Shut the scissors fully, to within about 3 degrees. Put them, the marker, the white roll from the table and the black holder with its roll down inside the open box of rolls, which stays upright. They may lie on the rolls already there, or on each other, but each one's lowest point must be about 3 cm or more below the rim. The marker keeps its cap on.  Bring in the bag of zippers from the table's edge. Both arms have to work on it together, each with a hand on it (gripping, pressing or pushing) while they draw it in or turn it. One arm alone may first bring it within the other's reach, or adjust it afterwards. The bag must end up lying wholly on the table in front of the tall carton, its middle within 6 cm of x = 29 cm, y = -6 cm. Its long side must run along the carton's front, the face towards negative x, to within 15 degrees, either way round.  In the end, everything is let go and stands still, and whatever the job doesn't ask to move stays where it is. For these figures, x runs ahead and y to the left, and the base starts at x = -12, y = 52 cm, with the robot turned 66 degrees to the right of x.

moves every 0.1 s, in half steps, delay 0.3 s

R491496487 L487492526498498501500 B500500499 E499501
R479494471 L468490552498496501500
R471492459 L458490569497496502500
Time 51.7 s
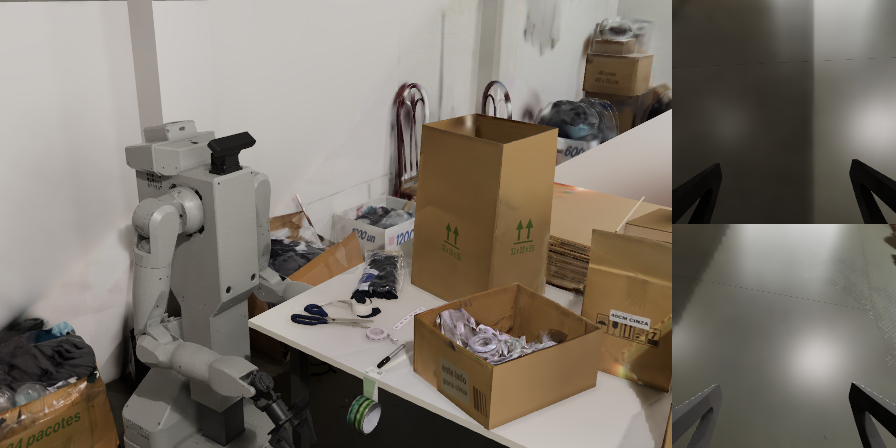C520 R475805614563561451446489417089e353775705 L556806730570561462443515419089e425775811 E500536

R476494466 L462508547
R479494471500500500500 L465506544500498503500
R478492469 L463496555498496501500
R473490465 L459486563496496501500
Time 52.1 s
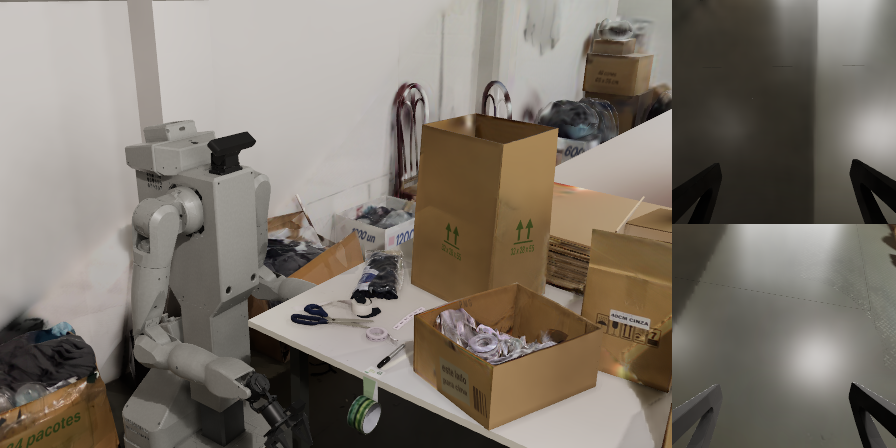C520 R470804609562560450445489417089e351775703 L551802739571559462445513417089e420774816 E500536

R478492469 L469498546
R478490469499500498500 L464504543498498504500
R479490471 L460496551
R473488465 L459484563497496502500
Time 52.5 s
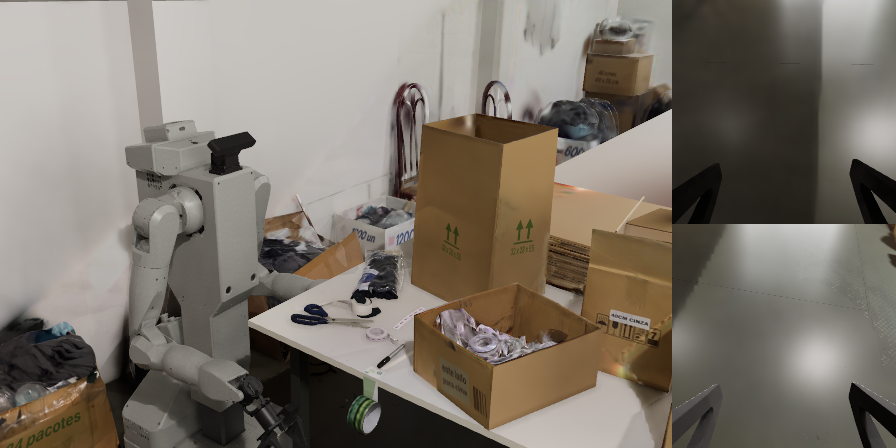C520 R467802605563560451445490417089e349774700 L547799749573558463448512416089e413773822 E500536

R478488469 L469496546
R479484471 L465502540497498502500
R480482472500498500500 L461496549
R477478467 L460486565496496501500
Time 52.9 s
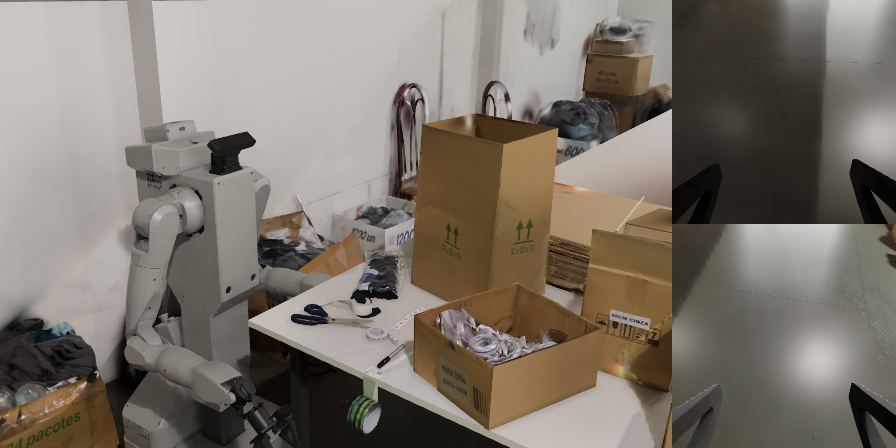C520 R463801600564560452445491417089e346774697 L542796759573558464450510414089e406771828 E500536

R479486471 L468498548
R479482471499500498500 L465500540498498504500e464480533
R483478476 L459496546497498502500e456474538
R480472472 L461486562497496500500
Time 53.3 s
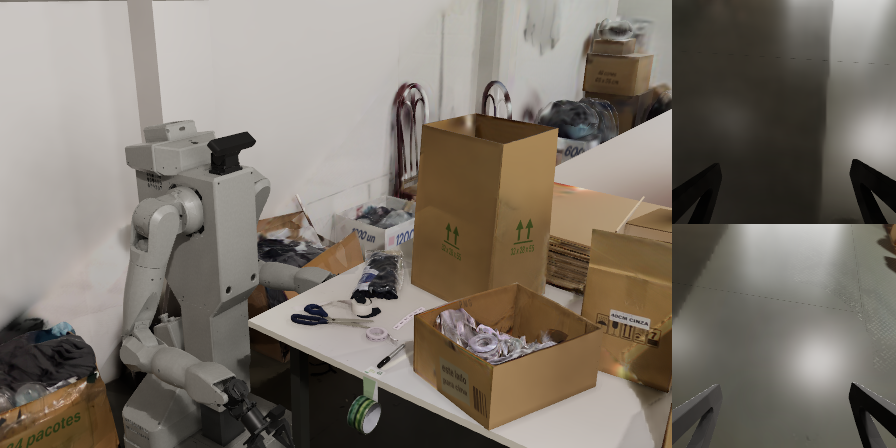C520 R459796594565559452446491417089e344773693 L536794772574557465452509413089e397767835 E500536

R483480476 L468498548
R484476477e483490473 L466498539498498504500
R485470479500498500500e482490471 L462492547495498503500
R480462472 L462482564496496501500
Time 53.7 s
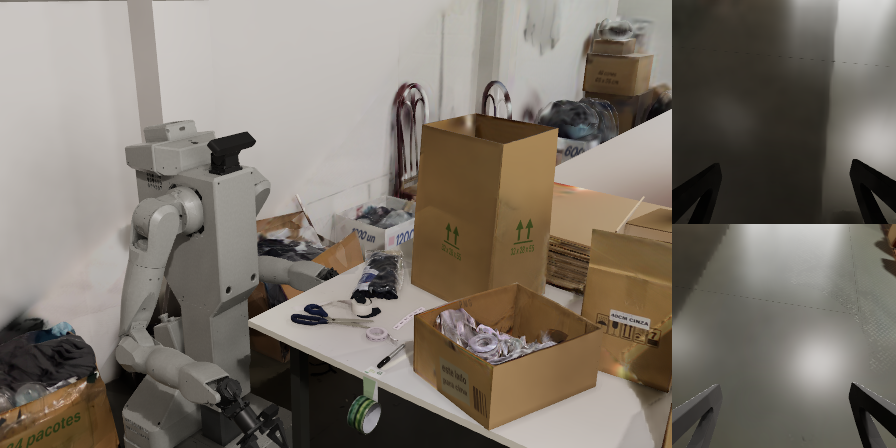C520 R457793591566559453446493416089e342772691 L532791780575556465454507412089e391764840 E500536

R488476479 L466494546
R487464478500500500500 L459482549496496505500
R485450479503500498500 L450462568493494505500
R488432479 L454430584496492501500
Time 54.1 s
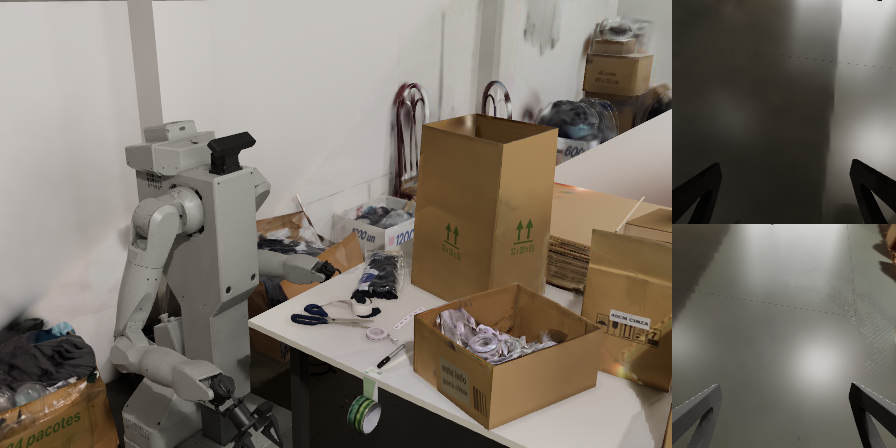C520 R453788587566559453447493416089e339771687 L527788790576555466456506411089e383759845 E500536

R485426472496500498500e484484460 L450430575497494502500
R496424481e485484459 L459416549495496503500e452472502
R493426483499498498500 L467404536e469482498
R498426487 L480394519
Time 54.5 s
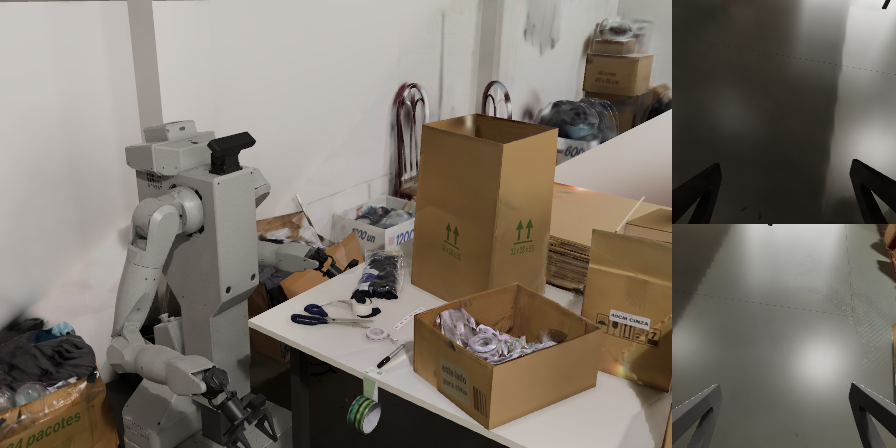C520 R450779585567559455447496415089e338769683 L520777804577555467459502409089e374753848 E500536

R500424490 L484390509
R503424493499500498500 L492388499
R503422493e449452421 L497386495
R493422483496500501500 L500382490
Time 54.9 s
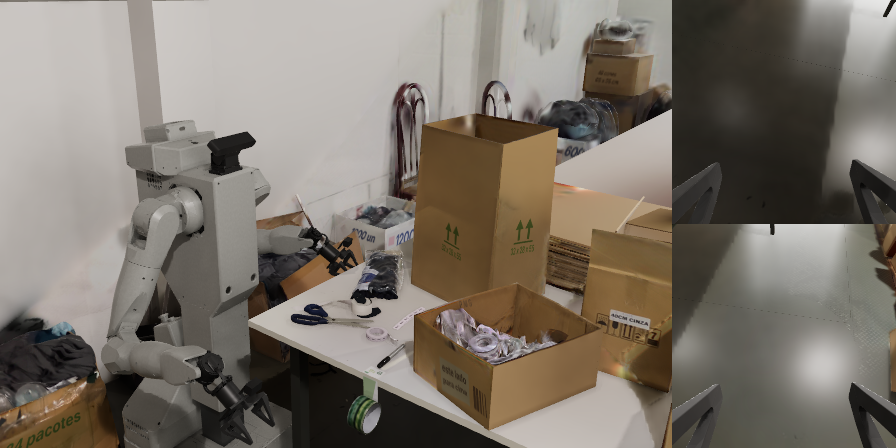C520 R449764583568559456448497415089e335766675 L514755812576556468461500408089e370750850 E500536

R494420487e429420396 L500382490e570408664
R494416492498498501500e438418402 L495378493504506502500e580374689
R497416495e446418411 L493362497507504503500e595360685
R495412493497498500500e456420418 L490368485506510505500e598354669
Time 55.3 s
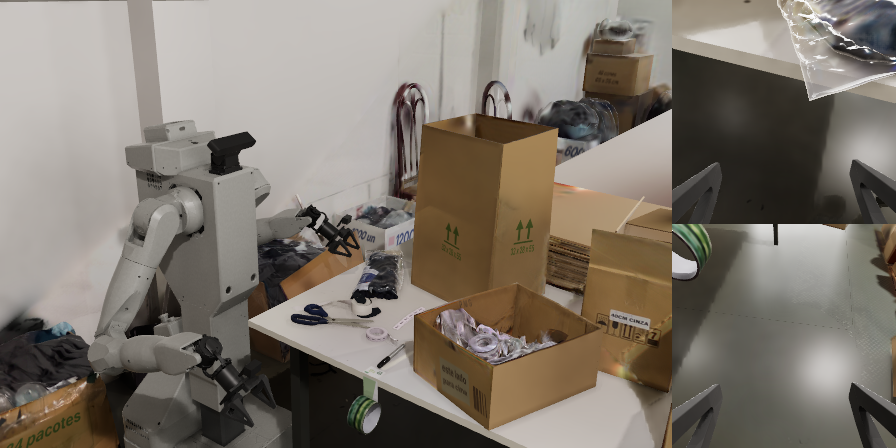C520 R451752583570557457448500415089e329760665 L515736811578553467462498408089e377749857 E500536

R498412494e467418440 L483378473507516507500e583350637
R498416494 L484392470506518505500e561362596
R498444494 L485428476509516509500e530384552
R502444499e475404479 L490450483505512504500
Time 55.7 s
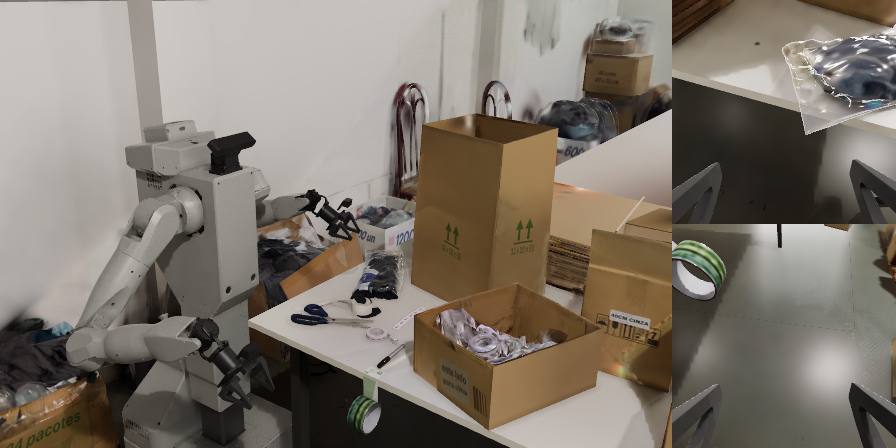C520 R450739584571557459449502414089e321747652 L515719813577554467461498408089e386734878 E500536

R500460497e464392474 L488472494504508509500
R495452493500494503500 L497456502504504502500
R494458487 L494468502504504509500
R496452491500492503500e467374464 L494456495501506504500
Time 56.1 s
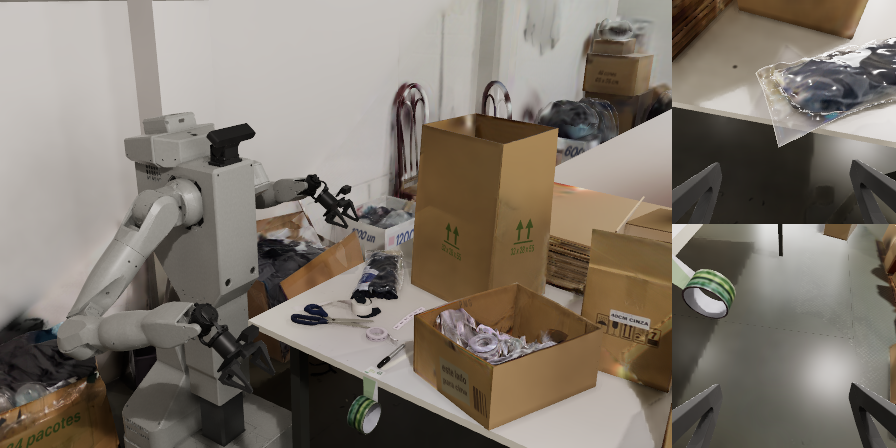C520 R451729586572556460450502413089e317733647 L513705808572557461452501413089e392715888 E500536

R495466493498494504500e466372466 L494468499503504505500
R494478495498496504500e469378470 L495478503506502508500
R492462489496492505500 L493468500502504506500
R497468492501492504500 L493466500503504508500
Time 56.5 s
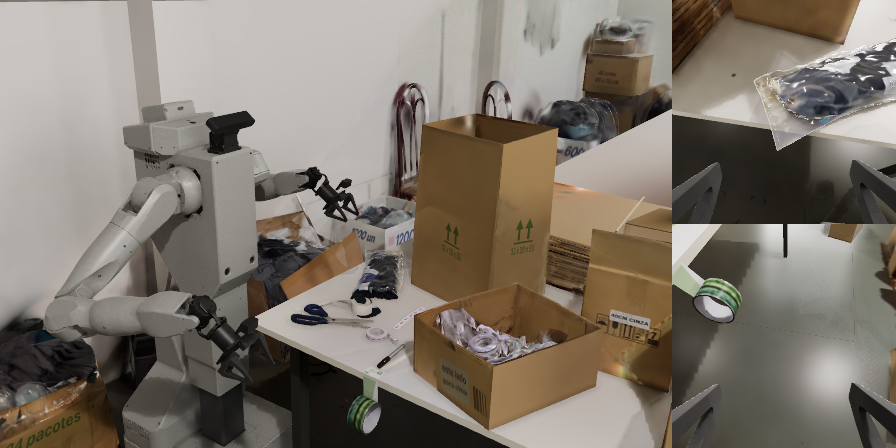C520 R451724585573556462453502412089e312718643 L512700807570558459449501414089e390707887 E500536

R498460497499488506500e489390474 L494454499504506502500
R497464490498494504500e490398480 L493466497505506507500
R496448488496488505500 L494456499502506503500
R496458488497492502500 L496468501503504508500
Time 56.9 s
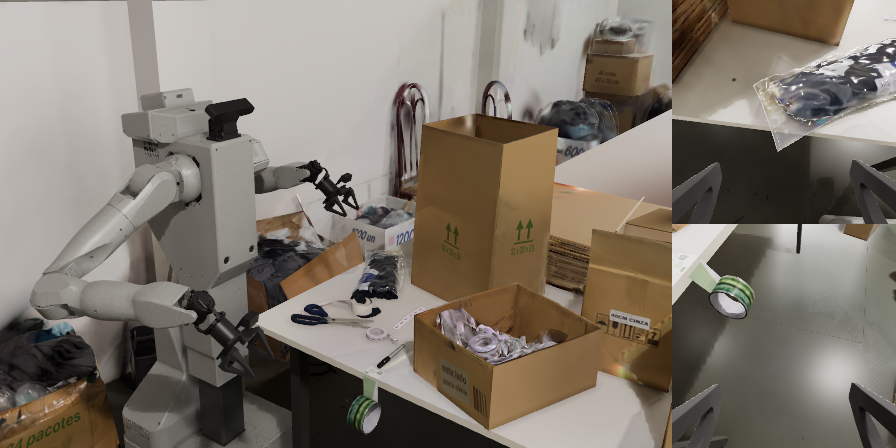C520 R451720586574558468459502409089e308697638 L511695806567561457445501417089e389696886 E500536

R500452493498488504500 L494456499503506505500
R497464492500492503500 L493468500505504507500
R499450491498488504500 L493456497503506505500
R499460488497494502500 L493466497503504508500
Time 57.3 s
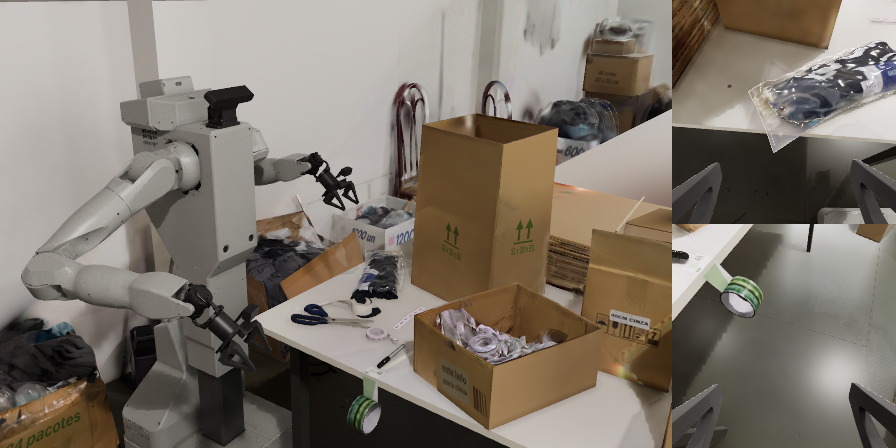C520 R451716587576560473466501406089e306683635 L511689806564562455442501419089e389688886 E500536

R500450490498488504500 L494454499506506508500
R501440494498484504500 L492444496502510503500
R500452493500488503500 L493454497506506508500
R500444486497490502500 L495454496503506505500
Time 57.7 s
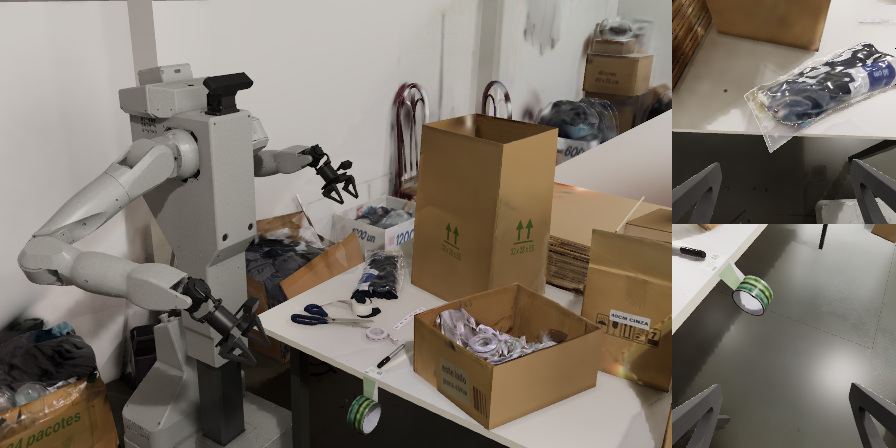C520 R451711588576562480474501403089e307670634 L510682805560565453438501422089e389677886 E500536

R501458487497492502500 L493466497506504508500
R499454496498488504500 L493454497505506504500
R500462493498492501500 L493466497506504508500
R501448492497490502500 L494454495506506508500
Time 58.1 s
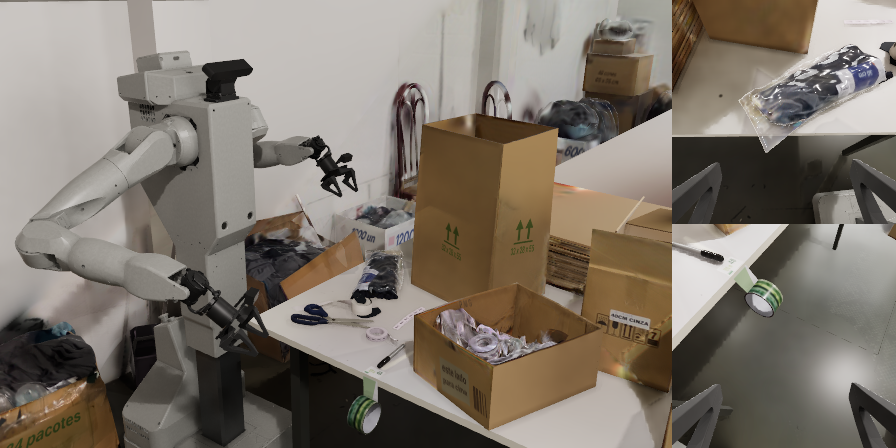C520 R451704589576564488484501401089e308658632 L509674804557566451434501425089e389667886 E500536

R501440494499484506500 L494442495502510503500
R503450493500488503500 L493452497506506508500
R503442483497490502500 L493454497503508505500
R500460486497494502500 L492468496506504508500
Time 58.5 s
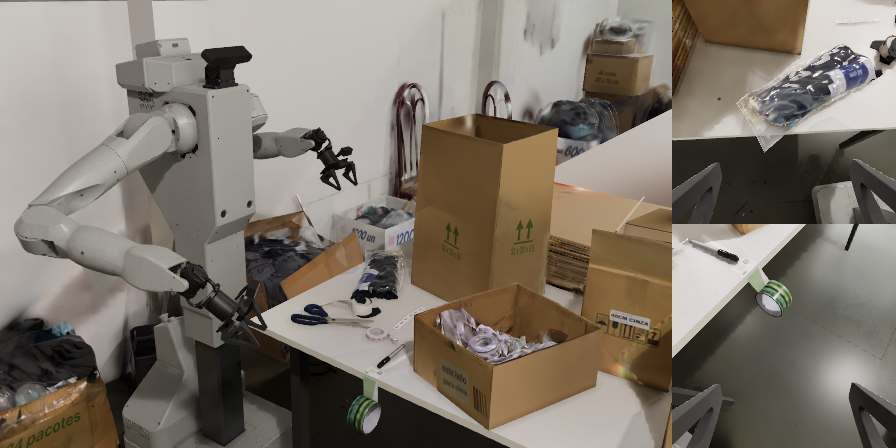C520 R451700591576565495491502400089e309649631 L508669803553568449431500428089e390658886 E500536

R501472492 L498476501506500505500
R501480492 L498490501503498505500
R501488494e501496502 L500490503e498490501
R500492493e499504498 L500496503e500504503
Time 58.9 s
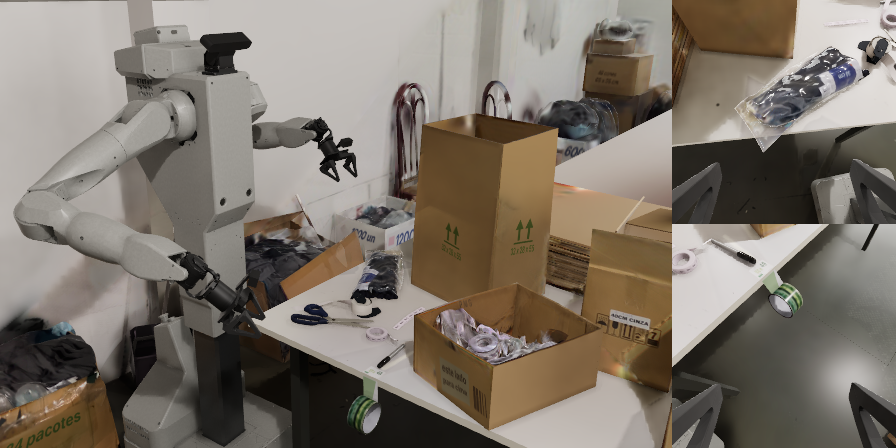C520 R451694590574567500499501400089e311639630 L507662802549571449428500431089e391648887 E500536

R501496494 Le498508501
R499498496 Le498508501
R499498496 Le498508501
R499498496 Le498510501
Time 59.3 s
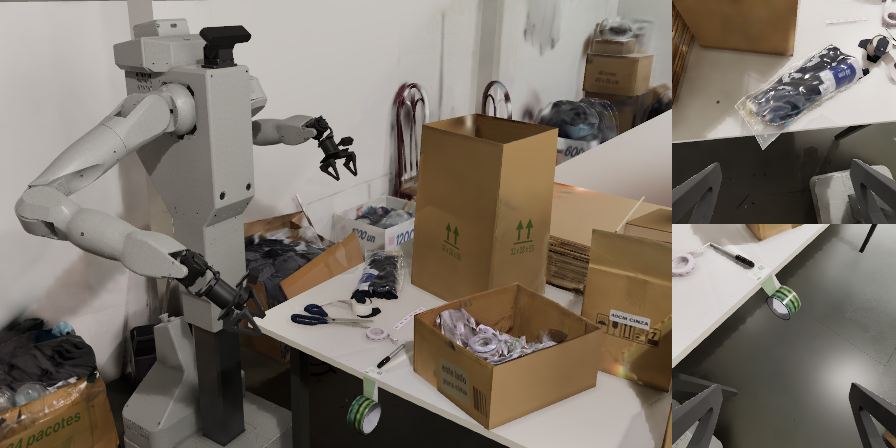C520 R451693590574567499498501400089e311637631 L507661802549571450428500430089e391644887 E500536

Le500510500
Le500510500
Le500510500
B505501502
B509503503
B514504504
B517505505
B519505506
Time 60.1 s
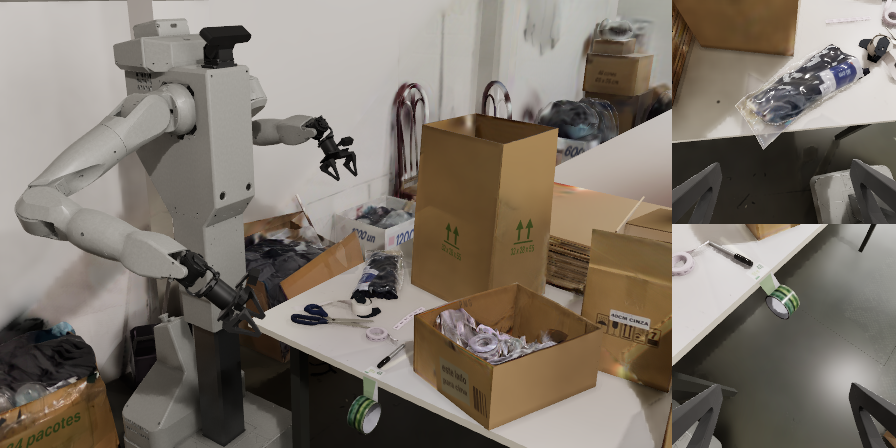C520 R451693589574567499498501400089e313638630 L507661802549571450429500430089e392644887 E500536

B519505506
B519506506
B519506506
B519506506
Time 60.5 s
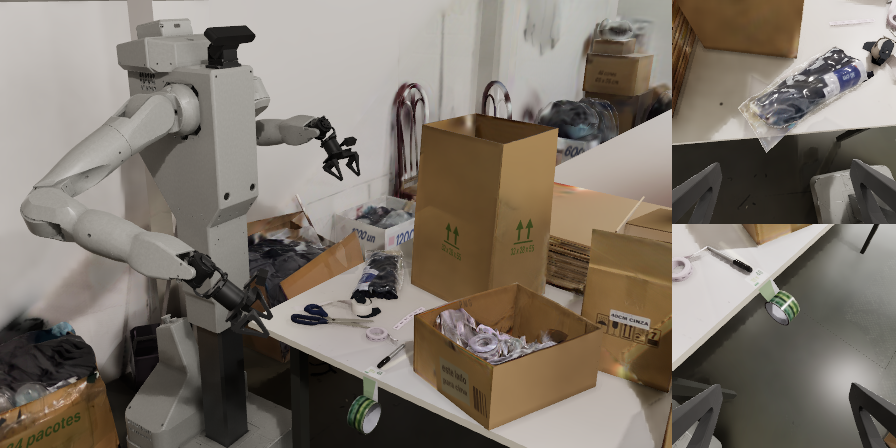C520 R456693589574567500499501400089e317638628 L510661802550571450429500429089e393644885 E500536

B519506505
B519506505
B519506506
B519506506
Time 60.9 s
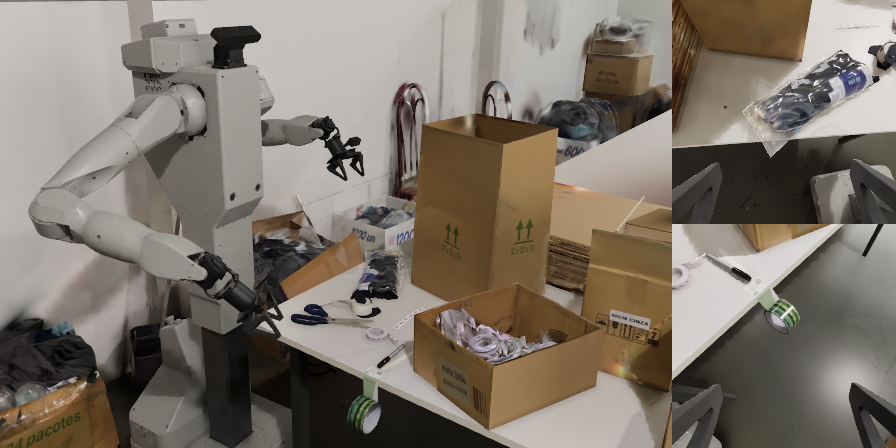C520 R464693588574567501501501400089e324638625 L515661802550571451430500428089e397644883 E500536

B519506506
B519506505
B519505505
B519505505
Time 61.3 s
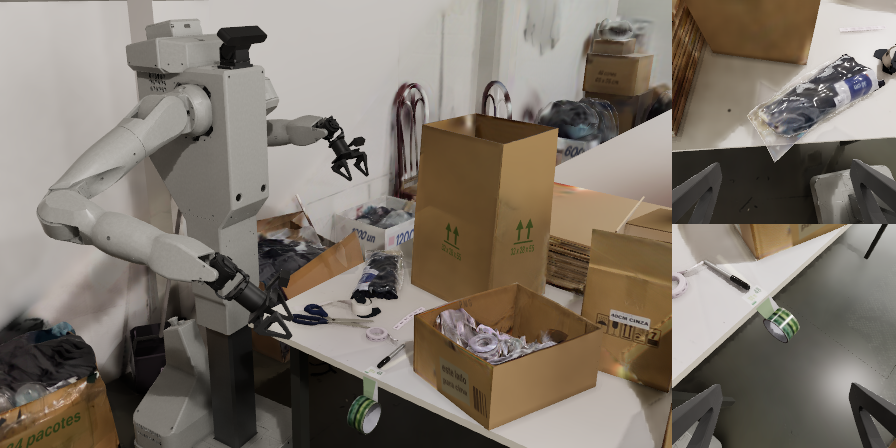C520 R470693587574567502502501400089e330638623 L519661801551571452431500427089e400644882 E500536

B519505505
B519506506
B519506506
B519506506
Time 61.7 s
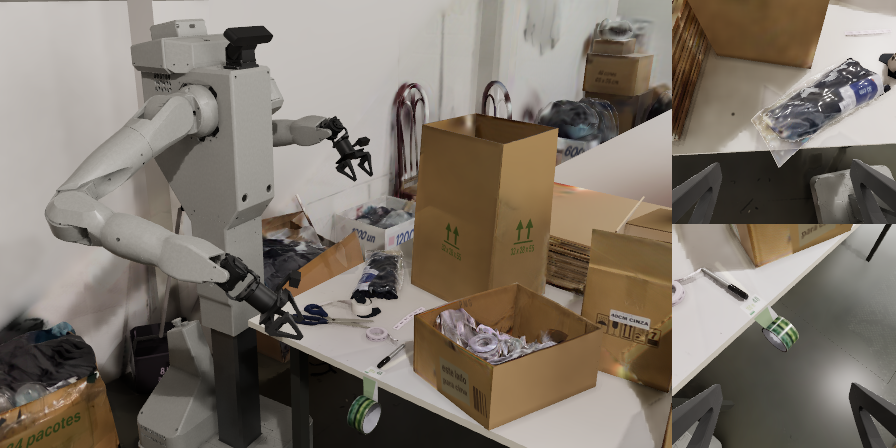C520 R476693586574567503503501400089e335638621 L522661801551571452432500427089e402644880 E500536

B519506506
B519506505
B519506505
B519506506
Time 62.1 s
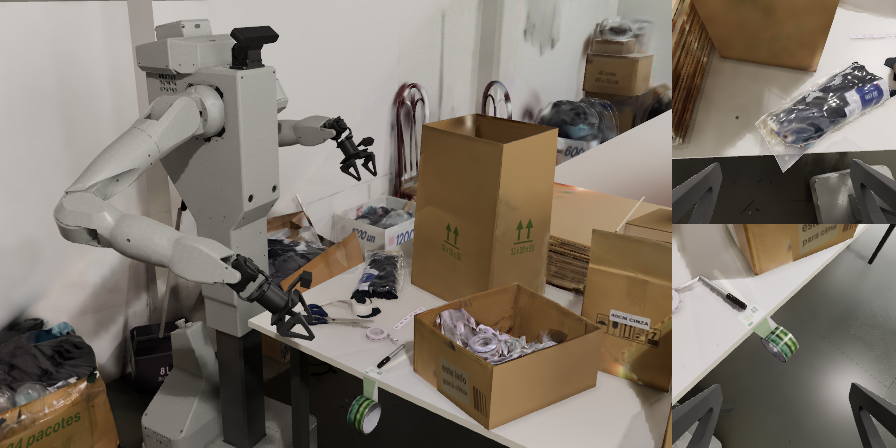C520 R482693585574567504504501400089e341638618 L526661801552571453433500426089e405644879 E500536

B519506506
B519506506
B519506506
B519505505
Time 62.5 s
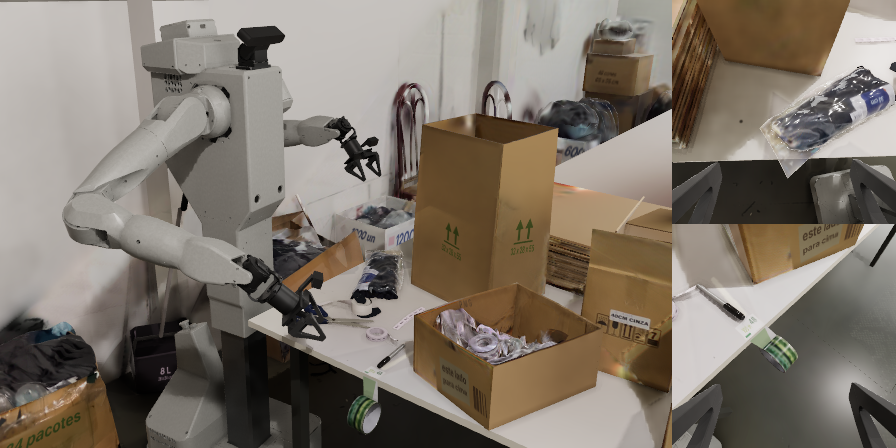C520 R489693585574567504505501400089e347638616 L530661801552571453434500425089e408644877 E500536

B519505505
B519505505
B518506505
B518506506
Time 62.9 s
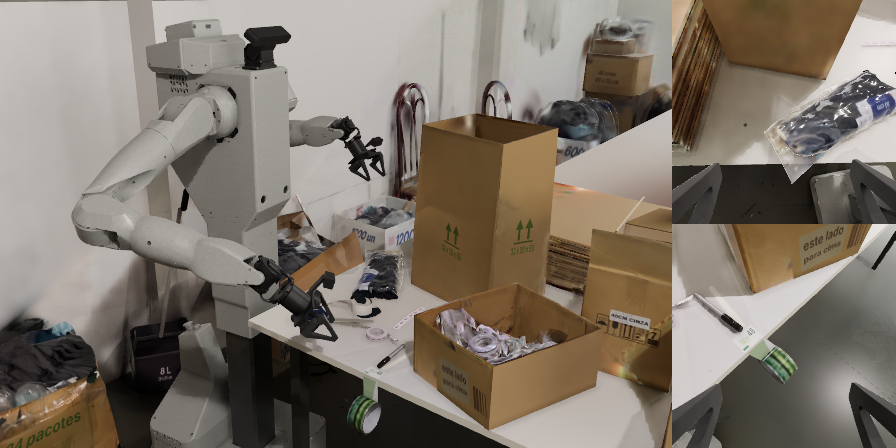C520 R496693584574567505507501400089e353638614 L534661801553571454435500424089e411644876 E500536

B519506506
B519506506
B519506506
B519506506
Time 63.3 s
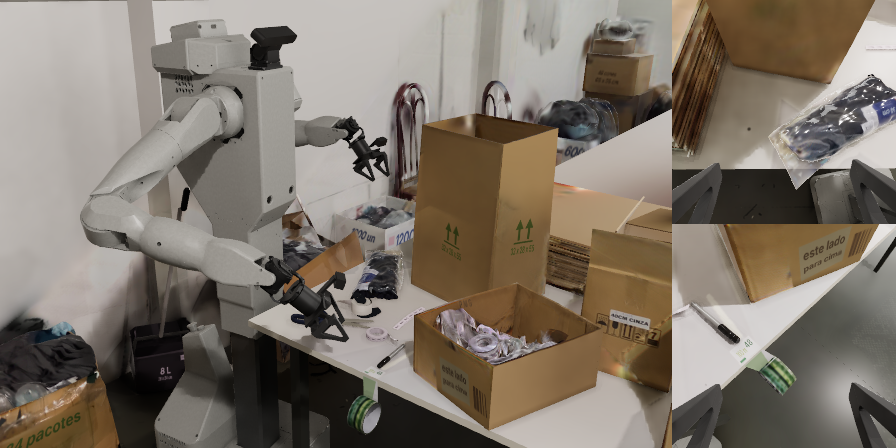C520 R502693584574567506508501400089e359638612 L538661801554571455435500424089e414644874 E500536

B519506505
B519505505
B519505505
B519505506
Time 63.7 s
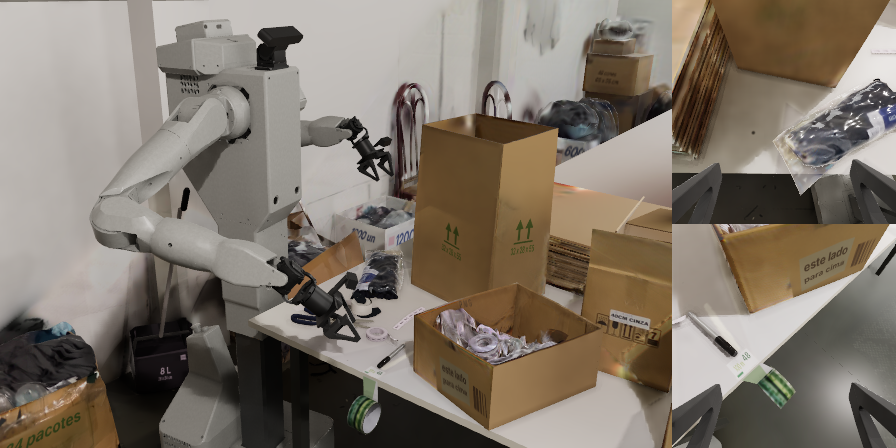C520 R509693584574567507509501400089e366638610 L542661801554571455437500423089e418644873 E500536

B514505504
B510504502
B505502501
hold
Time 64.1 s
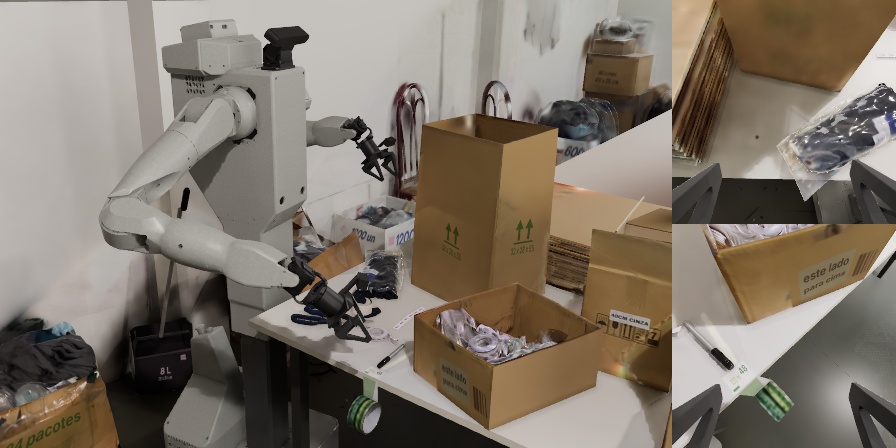C520 R515693583574567508510501401089e371638608 L546661801555571456437500422089e420644872 E500536

hold
hold
E485601
E485601
E492556
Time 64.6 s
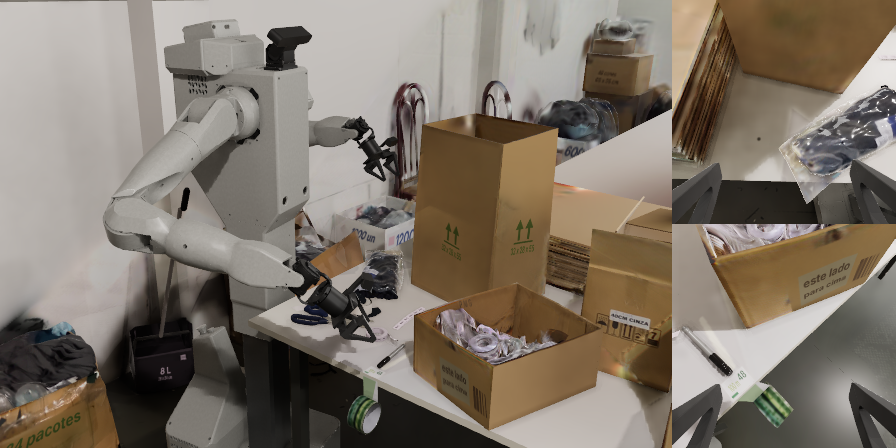C520 R517693583574567508510501401089e373638608 L547661801555571456438500422089e421644871 E500538

E499509
hold
hold
R508510525494486506460
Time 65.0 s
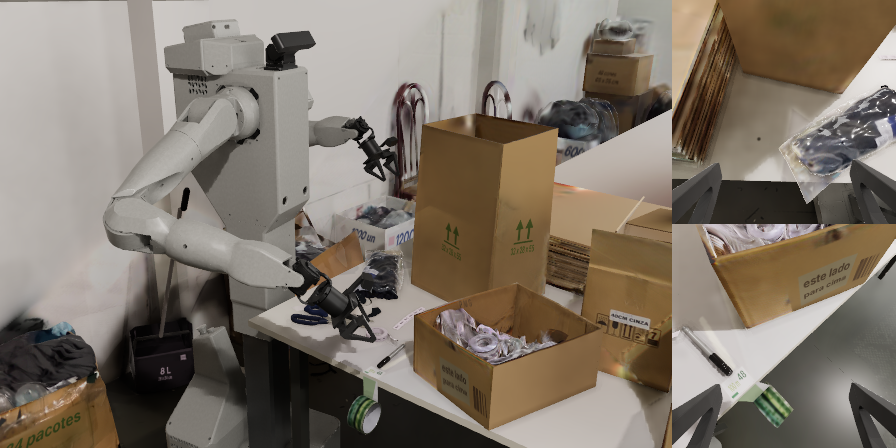C520 R517693583574567508510501401089e373638608 L547661801555571456438500422089e421644871 E497556

R517520551488472512460
R527520561488468514468
R533512557487470513489
R536506555486470511500
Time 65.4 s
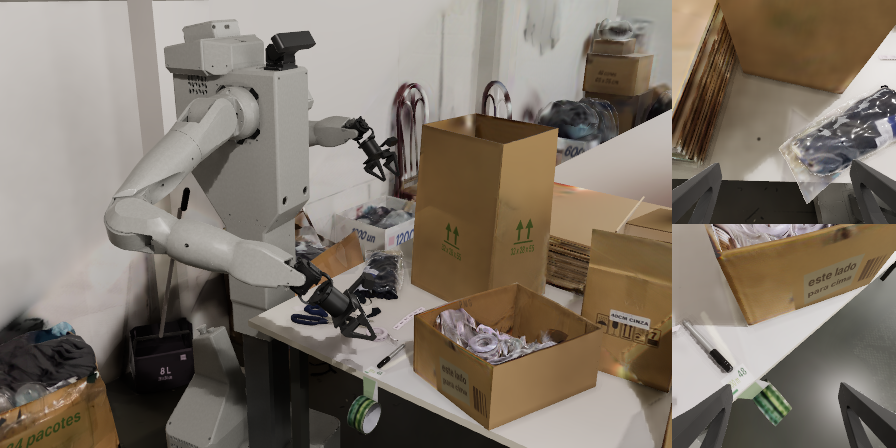C520 R517696588569571512520497402054e376638607 L547661801555571456438500422089e421644871 E497556

R533508557486468511500
R534510559487468513500
R535510561487468513500
R536508560486468511500
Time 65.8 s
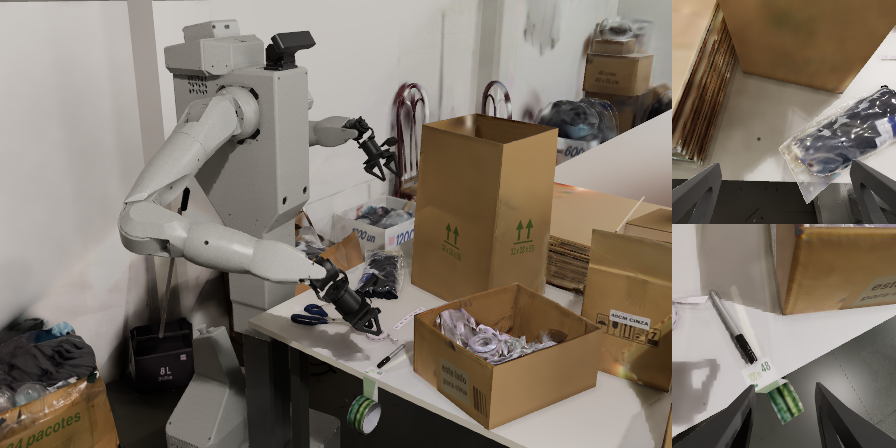C520 R521701598559579519540492409042e383640606 L547661801555571456438500422089e421644871 E497556

R535510558487468510500
R534512556487470513500
R535514554487470513500
R538516547486468511500
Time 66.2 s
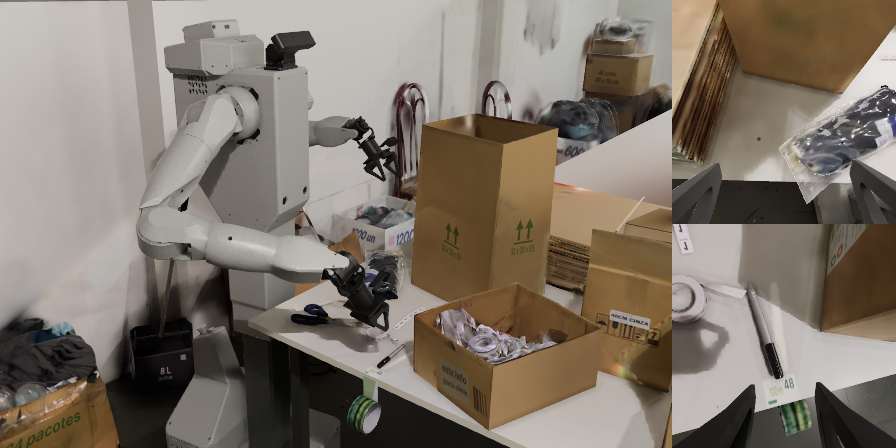C520 R525707613543587524564489424042e395643605 L547661801555571456438500422089e421644871 E497556

R536522537487468510500
R528510518493482504500
R525512506
R521522499
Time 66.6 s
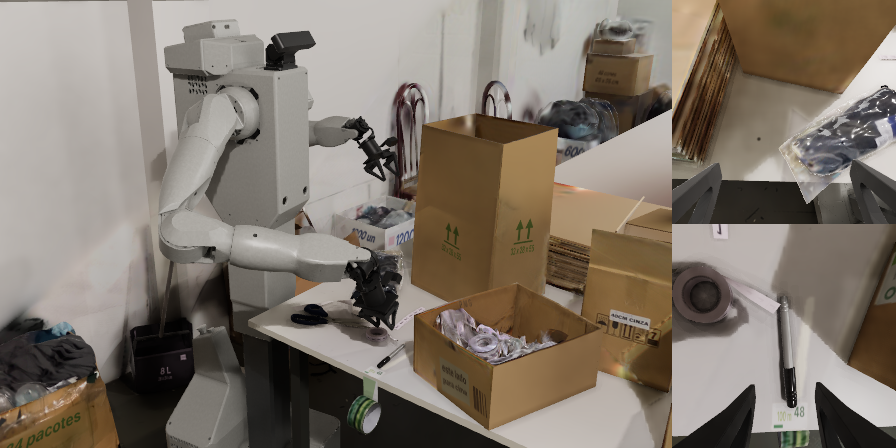C520 R529713622529593523579490440042e405645605 L547661801555571456438500422089e421644871 E497556

R515528498
R515522502
R513520506
R510516505500498500500
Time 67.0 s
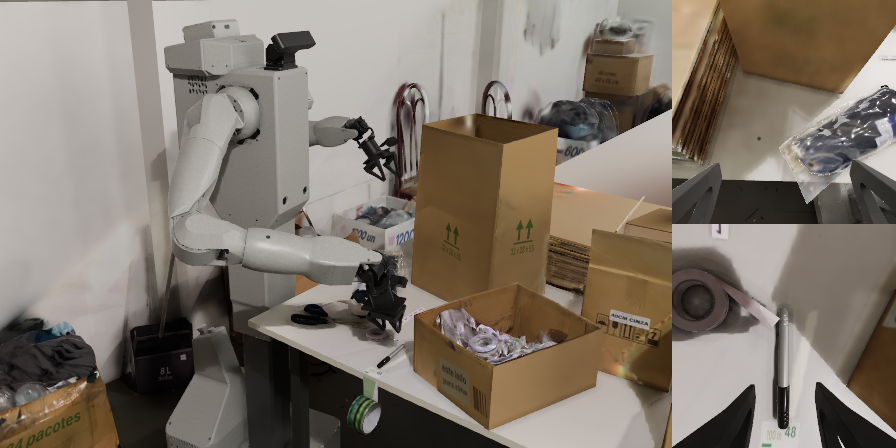C520 R533716623527594523582490444042e412647607 L547661801555571456438500422089e421644871 E497556

R510516501
R508514502
R511510503
R510510501
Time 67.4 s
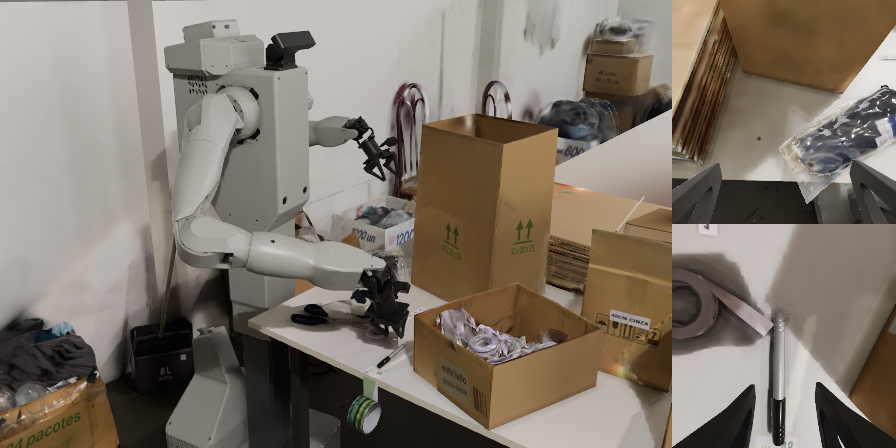C520 R535721624526594523583491444042e414649608 L547661801555571456438500422089e421644871 E497556

R507506500
R505500501
R503498501
R504498500
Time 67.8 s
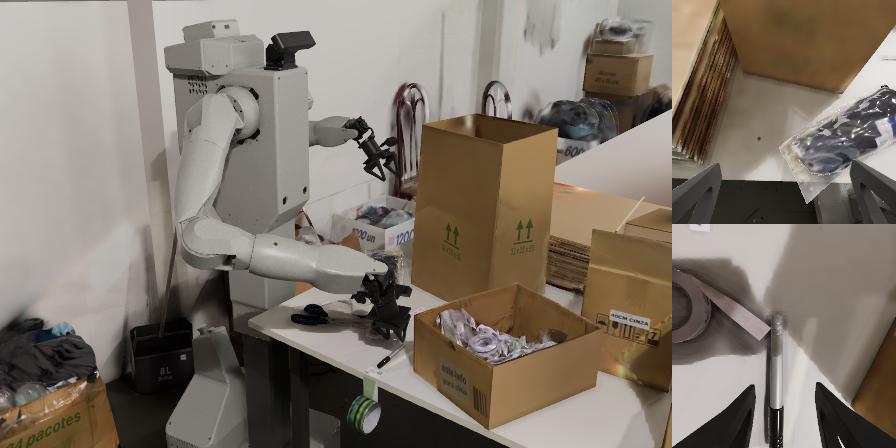C520 R536723624526594523583491444042e416650609 L547661801555571456438500422089e421644871 E497556

hold
hold
hold
hold
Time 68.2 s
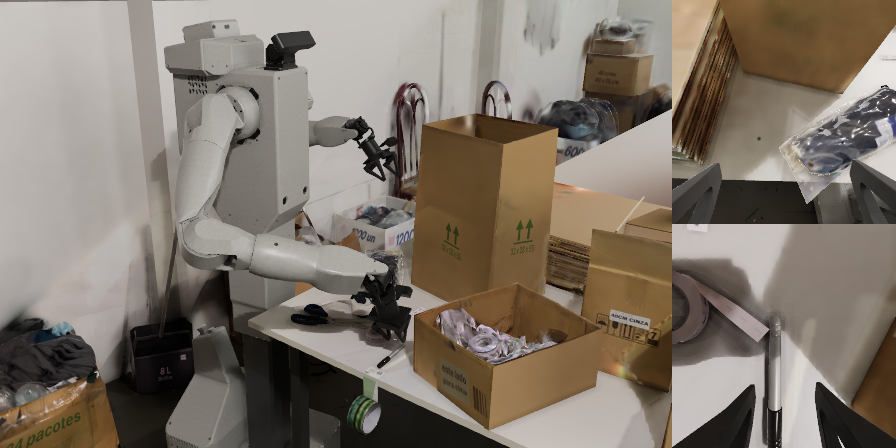C520 R537723624526594523583490445042e416650609 L547661801555571456438500422089e421644871 E497556

hold
R497504499
R493510500
R491512501
R491512501499500503500
R490516499
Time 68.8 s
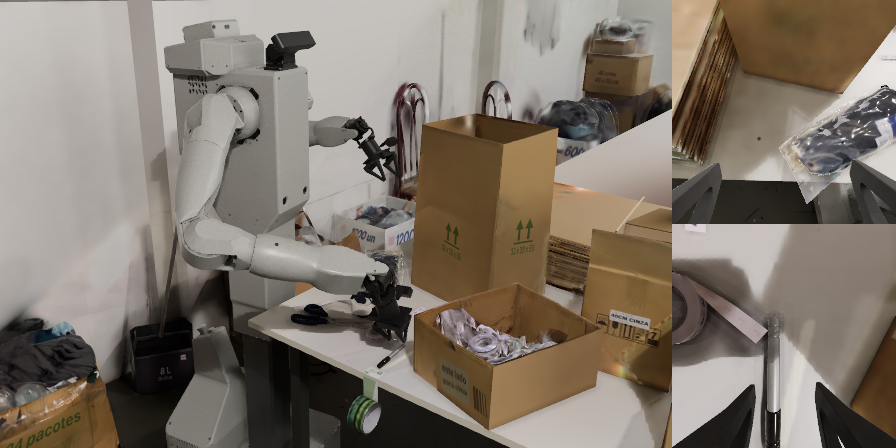C520 R537723624527594523583490445042e416650609 L547661801555571456438500422089e421644871 E497556

R491514501
R495514503
R495516503
R495516503
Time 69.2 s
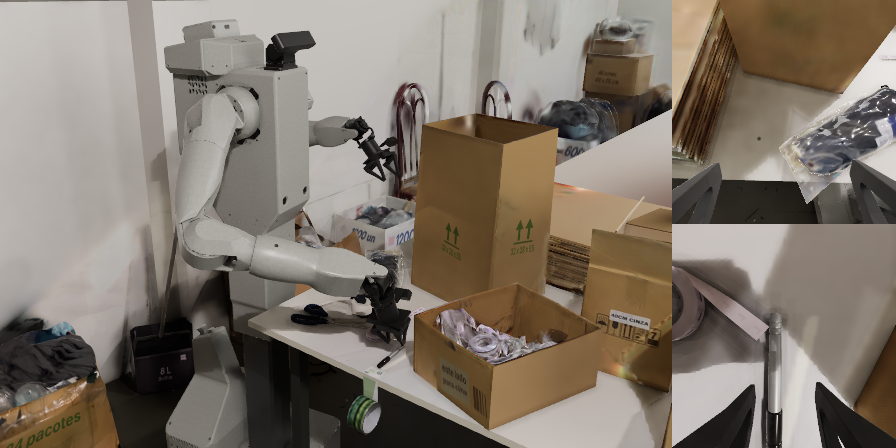C520 R536725624526594522583490445042e416651609 L547661801555571456438500422089e421644871 E497556

R495516503
R497516502
R497516502
R496514505
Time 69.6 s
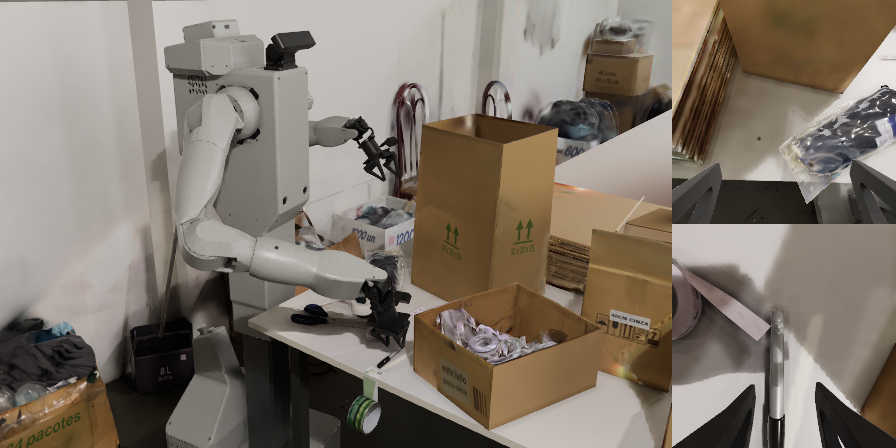C520 R536728624526594522583490445042e416652610 L547661801555571456438500422089e421644871 E497556

R496514505
R497514502
R497514502
R497514502
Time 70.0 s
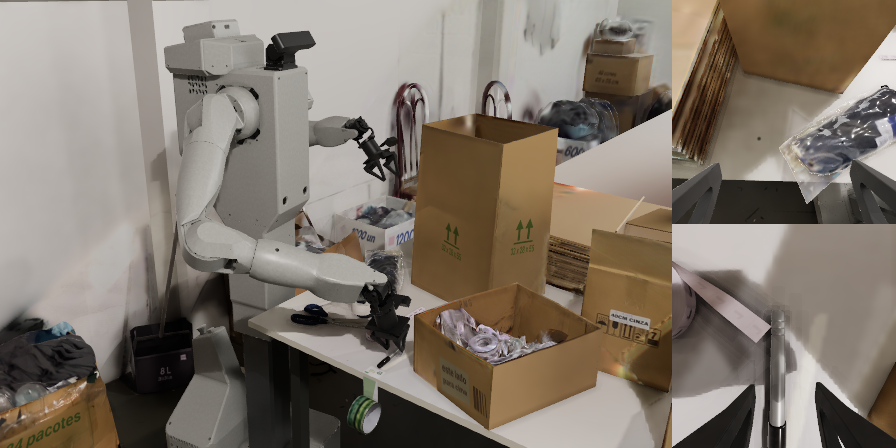C520 R536730624526594522583490445042e416653611 L547661801555571456438500422089e421644871 E497556

R496514505
R496514505
R498514504
R497514502
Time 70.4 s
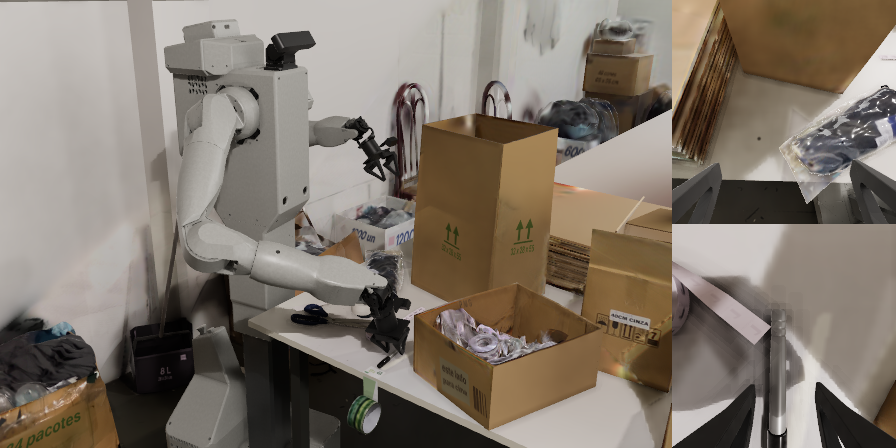C520 R536732624526594522583490445042e417653611 L547661801555571456438500422089e421644871 E497556

R497514502
R500500500
hold
hold
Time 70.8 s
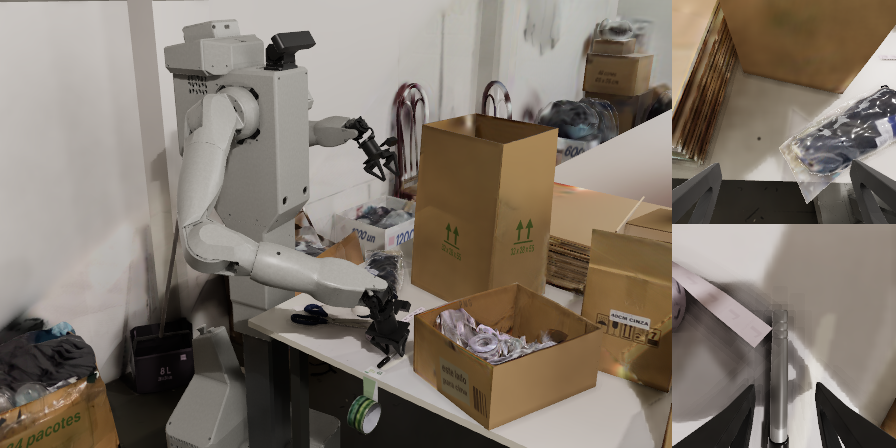C520 R536734624526594523583490445042e417654612 L547661801555571456438500422089e421644871 E497556

hold
R498504501500500500460
R498506501500500500460
R500504500500500500473
R500502500500500500490
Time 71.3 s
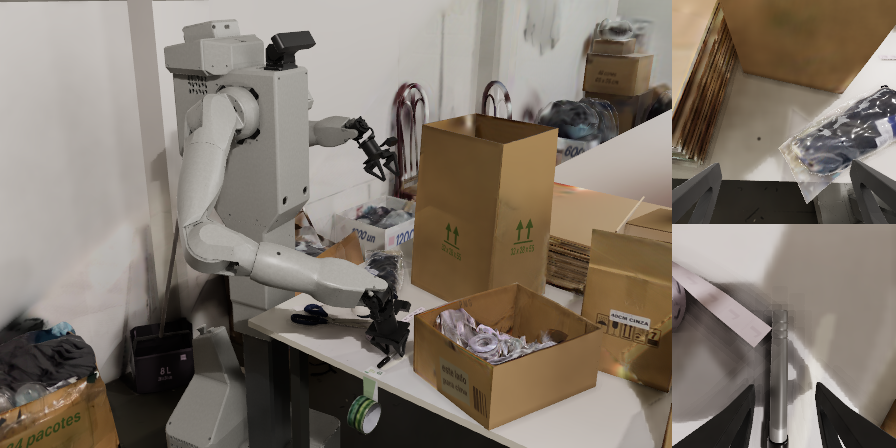C520 R536734624526594523583490445035e417654612 L547661801555571456438500422089e421644871 E497556

R499486498500500500490
R500468500500500500490
R497442499
R498420497500504500490
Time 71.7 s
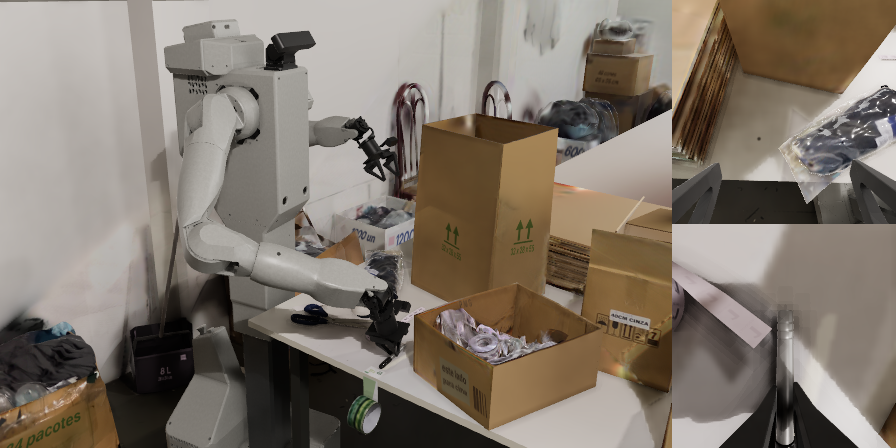C520 R536734624526594523583490445011e417654612 L547661801555571456438500422089e421644871 E497556

R499394487502514499490
R502378485504524495490
R501374490506526494490
R496380493507526496490
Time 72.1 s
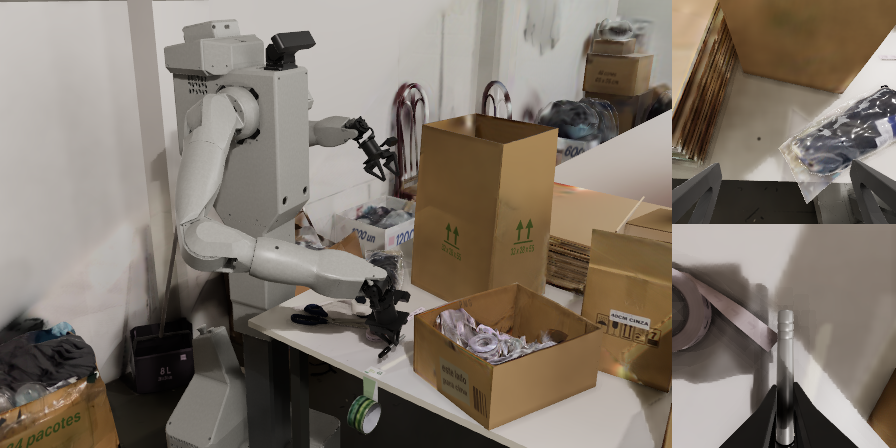C520 R536725626526594522582490444011e415651610 L547661801555571456438500422089e421644871 E497556

R513390487507530496490
R534396479507532496490
R550428474507528496490
R564452478506522494490
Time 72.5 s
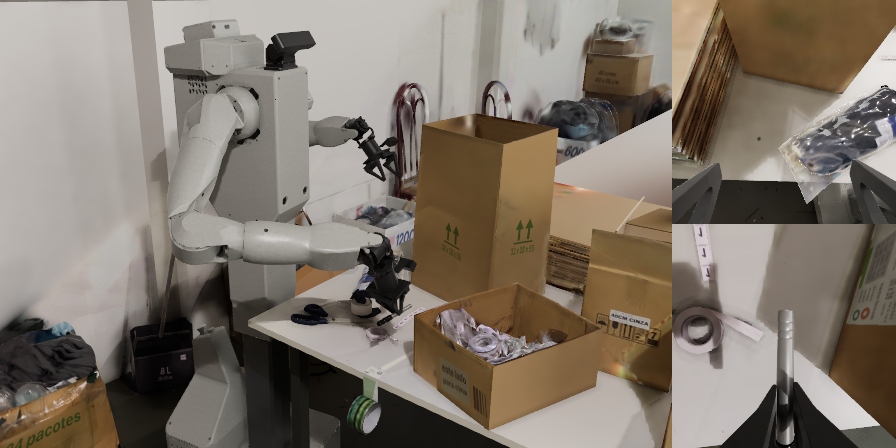C520 R537701624533592521570491429011e412646606 L547661801555571456438500422089e421644871 E497556

R570468476506522494490
R540478490506514499490
R543488490506510499490
R556492477505514497490
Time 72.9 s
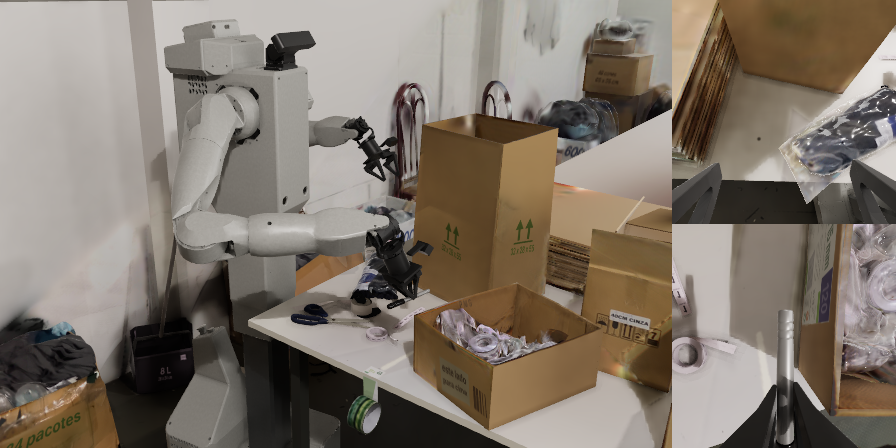C520 R548688616540590515552491415011e418646606 L547661801555571456438500422089e421644871 E497556

R570490465505520497490
R548488487503510498490
R547484485503510498490
R558488476505514497490
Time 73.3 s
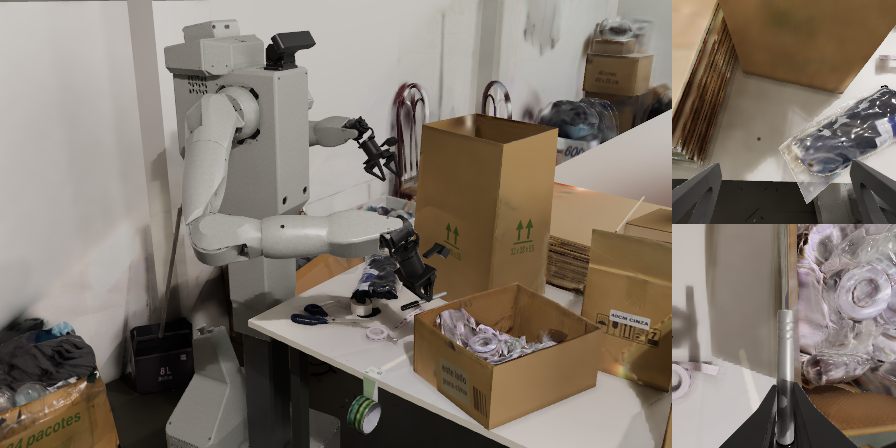C520 R556688613542590514545493411011e425647608 L547661801555571456438500422089e421644871 E497556

R570486457502518496490e560474503
R552478473501512495490
R552478485504510495490
R557492482506514499490
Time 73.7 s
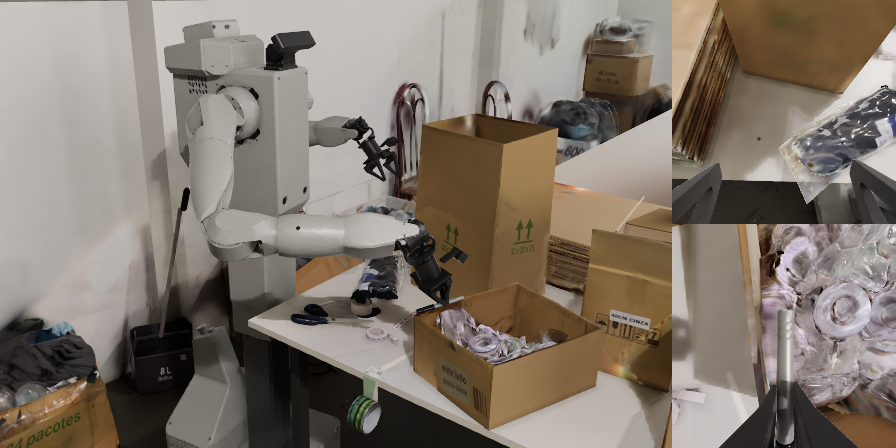C520 R566689609544589512536495407011e434645609 L547661801555571456438500422089e421644871 E497556

R569498475506516499490
R550486486505510497490
R552478482504512495490
R558488476505514497490
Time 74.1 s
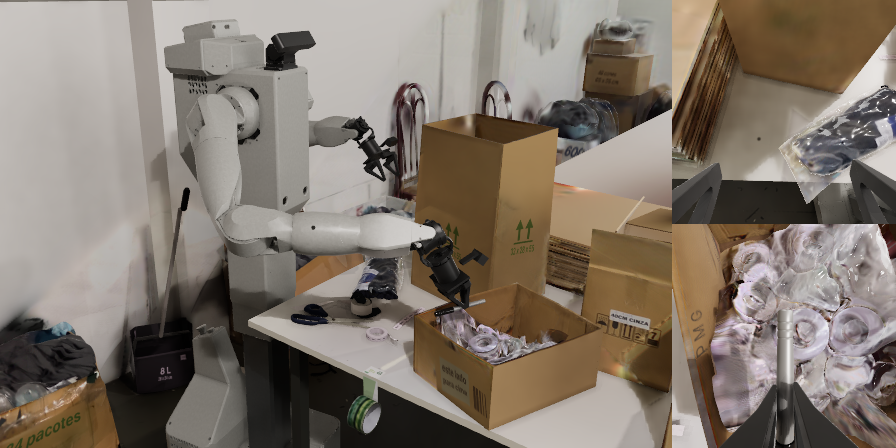C520 R578690603546588509526496403011e445643612 L547661801555571456438500422089e421644871 E497556

R570494465505518497490
R550488491505510497490
R549500496504508495490
R553520484504512495490
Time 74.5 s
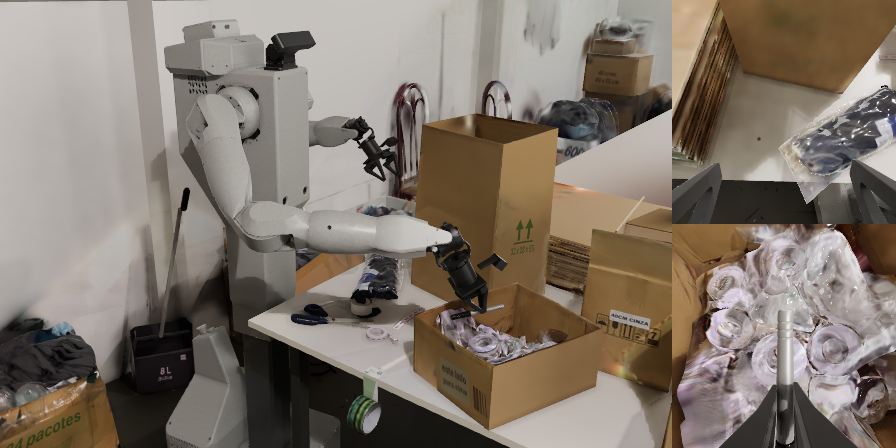C520 R587689597548588506517498401011e455642616 L547661801555571456438500422089e421644871 E497556

R552532471505518497490
R539516495506510499490
R524514509
R515518502e516490507
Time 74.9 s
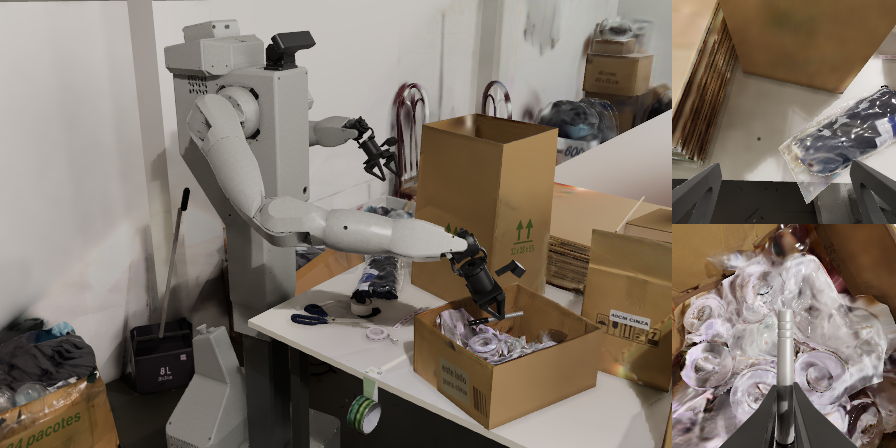C520 R598693591550586502506499400011e466640623 L547661801555571456438500422089e421644871 E497556

R505528497e510492505
R501524495
R504512491
R504512500
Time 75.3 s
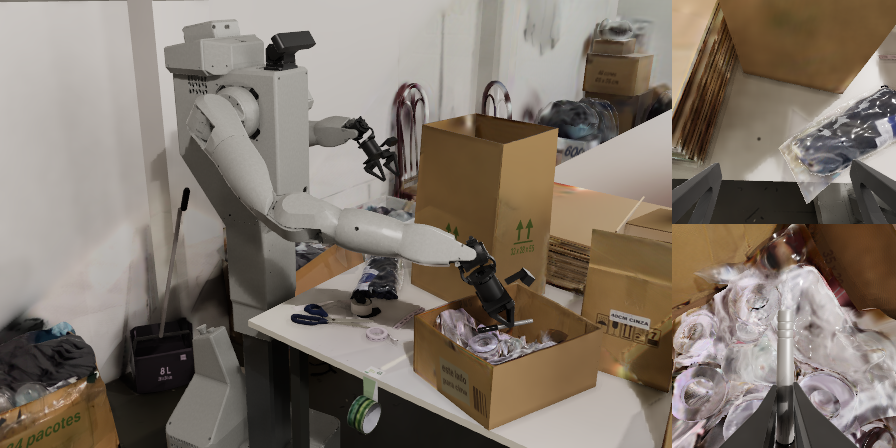C520 R602698594551586504506501400011e472639627 L547661801555571456438500422089e421644871 E497556

R509506506
R508506505
R505508501
R504508500
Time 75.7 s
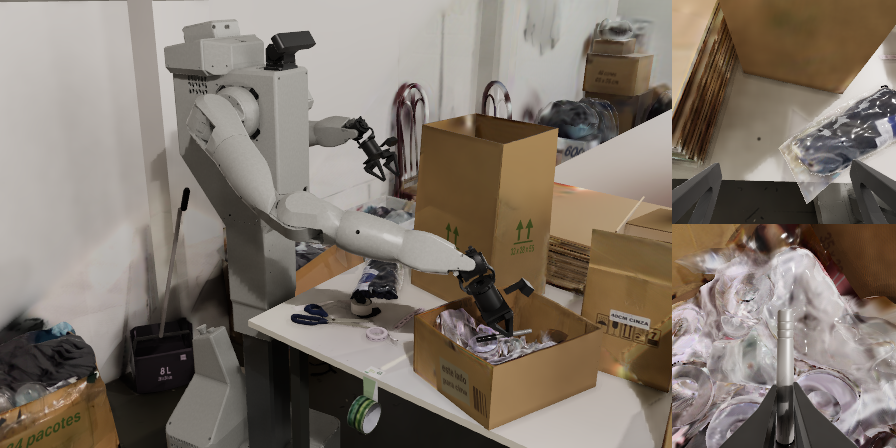C520 R602702592551586503505501400011e474639628 L547661801555571456438500422089e421644871 E497556

hold
R504494502
R504492502
R503492501
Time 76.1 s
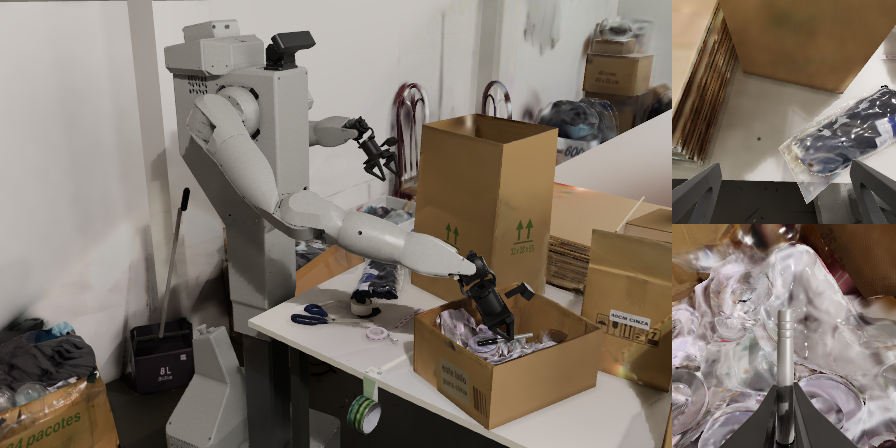C520 R602704592551586503504500400011e475639630 L547661801555571456438500422089e421644871 E497556

R503492501
R504492502
R501494502
R501496502
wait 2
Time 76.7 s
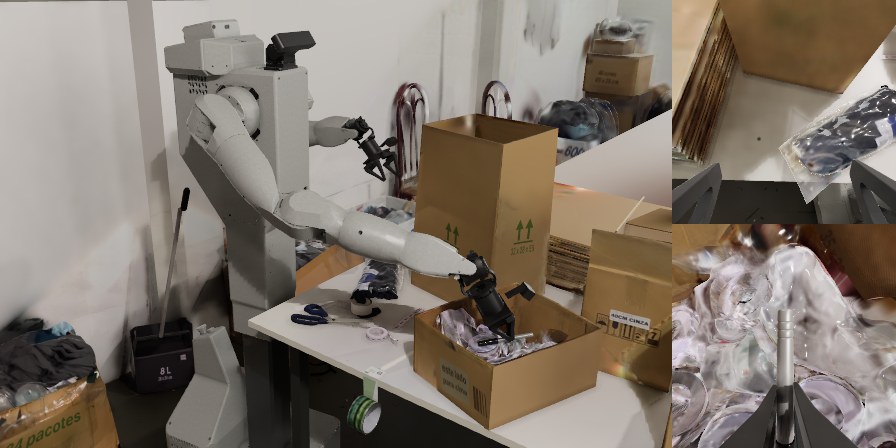C520 R603704592551586503504500400011e475639630 L547661801555571456438500422089e421644871 E497556

hold
R500504500
R500510500
R498512501
R499514503
R499516503
R499516503
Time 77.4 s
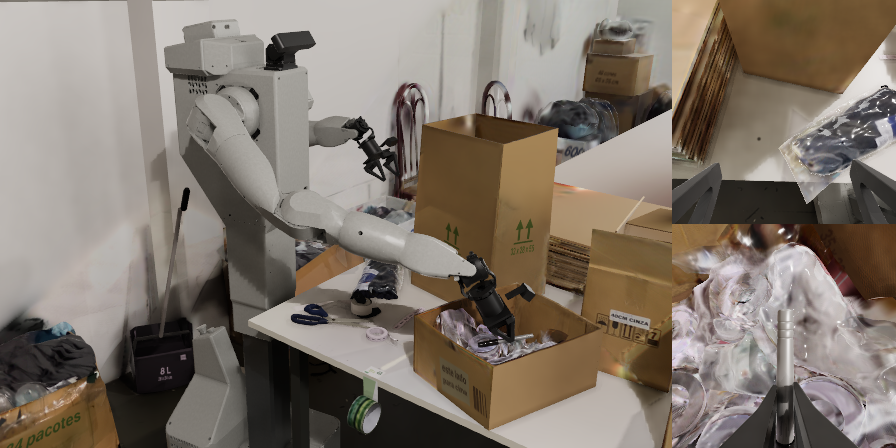C520 R603705591552586503504501400011e476639631 L547661801555571456438500422089e421644871 E497556

R500516504
R499518503
R498516504
R498518504
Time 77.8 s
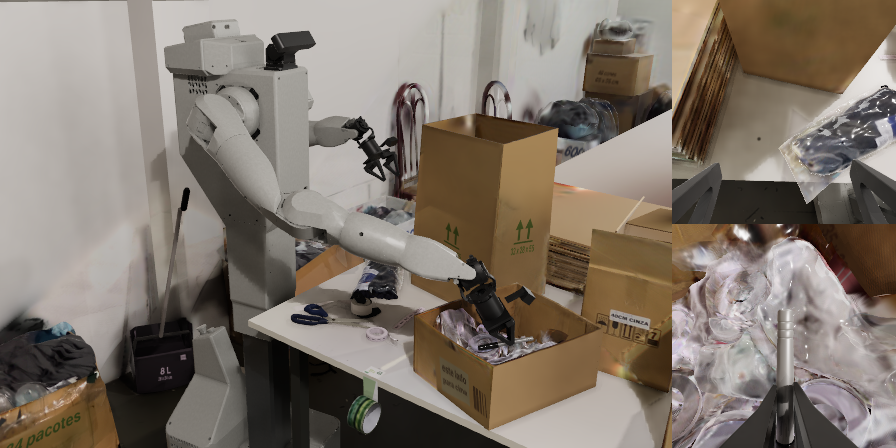C520 R603707591552585503504501400011e477639632 L547661801555571456438500422089e421644871 E497556

R499518503
R500500500
R500500500500500500490
hold
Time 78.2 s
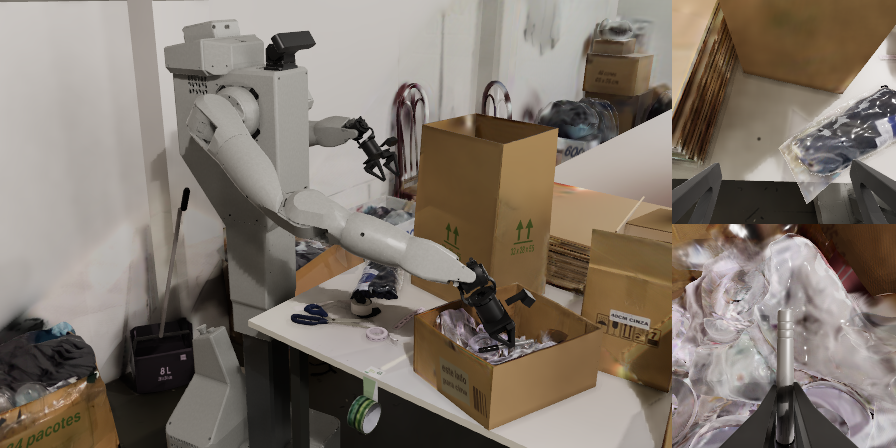C520 R603708591553585503504501400011e478639633 L547661801555571456438500422089e421644871 E497556

hold
hold
R498502501500500500532
R498502501500500500532
R497504502501500502525
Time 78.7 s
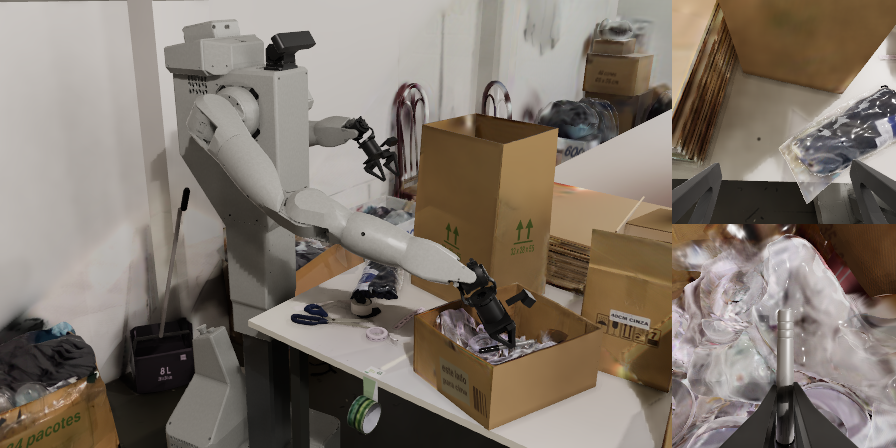C520 R604708591553585503504501400011e478639633 L547661801555571456438500422089e421644871 E497556

R497506507501500502506
R500504507
R499504505
R499502503
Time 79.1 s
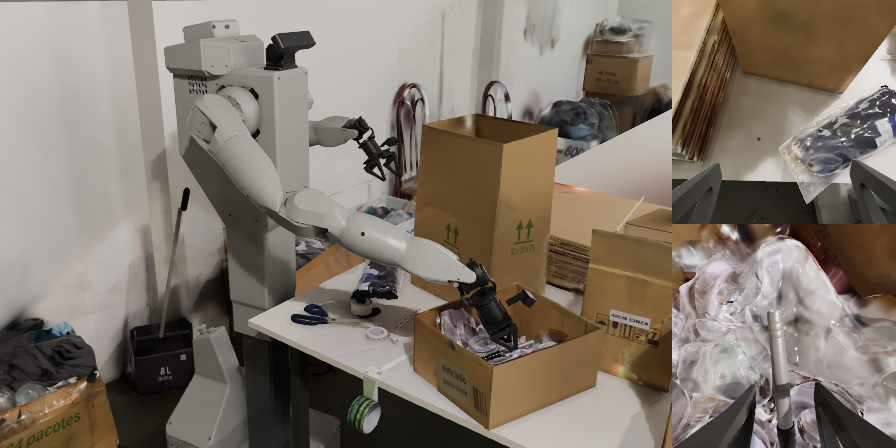C520 R604708589553585502504500400041e478639633 L547661801555571456438500422089e421644871 E497556

R499486503
R499468503
R497434499
R498404489
R481396493496494498500
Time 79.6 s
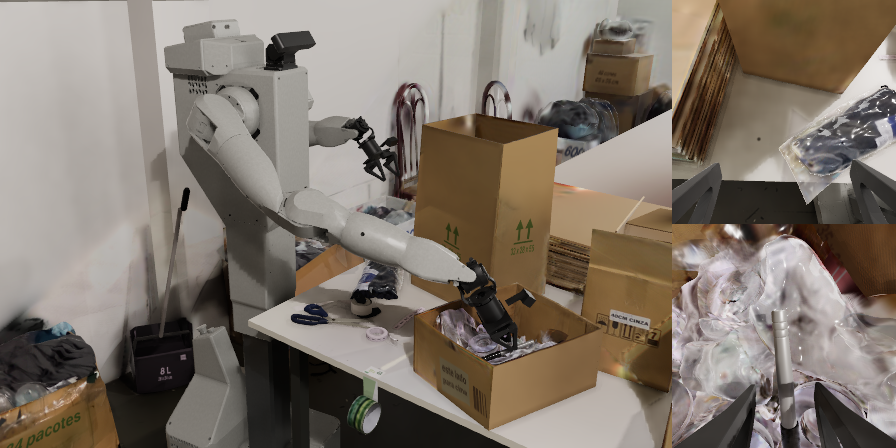C520 R604707591552585502504500400041e477639632 L547661801555571456438500422089e421644871 E497556

R469394500496490498500
R454430516496480498500
R447468528497474499500
R448492522496478500500
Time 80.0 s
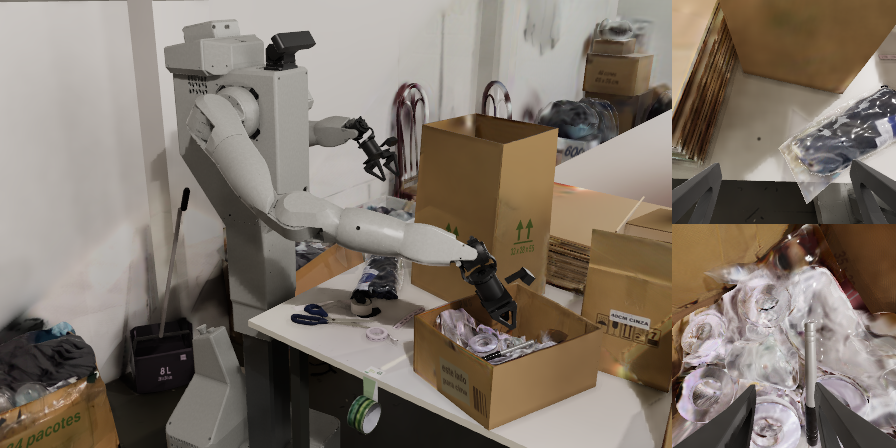C520 R602693597551586506509501400041e471639626 L547661801555571456438500422089e421644871 E497556

R451496523494480501500
R450488530495476499500
R454486532495476499500
R454486528495478499500e453476461
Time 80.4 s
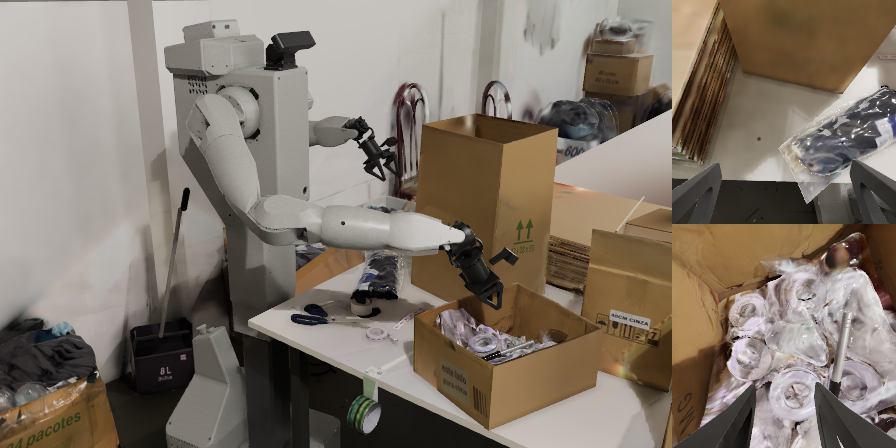C520 R592688607549586515527502404041e459638616 L547661801555571456438500422089e421644871 E497556

R449488531495476499500e454474462
R451482527495476499500
R458476523495476496500
R455480530495476496500
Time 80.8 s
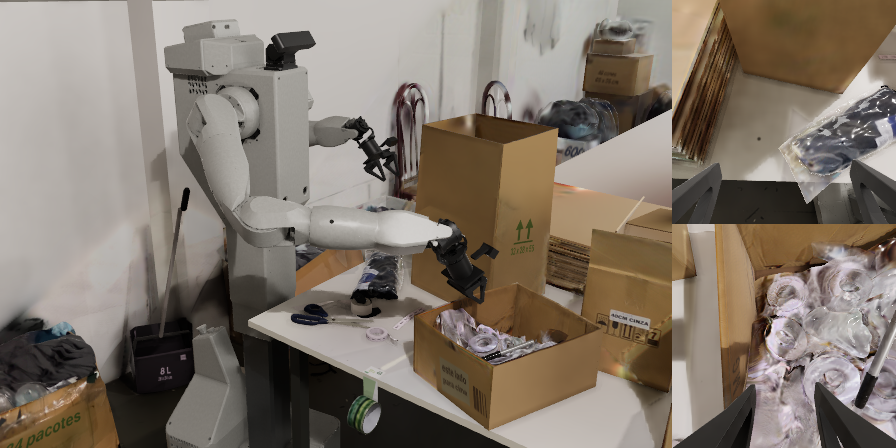C520 R583689617545586522543501410041e451638611 L547661801555571456438500422089e421644871 E497556

R456488531495476499500
R454492532495476499500
R455494534495476499500
R458490530496476498500
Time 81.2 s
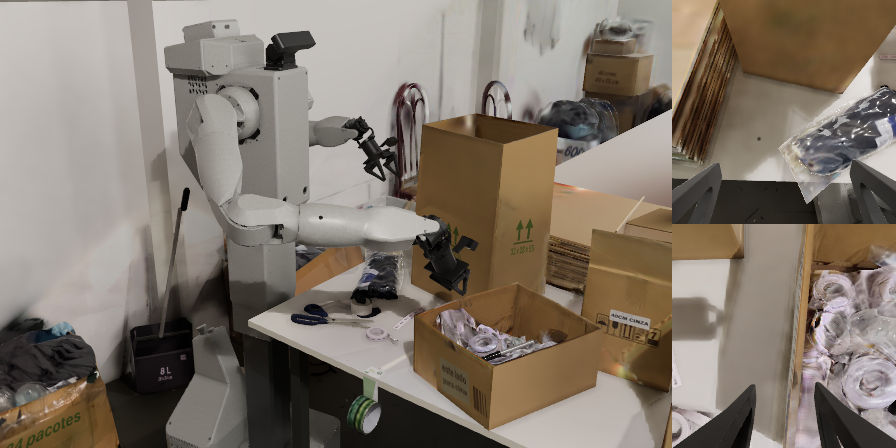C520 R574688626541586530559500419041e444635607 L547661801555571456438500422089e421644871 E497556

R458496530496476498500
R455500534495476499500
R459498532495476499500
R460500534496476498500
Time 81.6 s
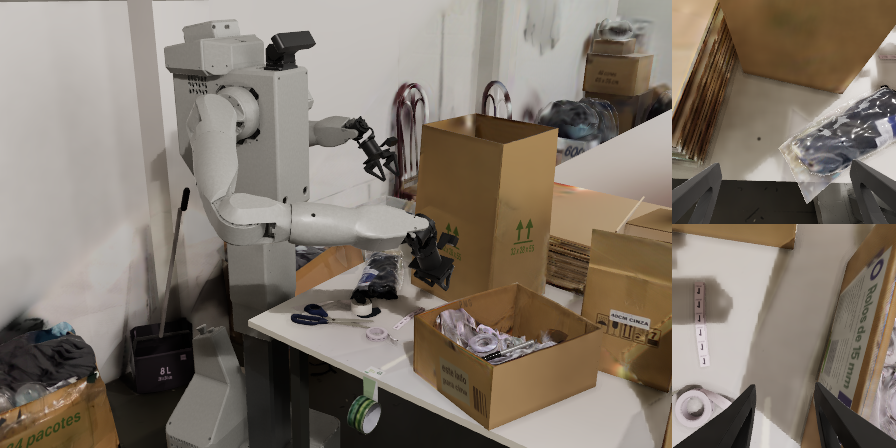C520 R563690638533587537574500433041e438634604 L547661801555571456438500422089e421644871 E497556

R459502532495476496500
R460504531495476496500
R457508533496476498500
R458508535496474498500
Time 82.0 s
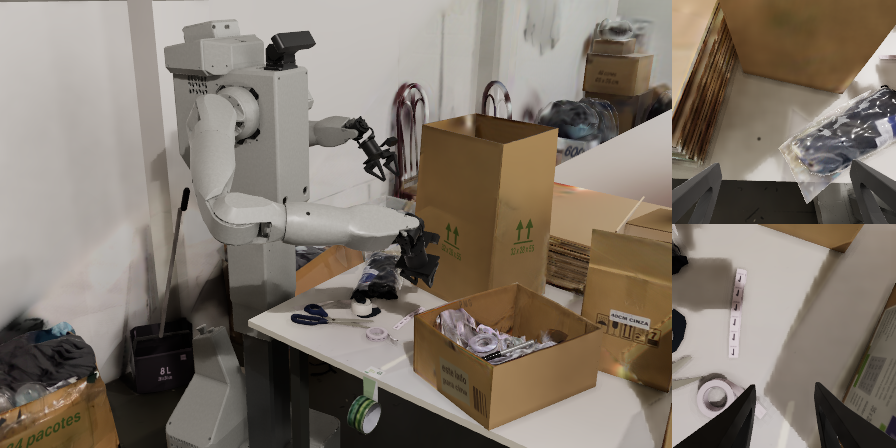C520 R555692647527587541584499446041e435633603 L547661801555571456438500422089e421644871 E497556

R460508534496476498500
R458510535495476499500
R457510538496474498500
R459510537497476499500
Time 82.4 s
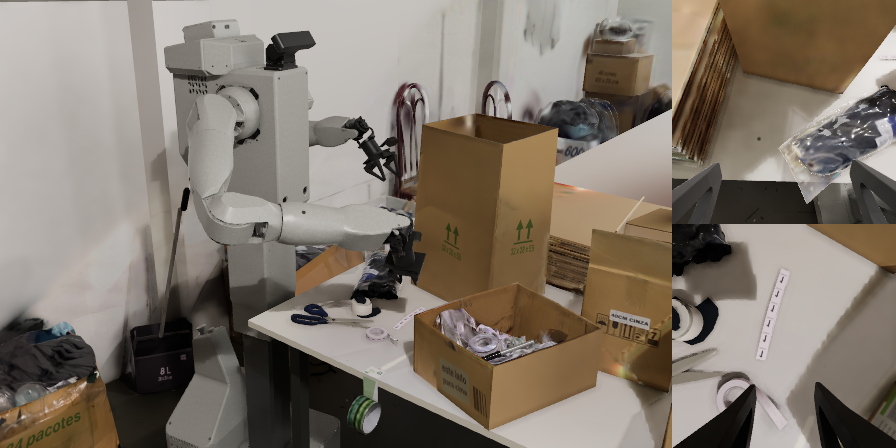C520 R546696656519588544593498463041e432633602 L547661801555571456438500422089e421644871 E497556

R461510535496476498500
R459510537496474498500
R459510537497476499500
R462510537496476498500e493510504
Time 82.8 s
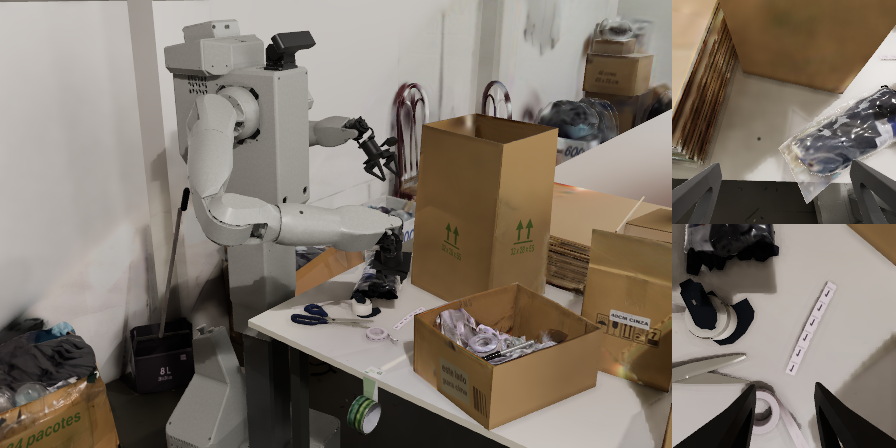C520 R536700666511589545598498480041e431634602 L547661801555571456438500422089e421644871 E497556

R459512541498474497500e494514506
R457516545499476498500
R465520542497474499500
R472524538496472498500
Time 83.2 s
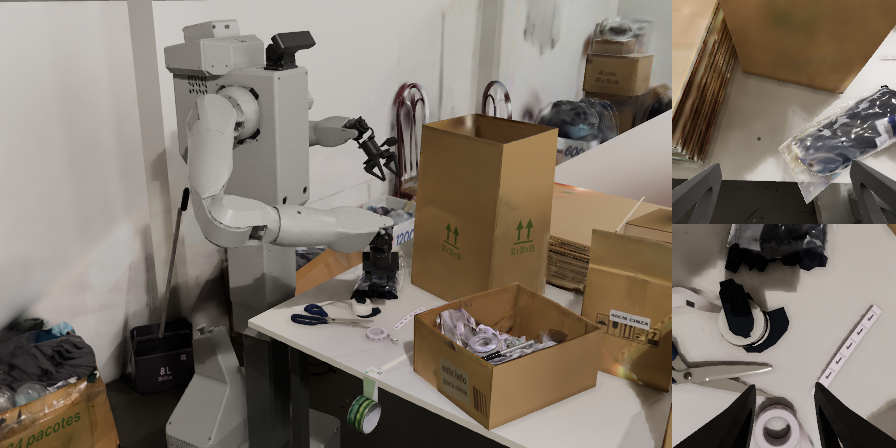C520 R525705675501589545600499501041e430635602 L547661801555571456438500422089e421644871 E497556

R479522534498476497500
R493506519501488497500
R500510507499490498500
R502518503498488497500
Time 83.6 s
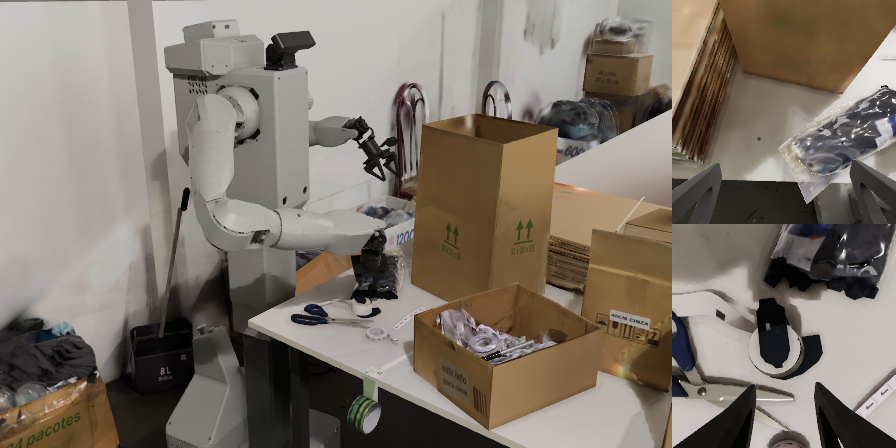C520 R518710683493590543599500517041e431638604 L547661801555571456438500422089e421644871 E497556

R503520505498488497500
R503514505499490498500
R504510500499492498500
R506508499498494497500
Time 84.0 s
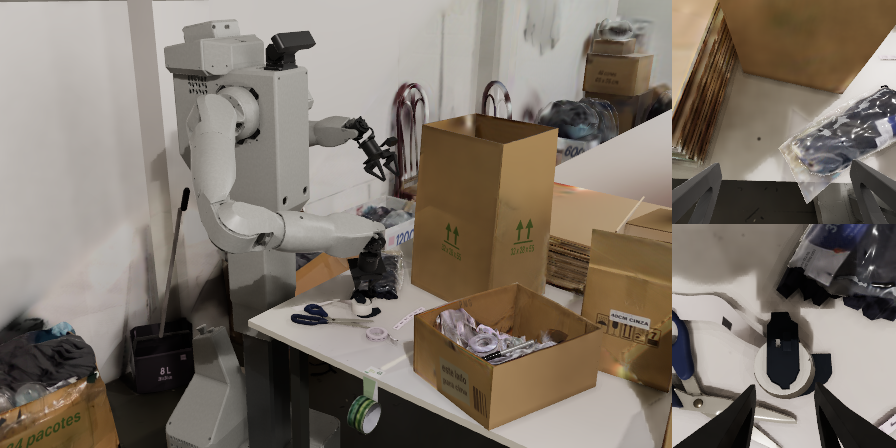C520 R516714686489590543597499526041e433639605 L547661801555571456438500422089e421644871 E497556

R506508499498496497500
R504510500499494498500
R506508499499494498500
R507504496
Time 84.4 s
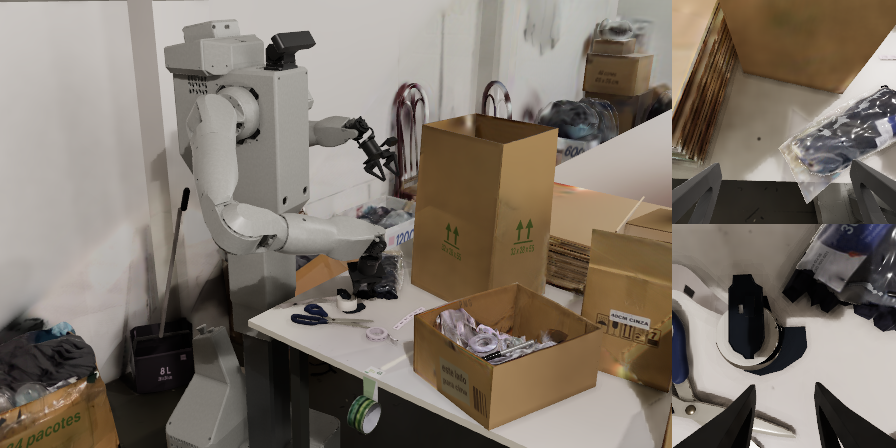C520 R515717688487590542595500531041e435641606 L547661801555571456438500422089e421644871 E497556

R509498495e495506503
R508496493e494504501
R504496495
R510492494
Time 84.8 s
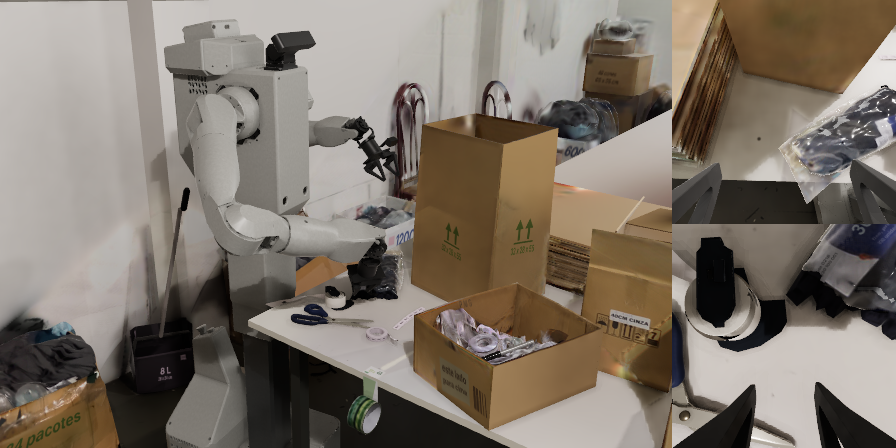C520 R514720688485590541594500534041e436642607 L547661801555571456438500422089e421644871 E497556

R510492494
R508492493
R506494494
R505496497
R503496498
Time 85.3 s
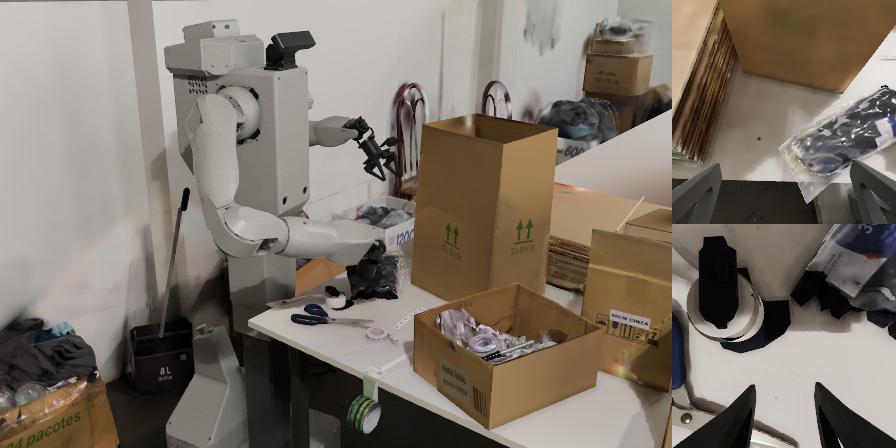C520 R513720689484590541594501534041e435643608 L547661801555571456438500422089e421644871 E497556

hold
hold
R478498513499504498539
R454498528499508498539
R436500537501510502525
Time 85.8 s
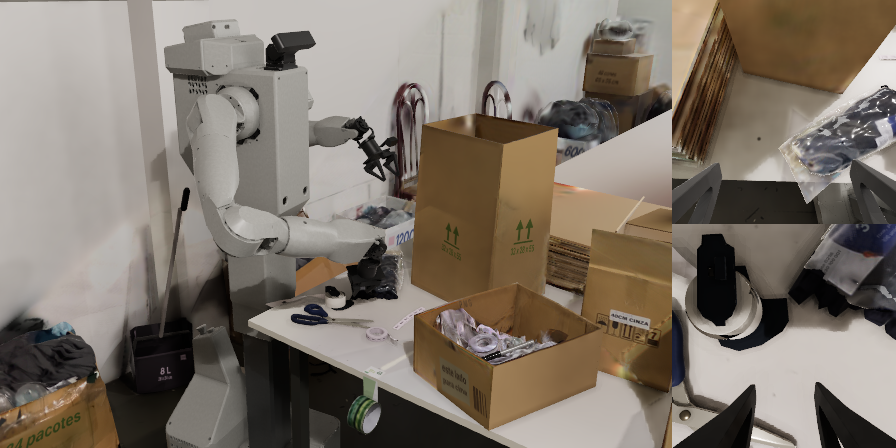C520 R514720688485590541594500534041e435643608 L547661801555571456438500422089e421644871 E497556

R428506536500512504506
R430508535499512503500
R431504537501510502500
R454502521501506502500e463512501
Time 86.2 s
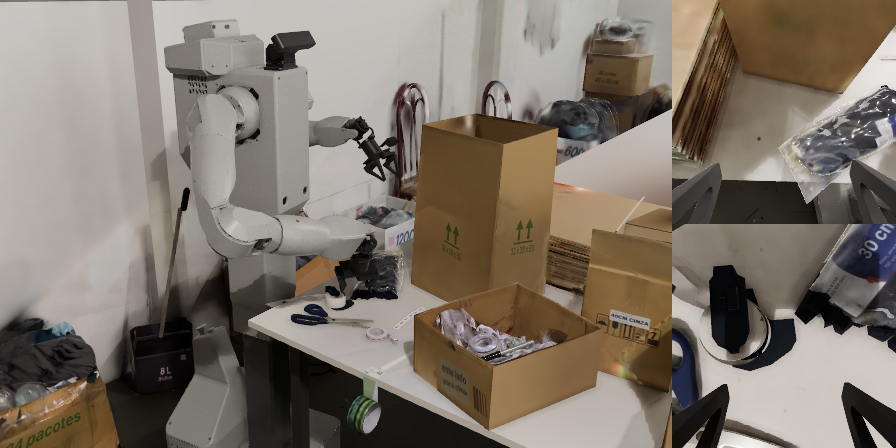C520 R506718694489591541596499528080e429643607 L547661801555571456438500422089e421644871 E497556

R471522510e474518507
R481538507501504502500
R481538507
R485532507
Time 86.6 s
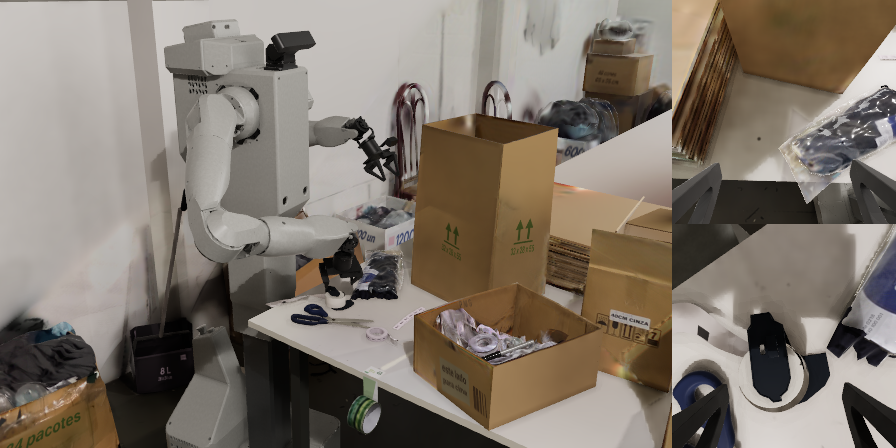C520 R497719699491590542597499525080e423645607 L547661801555571456438500422089e421644871 E497556

R491528505
R495526503
R496520505
R494518506
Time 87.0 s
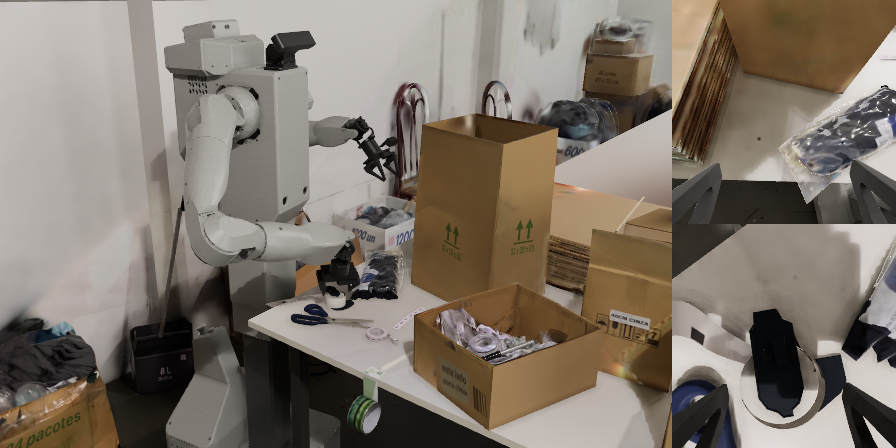C520 R496725699491590542598499522080e421647608 L547661801555571456438500422089e421644871 E497556

R496518505
R496518505
R494516506e493514511
R494510506e492512510
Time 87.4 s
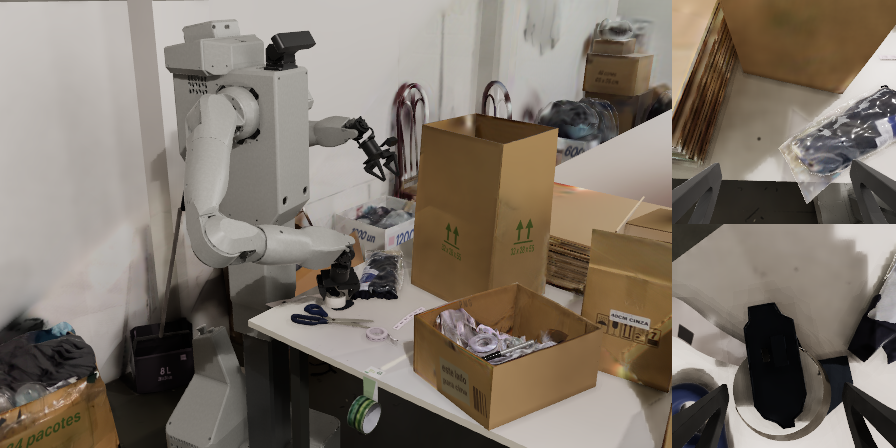C520 R496729699491590542598499522080e421649609 L547661801555571456438500422089e421644871 E497556

R491506508
R494502506
R498500504
hold
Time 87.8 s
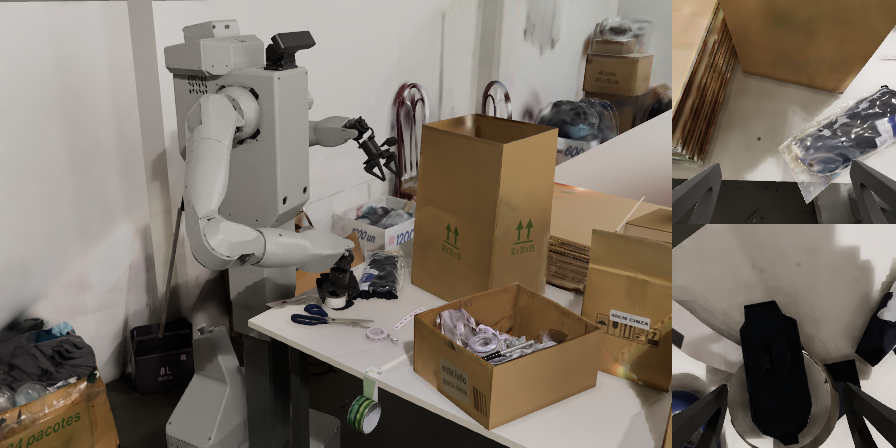C520 R495732699491590542598499522080e420651610 L547661801555571456438500422089e421644871 E497556

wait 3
R498500501498502501460
R498500501498502501460
R500498500500500500460
R500498500499500498460
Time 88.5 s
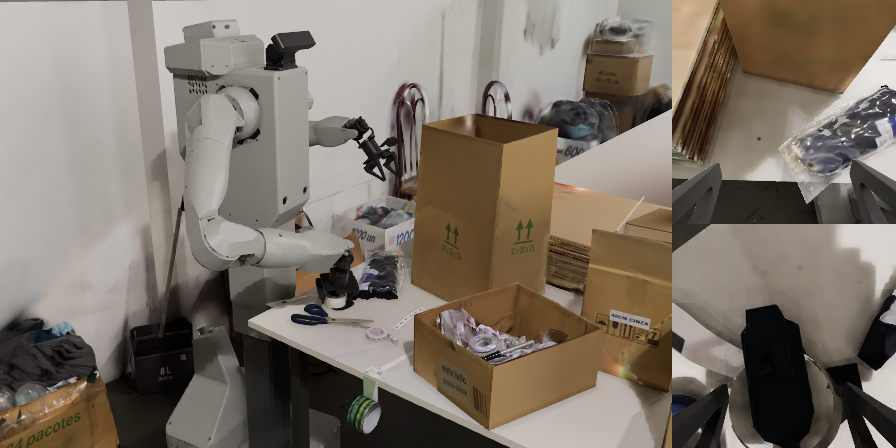C520 R495732700491590542598499522066e420651610 L547661801555571456438500422089e421644871 E497556

R500498500500500500460
R499498498500500500460
R500484500
R500468500
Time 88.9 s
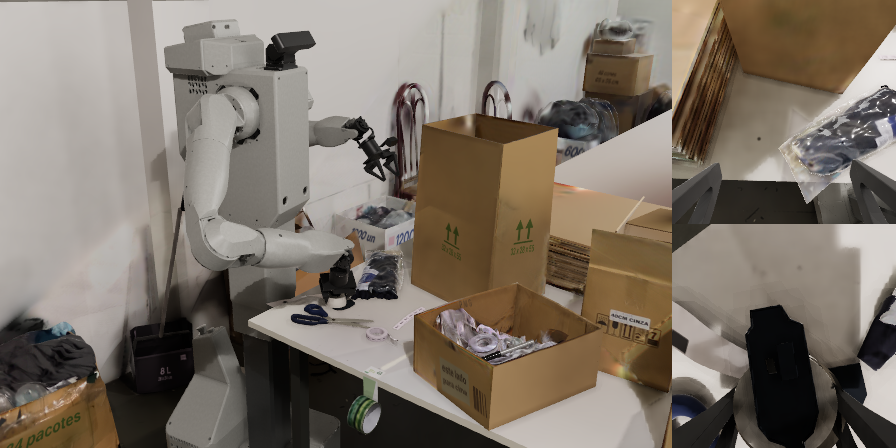C520 R495732700491590542598499522058e420651610 L547661801555571456438500422089e421644871 E497556

R500442500500506500490
R504420495499510498490
R519404481499522498490
R528400473500532500490
R545428463502532499490
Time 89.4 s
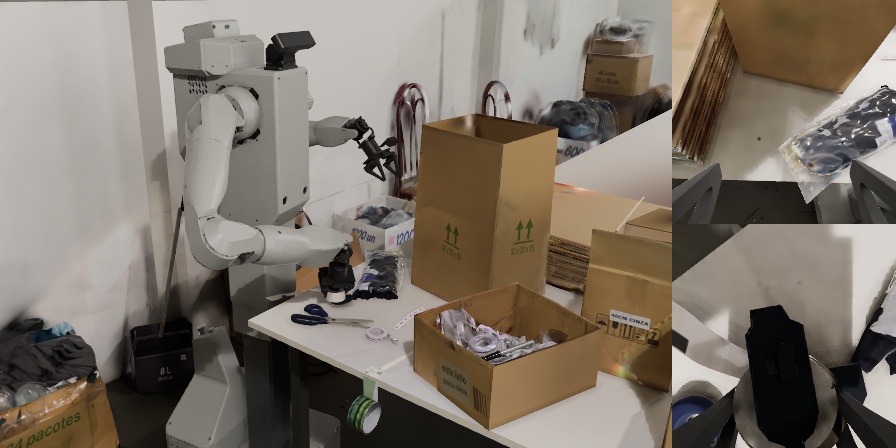C520 R495725701492590542598500520058e420650609 L547661801555571456438500422089e421644871 E497556

R551458457501524497490
R554474453499522498490
R533482470500514500490
R541478468500516500490e501500502
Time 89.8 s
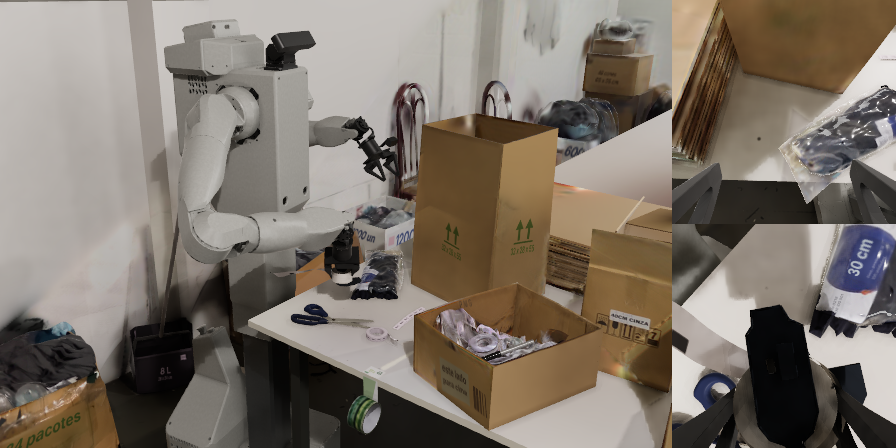C520 R501709696500590543600500501058e417645606 L547661801555571456438500422089e421644871 E497556

R549476461500520500490e504502502
R560472457500524500490
R532486476501514502490
R536482478502512499490
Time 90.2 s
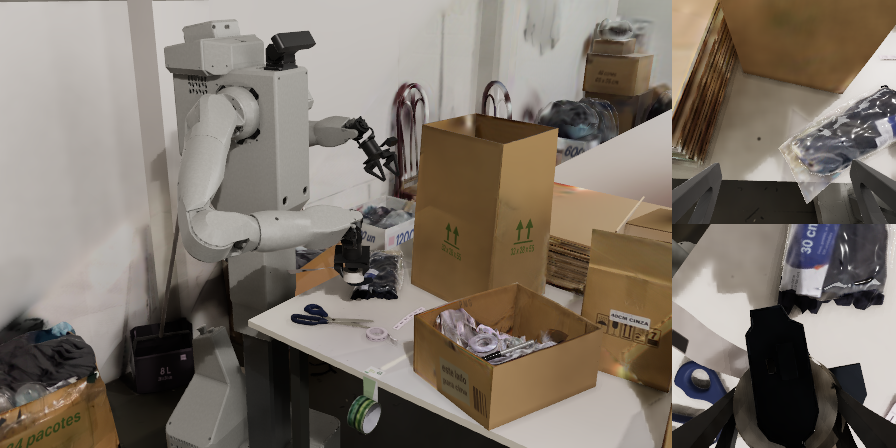C520 R510705689506590542599499488058e418644605 L547661801555571456438500422089e421644871 E497556

R549472468502518499490
R564466459499522498490
R545476470499514498490
R542476477502514499490
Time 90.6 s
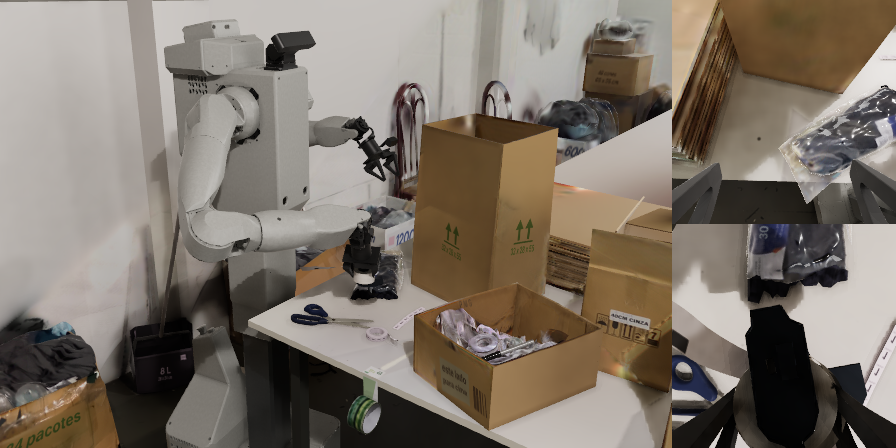C520 R519702682510590542597501475058e420644605 L547661801555571456438500422089e421644871 E497556

R547474469502518499490
R560470459501522497490
R543476471501514497490
R541476475502514499490
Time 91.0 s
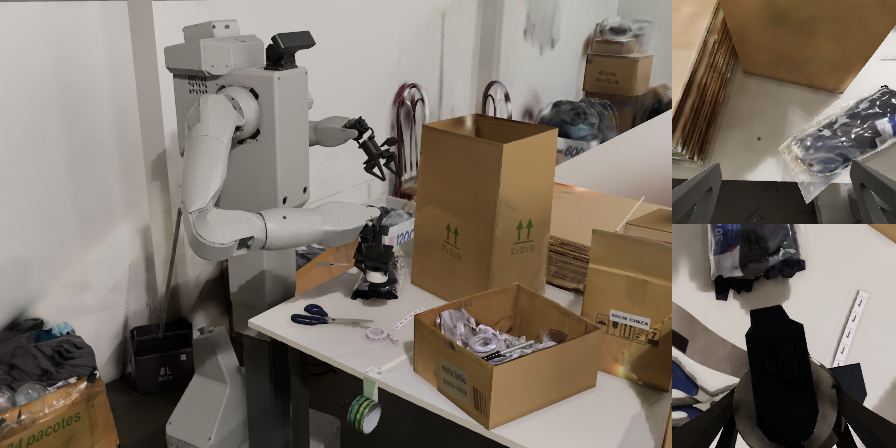C520 R527699676514591540594501465058e422644605 L547661801555571456438500422089e421644871 E497556

R550474470500518500490
R563468462499522498490
R546472472501514497490
R543472474501514497490
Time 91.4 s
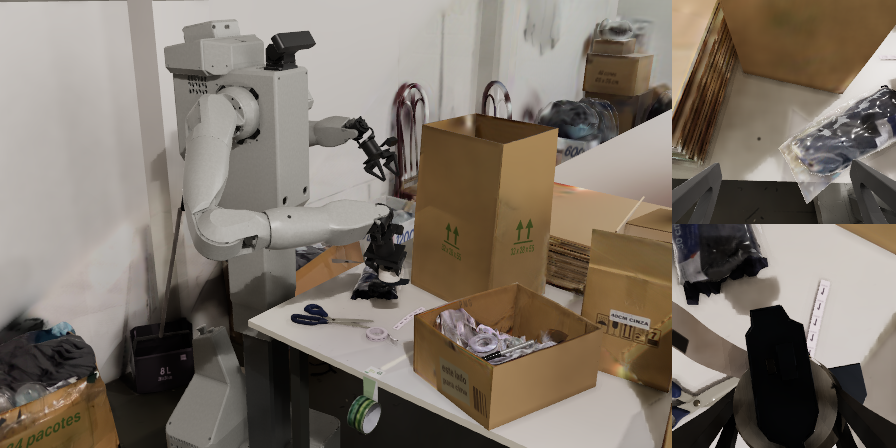C520 R535695669519591538589501454058e425644606 L547661801555571456438500422089e421644871 E497556

R548476467502520499490
R562470460502522499490
R546472472501514497490
R546476475501514497490
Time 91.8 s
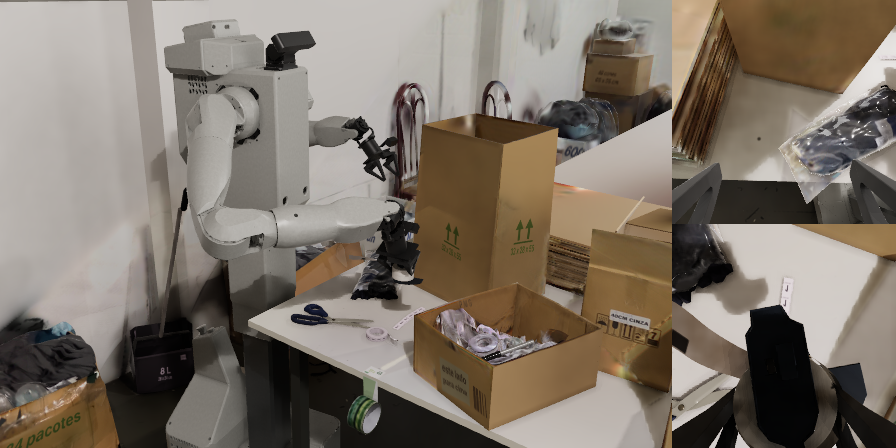C520 R544691662523591535582501443058e430643607 L547661801555571456438500422089e421644871 E497556

R550478470502518499490
R562478460500522500490
R546476475501514497490
R546478475501514497490
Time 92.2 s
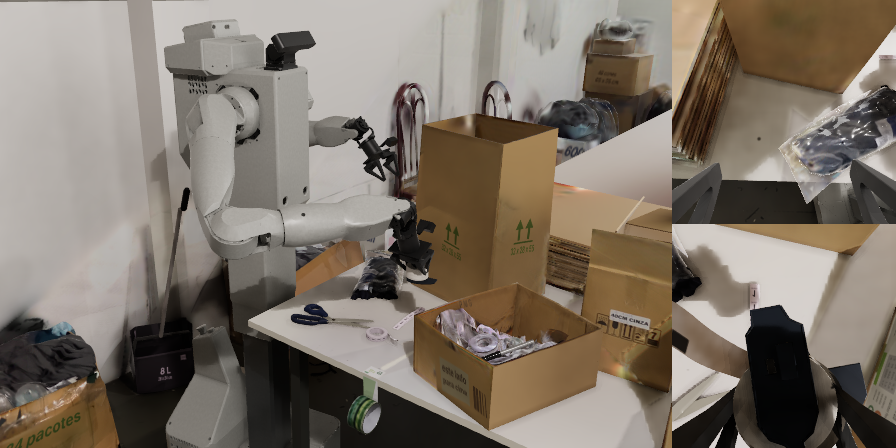C520 R554688656528590532575501433058e434644608 L547661801555571456438500422089e421644871 E497556

R550484467502518499490e538432474
R567476445497524499490e550410470
R556466450498520497490e539430479
R566460446497520495490e541440487
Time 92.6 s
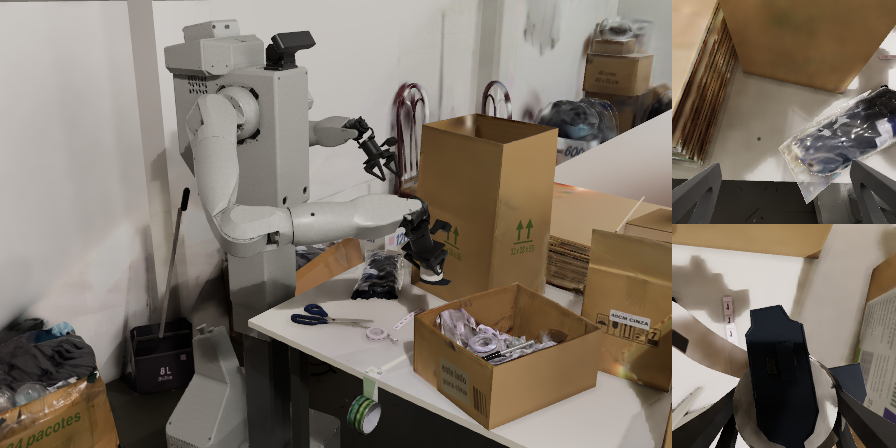C520 R563688651531590530566502425058e441640608 L547661801555571456438500422089e421644871 E497556

R567468445498522497490
R569478449498522497490
R545482478501512497490
R544490480500512500490e535474507
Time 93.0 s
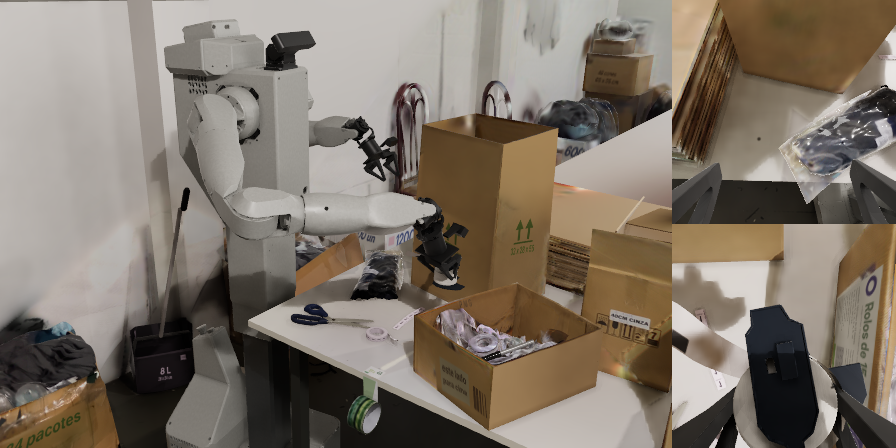C520 R572685642535590525555501417058e447631606 L547661801555571456438500422089e421644871 E497556

R551496469501518502490e544470511
R569486451498524497490
R551474469500514496490
R548480475501512497490
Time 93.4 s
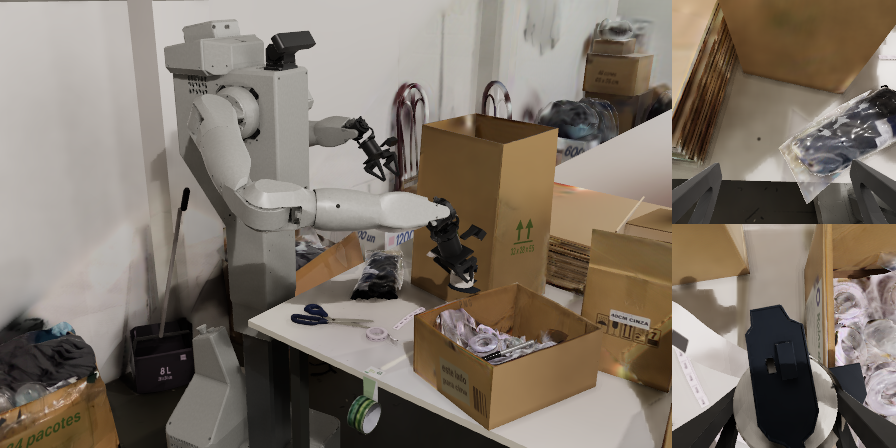C520 R582686634536591519543502410058e455626607 L547661801555571456438500422089e421644871 E497556

R555490467502518499490e545478520
R565492461502522499490e555478530
R545486475499512498490
R548488475500514496490
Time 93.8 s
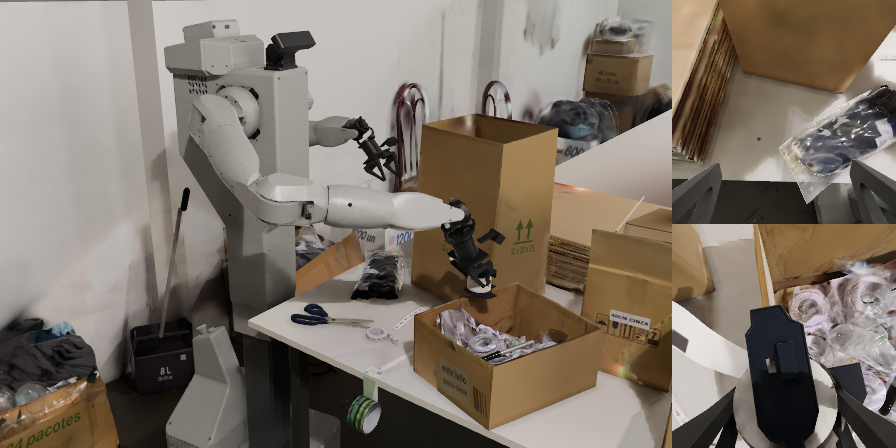C520 R592684626540591514531501405058e463624611 L547661801555571456438500422089e421644871 E497556

R556498469501522497490
R562508460499526498490e560490545
R550530482502516499490e555490544
R539546488500506500490
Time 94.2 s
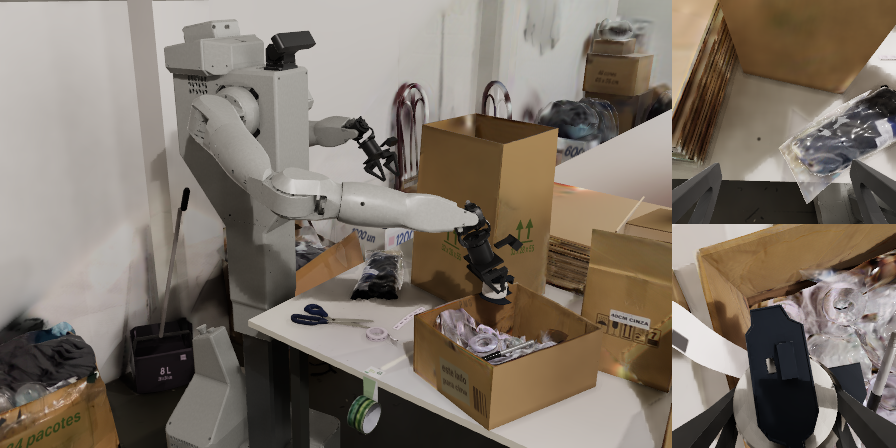C520 R602684618542590508518500402058e471622617 L547661801555571456438500422089e421644871 E497556

R536544490501504497490
R523524491
R511524503
R504530507
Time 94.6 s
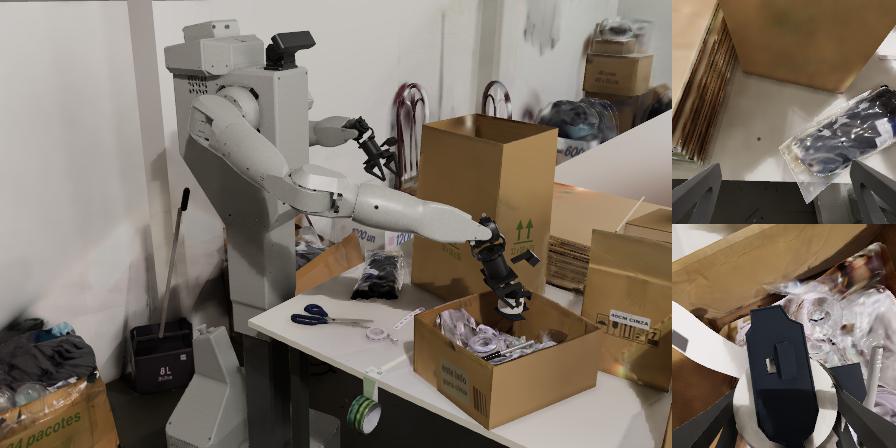C520 R609693614542591505510500401058e479623624 L547661801555571456438500422089e421644871 E497556

R501532497
R501530502
R503524505
R503516505e508496509
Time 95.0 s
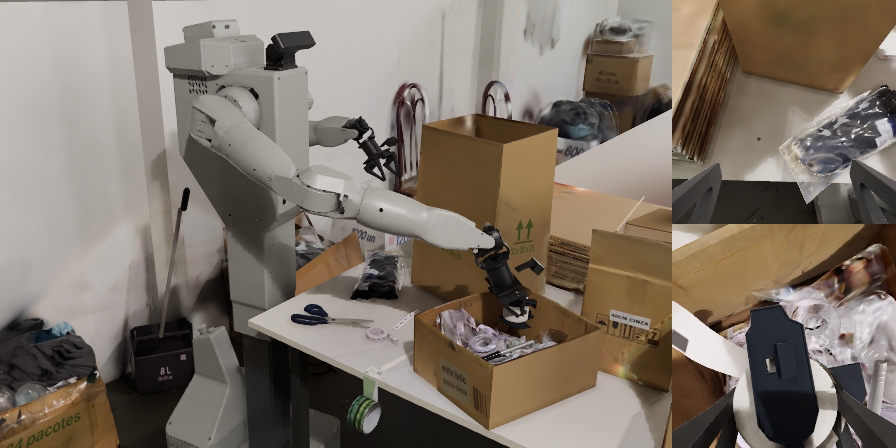C520 R611698613543590504509500400058e483625629 L547661801555571456438500422089e421644871 E497556

R503512505e506494506
R507502500
R506504499
R505508501
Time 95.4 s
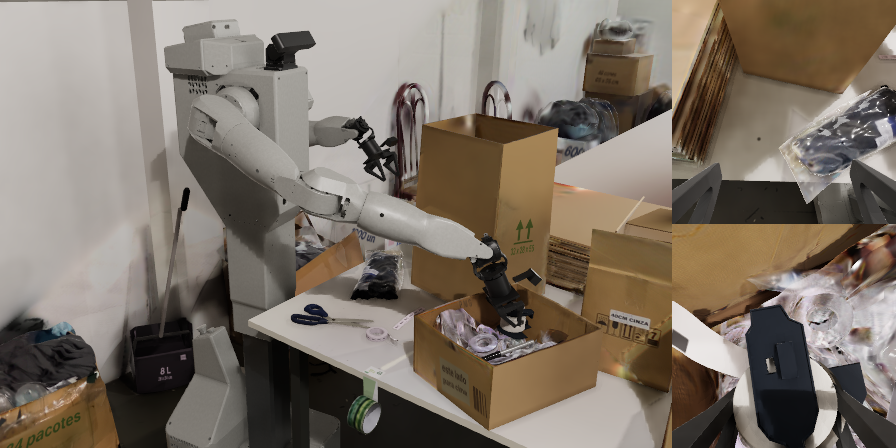C520 R610704613542591504510500400058e484626631 L547661801555571456438500422089e421644871 E497556

R504506502
R502500503
R500500504
hold
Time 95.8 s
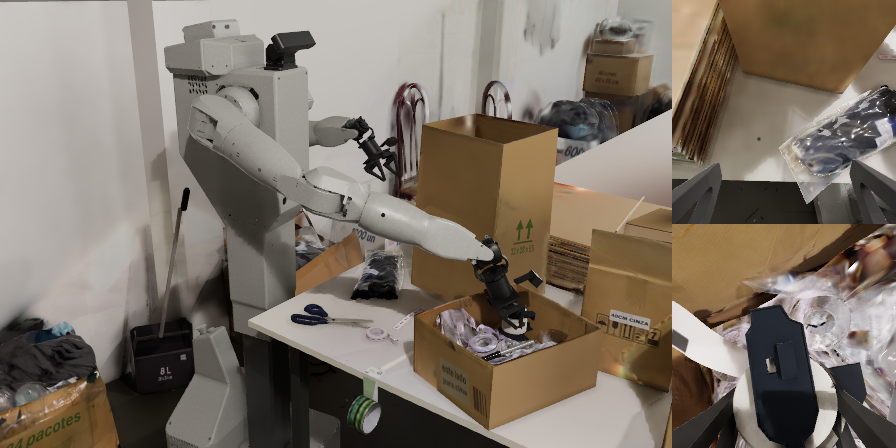C520 R611705613543590504509500400058e485626632 L547661801555571456438500422089e421644871 E497556

hold
R500506500
R500512500
R499514503
R500500500
R500500500
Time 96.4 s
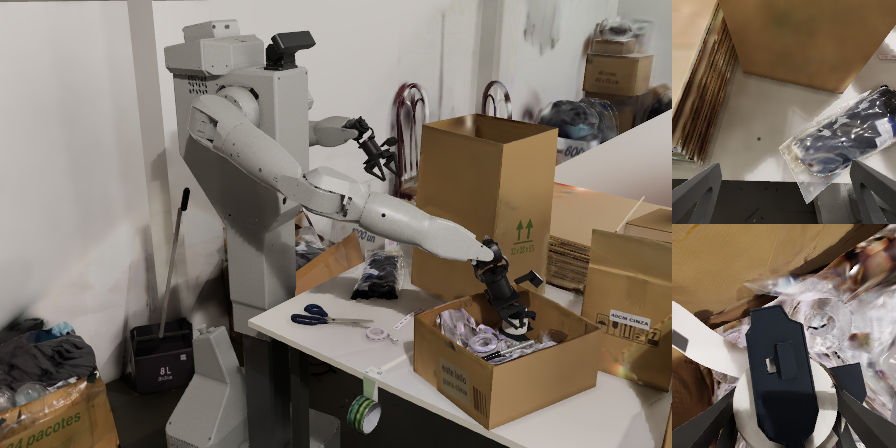C520 R611705613544590504509500400058e486627633 L547661801555571456438500422089e421644871 E497556

hold
hold
hold
hold
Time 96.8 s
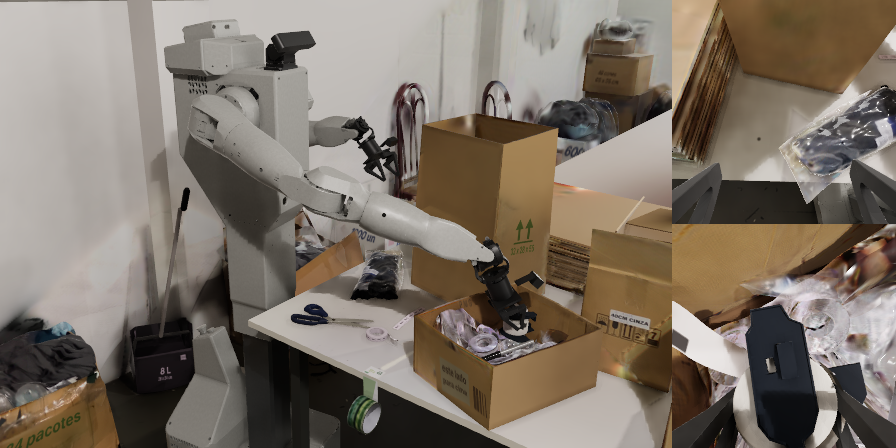C520 R612705612544590504509500400058e486627634 L547661801555571456438500422089e421644871 E497556

R499500503499500498518
R499500503499500498518
R498502501500500500516
R498500497
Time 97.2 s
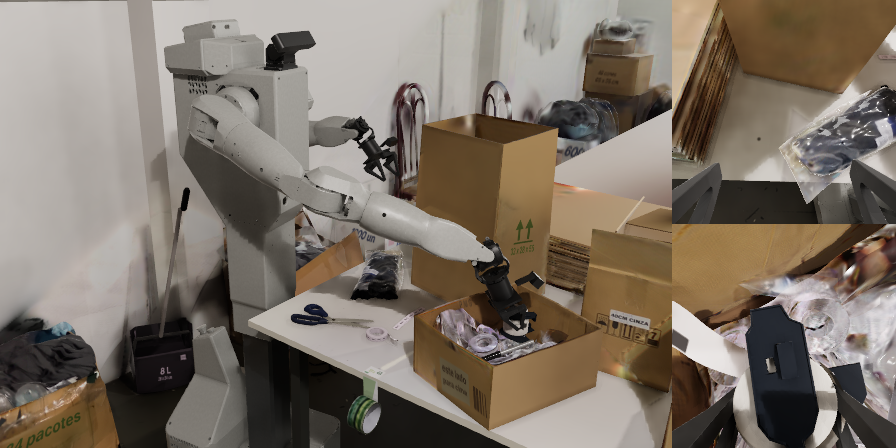C520 R612705612544590504509500400058e486627634 L547661801555571456438500422089e421644871 E497556

R500494493
R502492496
R502496499
R500480500
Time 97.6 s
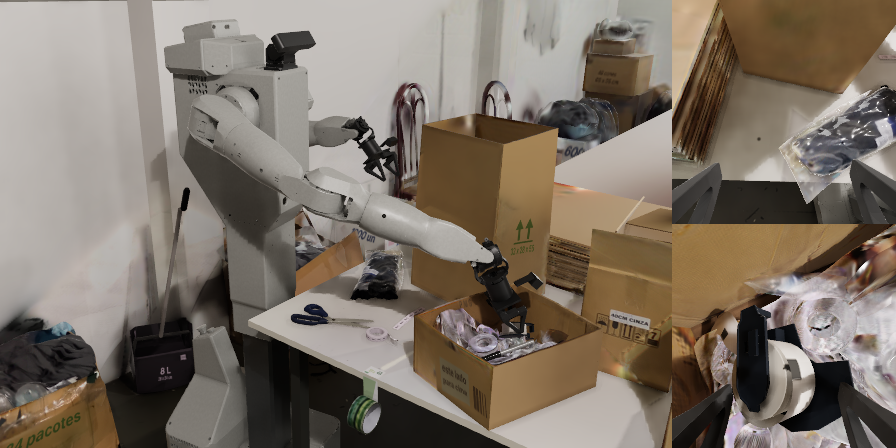C520 R612707613544590505510500400074e486627634 L547661801555571456438500422089e421644871 E497556

R499464498
R497434499
R499408491
R471404502501494497500
R438414514499488498500
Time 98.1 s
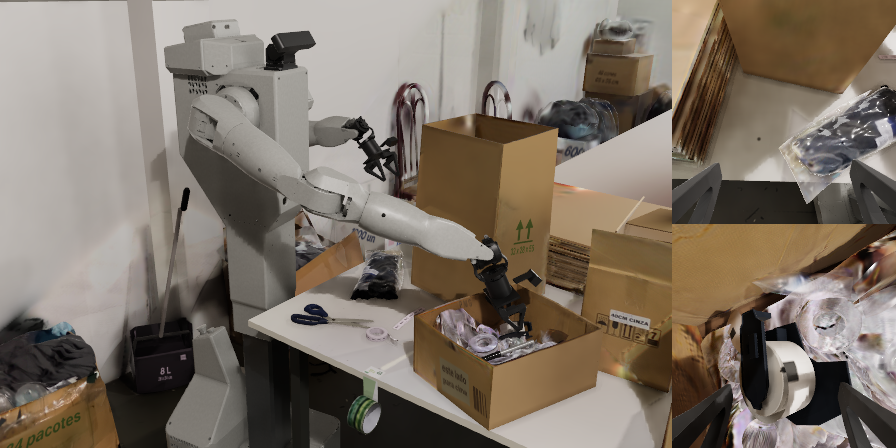C520 R611703615543590504510500401074e483625630 L547661801555571456438500422089e421644871 E497556

R416450520501484502500e409468408
R405480518499484503500e411474418
R409492516498486501500e417478433
R448494506500492500500
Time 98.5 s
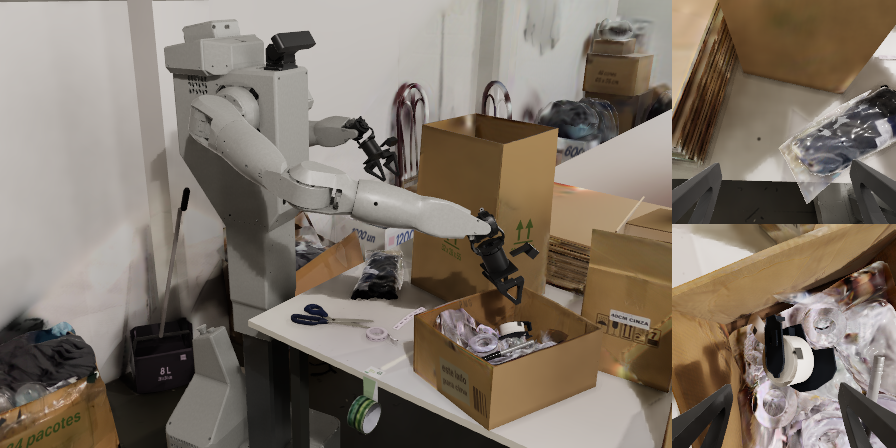C520 R607687618544589507515500401074e476620620 L547661801555571456438500422089e421644871 E497556

R454494509500492500500
R446490523500488500500
R433492536502484499500
R456494508502492499500
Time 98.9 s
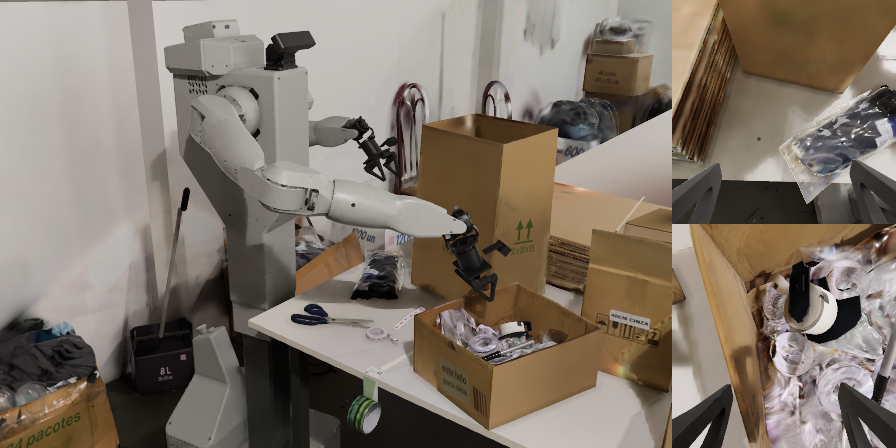C520 R591688621542590510523500403074e462617608 L547661801555571456438500422089e421644871 E497556

R452502501498494501500
R441506515498490501500
R426506533501484502500e446486472
R452504513500490500500
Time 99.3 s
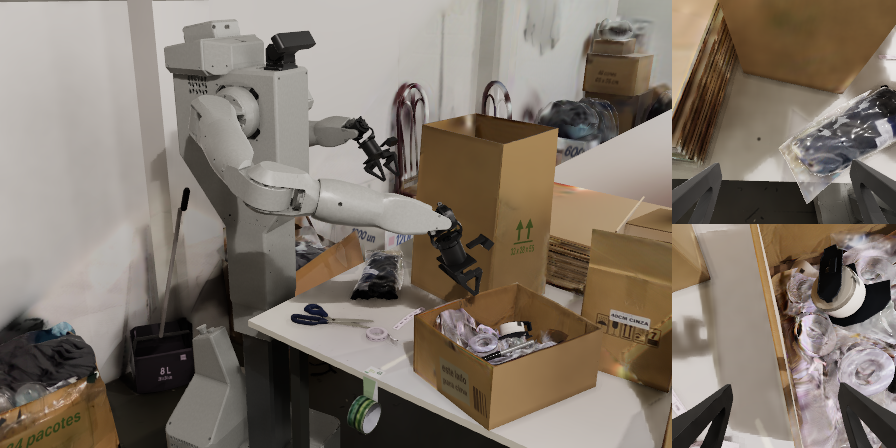C520 R582686626542590513530500405074e454616603 L547661801555571456438500422089e421644871 E497556

R452508506500492500500
R449506512499488498500
R433512529502484499500
R453512512501492502500
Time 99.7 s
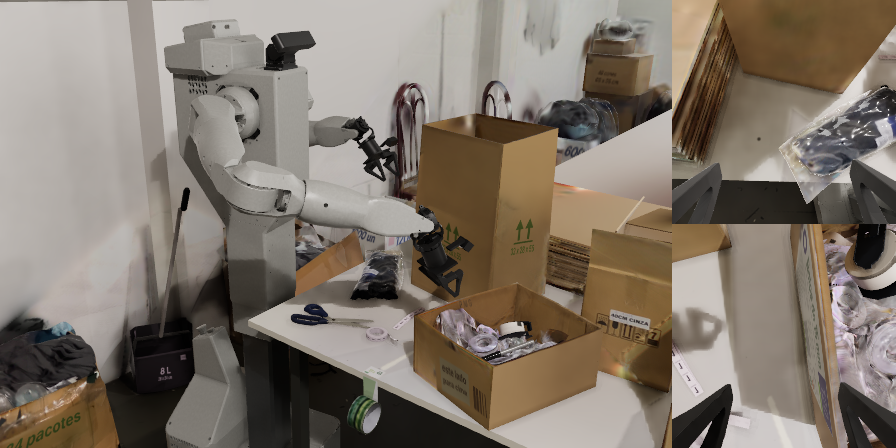C520 R570689630539591516538500407074e445614599 L547661801555571456438500422089e421644871 E497556

R455516506501492502500
R446524514500488500500
R433526529500486500500e448520492
R449524512499492503500e458524497
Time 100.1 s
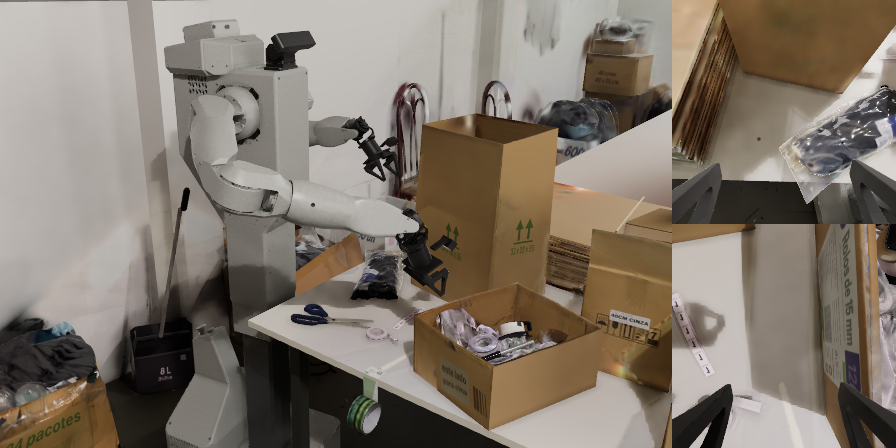C520 R561691633539590519545500411074e438614596 L547661801555571456438500422089e421644871 E497556

R448534511502492503500
R446532514501488502500
R437532524501486502500
R455524511501492502500e465516500
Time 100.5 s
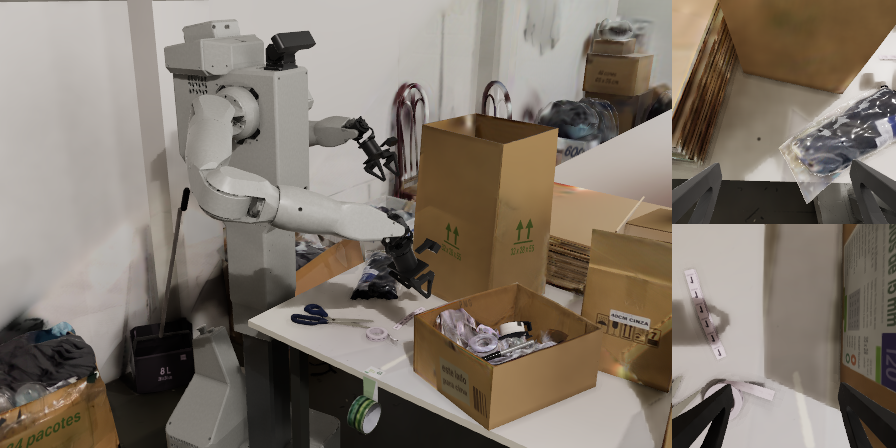C520 R550696637537590522552499415074e430617595 L547661801555571456438500422089e421644871 E497556

R455528511501492502500e463522501
R444536520501490502500
R428542525501486502500
R452528513501492502500
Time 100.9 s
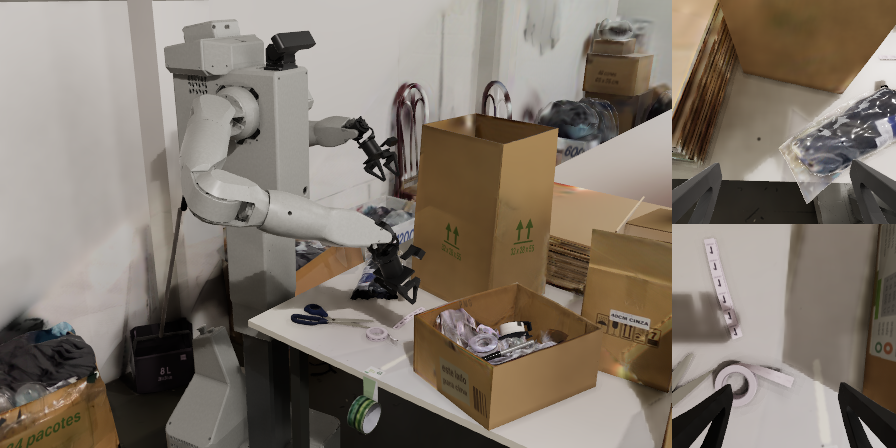C520 R542701640536590524559498419074e423618594 L547661801555571456438500422089e421644871 E497556

R458528512501492502500e470520504
R455534518501486502500e467526508
R446546526501484502500
R448544518501492506500
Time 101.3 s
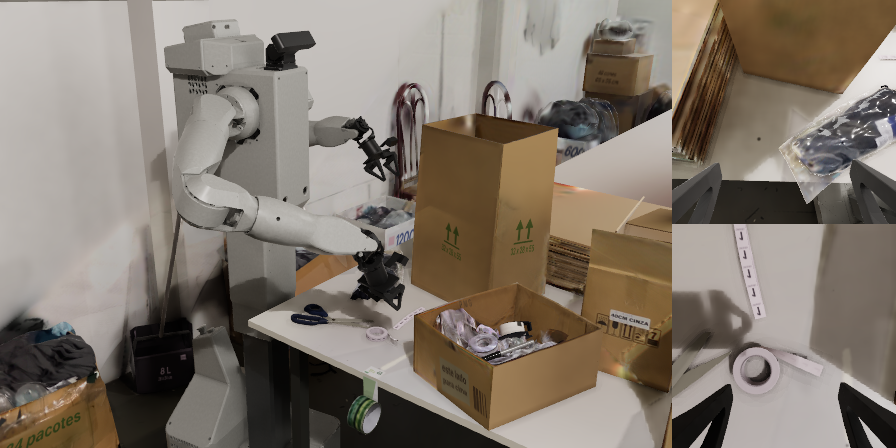C520 R532707644533590527564499423074e418620594 L547661801555571456438500422089e421644871 E497556

R474536511502494503500
R495530510502492499500
R501528506499492498500e500528512
R499526510500494500500e498532513
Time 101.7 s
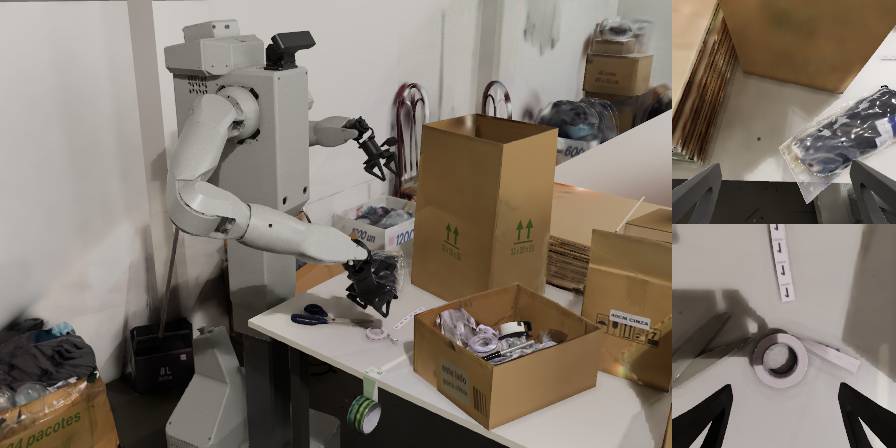C520 R523715647530591530570500429074e413624595 L547661801555571456438500422089e421644871 E497556

R490532518502494503500
R488528514502494503500
R498518508
R500514507501496502500
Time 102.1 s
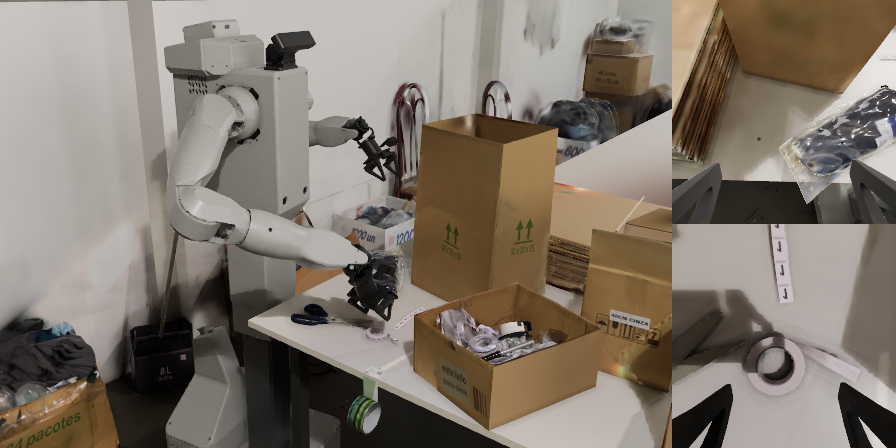C520 R524718647531590530573498431074e413628596 L547661801555571456438500422089e421644871 E497556

R499514505
R501512509500496500500e498518508
R498510508e495516508
R494510509
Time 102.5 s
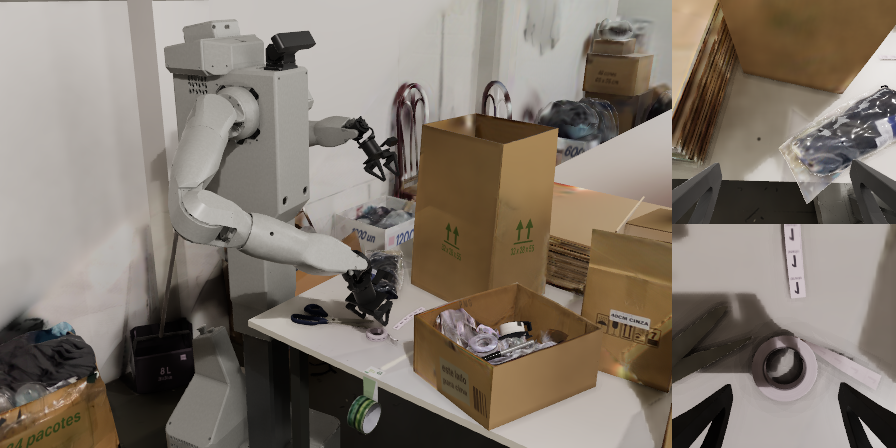C520 R524722648529590531574499433074e414630597 L547661801555571456438500422089e421644871 E497556

R495504503
hold
hold
hold
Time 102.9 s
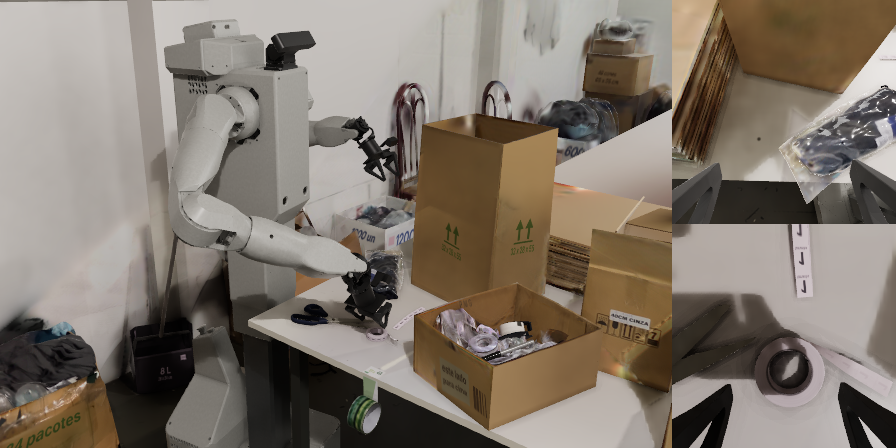C520 R523724649529591531575499434074e414632598 L547661801555571456438500422089e421644871 E497556

R507512503501508502500
R513524506501516502500
R509520506501512502500
R499520510502504503500
R501520502501504502500
R503520501500506500500
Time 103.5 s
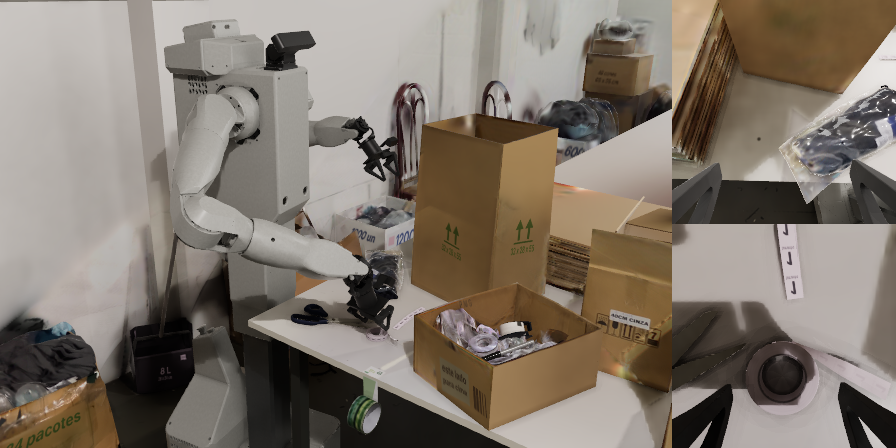C520 R525727650530590530571500430074e414634599 L547661801555571456438500422089e421644871 E497556

R500512504
R500510504
R503510501
R502514499
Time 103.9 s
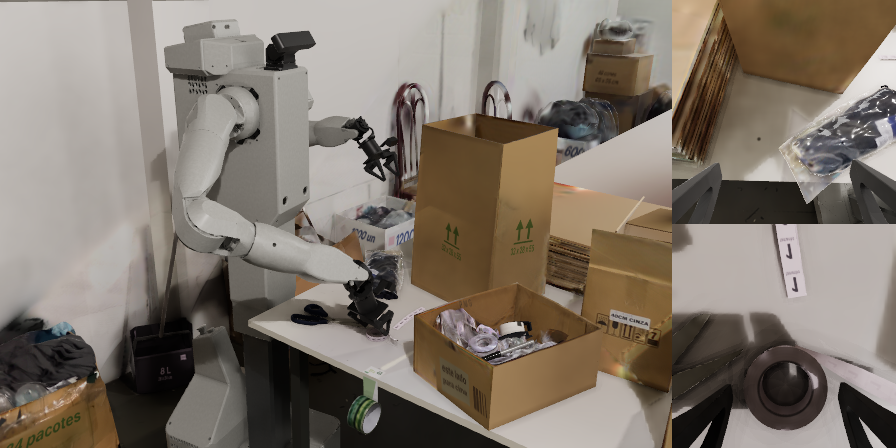C520 R525730650530591530570501428074e415636600 L547661801555571456438500422089e421644871 E497556

R501516502
R501512502
R499506503
hold
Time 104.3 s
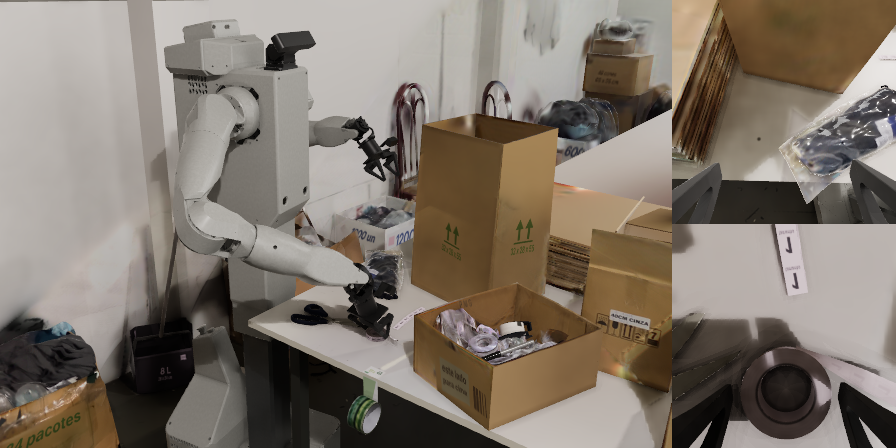C520 R525733650530591530569501428074e416637601 L547661801555571456438500422089e421644871 E497556

hold
hold
R500498500500500500460
R500498500500500500460
R500498500500500500460
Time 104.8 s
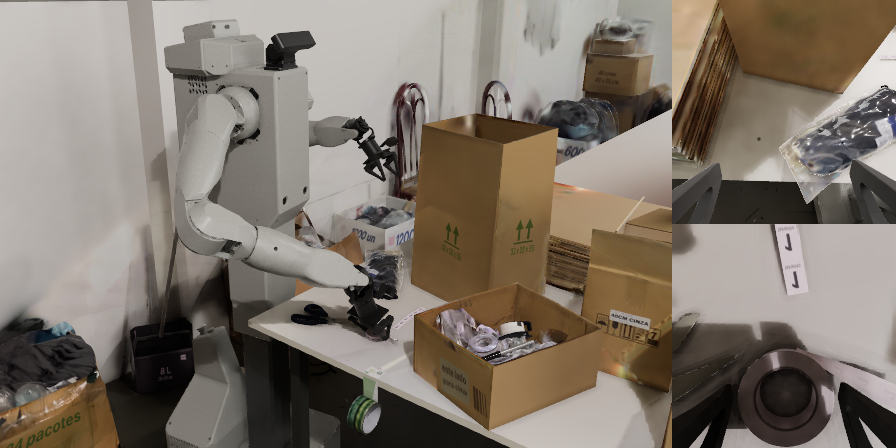C520 R525734650530591530569501427074e416638601 L547661801555571456438500422089e421644871 E497556

R500498500500500500460
R500498500500500500460
R500484500
R500468500
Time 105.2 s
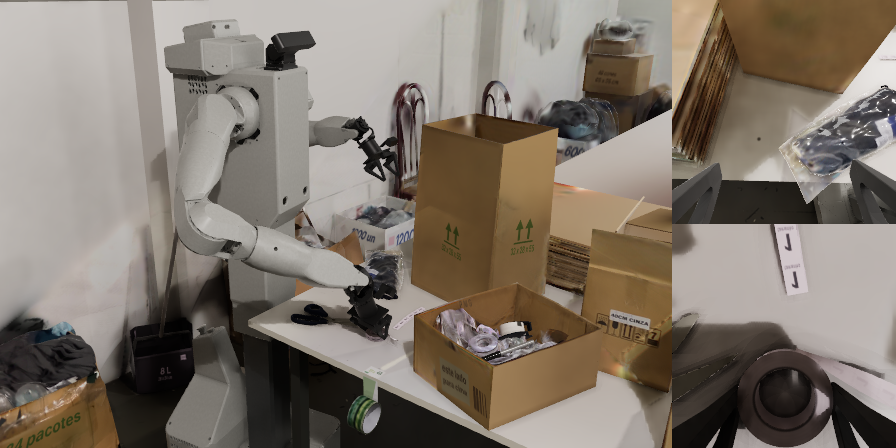C520 R525734650530591530569501427061e416638601 L547661801555571456438500422089e421644871 E497556

R500442500500502500490
R502420492500506500490
R511396479499514498490
R517384474499518498490
R528388465499520498490
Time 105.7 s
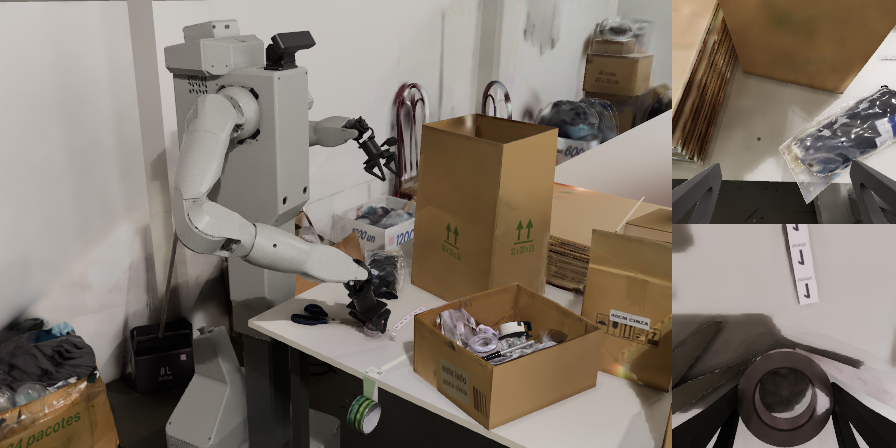C520 R524728653529591531569502427061e415636600 L547661801555571456438500422089e421644871 E497556

R540396455499520498490
R549402447498520497490
R553402445499520498490
R561416435497522499490
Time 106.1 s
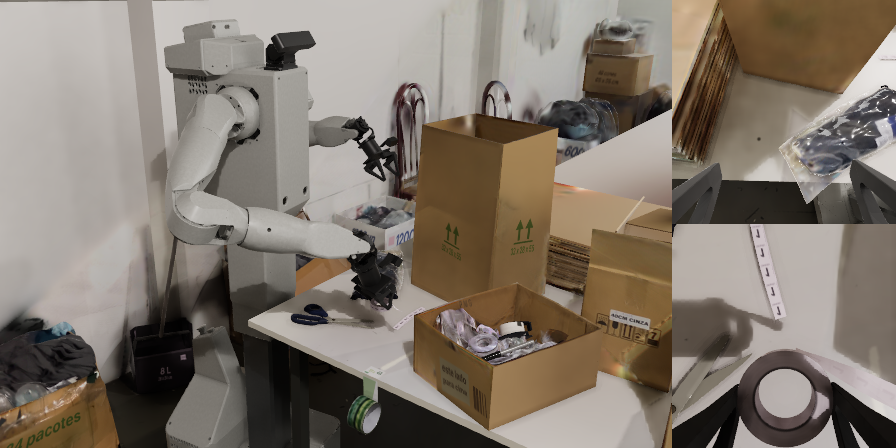C520 R529707648533590527559502420061e412630597 L547661801555571456438500422089e421644871 E497556

R570428427497522499490e541468491
R568454435499518498490e547468493
R566464446499514498490
R566472446499514498490
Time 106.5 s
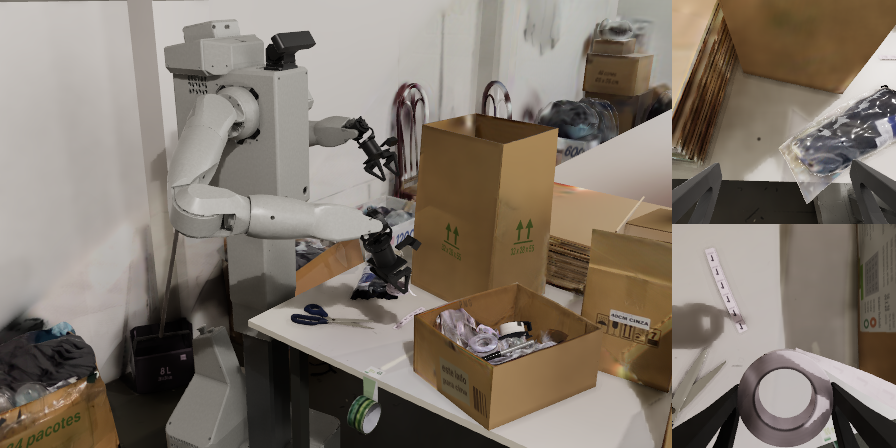C520 R540690636538590521546501411061e416626596 L547661801555571456438500422089e421644871 E497556

R538484470500510500490
R536492471500508500490e531476497
R546492460500510500490e539472499
R564484440498514497490
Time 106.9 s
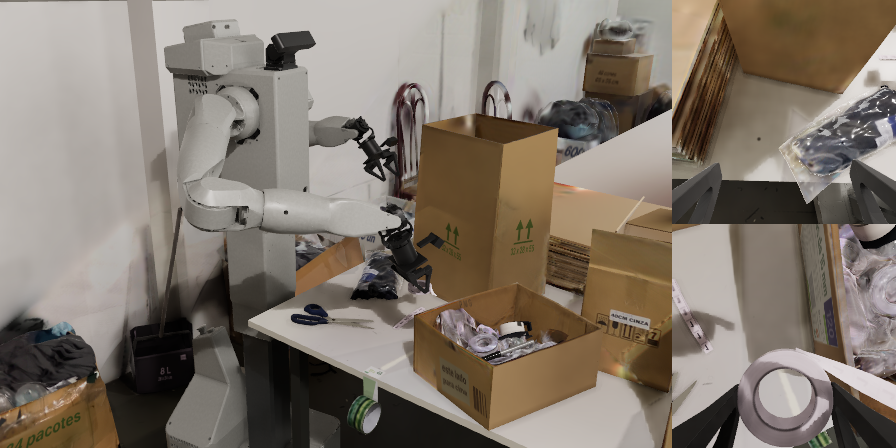C520 R552685625540590516537500407061e424622596 L547661801555571456438500422089e421644871 E497556

R550476463500508496490
R544486469501508497490
R548494459499510498490e544476504
R557496451500512500490e554472507
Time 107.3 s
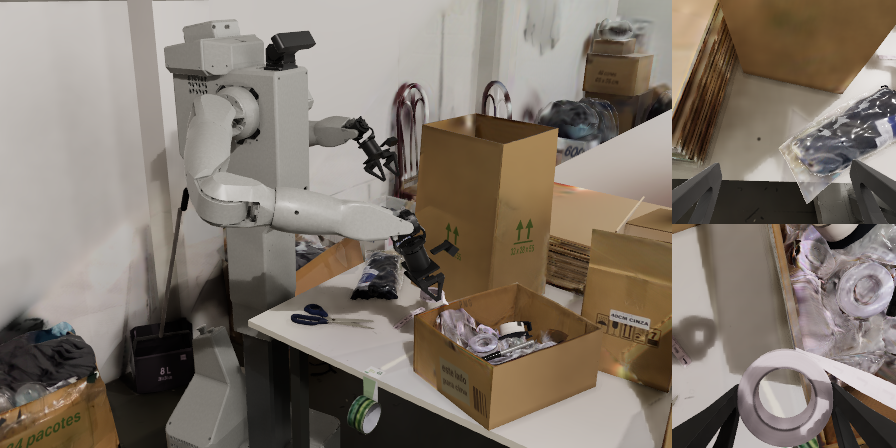C520 R559686616541590513530500405061e431620596 L547661801555571456438500422089e421644871 E497556

R545482466499508498490
R553474463500508496490
R553488461501510497490
R559496448499514498490e559480516
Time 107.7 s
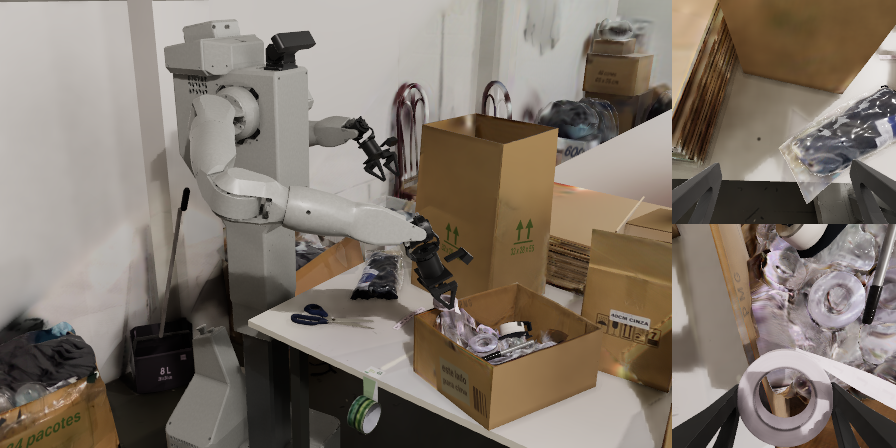C520 R567688609540591511523501403061e438618597 L547661801555571456438500422089e421644871 E497556

R540496473500508500490e541476510
R539502476499506498490
R544518469501508497490
R543538462499510498490
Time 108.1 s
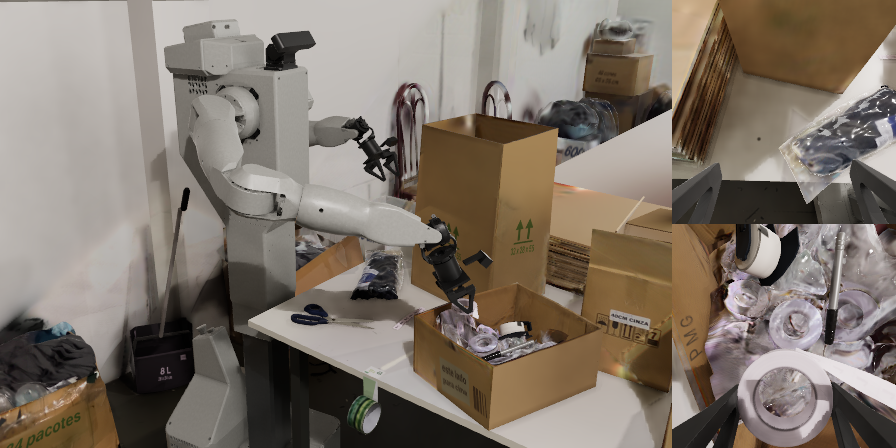C520 R576687601542590508516501401061e447616600 L547661801555571456438500422089e421644871 E497556

R527528483
R510532501
R502534503
R500536496
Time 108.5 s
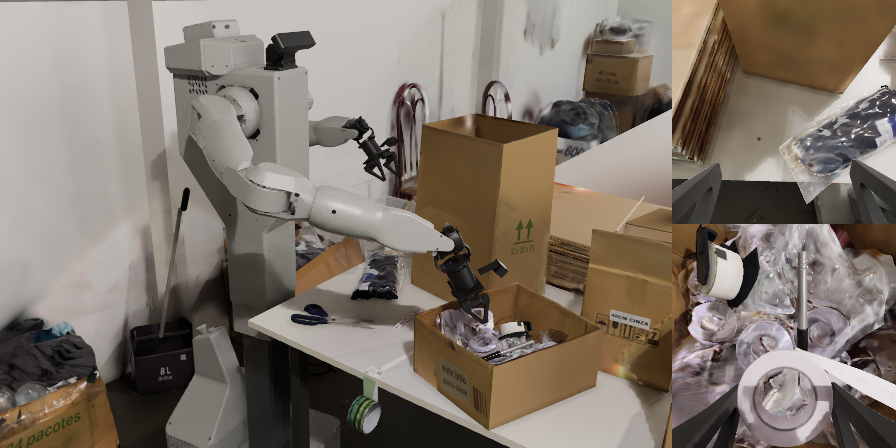C520 R584691593544590504509499400061e455617604 L547661801555571456438500422089e421644871 E497556

R499534498
R501526502
R502516503
R501514502
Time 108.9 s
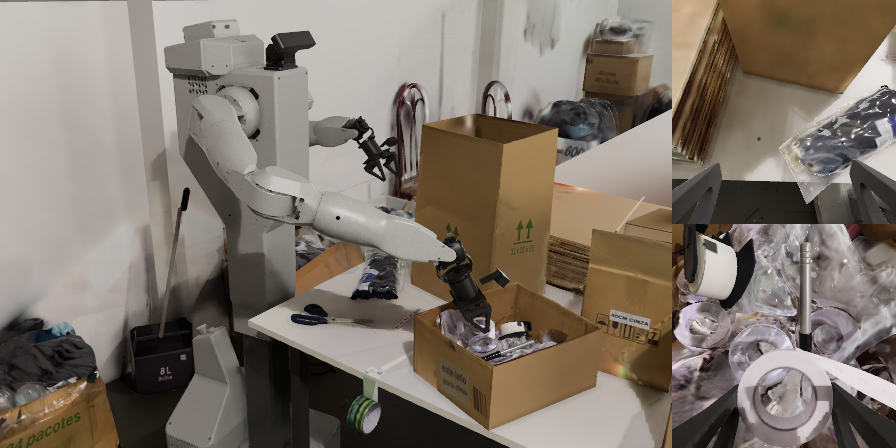C520 R585697593544589504510500400061e457620606 L547661801555571456438500422089e421644871 E497556

R500514500
R500516500
R501516502
R501510502
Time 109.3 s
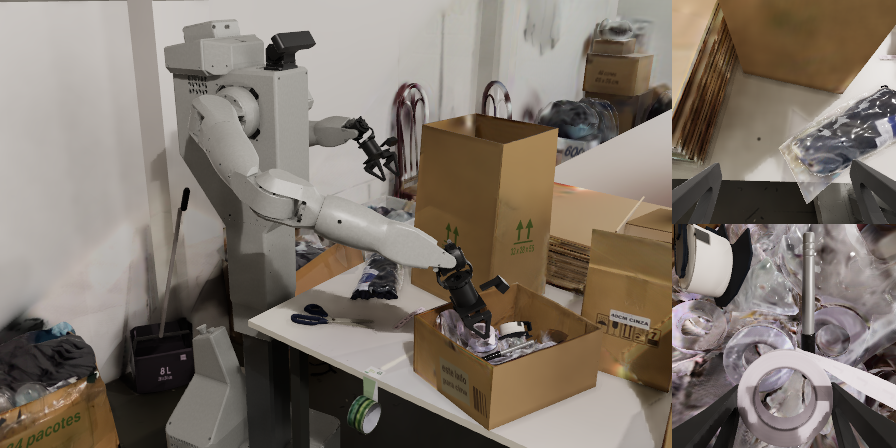C520 R585700593545589504510500400061e458621607 L547661801555571456438500422089e421644871 E497556

R499504503
hold
hold
hold
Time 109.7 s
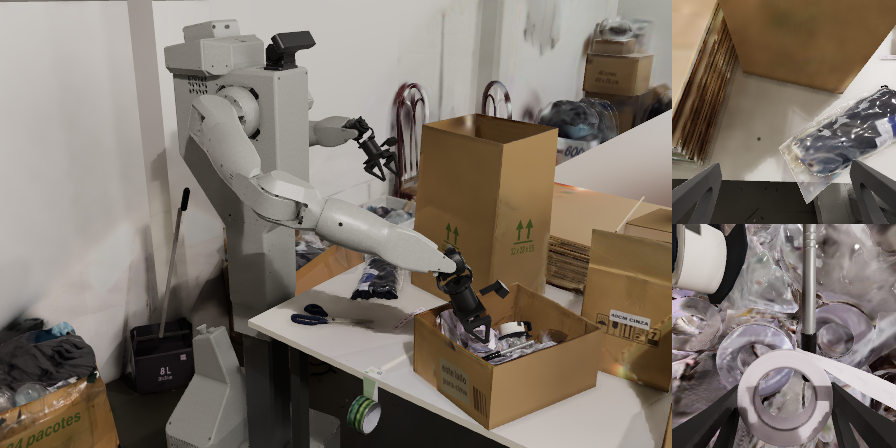C520 R585703593544590504510500400061e459622608 L547661801555571456438500422089e421644871 E497556

R500504500
R500510500
R500512500
R497516502
R499516503
R498514501
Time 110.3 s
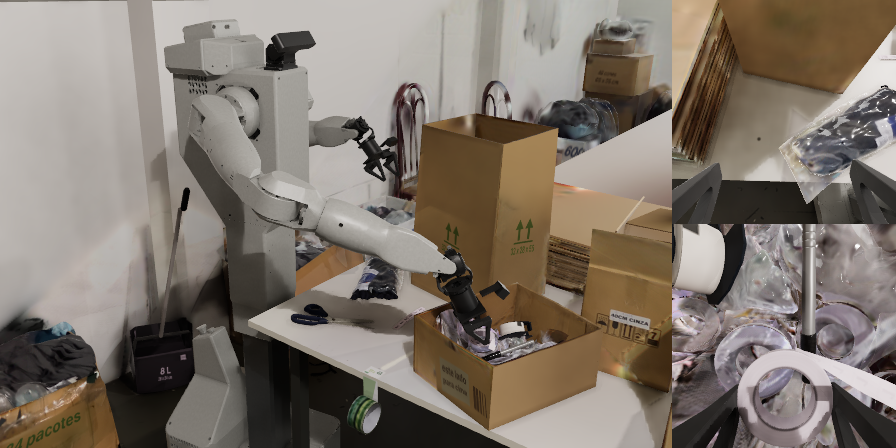C520 R586704593545589504510500400061e459623608 L547661801555571456438500422089e421644871 E497556

R500514500
R501514502
R500512500
R499512503
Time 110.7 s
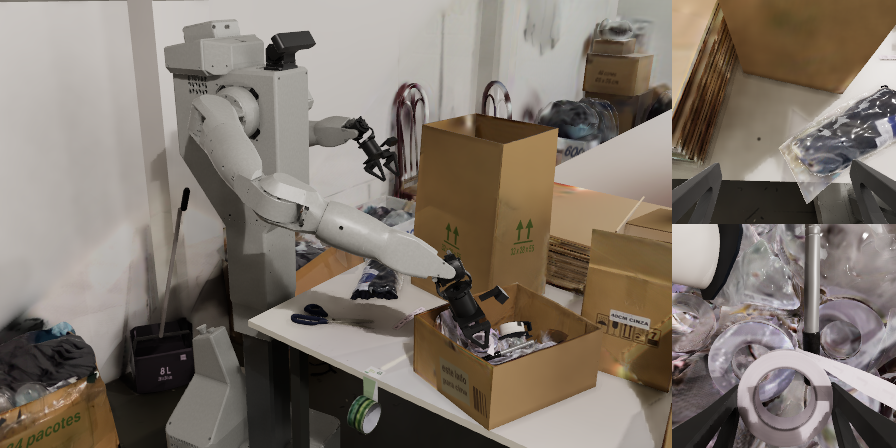C520 R585707593544589504510500400061e460624609 L547661801555571456438500422089e421644871 E497556

R499514503
R500500500
R500500500
hold
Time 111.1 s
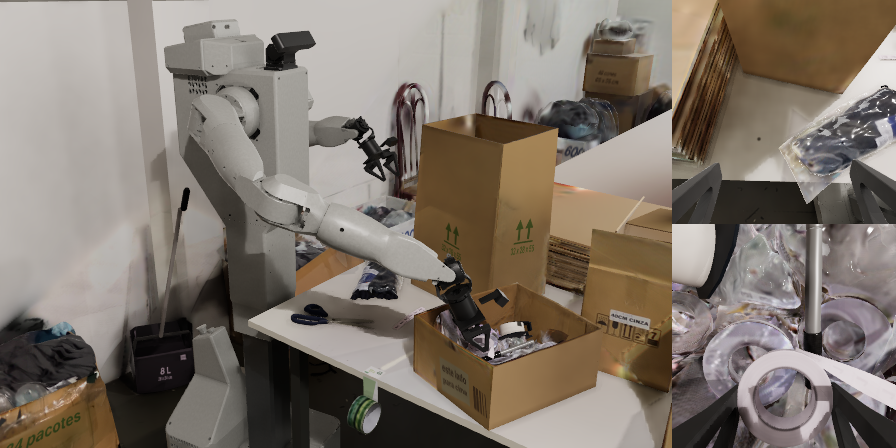C520 R586709593545589505510501400061e460625610 L547661801555571456438500422089e421644871 E497556

hold
R499502503500500500518
R499502503500500500518
R500500500500500500516
hold
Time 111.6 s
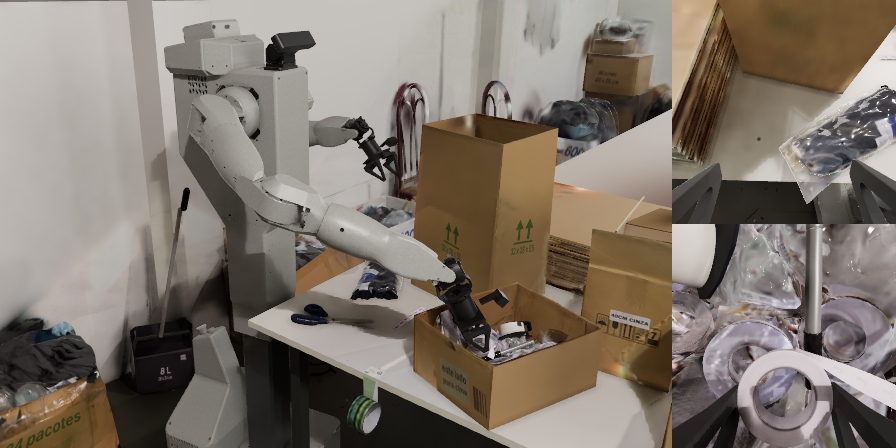C520 R586709593545589506510501401061e460625610 L547661801555571456438500422089e421644871 E497556

hold
hold
R501496497
R499480498
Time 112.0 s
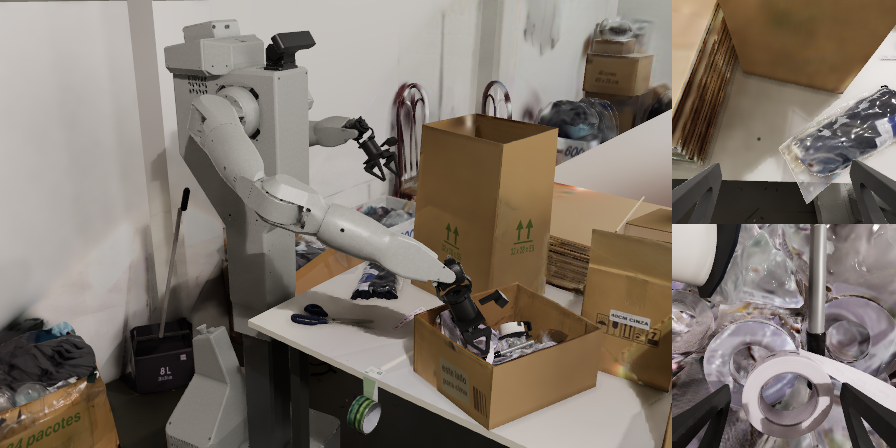C520 R586709594544589505510501401077e460624609 L547661801555571456438500422089e421644871 E497556

R499464498
R498432501
R499400491
R481386504499504498500
R461390521498508497500
R439440539501506497500
R431486540502506499500
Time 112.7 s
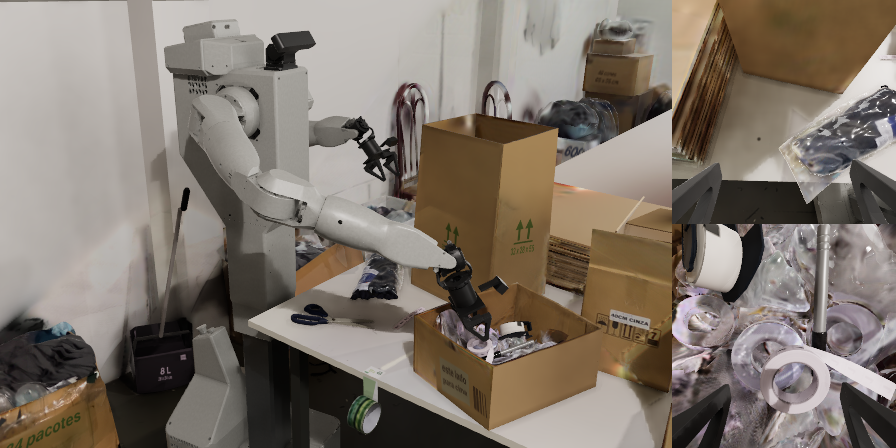C520 R585694595544590504510500400077e455620605 L547661801555571456438500422089e421644871 E497556

R423518542502508503500
R442520531503504505500e456490482
R449510536502502503500e463478481
R457482529498506497500
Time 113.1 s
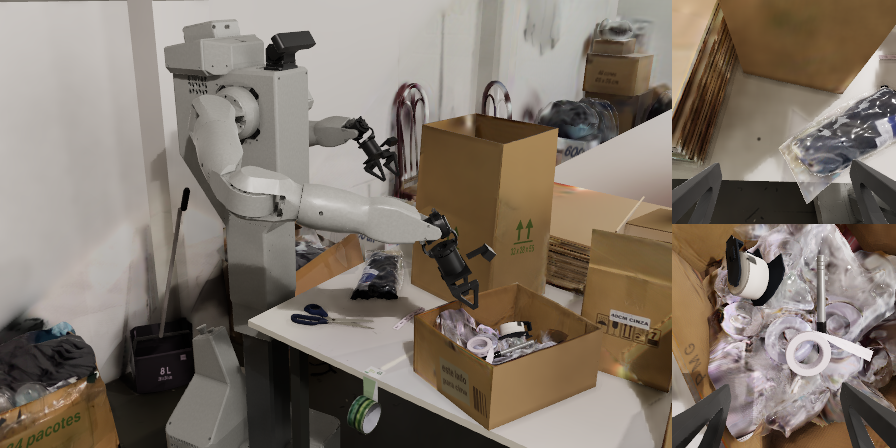C520 R575685603547588501504499400077e443618599 L547661801555571456438500422089e421644871 E497556

R453470542499506494500
R457492526
R448512529501504502500e465484489
R443516537501508502500e461484486
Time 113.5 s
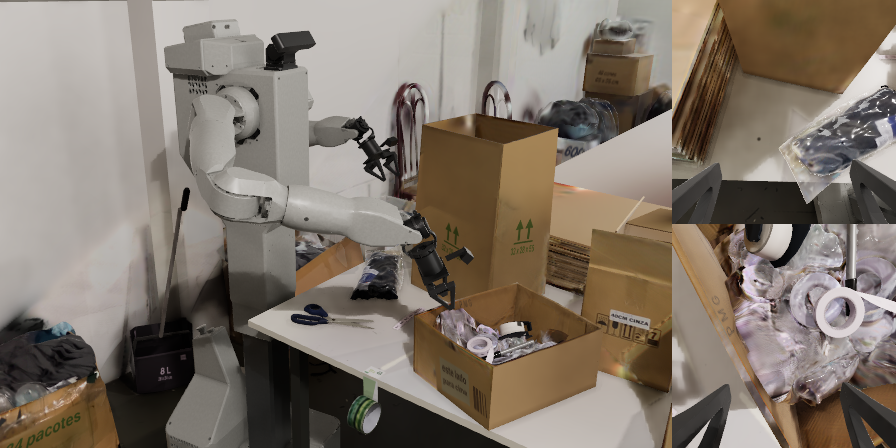C520 R566686611546589500502500400077e436617596 L547661801555571456438500422089e421644871 E497556

R437502547502506499500
R466486525500504496500
R461498524502506499500
R450512533500508500500
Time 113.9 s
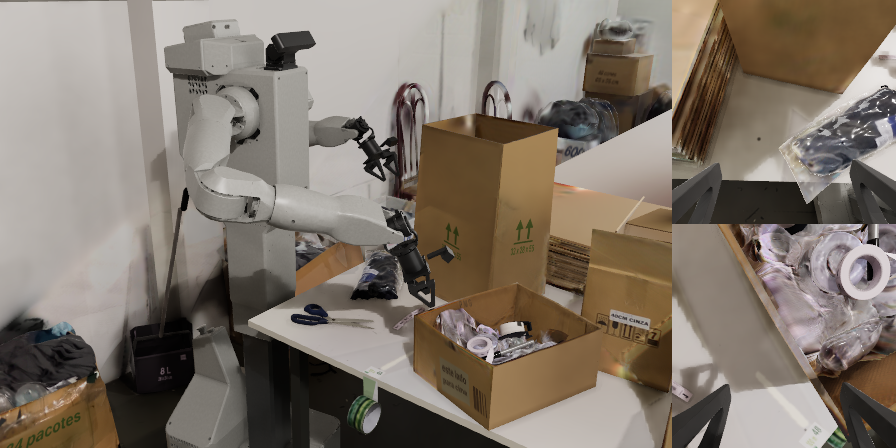C520 R555689619545589499498500400077e428616594 L547661801555571456438500422089e421644871 E497556

R435518551503506501500
R454512535
R455514530500504500500
R449516531499508498500
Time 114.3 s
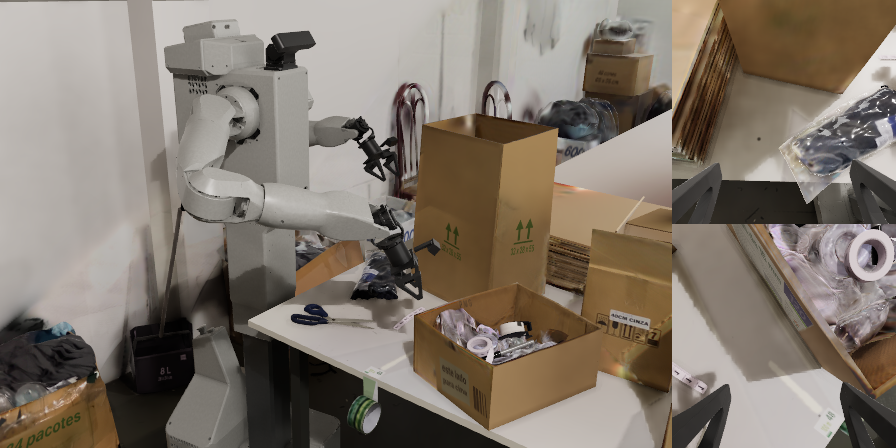C520 R548688625548588496493500400077e422617593 L547661801555571456438500422089e421644871 E497556

R439520546502508499500
R452520534
R455520530501504502500
R451520535500506500500
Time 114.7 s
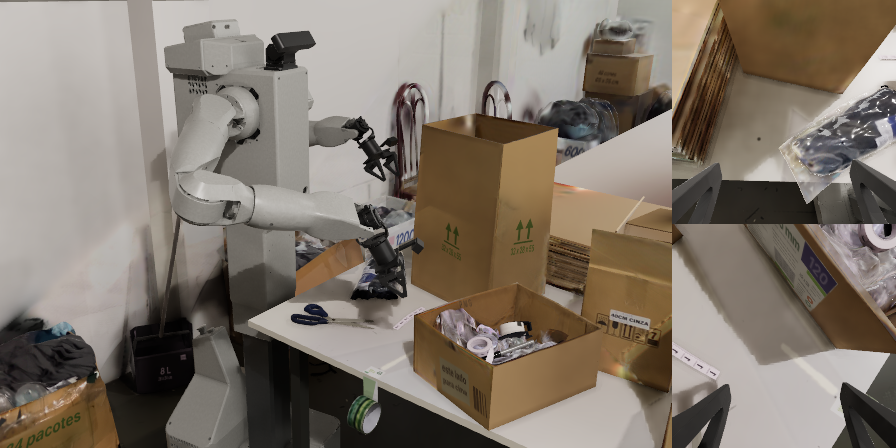C520 R540690632549587494489499401077e416618593 L547661801555571456438500422089e421644871 E497556

R440522544500506500500
R455518534
R454520532501504502500e472520508
R451520535500508500500e468524510
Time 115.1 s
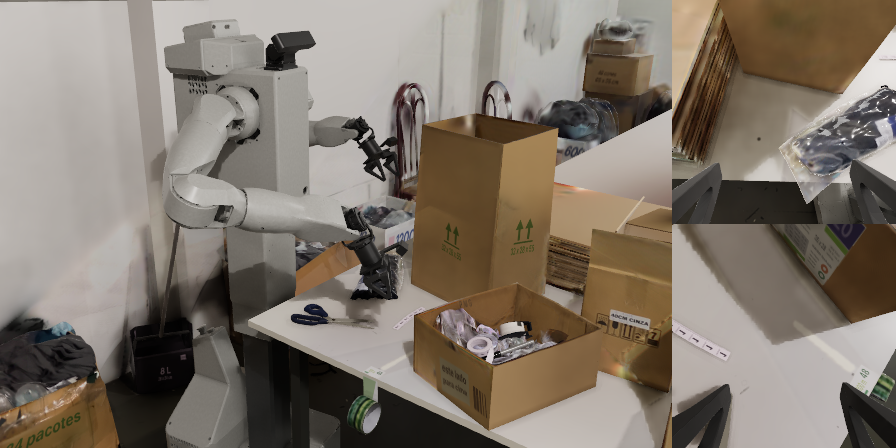C520 R531694639549587492485499401077e412620594 L547661801555571456438500422089e421644871 E497556

R436528548503508501500
R447528539
R453520531501504502500
R453516531499508498500
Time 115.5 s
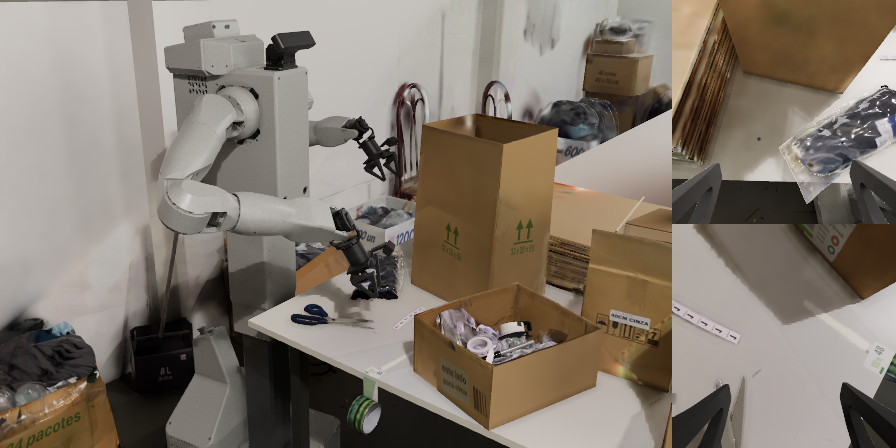C520 R522698645549587490481500402077e407624595 L547661801555571456438500422089e421644871 E497556

R443520541499508498500
R454522535
R452520534501504502500e476520510
R451518535e471524513
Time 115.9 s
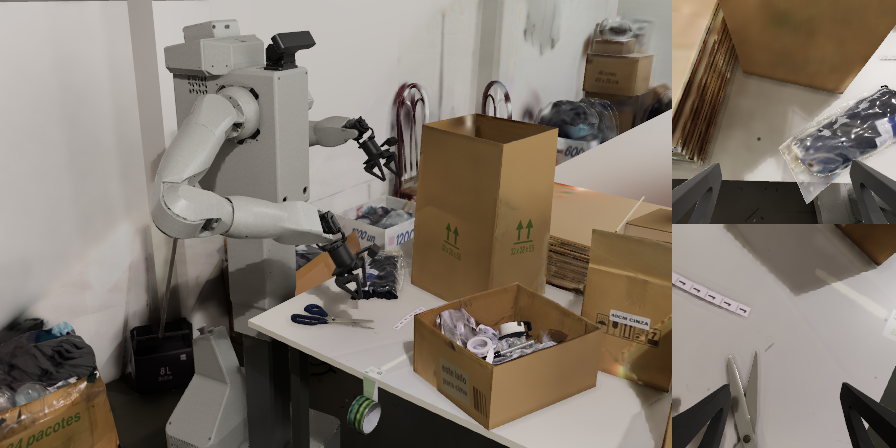C520 R512703654549586488476500403077e403627596 L547661801555571456438500422089e421644871 E497556

R441522545502506499500
R446526538502504503500
R454524532501506502500
R463518532499508498500
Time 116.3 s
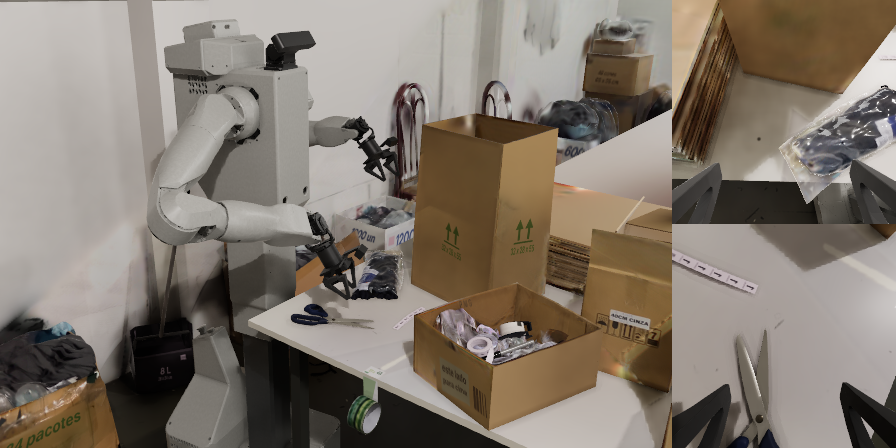C520 R505706659550586486473500404077e400630598 L547661801555571456438500422089e421644871 E497556

R466510532496508498500 L499494503
R486494527496504498500 L499488503
R509498511494504494500 L500492500
R510512505495506496500
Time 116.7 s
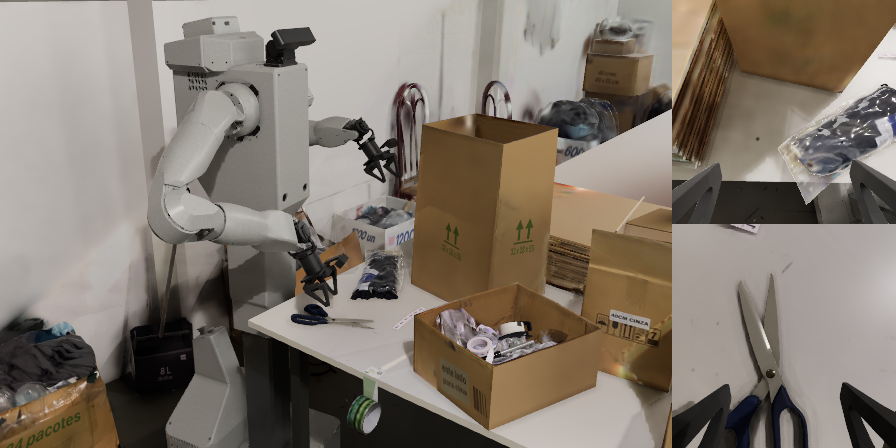C520 R489717668545588487469502405077e401627599 L547661801555571456437500422089e420640871 E497556

R493526511
R490526511499504503500 L500510500
R495522508e489522513 L500514500
R498516504e483522515 L499512498
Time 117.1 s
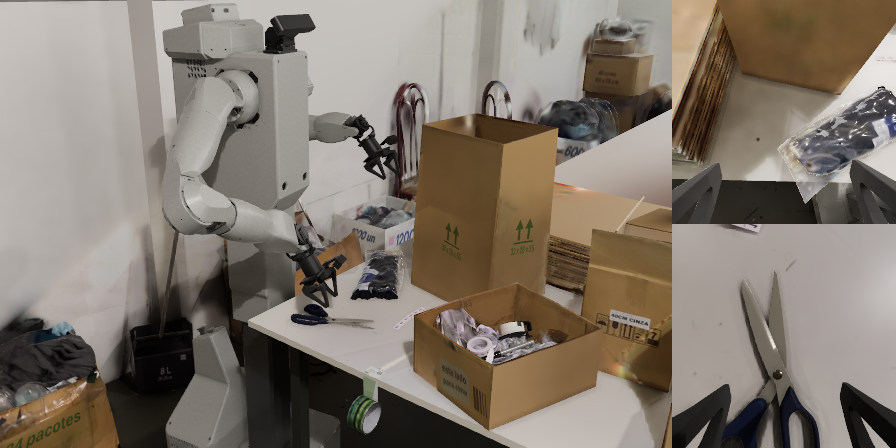C520 R492717669549585483466501406077e407624600 L547659801554571456437500422089e419634870 E497556

R492516507501502502500 L499506498
R491518505
R498514504500502500500
R499512503e472528519
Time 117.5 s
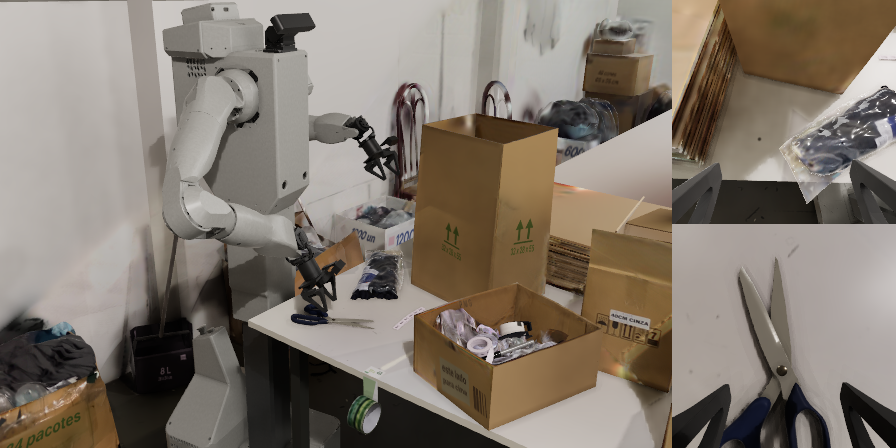C520 R491722670548586483464501407077e406627602 L547660801555571456437500422089e419633869 E497556

R499506505e471524518
R490508503e477516512
R486508504
R490504499
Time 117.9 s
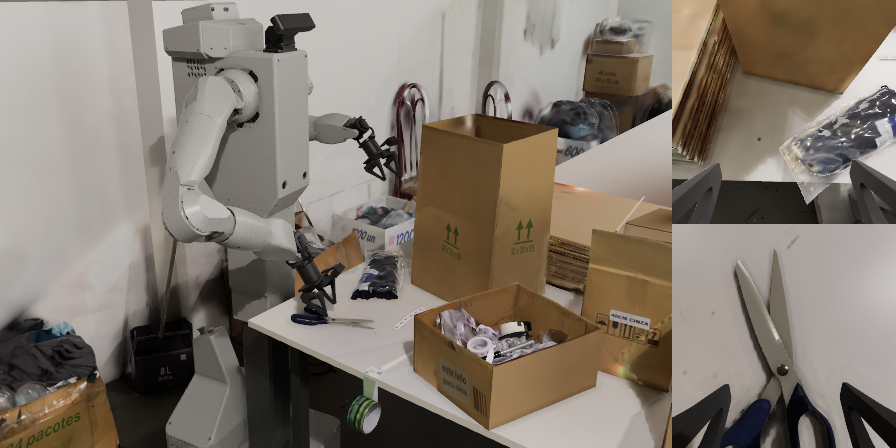C520 R493723671549585482463502407077e404630604 L547661801555571456437500422089e419633869 E497556

R498498497
R500498496
hold
hold
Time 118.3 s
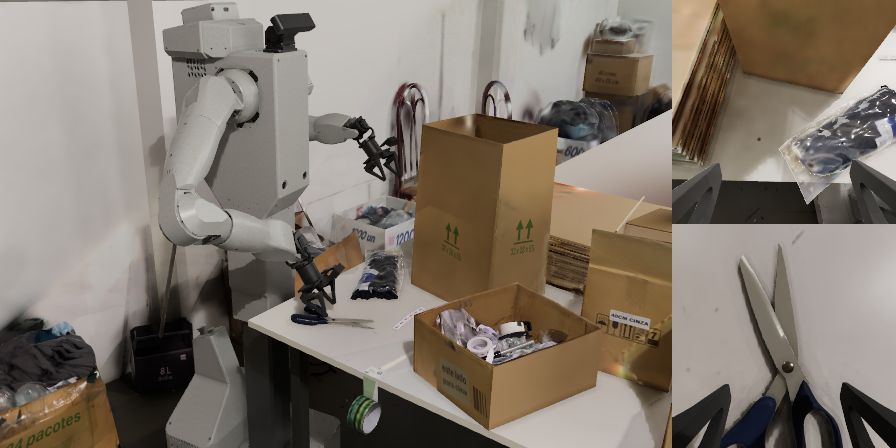C520 R491725671548586482463502407077e402632605 L547661801555571456437500422089e419633869 E497556

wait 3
R502502499
R505508497
R506506499e480520517
R508506502e471528522
R500512507501502502500e471530525
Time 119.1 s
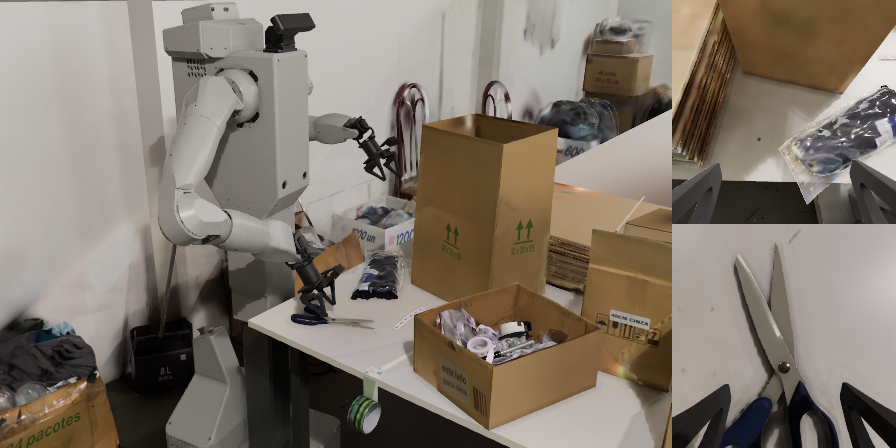C520 R491726670548586481463500407077e401633606 L547661801555571456437500422089e419633869 E497556

R486520511
R489518509
R502512508
R506508506e486518516
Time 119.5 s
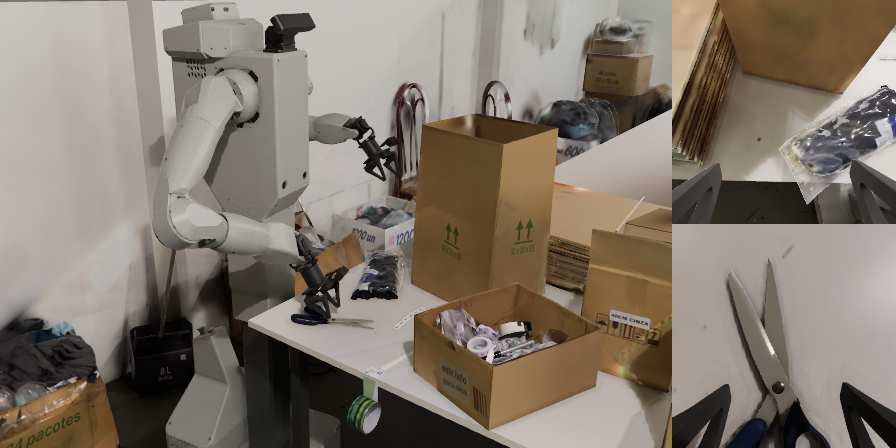C520 R492727668547586480462500408077e398636608 L547661801555571456437500422089e419633869 E497556

R505508509e483520518
R496514512
R489516513
R500500500500500500500
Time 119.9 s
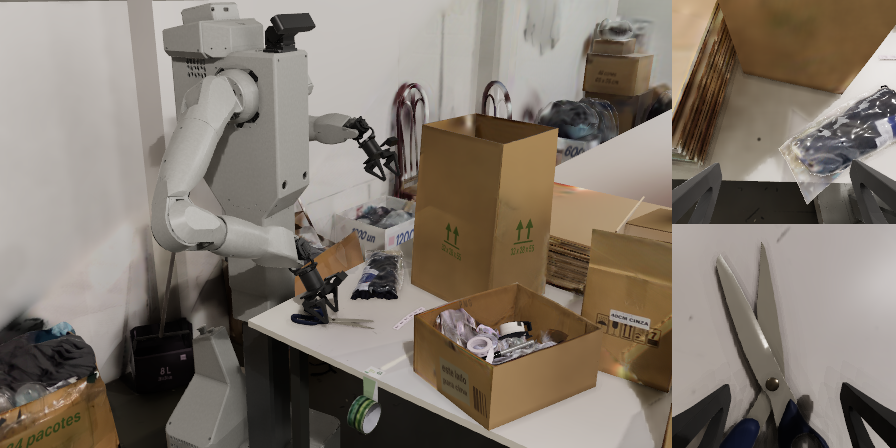C520 R494729667547586479461499408077e397638610 L547661801555571456437500422089e419633869 E497556

R500500500
hold
R500500504
R500498504
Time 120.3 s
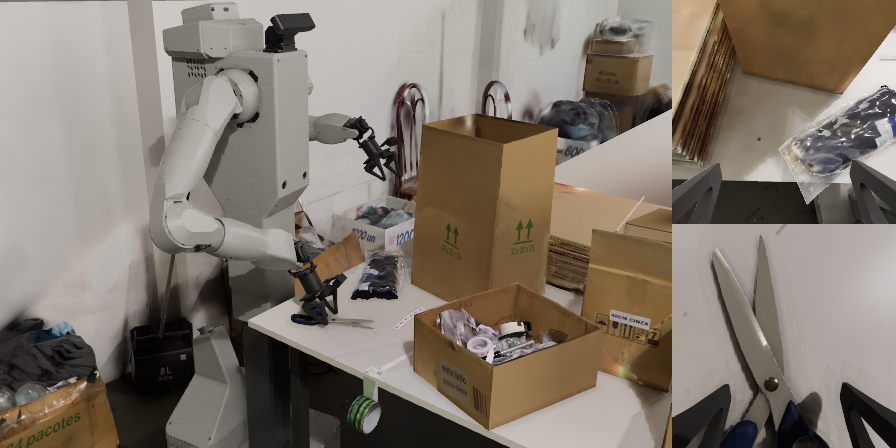C520 R492731668547586480461499408077e395639611 L547661801555571456437500422089e419633869 E497556

R500498504
R501500509
R504502514503498501500
R506502513
R507502515
R507502515
R507502515502498499500e496512512
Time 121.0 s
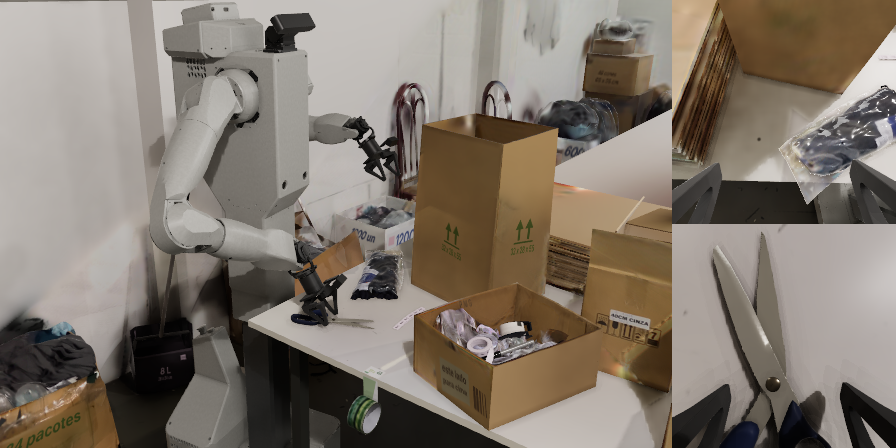C520 R493732668547586480462499408077e396640611 L547661801555571456437500422089e419633869 E497556

R503504512e491512512
R496510505
R497510502
R502508503
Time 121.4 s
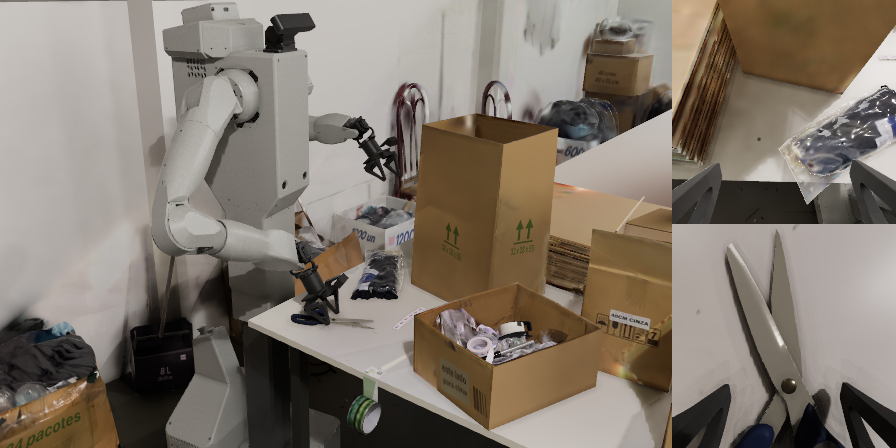C520 R494733671548586482463501407077e396642613 L547661801555571456437500422089e419633869 E497556

R503508505
R500500500
hold
hold
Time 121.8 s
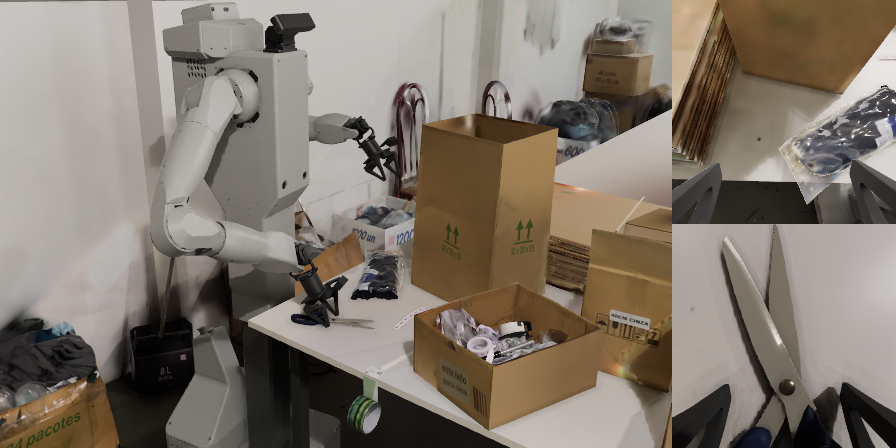C520 R493734670547586481463500407077e395642613 L547661801555571456437500422089e419633869 E497556

hold
R501500502500500500460
R501500502500500500460
R499500498498500501460
R499500498498502501460
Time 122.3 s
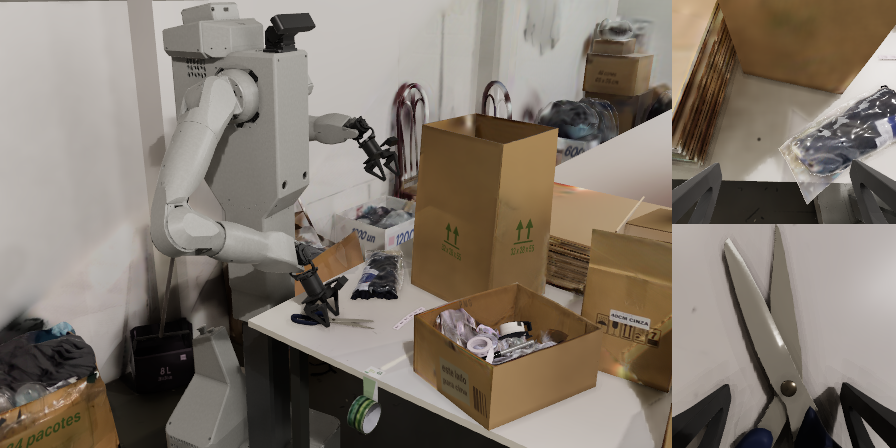C520 R494734671548586482463501407070e395642614 L547661801555571456437500422089e419633869 E497556

R498498501500500500465
R498500501500500500466
R498500501500500500466
hold
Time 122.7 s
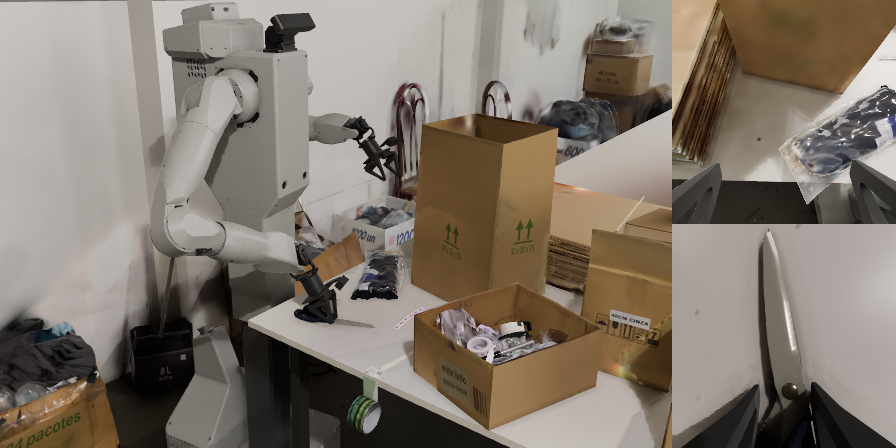C520 R494734671549585482463501407035e395642613 L547661801555571456437500422089e419633869 E497556

hold
R497484499
R499470498
R501442502
R503420498
R519398489
R530402480501496495490e441498519
R516426483497498499490e425522543 L501496502
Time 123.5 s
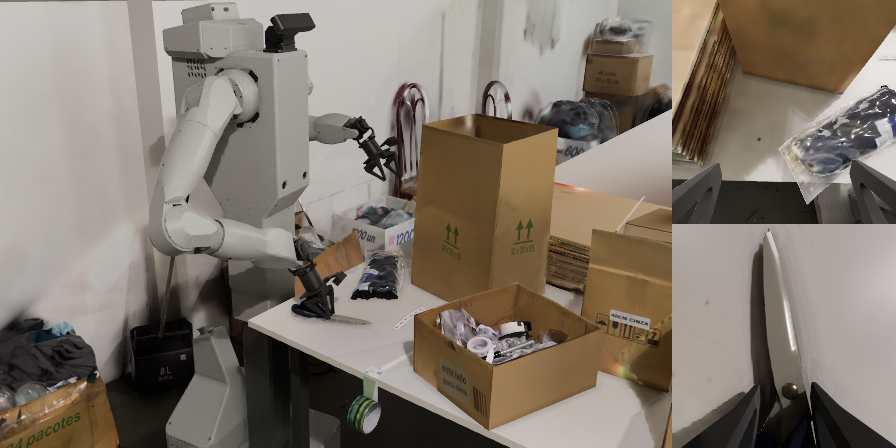C520 R491728673547587483464501407035e393641613 L547661801555571456437500422089e419633869 E497556

R519442481e430550566 L501496502
R542430465500496507490e436574591
R581404441e458592608
R606384417e482600616
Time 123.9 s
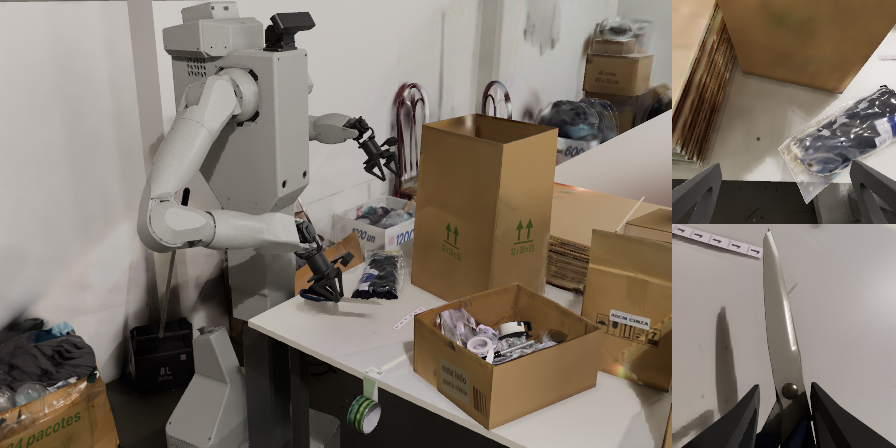C520 R498715668550585483465501406035e388641614 L547661801554571456437500422089e418633869 E497556

R609384406498498501490e505604621
R577412423e507584601
R577416418e530578596
R572432430e548560571
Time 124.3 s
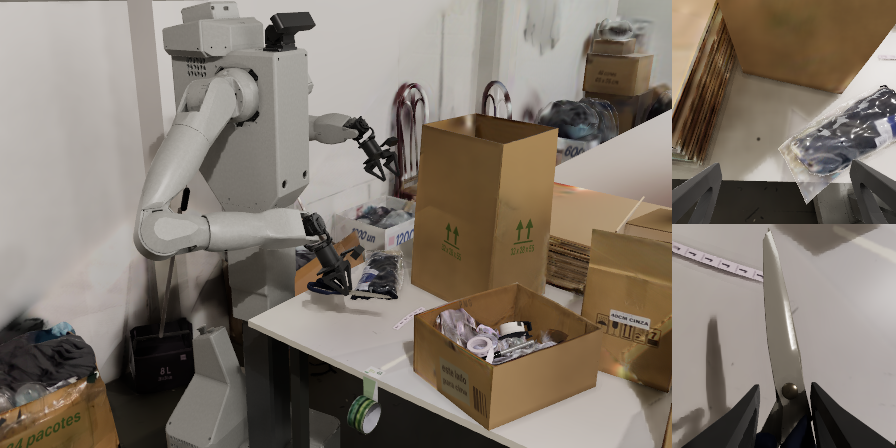C520 R507706664549585484468501405035e384650625 L547661801555571456437500422089e418633869 E497556

R572442445503500501490e564534532
R572446454e570498481
R552456466
R547458458495500496490e544466445
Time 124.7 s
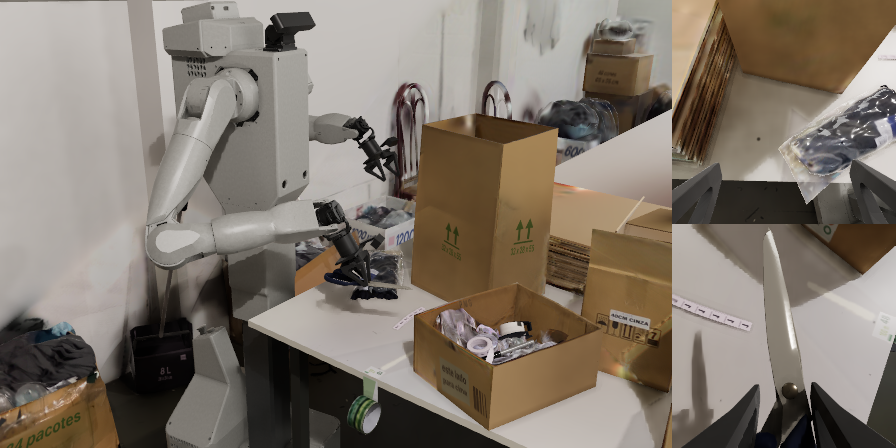C520 R519694652548586484468500405035e388662638 L547661801554571456437500422089e418633869 E497556

R551468460e551460438
R564464447497498499490
R553456449495500496490
R551460453497500495490e543458448
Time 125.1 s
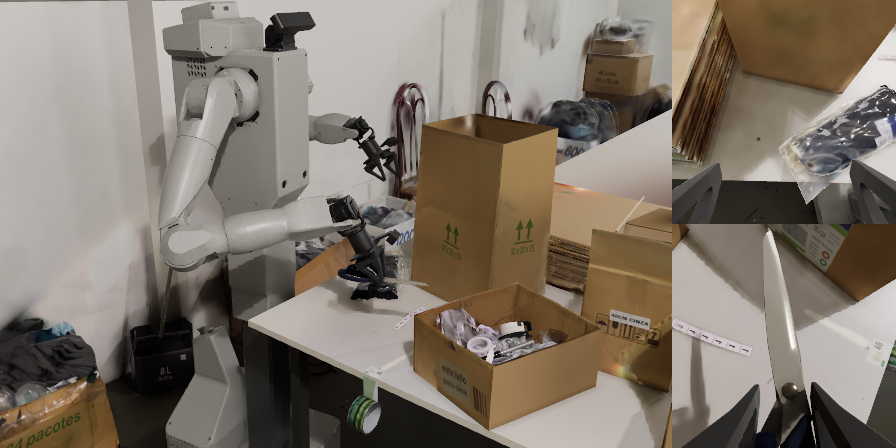C520 R528690647548587486470502405035e398662635 L547661801554571456437500422089e418633869 E497556

R554474462e547452446
R565476449e558450449
R553462445494502494490
R555460448494500494490
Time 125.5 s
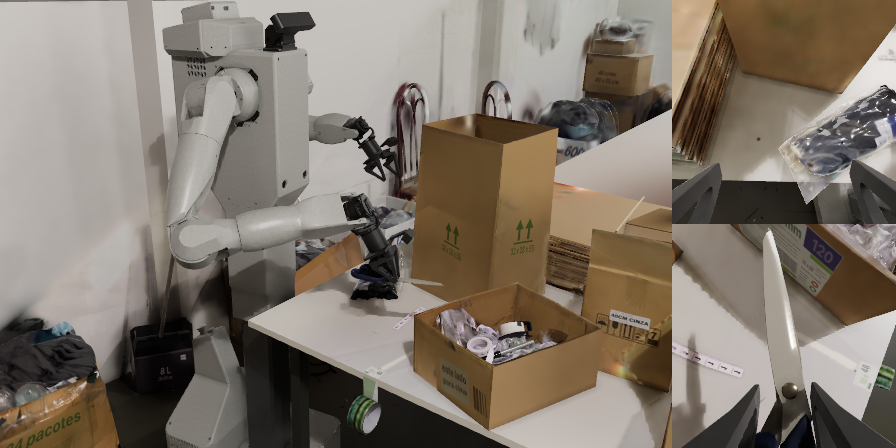C520 R537687641548587487471501404035e407656627 L547661801554571456437500422089e418633869 E497556

R555480460e545458466
R562492451e554452462
R551474460e541452463
R555462448498502492490
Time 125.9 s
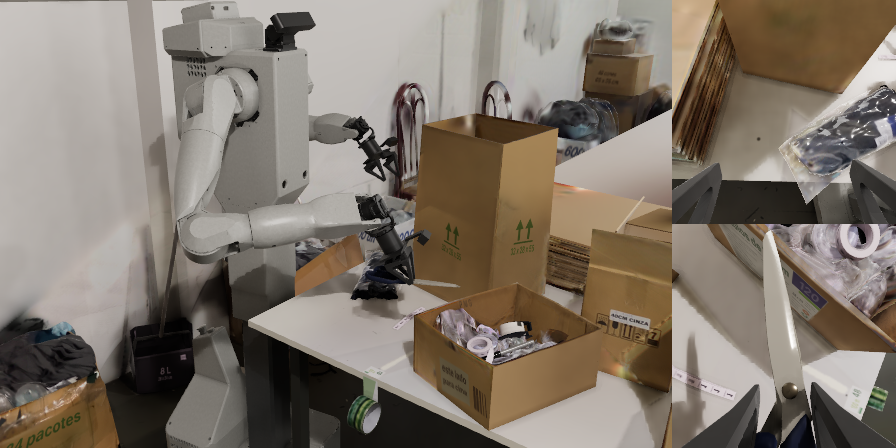C520 R547685632548587486471500404035e415650620 L547661801555571456437500422089e418633869 E497556

R561468442497500495490
R567482445e556456477
R548480471e542452472
R555474476501496495490e544452476
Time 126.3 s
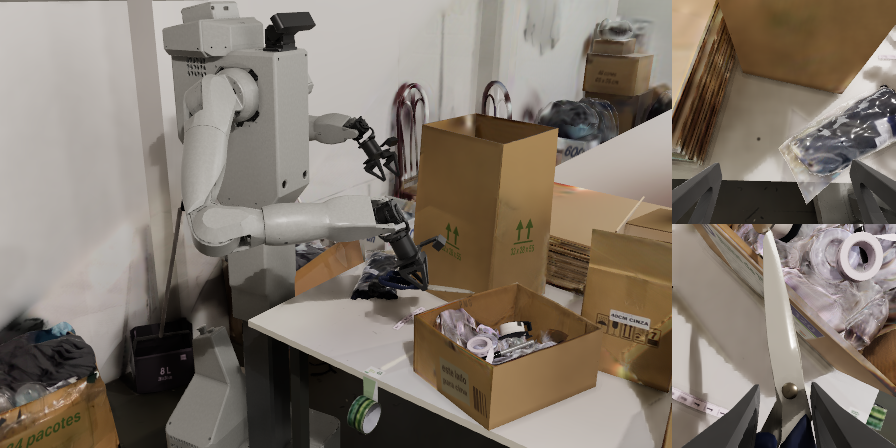C520 R557686623549587487472501404035e424643615 L547661801555571456437500422089e418633869 E497556

R565468453499498494490
R571470431495502496490
R550472458e542456484
R553476480e546452484
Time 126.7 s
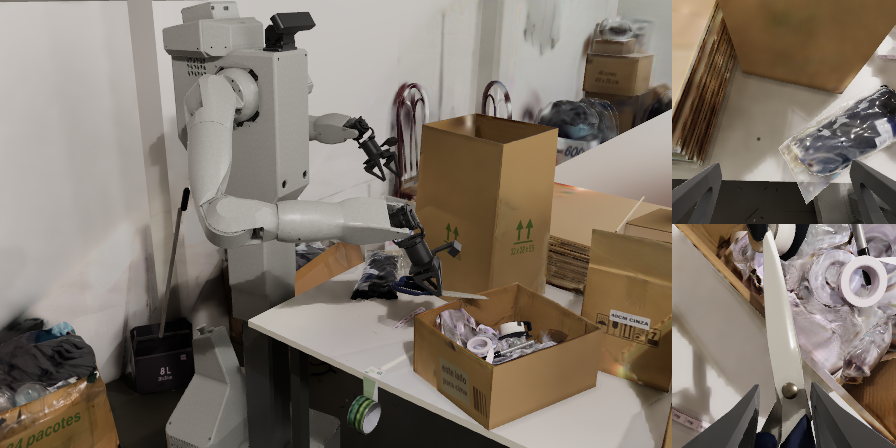C520 R566688619548587490475502403035e432636612 L547661801555571456437500422089e418633869 E497556

R561476470
R572470442497500495490
R553464461496500493490
R553472475e546454495
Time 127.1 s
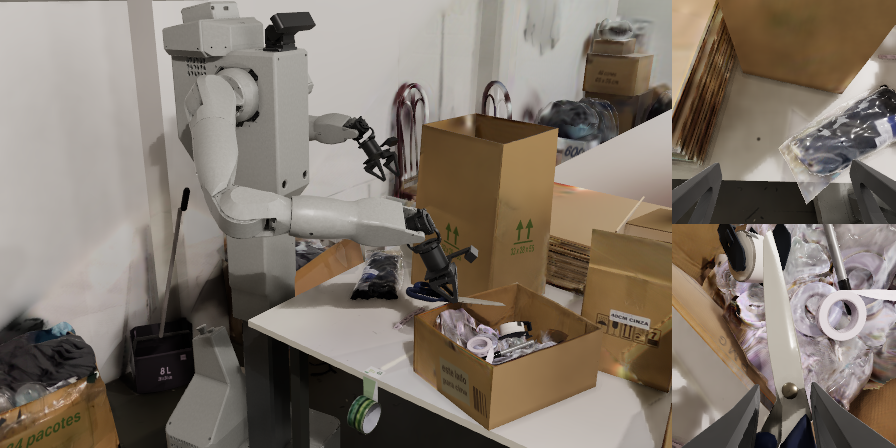C520 R573688613547588490475502403035e440631610 L547661801555571456437500422089e418633869 E497556

R561482473501496497490e560448499
R572482454e576448510
R562456460496500493490
R560464468498500492490
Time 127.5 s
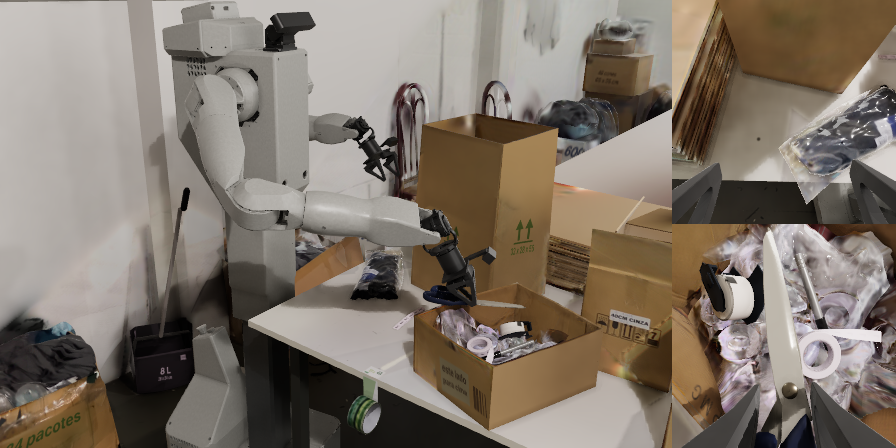C520 R582688605548587488475501403035e449626611 L547661801555571456437500422089e418632869 E497556

R560500475
R559516466497498499490e573472535
R542504488e551472523
R534494498
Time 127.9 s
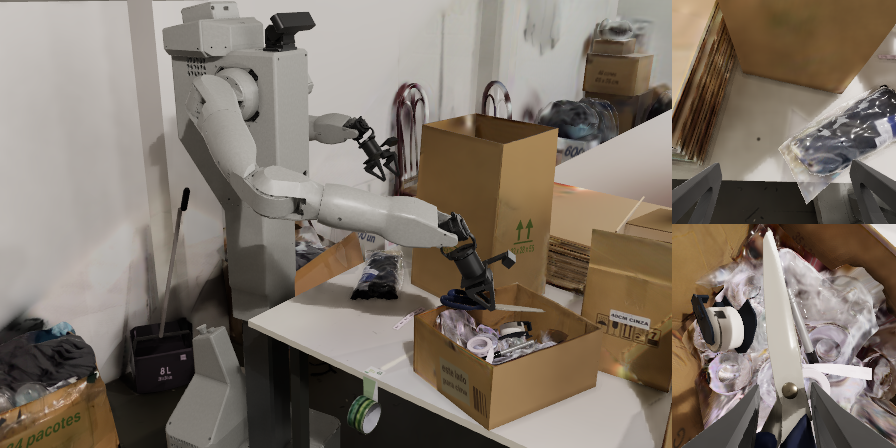C520 R593686597550586489476501403035e459620613 L547661801554571456437500422089e418632869 E497556

R531494497500500493490
R518512491
R513516499
R512512504
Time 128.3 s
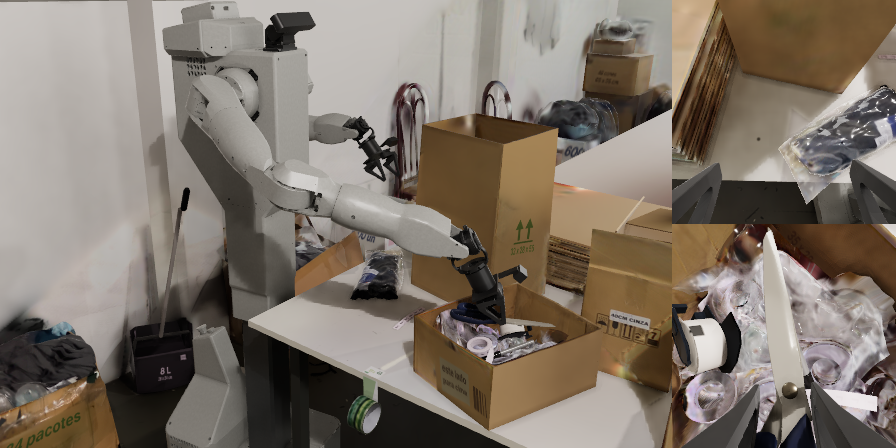C520 R599692593549586489476501403035e469618619 L547661801554571456437500422089e418632869 E497556

R513506506
R512504504
R510504501
R511502503e512488504
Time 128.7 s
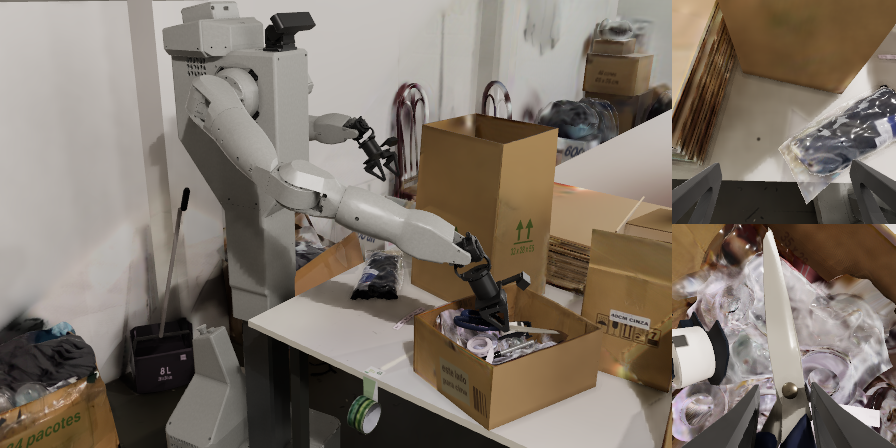C520 R600697592549586488476500403035e471619621 L547661801554571456437500422089e418632869 E497556

R511502503e513488506
R514490503
R518480506
R515480505
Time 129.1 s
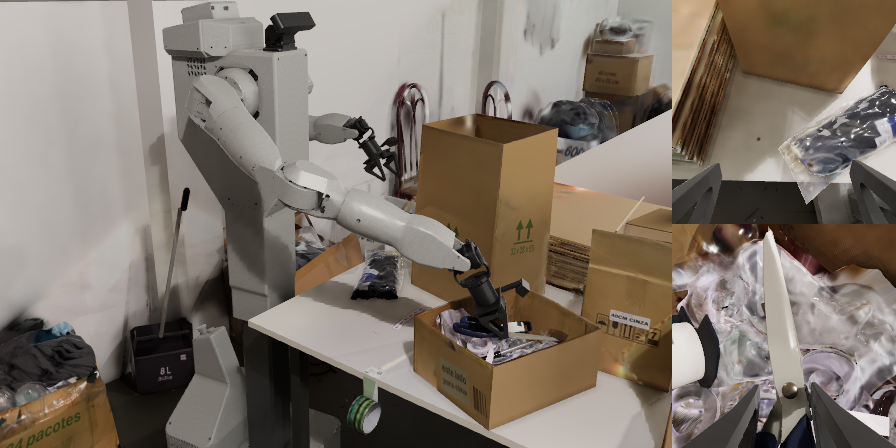C520 R599702592548587488476499403035e473620623 L547661801554571456437500422089e418632869 E497556

R511480503
R511480503
R511480498
R510484501
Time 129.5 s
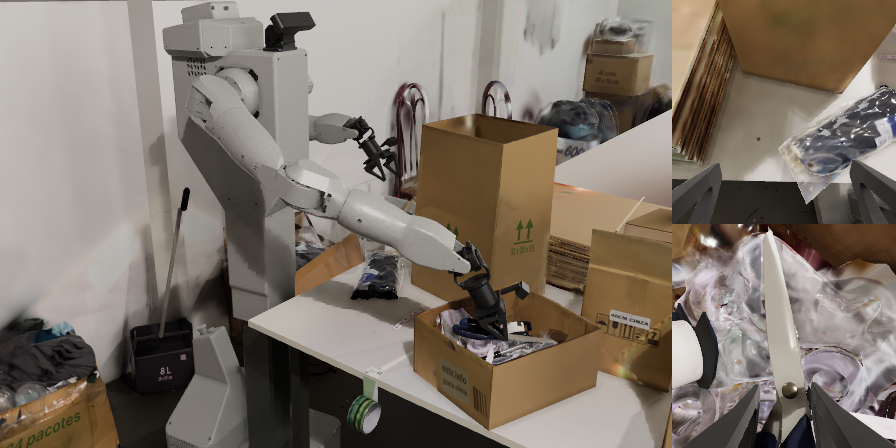C520 R599702592548587488476500403035e474619624 L547661801555571456437500422089e418632869 E497556

R505490501
R501496502
hold
hold
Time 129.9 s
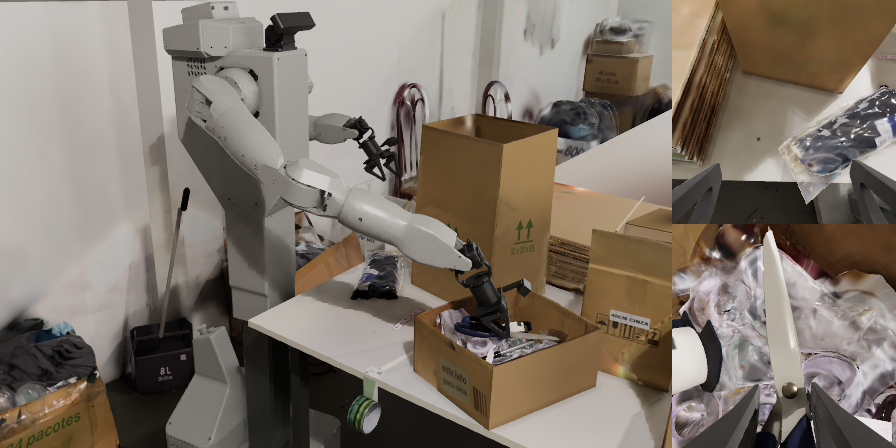C520 R601700592549586488476500403035e474619624 L547661801554571456437500422089e418632869 E497556

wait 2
R499504498
R500510500
R498514501
R499516503
R499518505
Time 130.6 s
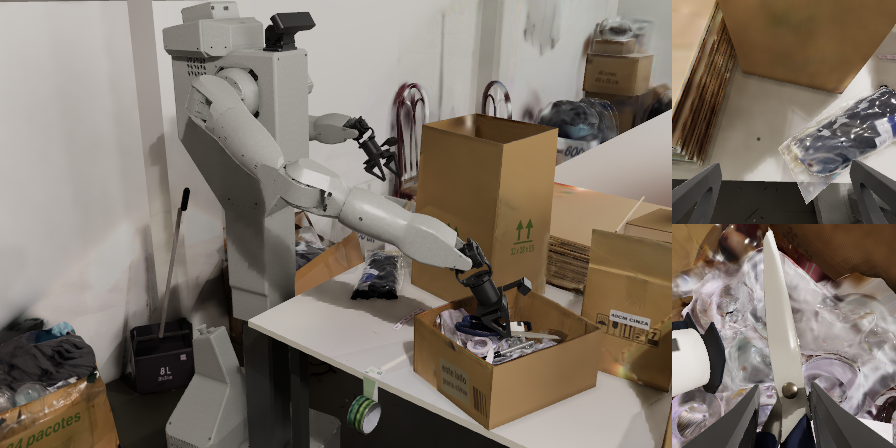C520 R601700592550586488477500403035e474619624 L547661801555571456437500422089e418632869 E497556

R499516505
R499516505
R499518503
R499516503
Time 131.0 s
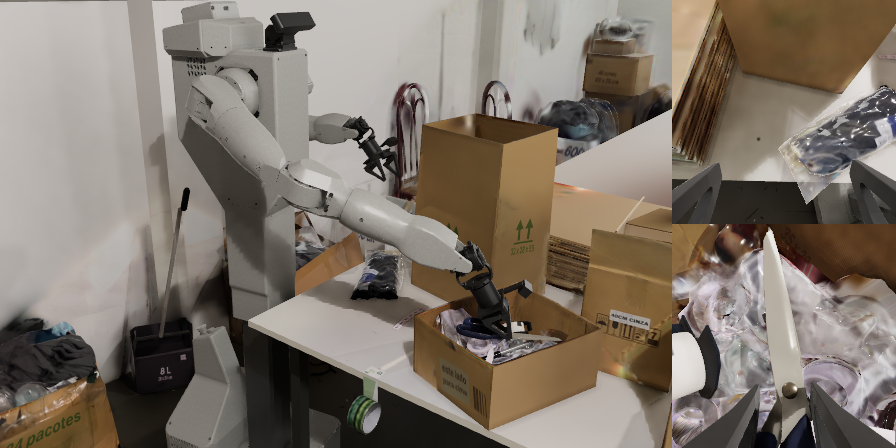C520 R602702592550586488476500403035e475620625 L547661801554571456437500422089e418632869 E497556

R499516505
R499518505
R498518504
R496520505
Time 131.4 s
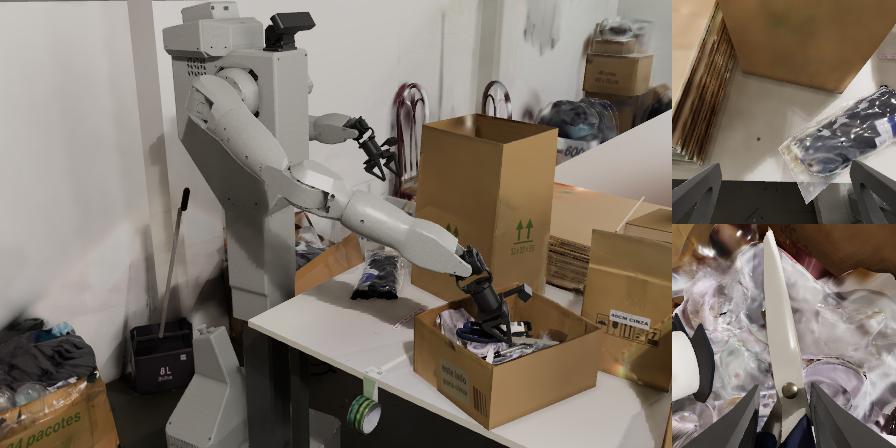C520 R602704592551585488476501403035e476621627 L547661801555571456437500422089e418632869 E497556

R500500500500500500490
R500500500
R496502498
R498504501
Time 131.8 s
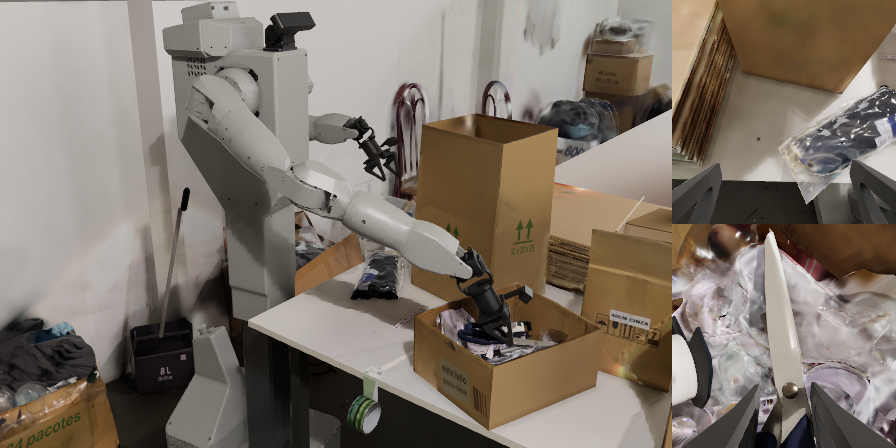C520 R603705592551585488476501403035e477621629 L547661801554571456437500422089e418632869 E497556

R497504502500500500520
R497504502500500500520
R496504500501500502518
R497504502
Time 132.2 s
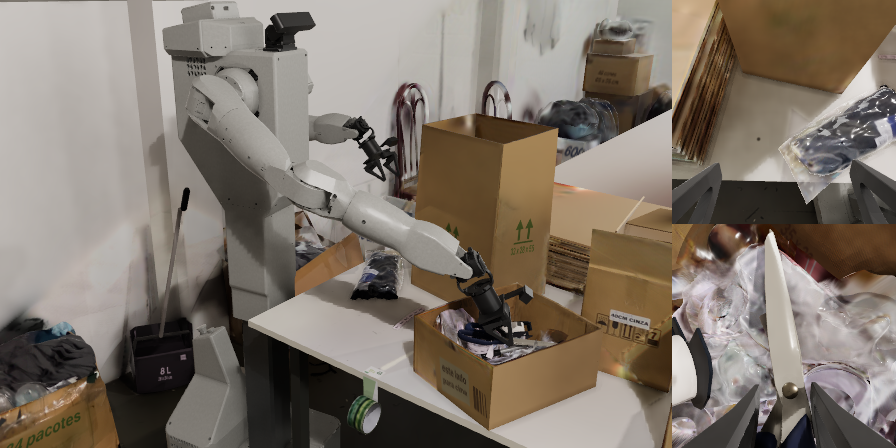C520 R603705591552585488476501403036e478621629 L547661801554571456437500422089e418632869 E497556

R497502499
hold
hold
R499484503 L500514496503512501500
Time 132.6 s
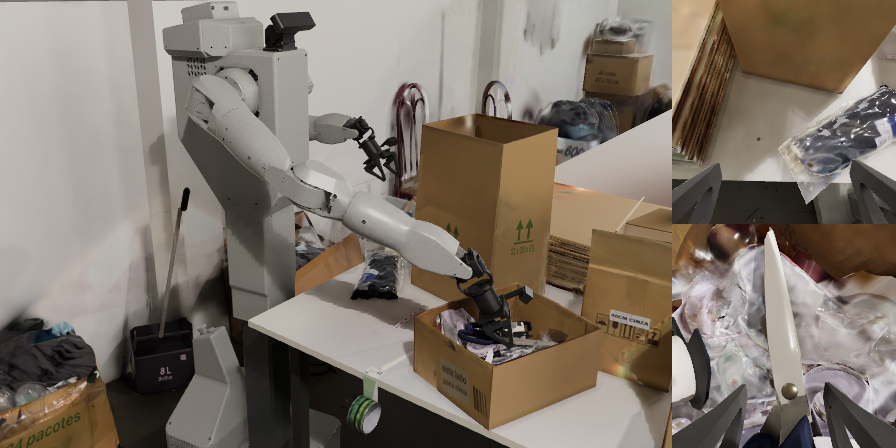C520 R603705591552585488476501403054e477621629 L547661801554571456437500422089e419632869 E497556

R498466501 L499528491503522501500
R498440501 L502534492503522501500e519504505
R495420489 L504530491503520501500e520508502
R496424481 L505520492502514499500
R484438505499496498500 L505516492502514499500
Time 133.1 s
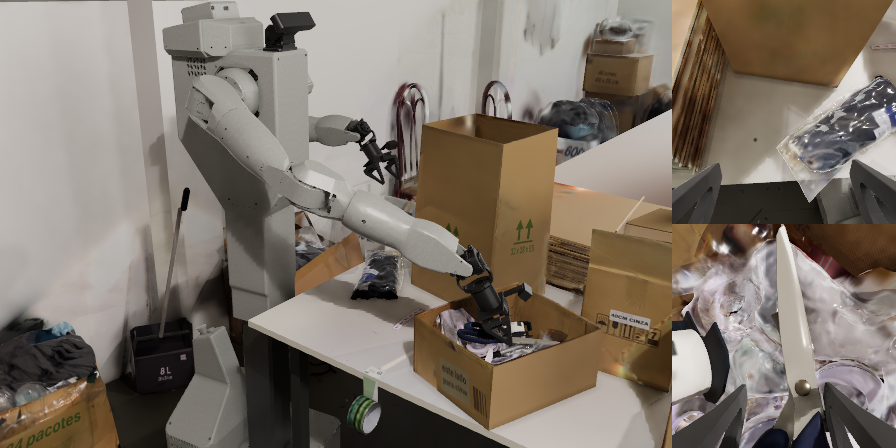C520 R602704595550586490478501402054e476620627 L546665800550572452430500428089e420632870 E497556

R469452533498488501500 L502520492503516501500e515516493
R463460546500486500500 L500524493503518501500e511526484
R457474540498488501500 L506520491501514497500
R453488545498486501500 L505518492502514499500
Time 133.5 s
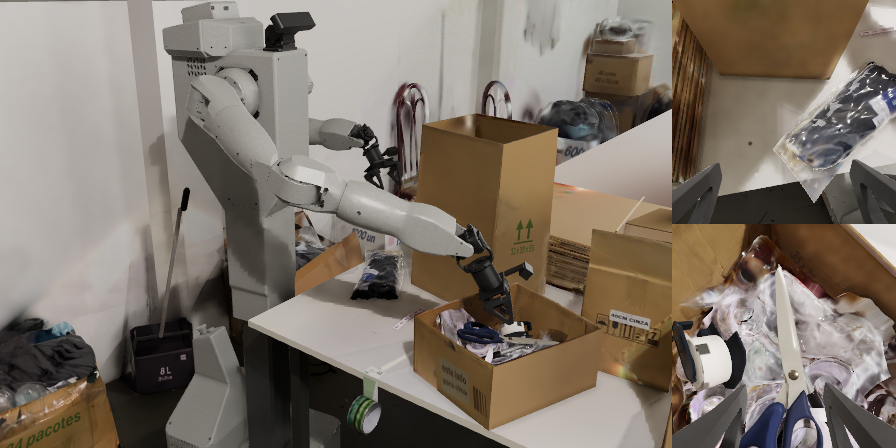C520 R601689599552585491482501402054e469615618 L546671799542574447420502439089e424633871 E497556

R451498551499484503500 L500522493503516501500e514520489
R468500531500490500500e474480476 L502512496503512501500e502534473
R467500530498490501500e475478478 L506512494499508498500
R465490538497488499500 L504514491499512498500
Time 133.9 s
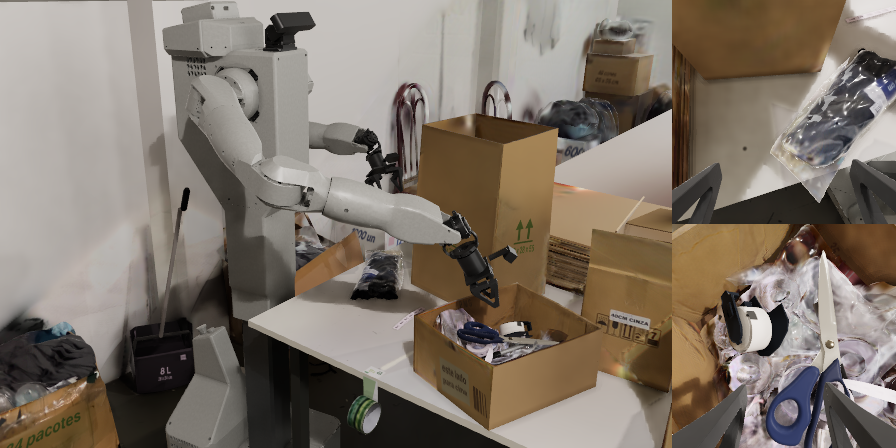C520 R594686608552585495491500400054e460614611 L546675797537574444415502447089e426636870 E497556

R465478550499486498500 L501522490501516502500e516520488
R475486529500492500500 L503514498503510501500e505530474
R473494528498490501500 L510510494499508498500
R463498539497488502500 L504514491499512498500
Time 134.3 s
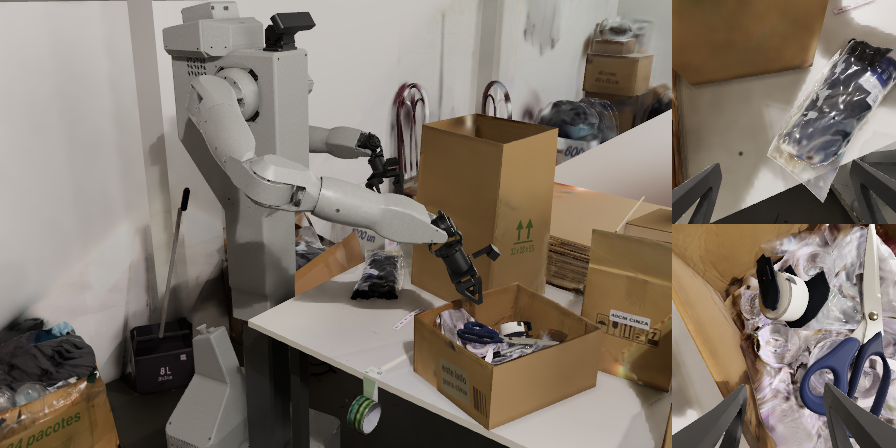C520 R586688618551586500500500400054e455612607 L546679796531575442411502455089e428640867 E497556

R453500554498484501500 L499520491502516499500e516516488
R470500532498490501500 L502514499503510501500e506526475
R471502529498490501500 L505510492500508500500
R462504542498488501500 L504514488500512500500
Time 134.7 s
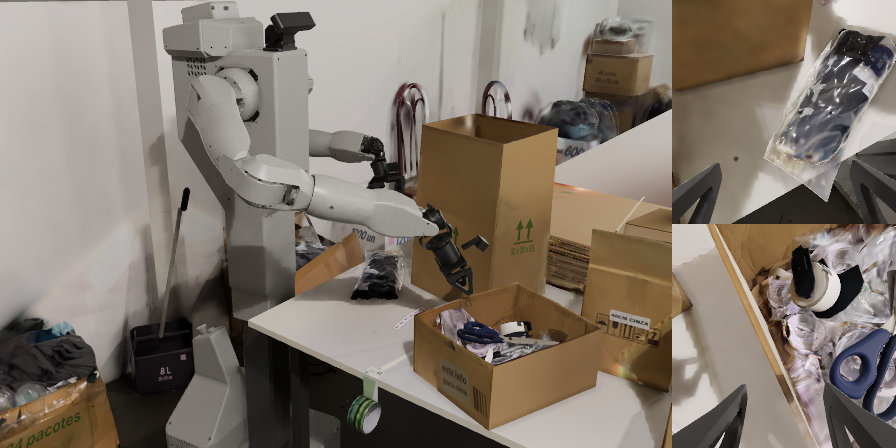C520 R581686627551586504508499400054e450612604 L546683795526576440407503463089e430644865 E497556

R453506557498484501500 L502520492502518499500e521514492
R469506533500490500500 L506512499502510499500e510520482
R469508530498490501500 L508510493499508498500
R464510538498488501500 L502518492500512500500
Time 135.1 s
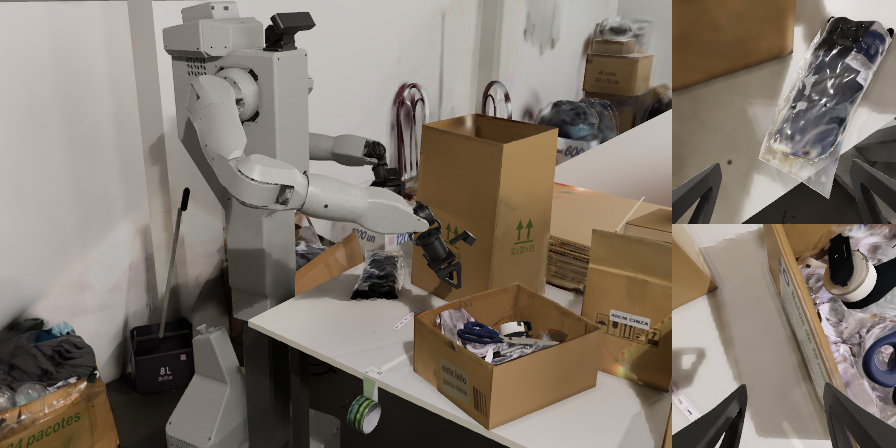C520 R573687638550586508519498402054e446611603 L545688794518577439403502474089e432647863 E497556

R455512553498484501500 L499522491503518501500
R470510535500490500500 L503512498503510501500e513514487
R470512532500490500500e481514500 L507508496502510499500e512520481
R465514538498488501500e479518501 L506514491499512498500
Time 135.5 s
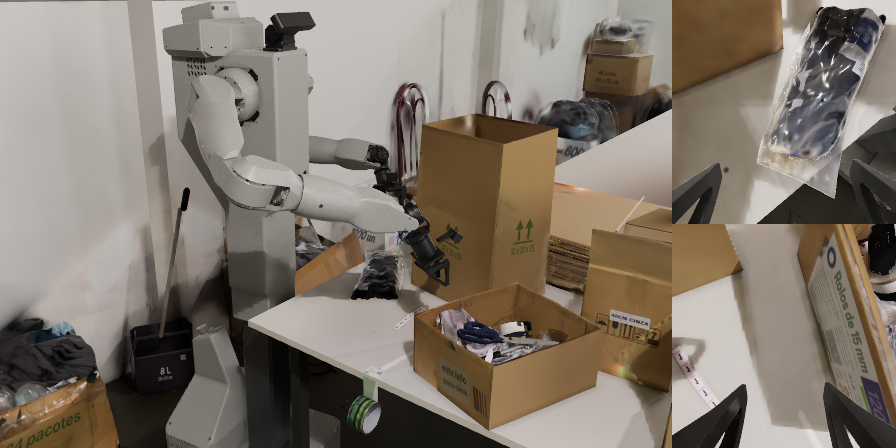C520 R567689645548587510526497403054e444612602 L546692793515577438402502480089e435649862 E497556

R453522554499486503500 L500524488500516500500
R467514539501490502500 L503512498502510499500
R468514536501490502500 L505510497502510499500
R466514540498486501500 L504516495503514501500e521510492
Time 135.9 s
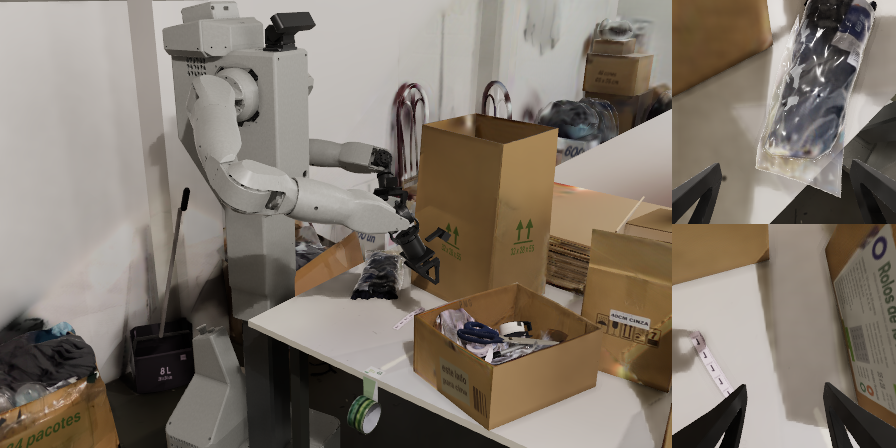C520 R561692653548587513534495406054e441614602 L546695792509577437401502489089e438651861 E497556

R458516551498484501500 L503520493503518501500e525512492
R469512538500490500500e484520505 L508510493501510497500
R471514536500490500500e483524506 L504510495502510499500
R460520545499488503500 L502518496503514501500
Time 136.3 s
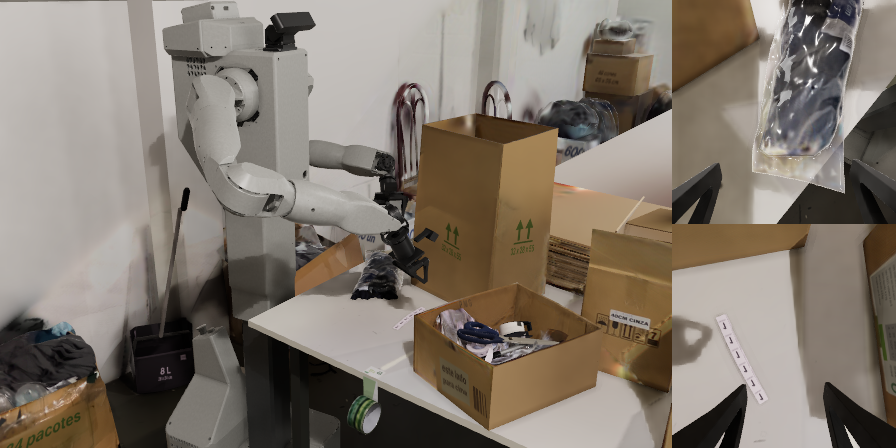C520 R554696662545588517542495409054e440616602 L546699791503579438400502498089e442651861 E497556

R451524553500484504500 L502522496503516501500
R469512538501488502500 L506510499502510499500
R472512535500490500500e490518506 L505510497502510499500
R467514546497488499500e487524510 L502518496502514499500
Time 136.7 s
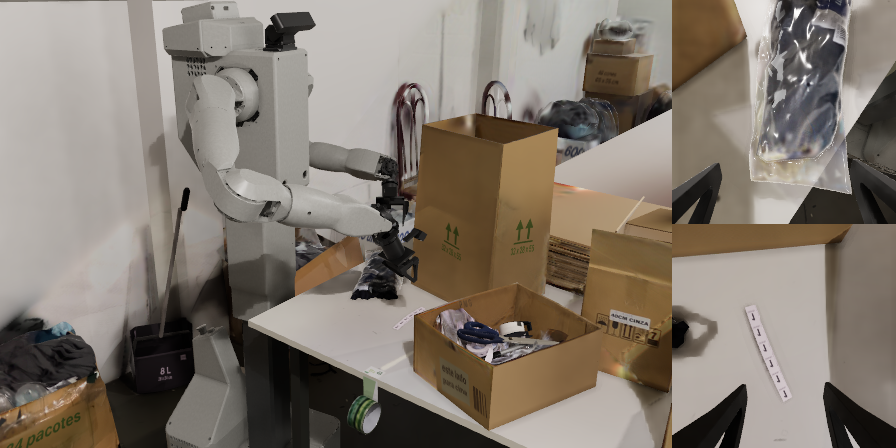C520 R546700673543588521551495414054e437620603 L546704790497579439400502508089e446652861 E497556

R453522561499484503500 L502522496502518499500
R465518542500488504500 L504510500502510499500
R471514541501488502500 L507510500502510499500
R470510546499486498500e493522511 L503518498503514501500
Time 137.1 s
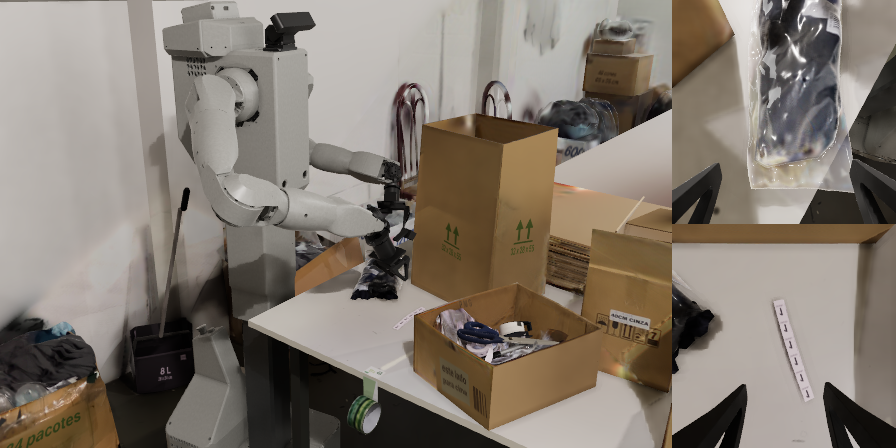C520 R541702679542588523557494418054e436622604 L545707789492580440401502516089e450652862 E497556

R461514559500484500500e490528515 L503522498503518501500
R464518548502490503500 L507510500502510499500
R466524544500488504500 L507510500502510499500
R470524546498484501500 L502518499502514499500
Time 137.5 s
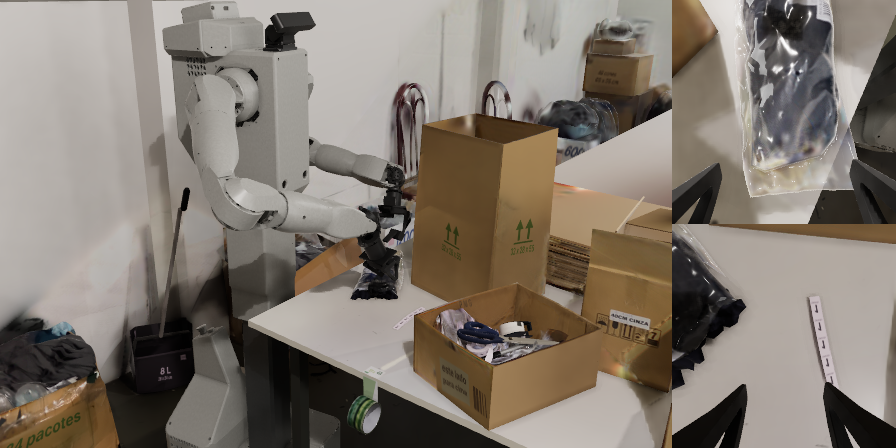C520 R535706687540588525564493424054e436625605 L545711789486580442403501525089e454652863 E497556

R471522553498484501500 L503520498503516501500
R478514541501488502500e496526516 L505510501502510499500
R493516527500490500500e494528518 L507506500502508499500
R496530516500492500500 L504508500502508499500
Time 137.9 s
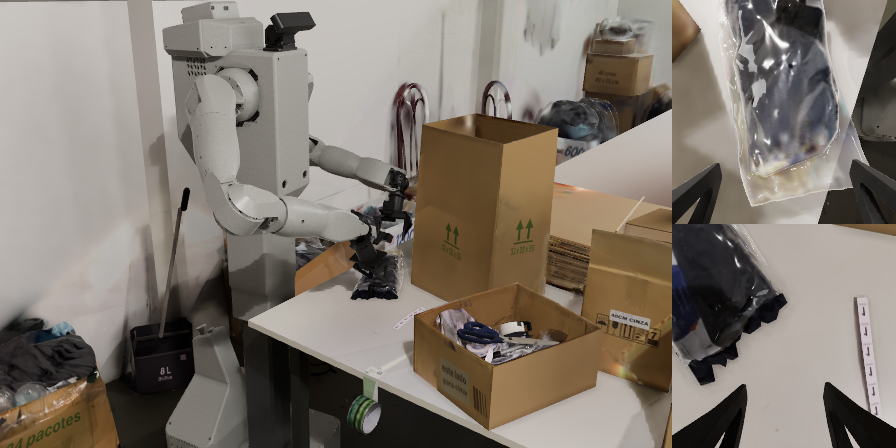C520 R528712696535589528571494430054e436629608 L545715788481581444406501533089e458652863 E497556

R492538514499492503500 L504508500502508499500
R503524512500494500500 L504504500500506500500
R503514510500494500500e495520515 L503504501500506500500
R504510507e490522515 L503502501
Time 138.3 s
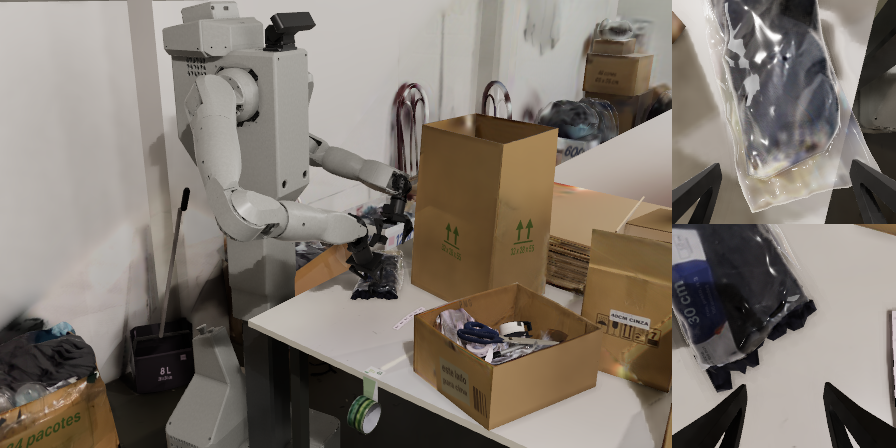C520 R525718702532590531577495436054e436634611 L545718788478581447408501540089e462652863 E497556

R495518508501498502500 L502502499500504500500
R491520508499496503500 L502502499
R500512507 L503502501502504499500
R504508507500496500500e496514512 L503502501
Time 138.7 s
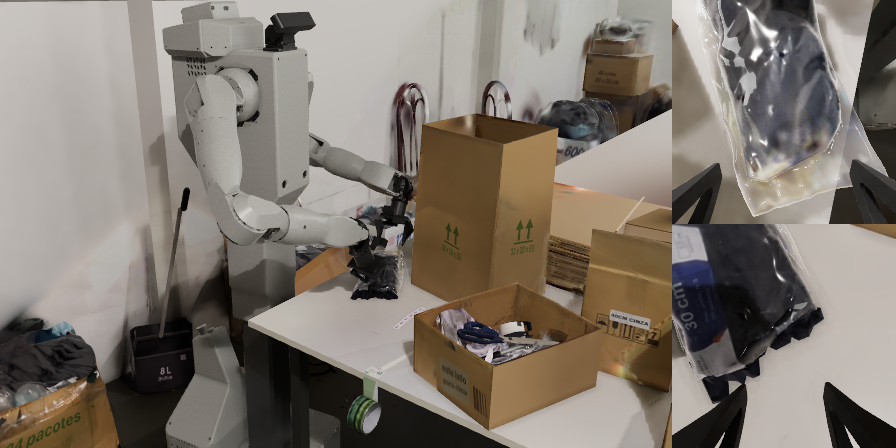C520 R526720704532589532579494438054e436637613 L546719788476581447409500542089e463652863 E497556

R505504504e492512510
R497504502
L502496499
L502496499
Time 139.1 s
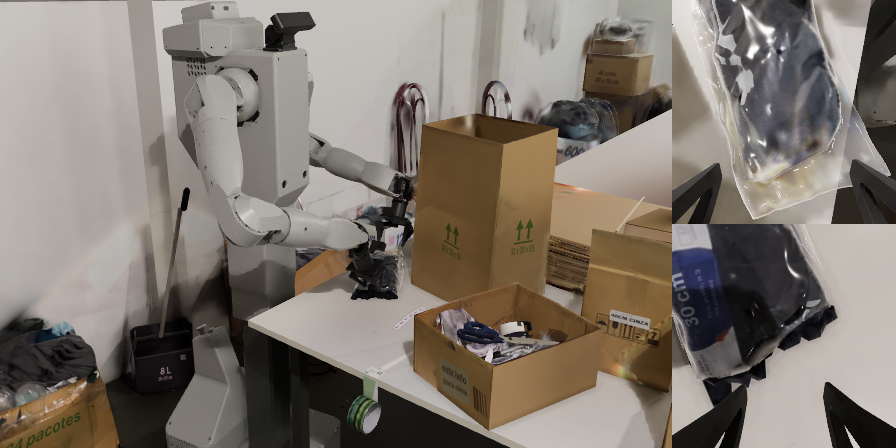C520 R526723705530590533580495441054e436638615 L546720788475582448410500544089e464652863 E497556

R503498498
R503498498
R502496499
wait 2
R499502498500500500460 L500504504500502500500
R499504498502500499460 L502512508
R499504498502500499461 L502512508498502501500
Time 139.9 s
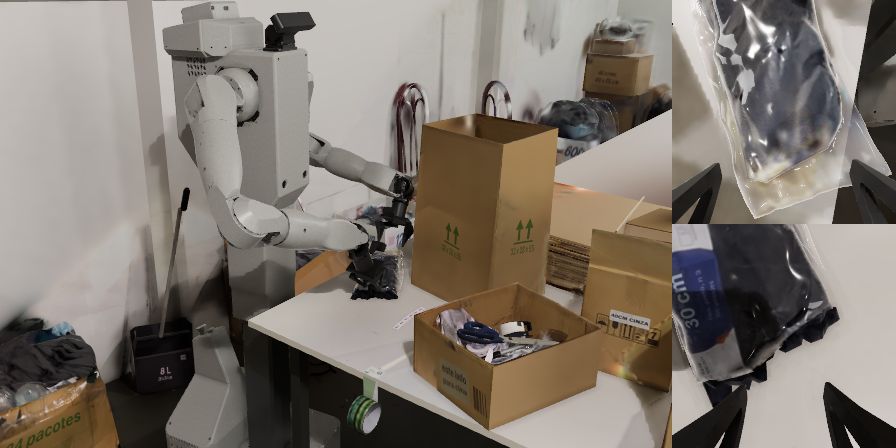C520 R525723705530590533580495441054e436639615 L546720789475582448410500544089e464652863 E497556

R497510499500500500482 L503512505
R494516501e486516511 L503514501
R493520504e483522515 L499518498
R488522512 L501518497
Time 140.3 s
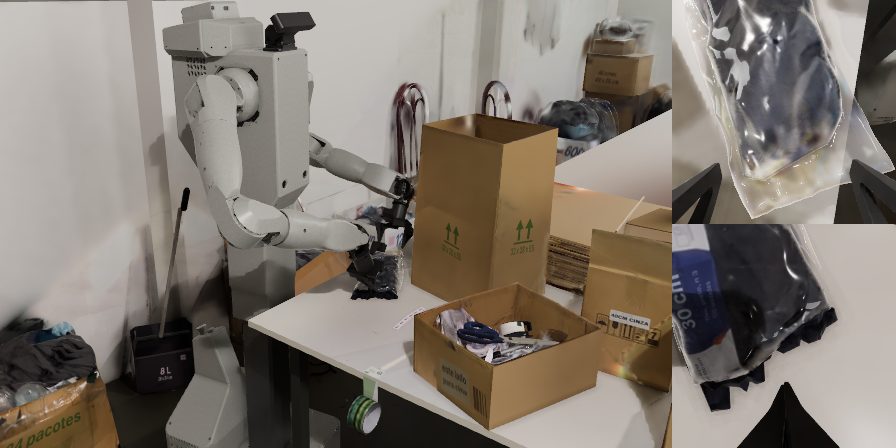C520 R526723705530589533580495440000e435640615 L546723790474582448411500545089e465652862 E497556

R493518511 L501518497
R496516509 L501518497
R499508505 L498512497
R500510507 L497510495
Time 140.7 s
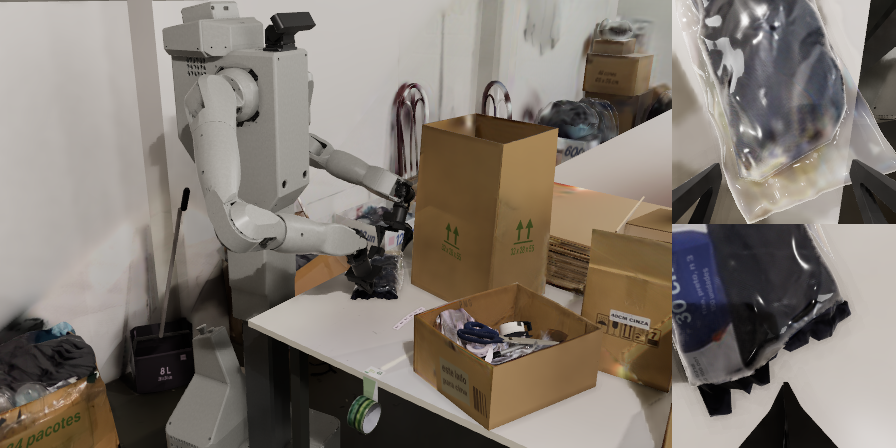C520 R524728705530590533580495440000e434643617 L546726790473582449411500546089e465653862 E497556

R500514507 L499512494
R500516512e493518516 L495514491
R498514515e493520519 L491514489
R494512520 L489508486
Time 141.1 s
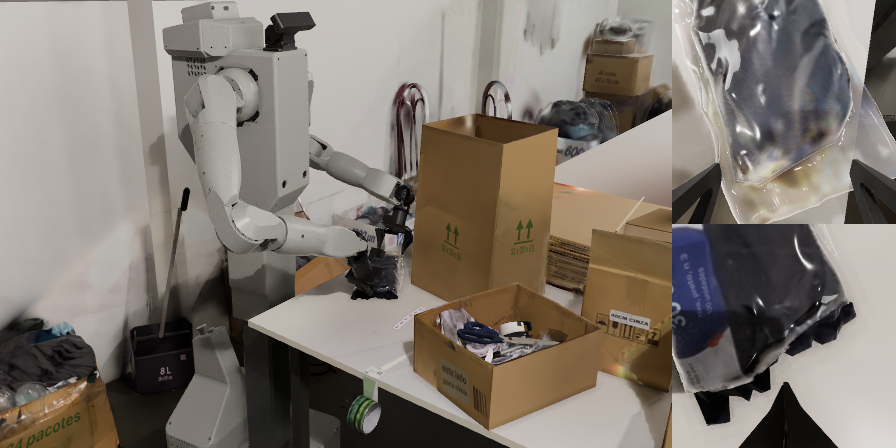C520 R525730706530590533580495440000e434644618 L546729790474582449411500546089e465654861 E497556

R498506520 L491506485
R501502518 L491502485
R503500517 L487502482
R501498518 L487502487
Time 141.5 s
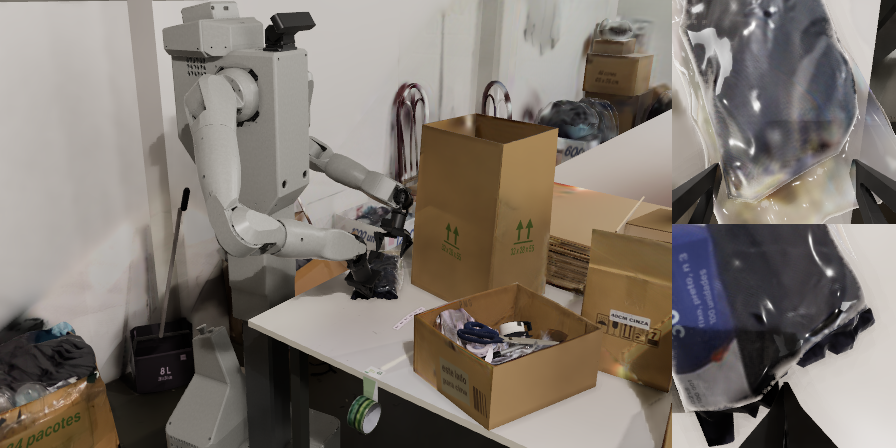C520 R524733709529590533580495441000e433647621 L545731788474582449411501546089e465655859 E497556

R500496519 L489500486
R500496519 L490500487
R500496519 L492500486
R501496521 L492500484e503498501
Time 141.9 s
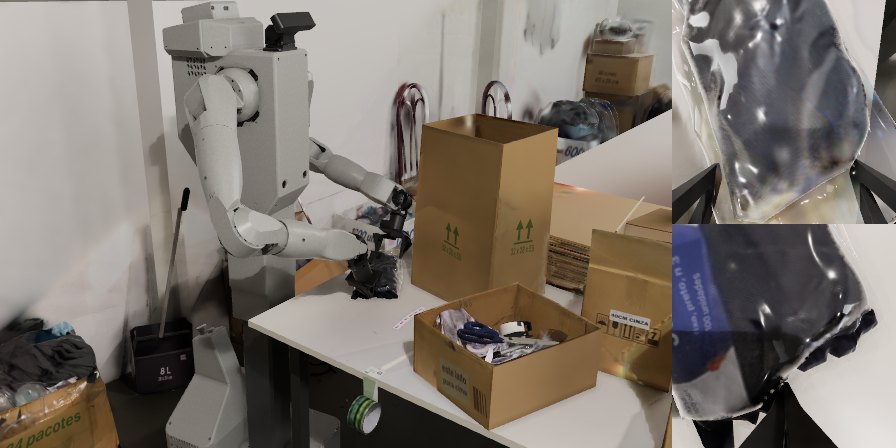C520 R525734710529590532580495440000e434648622 L544732786474582449411501546089e464655859 E497556

R501496521 L492500486
R500494519 L491498489
R500494519 L491498489
R500494519 L493498488
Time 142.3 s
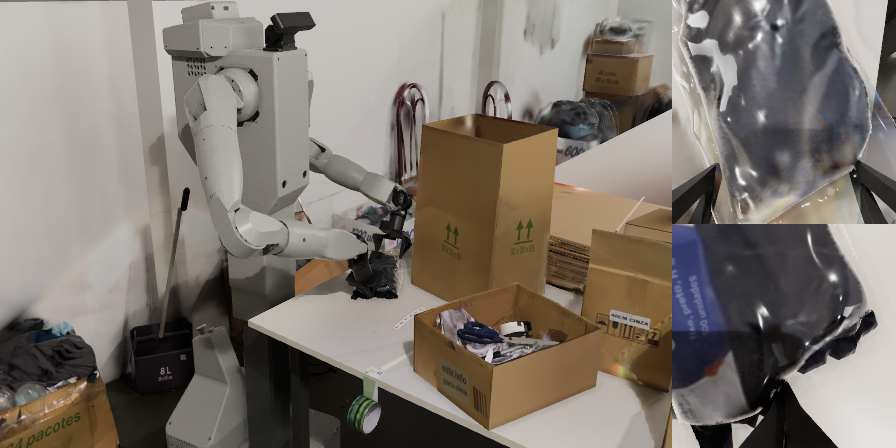C520 R525734710530591530580494440000e435648623 L544732786474583450411500546089e464656859 E497556

R500494519 L493498488
R499494517 L491498489
R499494517 L492498491
R499494517 L494496490
R499494517 L497496490
R498492515 L497496490
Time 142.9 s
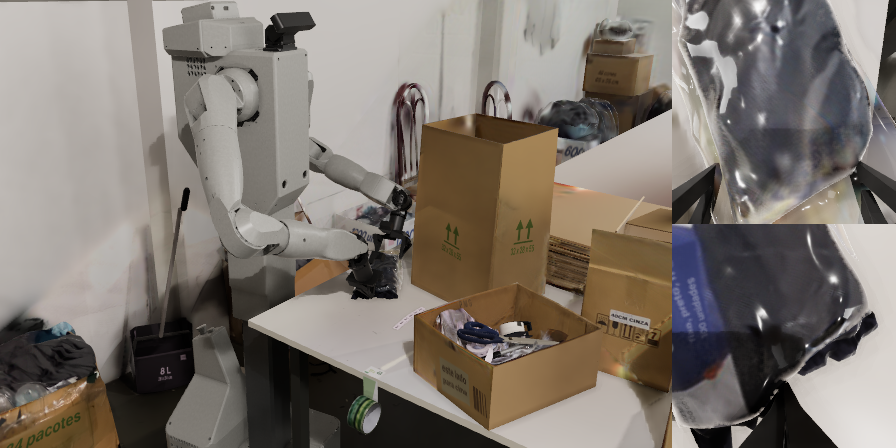C520 R525734710530590530580494440000e435649623 L543732786474583450411500546089e465655859 E497556

R499492514 L495496491
R497490525508496498500 L496494486496500500500
R493488535513494499500 L498492480493500500500
R495484538513494499500 L498490478491500501500
R494480541513494499500 L497488476491500501500
R496474540512494500500 L498480478491498501500
R496466540512494500500 L498474478493498500500
R496460540512494500500 L496468479493500500500
R495456538512494500500 L499464479493500500500
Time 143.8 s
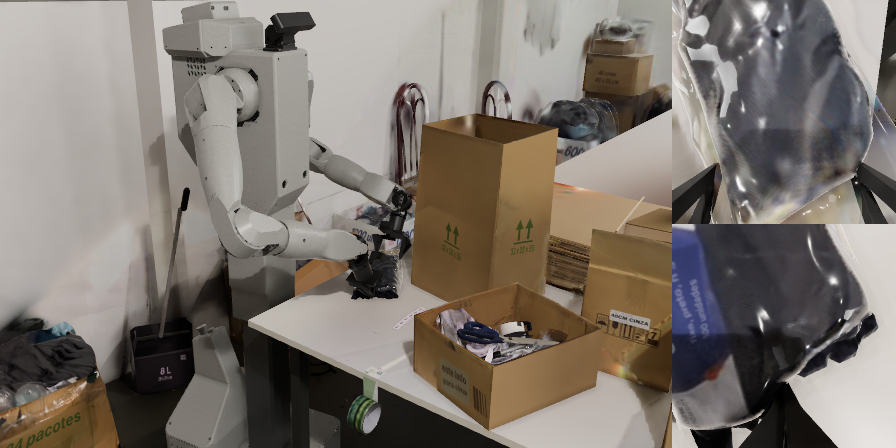C520 R526734711530590532580494440000e434649623 L543732785474582449411500546090e464655859 E497556

R497454537512496500500 L500460481493500500500
R500450535511496498500 L503460482493498500500
R500462528508496498500 L504476491
R503488498 L506494510
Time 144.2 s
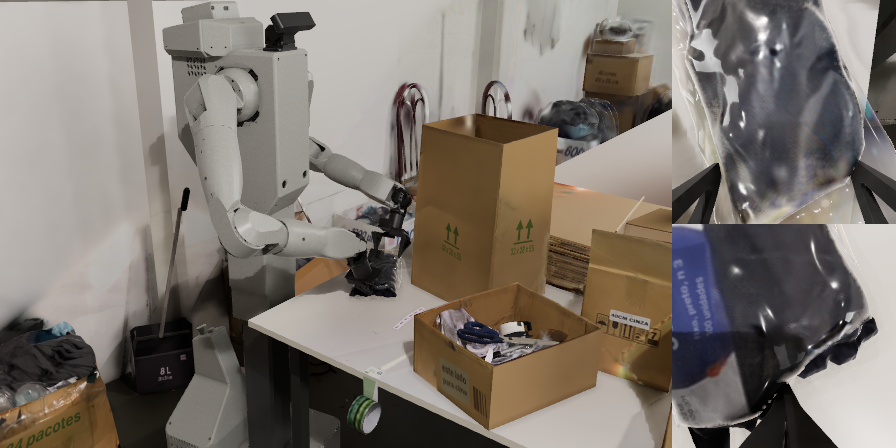C520 R524732712529590533581495441000e434648623 L542729784473582449411500546090e464655859 E497556

R504500484 L507500512
R504502484 L509500511
R504500484 L509500511
R503500482 L507500512
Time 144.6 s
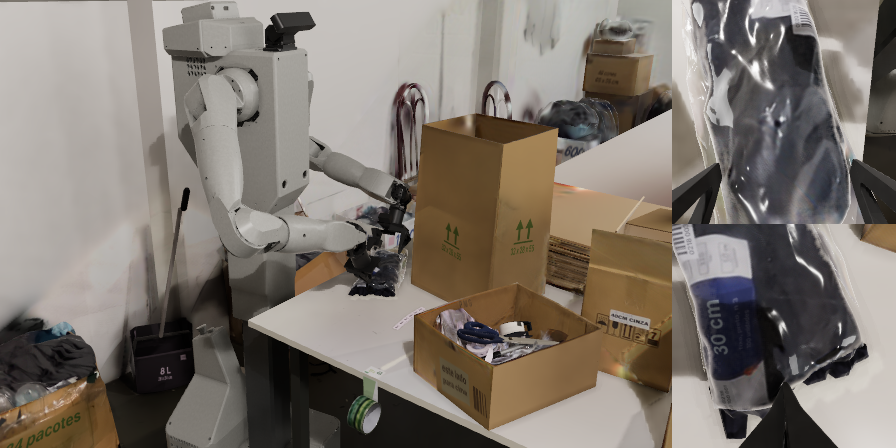C520 R524725720529587540582498443000e435648623 L542724779473579445412503547089e464655860 E497556

R503498486 L505498509
R501500490 L503498505
R500500493
hold
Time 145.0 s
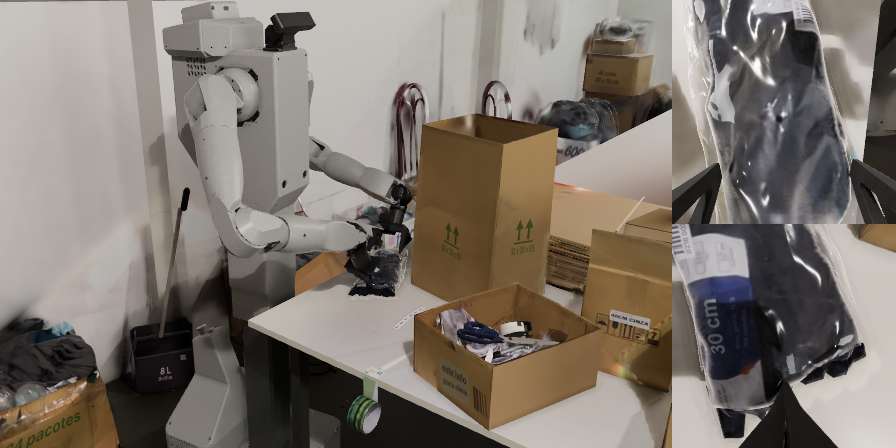C520 R524725719529587539582498443000e435648623 L543724780474579445411503546089e464655860 E497556

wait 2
R488500488494512501500 L514496519504510500500
R476502480489522502500 L527496540507520500500
R459510483494514501500 L540500555506514499500
R444524492 L551498553
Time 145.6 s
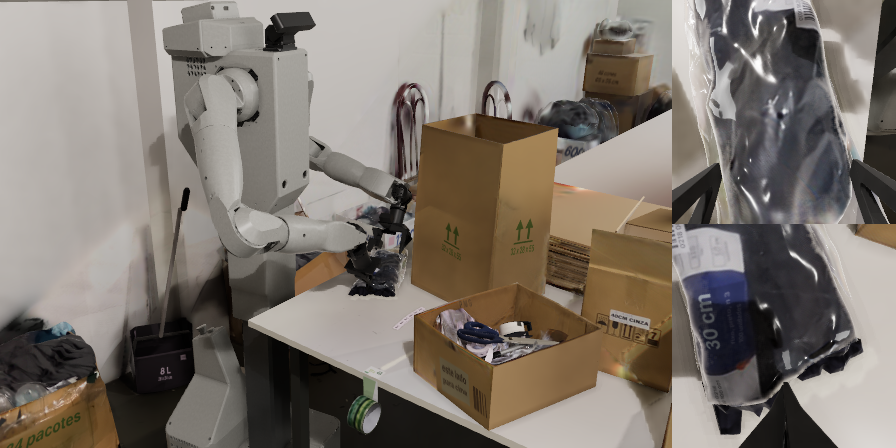C520 R525725717530588537581497442000e434648622 L542724781473580446411502547089e465654860 E497556

R456528489e482488485 L531510540
R477524488e491488489 L514524527e519490505
R495520499 L501528506e513496499
R503518505 L499526494
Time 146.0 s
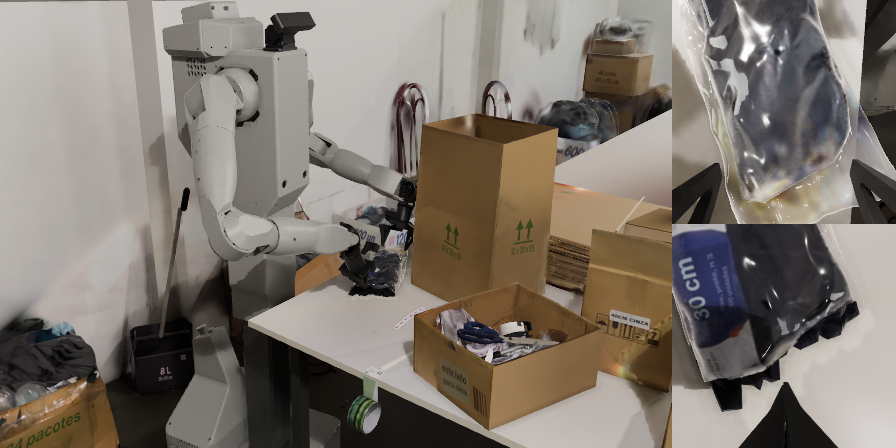C520 R519728713532590531576495435000e428650622 L550725792471582451415501552089e470652862 E497556

R503514517 L497514483
R505508527 L494508478
R504502537 L484504474
R504500537 L484502474
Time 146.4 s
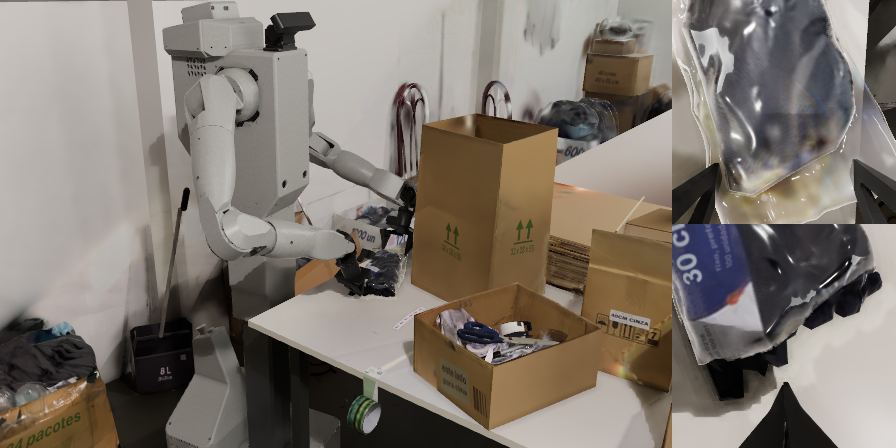C520 R517732710531590530576495435000e427649621 L550731794470582451415500552089e472652862 E497556

R500496535 L486498476
R496496533 L488498479
R497494530 L489498481
R497494525 L490498483
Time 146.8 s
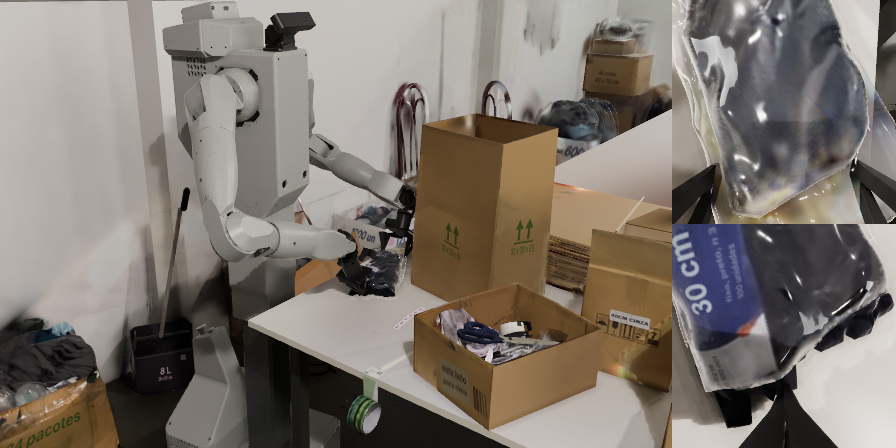C520 R518733715532590531576495435000e429651624 L549732791471582451415501552089e472653861 E497556

R498494527 L489498481
R500492531 L487496478
R498492536e517500509 L486496476
R498490539e517500509 L484496474
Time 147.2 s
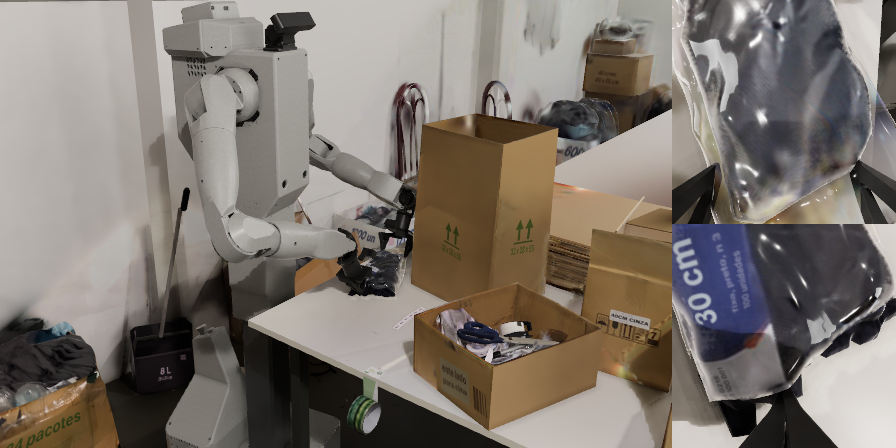C520 R518733716532590528576493435000e430652625 L548732790471583452415500552089e471653860 E497556

R499488538506498499500 L486496476
R503486536509498499500 L486496476495502503500
R499486538509496499500 L487496478495502503500
R497488537509496499500 L487496478495502503500
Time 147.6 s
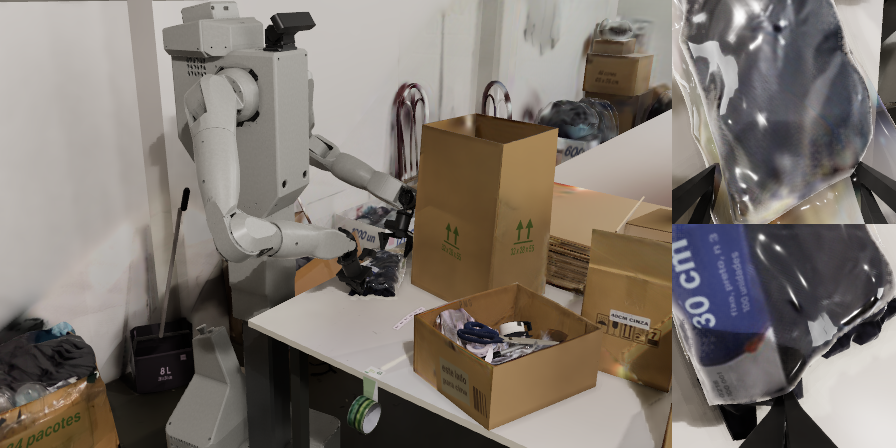C520 R518734716533591526575492434000e430652626 L548732789471584453415500552089e471654860 E497556

R498486536509496499500 L487496478495500503500
R500486535509496499500 L488496479495500503500
R500486535509496499500 L488496479495500503500
R499486538509496499500 L488496479494500501500
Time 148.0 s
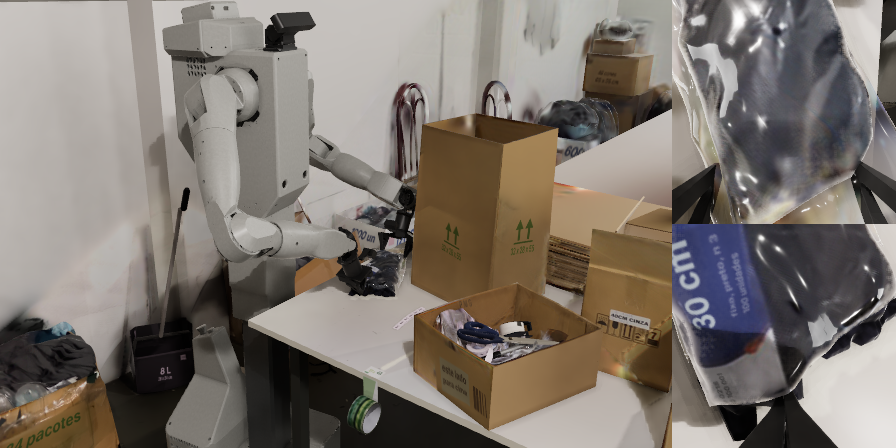C520 R518734716532591526575492434000e431652626 L548732789471584454415499553089e471654860 E497556

R498484550515494498500 L484496470489500504500
R497480560522490498500 L482496462483500506500
R500472570524490497500 L479496457483500506500
R500468577523492495500 L474496453484498505500
R502462576520492495500 L477494453486498504500
R503456578522492494500 L477494453486500504500
R503448578522492494500 L478494455486500504500
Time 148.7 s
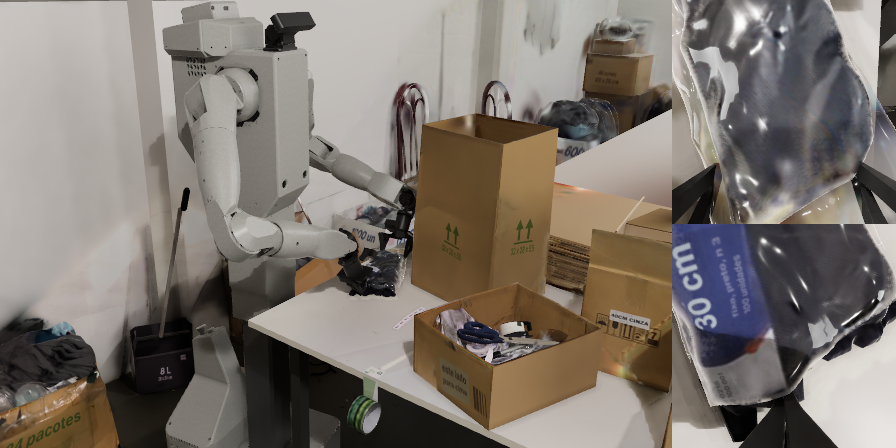C520 R519734717532590529576494435000e431652625 L548732789470582452415499552090e471654859 E497556

R503442578520492495500 L477494453486500504500
R503444578520492495500 L478494455486498504500
R503446578521492497500 L478494455486498504500
R500444577523492495500 L478496455486498504500
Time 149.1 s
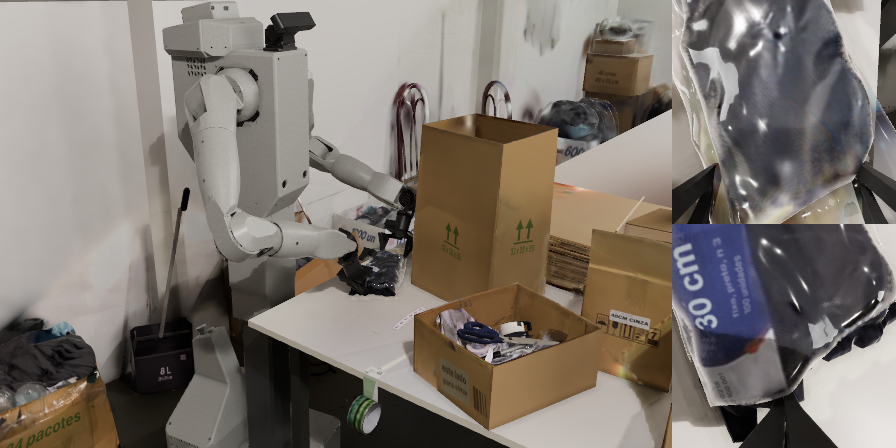C520 R518733717532590529576494435000e431651625 L548732789469582452415500553090e471655859 E497556

R500442577523492495500 L478494455486498504500
R499442575523492495500 L478494455489498504500
R499442575520492495500 L477496453489498504500
R501446574520492495500 L478496455488498503500
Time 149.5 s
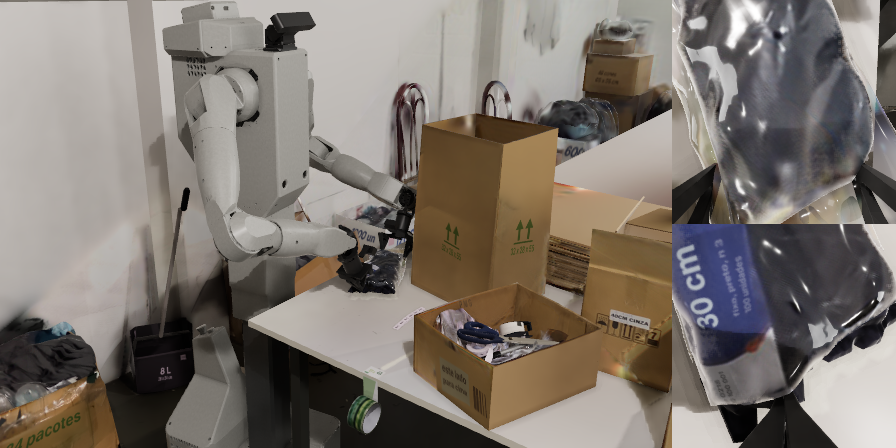C520 R518731717532590529576494435000e431651624 L548732789469582451415500553090e471655859 E497556

R499454575521492497500 L478496455486498504500
R498458574521492497500e519498507 L478496455486498504500
R499458575521492497500e519498507 L478496455488498503500
R504456572520492495500 L478498455489498504500
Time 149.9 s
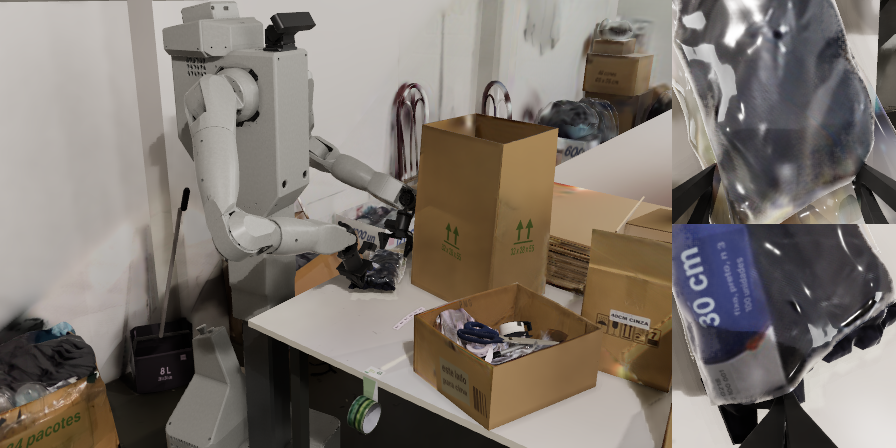C520 R518728717533590529576493435000e430650624 L548732789469582451415500553090e471655859 E497556

R502460573520492495500 L478496455486498504500
R500462573520492495500 L476498456486498504500
R500460573520492495500 L476498456489498504500
R501462574520492495500 L478496455489498504500
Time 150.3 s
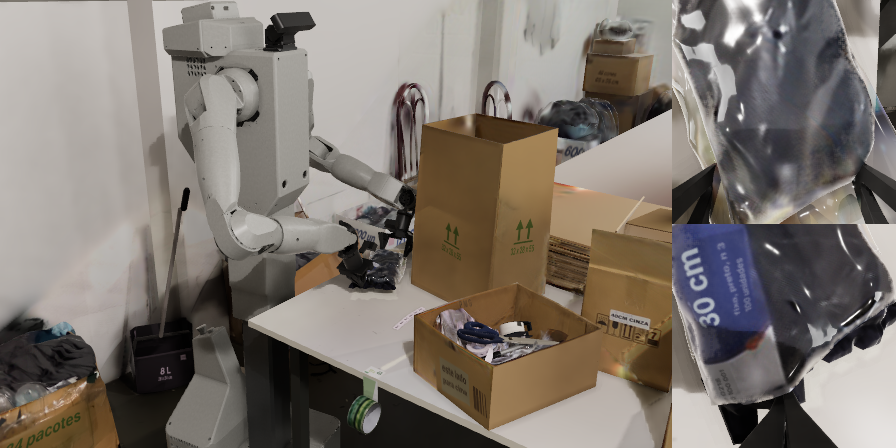C520 R518728717532590529576494435000e431649623 L548732789470582451415500553090e471655859 E497556

R501460567522490494500 L474494441486498504500
R501458560523488495500 L471492429483496503500
R502460546523486495500 L467492415483492503500
R505460535521482497500 L464490405483490503500
R511462526521480497500 L462490399484488505500
R513462522521478497500 L461490397484488505500
R518462517521476497500 L460490395484488505500
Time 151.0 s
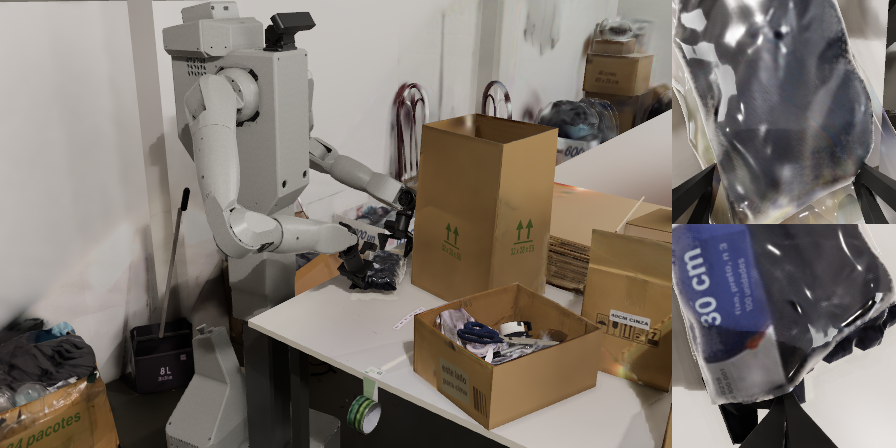C520 R520727712532590531578494437000e432646620 L547732784472582450413500550090e470656858 E497556

R500500500500500500500 L500500500500500500500 B500500500
R500500500500500500500 L500500500500500500500
R488492535509492499500 L501496509
R495484534509492499500
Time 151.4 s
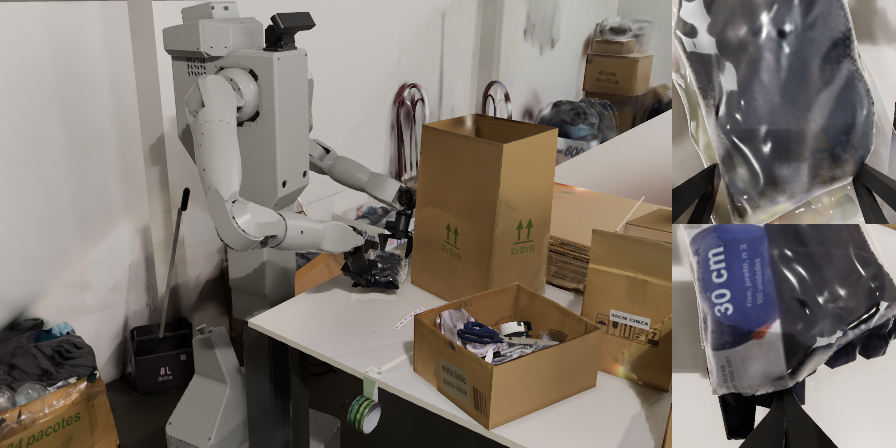C520 R521725710528588539583498444000e434641616 L548732783475583451411501546090e469657857 E497556

R505492509
R503494505
R501496506
R501496506
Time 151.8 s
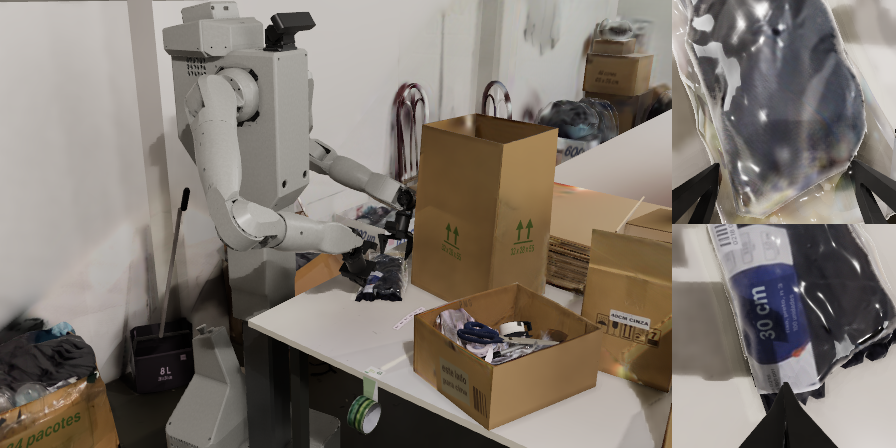C520 R519725712527587542584500446000e434641616 L548731783474583451412500547089e469657857 E497556

R500496504
R500496504
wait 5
R504500479493506500500 L500500500498496501500
R506502456484510500500 L498500501495494503500
R508512451489508502500 L498500501497496502500
R506524456e478504499 L499500503
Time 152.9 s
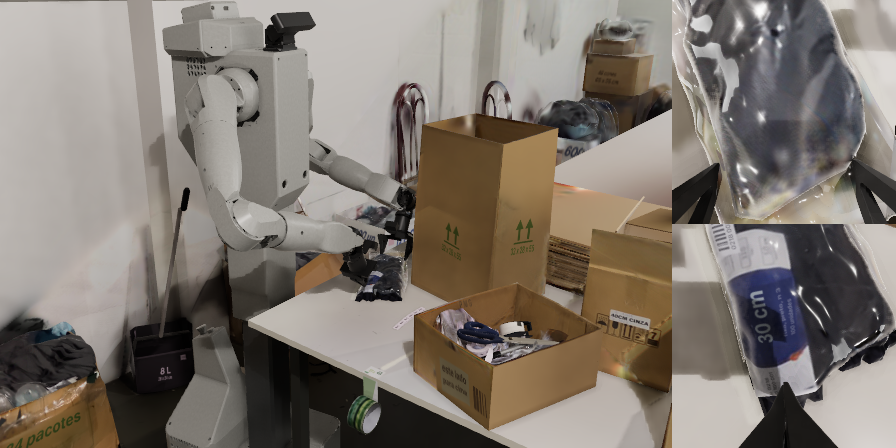C520 R520725712528587541584499446000e434641616 L548732783474583451412500547089e469657857 E497556

R506534464e478514506 L498502504
R502540476 L497502502
R489538504 L498502501
R489530516 L499502498
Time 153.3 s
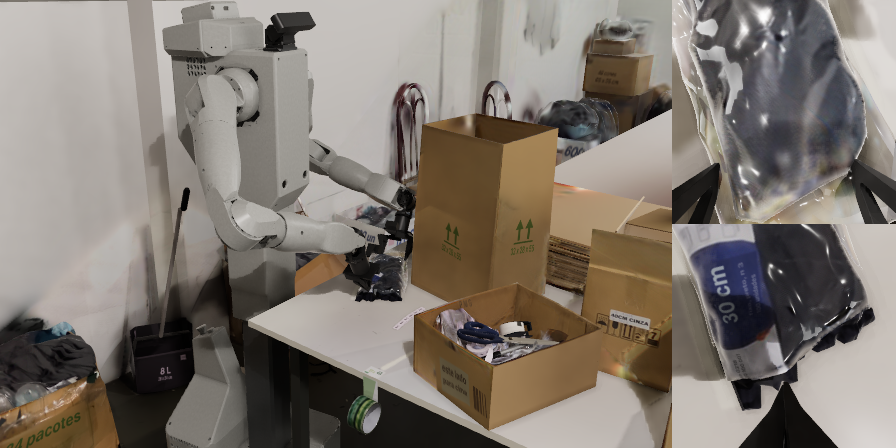C520 R524726705530589534582495443000e434641616 L548731782474582449411500545089e468657856 E497556

R498514527 L498502497
R500506531e497522523 L500500496
R496500533503498501500e494522520 L497498488497500499500
R490500534504498502500 L495496480
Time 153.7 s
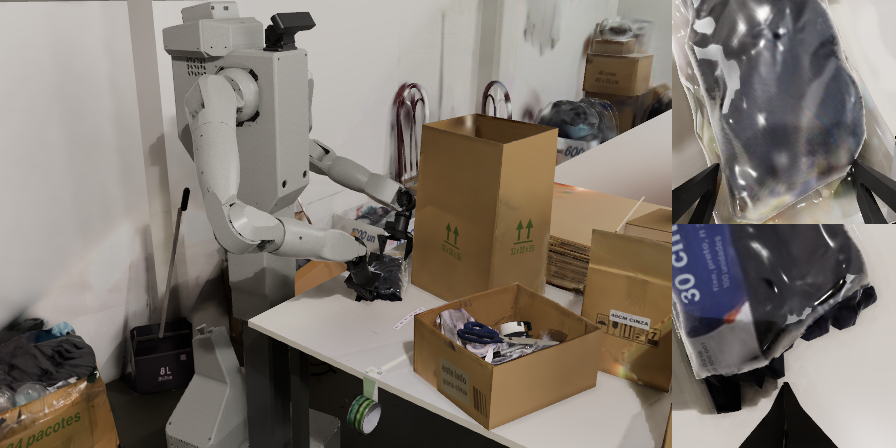C520 R524732705529589534581495442000e432644618 L548732782474582449411500545089e468657856 E497556

R485496542508496502500 L492496472496498500500
R488492549510496501500 L488498468494498501500
R487490559513494502500 L486498464492500502500
R486486569514494501500 L482496459489500502500
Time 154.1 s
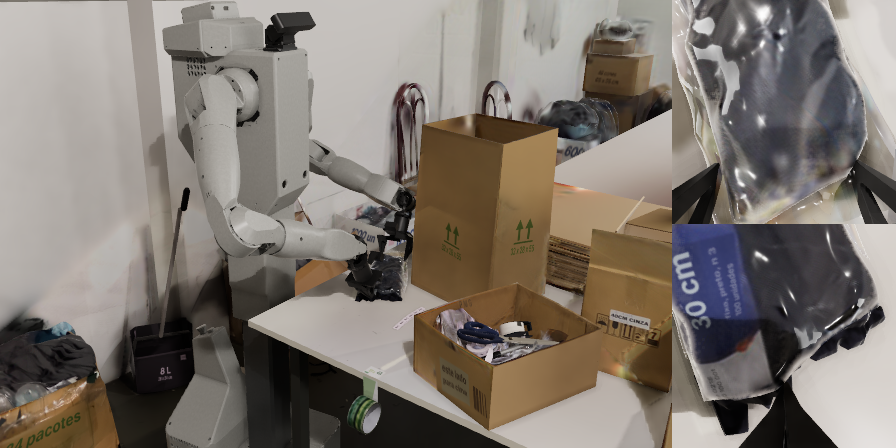C520 R525732707530590532581494442000e432647621 L547732782475582449411500545089e468657856 E497556

R485482579517492501500 L481492453488500503500
R485480591522490501500 L481490449486498504500
R485476595523488500500 L480486444483498503500
R485472603525488499500 L481484441483498503500
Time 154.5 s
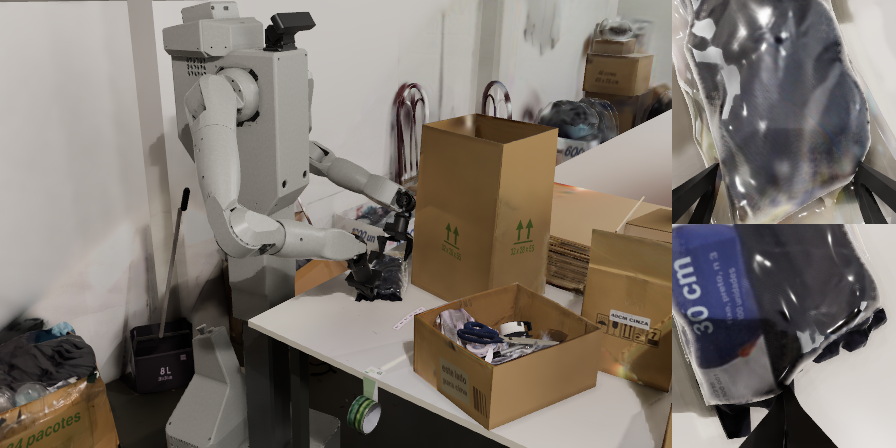C520 R525733708531590531580493441000e432648621 L547733781475582449410500544090e467658855 E497556

R486466602525488499500e506520525 L484482442482500501500
R489458602525488499500 L485480441482500501500
R486452604526488501500 L487474440482500501500
R486446602528486500500 L487468440480498502500
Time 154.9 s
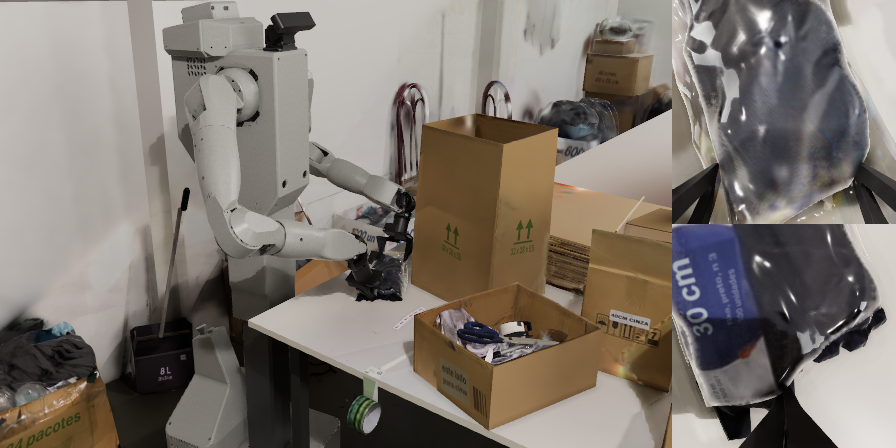C520 R525733707531590531580492441000e432648622 L547733781475582449410500544090e467659854 E497556

R486442602528486500500 L487466440480498502500
R485438600528486500500 L488464442482498501500
R484438598528488500500 L487464440482498501500
R485442595528488500500 L487466440479500501500
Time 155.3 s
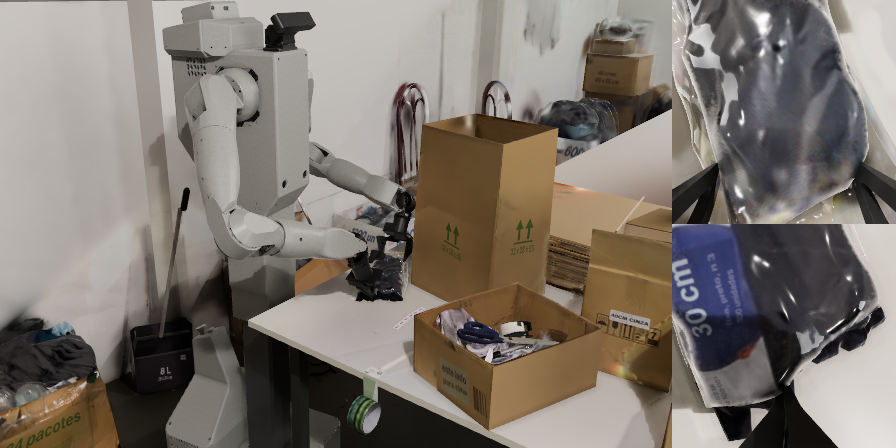C520 R525731708531590530580492441000e432649622 L547732781474582449410499544091e467659854 E497556

R483452596528486500500 L488470442479500501500
R482458597528486500500 L489472443480498502500
R481460596528486500500 L489472443480498502500
R481460596526486501500 L488472444482498501500
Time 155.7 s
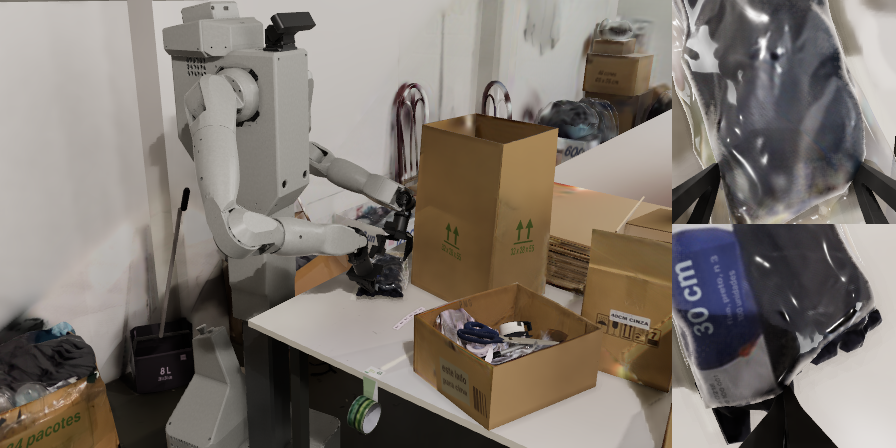C520 R526728708532590530580492440000e432648622 L547731780474582449410499544091e466659854 E497556

R481462596526486501500 L490472445482498501500
R482462595526486501500 L490474445482498501500
R484462594526488501500 L488484453484498500500
R492462587525490499500 L490488460487498501500
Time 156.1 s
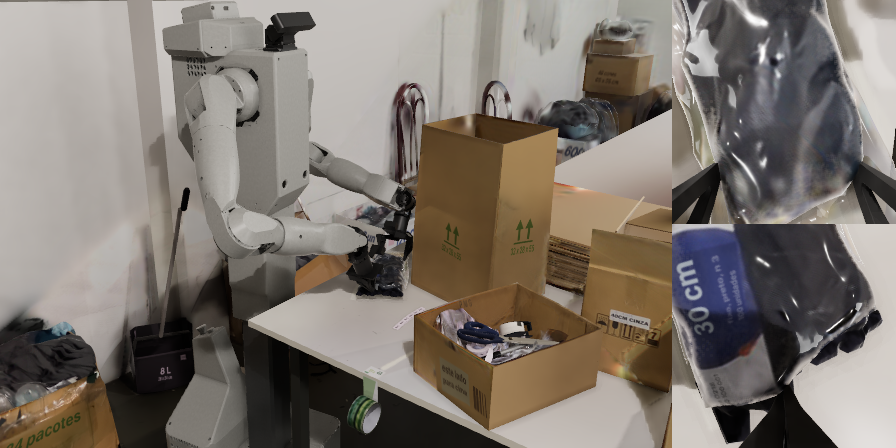C520 R526728708532590530580492441000e432648622 L547730779474582448410500544091e466659854 E497556

R495488531506496499500 L496496489
R498508489 L507496503
R498508478 L506498506
R498502489
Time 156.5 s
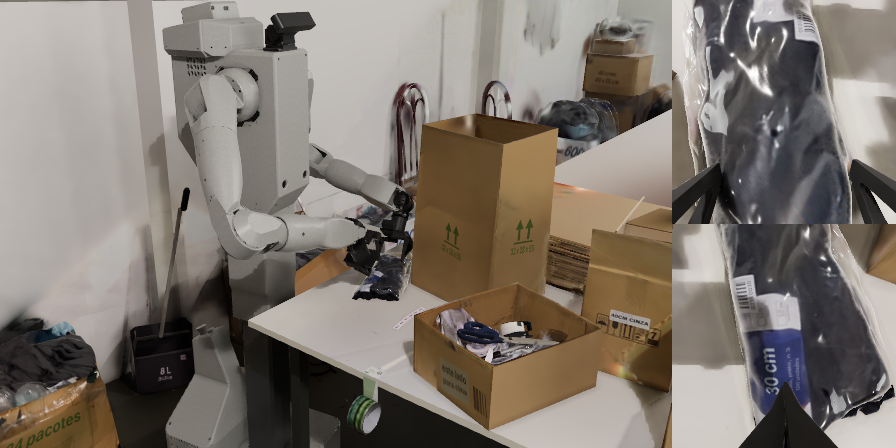C520 R523720726529584546585500447000e434650624 L544727770474576441410503544089e465660853 E497556

hold
hold
hold
R493498481497506502500 L506490513503500501500
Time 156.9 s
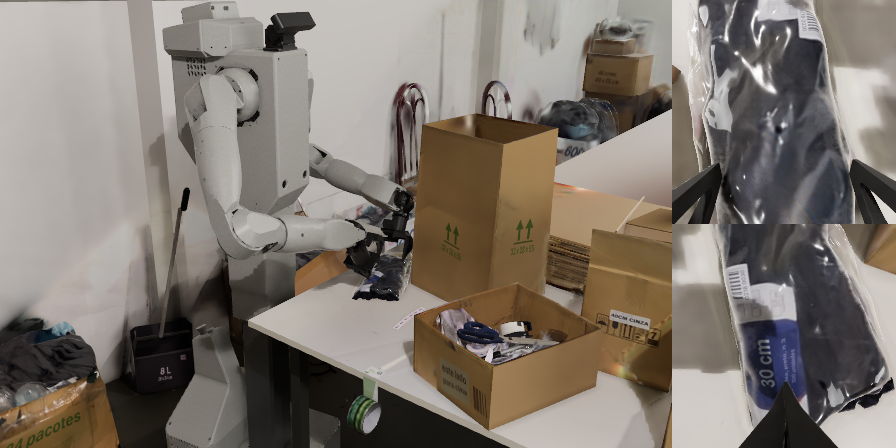C520 R523722723529585545584500446000e433649623 L544727771474576441410503543089e466660853 E497556

R488500461494512501500 L511482526506498499500
R480508440490514503500 L522482545508496498500
R480512428490516503500 L524486556509496499500
R485518437489516502500 L519500559510498501500
R488526449489516502500e481490488 L522510559510496501500
R488532472495510503500e499492494 L519522542505496501500
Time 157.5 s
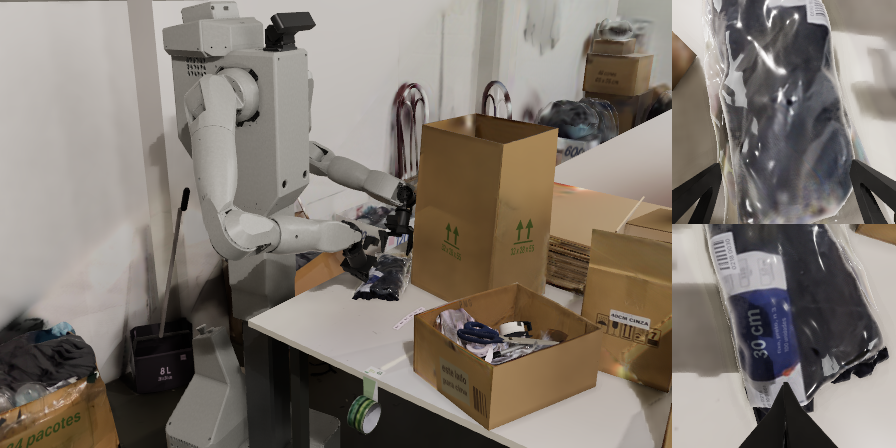C520 R521723715531587539580498440000e429649621 L549724777477579443410504542089e467658855 E497556

R493530488 L512530528
R507522496 L500532507
R510516505 L496528493
R510508520 L495516484
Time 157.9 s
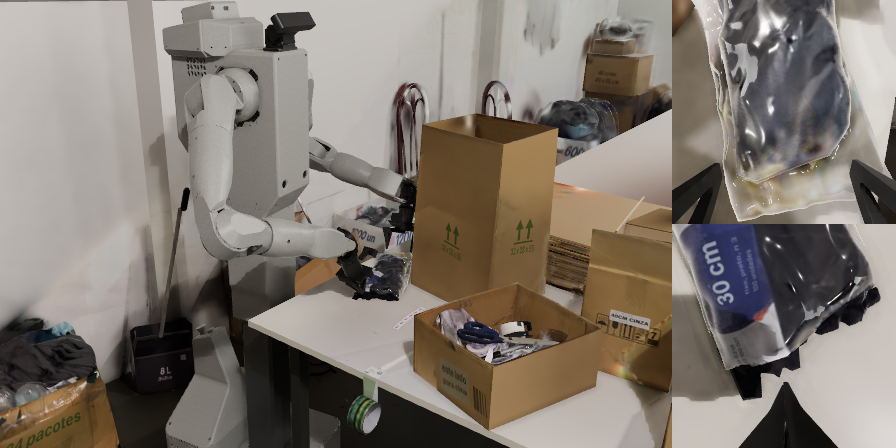C520 R517730707532590531574496433000e424648619 L553726787477582447409501541089e469656858 E497556

R510502524 L493508476
R506500525 L491504477
R505500520 L487502475
R503496521e516498504 L482502471
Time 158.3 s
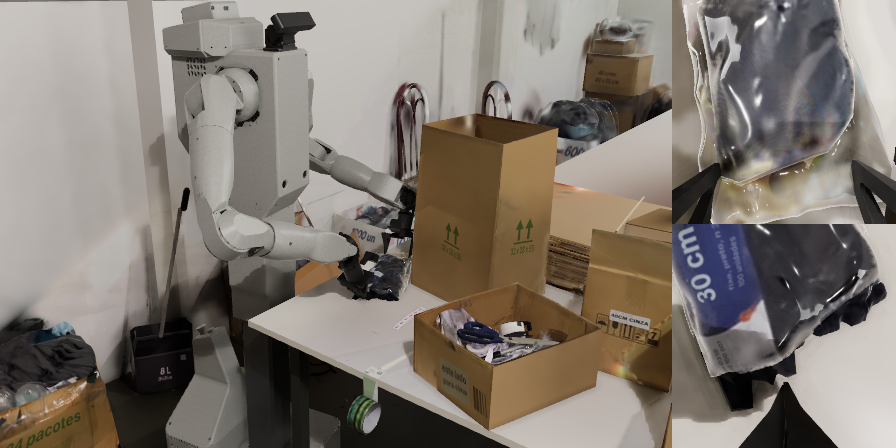C520 R519732707532590531574496433000e426649621 L552732788476582448409500540089e469657857 E497556

R499494526503498501500e516498504 L478502464497502502500
R500492531 L474500457493502504500
R503488536506496499500 L468500454491502505500
R498488524506498499500 L471502459493500504500
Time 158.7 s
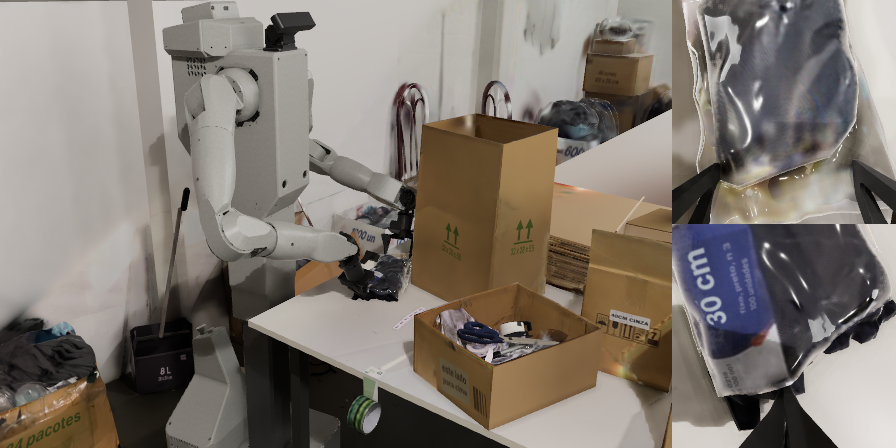C520 R519733709533590529574495432000e427650622 L552732786478583449408500540089e469657856 E497556

R493486516508498498500 L468500451493500504500
R486486499506498499500 L464500440493502504500e493506488
R479486489506498499500 L460500430493502504500
R479486485509498499500 L459502431494502506500
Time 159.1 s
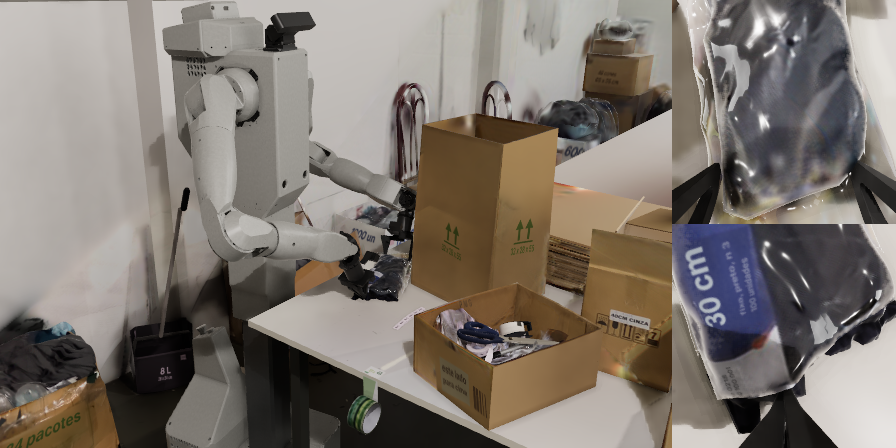C520 R519734709533590528574494432000e427649622 L551731781478582447409501541089e469659854 E497556

R479486485509498499500 L460502433496502505500
R480486482508498498500 L461502432495500503500
R480488479506498499500 L460504433495500503500
R481488476506498499500 L459506436496500505500
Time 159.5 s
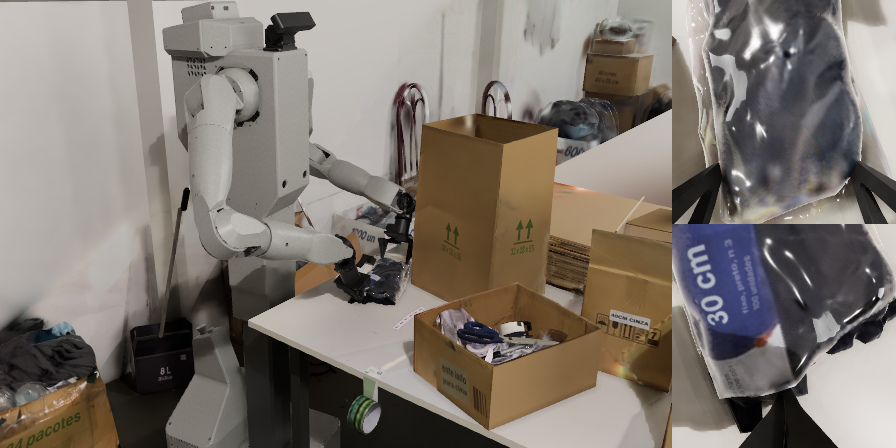C520 R516734702533590528573495432000e423647618 L548731772476581447409501542089e468660852 E497556

R484488477506496499500 L459506440
R491488489506496499500 L465504453
R496488493 L470506462
R497488495 L473506467
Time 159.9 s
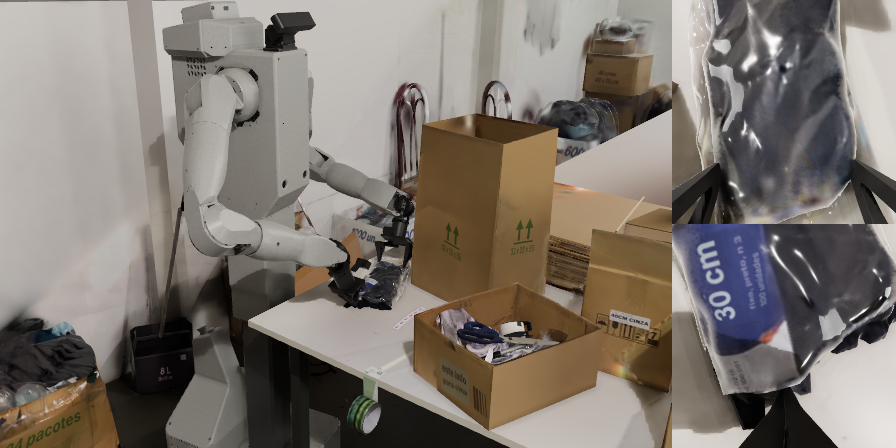C520 R511734694533590530573496432000e418642614 L544730761477581446409502542089e467663849 E497556

R494488494e482496497 L473506467
R496490493e483498499 L473506470
R497492502 L476506479
R498492504 L477506481
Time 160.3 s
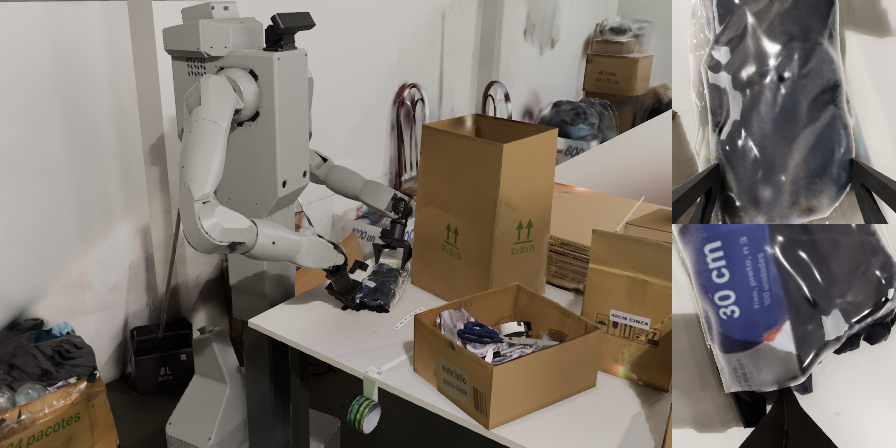C520 R509733691532590531573497432000e415640612 L542730757476580445409502542089e467664847 E497556

R496494500 L478506478
R493492497 L476504475
R496492498 L476504475
R499492503 L477506481
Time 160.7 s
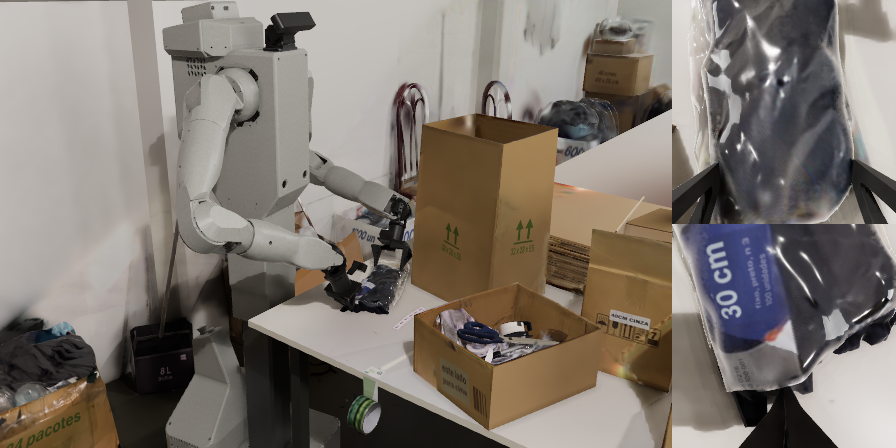C520 R509733689533589531574496432000e413640611 L541730754477580445409502542089e467665845 E497556

R501492506 L480506486
R502492508 L482506490
R502492508 L483506491
R502492508 L483506491
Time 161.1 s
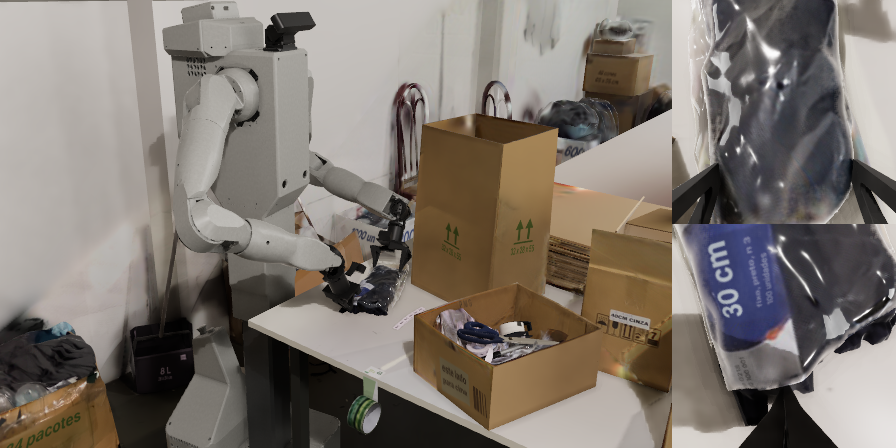C520 R508733687532589531574497432000e412639610 L540730752476580445409502542089e466666845 E497556

R502494508 L483506491
R501494506 L483506491
R501494506 L483506491
R501496506 L483506491
R500496504 L483506491
R500496504 L483506491
R502496503 L483506491
R500496504 L483506491
R499496503 L483506491
L483506491
L483506491
L483506491
L483506491
L483506491
R501498497497506499500 L500500496503500501500
R502500492495512499500 L516496500508498498500
R505500485496510500500 L521490520507492500500
R504504479 L524486539503486501500
R503506477 L517490532500490500500
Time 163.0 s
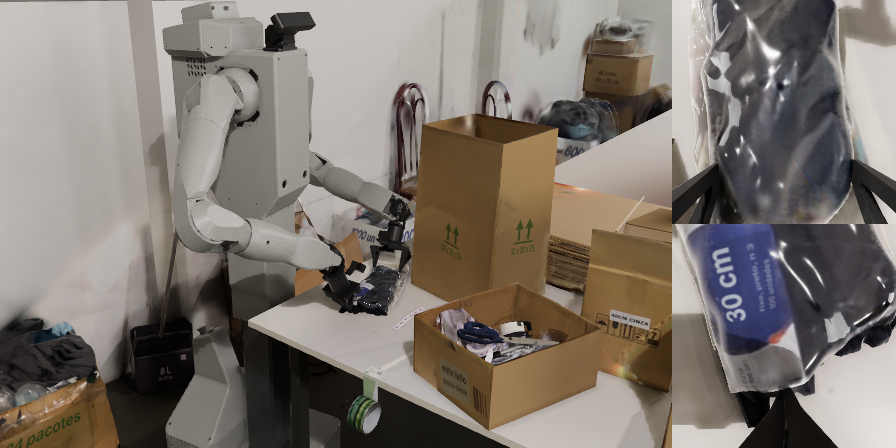C520 R508733688533589531573497431000e412639610 L540730752476580445409502542089e466665845 E497556

R503506475494502501500 L509500534503488501500
R505506474494502501500 L503502528501486502500
R506508471493504500500 L504502530499486503500
R505508474493504500500 L504502521498490501500
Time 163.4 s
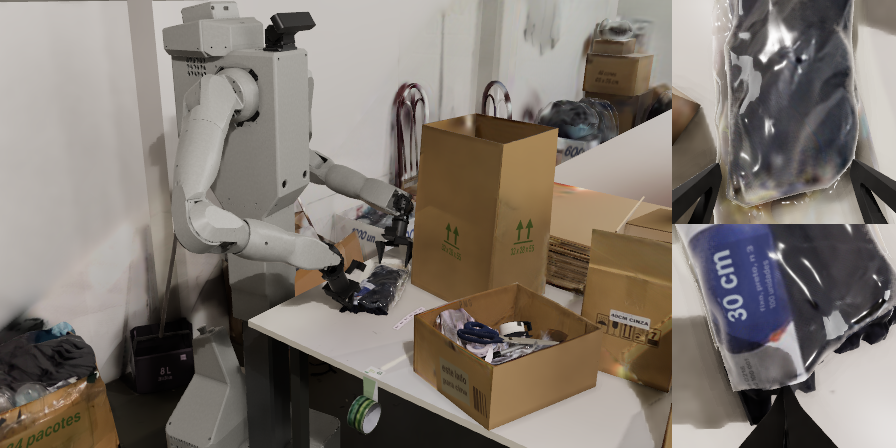C520 R508732689534589531571497430000e411640611 L545727758480582446407502536089e467664846 E497556

R502508476494502501500 L501504513500490500500
R503508475494502501500 L498506513500490500500
R503510475494504501500 L498506513499490503500
R503508475494504501500 L500504512499492503500
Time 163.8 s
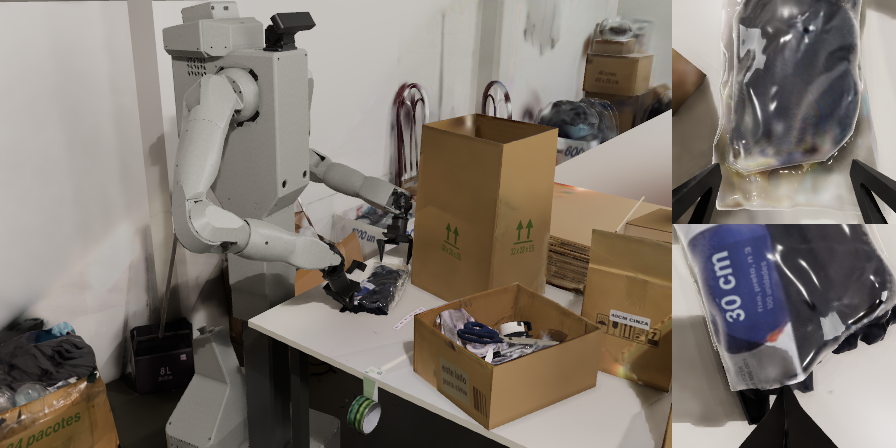C520 R508732689534589531571497430000e411639611 L547728763484582445404501529089e465663848 E497556

R499506482 L502504511500492500500
R500502488 L501504513500490500500
R501502490 L499504510499492503500
R500500493 L497502502
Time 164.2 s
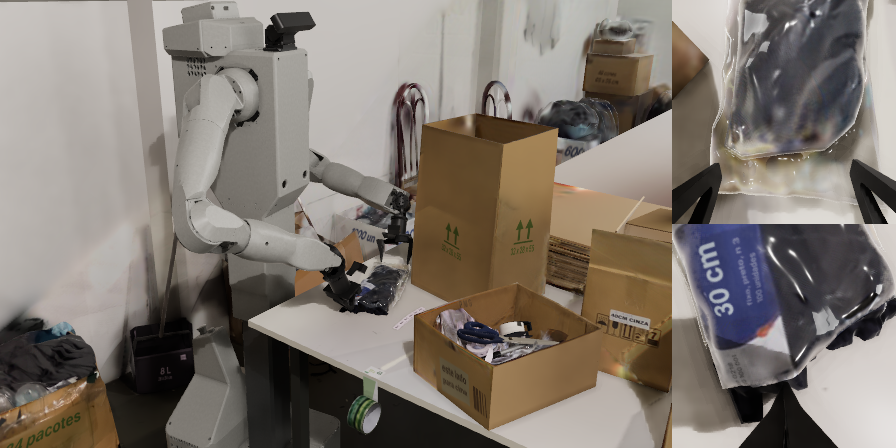C520 R508733687534589530571497430000e411639611 L548729766488582444403501524089e462663849 E497556

R500498496
hold
hold
hold
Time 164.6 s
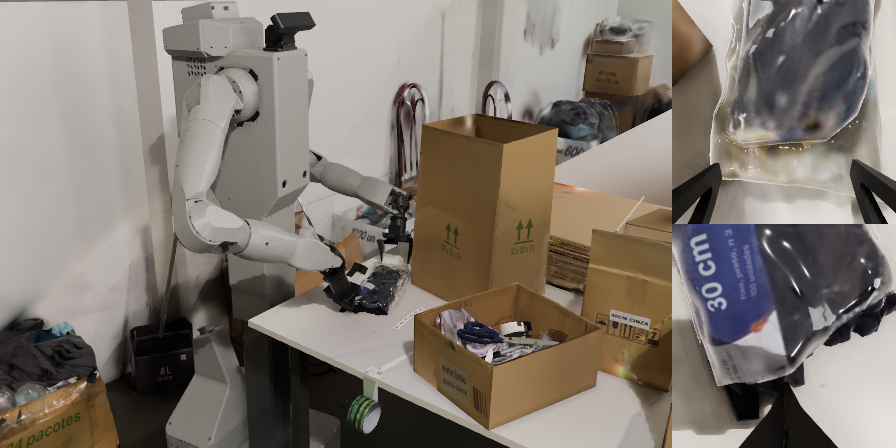C520 R508733686534589530571497429000e411639611 L548729767488582444402501521089e461663849 E497556

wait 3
R503498501 L498504501500496500460
R505498501500498500500 L497508502500490500460
R507498503 L492512498500490500462
R505500504 L488512496500492500483
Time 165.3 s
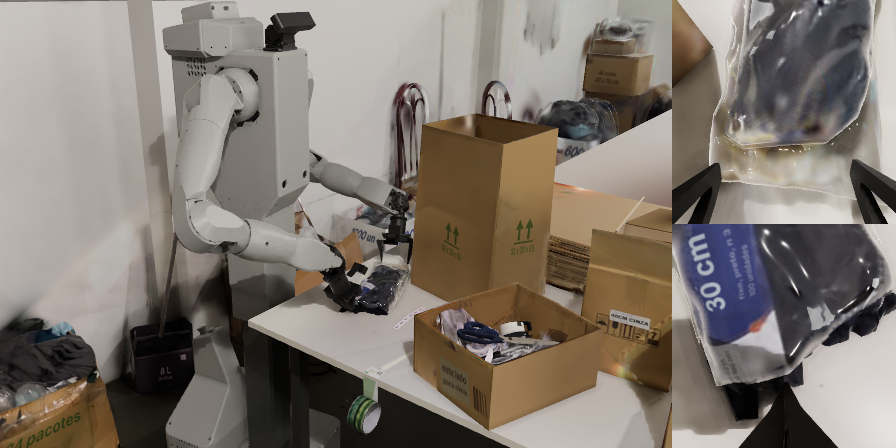C520 R509733686534589529571497429000e411639611 L548730767489582443402501519074e460663848 E497556

R503500510 L490506492
R502500511 L492504491
R501500509 L497502490
R500502507 L497498488
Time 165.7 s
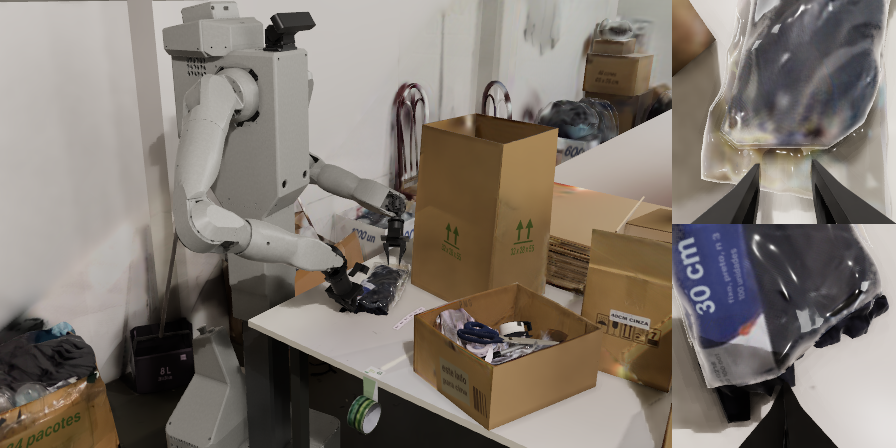C520 R510733685534589529571496429000e412639611 L547732767493581442401500513035e457664847 E497556

R498500513 L492496484500502500500
R498498520503498501500 L488496479498504501500
R495498522 L483498475497504502500
R495496519504496500500 L481498472
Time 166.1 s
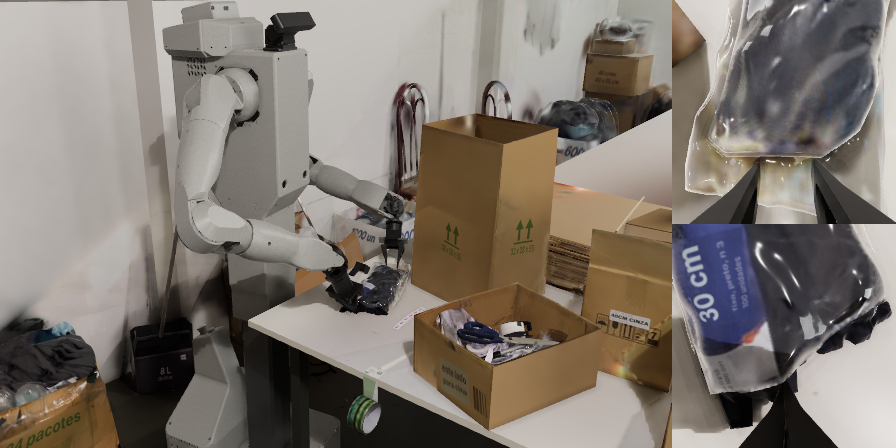C520 R510733686534590529571496429000e413640611 L545733765492581442401499513035e456665846 E497556

R489496505 L476498463
R488496491 L469498453496504505500
R479496477 L463498443496504505500
R476494472 L460498438496504505500
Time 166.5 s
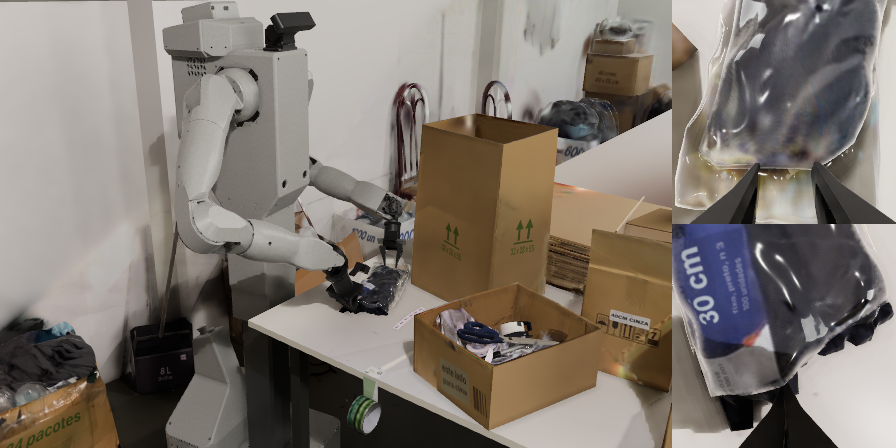C520 R510733686534590528571495430000e412640611 L544733763493582443401500513035e455665845 E497556

R476494468 L458498434497504502500
R475494466505496501500 L459498436
R478494464504496500500 L460500438
R480494463504496500500 L459498436496502505500
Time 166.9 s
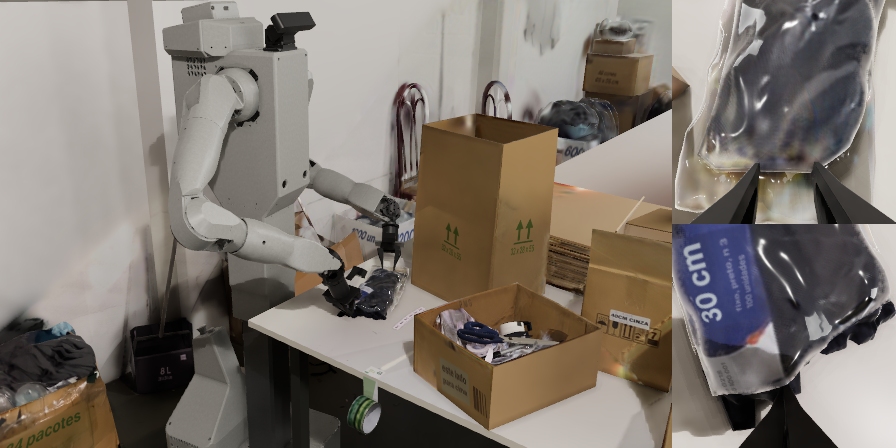C520 R508733678534590528571494430000e409636608 L541732754493581442401500513035e455667842 E497556

R482496459504496500500e469480491 L461498435498500504500
R482496459504494500500e470482493 L462498437
R481500458504496500500 L460500438498498504500
R481500458504494500500 L461500439
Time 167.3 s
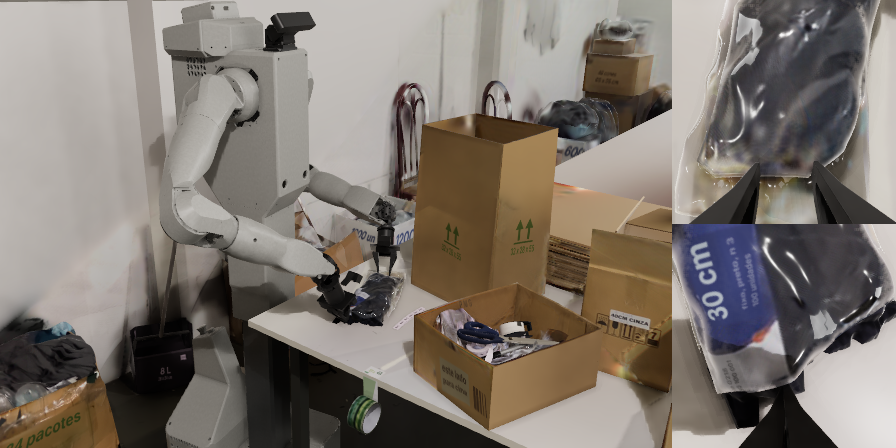C520 R504733669533590529572495431000e404631605 L537731744493581441401501512035e453669838 E497556

R484500458503494501500 L463502443499498503500e491506477
R487500463 L466502451e494504483
R492498475503496501500 L471504464499500503500
R492498484 L477506474
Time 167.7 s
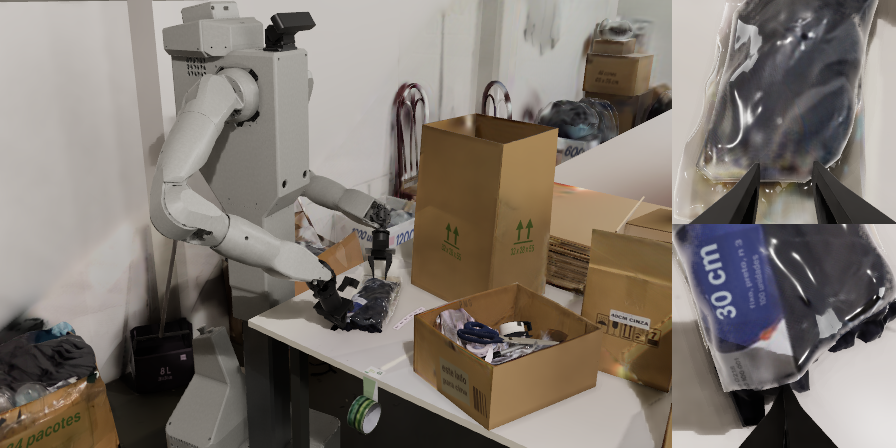C520 R501733659533589531574496433000e400627603 L532730733495580440400501509035e450672832 E497556

R493498485 L478506476
R493498488503496501500 L479504477502500503500
R494500490 L480504479
R495500496 L481504484
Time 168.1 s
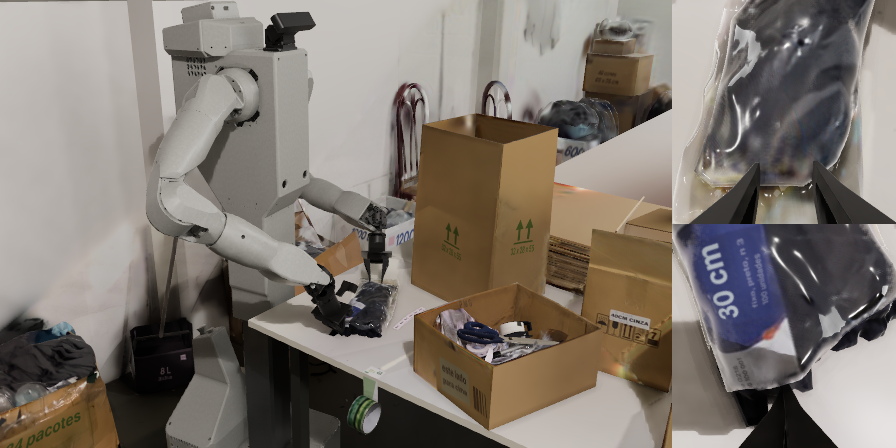C520 R501733653533589532575496434000e398625602 L529730727496579439400500508035e449673829 E497556

R492500495 L482506485499500503500
R491500493501496502500 L482506483
R493500492 L480506482
R493500497 L483506487
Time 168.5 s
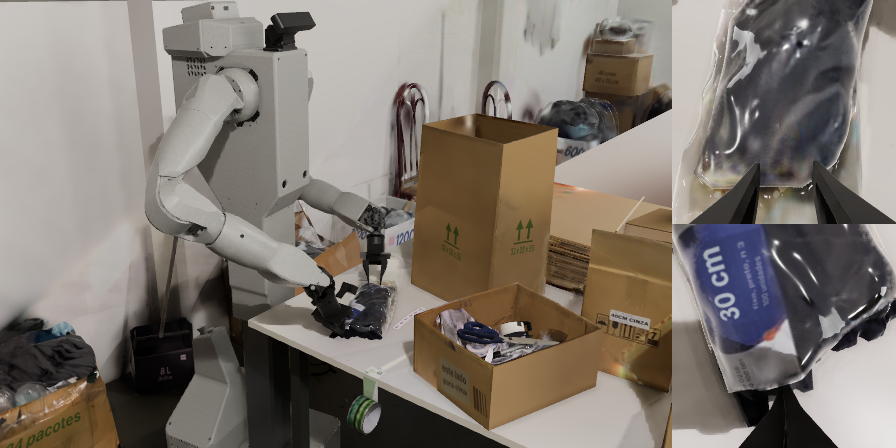C520 R501733650533589532575496434000e398624601 L528730724496580440400500507035e448673828 E497556

R493502504 L483506491
R492502507 L485506495
R493502509 L486506497
R492502507 L486506497
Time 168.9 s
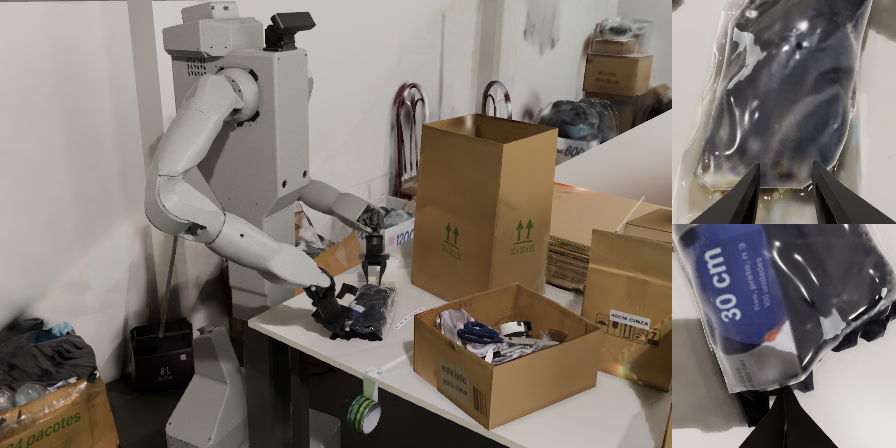C520 R501733648532589532576496435000e398623601 L527730722496579439400500506035e448674826 E497556

R492502507 L486506497
R494502506 L486506497
R494500506 L486506497
R497498502 L486506497
L486506497
L486506497
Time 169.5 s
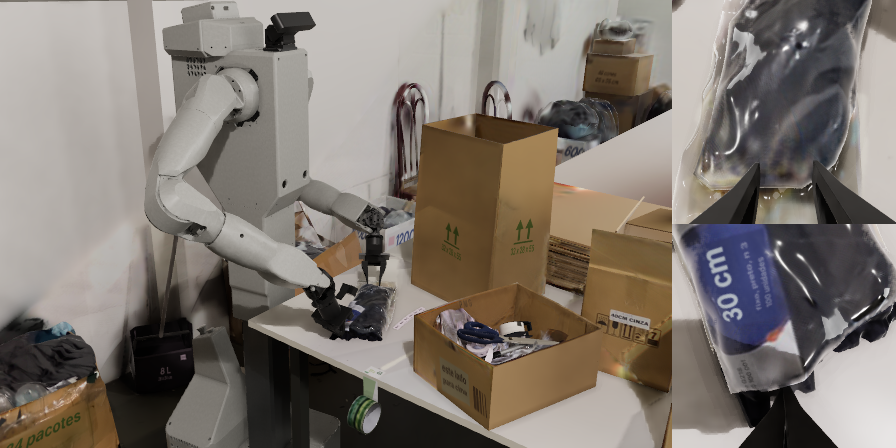C520 R500733648532589533576496436000e398623601 L527730722496579439400500506035e448674826 E497556

L486506497
R500498496497502499500 L499498505504502500500
R498498492495504499500 L510490513507500496500
R503498489 L519492524505502497500
R504498488 L529498532
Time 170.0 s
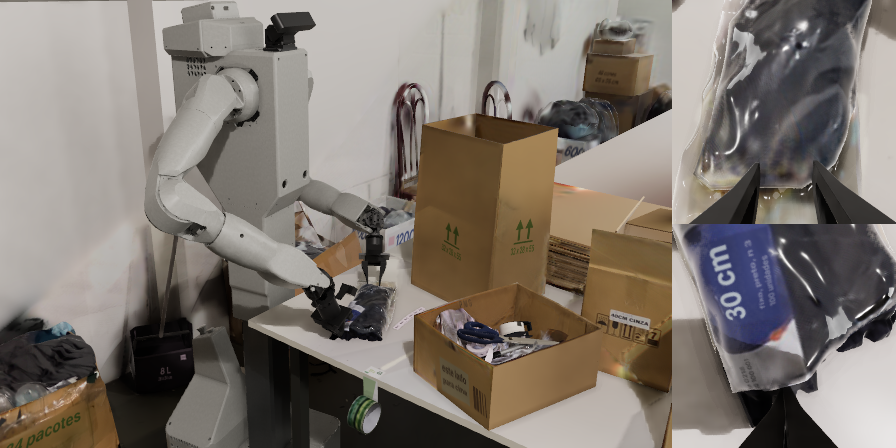C520 R500733648532589533577496436000e398623601 L527730722496580439400500506035e448674827 E497556

R511500487 L529506532
R516498488 L519514524
R513500490 L507518508
R512498497 L501520497
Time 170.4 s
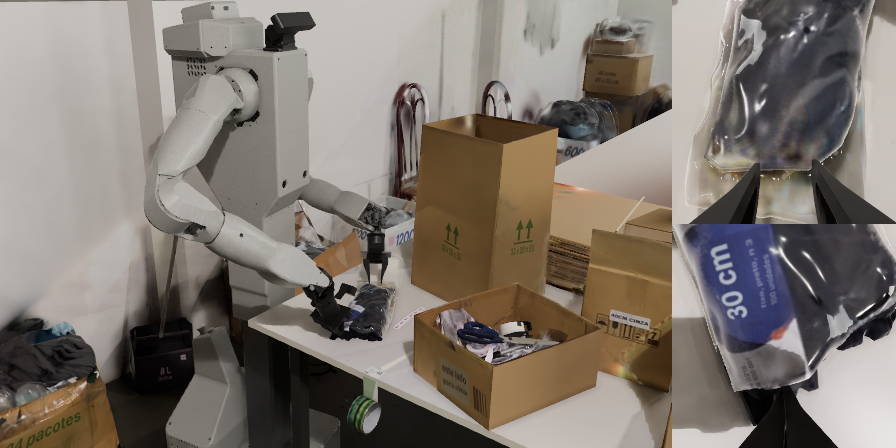C520 R500733648532589532576496436000e398623601 L530730726497581442400500505035e449673828 E497556

R513496502 L499516494
R512496500 L502510492
R510496501 L501506490
R511496503 L498506489
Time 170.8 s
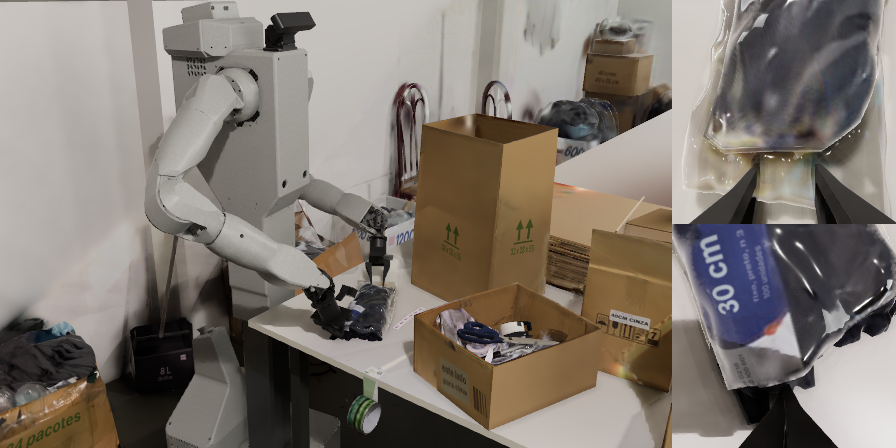C520 R500734647532589531576496435000e398623601 L531734729496582442400500506035e450673829 E497556

R508494514502500499500 L490508492
R507494524503498498500 L485512490501502502500
R508492537505498497500 L479510485500504504500
R510488548508498498500 L472510477499504505500
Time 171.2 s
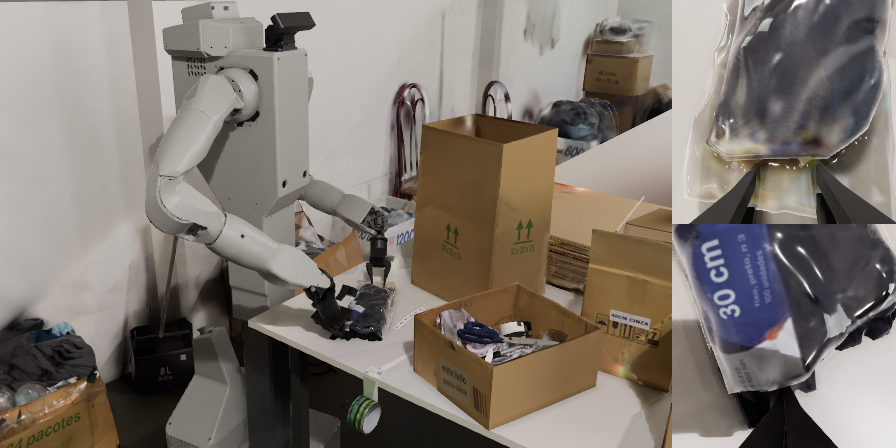C520 R500734648531590531576496435000e398624601 L531734728497581442400500506035e450673828 E497556

R512484563512496497500 L465510470497504507500
R513482576516494495500 L459508464495506508500
R500500500500500500500 L500500500500500500500
R500500500500500500500 L500500500
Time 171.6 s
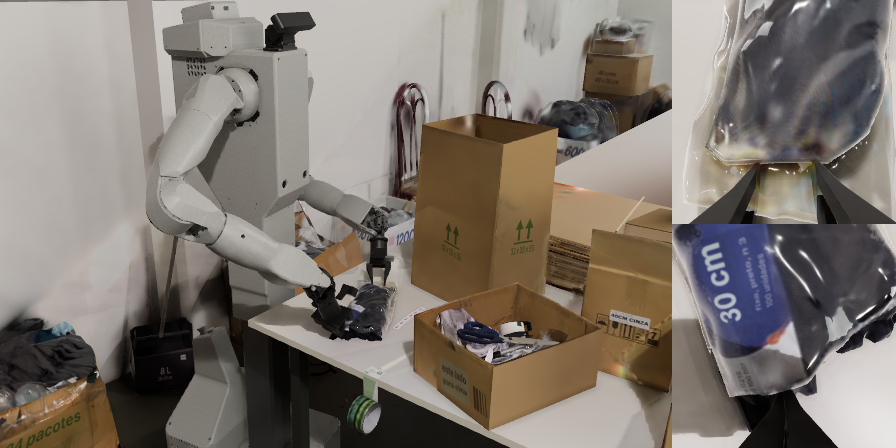C520 R500734649531590531576496435000e398624601 L532734727497582442400500505035e450674827 E497556

R502498511 L500502504
R502498511
R503498510
R503498510
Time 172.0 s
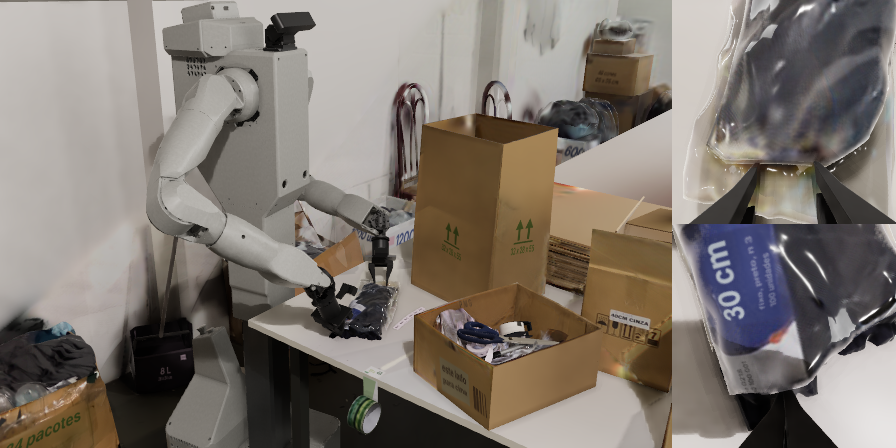C520 R500734651531590532576497435000e399625601 L533734728499582442400501504035e451674827 E497556

R502498508
R504494500499504498500
R505492492497508495500
R508492490498506497500
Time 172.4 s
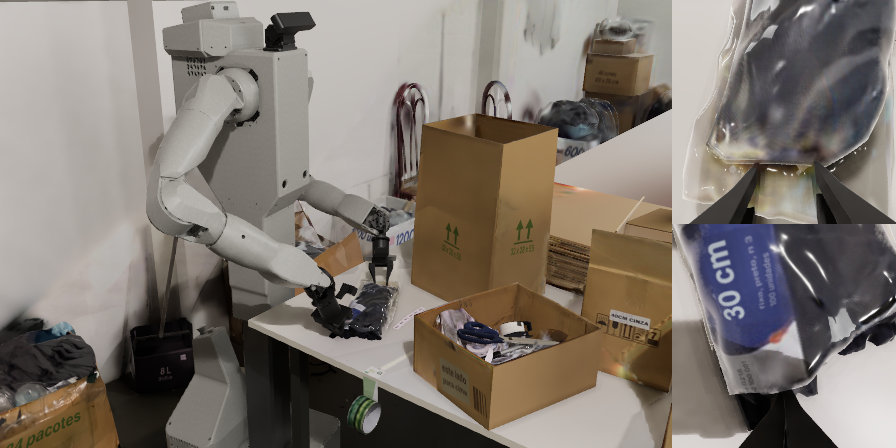C520 R500734651531590532576497435000e398625602 L533734728498581442400501504035e451674827 E497556

R509494488
R511494491
R510496494
R512496500
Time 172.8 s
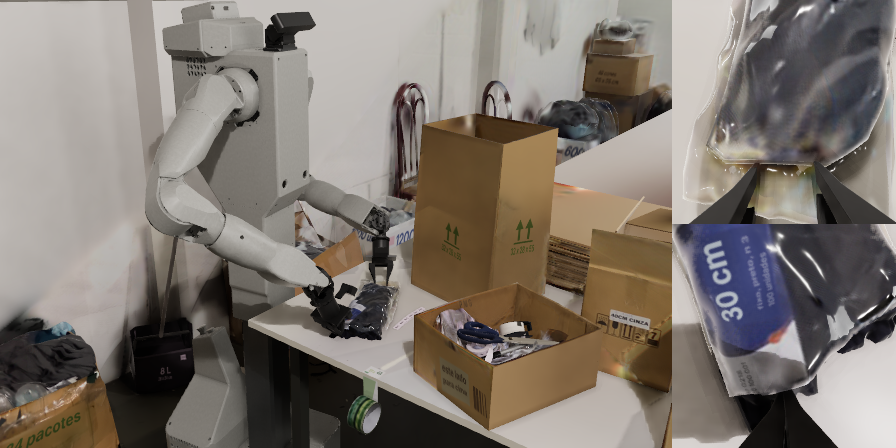C520 R500734651533589530574495433000e398625602 L534734728498581442400501505035e451674827 E497556

R514496503
R515494510
R517492516
R516488523502500496500 L498500497
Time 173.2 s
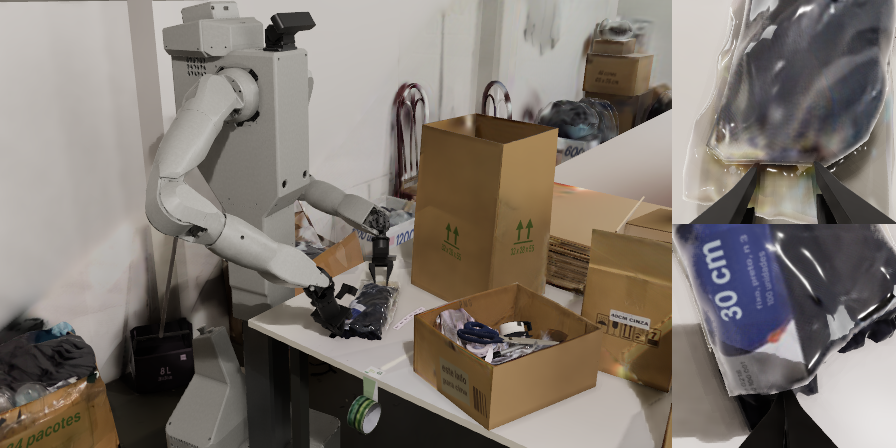C520 R500734651532590530574496433000e398625602 L534734728498581442400501505035e451674827 E497556

R516486530507498496500 L497500495
R514484538510496497500 L494502494
R512484547511494495500 L492502491
R513482553511494495500 L489502490
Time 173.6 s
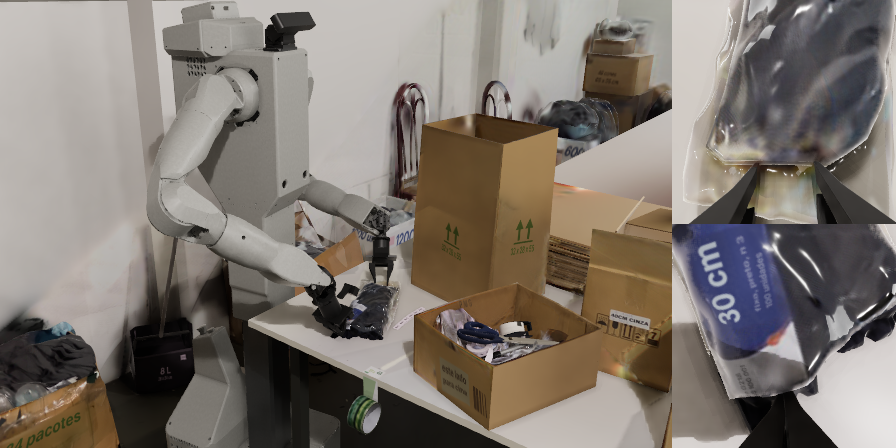C520 R501734651533590528573494432000e399625602 L534734728498581442400502505035e451674827 E497556

R516478561514494496500 L488502488
R518476569516492495500 L486502485
R518474576517492494500 L485504483
R519472582517492494500 L481504481
R521472585519490493500 L480504479
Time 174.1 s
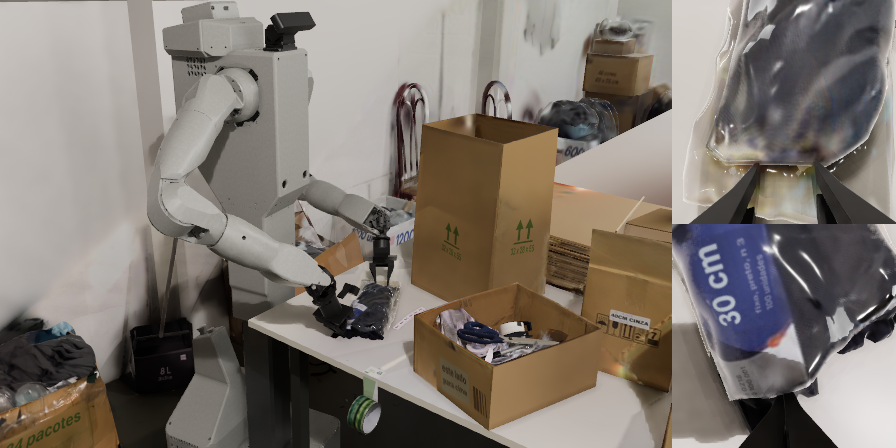C520 R502734651534590528573494432000e399626602 L534734728499582442400502505035e451674827 E497556

R523466584521490492500 L478504478
R526462585521490492500 L478504478
R525454583521490492500 L476504480
R523448584521490492500 L475504478
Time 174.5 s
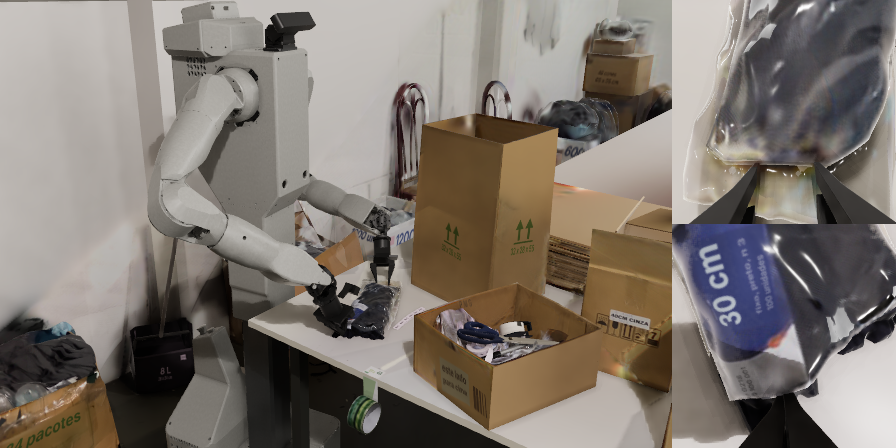C520 R502734652534590528573494432000e399626602 L535734729500582443400503505035e452674827 E497556

R520442584521490492500 L475504478
R521440581521490492500 L472504477497502507500
R523446580522490494500 L471504475497502507500
R523448577522490494500 L470504474496502505500
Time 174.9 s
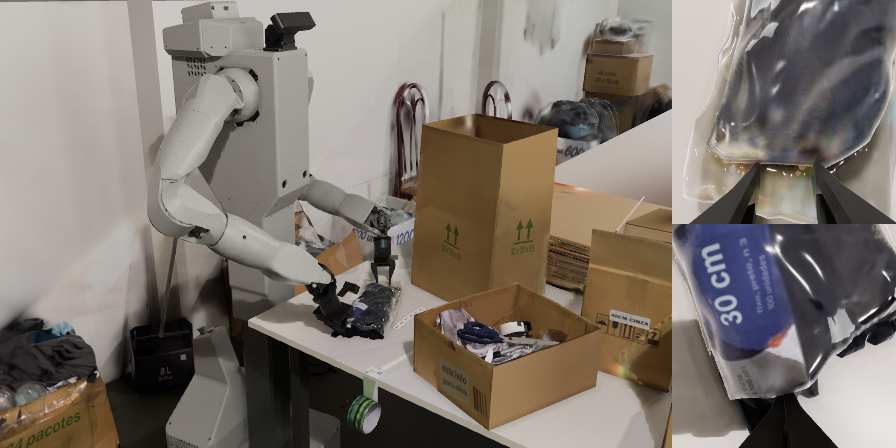C520 R502733652534590527573494432000e399626602 L536734729501583444400504504035e452674827 E497556

R523446577521490492500e503508505 L468504475496504505500
R519446577521490492500e500506504 L468504475496504505500
R516450577521490492500 L467504473494504506500
R506458576520488495500 L466504474495504508500
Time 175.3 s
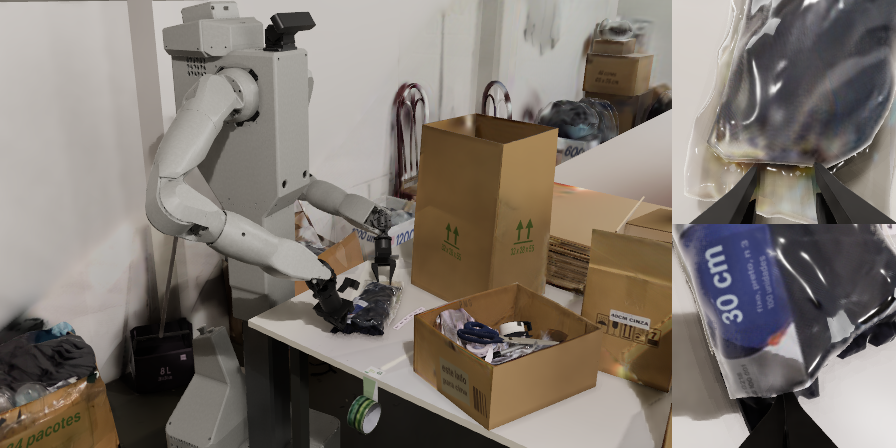C520 R502730653534590528573494432000e398625602 L537734729502583444400504503035e452674827 E497556

R508460575519488496500 L466502474495504508500
R510464574519490496500 L466502474495504508500
R510468574519490496500 L466502474495504508500
R510470574519490496500 L466502474495504508500
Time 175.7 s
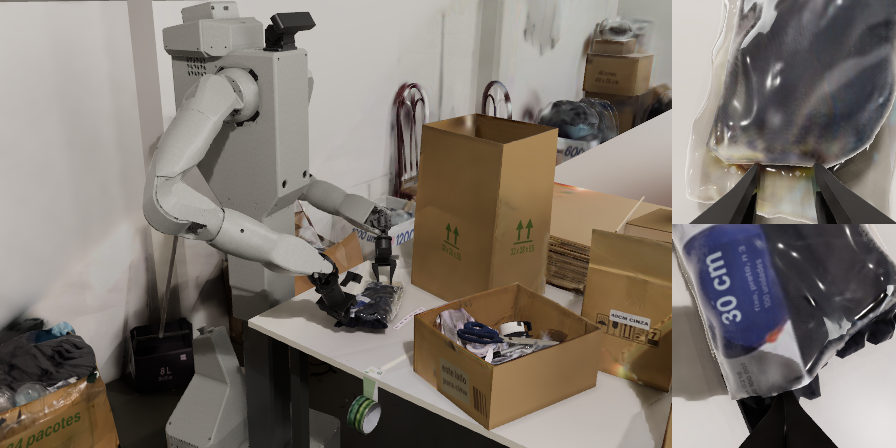C520 R504725653536589528573493432000e397624601 L537734729502583444400505503035e452674827 E497556

R509470572519490496500 L465502472495504508500
R509470572520490495500 L465502472495504508500
R511470573520490495500 L465502472495504508500
R511470573520490495500 L465502472495504508500
R510470574519490496500 L466502474495504508500
R515470571519488496500 L466502474495502508500
R520470567519486496500 L466502474495500508500
R529472564519482496500 L466502474495496508500
R537474562520480495500 L467502473494494506500
R549474557519476496500 L467502473494490506500
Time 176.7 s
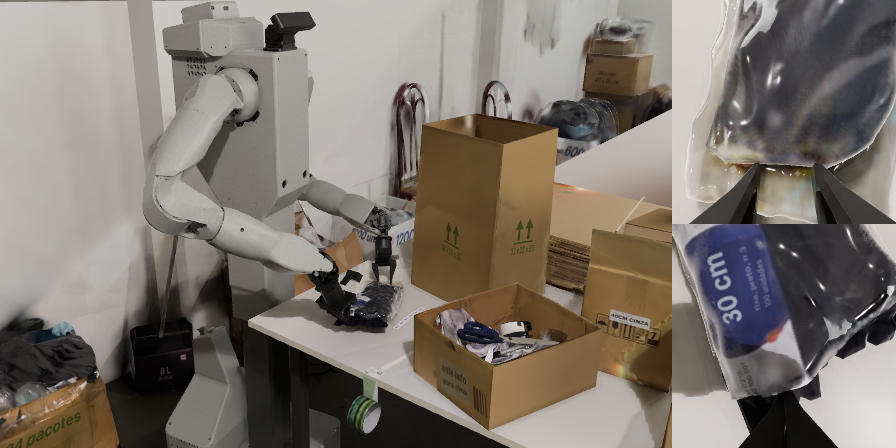C520 R504725653535589529573493432000e398624601 L537734729502583444400504502035e451674827 E497556

R555472556517474494500 L467502473494488506500
R564472555517474494500 L467502473494486506500
R568472555517472494500 L467502473494486506500
R566476556516470495500 L469502472494484506500
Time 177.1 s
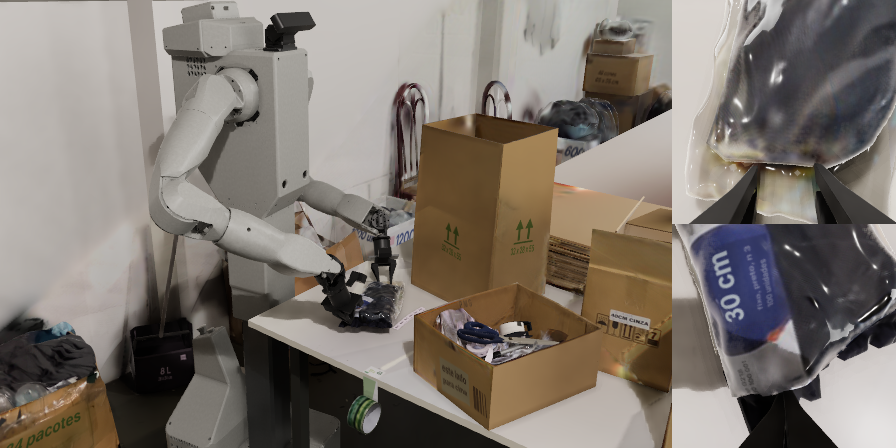C520 R510725651531589533579495439000e403624601 L537734730507583445400505493035e447674825 E497556

R566476558514470496500 L469502472495484508500
R565476561515472498500 L469502472494484506500
R563478562516472500500 L469502472492484507500
R563480565515470498500 L470502474492484507500
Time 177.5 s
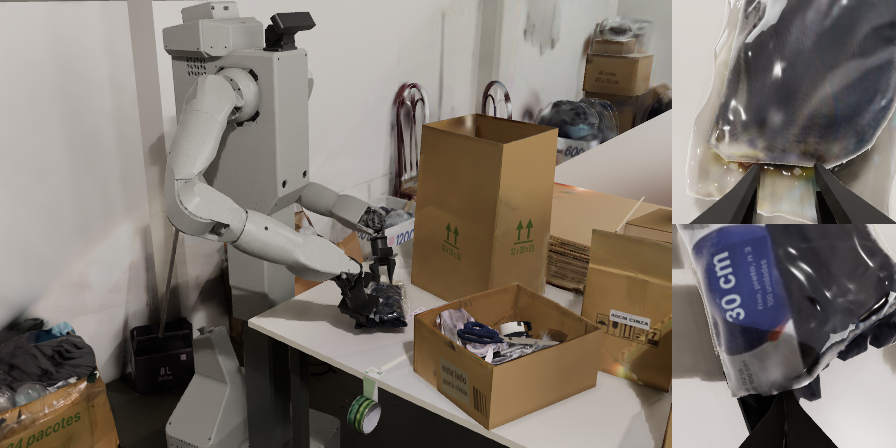C520 R519724649527589537586495449000e412626602 L538734730514583446402505482035e442674821 E497556

R562480568515470498500 L470502474494484509500
R560482569516470500500 L472502473494484506500
R559484570516470500500e574522533 L472502473494484506500
R558484572514470501500e574522537 L472502473492484507500
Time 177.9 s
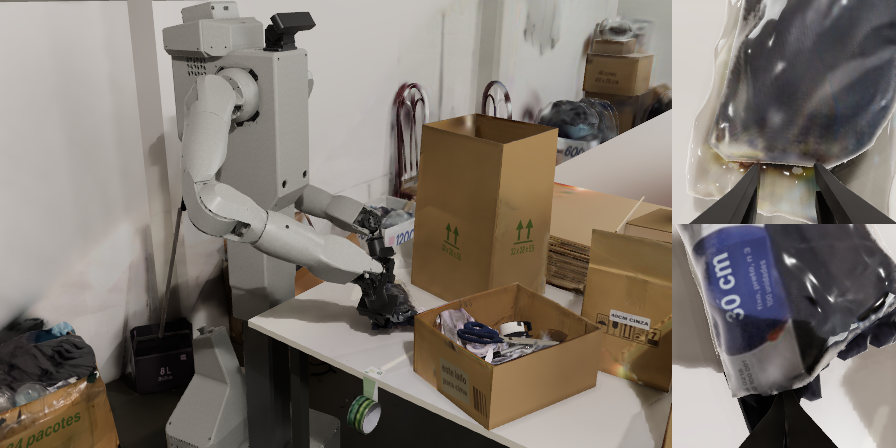C520 R531724647522589541592495461000e424627604 L538734730522582448405505468035e435674816 E497556

R556486574514472501500 L473500472492484507500
R553488576513472502500 L475500473492484507500
R553488576513470502500 L475500473492484507500
R549488578513470502500 L476502472492486507500
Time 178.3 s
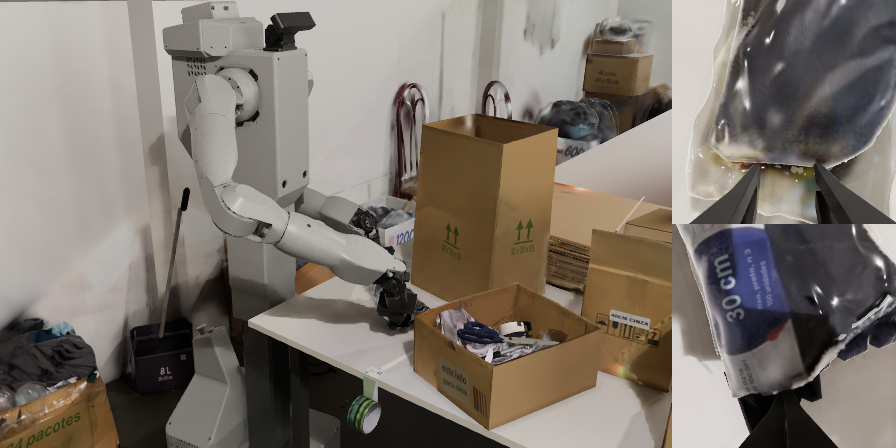C520 R543723648516588544596495474000e437629608 L537734730529582451411505455035e428674810 E497556

R544490576513474502500 L476502472492488507500
R525492572511482503500 L476502472492494507500
R516492570512484504500 L476502472492494507500
R510494567512482504500 L477504474492494507500e492496495
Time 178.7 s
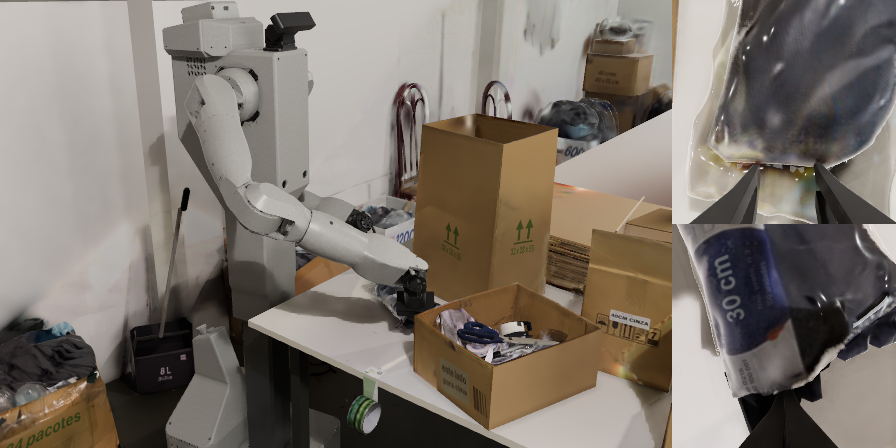C520 R553723650510588547599495488000e449630614 L537734731536582455417505444035e422673804 E497556

R510496567512482504500 L477502474492494507500e496496500
R503494563512486504500 L477504474494502506500
R501496563512486504500 L477504474495502508500
R500496561511486503500 L477504474495500508500
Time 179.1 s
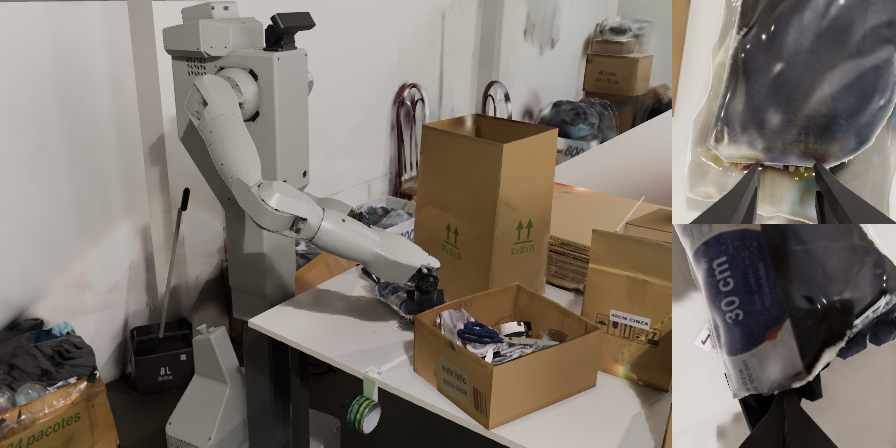C520 R559722652507588547600495494000e456630618 L537734731539582457422505438035e419672801 E497556

R503496563509486504500 L477504474494498506500
R500496561509488504500 L477506474494500506500e498496504
R500496561510488505500 L477504474492500507500e501498506
R499496559510486505500 L477504474492502507500
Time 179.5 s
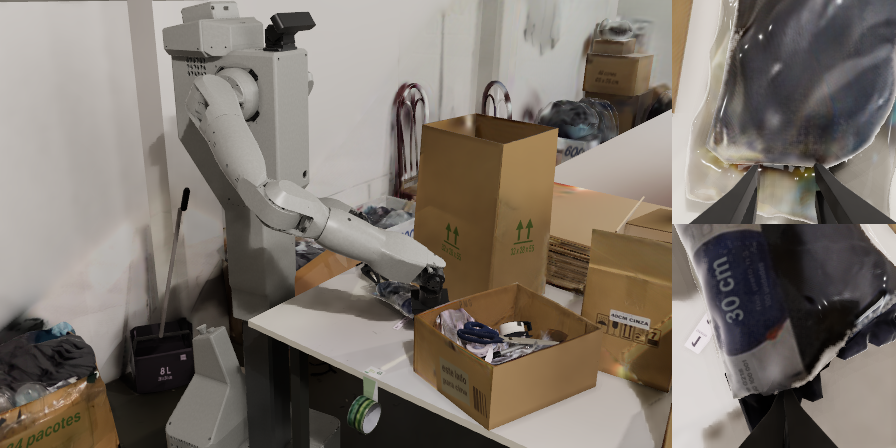C520 R562722653506588548600495497000e460630620 L536734731540582459423505436035e419672802 E497556

R494498560510488505500 L480504475492502507500
R491496559511490503500 L478504476494502506500
R488496557511492503500 L480504475494502506500
R488498557511492503500 L480504475494504506500
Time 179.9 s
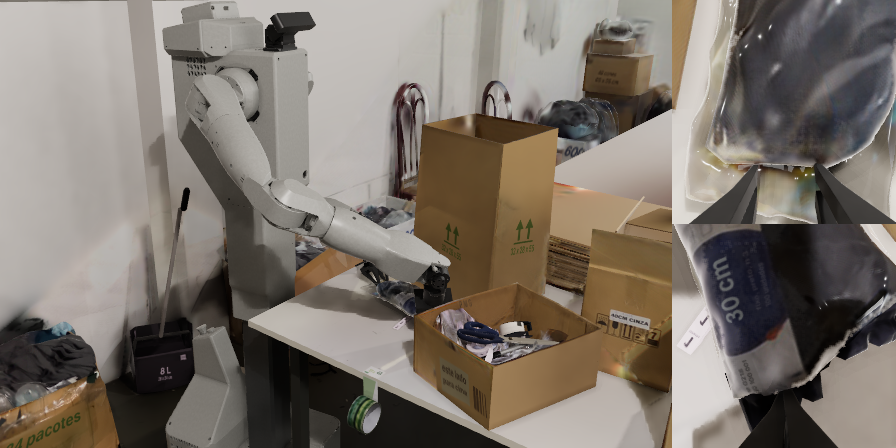C520 R564722654504588548600496500000e462630622 L536734731541582459425505434035e419672802 E497556

R488498557512492504500 L480504475492504507500
R486496555512492504500 L480504475492504507500
R486498555512492504500 L480504475494504506500
R488498557510492505500 L479504473492504507500
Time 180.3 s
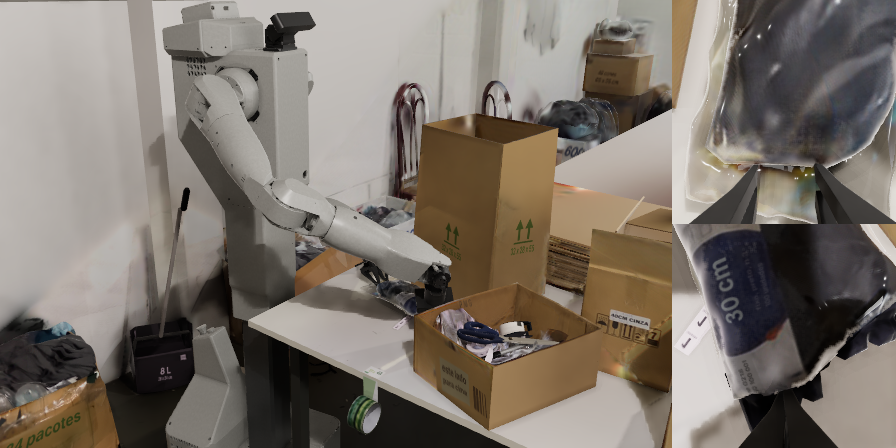C520 R564722654504588548600495500000e462630622 L536734731541582460425505434035e418671803 E497556

R484498554510492505500 L476502472492504507500
R481500554509492504500 L473500472492504507500
R477502551509494504500 L469498468492506507500
R471504548512494504500 L465498465494506506500e497496511
R467508546512496504500 L463498462492508507500e498496513
R466510544510496505500 L459500459491510508500
R471506545510496505500 L465500461491508508500
R471506545510494505500 L463500459491508508500
R471506545510494505500 L460498457491508508500
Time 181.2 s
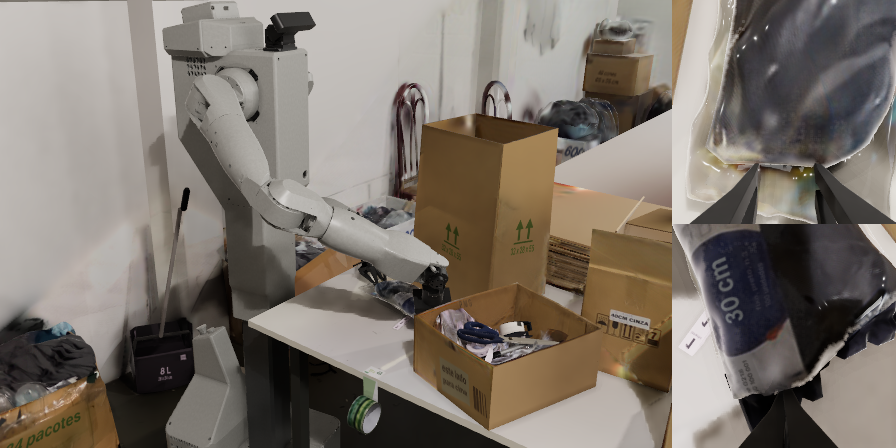C520 R562723654505588548600495499000e461630621 L534734731541582461425507434035e418671804 E497556

R474506546510494505500 L461500458489508509500
R474506546509496504500 L462500457489508509500e500496507
R472506547509496504500 L462500457489508509500e501496509
R474504546510494505500 L463500459489508509500
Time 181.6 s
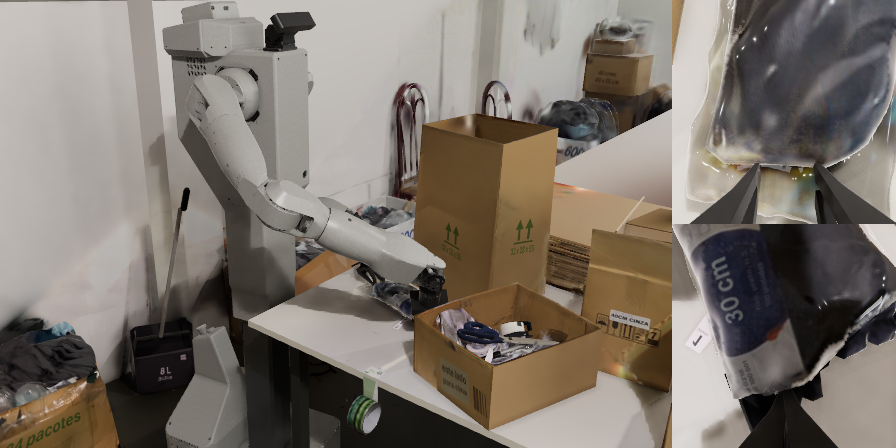C520 R560724653505588548600495499000e459631620 L533734730541582461424507435035e418671805 E497556

R477504547510492505500 L466500460489506509500
R479502550510492505500 L467500461489506509500
R479502550510492505500 L470500462489506509500
R479502550510492505500 L470500462489506509500
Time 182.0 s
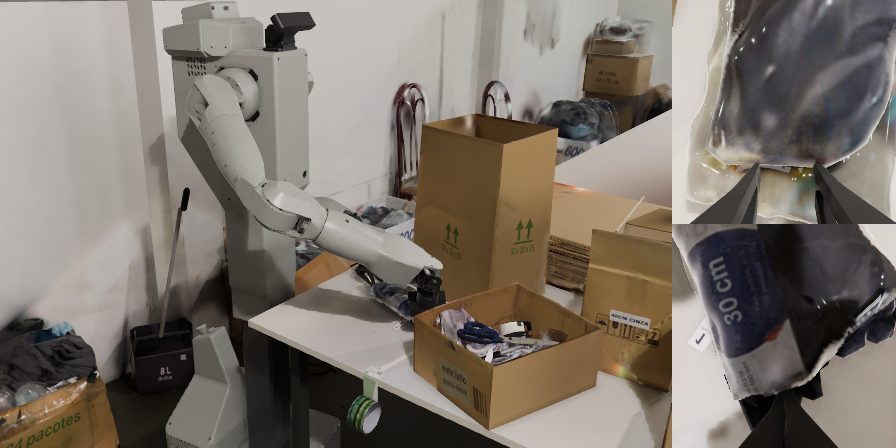C520 R559724652506588548600495497000e458631619 L532734730541582461424507436035e418671806 E497556

R479502550510492505500 L470500462489506509500
R481502549510492505500 L470500462489506509500
R481502549510492505500 L470500462489506509500
R481508549510492505500 L470500462489506509500
R481512549510492505500 L473500463489506509500
R481520549510494505500 L474500464489506509500
R482524548510494505500 L475500466489506509500
R483524550510492505500 L478500467489506509500
R484522551510492505500 L479502469489506509500
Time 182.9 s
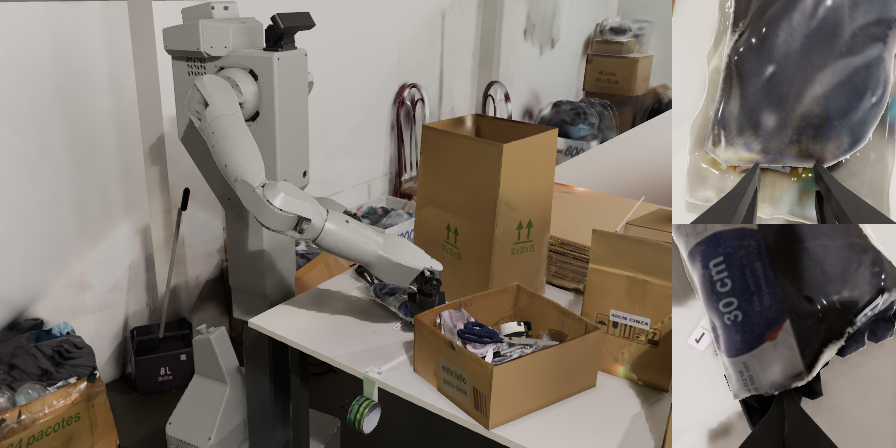C520 R559725652506588548600495497000e458631620 L531734730541582461424507436035e418671807 E497556

R487516552509492504500 L481502469491506508500
R488514549509492504500 L482502471491506508500
R492510545511492503500 L486500476490506506500
R495506538511492503500 L486502480491504505500
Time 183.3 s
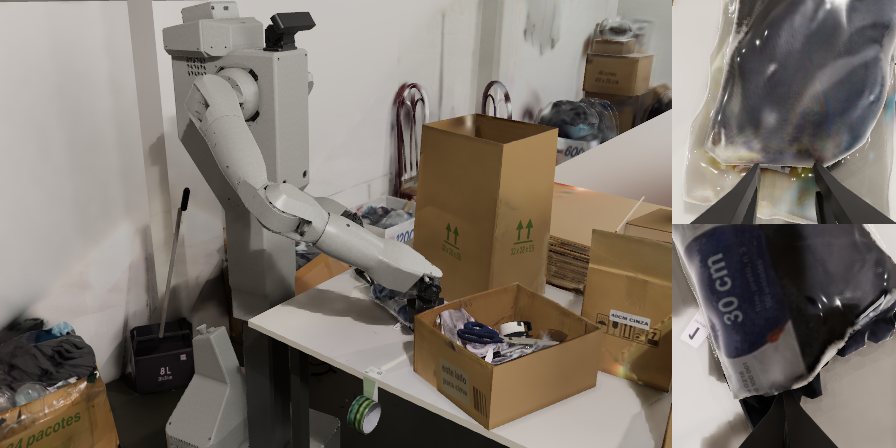C520 R559729651505588548600496497000e459633621 L531734729540582460423506436035e418671807 E497556

R500502531509494504500 L489500486491504505500
R503498521509494504500 L490500492493504504500e508500514
R506496517507496503500 L491500496494504506500e508498516
R509494511505498501500 L492500498496504505500
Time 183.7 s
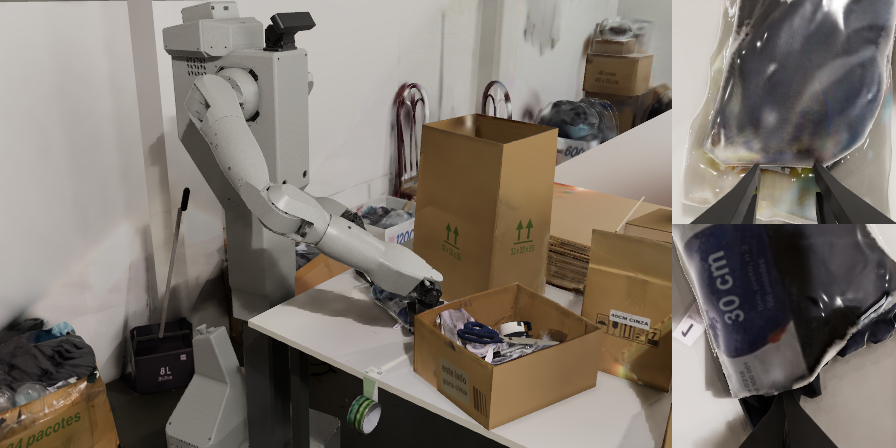C520 R559731651504587549600496498000e460634623 L531734729539582458423504437035e418671807 E497556

R510492505e508508514 L492500502
R509492506e504506511 L493498500
R507496503 L494496501
R510492497 L496494505
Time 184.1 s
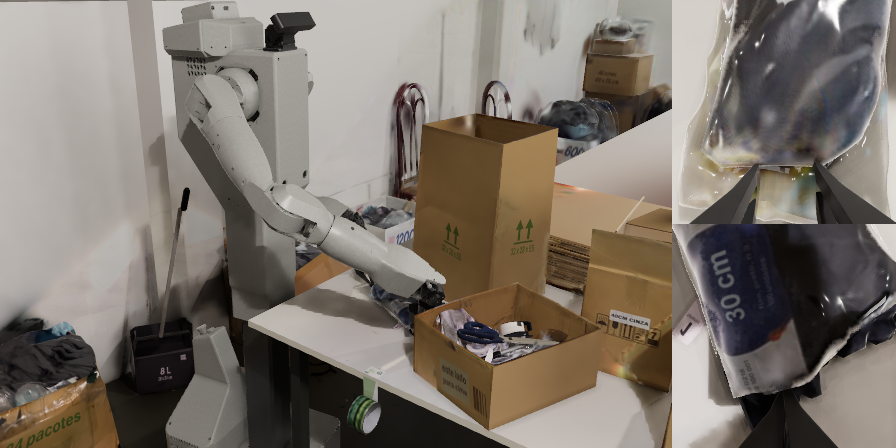C520 R559732651502586551600498501000e462634625 L531734729537582456422502438035e419671809 E497556

R511492491 L497490507
R511492491 L499490505
R509492492 L499492505
R506492491 L503494505
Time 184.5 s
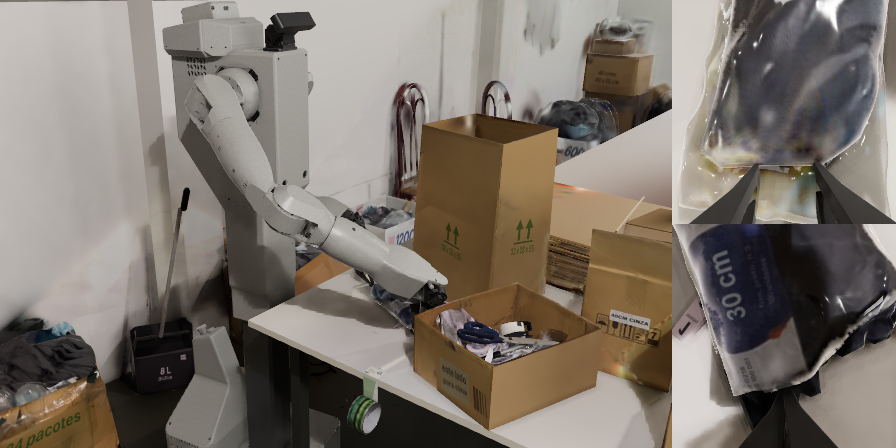C520 R560732651501585552600498502000e463635627 L531734729536582455421501438035e419671810 E497556

R506494491 L503494505
R505494490 L505492504
R503496493 L505492504
R501496495 L502496503
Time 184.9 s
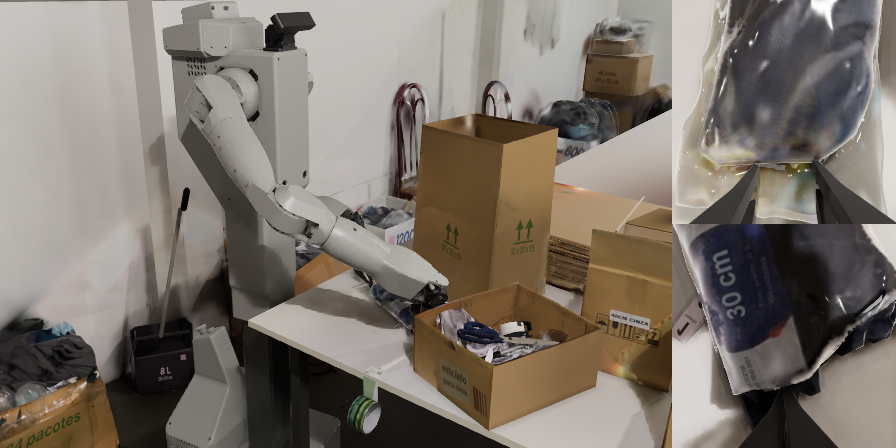C520 R560732652501585553600498502000e464635627 L530734730536582455421500438035e419671810 E497556

R501496495
R501496495
R501496495
R501496495
R502496496
R502496496
R501496495
R501496495
R501496497
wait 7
R501494502493500497500 L498496504
R501490502487500494500 L495494510
R496484500486498492500 L490488515
R490482495487498494500 L489482516
R481474493491500496500 L484468517
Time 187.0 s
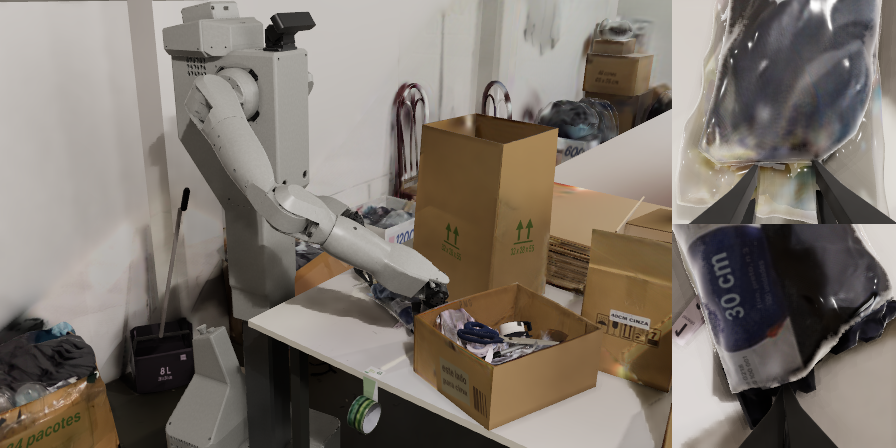C520 R562730652502586551600497501000e463635626 L530733730536582454421500438035e419670811 E497556

R481462495495500499500 L483460518
R470450497497506499500 L479450520
R458444497498512501500 L477446521
R433448494499518503500 L477440521e470478511
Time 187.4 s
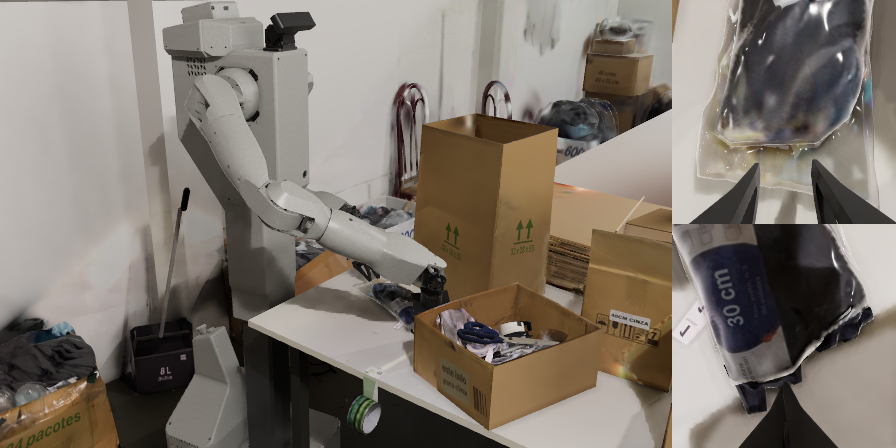C520 R562724652506589545600492502000e459631620 L528729733536581454421500438035e416669814 E497556

R447472490499514503500 L485466514e475486497
R435474490502514503500 L485466514
R433478494502516503500e423498469 L483468510
R431480506505514501500e423500474 L487466510
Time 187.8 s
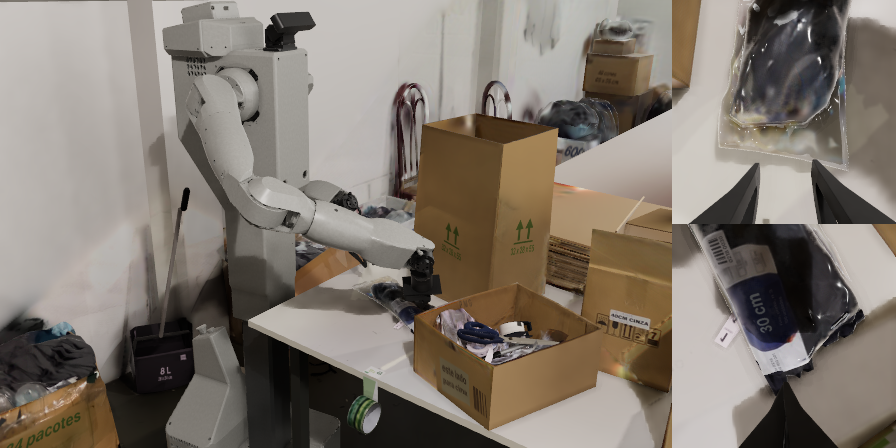C520 R555712652510590542599492494000e449626611 L525718737536581454421500439035e412666818 E497556

R433504494503514505500 L489478509
R439510495501510506500 L492484507e482492490
R459508502502506503500 L492490507e482492485
R468506505504504502500 L496492505
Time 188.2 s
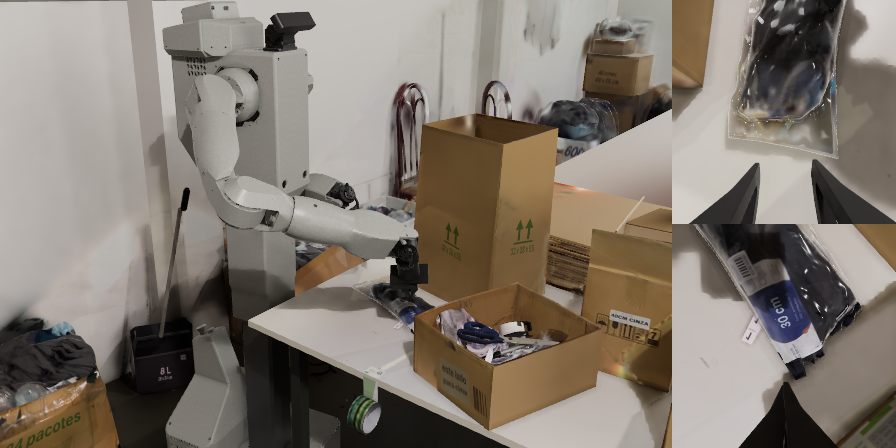C520 R546704650516589542598491483000e437624605 L523710738536581453421500438035e409664818 E497556

R469508503502504503500 L495490499
R471508506502504503500 L493494500
R471508499502506503500 L493494500
R474508499502506503500 L494496501e485494483
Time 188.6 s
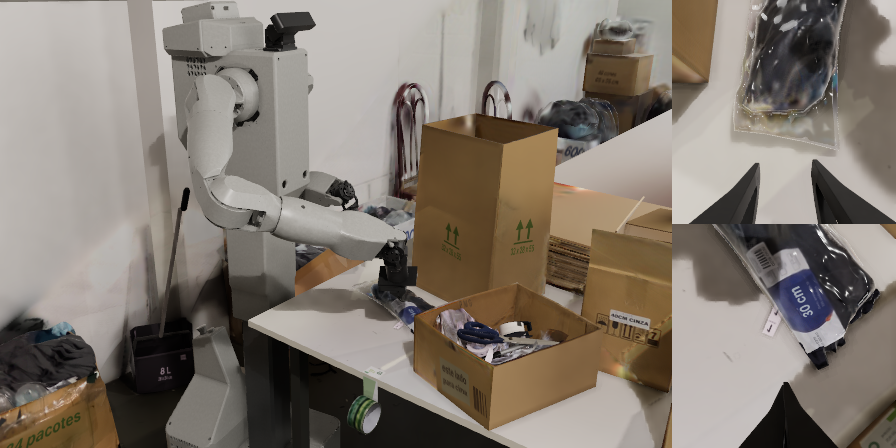C520 R540704650516589543598493480000e431623603 L522710740536581454421501439035e408663818 E497556

R472508500 L494494501e483494480
R473508502501504502500 L496494500
R480508502 L497496499
R483510503
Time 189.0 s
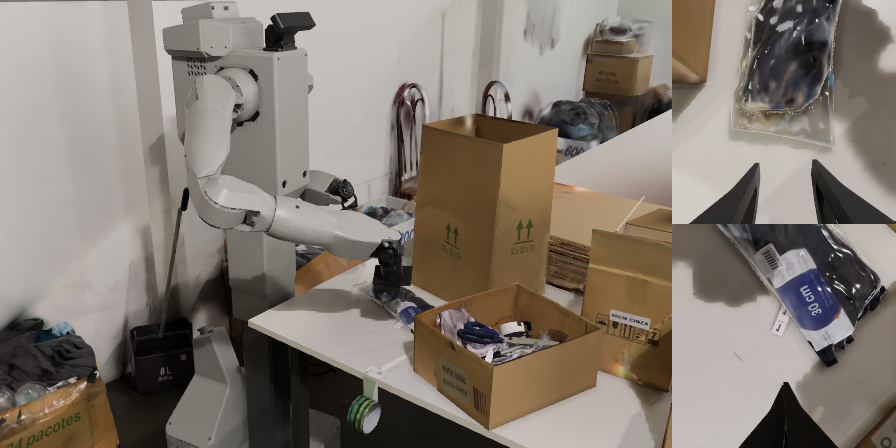C520 R537704649516589543597494477000e427622602 L521709741535582454421500439035e407662817 E497556

R489512505
R490510506
R490510506
R490510506
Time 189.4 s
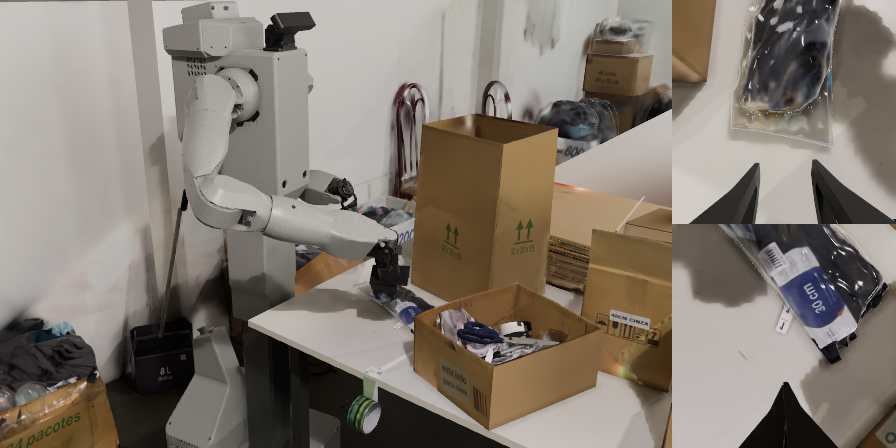C520 R536703649517589543597493475000e426622601 L521708741535582454421500439035e406662816 E497556

R491508505
R495504503
hold
hold
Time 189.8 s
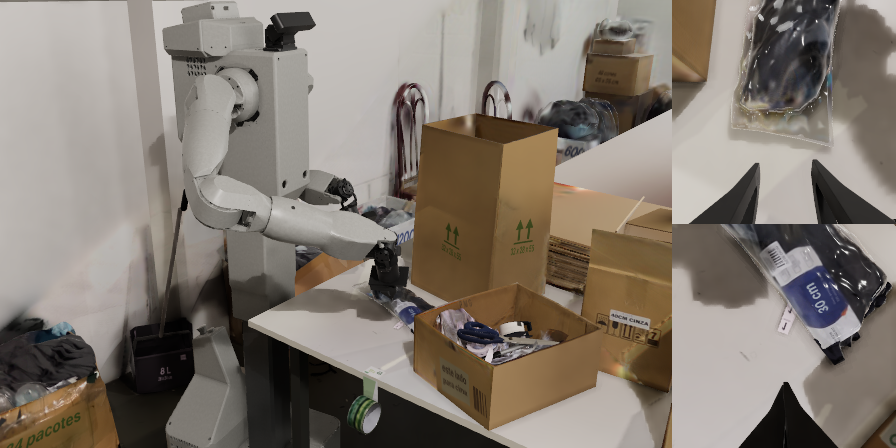C520 R535704649517589543597494475000e426622601 L521708740535582454421500439035e405662815 E497556

hold
hold
hold
hold
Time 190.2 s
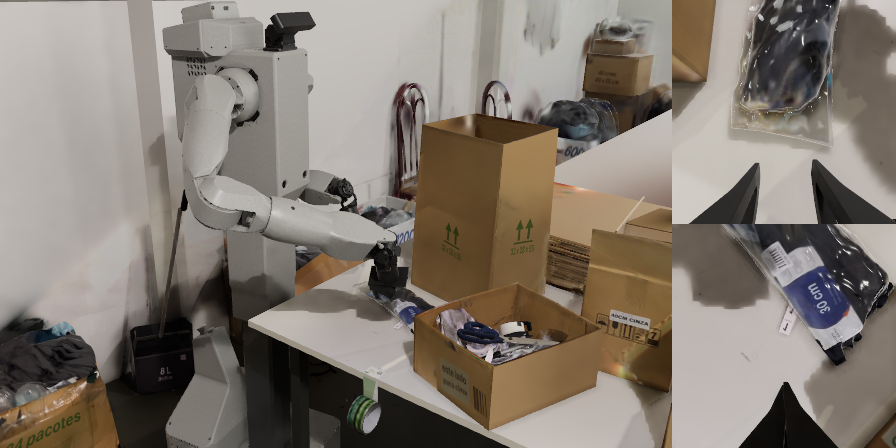C520 R535705649517589543597494475000e425623602 L521708740535582454421500439035e405662815 E497556

hold
hold
hold
hold
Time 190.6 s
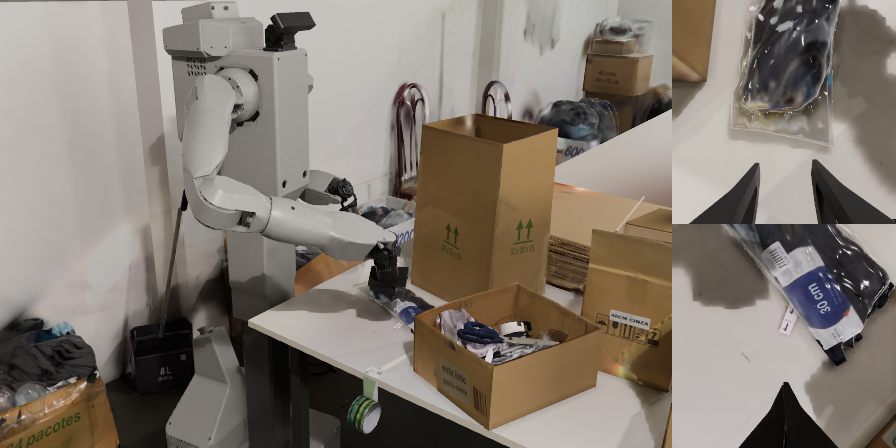C520 R535705650517589543597494475000e425623602 L521708740535582454421500439035e405662815 E497556

hold
hold
hold
hold
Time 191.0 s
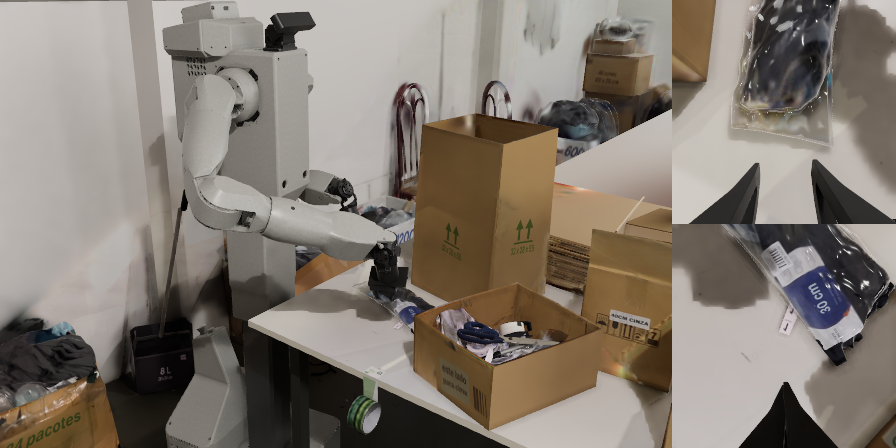C520 R535705650517589543597494475000e425623602 L521708740535582454421500439035e405662815 E497556

done
